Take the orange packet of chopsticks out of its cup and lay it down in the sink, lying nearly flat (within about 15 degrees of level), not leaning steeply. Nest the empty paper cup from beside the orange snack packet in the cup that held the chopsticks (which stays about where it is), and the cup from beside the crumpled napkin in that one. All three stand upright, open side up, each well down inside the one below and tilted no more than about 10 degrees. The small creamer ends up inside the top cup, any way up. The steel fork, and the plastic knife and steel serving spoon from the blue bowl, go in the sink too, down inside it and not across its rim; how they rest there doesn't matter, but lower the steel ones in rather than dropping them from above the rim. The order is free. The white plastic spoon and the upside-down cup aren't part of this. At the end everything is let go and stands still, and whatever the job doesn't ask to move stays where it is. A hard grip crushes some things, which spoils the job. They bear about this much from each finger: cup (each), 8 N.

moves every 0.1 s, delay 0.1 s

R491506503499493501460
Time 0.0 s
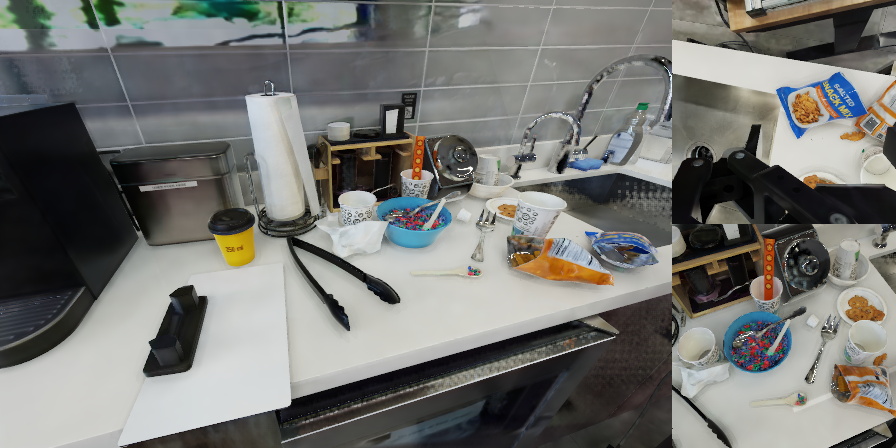C531 R642508365533593484412524460089e671421270

R482511506498485502460
R473517508497478502460
R469520509496474502460
R469522510496473502460
R469522511496472502467
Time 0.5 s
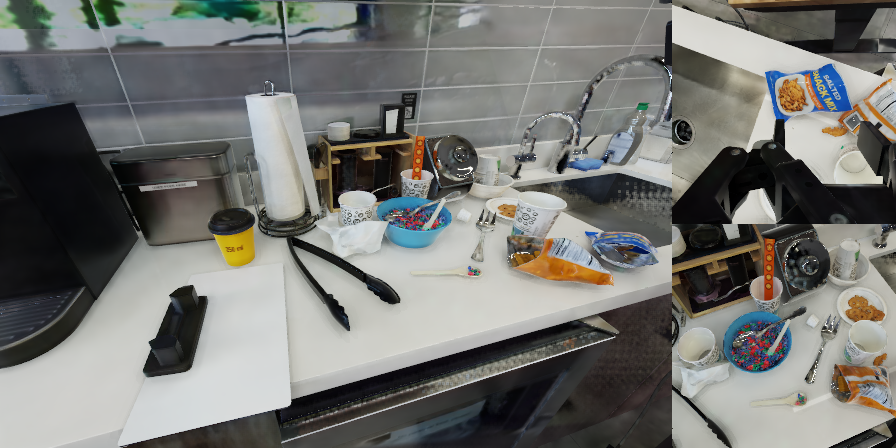C531 R634512367533594488420521443053e670420274

R470522512496472502477
R470521513496471502486
R470521513496471502495
R469521513496471501500
R468521514496471501500
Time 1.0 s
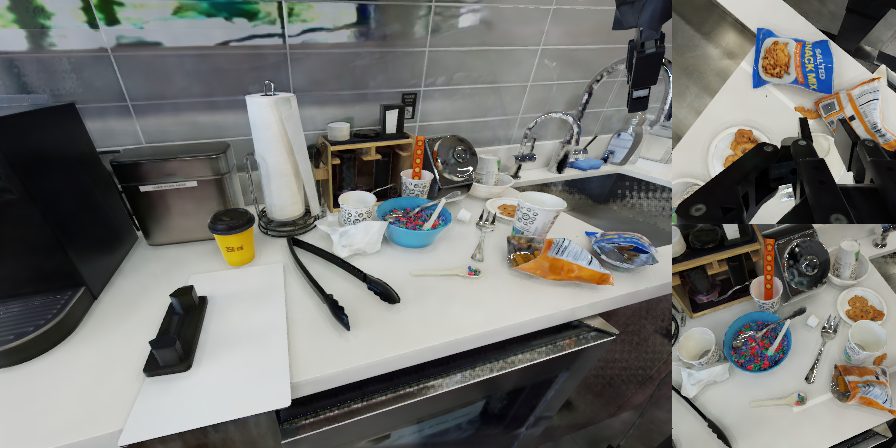C531 R622520370532595494444514419025e667419281

R467520515497471501500
R466520516497471502500
R465520517496471502500
R464520517496471501500
R463520517496471501500
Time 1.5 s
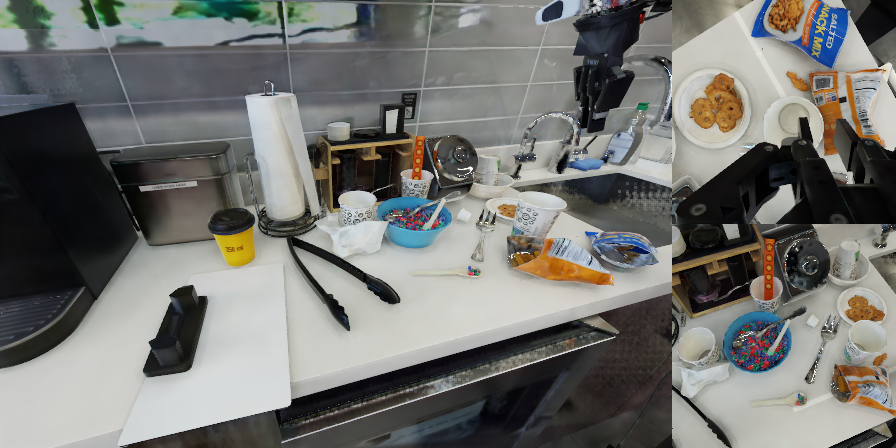C531 R609528373529596501475509404025e662419288

R461521518497471501500
R460522518497471501500
R460523518497472501500
R459524518497472501500
R459524519497472501500
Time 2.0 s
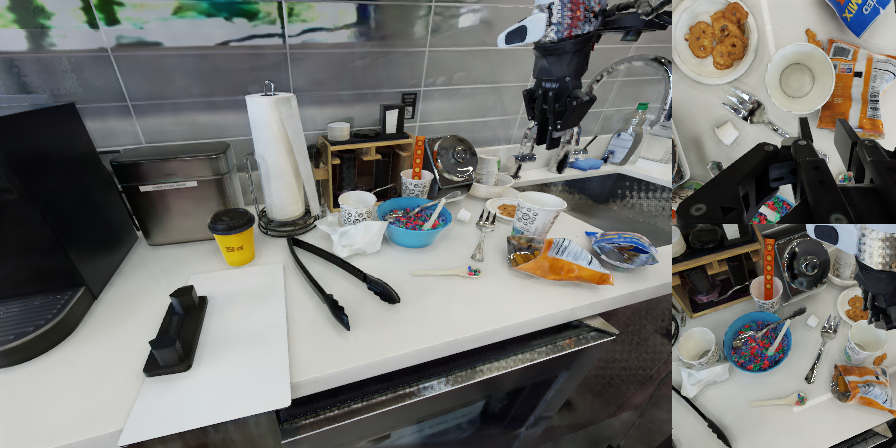C531 R595537378525597507509505401025e654420297

R458524519497473501500
R458524519497474501500
R457524519497475501500
R457524519498476501500
R457525519498477501500
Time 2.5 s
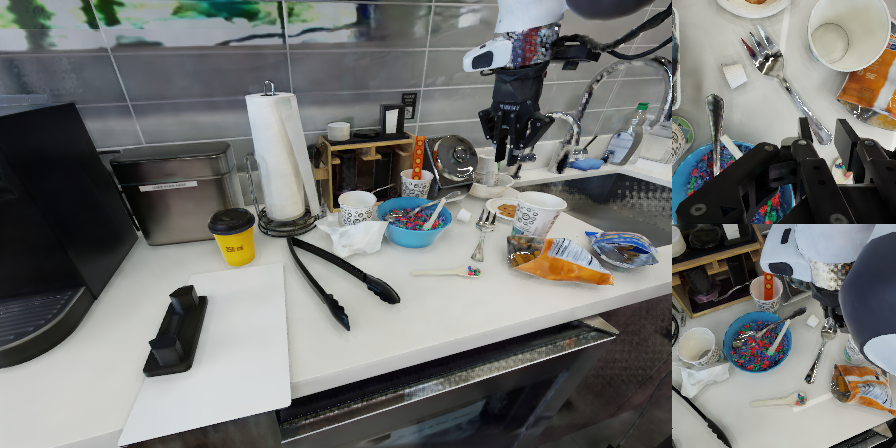C531 R581546382520597510540502408025e645423306

R457525519498477501500
R457525518498477501500
R468518515499483500500
R471517514499485500500
R473515514499486500500
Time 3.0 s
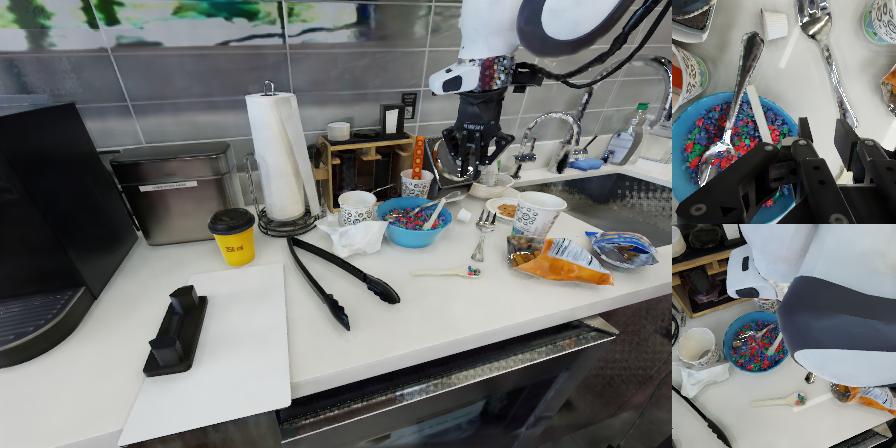C531 R567554386515598512561500421025e637428314

R474513513499486501500
R479510511500489500500
R482510510500491500500
R484509510500492500500
R486508509500492501500
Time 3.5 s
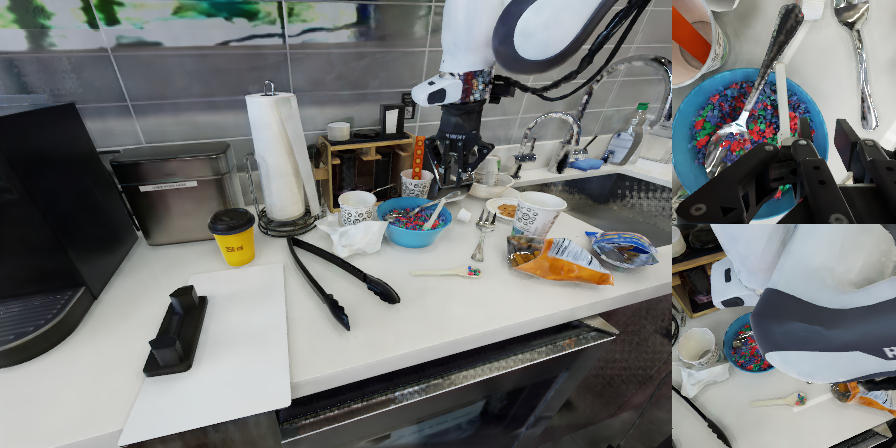C531 R560559389513598513571499430025e632432319

R487507508500493501500
R488506508500493500500
R491504507500495500500
R492505507500495500500
R493506507500496500500
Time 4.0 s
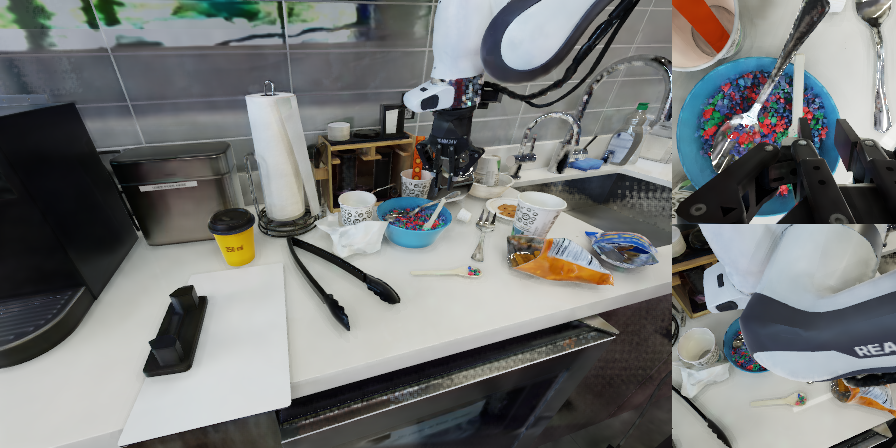C531 R557561390512598513575499434025e630434321

R493506506500496500500
R494505506500497500500
R496503505
R497501505
R498500504
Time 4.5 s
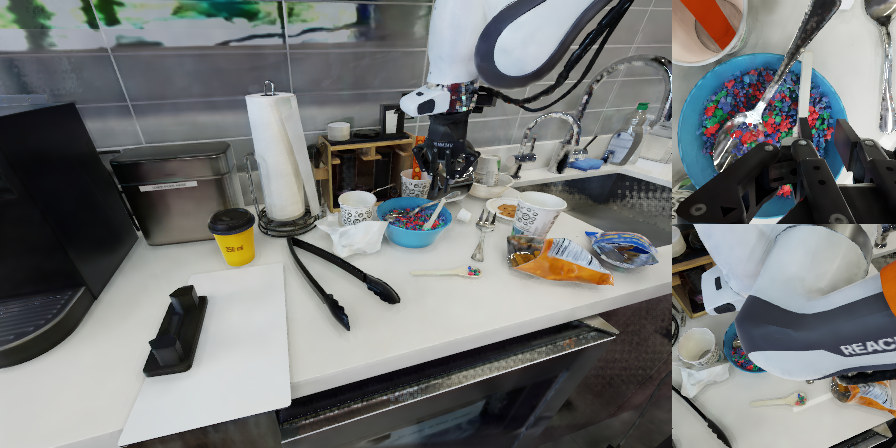C531 R555563390512599512577499436025e629436322

R498500504
R498500504
R498500504
R499500503
R499500502
hold
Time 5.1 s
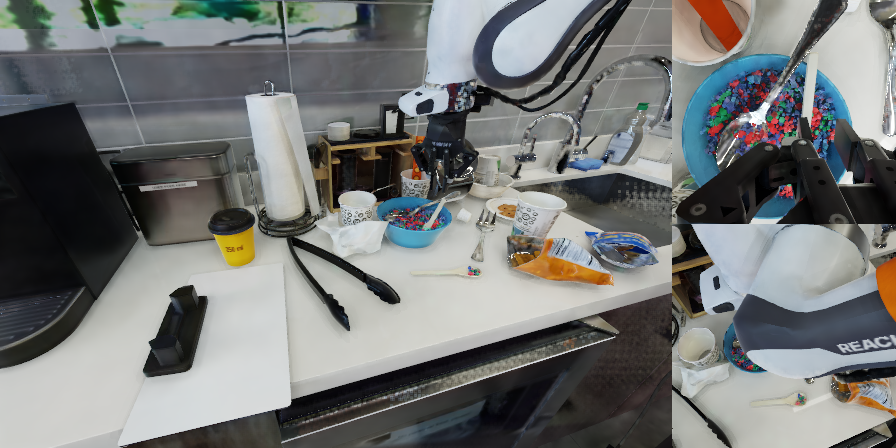C531 R555563391512598513578499437025e628436323

hold
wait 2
R502511500
R504523500
R506534501
R507541501
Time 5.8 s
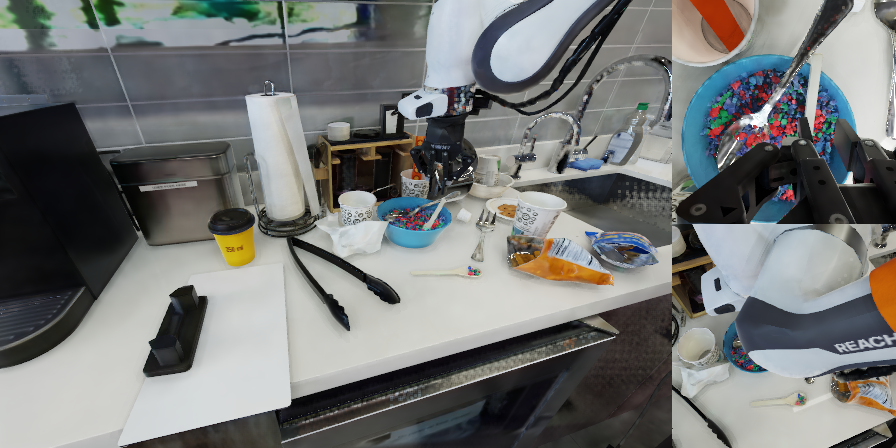C531 R555566392511599513578499438025e628437324

R508538501
R507533502
R506526502502503500500
R505522503502503500500
R504516504502503500500
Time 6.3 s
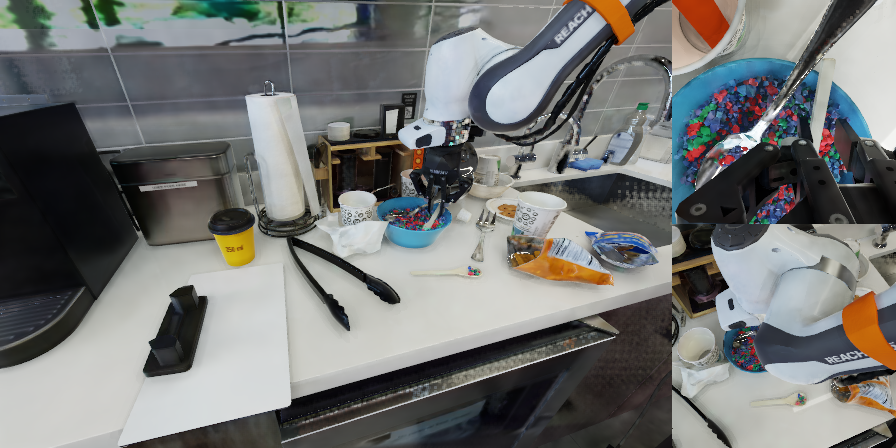C531 R556579393511599512579499439025e625442329

R503512504501503500500
R502507504501503500500
R502503503502503500500
R502501503502503500500
R503501502501503499500
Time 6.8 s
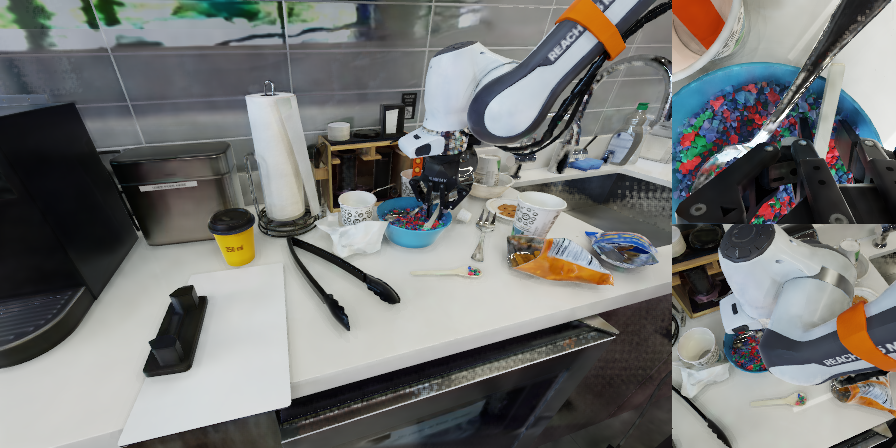C531 R556583393510599513579499439025e623445331

R503500501501504499500
R503500501501504499500
R503500501501503499476
R503500501501502499476
R502500500501501499479
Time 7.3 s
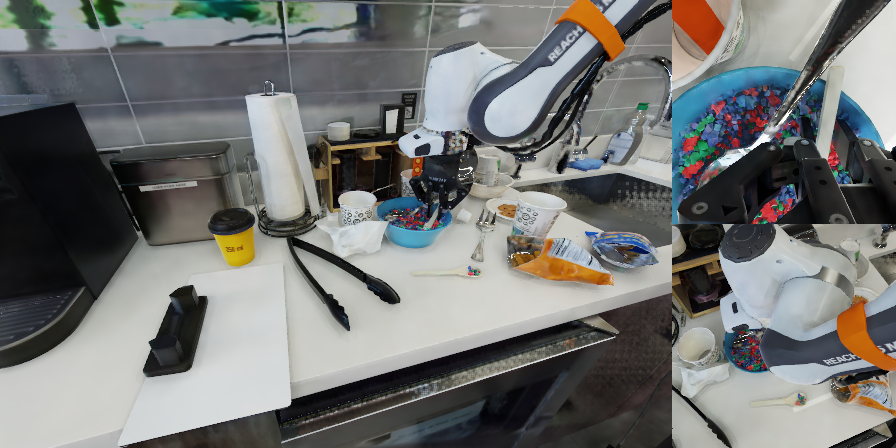C531 R557583394511599513578500437017e623445331

R501500499500500499488
R500500498500500499489
R500500498500500500490
R500500498500500500489
hold
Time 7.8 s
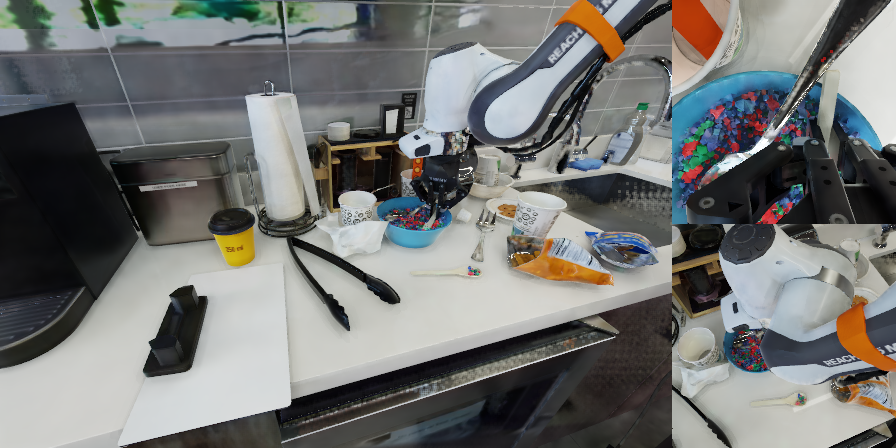C531 R557583394511598514577500437011e623444330

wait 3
R500488499
R501476499
R501458500
R502442499
R502441498
R503446496
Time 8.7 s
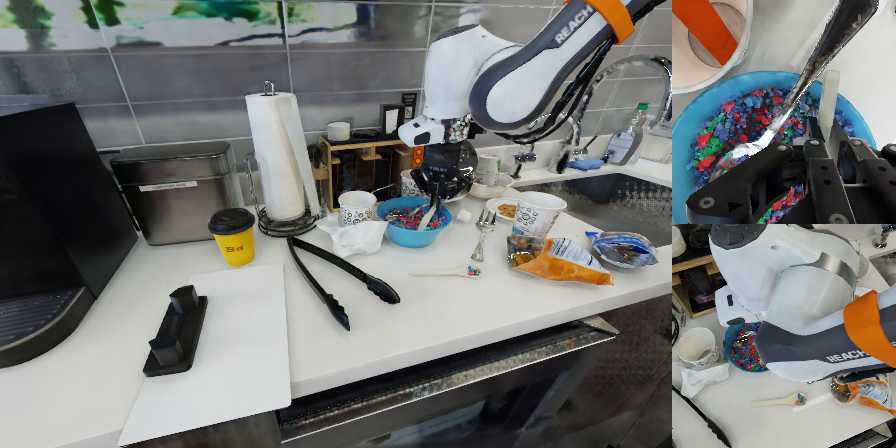C531 R556574395512598515577501436011e625441328

R504461496
R505474495497498500490
R505485495496498500490
R505492495496498501490
R504495496496498501490
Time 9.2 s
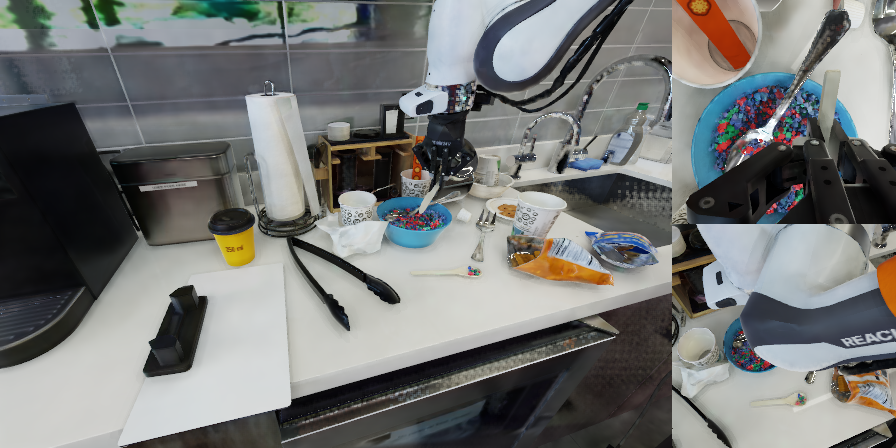C531 R556563395513598516576501435011e629436323

R504495496497497501490
R503495496497497501490
R503495496497497501490
R503495496497498501490
R504495497
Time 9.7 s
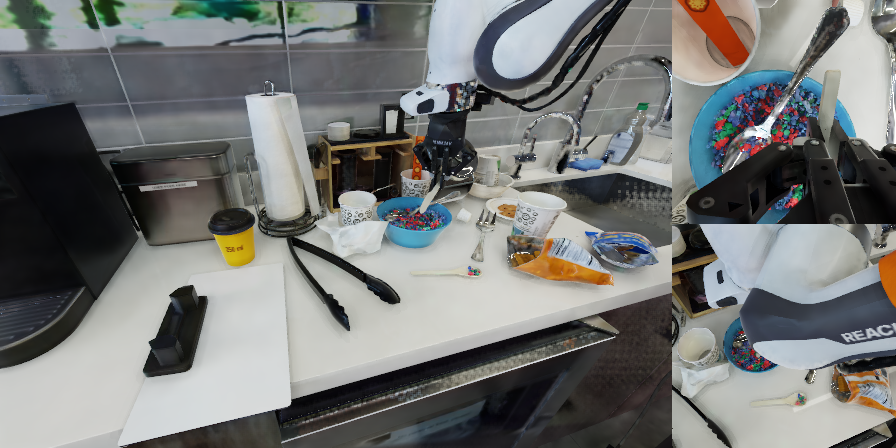C531 R556563394512598515577500436011e629436324

R503496498
R501498499
hold
hold
hold
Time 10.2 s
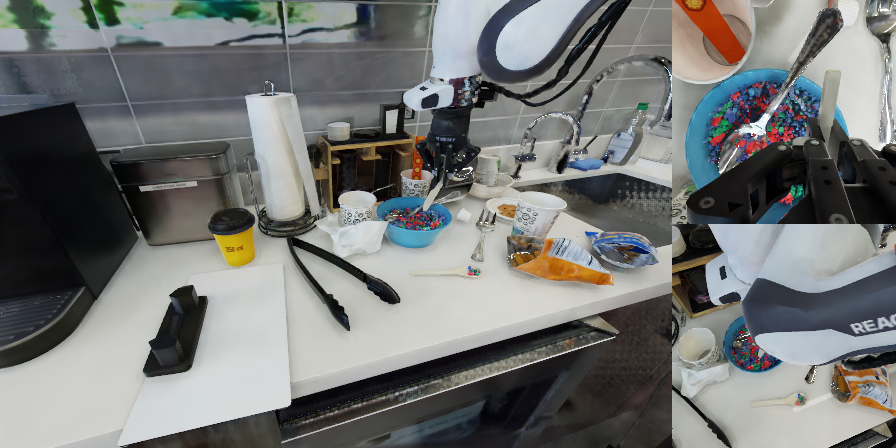C531 R557561394511598513578500437011e631435323

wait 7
R513501503501507501490
R526500505501514502490
R539500507502521503490
R547497507503525504490
R549495506504527505490
R549494504505528505490
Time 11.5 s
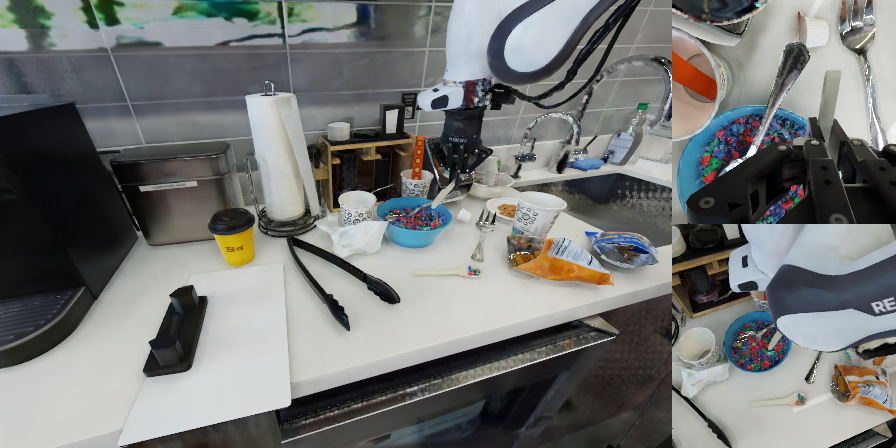C531 R567562397513599511565500424011e633434323

R549493503505528505490
R548494503505527505490
R548494503505527505490
R548495503505527506490
R547495503505528506490
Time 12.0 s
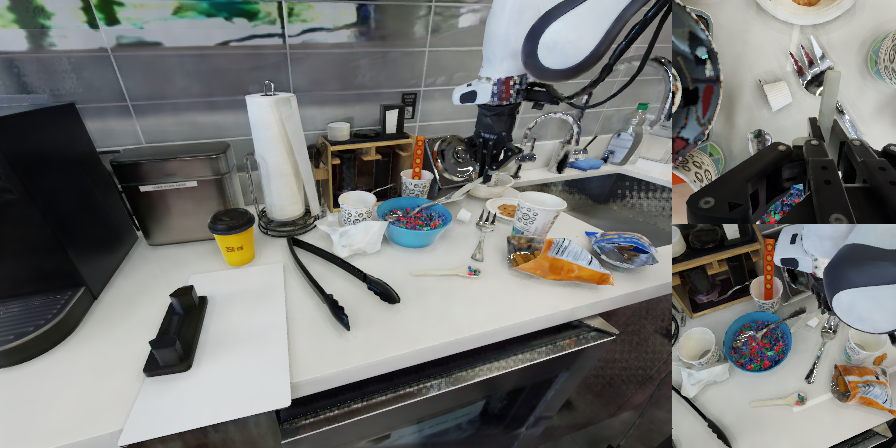C531 R586562399513599510536504407011e640429319

R547496503505528506490
R547496504505528505490
R546497504505527505490
R546498504505527505490
R546498504505527505490
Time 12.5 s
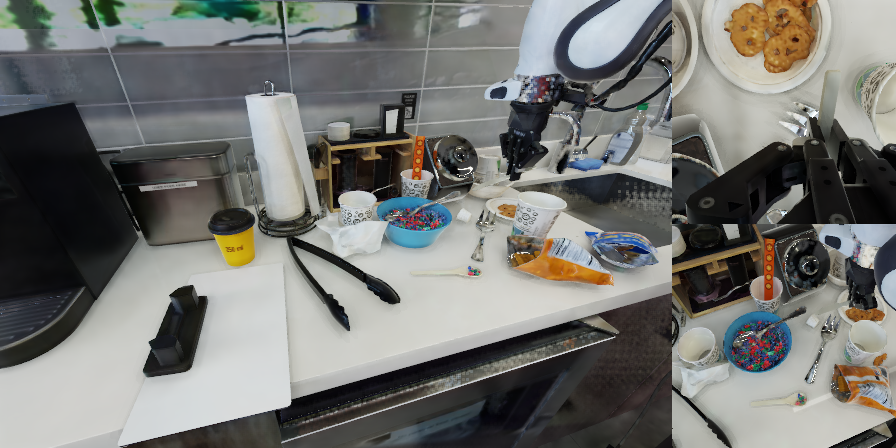C531 R604562402512599508503508400011e646426317

R546499505505528505490
R545499505505528505490
R545500505505527505490
R544501505505527505490
R544502506505527505490
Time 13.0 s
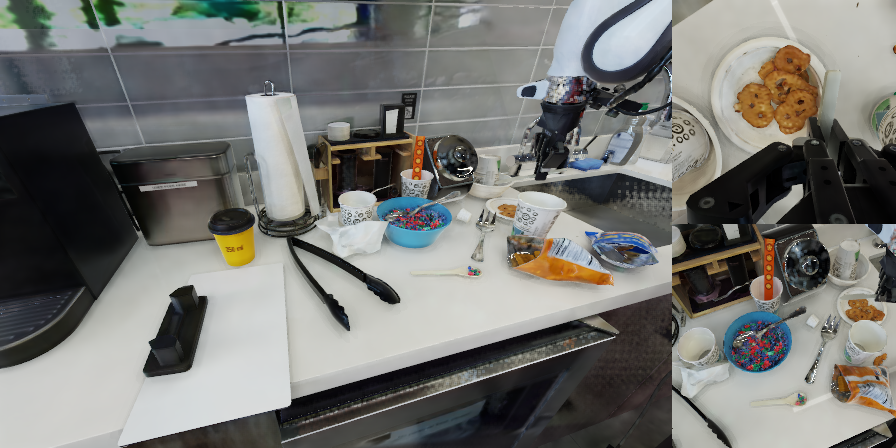C531 R622563404511599507470510405011e651425316

R544503506505527505490
R544504506505527505490
R544504507505527504490
R544505507505527504490
R543507508505527504490
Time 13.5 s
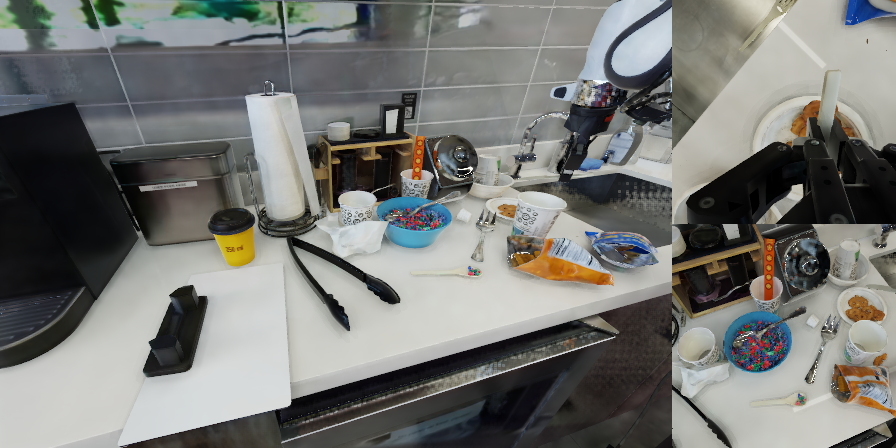C531 R639566407509599507441511420011e655425317

R543509508505527504490
R543511509505526504490
R544514510504526503490
R544516511504526503490
R544517511504526503490
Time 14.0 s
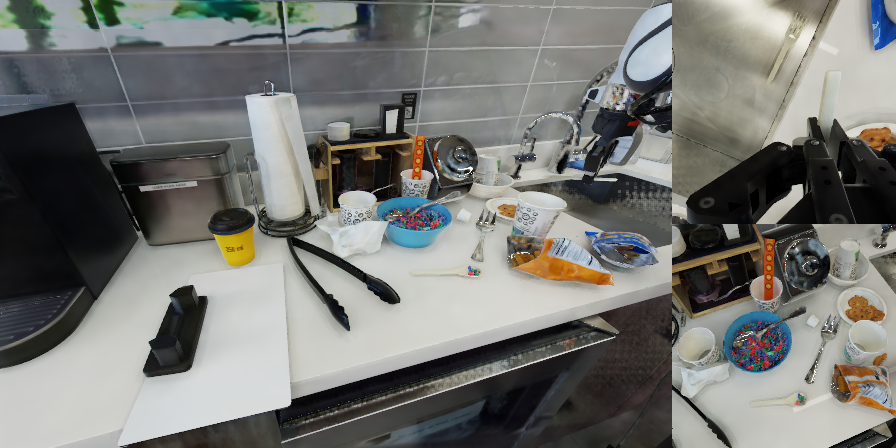C531 R656569408507600507418510443011e658425319

R544518512504526502490
R544519513504526502490
R544520514504526502490
R544520516504525502490
R545520517504525502490
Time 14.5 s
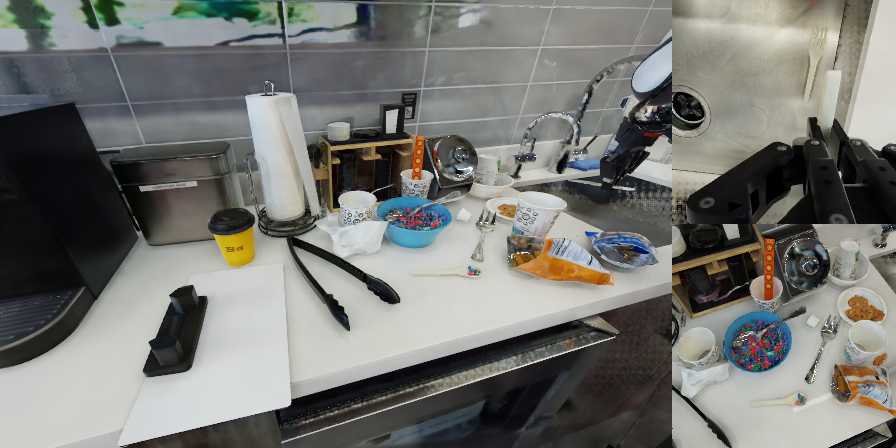C531 R672575410505600508404507472011e660428325

R545521518504525501490
R545523518503525501490
R543525518503524501490
R542526518503523501490
R541529518503521501490
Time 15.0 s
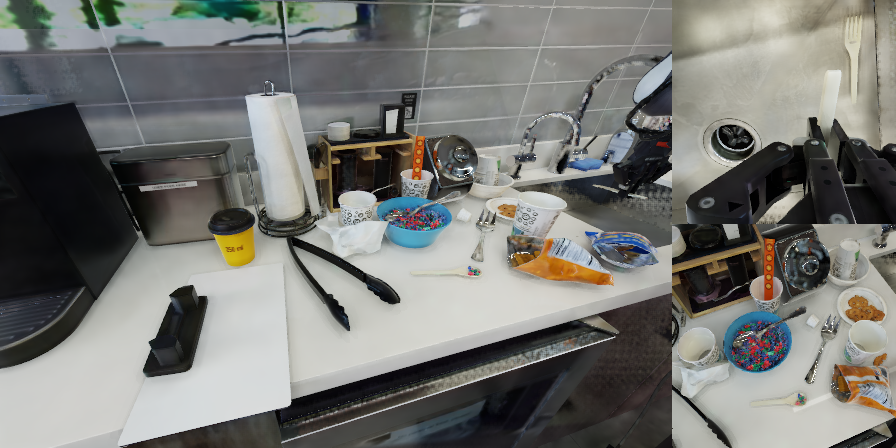C531 R689581412504600508400504502011e664433333

R541530518503520501490
R540533518503519501490
R539535518503518501490
R537538517503516501490
R535540517503515500490
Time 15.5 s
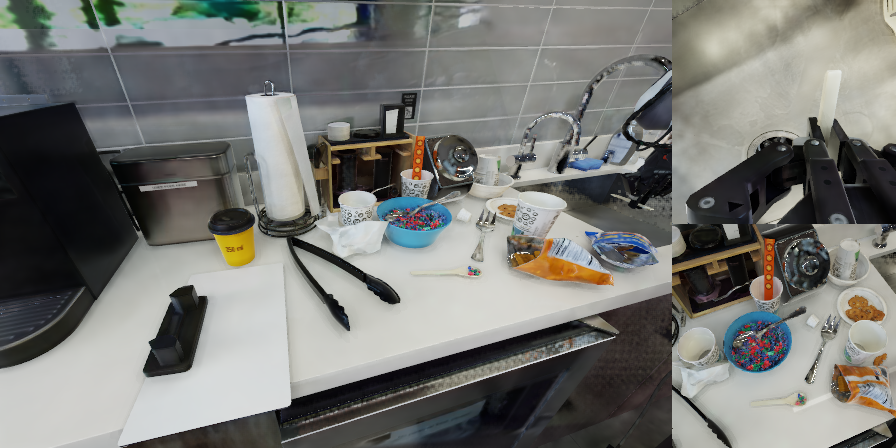C531 R703591415503600509403501525011e669440342

R532543517503512500490
R529546516502509500490
R525548516502506500490
R524550516502504499490
R523551516502502499490
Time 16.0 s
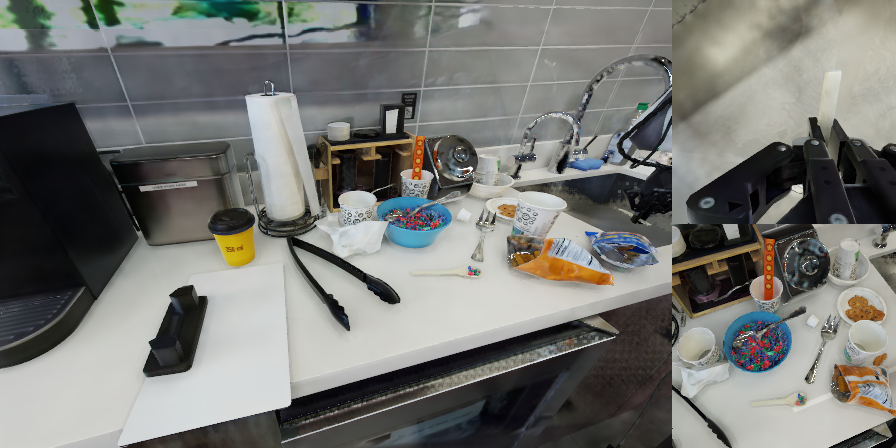C531 R713605417503600509407499537011e677451351

R522552515
R517539513
R516536513
R514531512502499498490
R513529512502498498490
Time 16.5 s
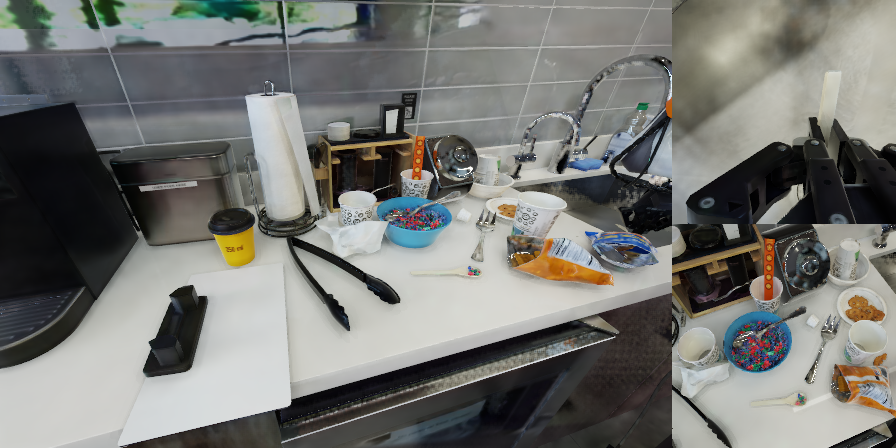C531 R719620419503600509408499539011e683464357

R511524510502498499490
R509522509502498499490
R507520508
R506518507502499499490
R505517506502499498490
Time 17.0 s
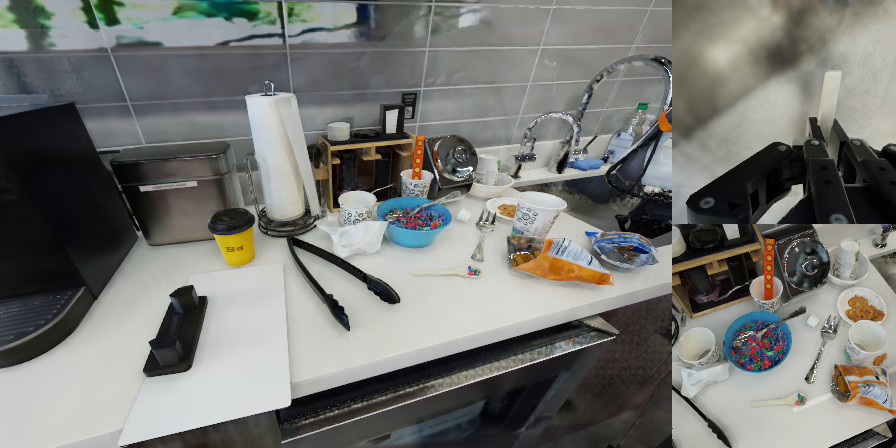C531 R721627420503600509408499539011e686470360

R505516506502498498490
R505513505502498498490
R504512505
R504512505
R504511504
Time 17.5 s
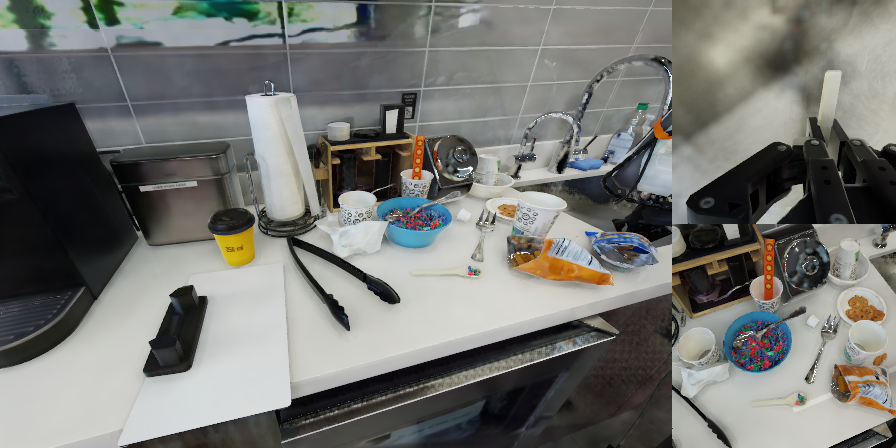C531 R721631420504599509408500539011e686474361

R504509504502499499520
R505507504502499499520
R505505504502499499519
R504504504502498499511
R504504504
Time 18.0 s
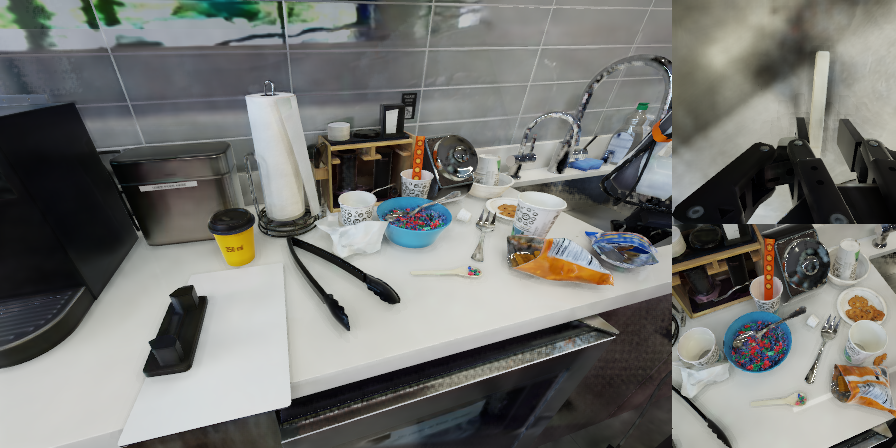C531 R721632421504599510408499539030e687476361

R503504503
R502504502
R501502501
hold
hold
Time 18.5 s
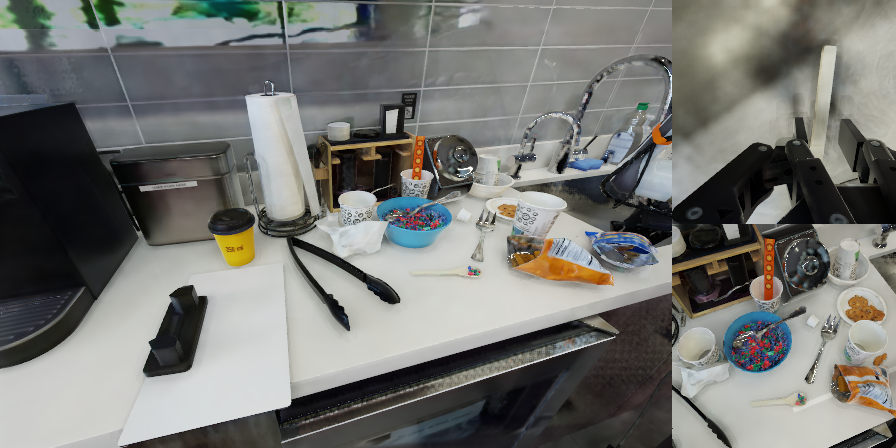C531 R722633422504599511407500538031e688477361

hold
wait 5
R494483497
R489467496
R480446493
R472428489
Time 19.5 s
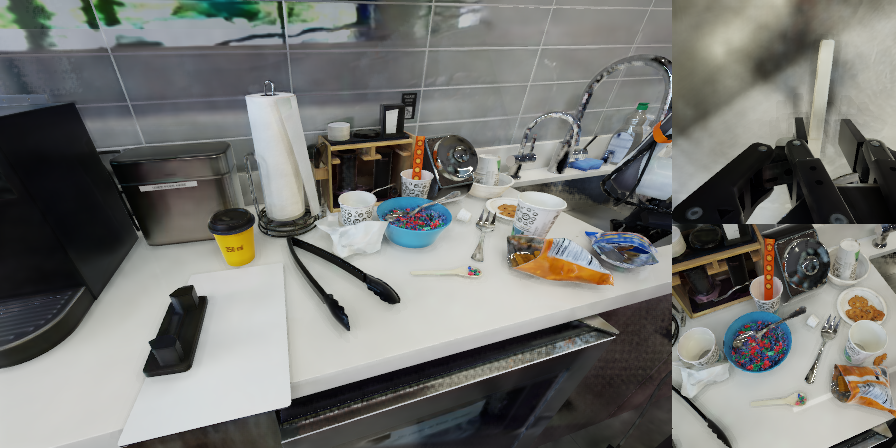C531 R722631423504599512407500537031e687474360

R463419485498499500500
R469436482497500500500
R465437478496499500500
R460441477496495500500
R454438477496492500500
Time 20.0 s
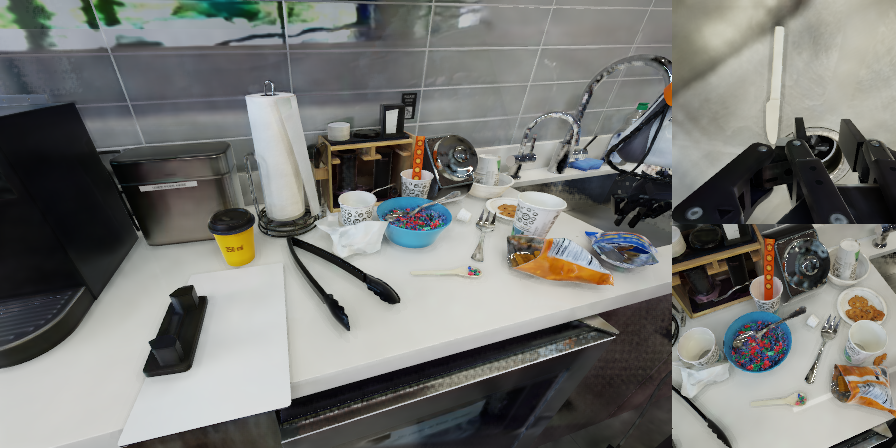C531 R712609423505599514406500533031e678456354

R450442479496490499500
R450446479496490499500
R451455480496489499500
R454462481496489499500
R455468482496488499500
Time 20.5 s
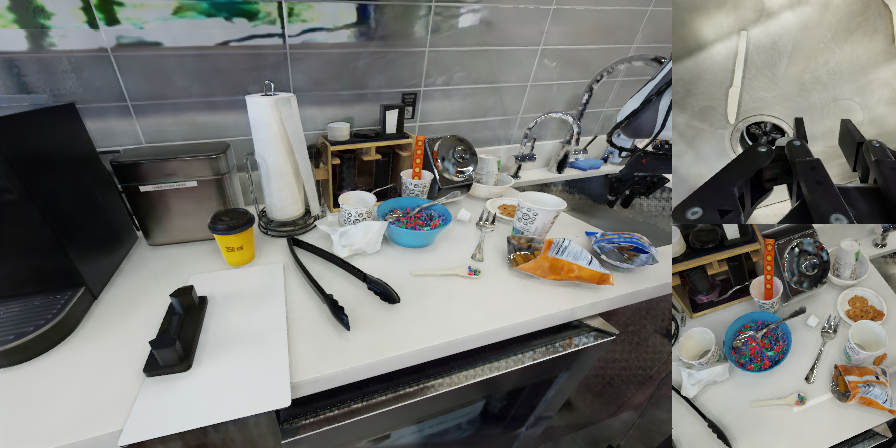C531 R696592421506599513402504517031e667442344

R456471484496487498500
R455474485496486498500
R454476486497485498500
R453478487497485498500
R454479487497484498500
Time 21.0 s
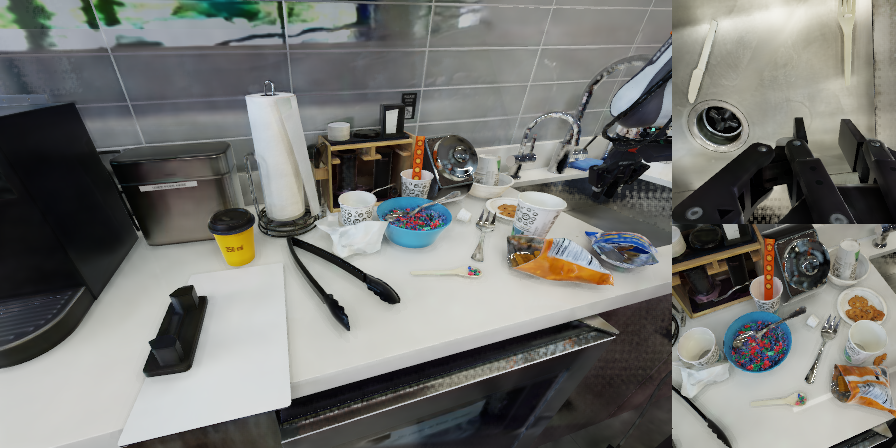C531 R679584420507599512400507496031e660436337

R454480488496484498500
R454480488496484497500
R455480489497484497500
R455481489497484497500
R455481488497484497500
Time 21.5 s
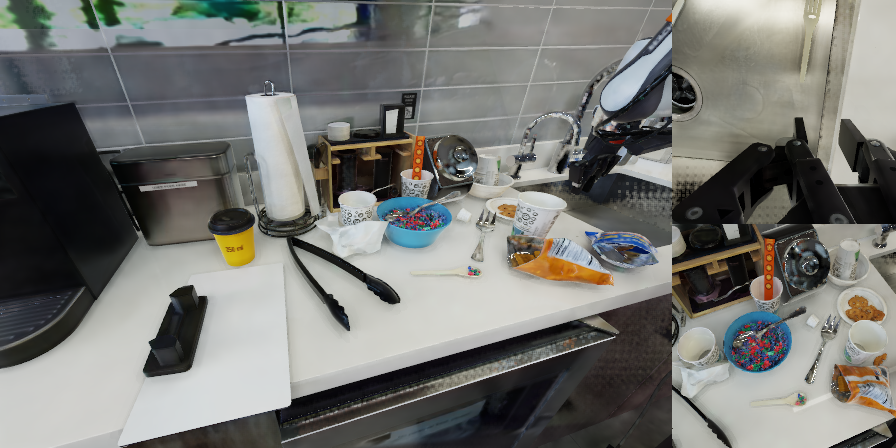C531 R661579419508599512405511471031e655433332

R455482488497483497500
R455482488497483497500
R455483488497483497500
R455483488496482497500
R455483489496481497500
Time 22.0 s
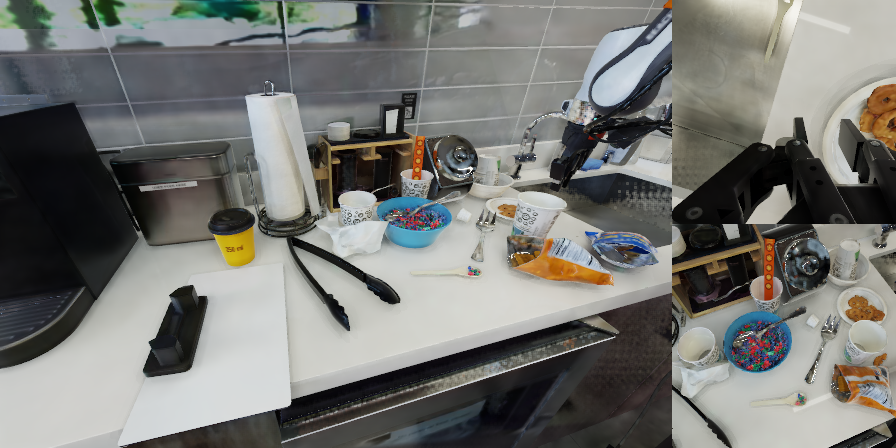C531 R644575417509599512415514450031e651431328

R454483490496480496500
R455483491497480496500
R455484492497480496500
R455484491497480496500
R455485491497480496500
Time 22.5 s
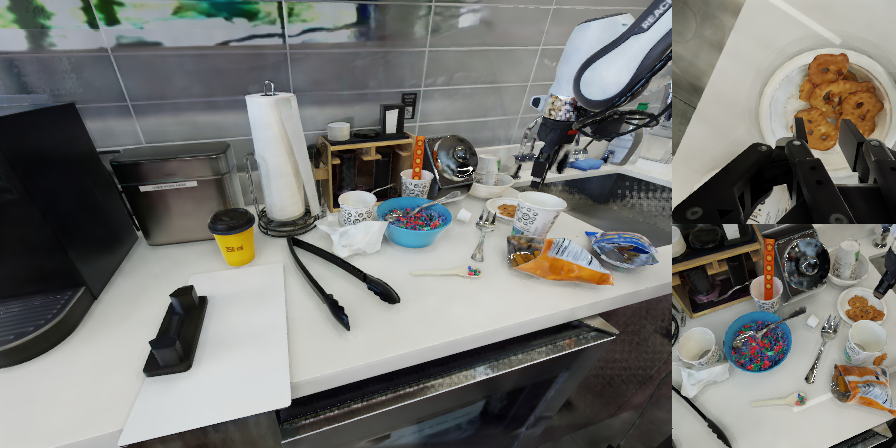C531 R626572414509599512430515430031e648430325

R455485491497480496500
R455486491497479495500
R456486491497479495500
R456487491497479495500
R456488491497479495500
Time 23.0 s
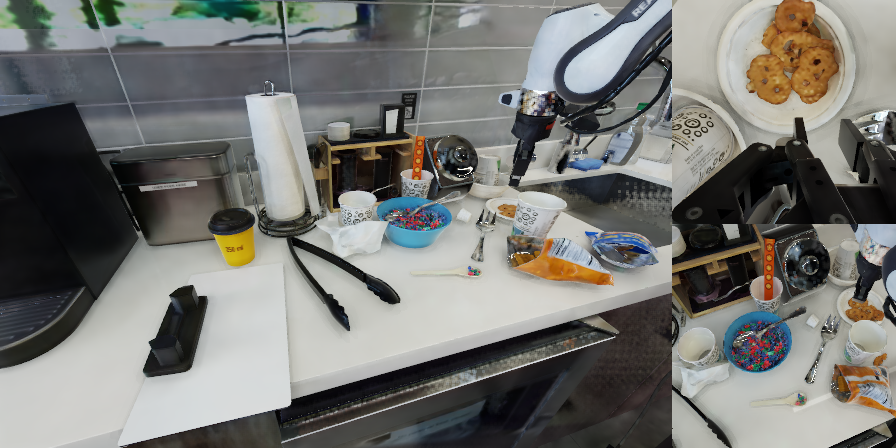C531 R609568411510599513451517414031e644430323

R455490491497479495500
R455491491497479495500
R454493491497479495500
R454495491497479495500
R454496491497479494500
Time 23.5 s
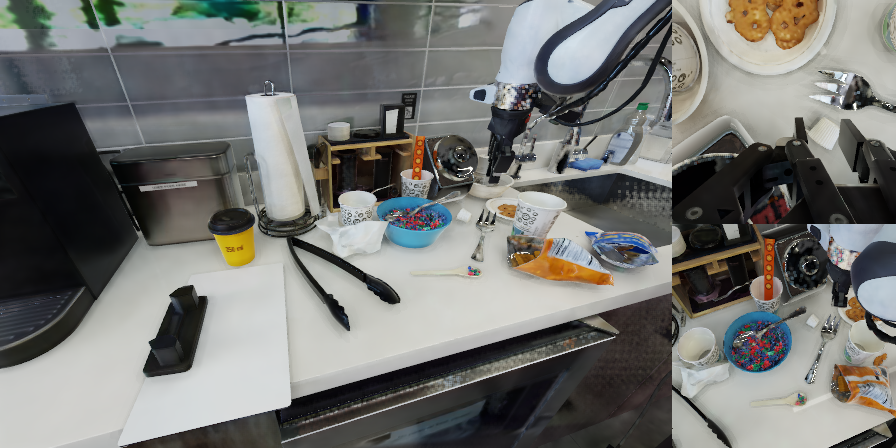C531 R592564408510598515476517404031e641430322

R453496491497479494500
R453496492497479494500
R452496492497479495500
R452497492497479495500
R453497492497479495500
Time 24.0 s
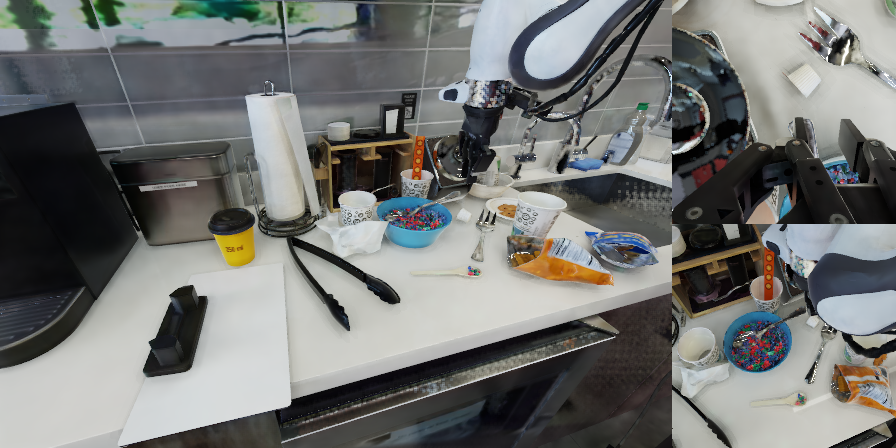C531 R575562404510598516503515401031e636432322

R466499495497485495500
R469499495498487495500
R472499496498488495500
R472499495498488496500
R477500496498490497500
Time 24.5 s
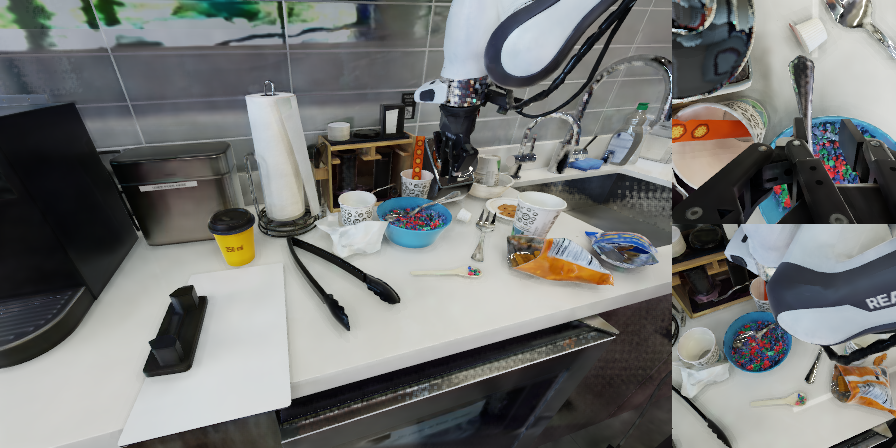C531 R563561402511598516523514404031e632435324

R480500496498492497500
R483501497498493497500
R484501496498493496500
R485501496498494497500
R486501496498494497500
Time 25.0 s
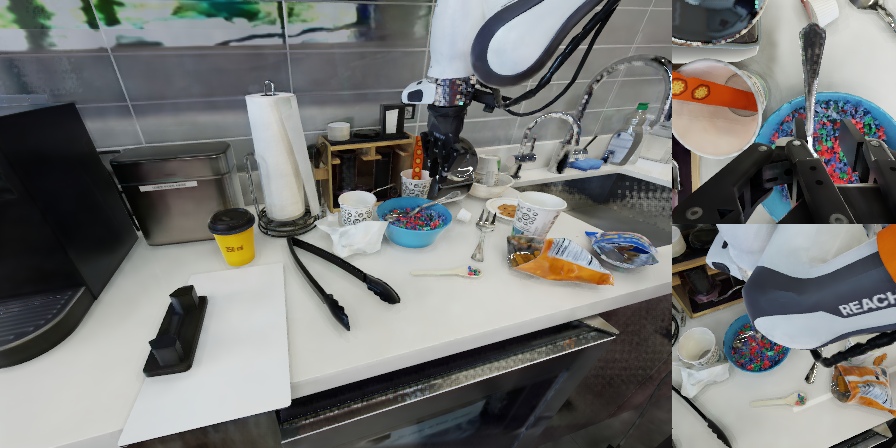C531 R556561401511598517532512406031e629437325

R488501496499496497500
R489502497499496497500
R489504496499496497500
R491504496498496497500
R493503497498497498500
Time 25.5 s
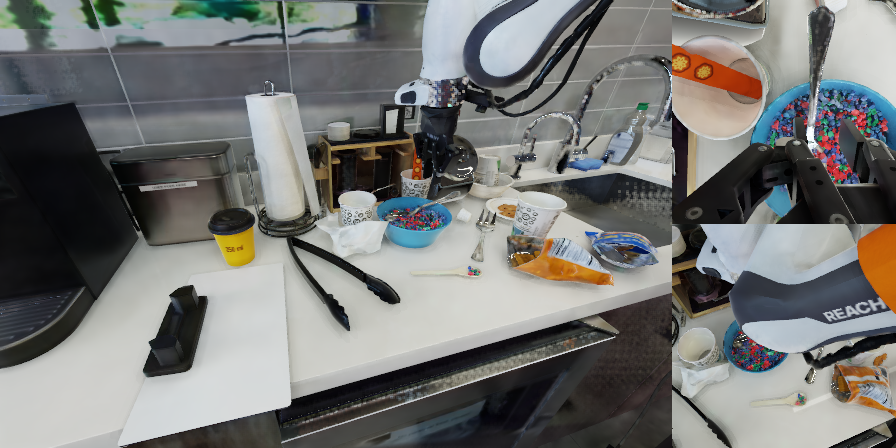C531 R553561400511598517537512408031e628438325

R495502497
R496501497
R497500497
R497500497
R497500497
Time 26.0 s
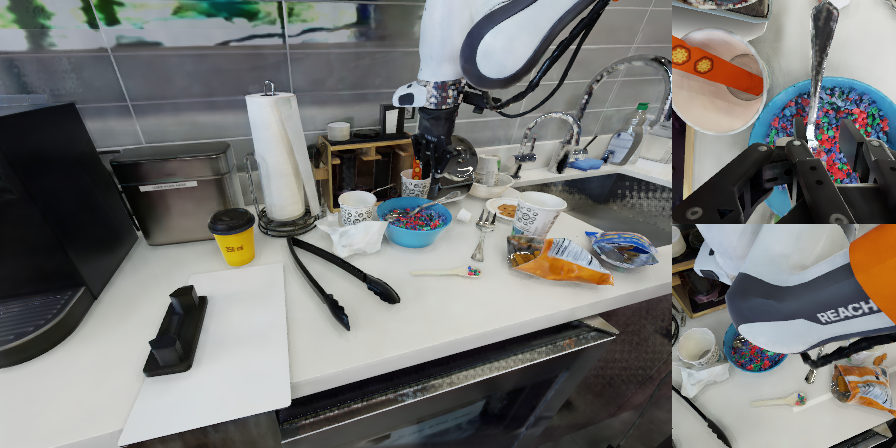C531 R552562400511598517539511408031e627439326

R497501497
R498501498
hold
hold
hold
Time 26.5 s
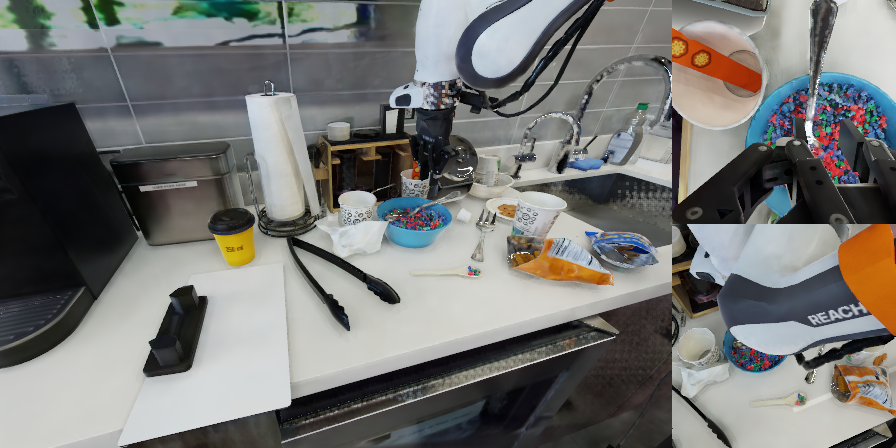C531 R551562399512598516539510409031e626439326

hold
hold
hold
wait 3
R499511499501503500500
R497522499501505500500
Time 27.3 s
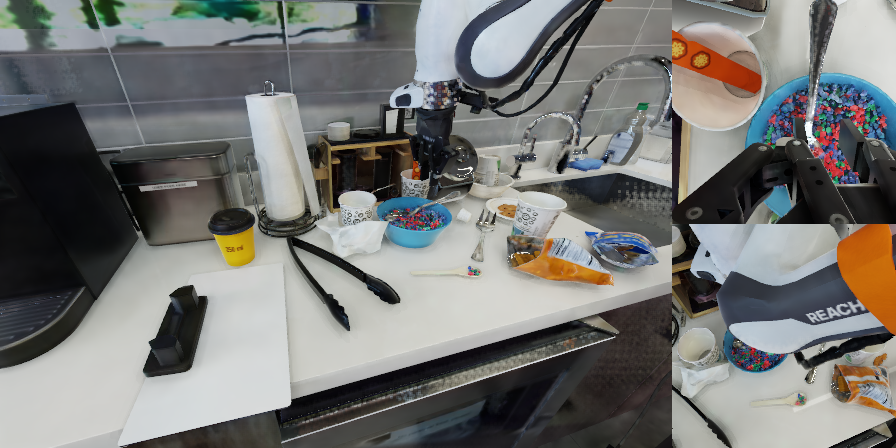C531 R552562400512598515539510408031e626440326

R496533499501507500500
R494541500501508500500
R494539503501506501500
R495535506502505502500
R496529509503504502500
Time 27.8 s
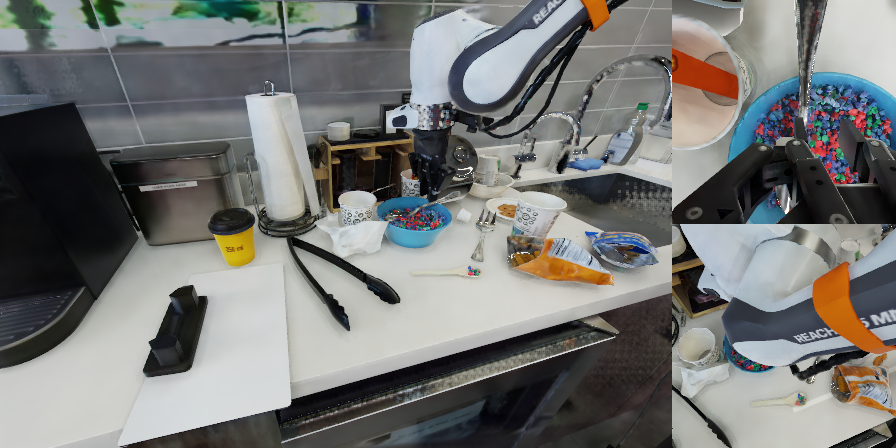C531 R552572398515598513535507407031e622444329

R497525511503503502500
R496519511503502502500
R496515511503502501500
R495509509503502501500
R495506507504501501500
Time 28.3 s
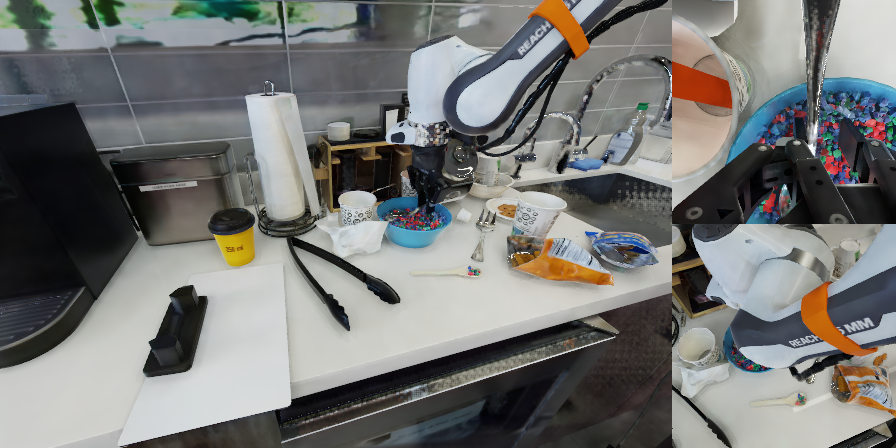C531 R552580400515598512533507406031e620448331

R496503506504501501500
R497503505504501501500
R497502505503502502500
R497503504503502502500
R498503503502502501470
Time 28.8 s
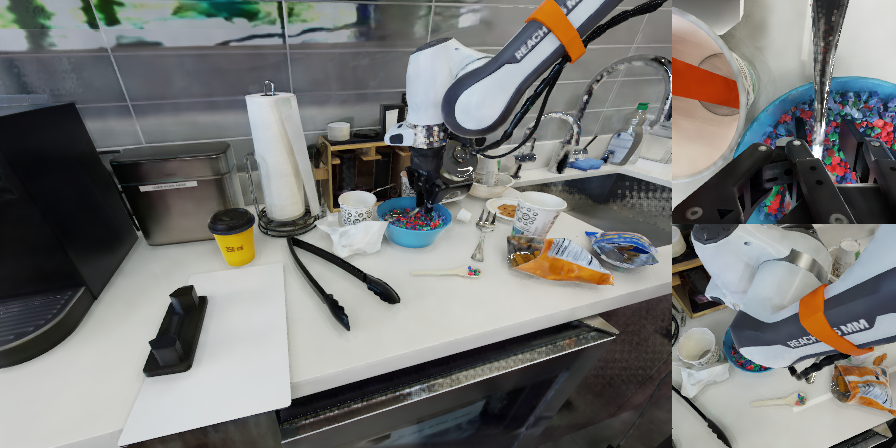C531 R552580401514598513533508406031e619449332

R499503502502501501470
R500502501501501501472
R500500500500500500482
R501499499500500500491
R501499499499500500491
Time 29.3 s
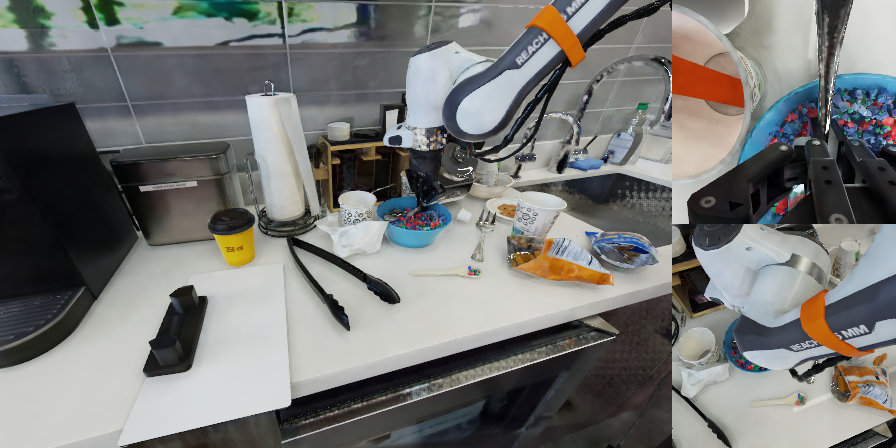C531 R551581401514598515532510406009e619449332

R501499499499500500491
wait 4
R501487499
R501476498
R501458498
R502443498
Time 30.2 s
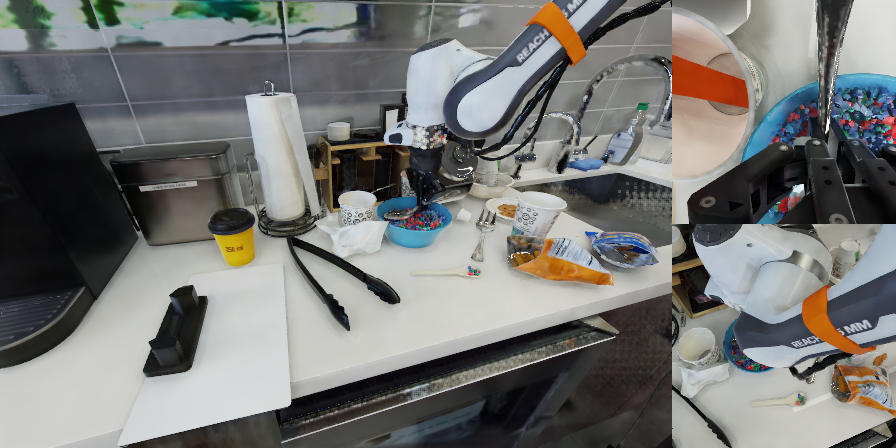C531 R551580402513598515531511406009e620448332

R502442496
R503447495
R503461494
R504474494
R504486494
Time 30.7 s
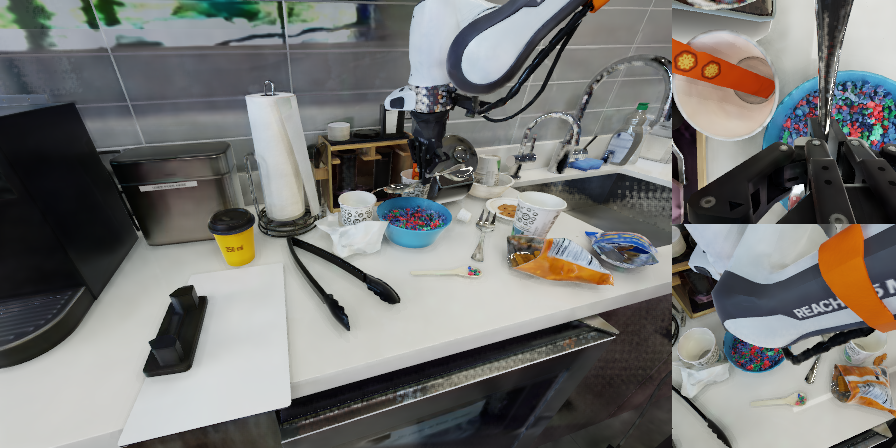C531 R550563403513598517531512406009e624442328

R504493494
R503496494
R503496493
R502495494
R502495496
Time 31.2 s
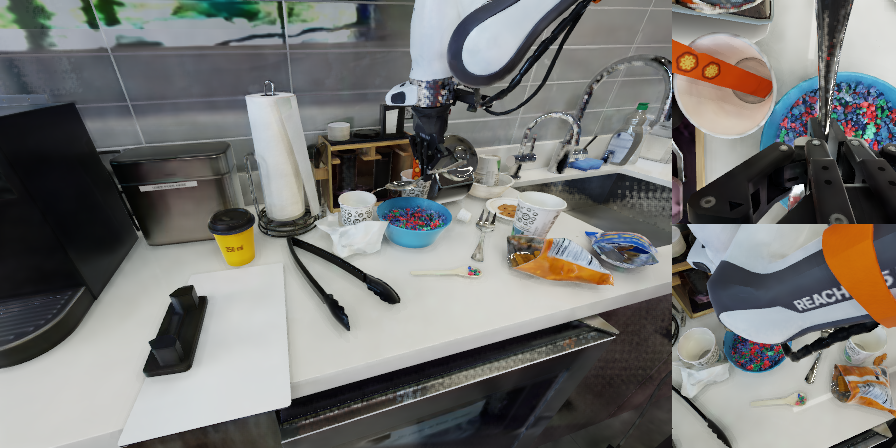C531 R551561402513598515531510406009e625441327

R502496498
R502498498
hold
hold
hold
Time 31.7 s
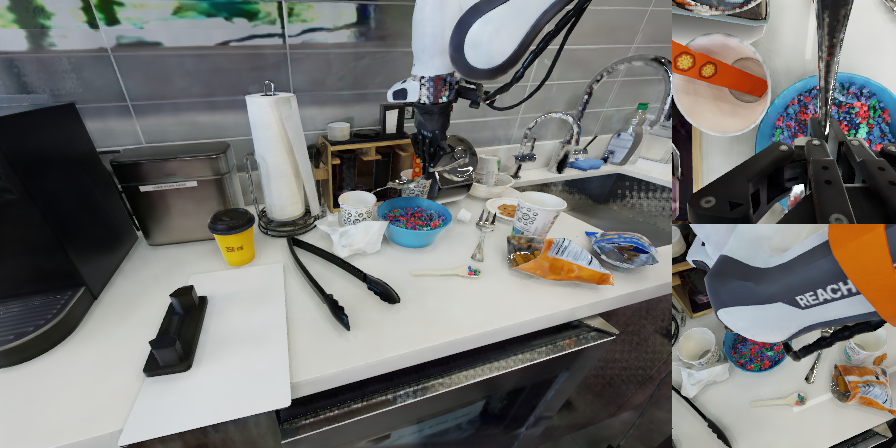C531 R551560401514598514532509406009e626440326

hold
R499500502
R499500502
R499500502
R499500502
R499500502
R512500502501503501491
R526500501501507501491
R539500501501510501491
R547499500502513502491
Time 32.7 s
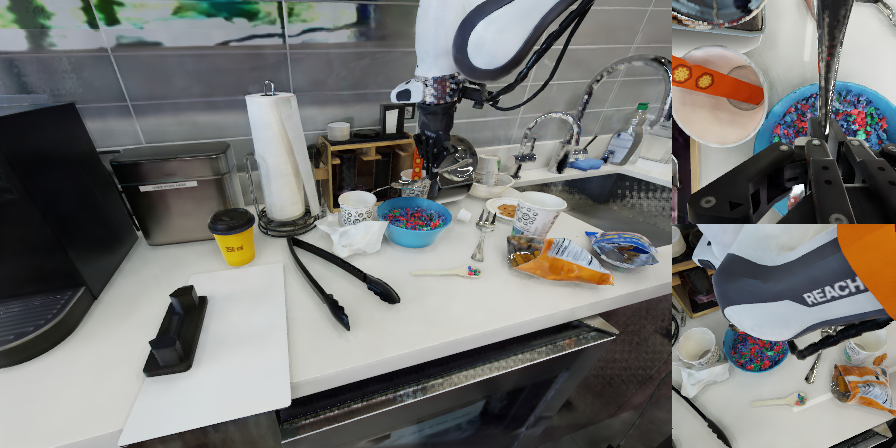C531 R555560401515598514530509405009e627439326

R550498498502514503491
R550497495502514503491
R550497494502515503491
R549497494502515503491
R548497494502515503491
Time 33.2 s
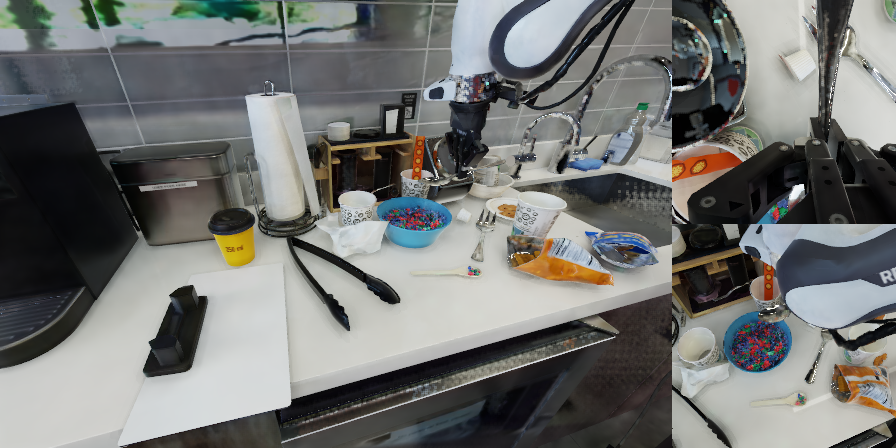C531 R573560402515598512515509402009e635433323

R548498495502515503491
R548498496503516503491
R548499496503516504491
R547499497503516504491
R547500497502517504491
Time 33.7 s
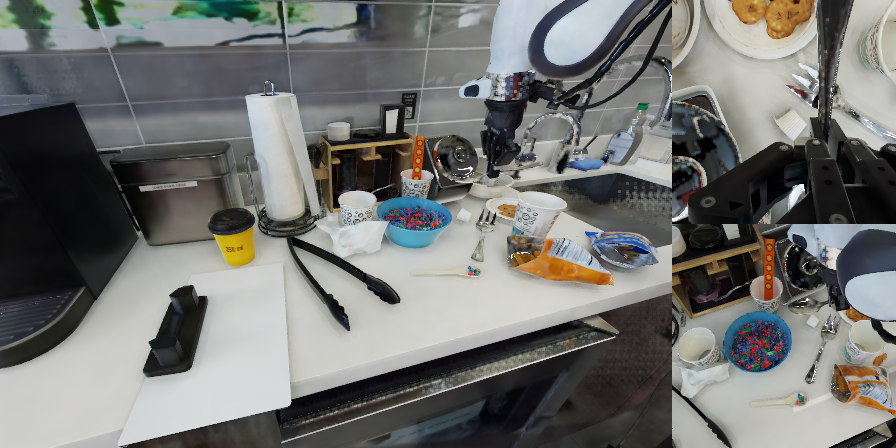C531 R592560402515598510498510401009e642428319

R546500498502518503491
R546501499503518503491
R545502500503519503491
R544503500503519503491
R544503501503520504491
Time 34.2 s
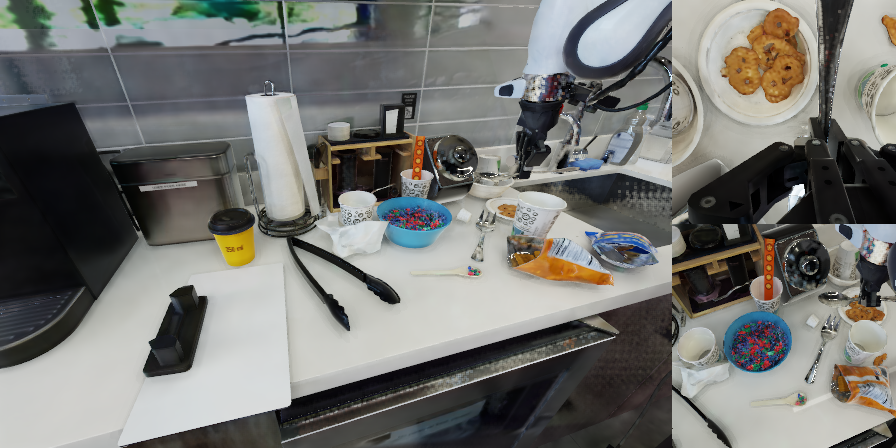C531 R610561402515599507478511403009e648426316

R544504502503520504491
R544505503503521504491
R544505503503522503491
R544506504503523503491
R543507505503523503491
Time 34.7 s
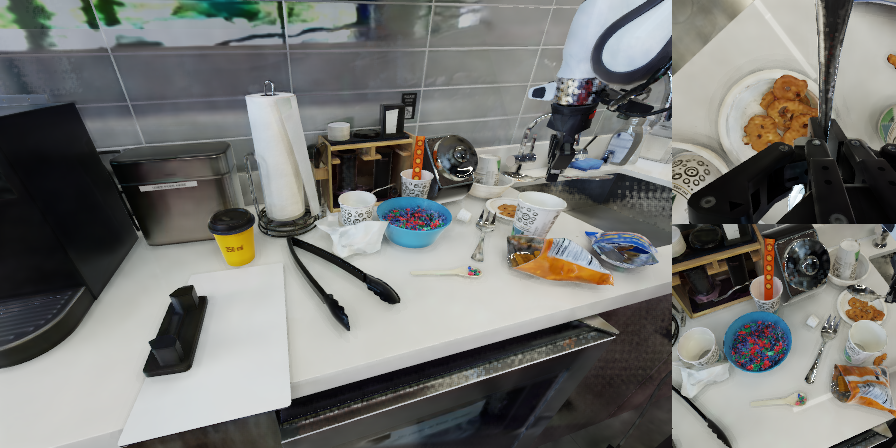C531 R628564403513599505454511412009e653424315

R543509506503524503491
R542510507503525503491
R542512508503525503491
R542514509503526503491
R542517511503527503491
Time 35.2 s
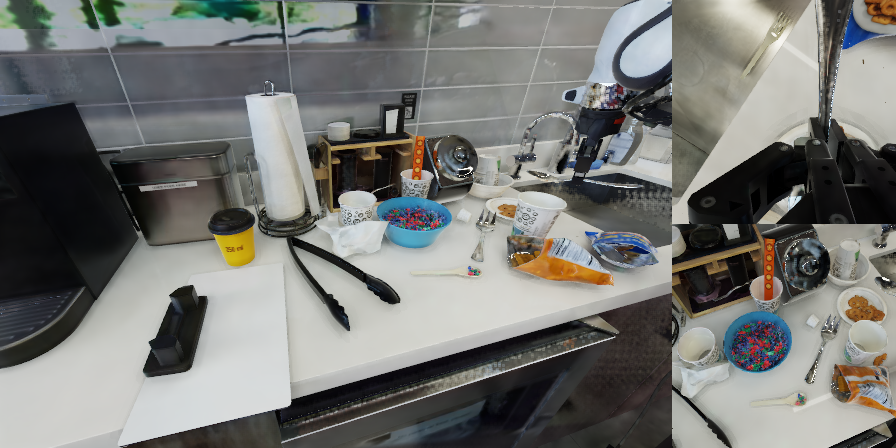C531 R645567404511599503431510429009e656425317

R542520512503528503491
R541522514502528502491
R541523514502528502491
R541524516502529502491
R542524519502529502491
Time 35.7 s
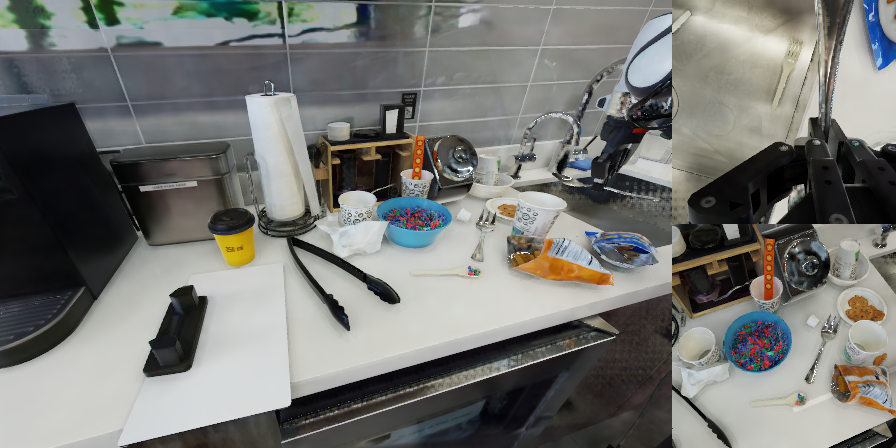C531 R662573405507600501411507455009e659426321

R542525520502529502491
R543526521502528502491
R542528521502527501491
R542529521502527501491
R541532520501525501491
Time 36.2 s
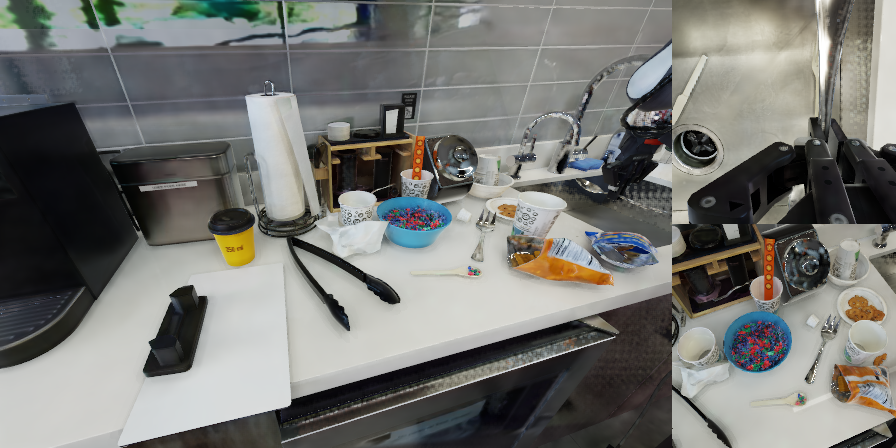C531 R677580408503600501401503488009e661431330

R540534520501524501491
R538536520501522501491
R536538521501521501491
R533542520501519501491
R532544520501517500491
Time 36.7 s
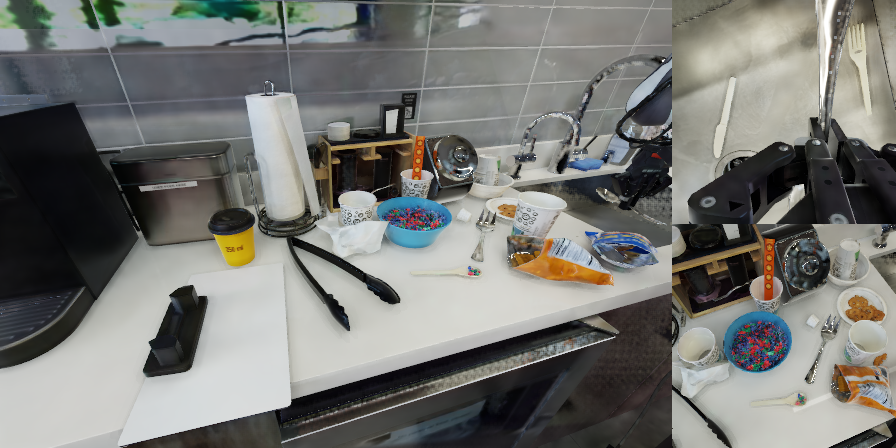C531 R692590410501600500401501516009e665438339

R529548519501514500491
R526550519501511500491
R523552518501507500491
R520554518501505500491
R519555517
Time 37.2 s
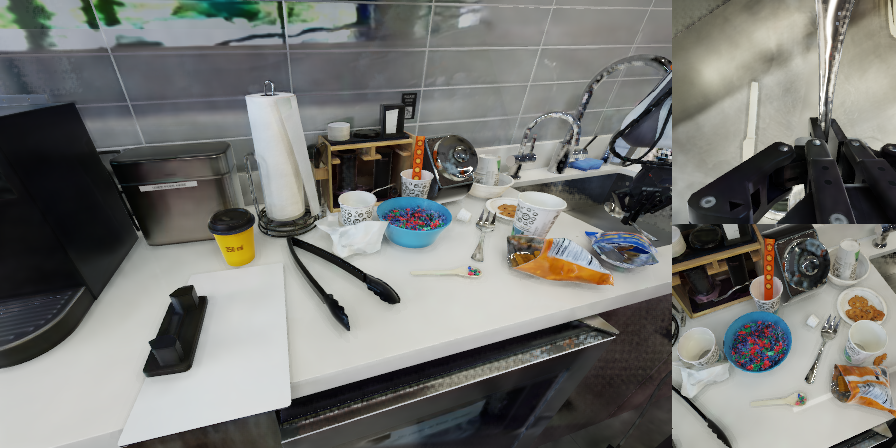C531 R702604413500600501405500530009e671449350

R518556516
R514543514
R513540514
R511536514
R510534513
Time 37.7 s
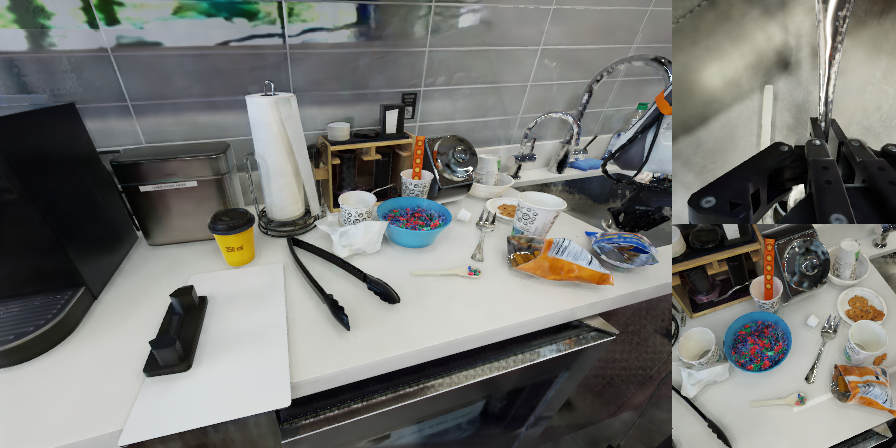C531 R707618415500600500405500532009e677460357

R508529511
R506527509
R503525509
R502523508
R501522508
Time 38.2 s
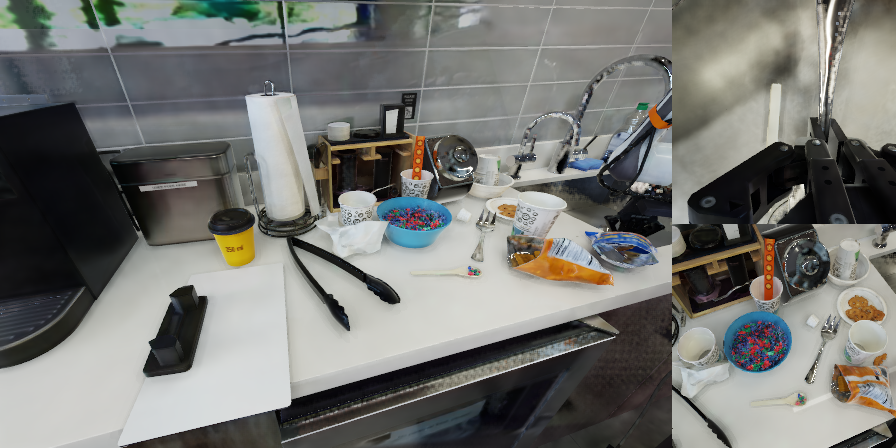C531 R710625416500600500405500532009e679467360

R501521507
R501517506
R501517506
R501517505
R500517505
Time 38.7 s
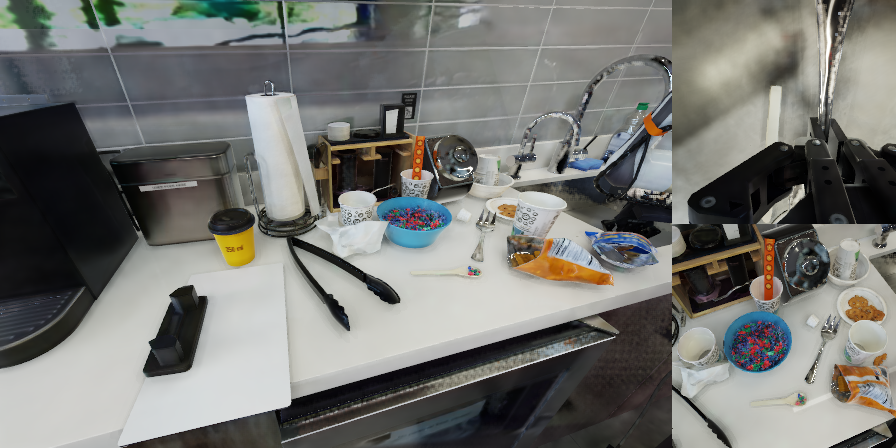C531 R710629417500600500405500532009e680470361

R500515505501499500526
R500512505501499500526
R500510505501499500526
R500509505501499500516
R500509504501499500507
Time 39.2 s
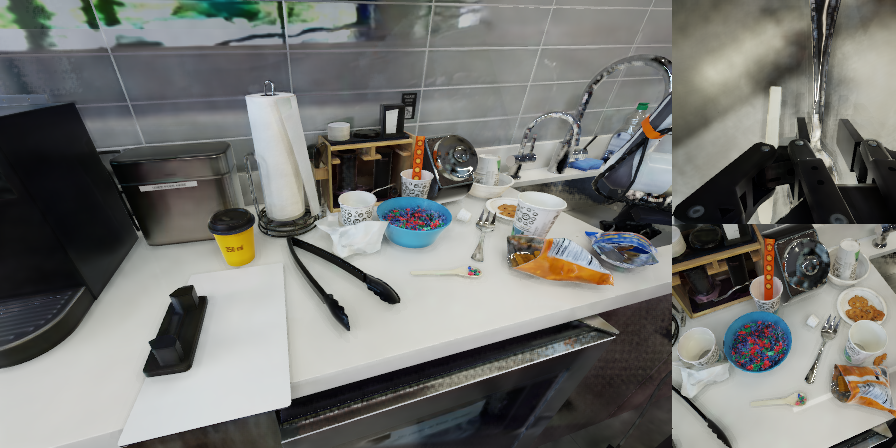C531 R710631417501600501405500532032e680472362

R500509503
R501508502
R501505501
hold
hold
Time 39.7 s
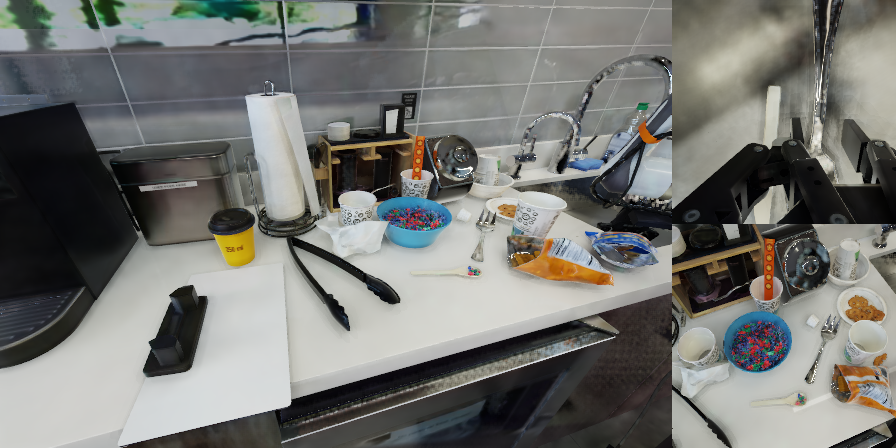C531 R710634418501600501405500531035e681474362

R499497500
R499497500
R499498499
R499498499
R499498499
R499498499
R499498499
R499498499
R499498499
R499498499
R499498499
R499498498
R499498498
R499499498
R499499498
R499499498
hold
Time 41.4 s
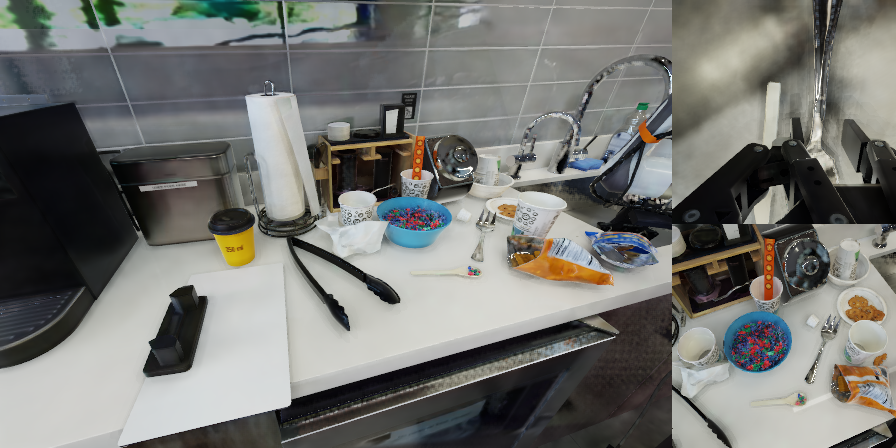C531 R710633418501600502405500531035e681474362

hold
hold
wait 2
R496483499
R493466498
R487444496
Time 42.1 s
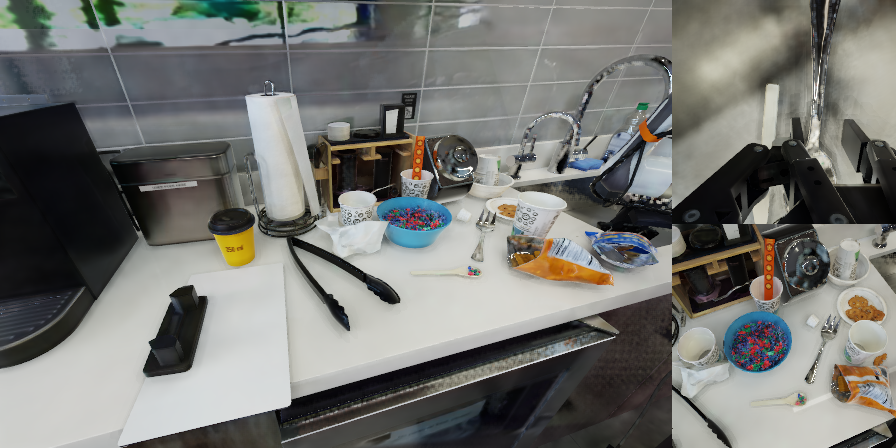C531 R709632418501600502405500531035e680472362

R484427493
R478418490
R474415487
R468417486500502500500
R464421485
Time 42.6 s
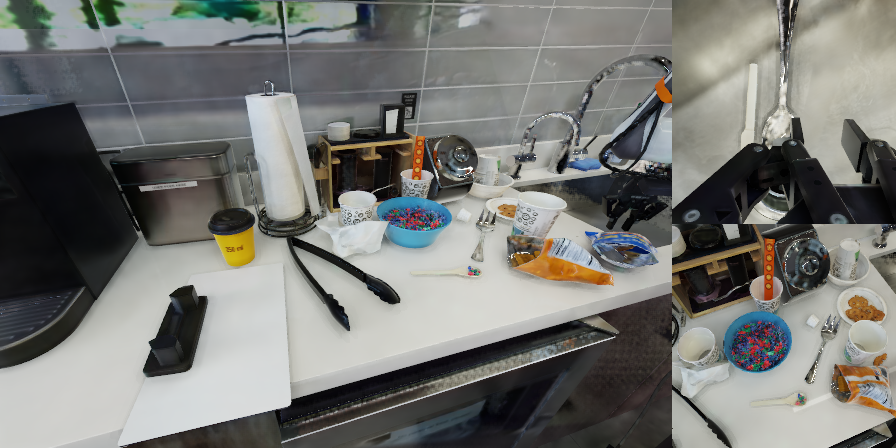C531 R703608419500600503405499530035e673454353

R458426486501501499500
R454431487501501498500
R452440489502501498500
R453449491502501498500
R457459492503501498500
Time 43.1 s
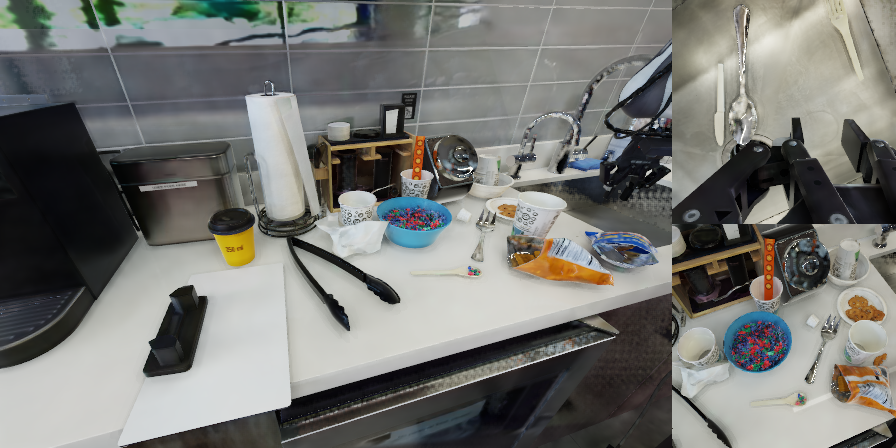C531 R686583417501600506404499529035e663436337

R462465494503502498500
R464470496503502498500
R464473499503502498500
R463474501504501498500
R462475502504501497500
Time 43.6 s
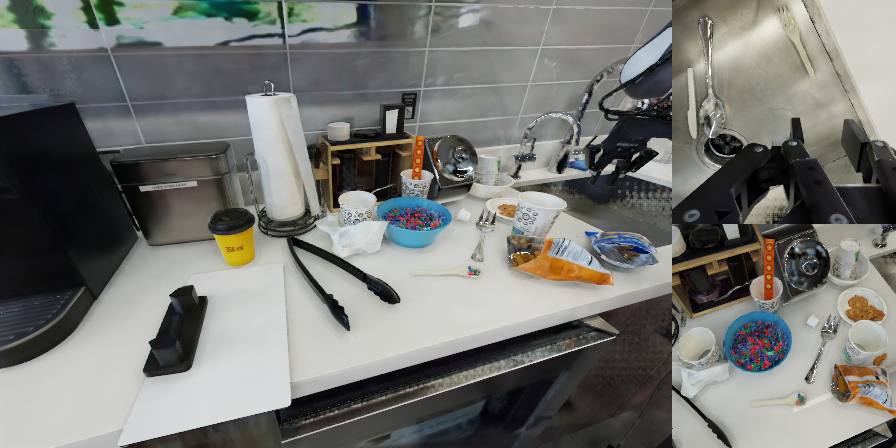C531 R668572415501600510404498529035e659428325

R461475503505501497500
R461476504505502497500
R461476504505502498500
R461477505506502498500
R461477505506502498500
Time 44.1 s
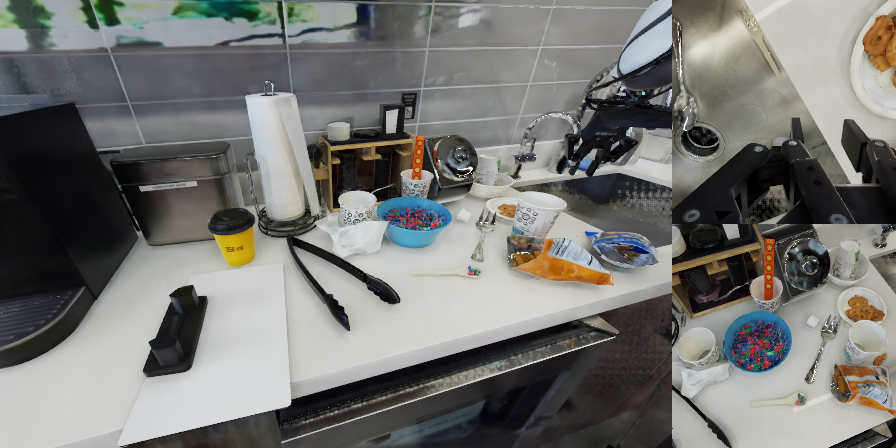C531 R652565414503599514404499528035e657425318

R460478505506501497500
R460478506507501497500
R459479506507501497500
R459480506507502497500
R458481507508502498500
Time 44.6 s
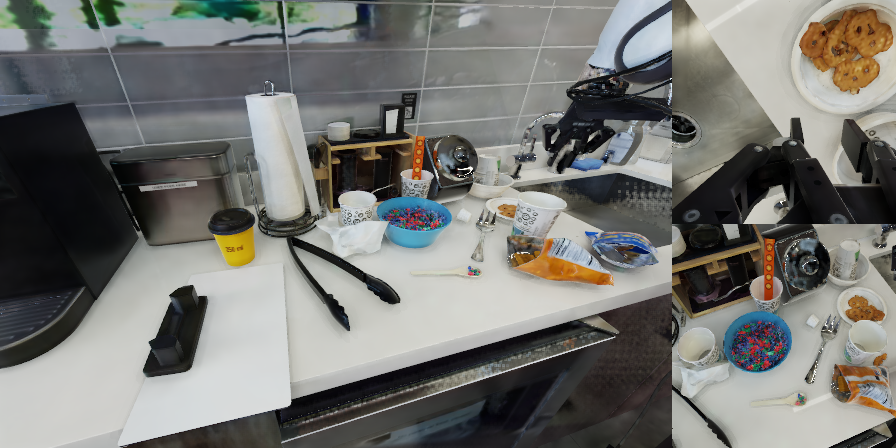C531 R635558414505598521404499527035e655423313

R457482508508502497500
R455482509508501497500
R454482511509501497500
R454483512509501497500
R454484513509502496500
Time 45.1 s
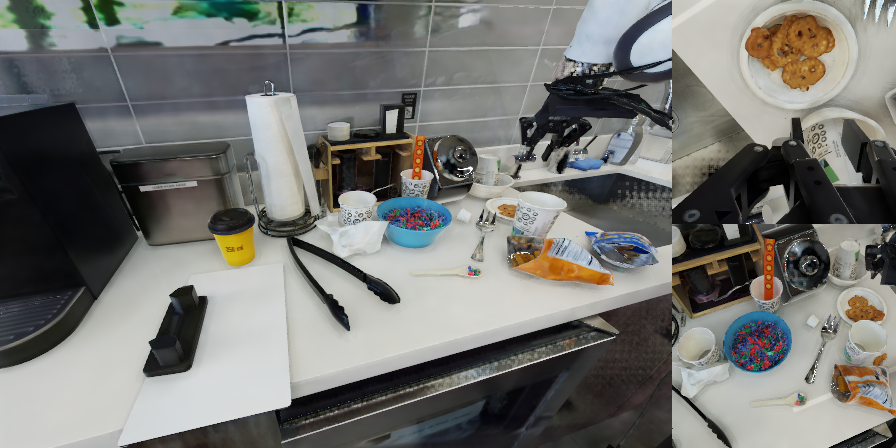C531 R618553413506595529404498526035e653423310

R454485513509502496500
R453487514510502496500
R452489514511501496500
R451492515511501495500
R450494516511501495500
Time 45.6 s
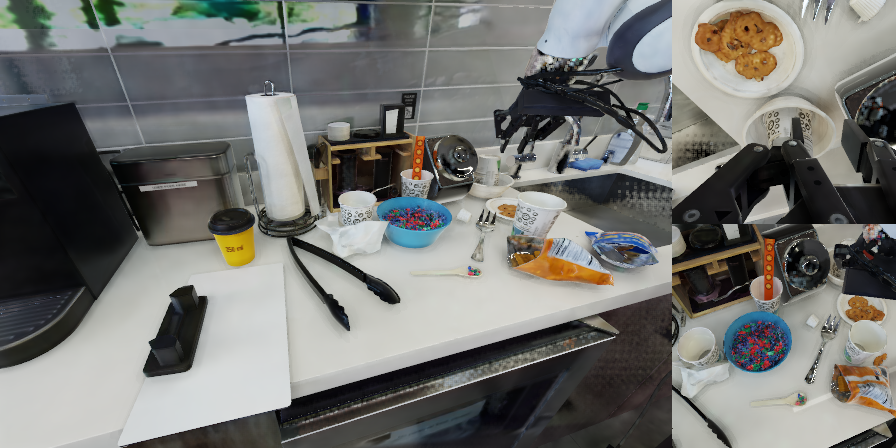C531 R601548413508592539403498526035e650423310

R449495517511501495500
R447496518512501495500
R447497518513501496500
R446498518513501496500
R446498517513501496500
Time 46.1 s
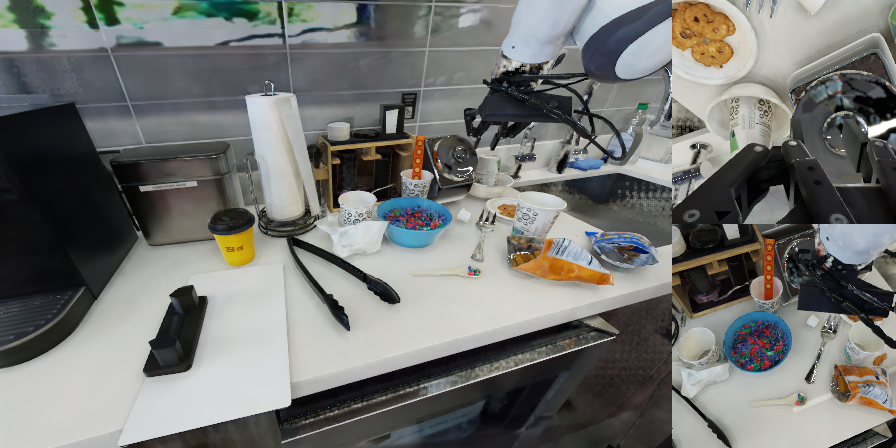C531 R584546413511586549403499524035e643425311

R445498517513501496500
R444498517513501496500
R443498517513501496500
R457500517511501497500
R460502518510501497500
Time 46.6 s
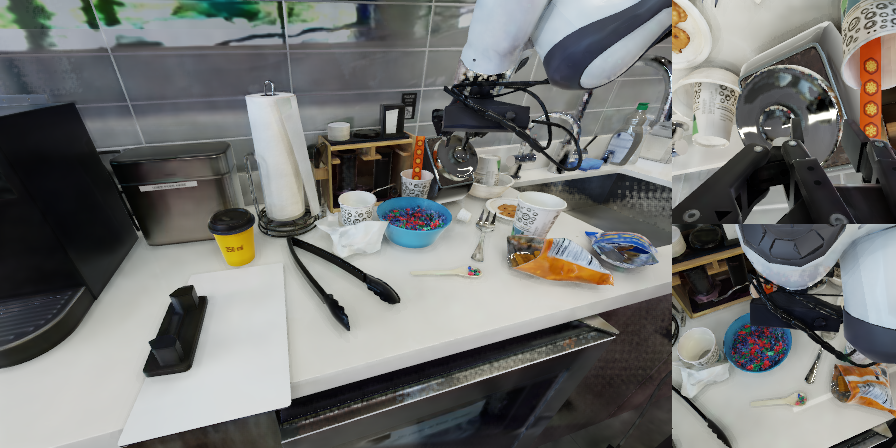C531 R567544413514579559403500524035e634429312

R463503519510500498500
R464503519510500498500
R470503517508500498500
R474506517507500498500
R478508519507501499500
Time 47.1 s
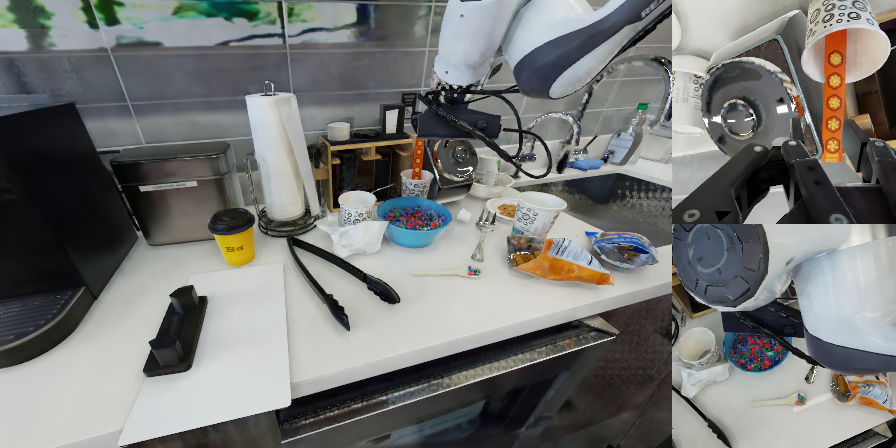C531 R557544415516574565403500523035e627433314

R480509519507501499500
R482510519506500499500
R482509518506500499500
R485507515505500499500
R487507515505500500500
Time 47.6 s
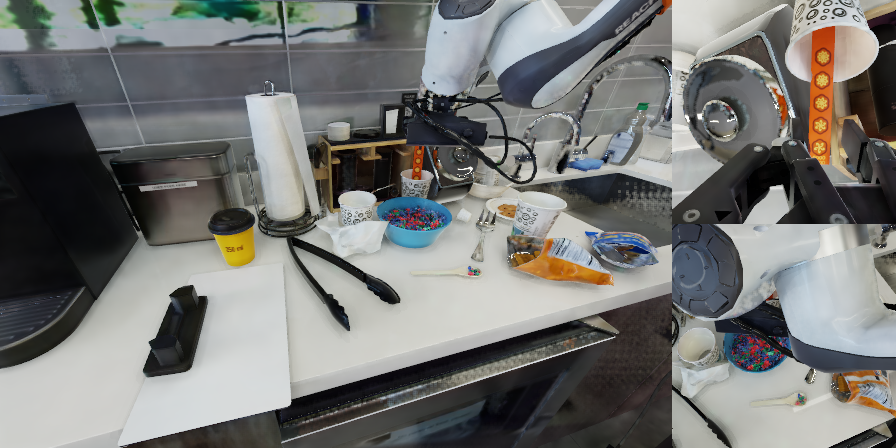C531 R554546418517572567403501523035e623436316

R490508515504500500500
R491508515504500500500
R492507515504500500500
R491506514504500500500
R491505512504500500500
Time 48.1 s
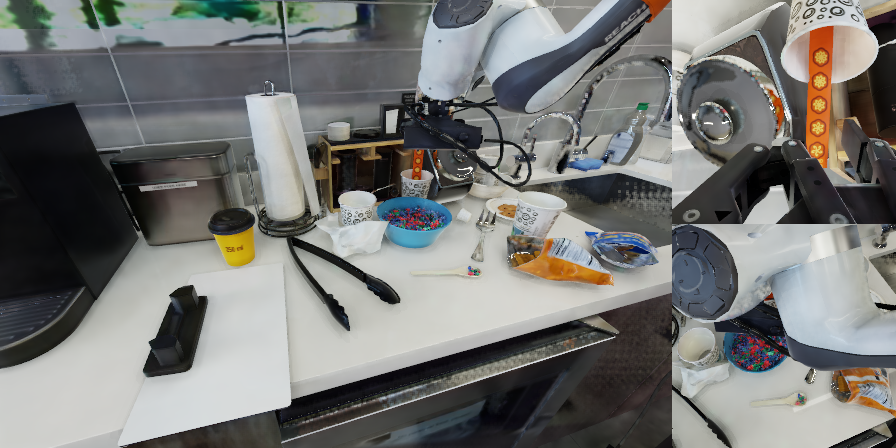C531 R553547420517572568403501524035e622437317

R491504511503500500500
R491503511503500500500
R491503511503500500500
R493504510503500500500
R495504507
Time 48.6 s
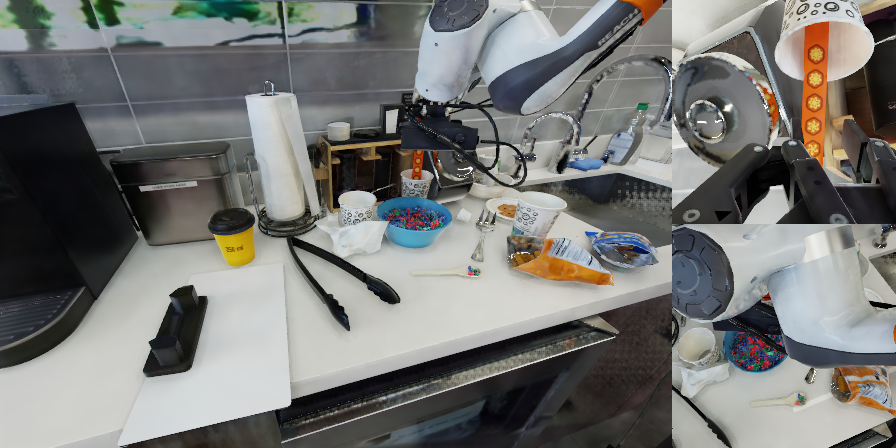C531 R552548421517571569403501523035e620438317

R498503504
hold
R501498500
R501497499
R502498498
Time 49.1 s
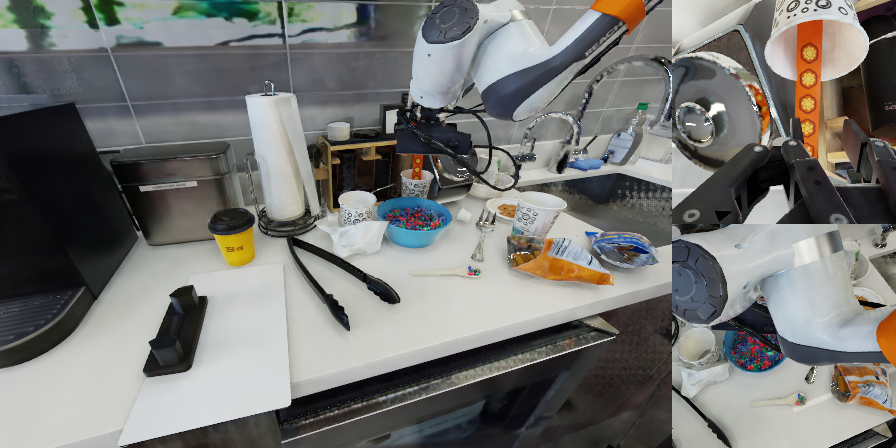C531 R551549423517569570403500524035e619440318

R502498498
R502498498
R502498498
R502499498
R502499498
R502499498
R504508505
R506517512
R507527520
R506535525499498501500
R501536526
R497533527
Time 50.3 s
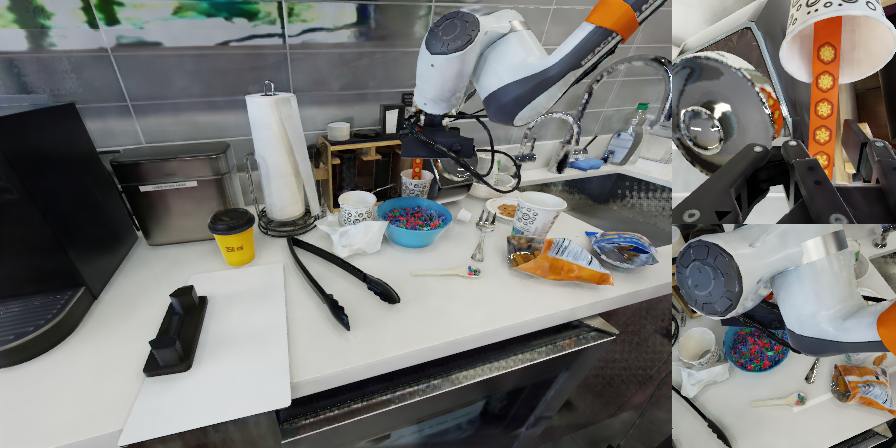C531 R555553427519569569403502524035e618442321

R493527526
R491522525
R491517522
R492514520
R494513517
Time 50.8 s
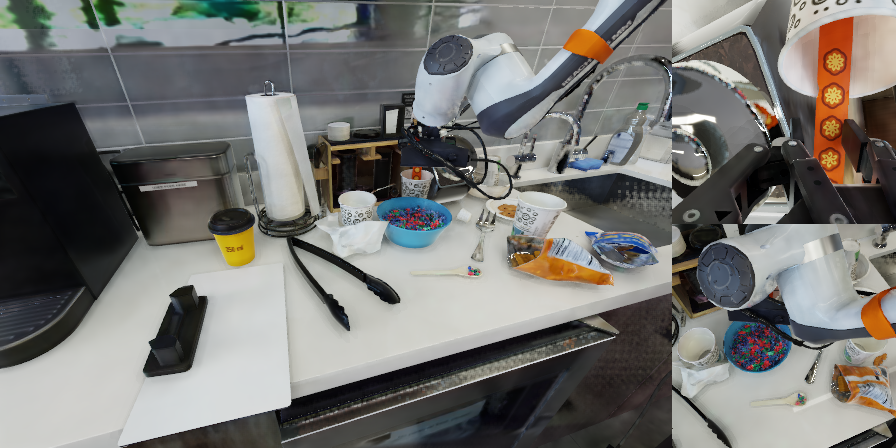C531 R556559433518570569403501524035e616446325

R495513515
R496513514
R497513512
R498513511
R500510508
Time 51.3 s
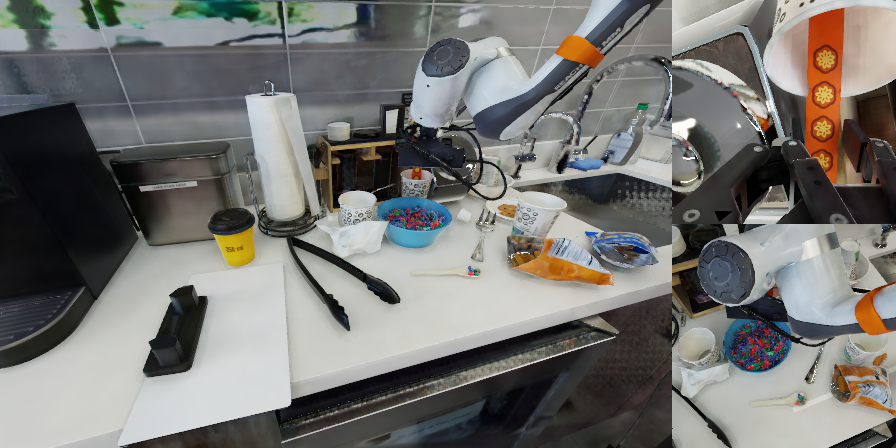C531 R554561436516570570403500523035e615448326

R501504504500500499465
R500498500501500499465
R499494497501500500468
R498492496501500500477
R496493494500500500482
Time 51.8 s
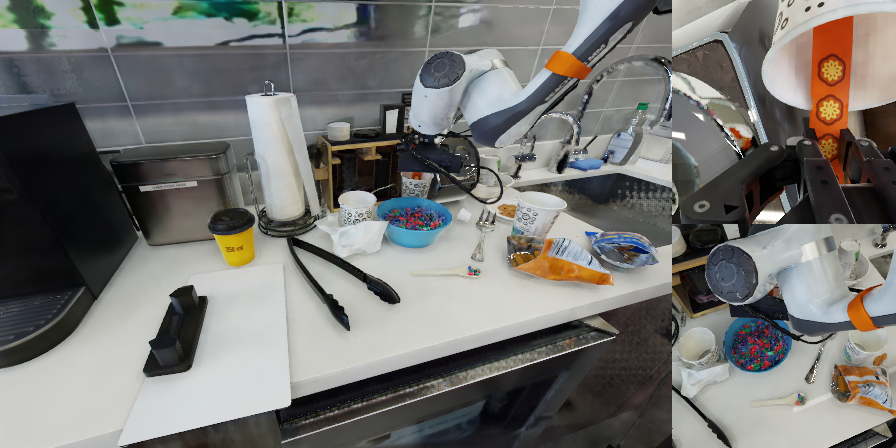C531 R556564439517570570403500523019e614451328

R496493494500500500482
R497494494500500500482
R500495495
R502498496
R502500496
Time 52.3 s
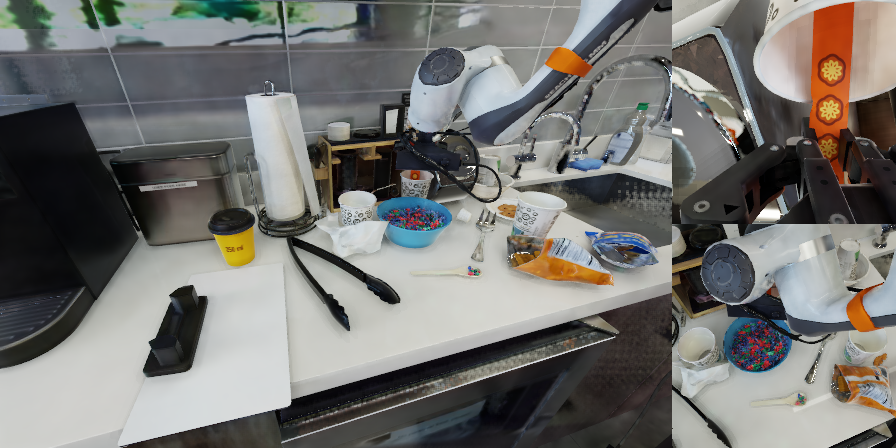C531 R554562438516569570403500522019e614451328

R502500496
R502495494503500499490
R501489492507500498490
R500479490511500498490
R500473488513501498490
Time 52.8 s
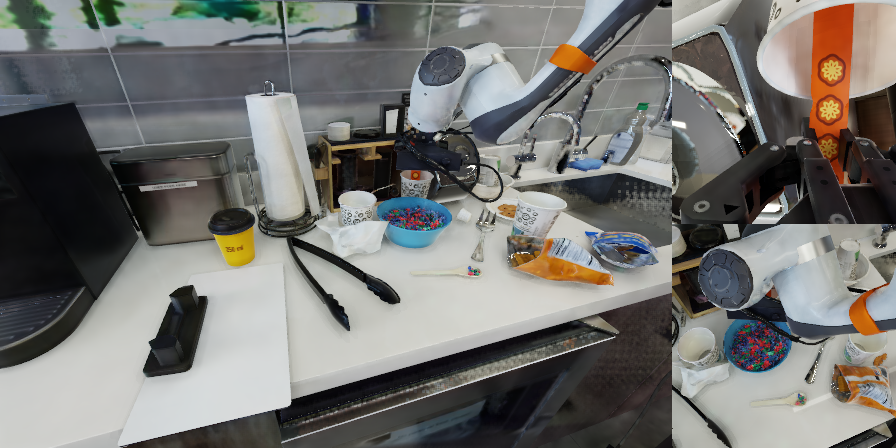C531 R554561437517567572402501522019e614449326

R501457489510501499490
R503444491506501500490
R505436494503501500490
R507434496
R508448496
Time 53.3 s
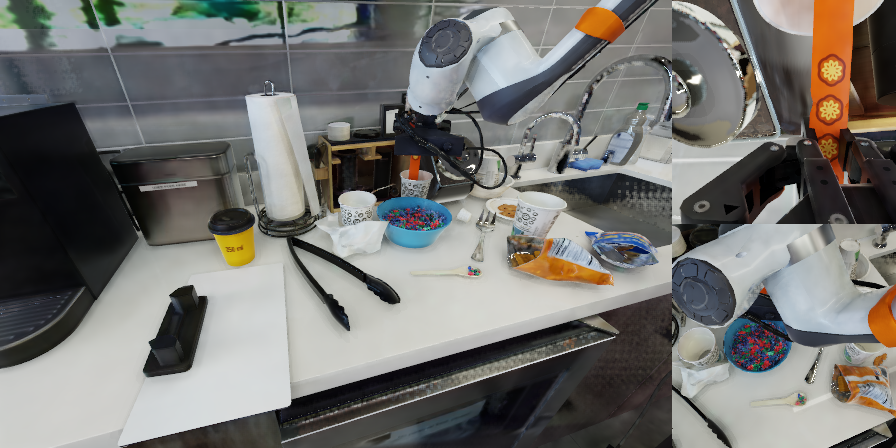C531 R552543434518558579403499522019e616442319

R507462494
R506479494
R504489495
R503497497
R502501499
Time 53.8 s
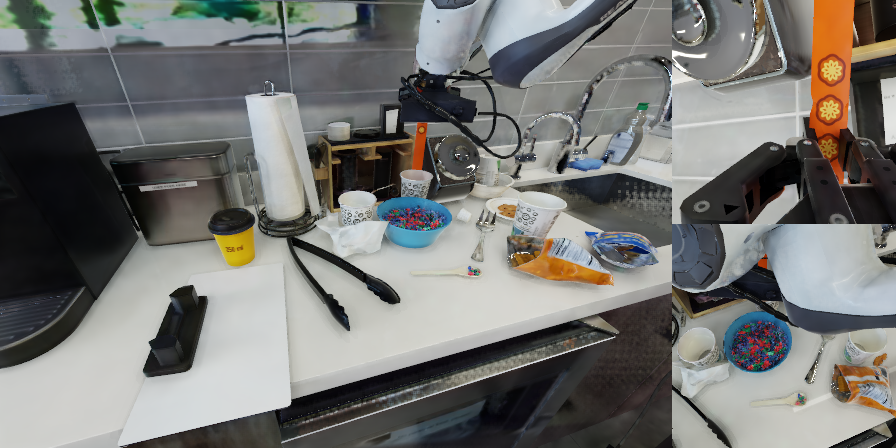C531 R553529432518558580403499522019e623436315

R502503500
R502504500
R501503500
R501503500
R501502501
hold
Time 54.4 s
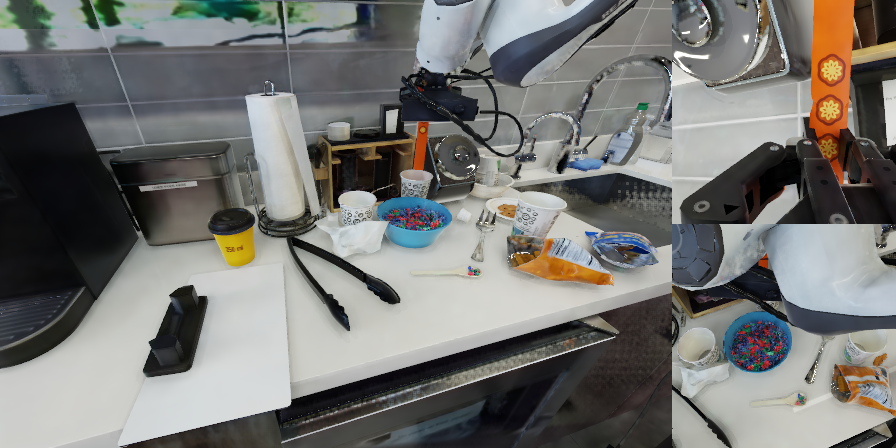C531 R553529432518559579403500522019e623436315

hold
hold
R500500502
R500500502
R500500502
R500500502
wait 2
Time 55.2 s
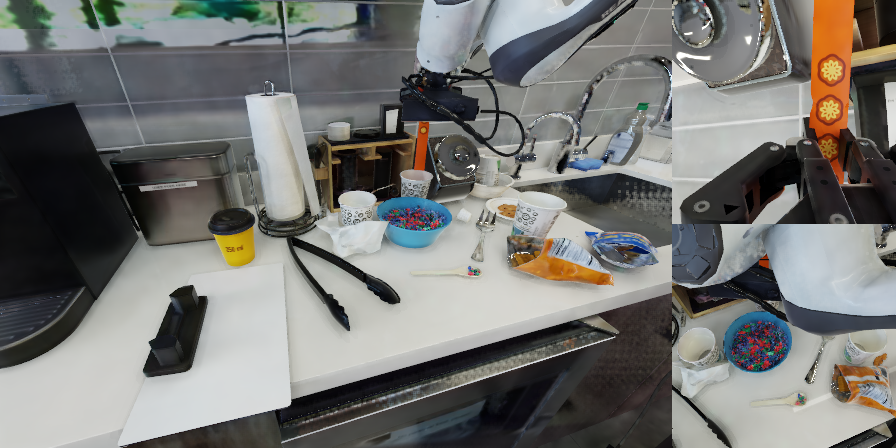C531 R554529432519559579403501523019e623435315

hold
R498500501
R498500501
R512501501497500501490
R526503501493500502490
R539504500490499503490
R548503498488498504490
R552502494487498505490
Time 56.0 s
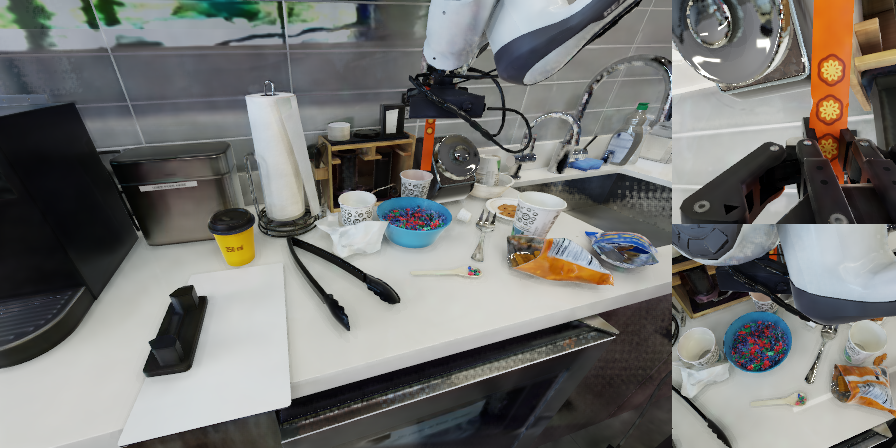C531 R560530434520563575403501524019e626434316

R552502490486498505490
R551503487486498505490
R550504485486498505490
R549506485487497505490
R549507486487497505490
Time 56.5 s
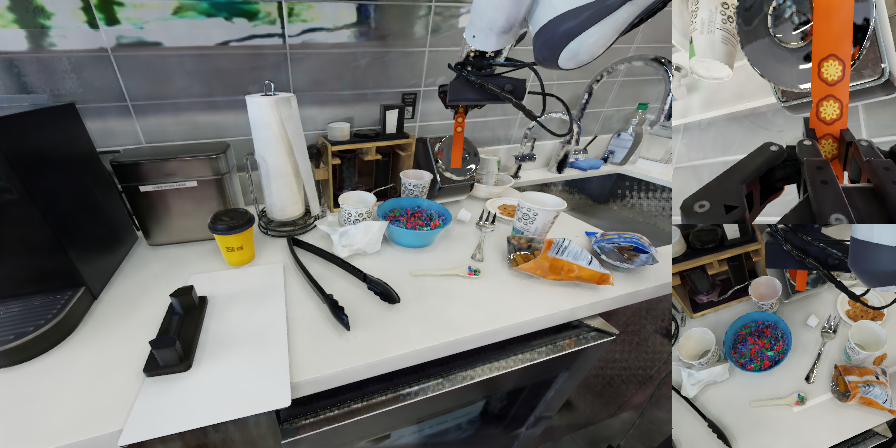C531 R579532435517575564403502524019e636429316

R549508486487498504490
R549508486488498504490
R547508486488498505490
R547509486488498505490
R547510486489498505490
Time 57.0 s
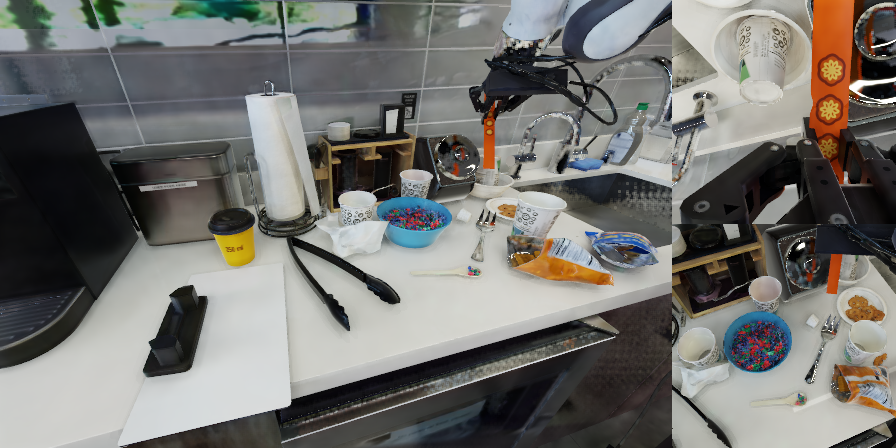C531 R597535434514585551403502523019e645426315

R546510487489498505490
R545512487489498505490
R545512487490498505490
R545513488490498504490
R544514488491499504490
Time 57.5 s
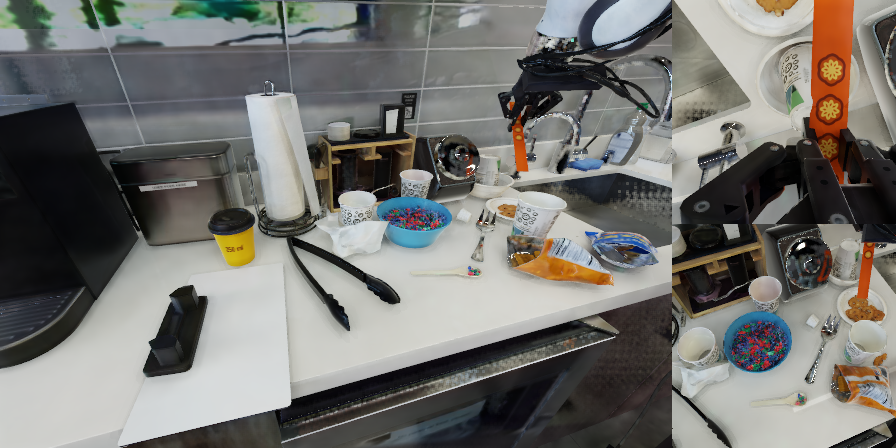C531 R615541431510592537402502522019e650425314

R544515488491499504490
R543517487491499504490
R543518487490499503490
R543519487490499503490
R543522487490500502490
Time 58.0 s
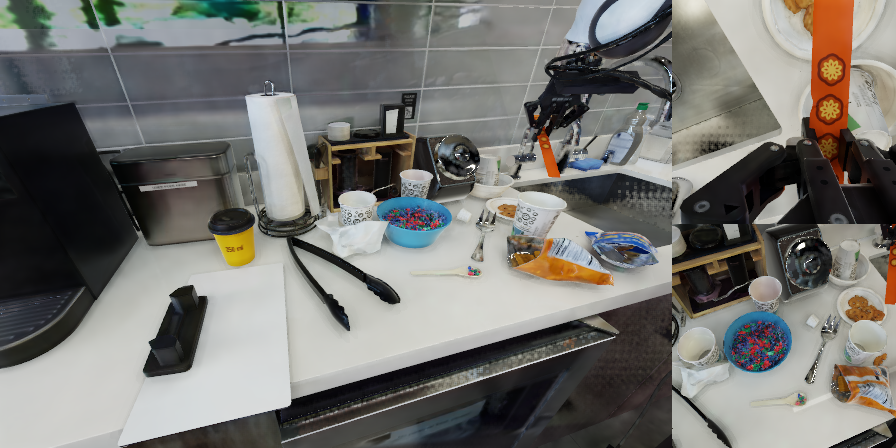C531 R631547428506597525402500520019e653425316

R543524488490500502490
R542527488490500502490
R541528489490500502490
R541528489490500502490
R540528490490500501490
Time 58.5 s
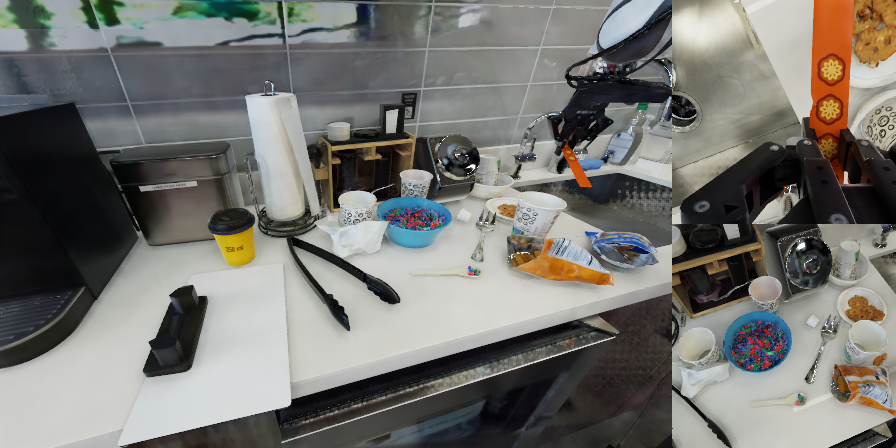C531 R647556424502599513402500519019e655426319

R540529492490500501490
R539530494490501501490
R538532495491501502490
R537533496491501502490
R535536497492500501490
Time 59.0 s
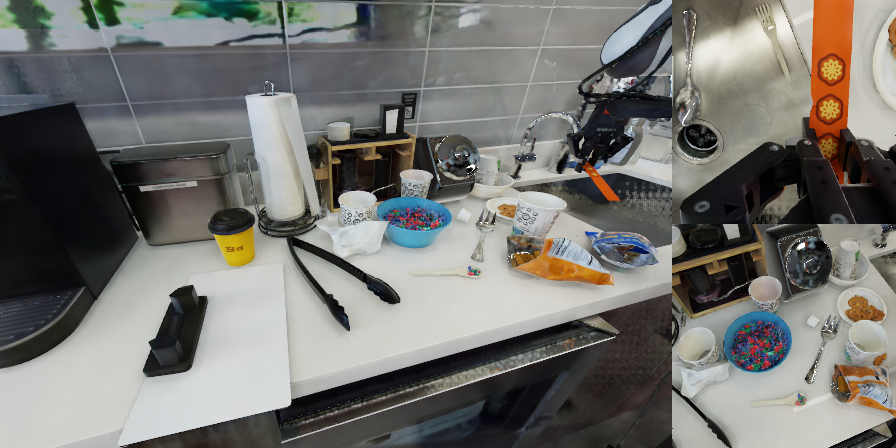C531 R662567420500600502402500519019e657429326

R532537498492500501490
R529540499492500501490
R527541500493501501490
R525544501494501501490
R523545502494501501490
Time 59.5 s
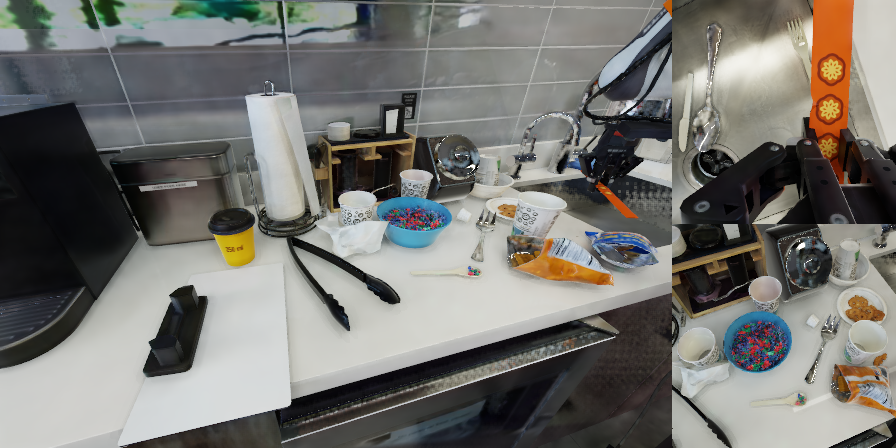C531 R673580418499600493402500519019e658436337

R520547503496501501490
R518549505497501501490
R515551507
R514552509
R512553509
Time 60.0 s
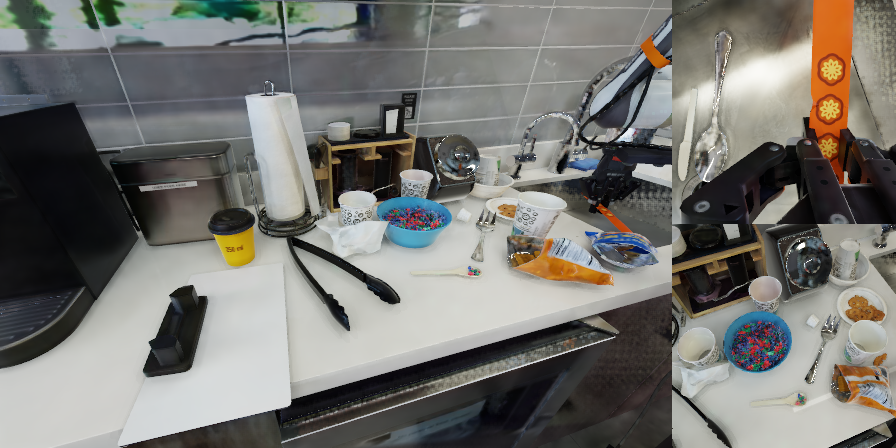C531 R680596416497599487402500519019e660446347

R511553509
R510553509
R510553510
R508539509
R507536509
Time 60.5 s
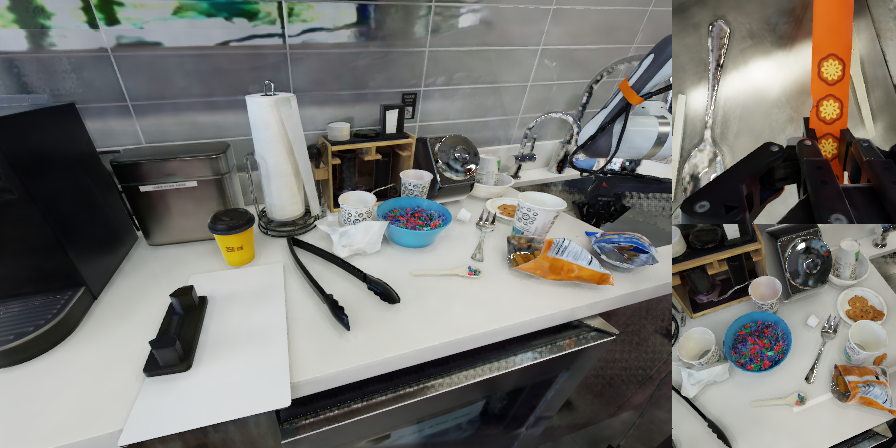C531 R683614417497599487402500518019e663458357

R507532509
R506530509
R506524508
R505522507
R504519506
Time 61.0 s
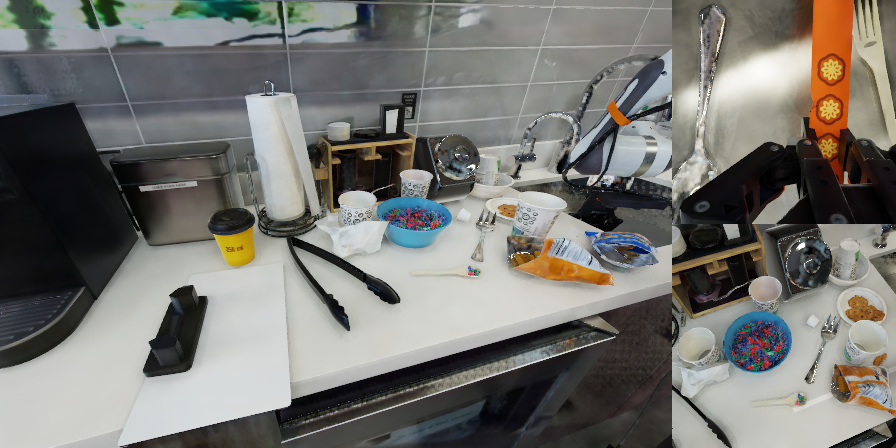C531 R684625418497599486402500518019e664466361

R503517505
R503516505
R503515504
R503512504
R502512504
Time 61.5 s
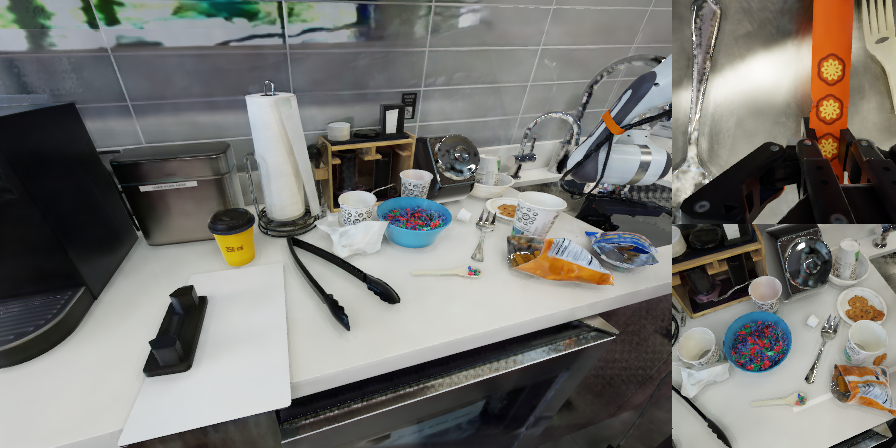C531 R684629418497599487402500518019e665471363

R502512504
R502511504
R503509504501501500522
R503506504501501500522
R503504504501501500522
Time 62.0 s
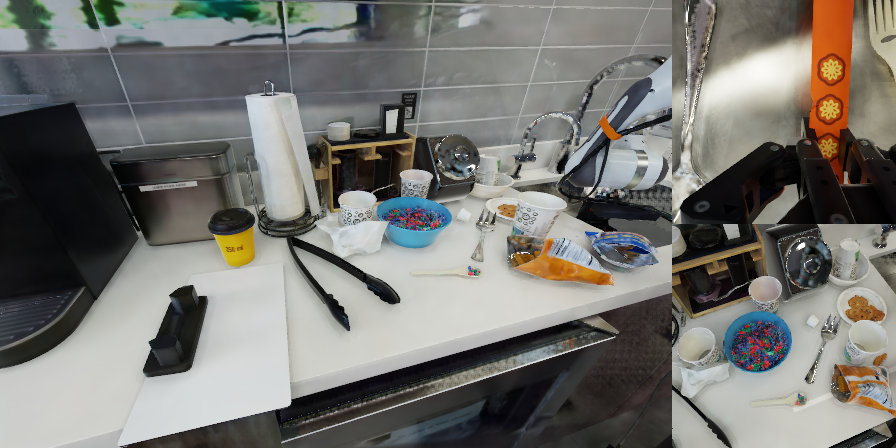C531 R684632418497599486402500518023e665473364

R503503503501501500514
R502503502501501500505
R502503501
R502502501
hold
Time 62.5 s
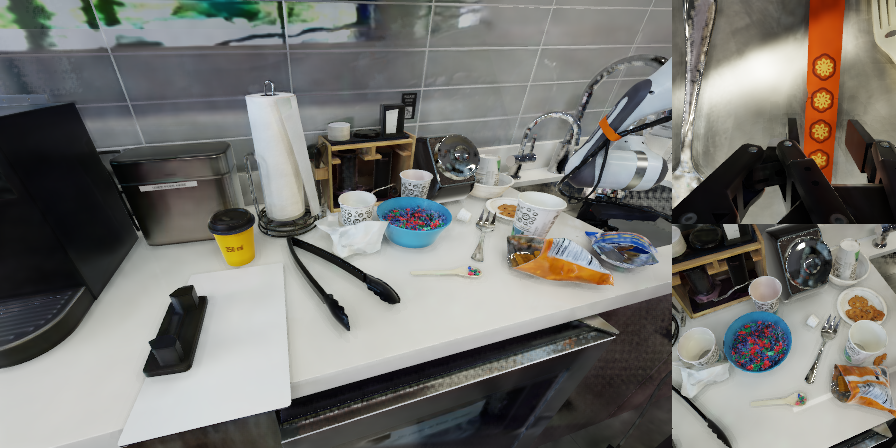C531 R685633419497599487402500519041e666474364

hold
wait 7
R497482499
R495465498
R491441497
R488422492
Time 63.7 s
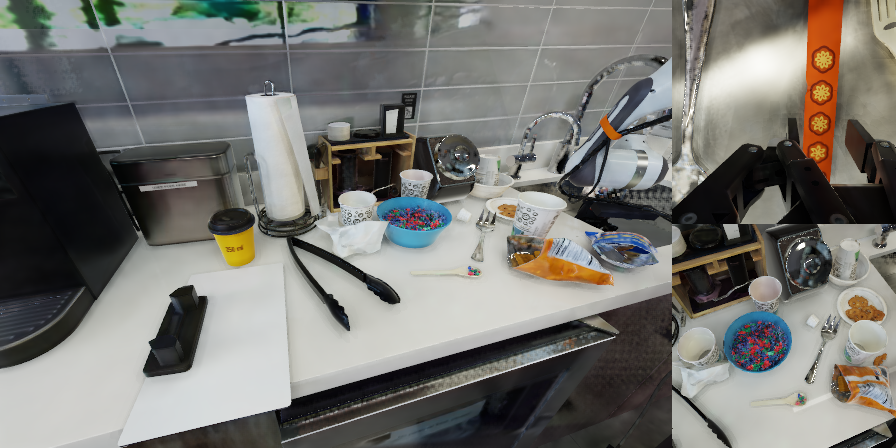C531 R685631421497599489402499519041e666472363

R485409486498501500490
R487427482497502500490
R486427478497502500492
R483428474497502499500
R479423473498502498500
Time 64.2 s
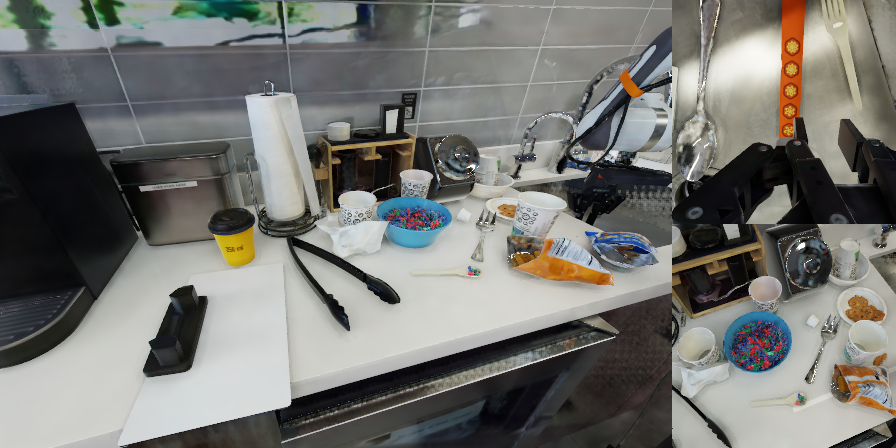C531 R681607423497600491402498518031e662454354

R470419470499502497500
R474437472499502498500
R470438468500503497500
R467446466501503497500
R463447464502503496500
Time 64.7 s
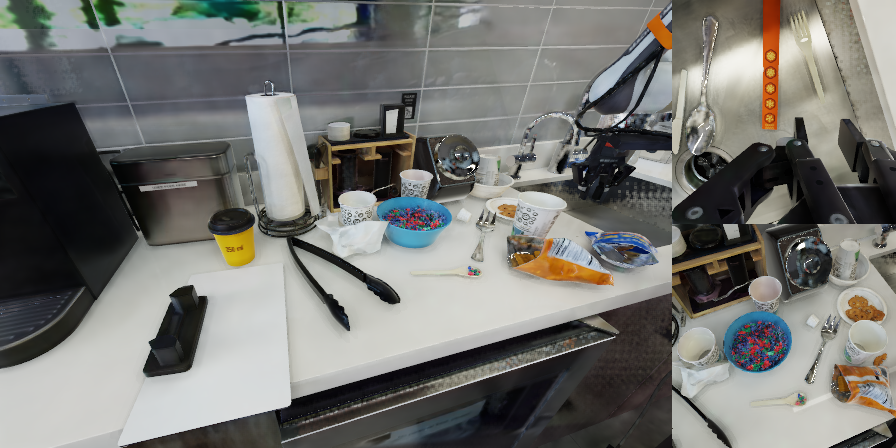C531 R672584419500600493402501517031e658438339

R459453464503503496500
R459458464504503496500
R460465464505503495500
R462470466506503495500
R461474467506503495500
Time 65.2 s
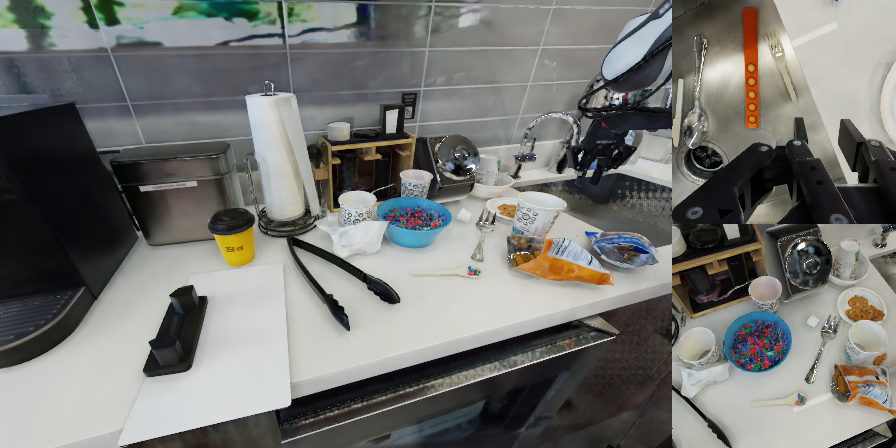C531 R657570412506600498402507518031e656428324

R461476468507503496500
R461477470507503496500
R461477470507503496500
R460478470507503496500
R459479470507503496500
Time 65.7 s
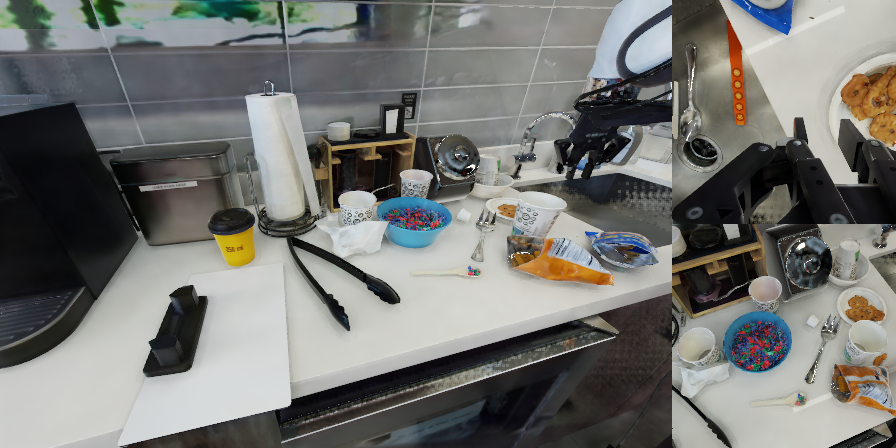C531 R642563404513599506403512519031e656423313

R460480470507503496500
R461481470507503495500
R463481470507503495500
R463481470506503494500
R464482470506503494500
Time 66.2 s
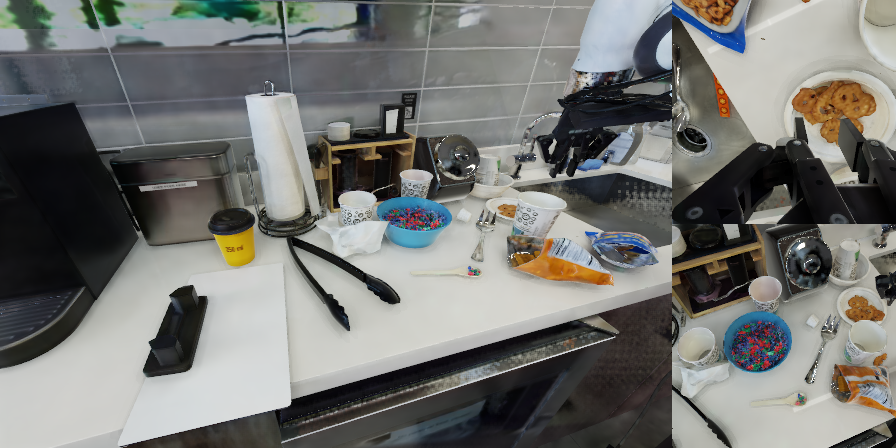C531 R625558396518597516403515521031e656421306

R464482471506503493500
R465483472507503493500
R465484474507504493500
R465483476508504493500
R465484478508504493500
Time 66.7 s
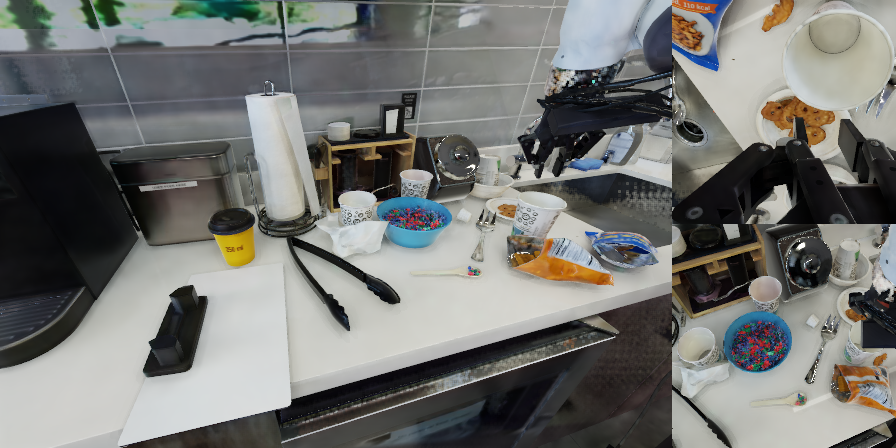C531 R609554387524594523404519523031e654420301

R476486485506503494500
R479489488505503494500
R482491491505503494500
R482493491505503494500
R484496492504503495500
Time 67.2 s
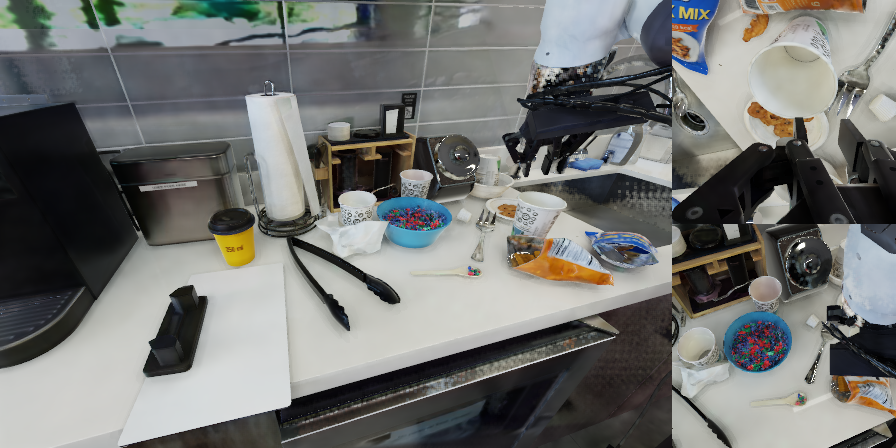C531 R598551381529591529406522525031e652420300

R487501494504503495500
R491505497504503496500
R493507499504503496500
R494507499503502496500
R495506500503502496500
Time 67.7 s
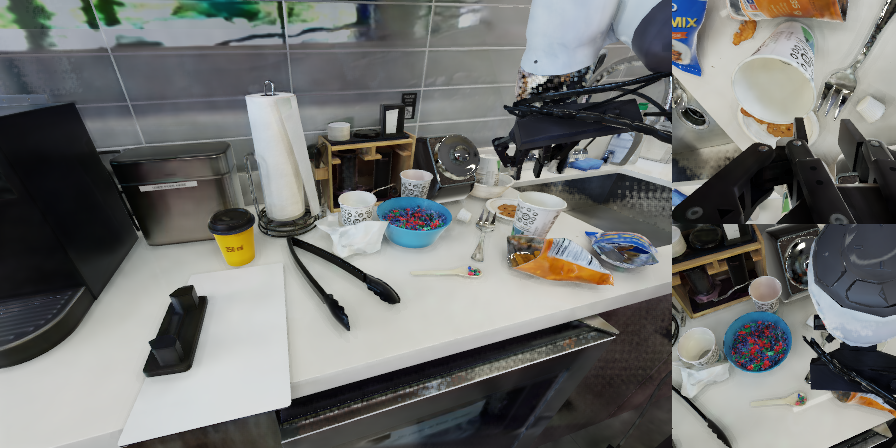C531 R593552379531589532406523526031e649421301

R498505501502502496500
R501506502502503497500
R503505503502503497500
R503503502502502497500
R503501502501502498500
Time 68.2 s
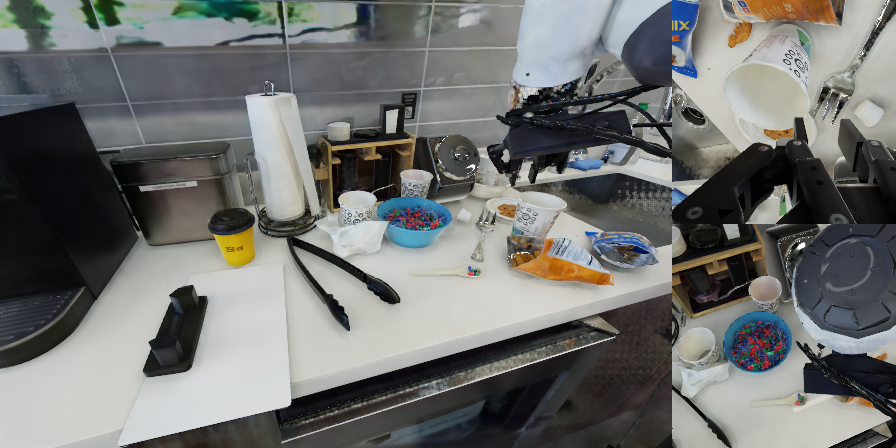C531 R592555379532589533407524526031e646422303

R502499502501502498500
R502498501501502498500
R502498501501502498500
R503499501501502498500
R502499501
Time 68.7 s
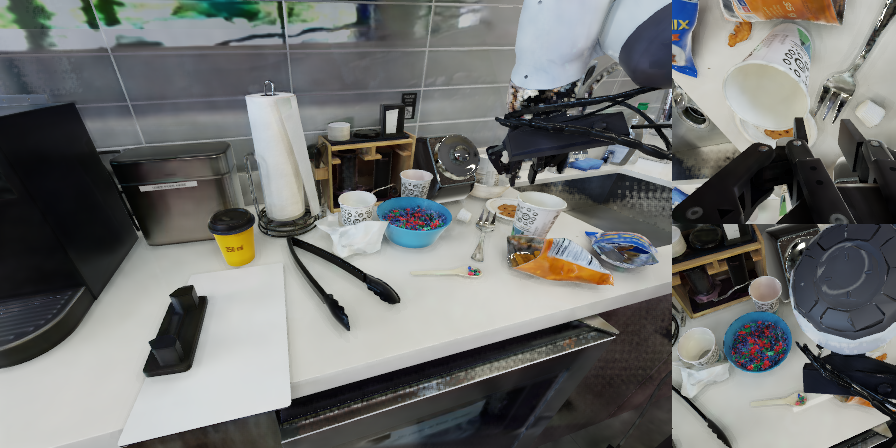C531 R592555379533588533407525527031e646422303

hold
hold
hold
hold
hold
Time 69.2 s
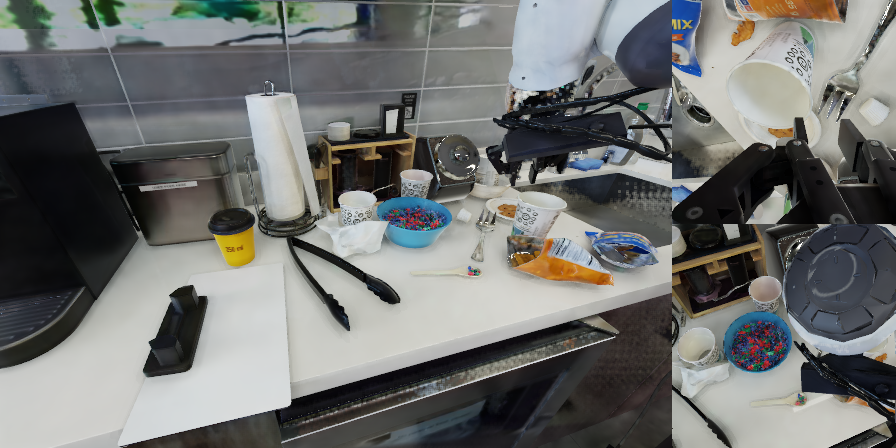C531 R592555379535588533408526528031e645423304

hold
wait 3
R504510503
R508521506
R512531509
R512539510
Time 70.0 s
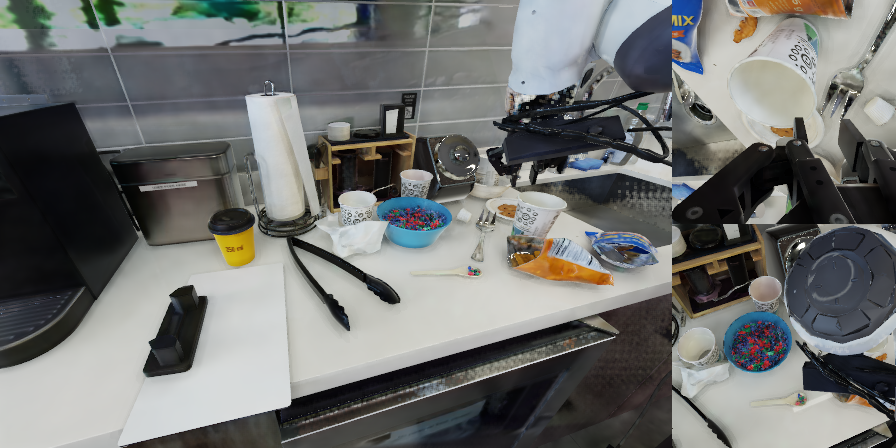C531 R594556381536587534408527529031e644423305

R511538509
R510534508
R508528507499500503500
R506524508499500503500
R503518508500500503500
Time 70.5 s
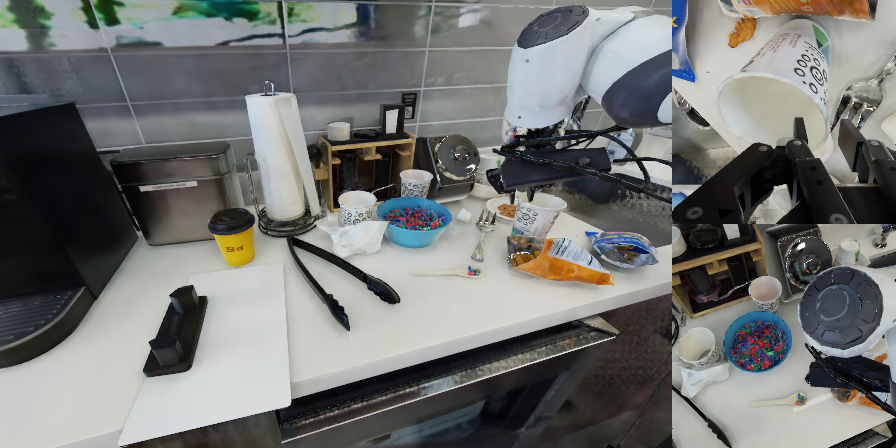C531 R598568384537586534409528529031e639426312

R501514508500500503500
R498509506499500503500
R497506503499499503500
R497504502499499503500
R497503501499499503500
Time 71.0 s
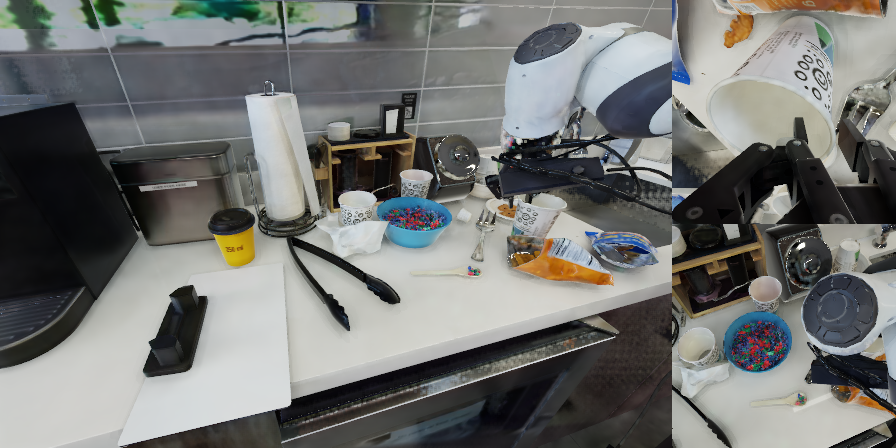C531 R600571386538586534409528529031e638428314

R497503501499499503480
R497503501499499503480
R498503500499499503483
R500502499499500502492
R500502498
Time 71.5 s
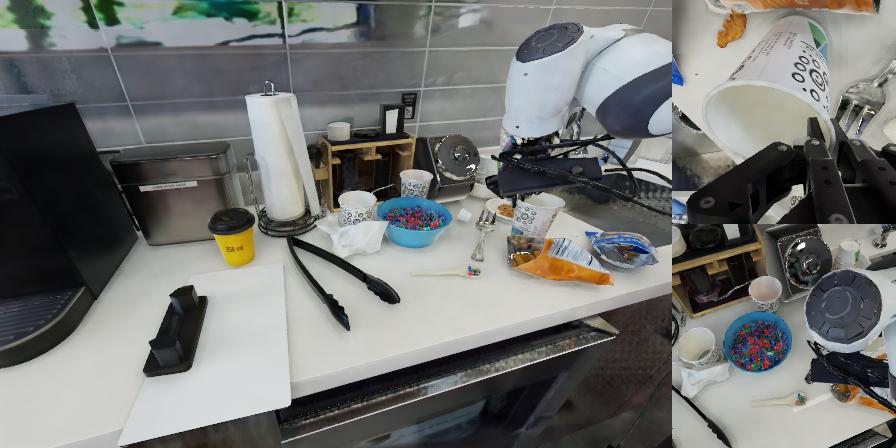C531 R599572387535587534408526529010e638428315

R501501497
R500500497
R500500497
R501499498
R501499499
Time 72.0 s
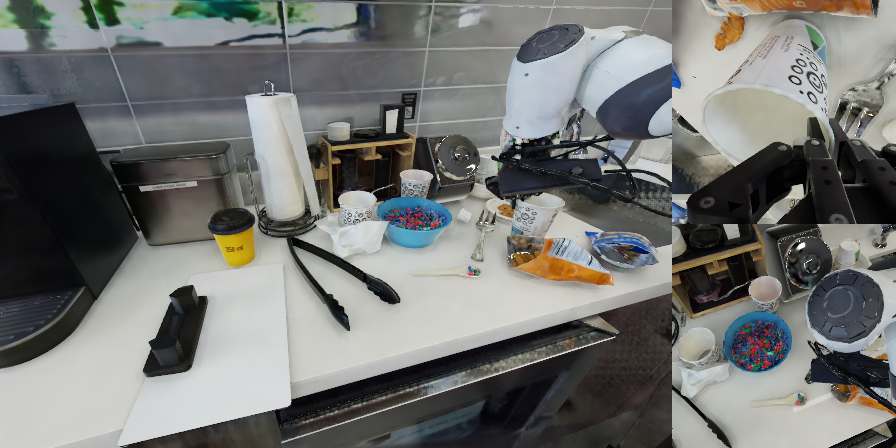C531 R599572387535588533408526529010e638428315

hold
R502498499498500495500
R503498499497500490500
R504497498496500486500
R502497500495500484500
R499495501495500485500
R498493501496500487500
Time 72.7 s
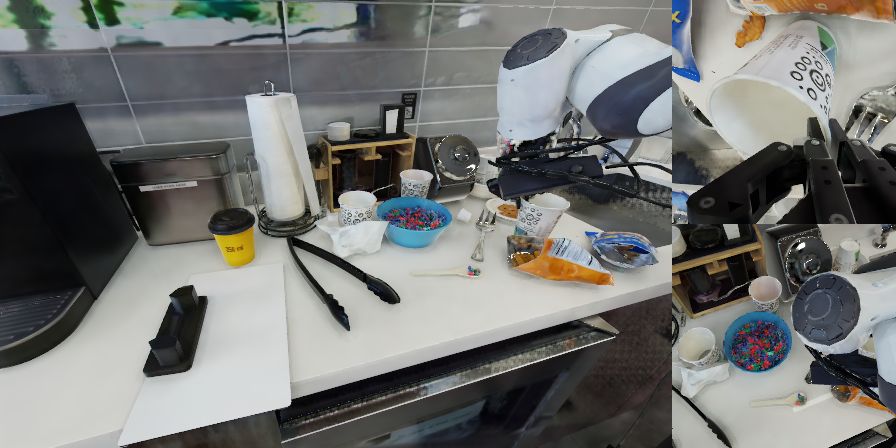C531 R601571386544585531411536527010e637429315

R497486501497501491500
R498478501498501495500
R498462501500501502500
R499447500502501507500
R501443499503500508500
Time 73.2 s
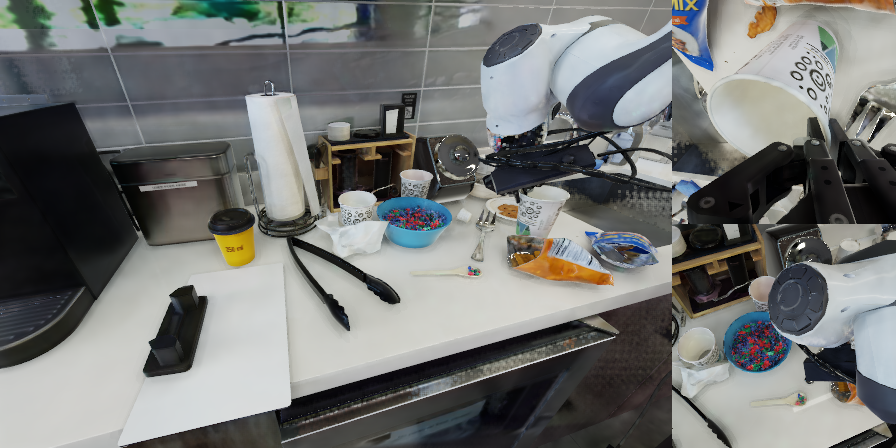C531 R600567387548583529413541527010e636429315

R505445496503500509500
R506459493502500507500
R506472492500500505500
R504485492499500504500
R503493494
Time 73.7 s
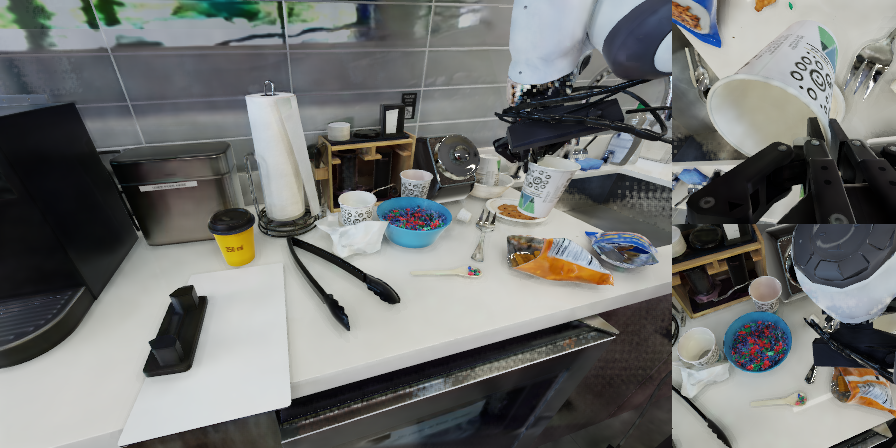C531 R600551388541585533410532528010e646423305

R502497495
R501499496
R501498497
R500498497
R500497498
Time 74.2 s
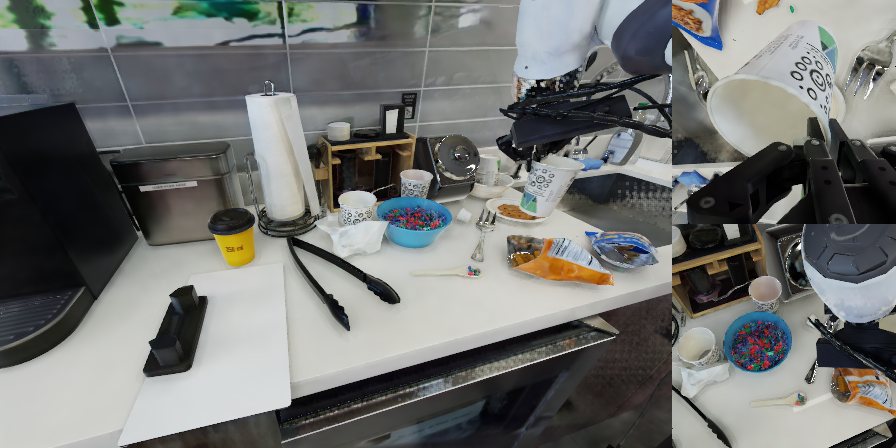C531 R600550387539586532409531528010e647422304

R501497499
R501498499
hold
hold
hold
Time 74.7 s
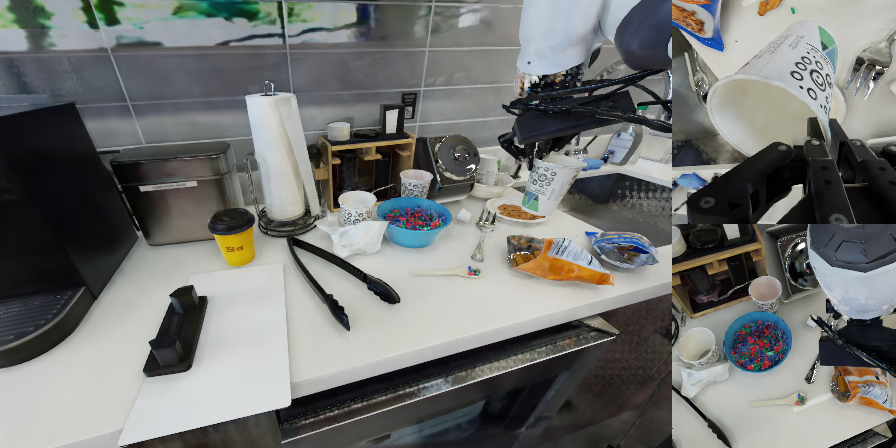C531 R600549386539587532409530528011e648422303

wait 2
R486497503500496499500
R474493507500493499500
R462490511500490499500
R454488515501489499500
R451490518500488499500
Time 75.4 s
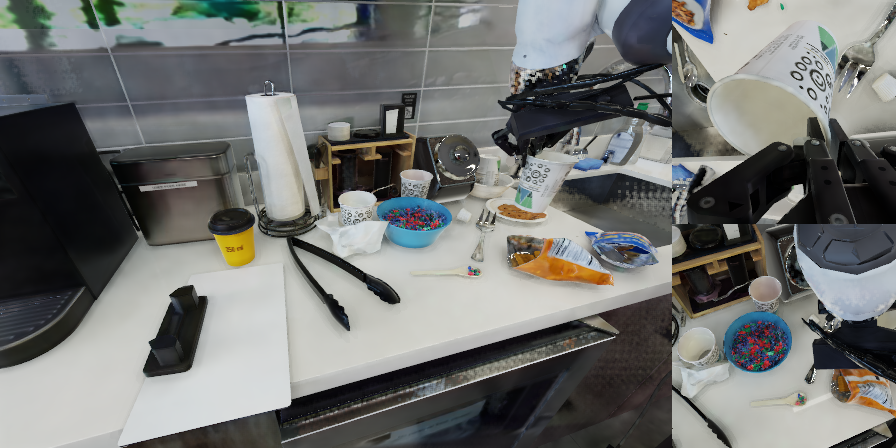C531 R594547387536587535407530521011e647422303

R451492519500488498500
R451494522500488498500
R451495524500488497500
R451496526500488497500
R451496528500487497500
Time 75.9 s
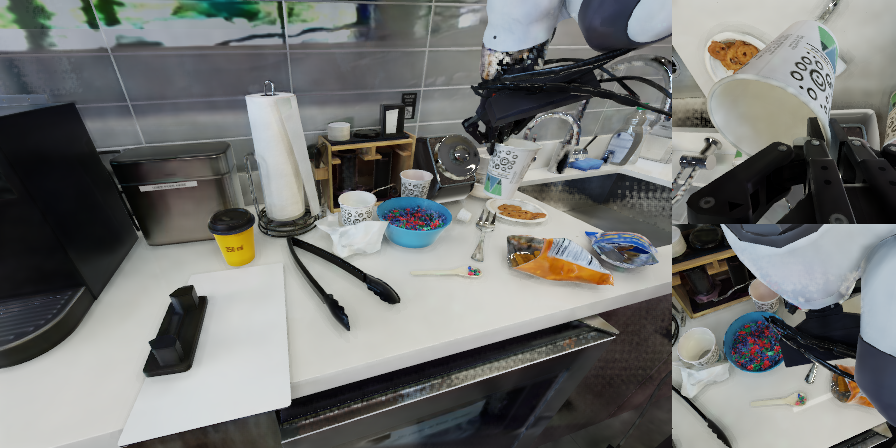C531 R578541392529587540404529506011e643424305

R452497530500487497500
R453498532501487497500
R453500535501487497500
R453501537501487498500
R454503539501486498500
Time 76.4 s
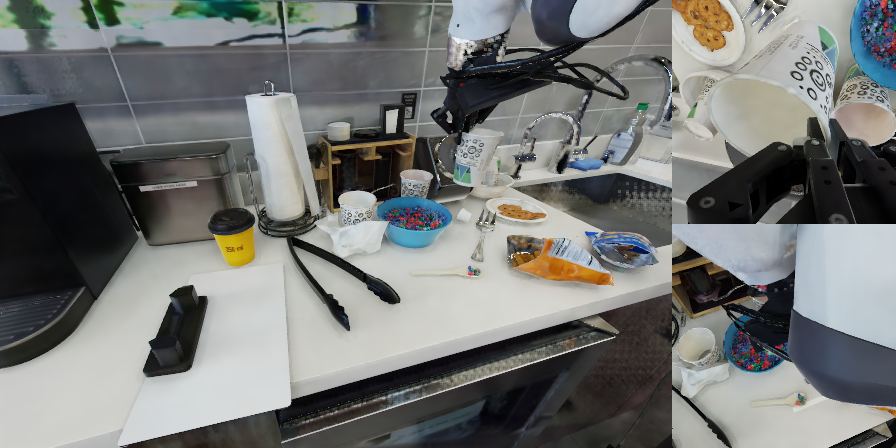C531 R563538400523587544405530491011e637427311

R455504541501486498500
R459506541501487498500
R465507540501489498500
R470508537501491498500
R478508529501494499500
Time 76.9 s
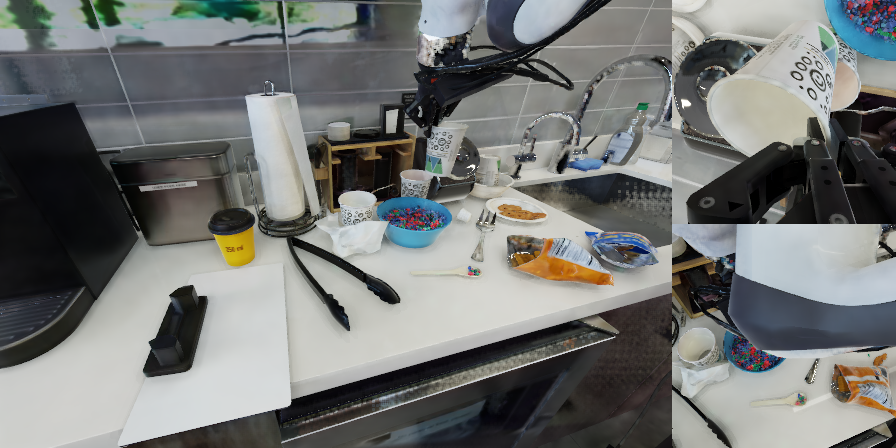C531 R550536410516587547408530475011e630432317

R481508525501495499500
R484508521501496499500
R485508520501496499500
R486508519501496499500
R487508518501496499500
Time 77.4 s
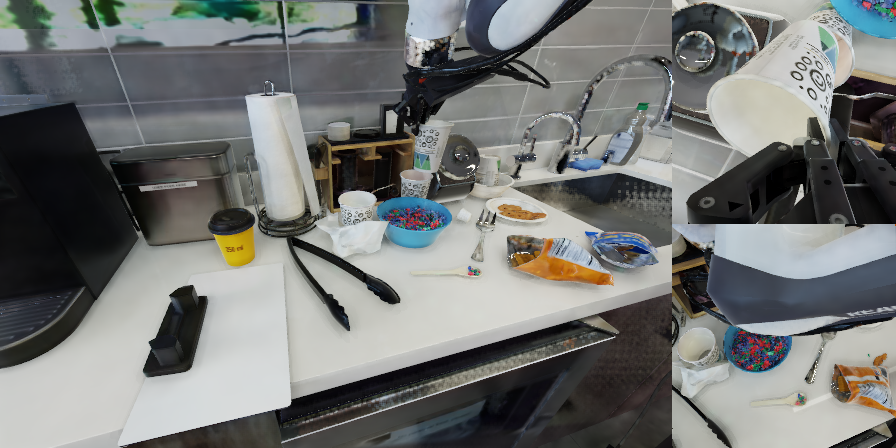C531 R545537416514587548410531470011e627436321

R489508516501497499500
R490508515
R490508515501498499500
R490509514
R492509512
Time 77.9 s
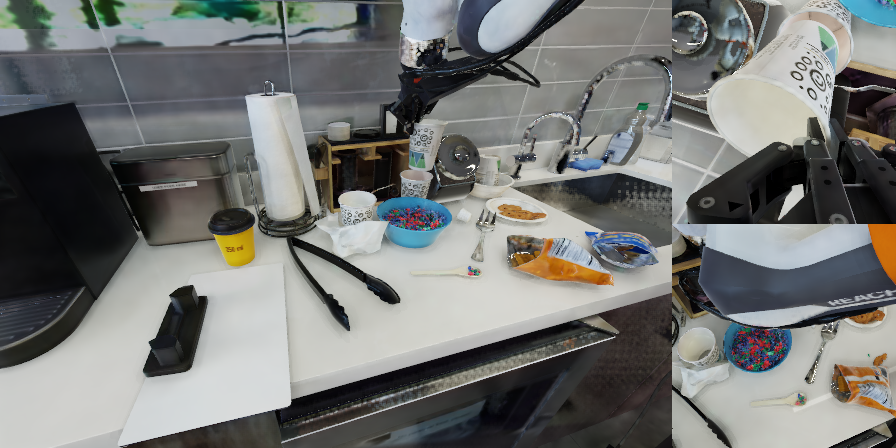C531 R543536419512586549411531467011e626437322

R493509511
R495508509
R496508509
R496508508
R496508508
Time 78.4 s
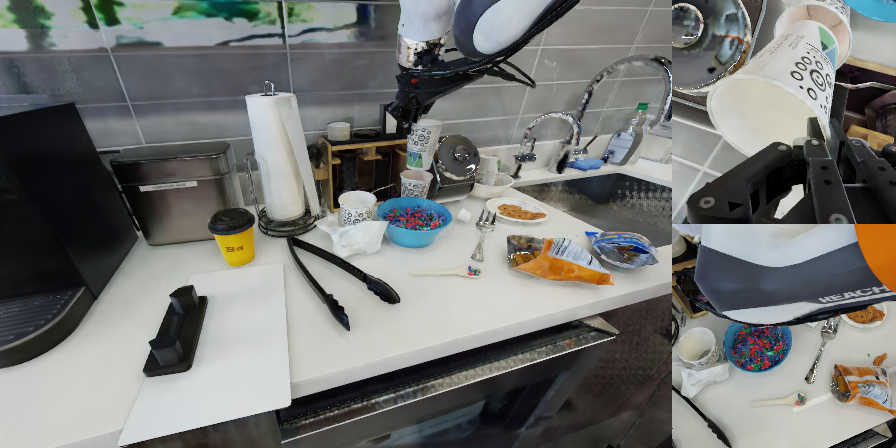C531 R542537420512586549411531467011e625438323

R497508507
R498506505
R499503503
hold
R500498498
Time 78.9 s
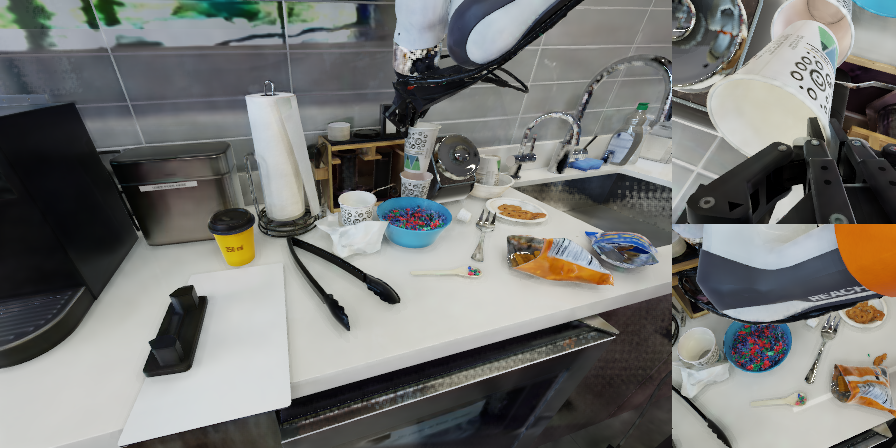C531 R541539423512586549412532466011e624440326

R501497498
R502498497
R503499498
R503499498
R503499498
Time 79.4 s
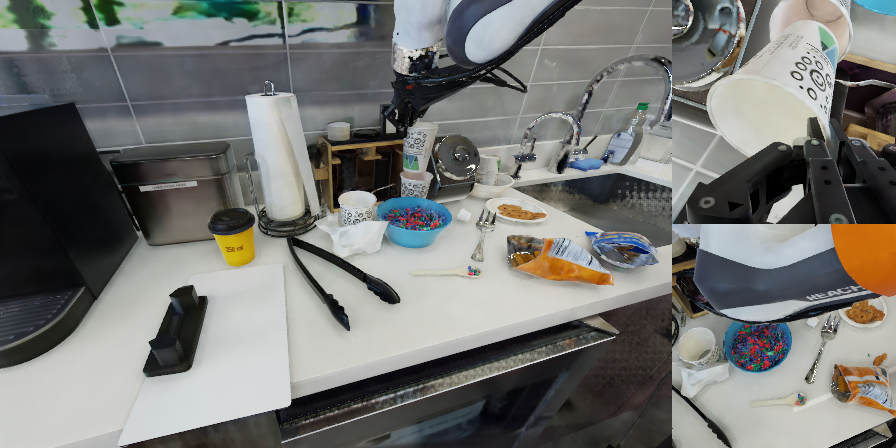C531 R540539423512586550412532466011e624441326

R502498498
R502498498
R501498498
R502508497
R503518495
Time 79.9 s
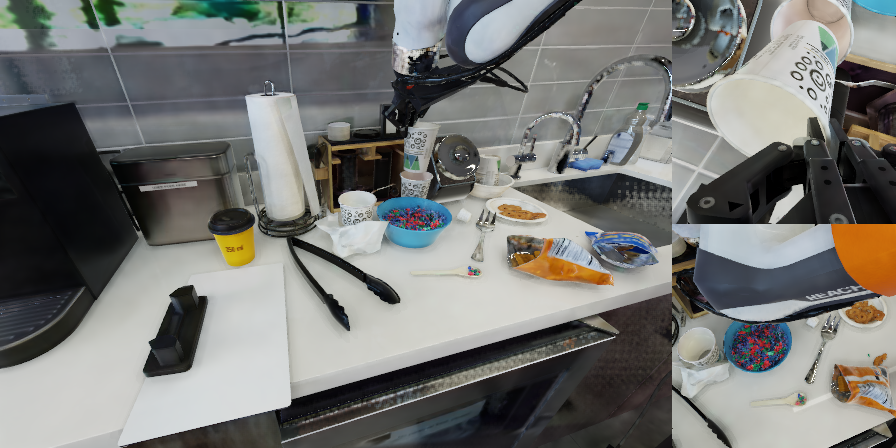C531 R541539423512586550411532467011e624441326

R503528495
R501535496
R498538499
R496536502500498502500
R496531503500498502500
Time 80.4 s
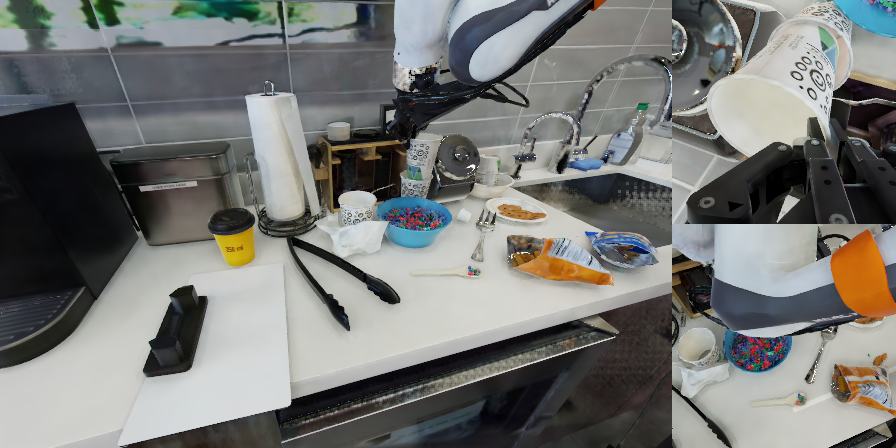C531 R543547420515586549412534468011e623442327

R496526504500498502500
R495522503500498502500
R495519503500498503500
R495517503500498503500
R495516503
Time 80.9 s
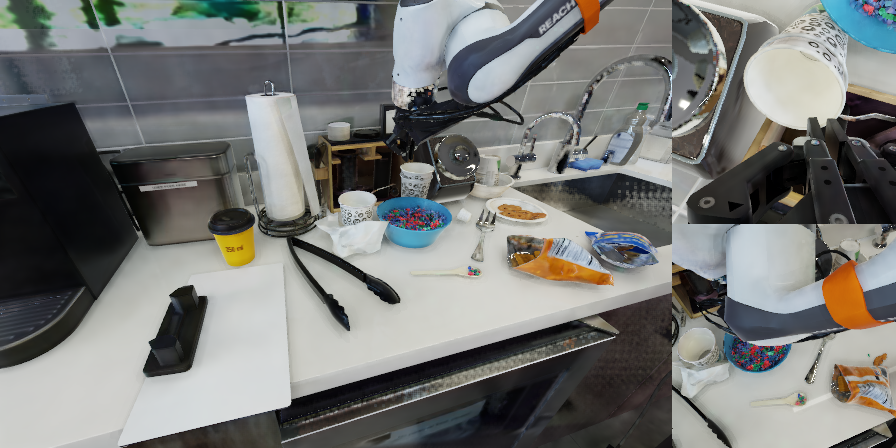C531 R543554421514586549412533467011e621445329

R495516503
R495516503
R495514504
R495512504
R495509504
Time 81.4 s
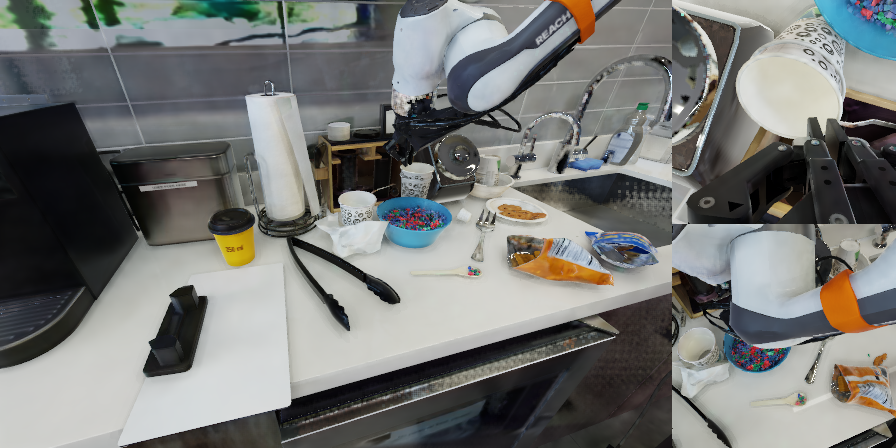C531 R543557421514586549412533467011e620446329

R494507504
R494507504
R495506503
R497505502
R498502502500500500528
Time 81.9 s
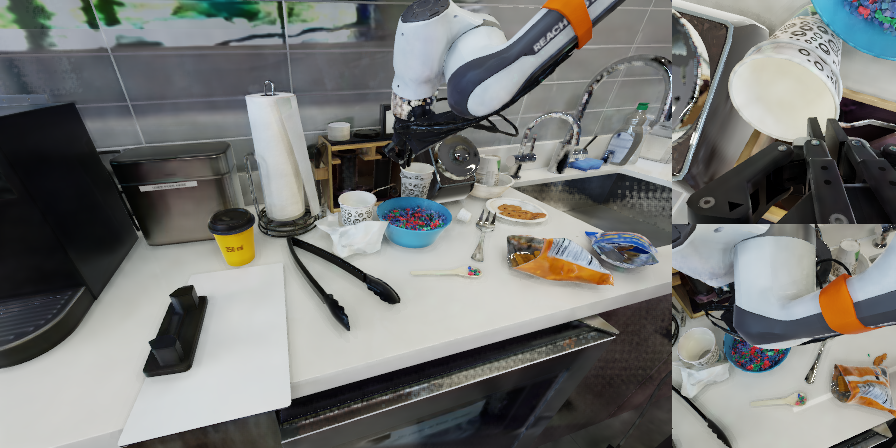C531 R542559421512586549411532466011e620447330

R499501501500500500528
R499501501500500500526
R500502500500500499516
R501502500500500499508
R501502500
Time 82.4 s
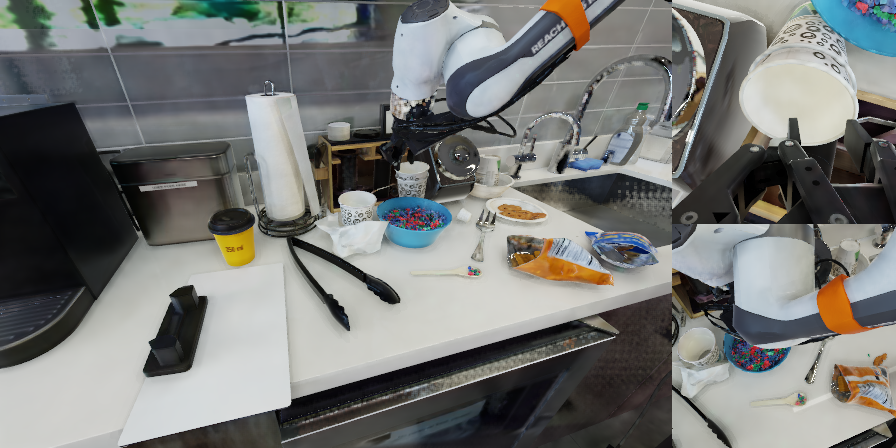C531 R541559422511586550411531466039e619447330

R502502499
R502501499
R502501499
R502501499
R502501499
R502501499
R502501499
R502501499
R502501500
R502501500
R502501500
R502501500
hold
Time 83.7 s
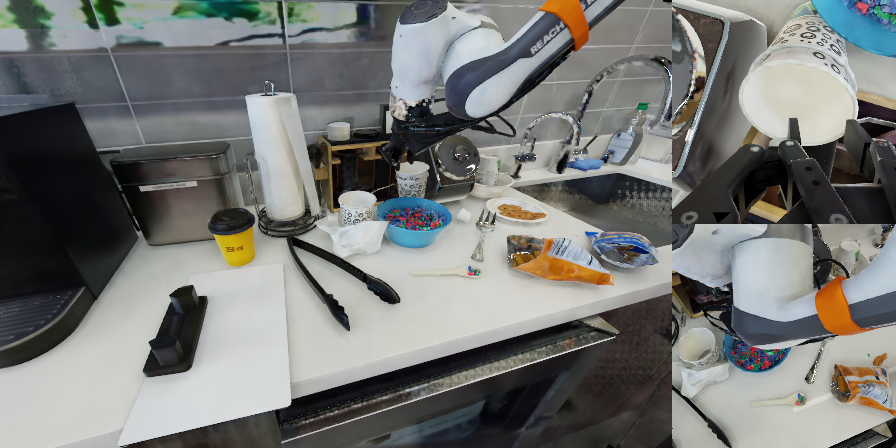C531 R541559422512586550412532466039e619447330

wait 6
R504500501
R507499502
R509494503
R511490502
R508480497
R506471493
R503468490
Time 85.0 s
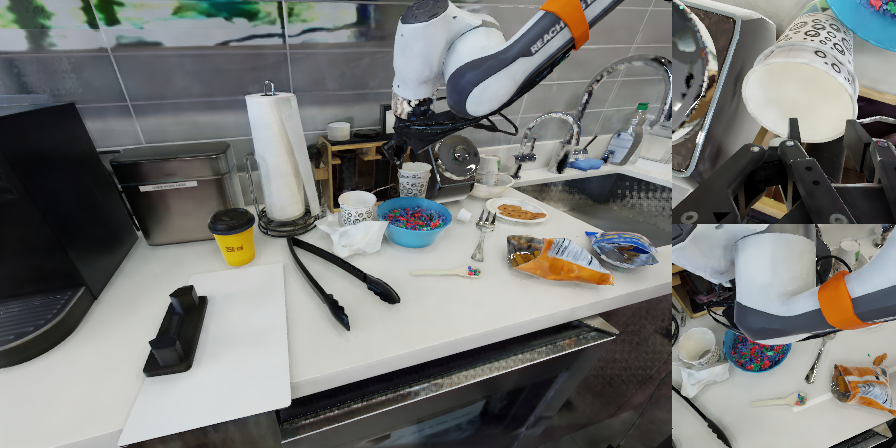C531 R543558423513586550411533467039e620447330

R500466489
R499471489
R499477490498498502500
R499482491498498502500
R499484492498498502500
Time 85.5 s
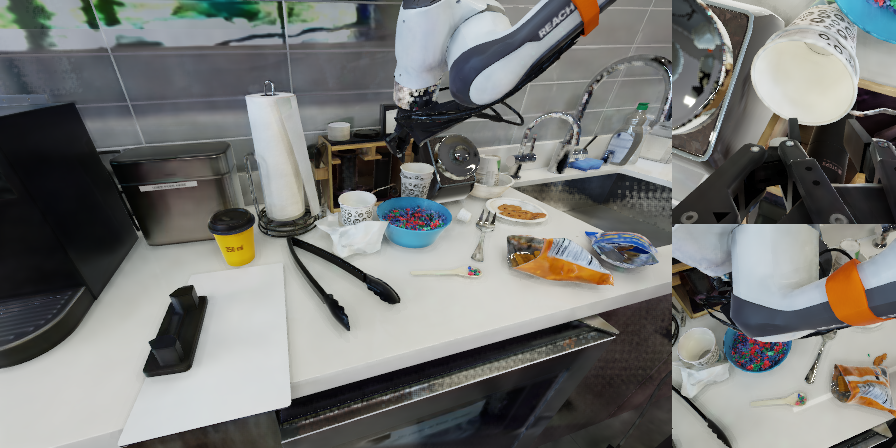C531 R544553423514585551411534468039e621444328

R498484492498498502500
R498484493498498502500
R498485494499498501500
R500489496
R501495497
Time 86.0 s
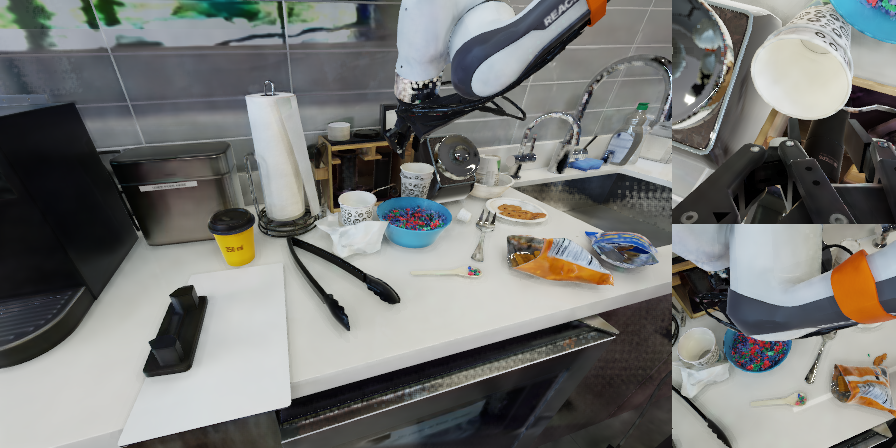C531 R543550421513586550411532467039e622443327

hold
R501503500
R499503501
R498502502
R498501502
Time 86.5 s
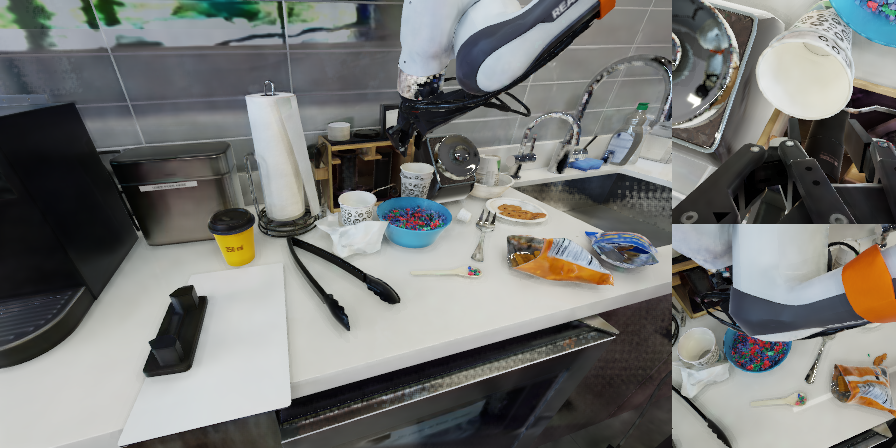C531 R544549420513586549412532466039e623441326

R497501502
R498501502
R498501502
R498501502
R498501502
R491501490498498506492
R485500479495497511492
R480500467493496517493
R481498459492496519500
R484495454491495520500
R487493451491495520500
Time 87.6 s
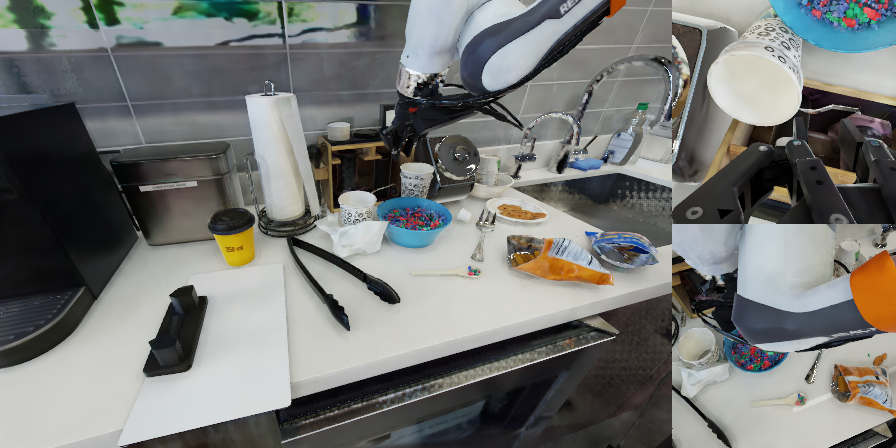C531 R536551413497590543409516462030e625440326

R488492451491495520500
R489493451492495520500
R496494464494497514500
R497496468495497512500
R496497472496497512500
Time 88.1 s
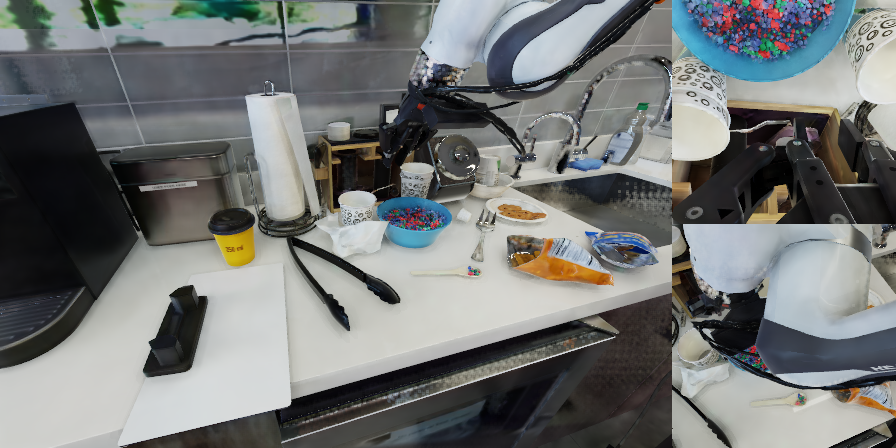C531 R528550398474591533410490457030e630436324

R494498473496497512500
R497498479497498509500
R498501485498499507500
R498503491499499505500
R498505493499499504500
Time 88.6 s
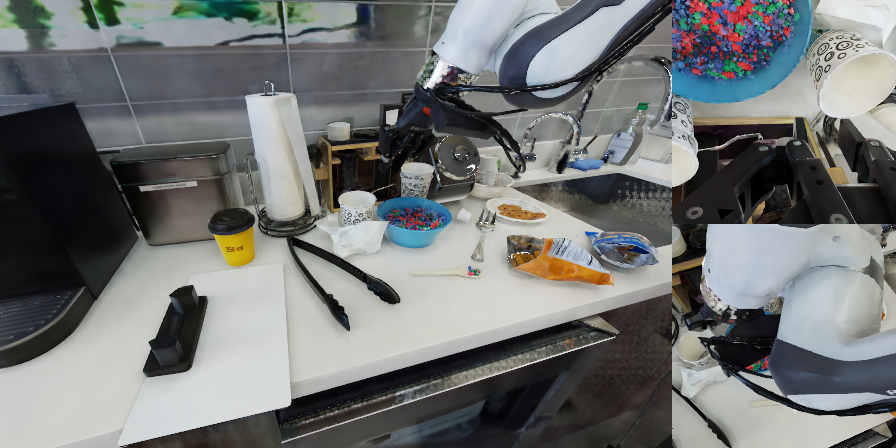C531 R525551391464589528413478455030e632435325

R497507494499499504500
R496508495499499504500
R496509498499500503500
R496509499
R496507501
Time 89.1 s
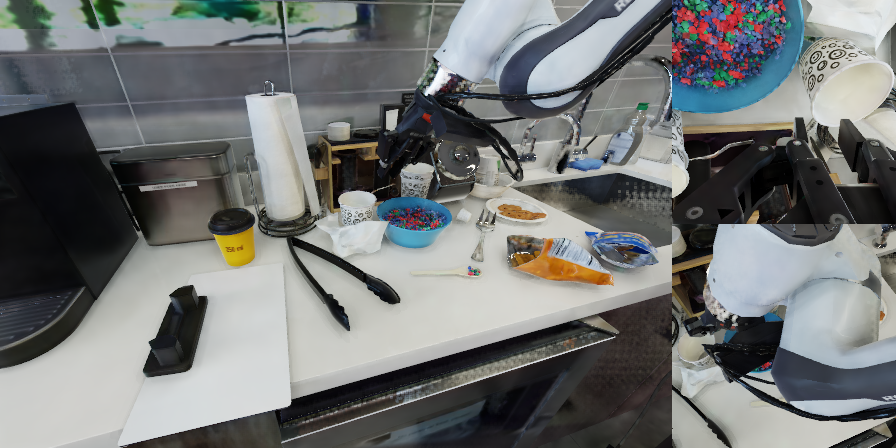C531 R523554389461588526414476455030e631436326

R496504502
R496501503
R496500503
R497499503
R497499502
R497499502
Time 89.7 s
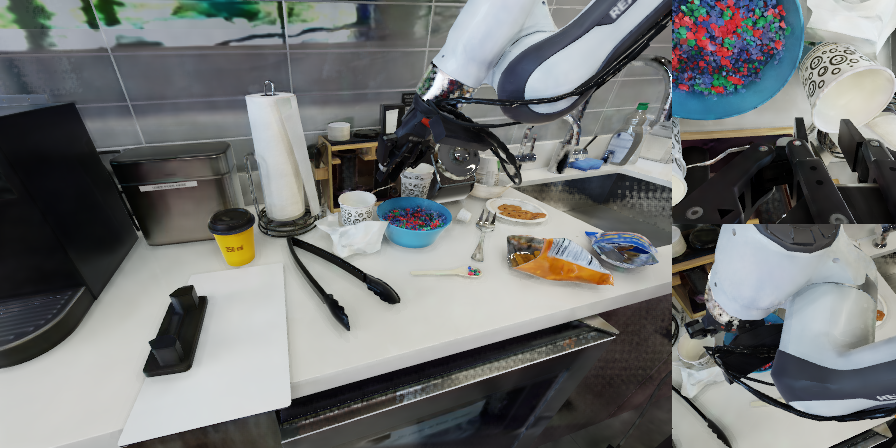C531 R523555389461589525414475455030e630437327

R498500502
R498500501
hold
hold
hold
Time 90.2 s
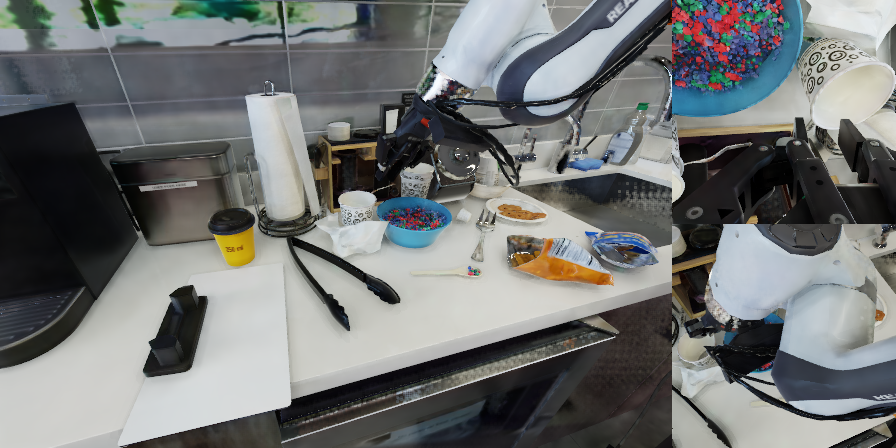C531 R523555389460588526415474455030e630438327

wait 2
R496511502
R491521504
R486531506
R483538507
R483536509
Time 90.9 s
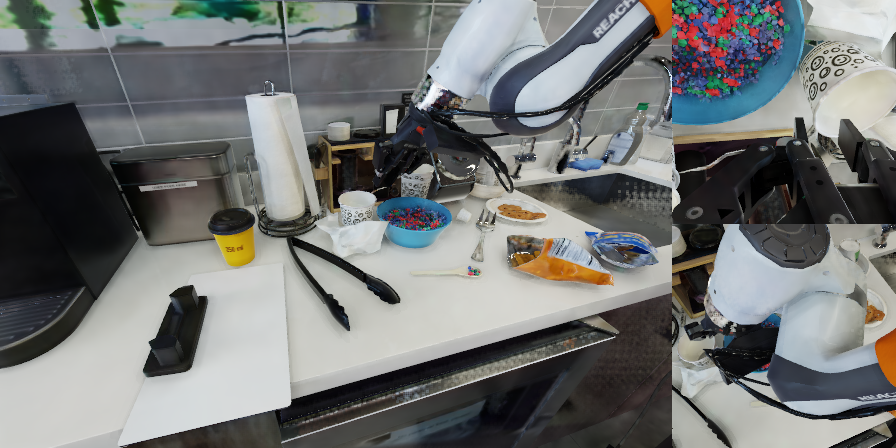C531 R521560390460588526414474456030e627440328

R484531510
R485525511
R485520511
R487513510
R488509509
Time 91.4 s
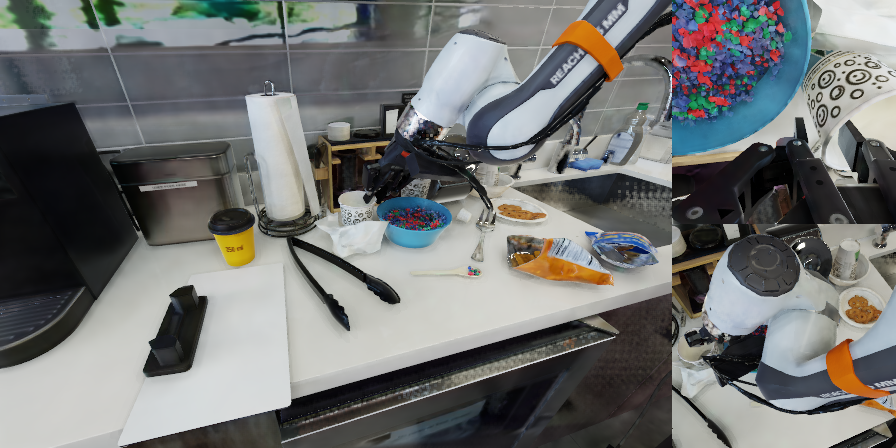C531 R516571393460588525414474456030e620448332

R492505507
R495502505
R498501503
hold
R501501501501499500481
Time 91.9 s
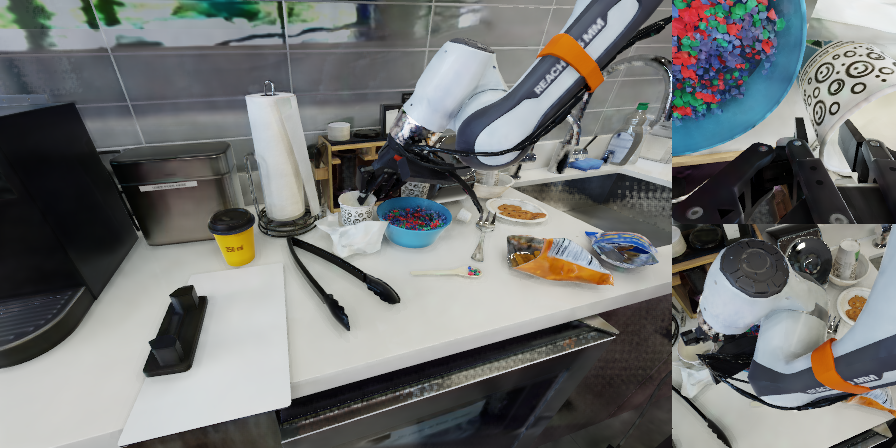C531 R513572394459588526414473456030e618451333

R501501501501499499481
R501501501500499500483
R501501501500500500493
hold
hold
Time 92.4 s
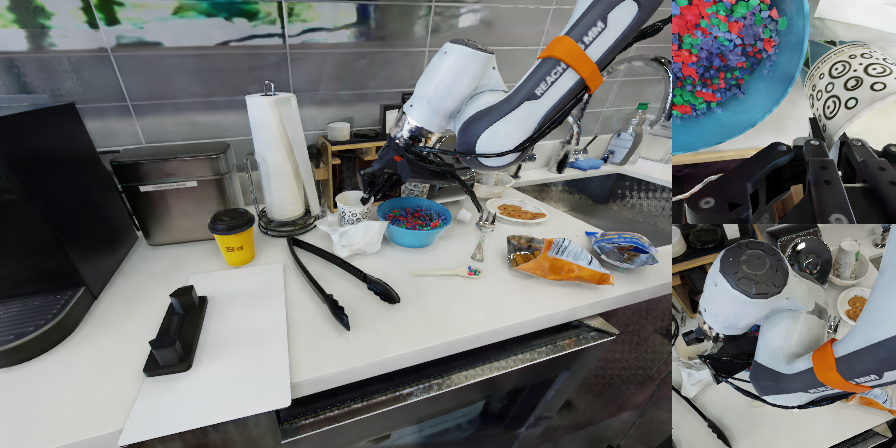C531 R513572394459588526415474455011e618452334

hold
hold
hold
hold
R499499498
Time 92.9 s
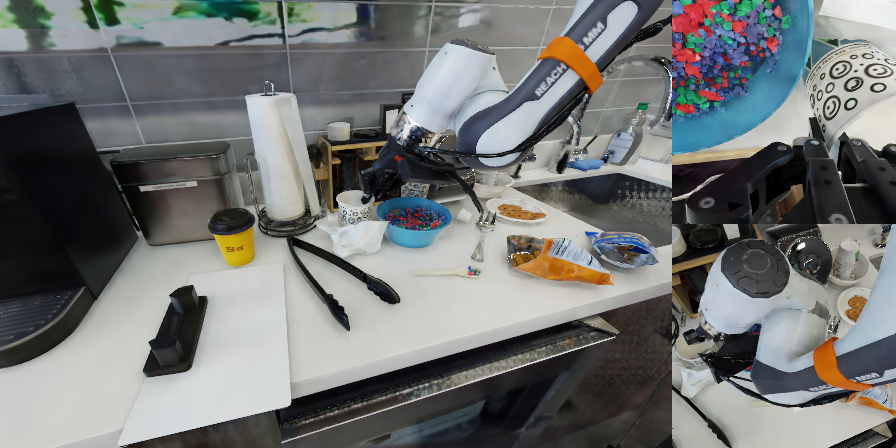C531 R514572395460588526415474455011e619452334

R498499498497500505500
R497499497495500510500
R498499498493500513500
R501500498493499514500
R502497498494498511500
R501494496496498509500
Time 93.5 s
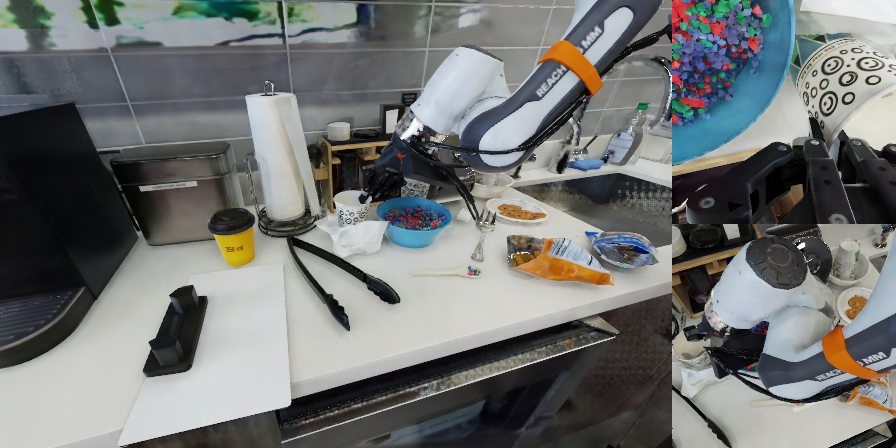C531 R512571395449584521418461459011e623454340

R501484495498498505500
R501476494500498501500
R502461494503498495500
R506448495506498490500
R509446495506498487500
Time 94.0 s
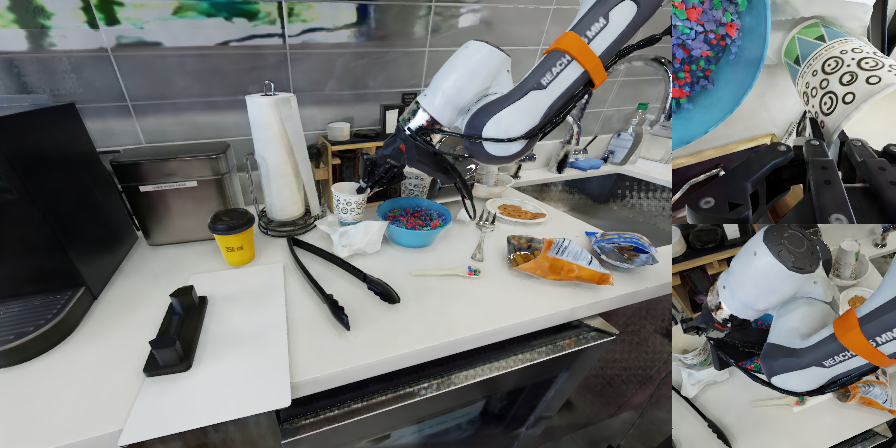C531 R510565395444581519421455459011e628453343

R510447495506499487500
R511460494504500489500
R511474494503500491500
R511487494501500493500
R510496494500500495500
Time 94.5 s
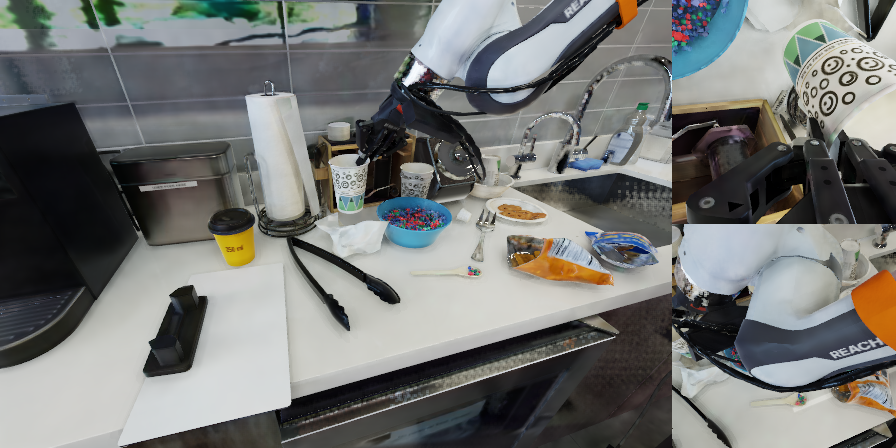C531 R510549395452585524417466455011e630444335

R509500495500501496500
R509500495500501497500
R508500495500501497500
R508499495500501497500
R508498495
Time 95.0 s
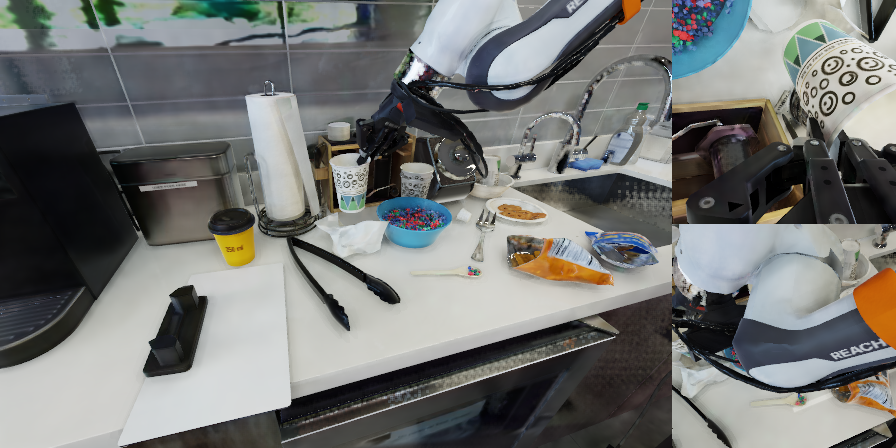C531 R511549395454585524417467455011e630443334

R507497496
R505497497
R503499499
hold
R500502501
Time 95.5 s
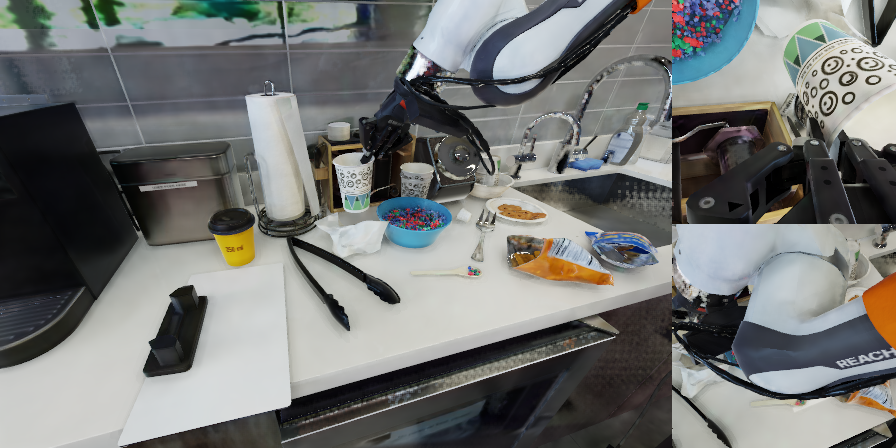C531 R513548394456586525415469456011e630441331

R499502501
R498502501
R497501501
R497501501
R497501501
R497501501
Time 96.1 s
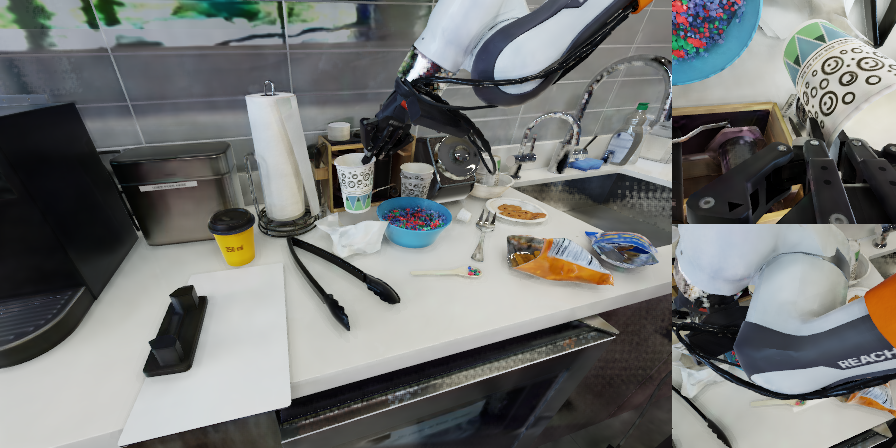C531 R513548394456586525415470456011e630440331

R497501501
R505491506499505501500
R513481511499511501500
R523472516500517501500
R532465519500522500500
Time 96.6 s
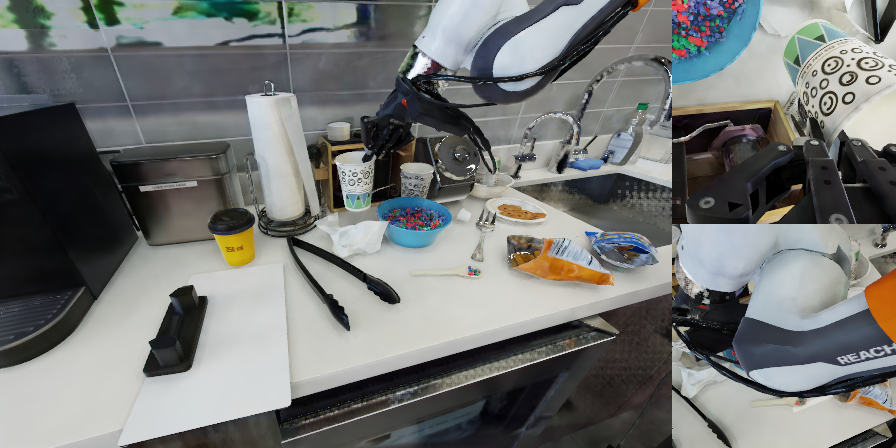C531 R514547396456586526414469459011e631440330

R539466518500525499500
R543468515500527499500
R547474515500527500500
R549478516500527500500
R550484517500526500500
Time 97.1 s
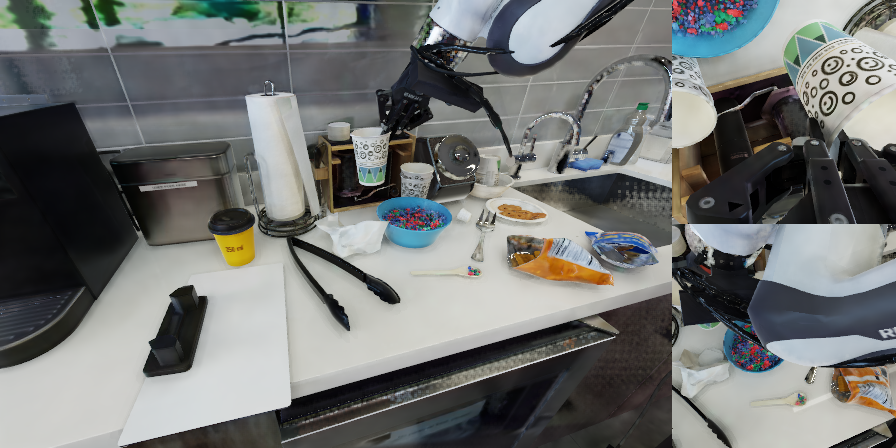C531 R526537405465586537406468485011e633434323

R550487519500526500500
R550491519500526500500
R549493518500525500500
R545496516500523500500
R540497514501521500500
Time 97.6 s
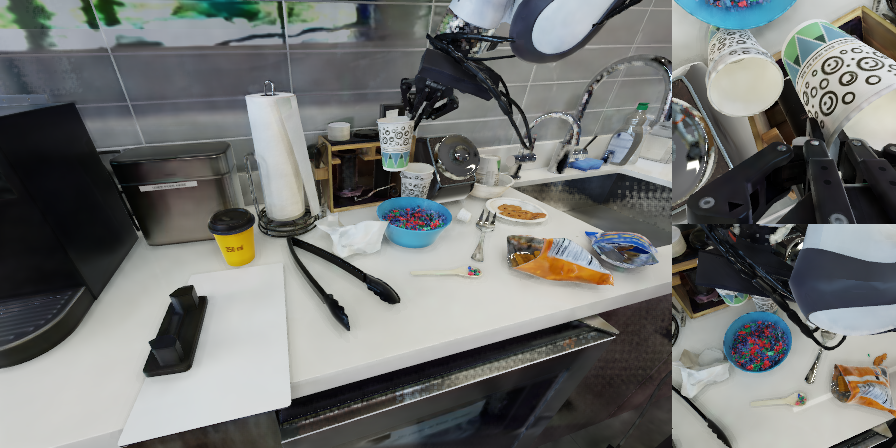C531 R542533414477586545406468514011e637430318

R534498511501518500500
R523499505501513500500
R519499503501510500500
R517499502501509500500
R517498502501509500500
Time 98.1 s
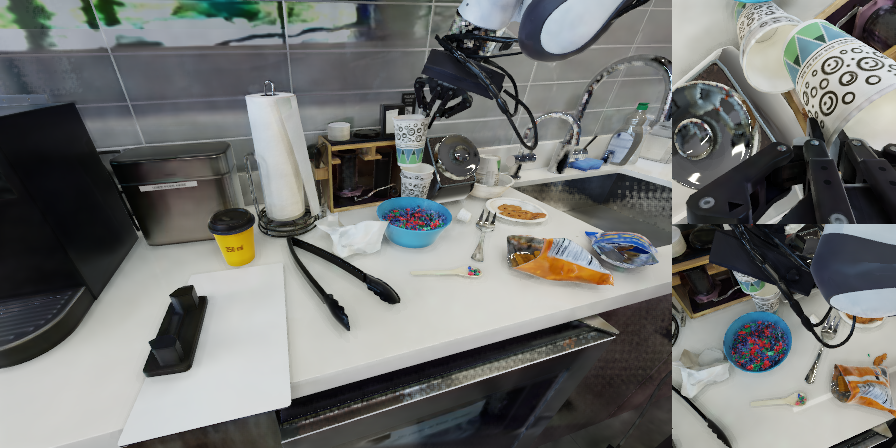C531 R552533420485587548410468529011e638429317

R516498501501508500500
R515498501501507500500
R512498499501506500500
R512498499502506499500
R512498500502506499500
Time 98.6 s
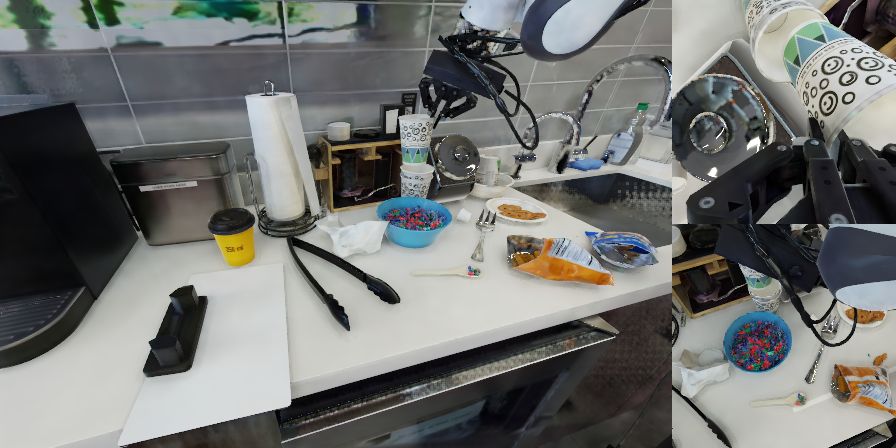C531 R556534422488587548412468536011e639429317

R512498499502506500500
R509497499501505500500
R507497497501504500500
R505497496501503500500
R504497496
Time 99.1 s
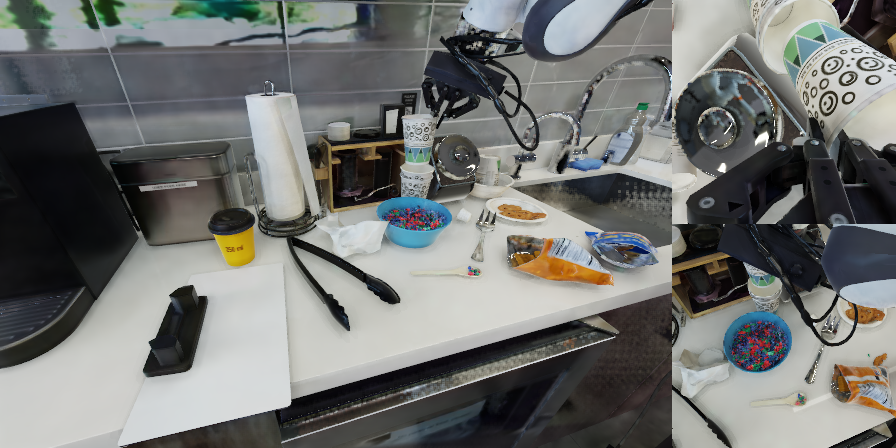C531 R558534423490587549413468539011e639429317

R504497496
R504498496
R503498497
R503499498
hold
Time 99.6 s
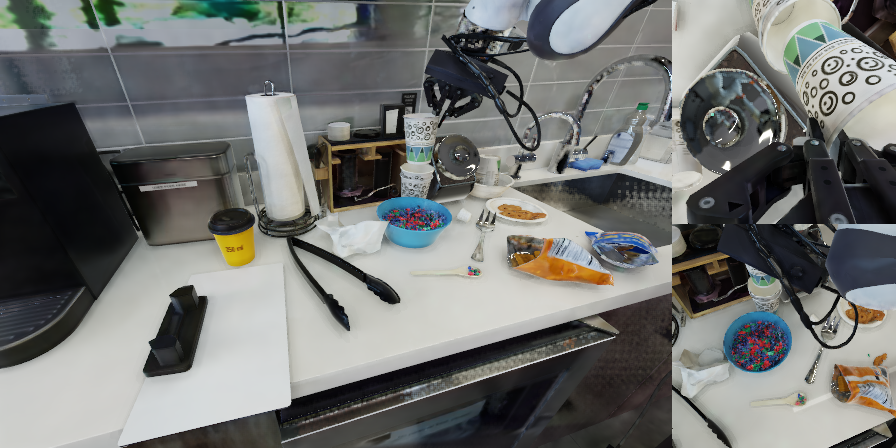C531 R559533422491586550414468540011e639428316

hold
hold
hold
R498501501
R498501501
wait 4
R500510500
R500519498
R500529498
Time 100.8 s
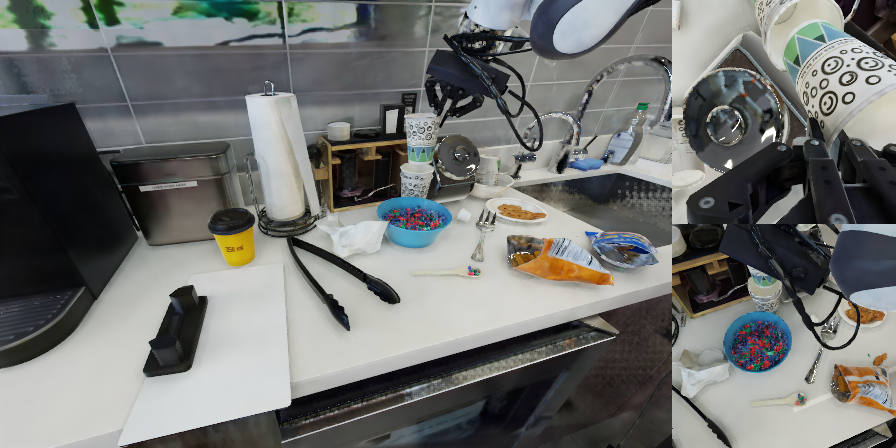C531 R559534421492586550414468540011e639428316

R498534498
R496535500
R496533501
R495528501
R495522502
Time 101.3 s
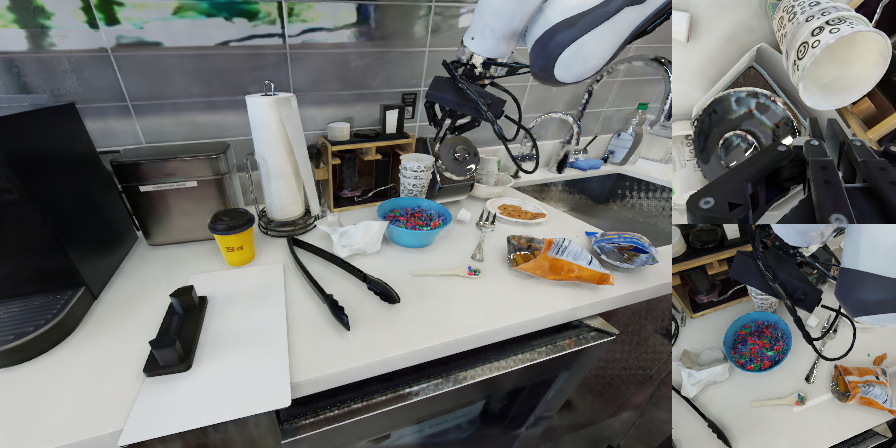C531 R561544420493586550414470541011e637430319

R494517502
R494514503
R494513503
R494511503
R493511504
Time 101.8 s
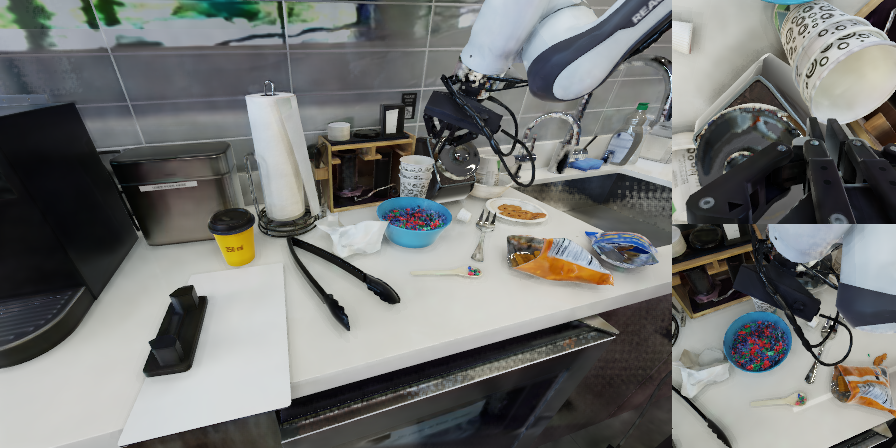C531 R561550420493586550414470541011e634432321

R492511505
R492509505
R492507505
R492505505
R493503505
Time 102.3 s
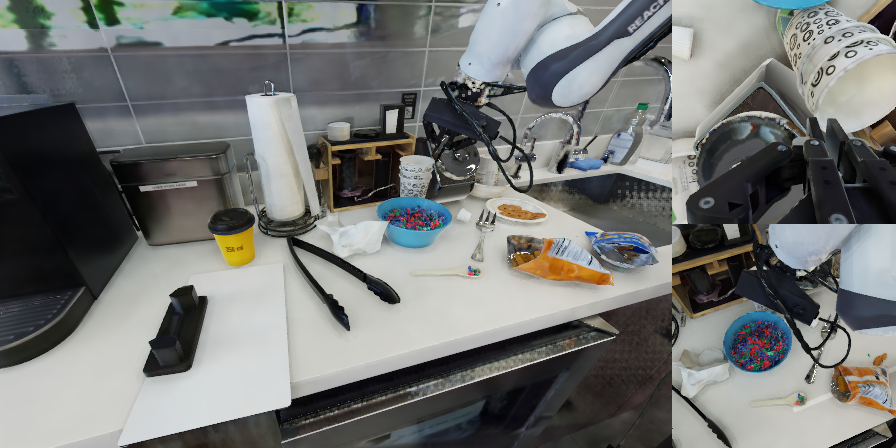C531 R561552420493587550414470541011e633433322

R493502505
R493502504
R494503504
R496503503500499501528
R498502502500500500528
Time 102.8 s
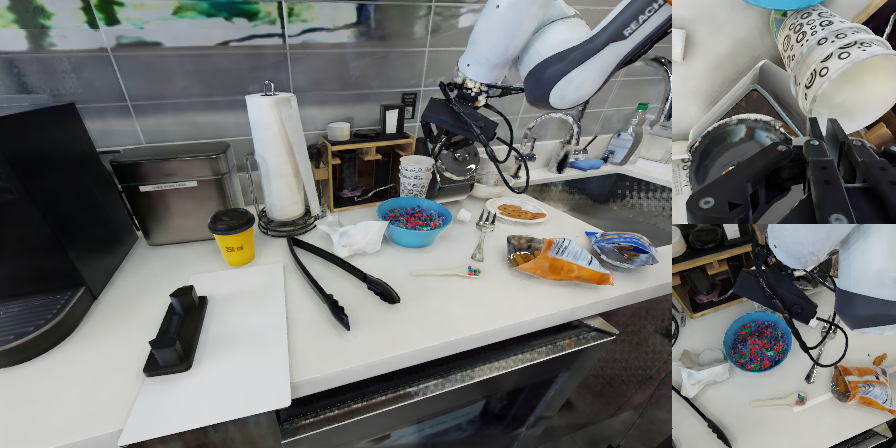C531 R559553421492586550414468540012e633434323

R499500501500500500525
R500499500500500500516
R501499499500500500507
hold
hold
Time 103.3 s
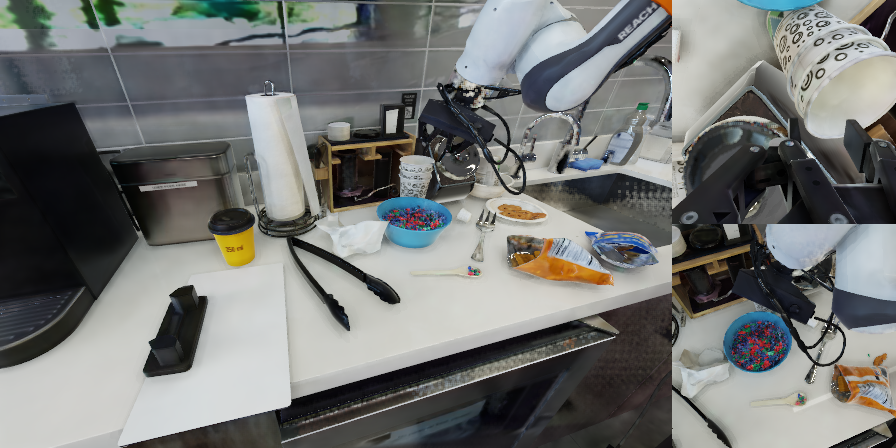C531 R559553421491586550414468540039e632435324

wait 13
R500498500
hold
hold
hold
hold
hold
R508490497499495497510
R516480495498490495510
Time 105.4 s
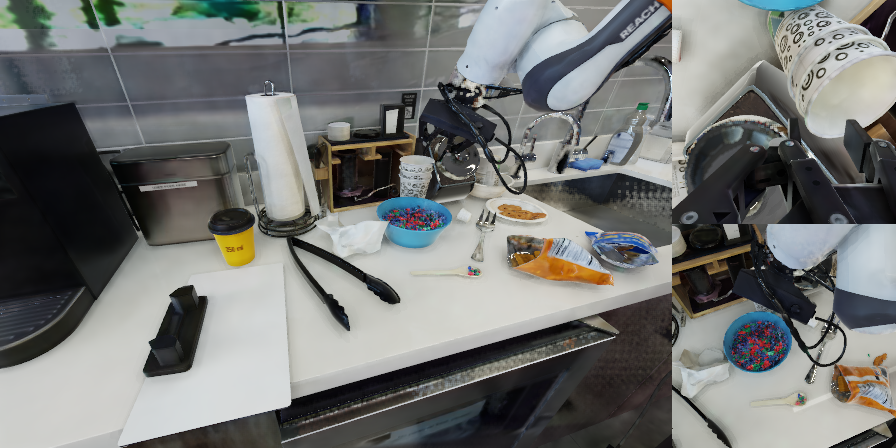C531 R559553421491586550414468540040e633434323

R524476492497484492508
R529475489495480490500
R531483486495476490500
R530491483495474489500
R527501482495473490500
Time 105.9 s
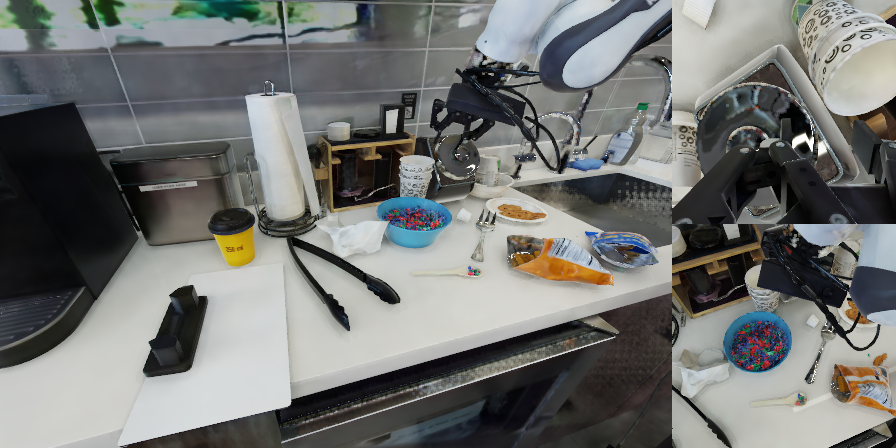C531 R566546420489588546406476523049e640430320

R524507482495472491500
R521512483496471492500
R519514485496471492500
R518517486497471493500
R516518487497471493500
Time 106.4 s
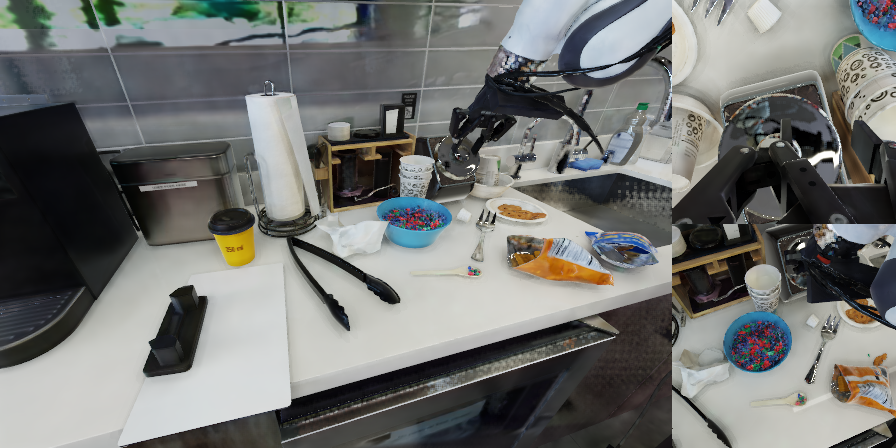C531 R575549413486592536401489492049e646427318

R516519487497471494500
R515520488497471494500
R515522489497471495500
R514524490497471495500
R511527492497472495500
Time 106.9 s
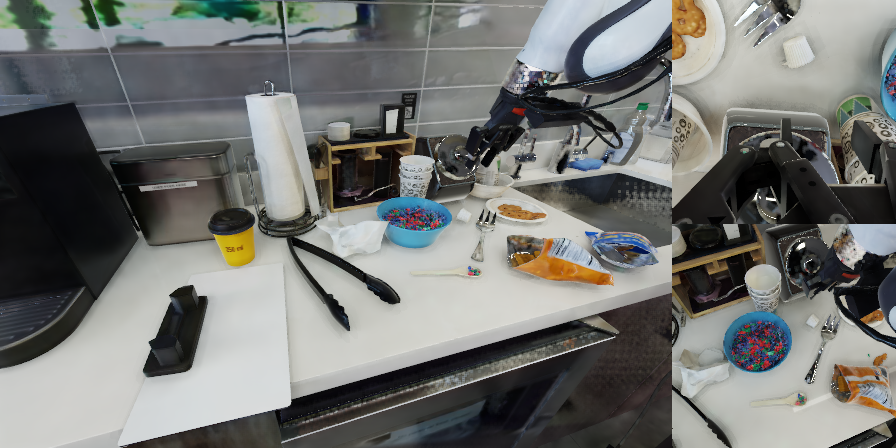C531 R582557407484595527409497459049e649427319

R508528494497474496500
R504525497498479497500
R501522500498484499500
R498519503498488500500
R496516504499490501500
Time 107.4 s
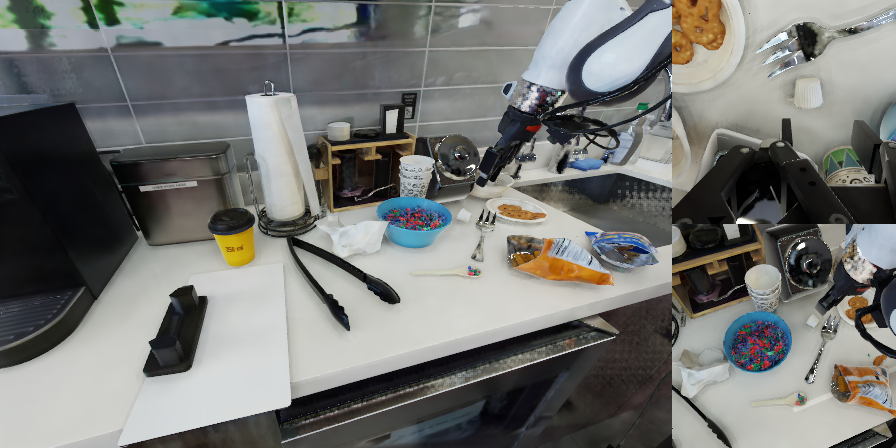C531 R587566403485597519423501437049e650428323

R495514506499492501500
R495512507500493501500
R494509508500494501500
R494509510500496501500
R493509511501497502500
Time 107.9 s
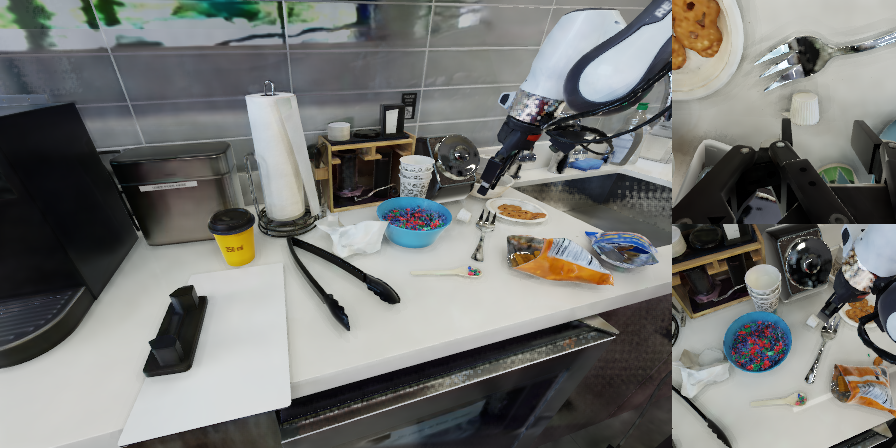C531 R588570402485597517427500431049e650430326

R493509513501497502500
R494507513501498502500
R494506513
R494503512
R494502512
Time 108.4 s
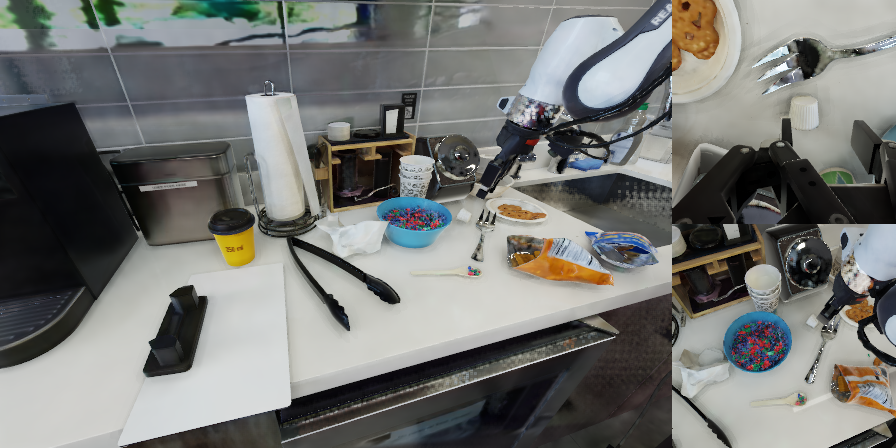C531 R588572402484597516428500431049e650431328

R494502512
R494502512
R495502510
R496503507
R498502504
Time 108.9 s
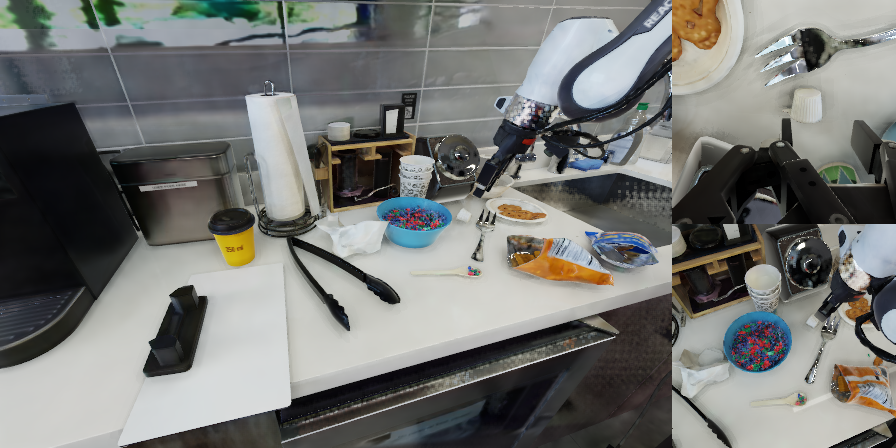C531 R587572404483597517428500430049e650432329

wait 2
R501498499
R501498498
R501498498
R501498498
R501498498
R501498498
R501498498
R501498498
R499510499
R498522500
R496533500
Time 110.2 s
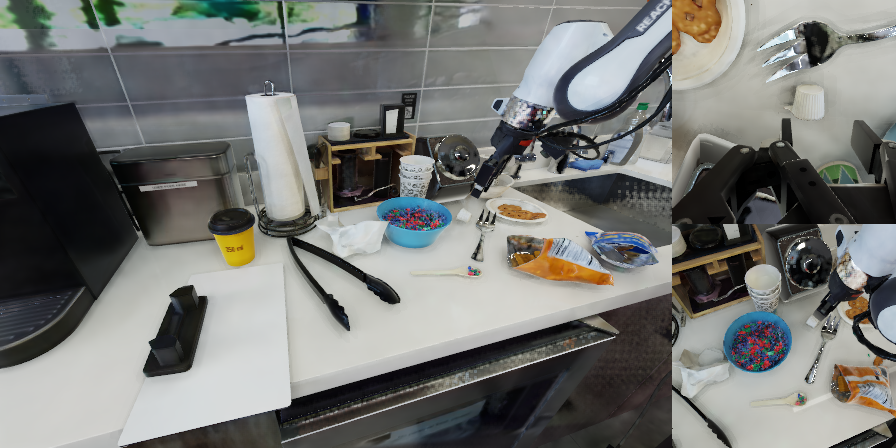C531 R586573405483597517429500429049e649433331

R494543501499502500500
R492543503499503500500
R491540506499503500500
R490534510499503501500
R490530512499503501500
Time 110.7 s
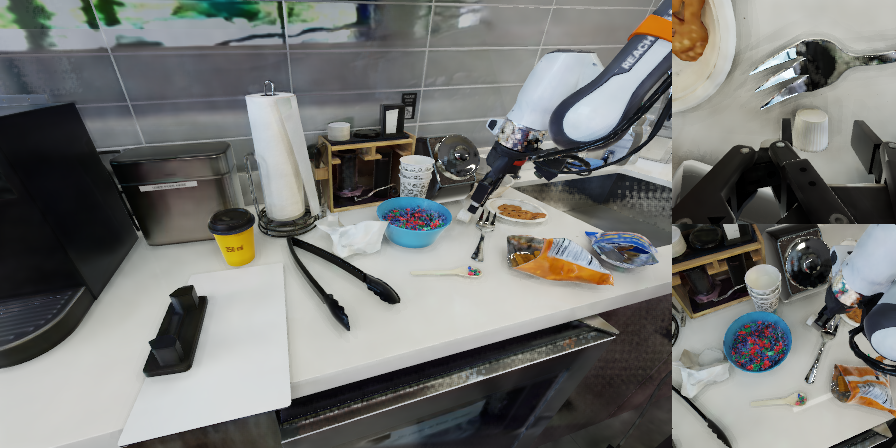C531 R586584404483597517430501429049e645438337

R491524513499503501500
R492520513
R493515510
R495512507
R496509505
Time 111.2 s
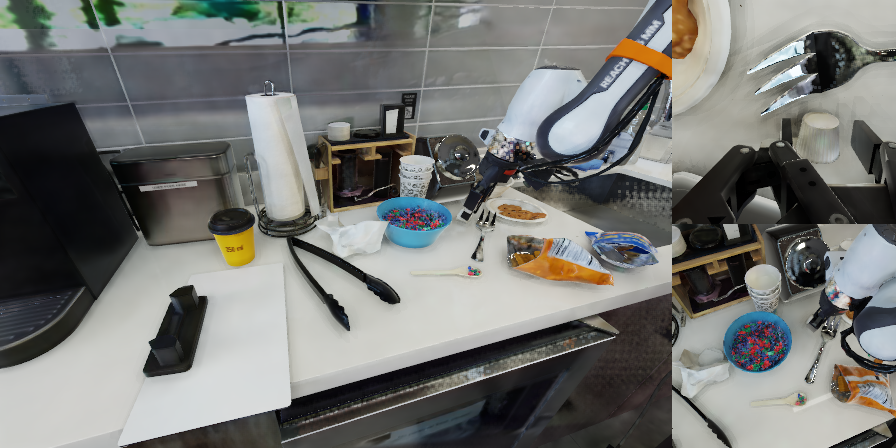C531 R584590407483597517430500429049e643443341

R497508503
R497508503
R497508503
R497507502500502500460
R498506502500501500460
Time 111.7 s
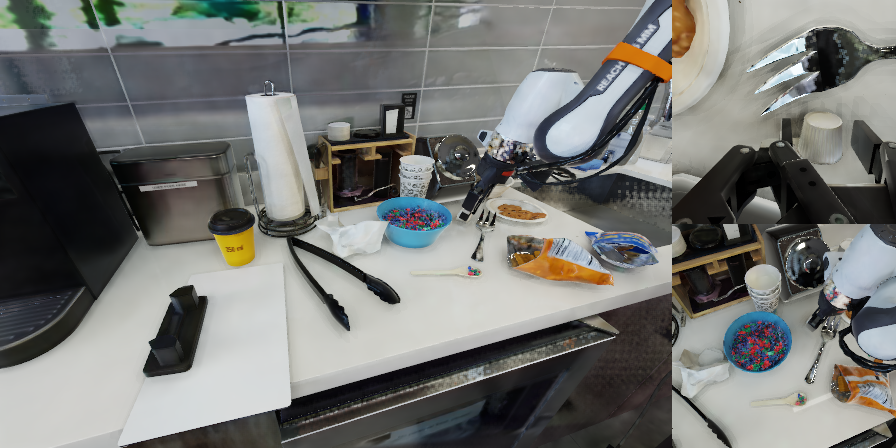C531 R583591408483597517429500430048e642444342

R498503501500501500460
R499501501500500500464
R500499500500500500474
R501499499500500500475
R501499499500500500475
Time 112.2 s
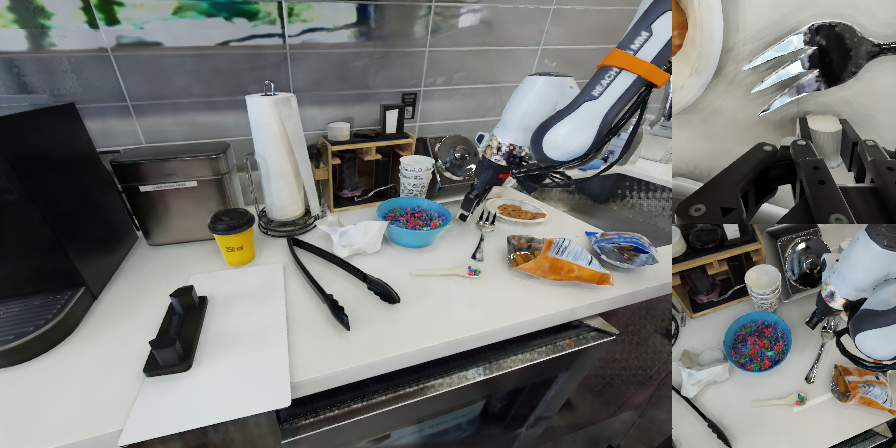C531 R583592409483597517428500430026e642445343

R501499499500500500475
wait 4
R503489497
R505480496
R506468494
R508458491
R510450490
R510447489
R510453489498499498490
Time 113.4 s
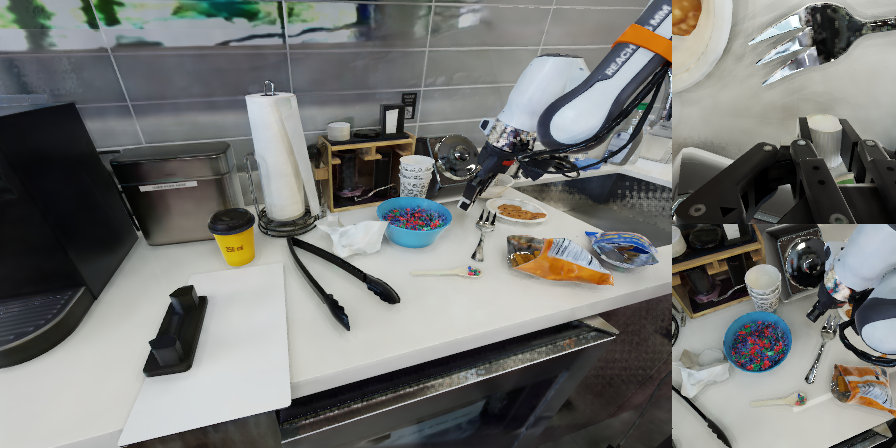C531 R582582409481596519427499431026e645440339

R509461489498498497490
R509473489498498497490
R508481489498498498490
R507488490498498498490
R507493491498498499490
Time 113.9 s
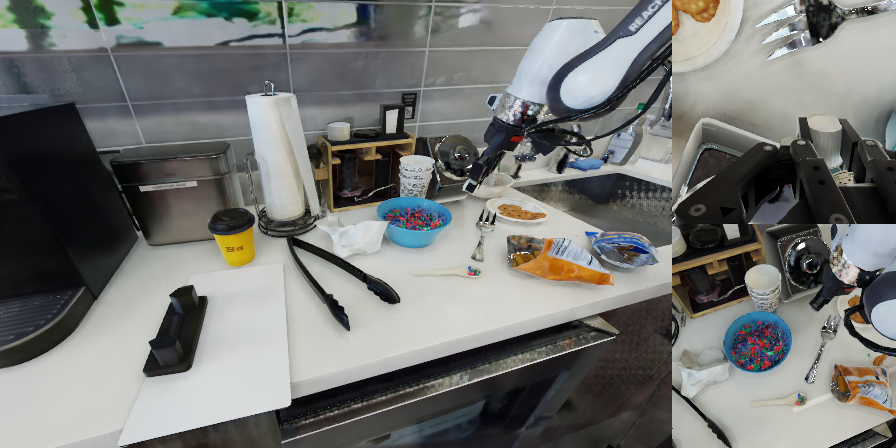C531 R583571409482597519427500432026e649434331

R506495492498498499490
R506496493498498499490
R505495494498498499490
R505495494498498499490
R504495495499498499490
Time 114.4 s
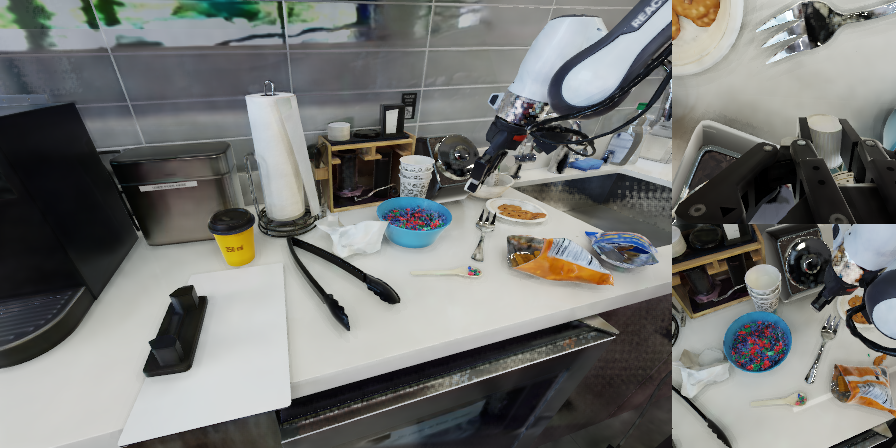C531 R584571408482597518427499432026e649433331

R503496496
R502497497
R501499498
hold
hold
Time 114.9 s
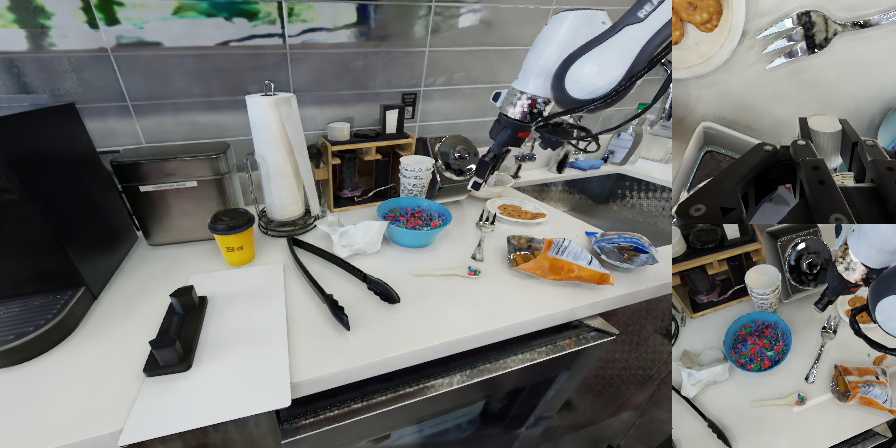C531 R585569406483597517428500430026e650431328

R500501502
R499501502
R499501502
R499501501
R499501501
R499501501
R499501501
R493486504501504501490
R487470506503508502490
R475451511505514503490
R466438512507519504490
R462440512507520503490
R462449512507519503490
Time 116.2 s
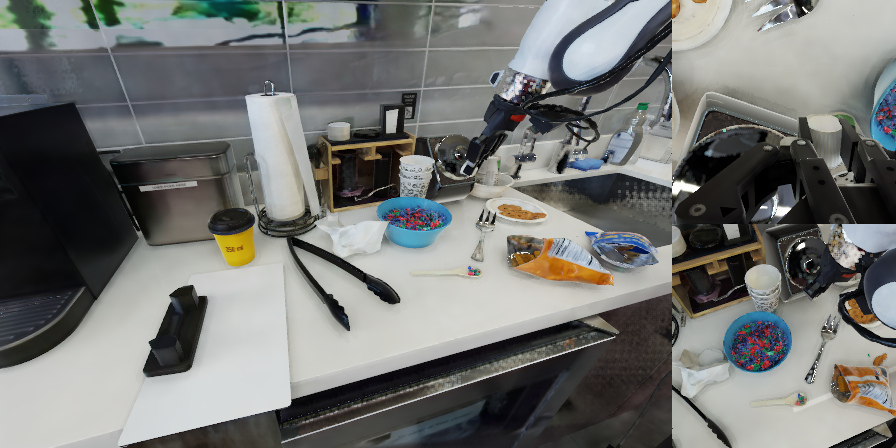C531 R578558410481595524421500439025e649429324

R463463514506518502490
R463475517506518503490
R474488515504513502490
R474496516504512501490
R474502517503511501490
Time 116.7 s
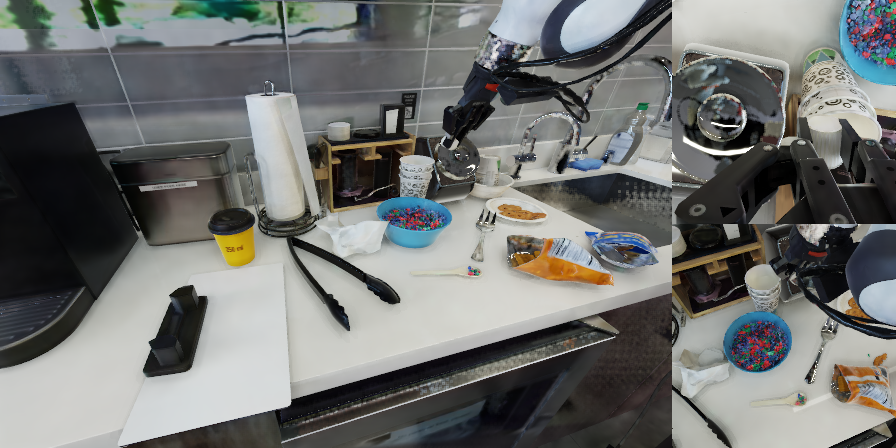C531 R565544413483592534411500454025e645427319

R472504517503510501490
R477505514502508501490
R479506513502507501490
R482506512502506501490
R483506512502506500490
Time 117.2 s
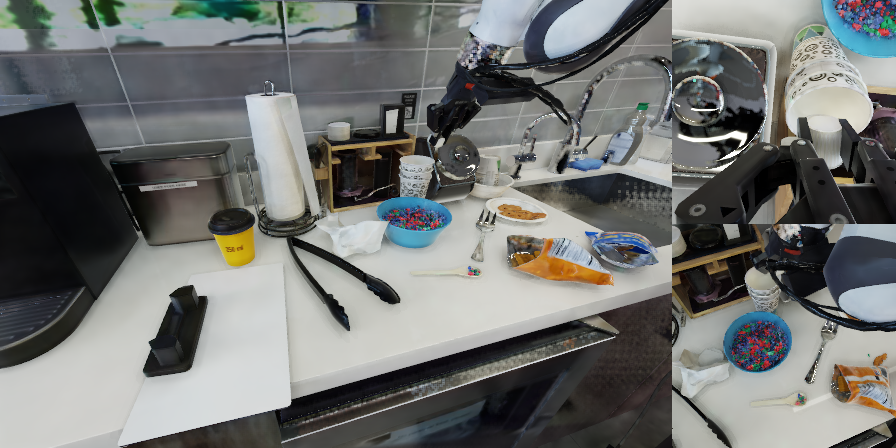C531 R558543416484591538407500462025e641430321

R484507510502505500490
R485507509502505500490
R487506508502504500490
R488506508502504500490
R488506508502504500490
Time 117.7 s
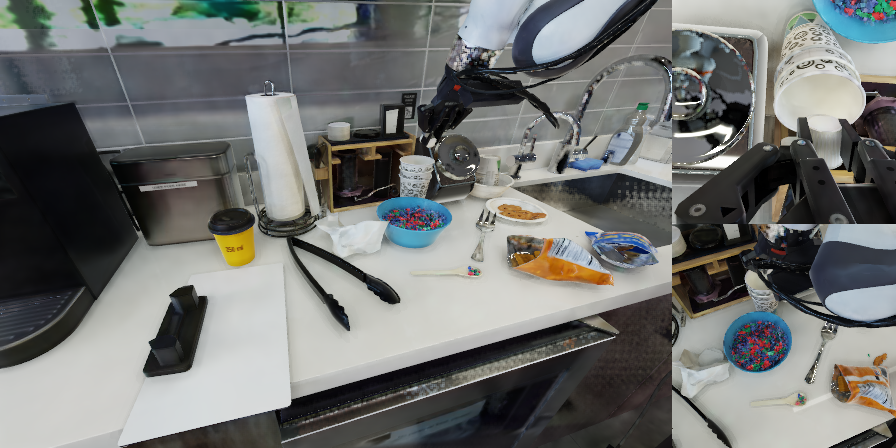C531 R554544418485591540406499466025e639432323

R489506508501504499490
R491506506501503499490
R493506506501503499490
R495506505
R496506504
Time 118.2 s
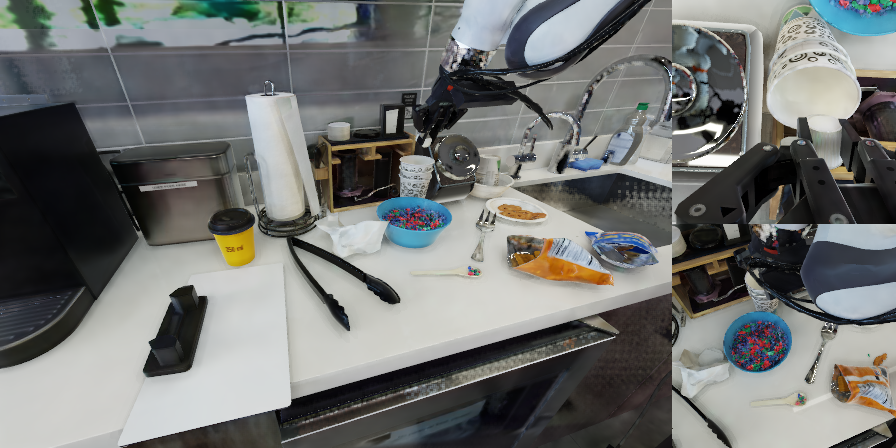C531 R552544419485590540405499467025e637433324

R496506504
R496505504
R496505503
R497504502
R498502502
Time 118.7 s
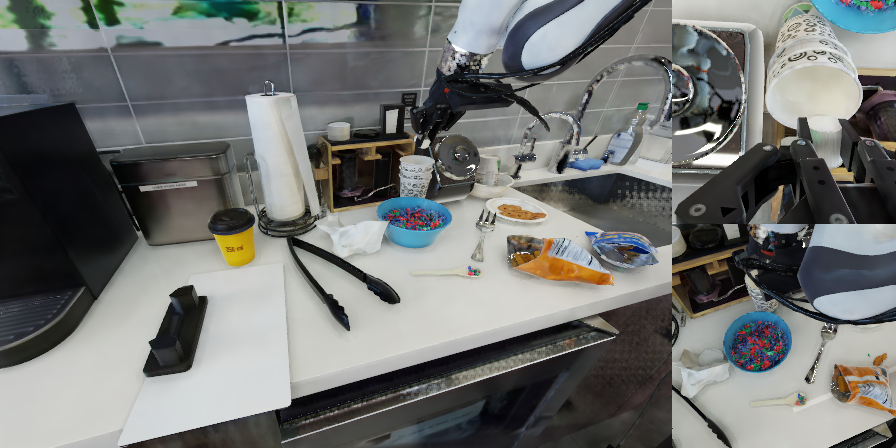C531 R551545420487590541405500469025e636433325

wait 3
R501499499
R501499498
R501499498
R501499498
R501499498
R501499498
R501509501493500498490
R500518503486500496490
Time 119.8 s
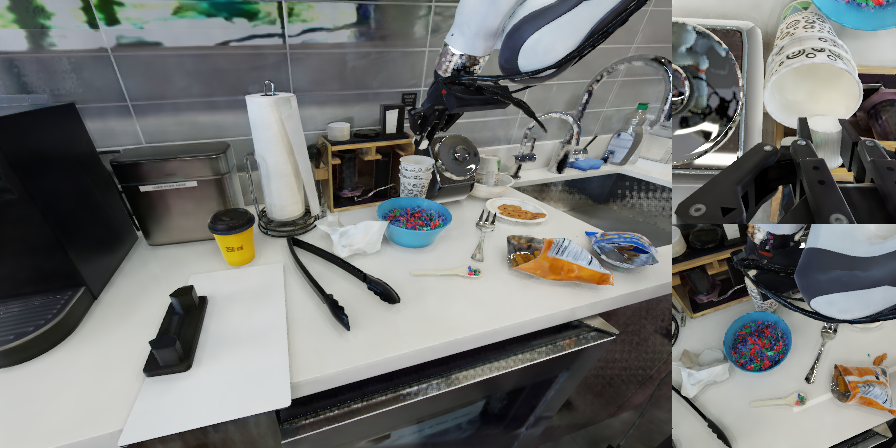C531 R551545421487590541405500470025e635435326

R497526506479499494490
R493531510476498494490
R490527511481497497490
R488527511483497498490
R489526508484497499490
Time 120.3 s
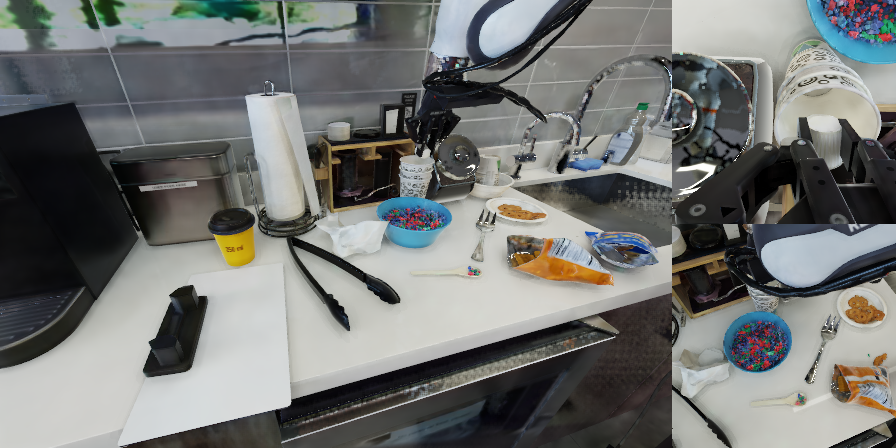C531 R553552421497598521404503471025e634440332

R490522506485498499490
R490519505489498501490
R490517505492498502490
R491515504495498503490
R493514503496498503490
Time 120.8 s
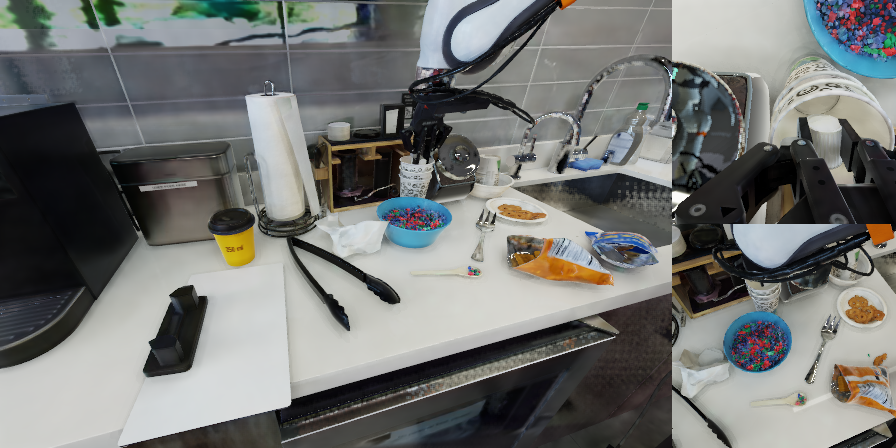C531 R552559422500600510404503471025e631447339

R494510502496498503490
R495509502497498503490
R495510502497498503490
R495509502497498503490
R495507502497498503490
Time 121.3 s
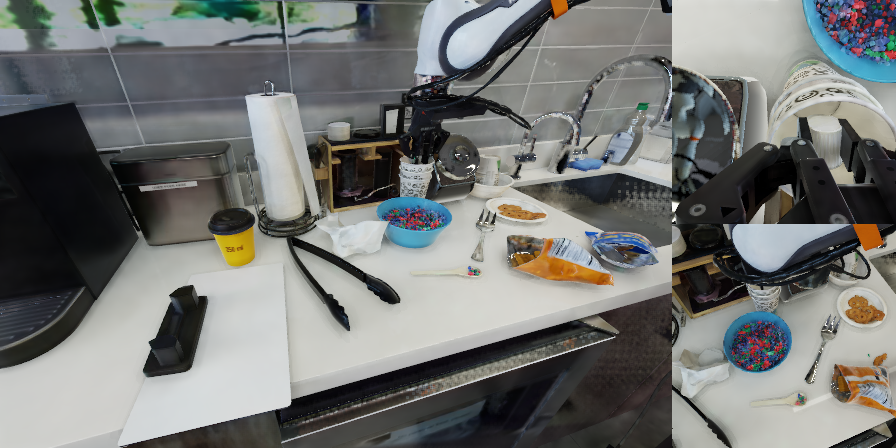C531 R551562422501600508404503471025e630449340

R494505502498498503490
R495504502498498503490
R495503502498498503490
R495503502498498503514
R495503502498498503508
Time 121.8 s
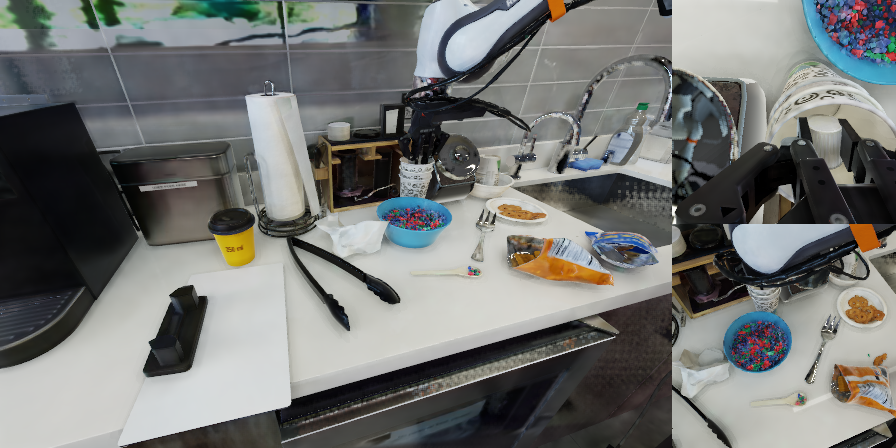C531 R551563422500600508405503470025e630450341

R496503502499499502508
R498502502
R498501501
hold
hold
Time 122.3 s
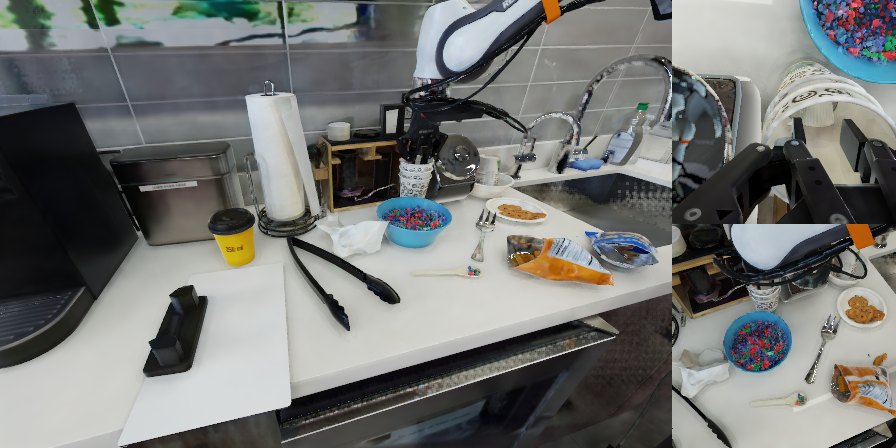C531 R550564422499600506405501469033e630451342

hold
hold
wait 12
R501485500505500502500
R501470500510500504500
R505455495517500505500
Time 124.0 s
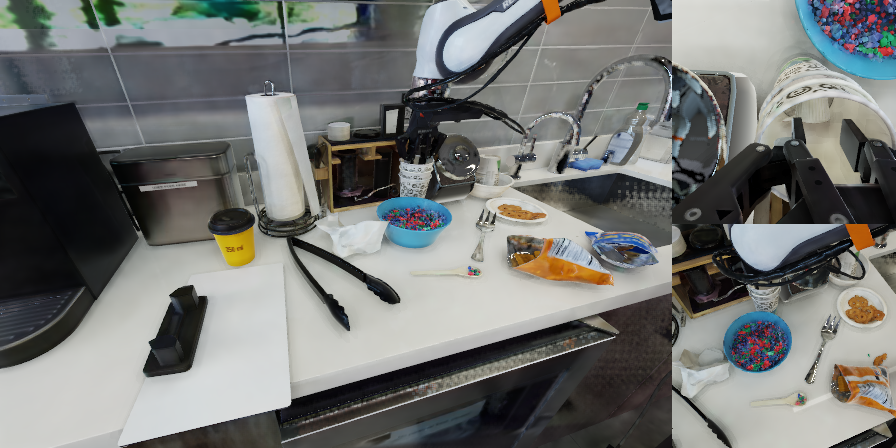C531 R549563423496600508405499469033e630449341

R510443489522501505500
R516442477523503504500
R520445467522505504500
R524460455513511501500
R527474448505516500500
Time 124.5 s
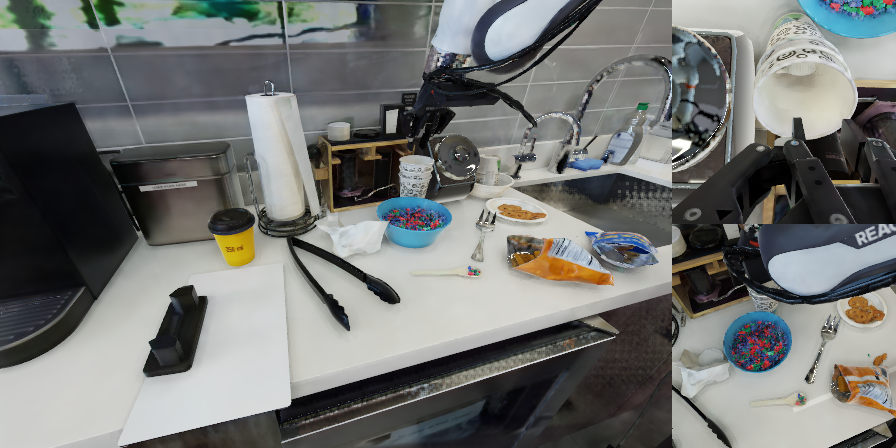C531 R548547421489594532405499470033e635437329

R530491449498520499500
R532503453495522499500
R535516462492523498500
R536524469491523499500
R536527473489523500500
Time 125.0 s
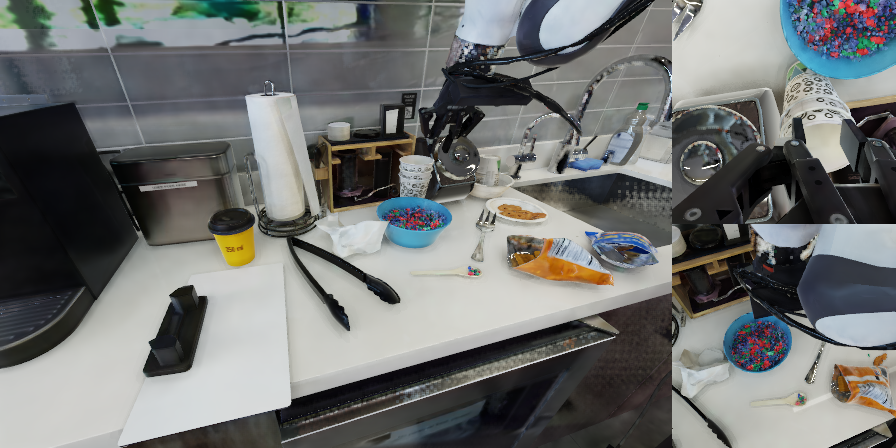C531 R557547405495595531400497492033e639429318

R536528474489523500500
R536524472488523501500
R536521470488524501500
R536518469488525501500
R537516468488525501500
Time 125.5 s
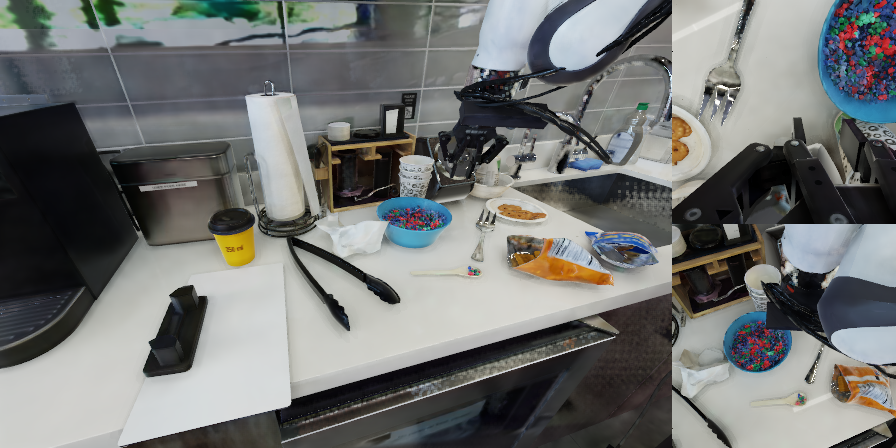C531 R569559396499599517402496521033e640429318

R528508476491518500500
R525508478492516500500
R522508480493514500500
R520509481493514500500
R515505485495511500500
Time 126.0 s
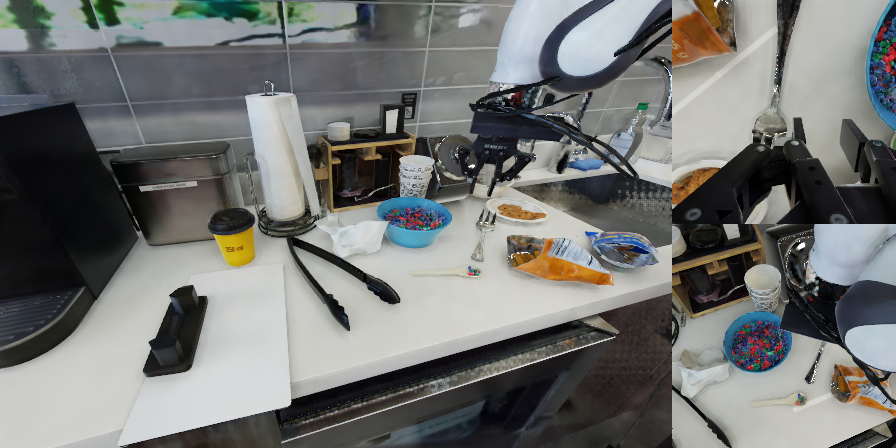C531 R578566388500600505409497542033e641428317

R511505490497508500500
R508505493498506500500
R506506494498506500500
R505507496498505500500
R503507497499505500500
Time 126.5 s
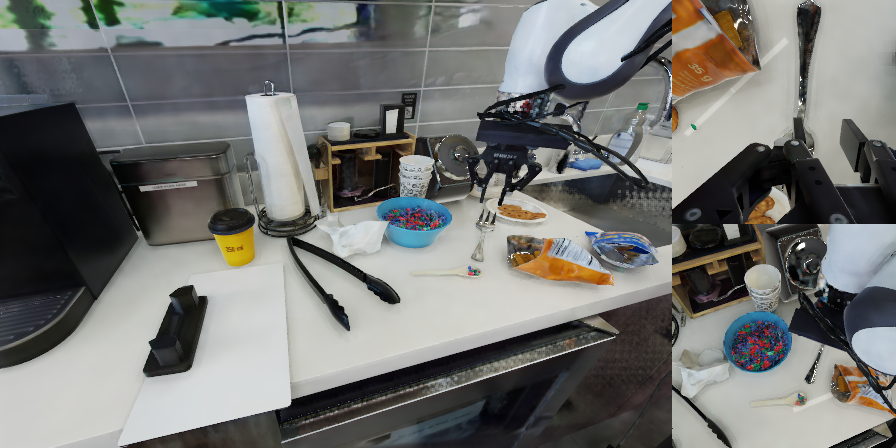C531 R583570384500600501413500549033e642428318

R501506499499504500500
R499507500499503501500
R498508501
R498508502
R498506502
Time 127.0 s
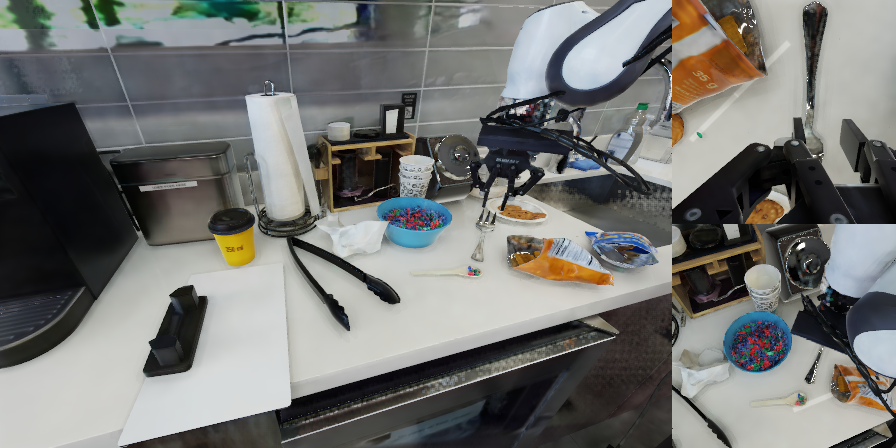C531 R584572384500600500414500552033e642428319

R498504502
R498502502
R497501502
R497500502
R497500502
R497500502
R497500502
R497500501
R497500501
R498500501
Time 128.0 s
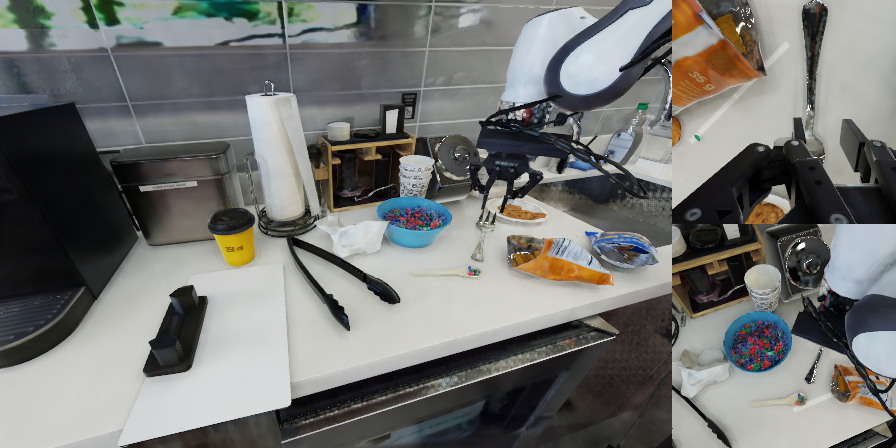C531 R584573384499600500415500552033e641429320

hold
hold
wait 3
R503511500
R505522502500499499500
R506534503
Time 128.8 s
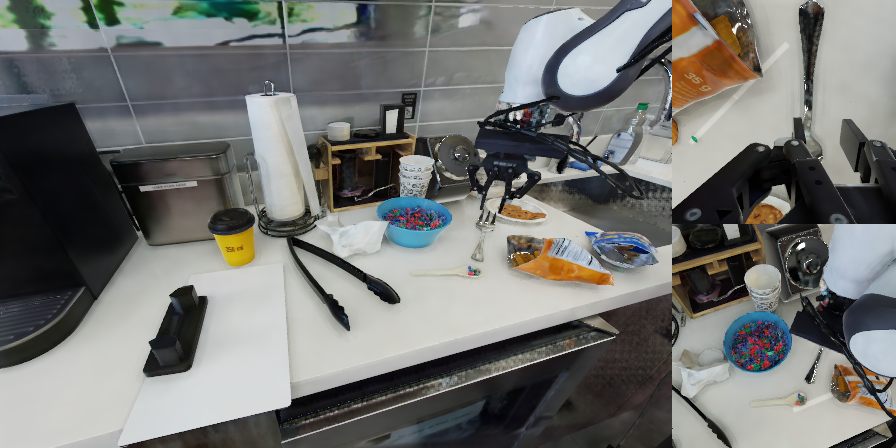C531 R583574384499600499415500552033e641430321

R507541506
R507540506
R505535507
R502529507
R500525507502498499500
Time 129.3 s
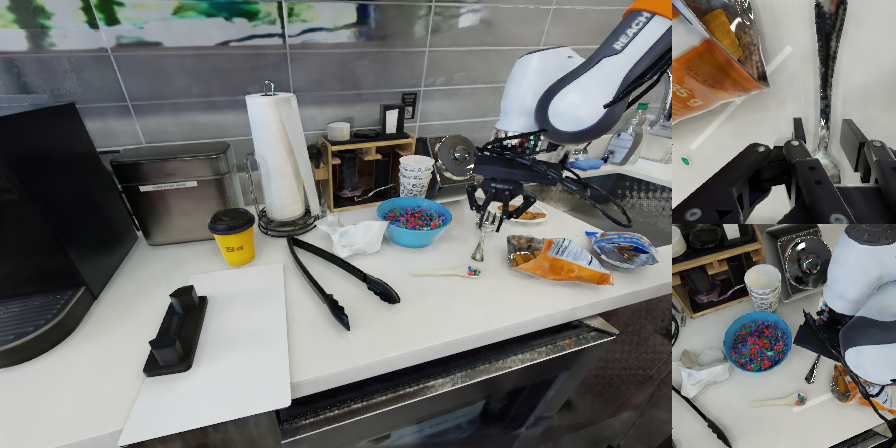C531 R585587384499600498415501553033e637435328

R498519508502498499500
R498515508502498499500
R498509507503498499500
R499504506503498499500
R500502505503498499500
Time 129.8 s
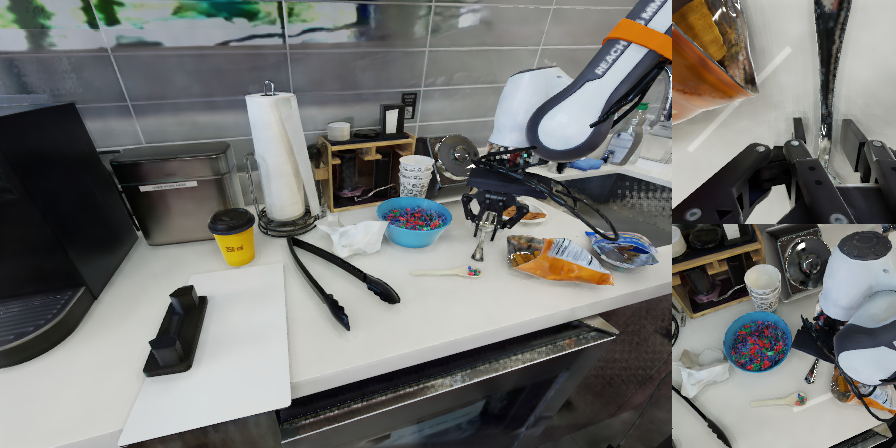C531 R585593385499600498415500552033e635439333

R501500504502498499500
R502500503
R502500503
R502501502502499499468
R501500501501499499468
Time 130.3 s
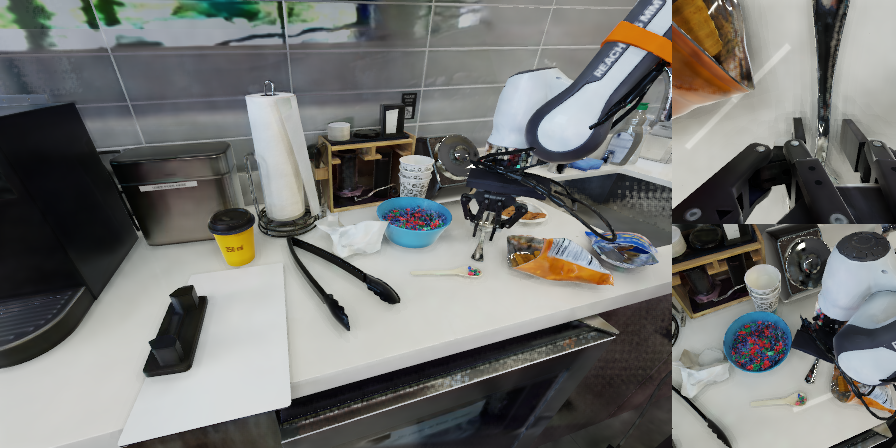C531 R585593386499600499414500551032e634440333

R501500500501500499470
R501500499500500500480
R501500500500500500489
R501500499500500500492
R501500499500500500492
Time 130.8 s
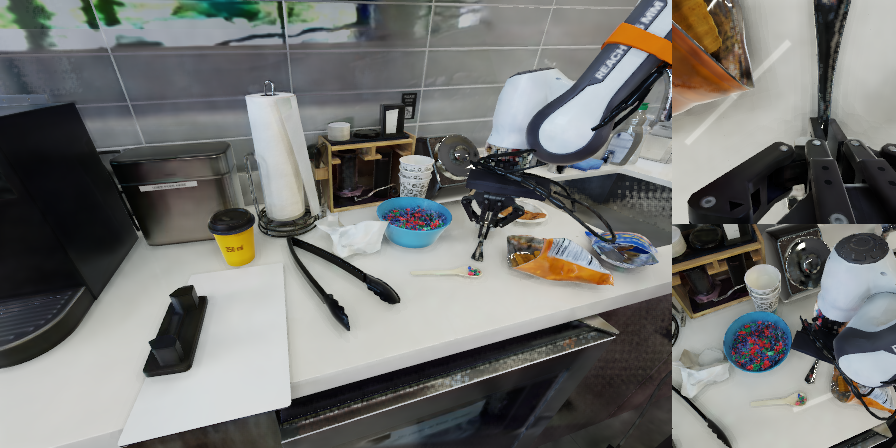C531 R585593387500600500414500551009e634439332

R501500499500500500492
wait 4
R501488500
R501475500
R507458503
R513442506
R517440504
R518444501
R515457496
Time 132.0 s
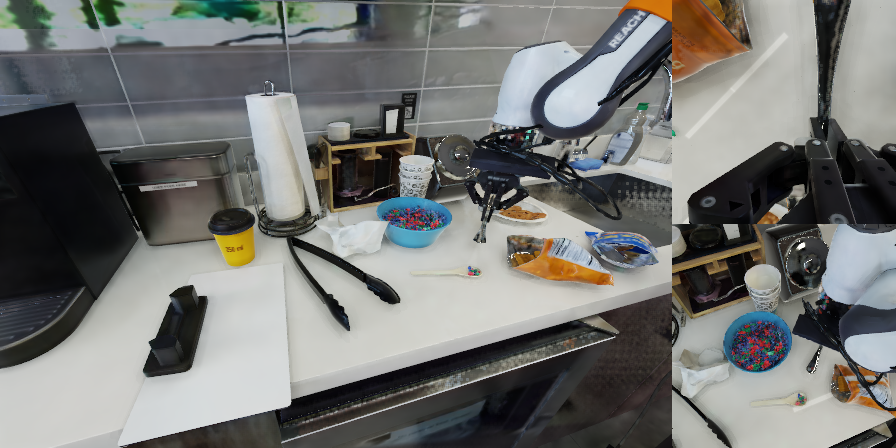C531 R586582391500600502415499552009e638434327

R511470493497498500492
R507481491497498500492
R504488491497498501492
R502492492497498501492
R502493493497498501492
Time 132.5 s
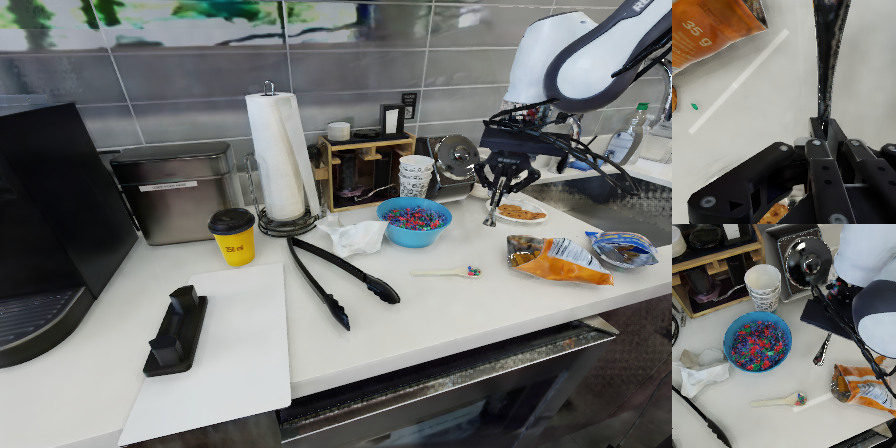C531 R589574391501600503415499553009e642430322

R502492494497498501492
R501492494497498501492
R501492495497498500492
R501494496
R501496497
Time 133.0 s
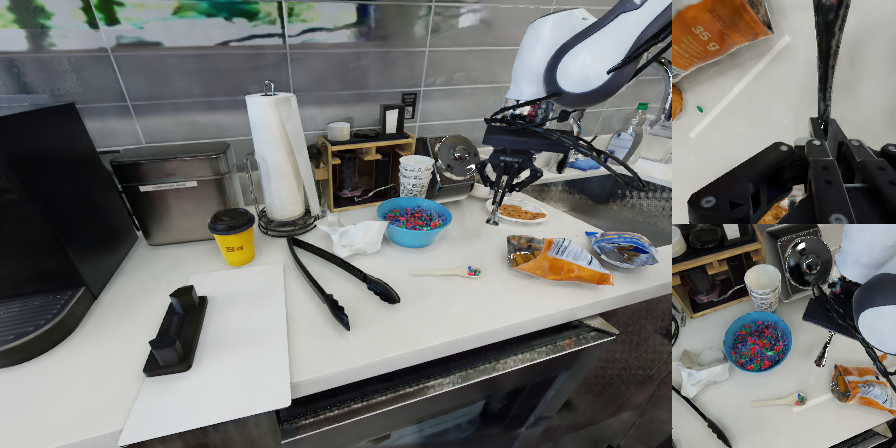C531 R590573390500600500414500552009e643429321

hold
hold
hold
R500502501
R499501501
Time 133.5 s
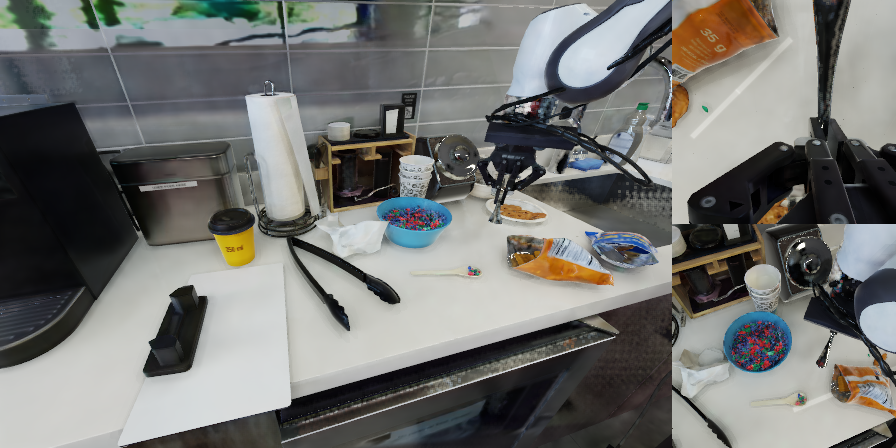C531 R590572389500600499414500551009e644429320

R499501501
R499501501
R499501501
R499501501
R499501501
R513500504500501500492
R526498506500503500492
R540496508500504500492
R548494508501504500492
R551491507501504500492
R550490505502504501492
R549489504502504501492
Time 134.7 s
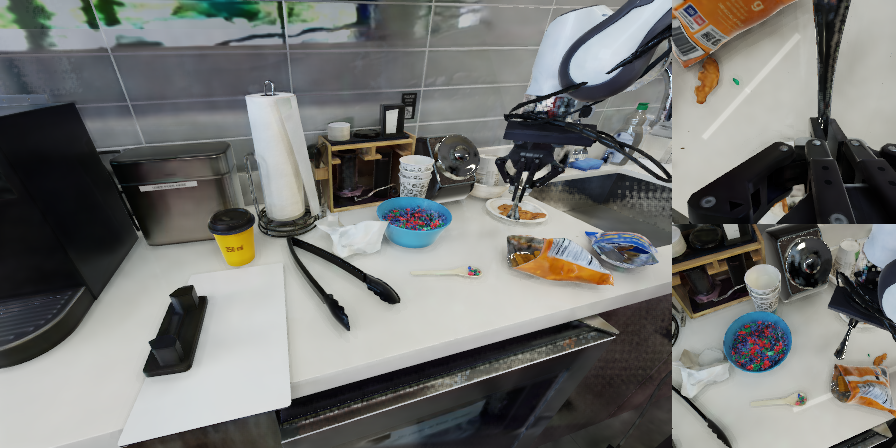C531 R604572393501600498417502556009e647427320

R549490504502504501492
R549491505502503501492
R549492506502503501492
R548493507502504501492
R548493507503504501492
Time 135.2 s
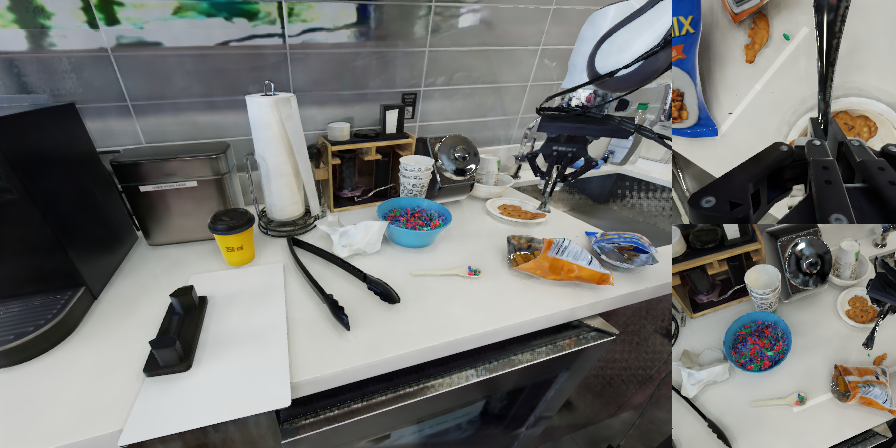C531 R622570395501600497420502560009e653425317

R548494507503504501492
R548494507503504501492
R548495508503504501492
R548496508503504501492
R547497509503504501492
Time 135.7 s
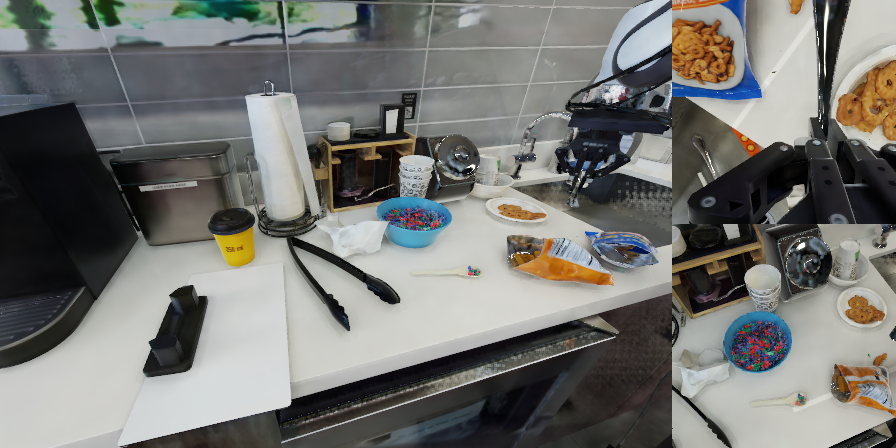C531 R641569398500600497424502565009e657424315

R547498509503504500492
R547499509503504500492
R548501509503503500492
R548502510503503500492
R548504511503504500492
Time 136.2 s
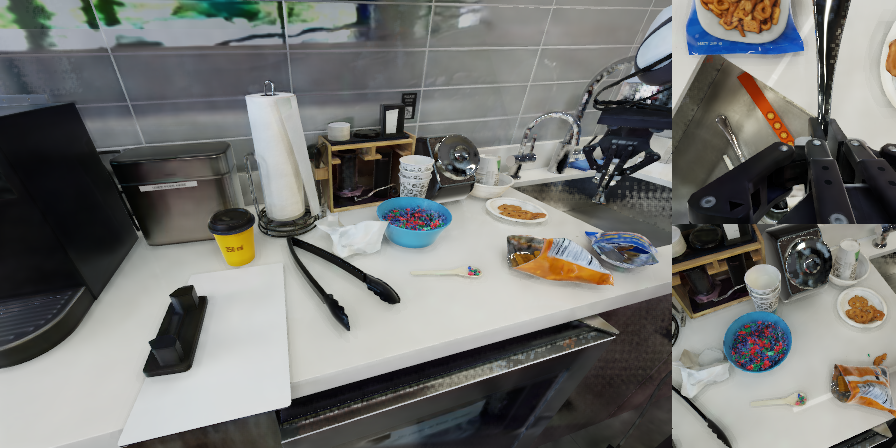C531 R659569400500600497428502569009e661424316

R548507512503504500492
R548509514502504500492
R549511515502504500492
R549512517502504499492
R550514518502503499492
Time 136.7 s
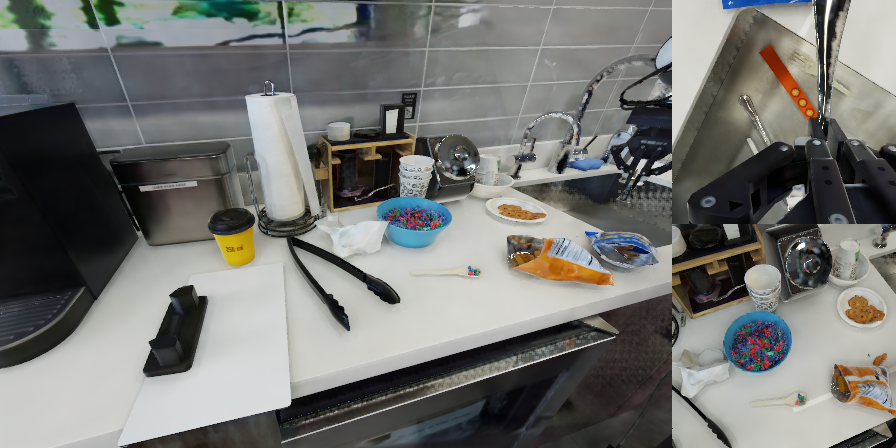C531 R676570401499600498432501573009e665425318

R550516518502503499492
R550517519502503499492
R551519519502504499492
R551520519502504498492
R551522518502504498492
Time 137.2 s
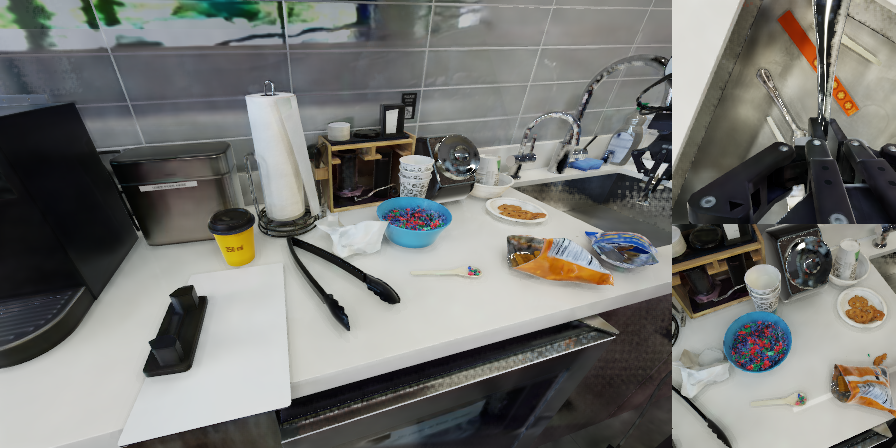C531 R693574404498600498436500577009e669428324

R550524518501503498492
R549527518501503498492
R548530518501503498492
R548533518502502498492
R545536517502502498492
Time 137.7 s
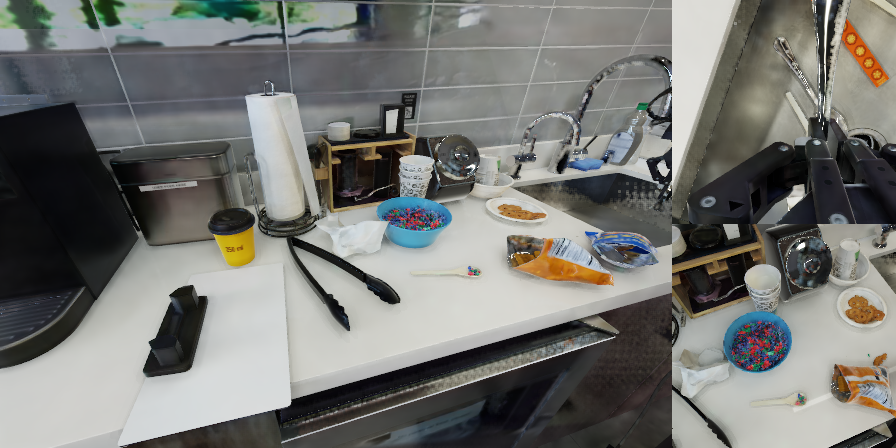C531 R709581407498600498440500580009e674434333

R543539517
R538543516501502498492
R535546517
R530550516
R527552516
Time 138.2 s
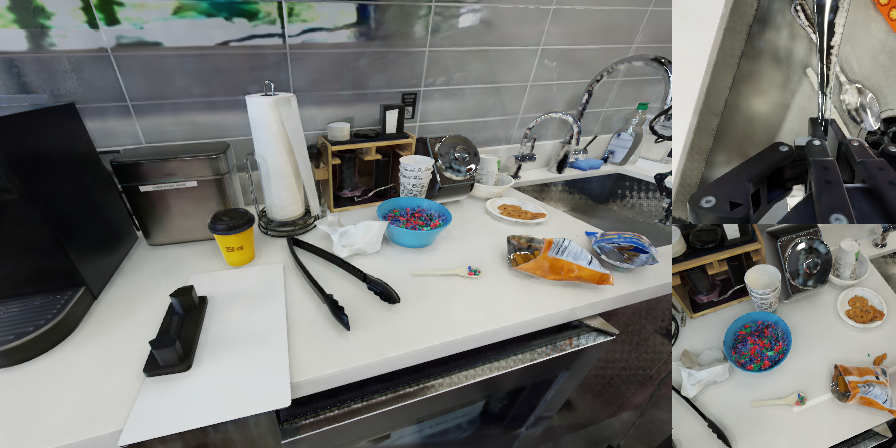C531 R722593409499600498443501582009e681443343

R523554514
R521555514
R519556513
R519556513
R515542512
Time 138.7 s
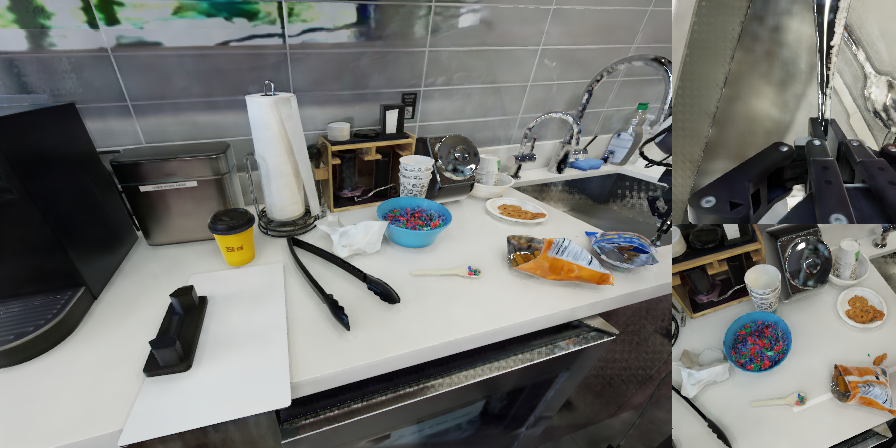C531 R728610411499600498443501582009e687456352

R515538512
R514534511503499499492
R513532511503499499492
R511526509
R510525507
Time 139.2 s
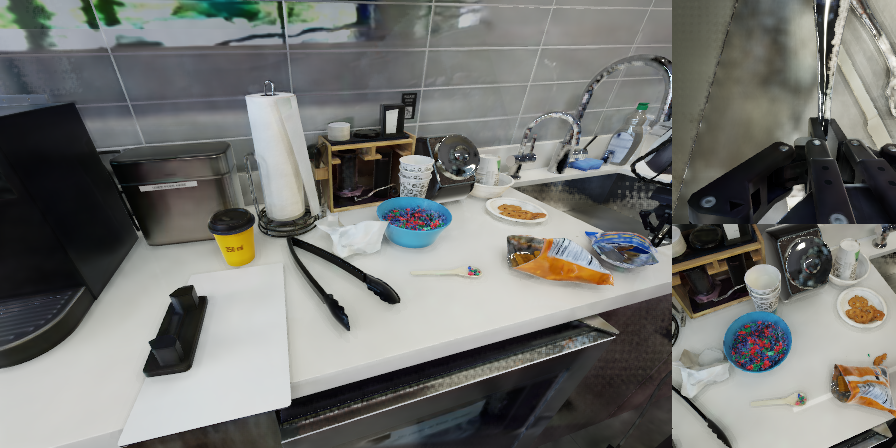C531 R731622412498600498443501582009e691466356

R507522507
R506521507
R506519506
R506518505
R506515505
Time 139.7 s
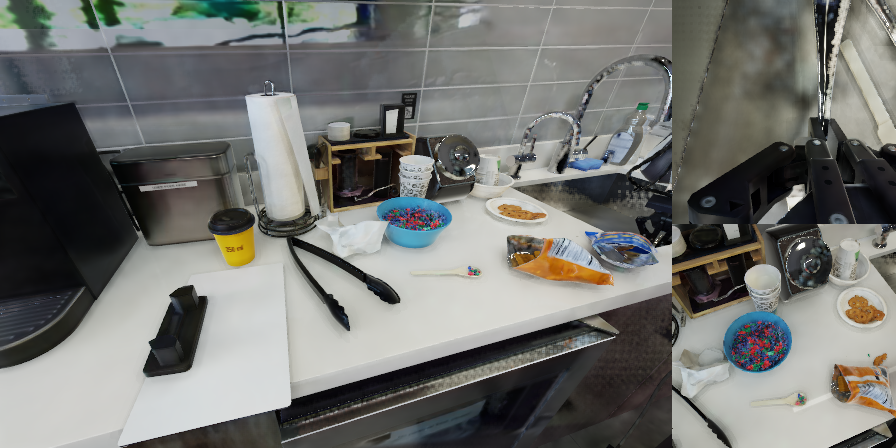C531 R731628413498600498443500582009e693471358

R506514505
R505514505
R505514504
R505512504502500498532
R505510503502500498532
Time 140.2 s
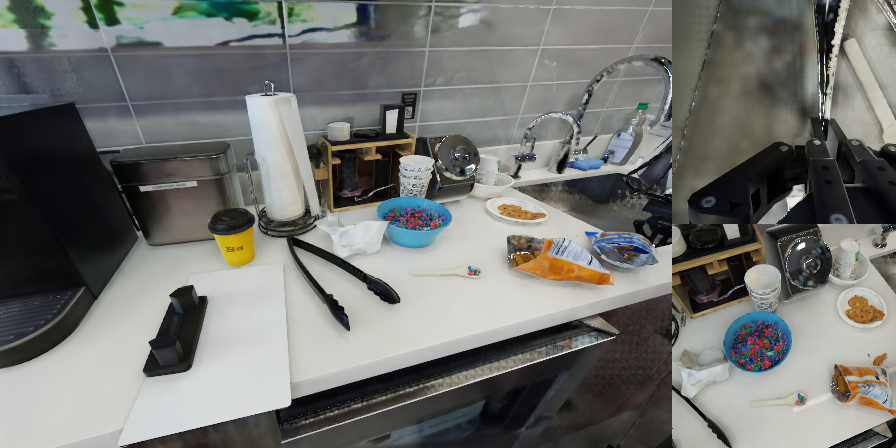C531 R732631413498600498443500582009e694474358

R505508504502500498531
R505507503502499498521
R504507503502499498512
R504507503
R503506502
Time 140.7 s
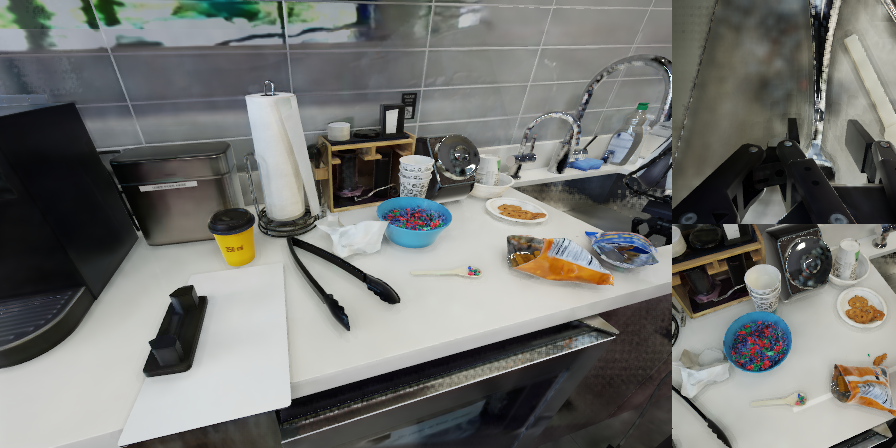C531 R732632414499600499443500582041e694475359

R502505501
R502503501
R501502500
hold
R500501498
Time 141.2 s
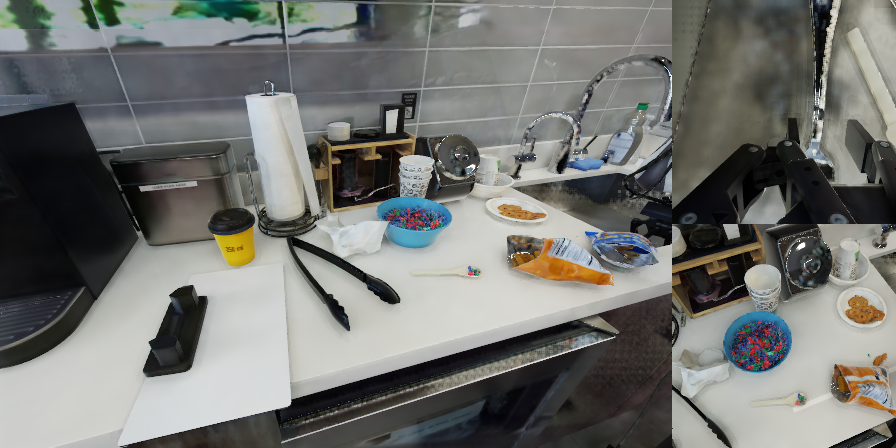C531 R733633414500600500443500582041e694476359

R500501498
R500500497
R501499497
R501499497
R501499497
R501499497
R501499497
R501499497
R501499497
R500499497
R500499497
R500499497
R500499497
R500499497
R499483497
R498467497
R495445496
R490427495
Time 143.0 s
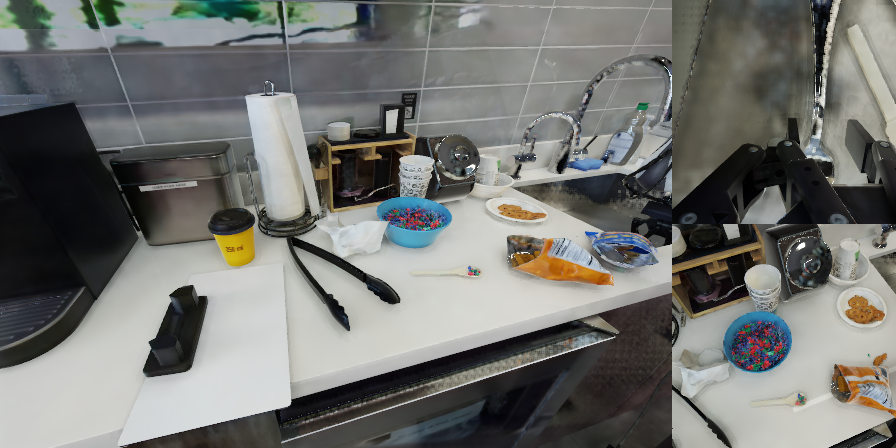C531 R734631414500600501443499582041e694474358

R480415496
R478432497
R471432495
R464435493
R458431492
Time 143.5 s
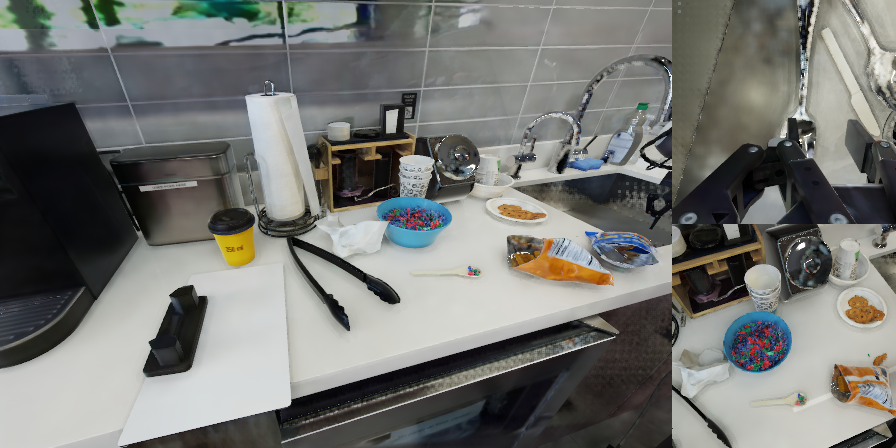C531 R731609414500600502442498581041e689457351

R452426492
R460442493498502500500
R459441492498503500500
R459440491498503500500
R455434491498503499500
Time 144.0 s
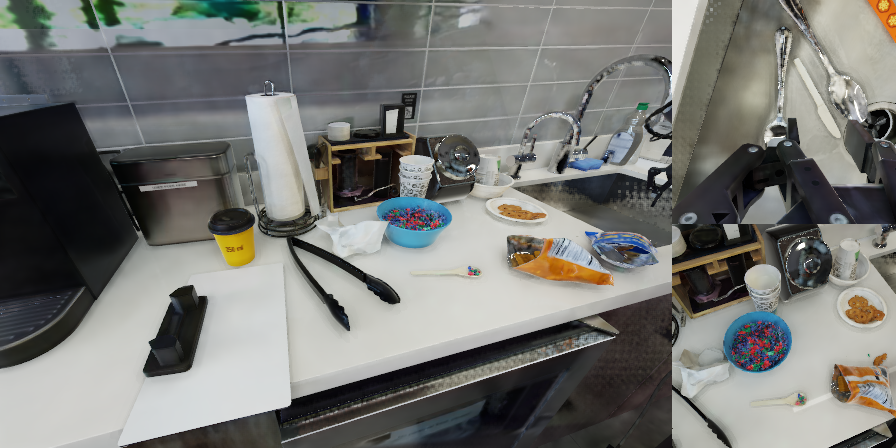C531 R719590412499600501441499581041e679441341

R453431492
R452430492
R459440492
R467450493
R477464494
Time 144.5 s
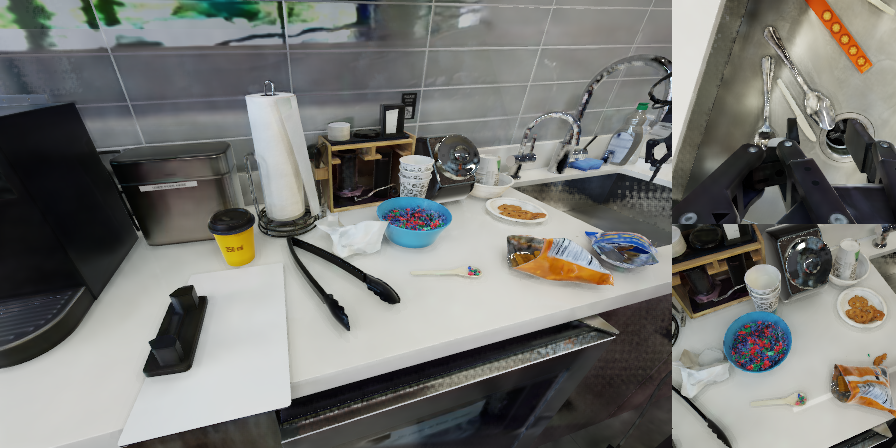C531 R706570411499600500441499581041e672430328

R483474495
R488483497
R491488499
R493490501
R493491502
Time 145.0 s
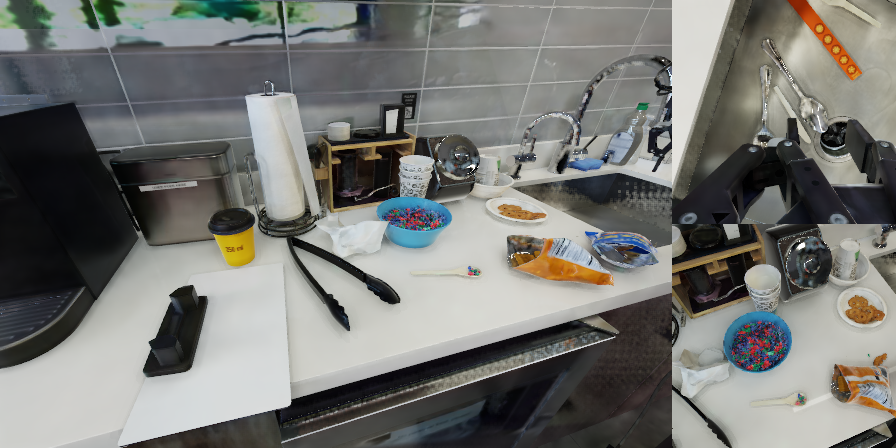C531 R702564409499600500441499581041e670426321

R494491503
R496493503
R499495502
R501498501
hold
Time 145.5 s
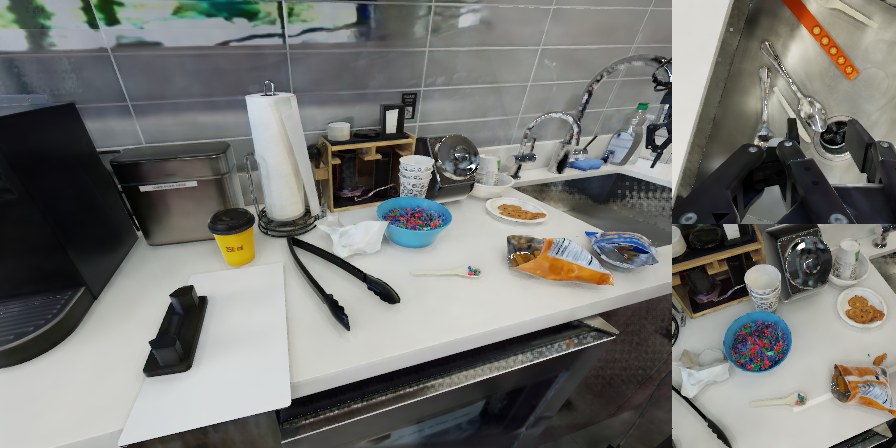C531 R700561409500600500443500582041e669426320

R501502501
R501502501
R500502501
R500502501
R500502501
R500502501
R500502501
R500502501
R500502501
R500501501
hold
R500500502
R500500502
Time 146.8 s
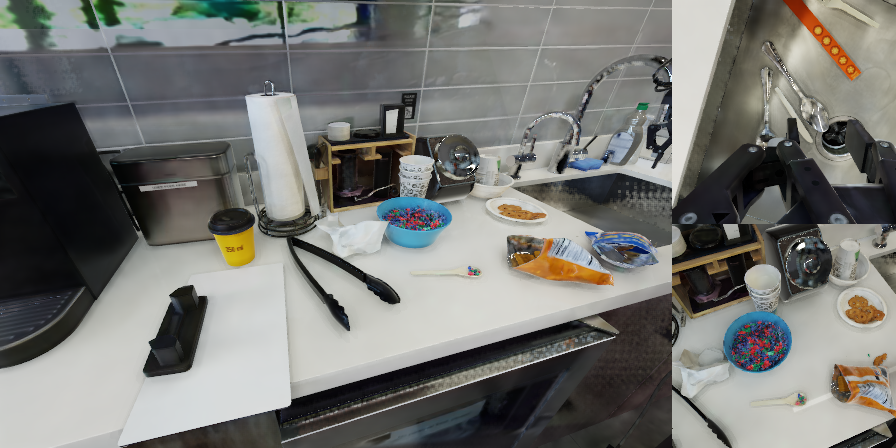C531 R701562409500600499443501582041e669426320

hold
hold
hold
hold
hold
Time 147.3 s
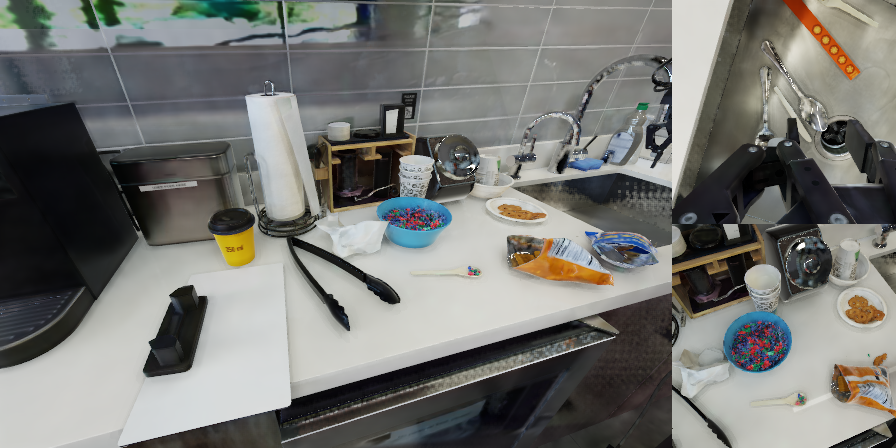C531 R700562409500600499443501582041e669426320

done
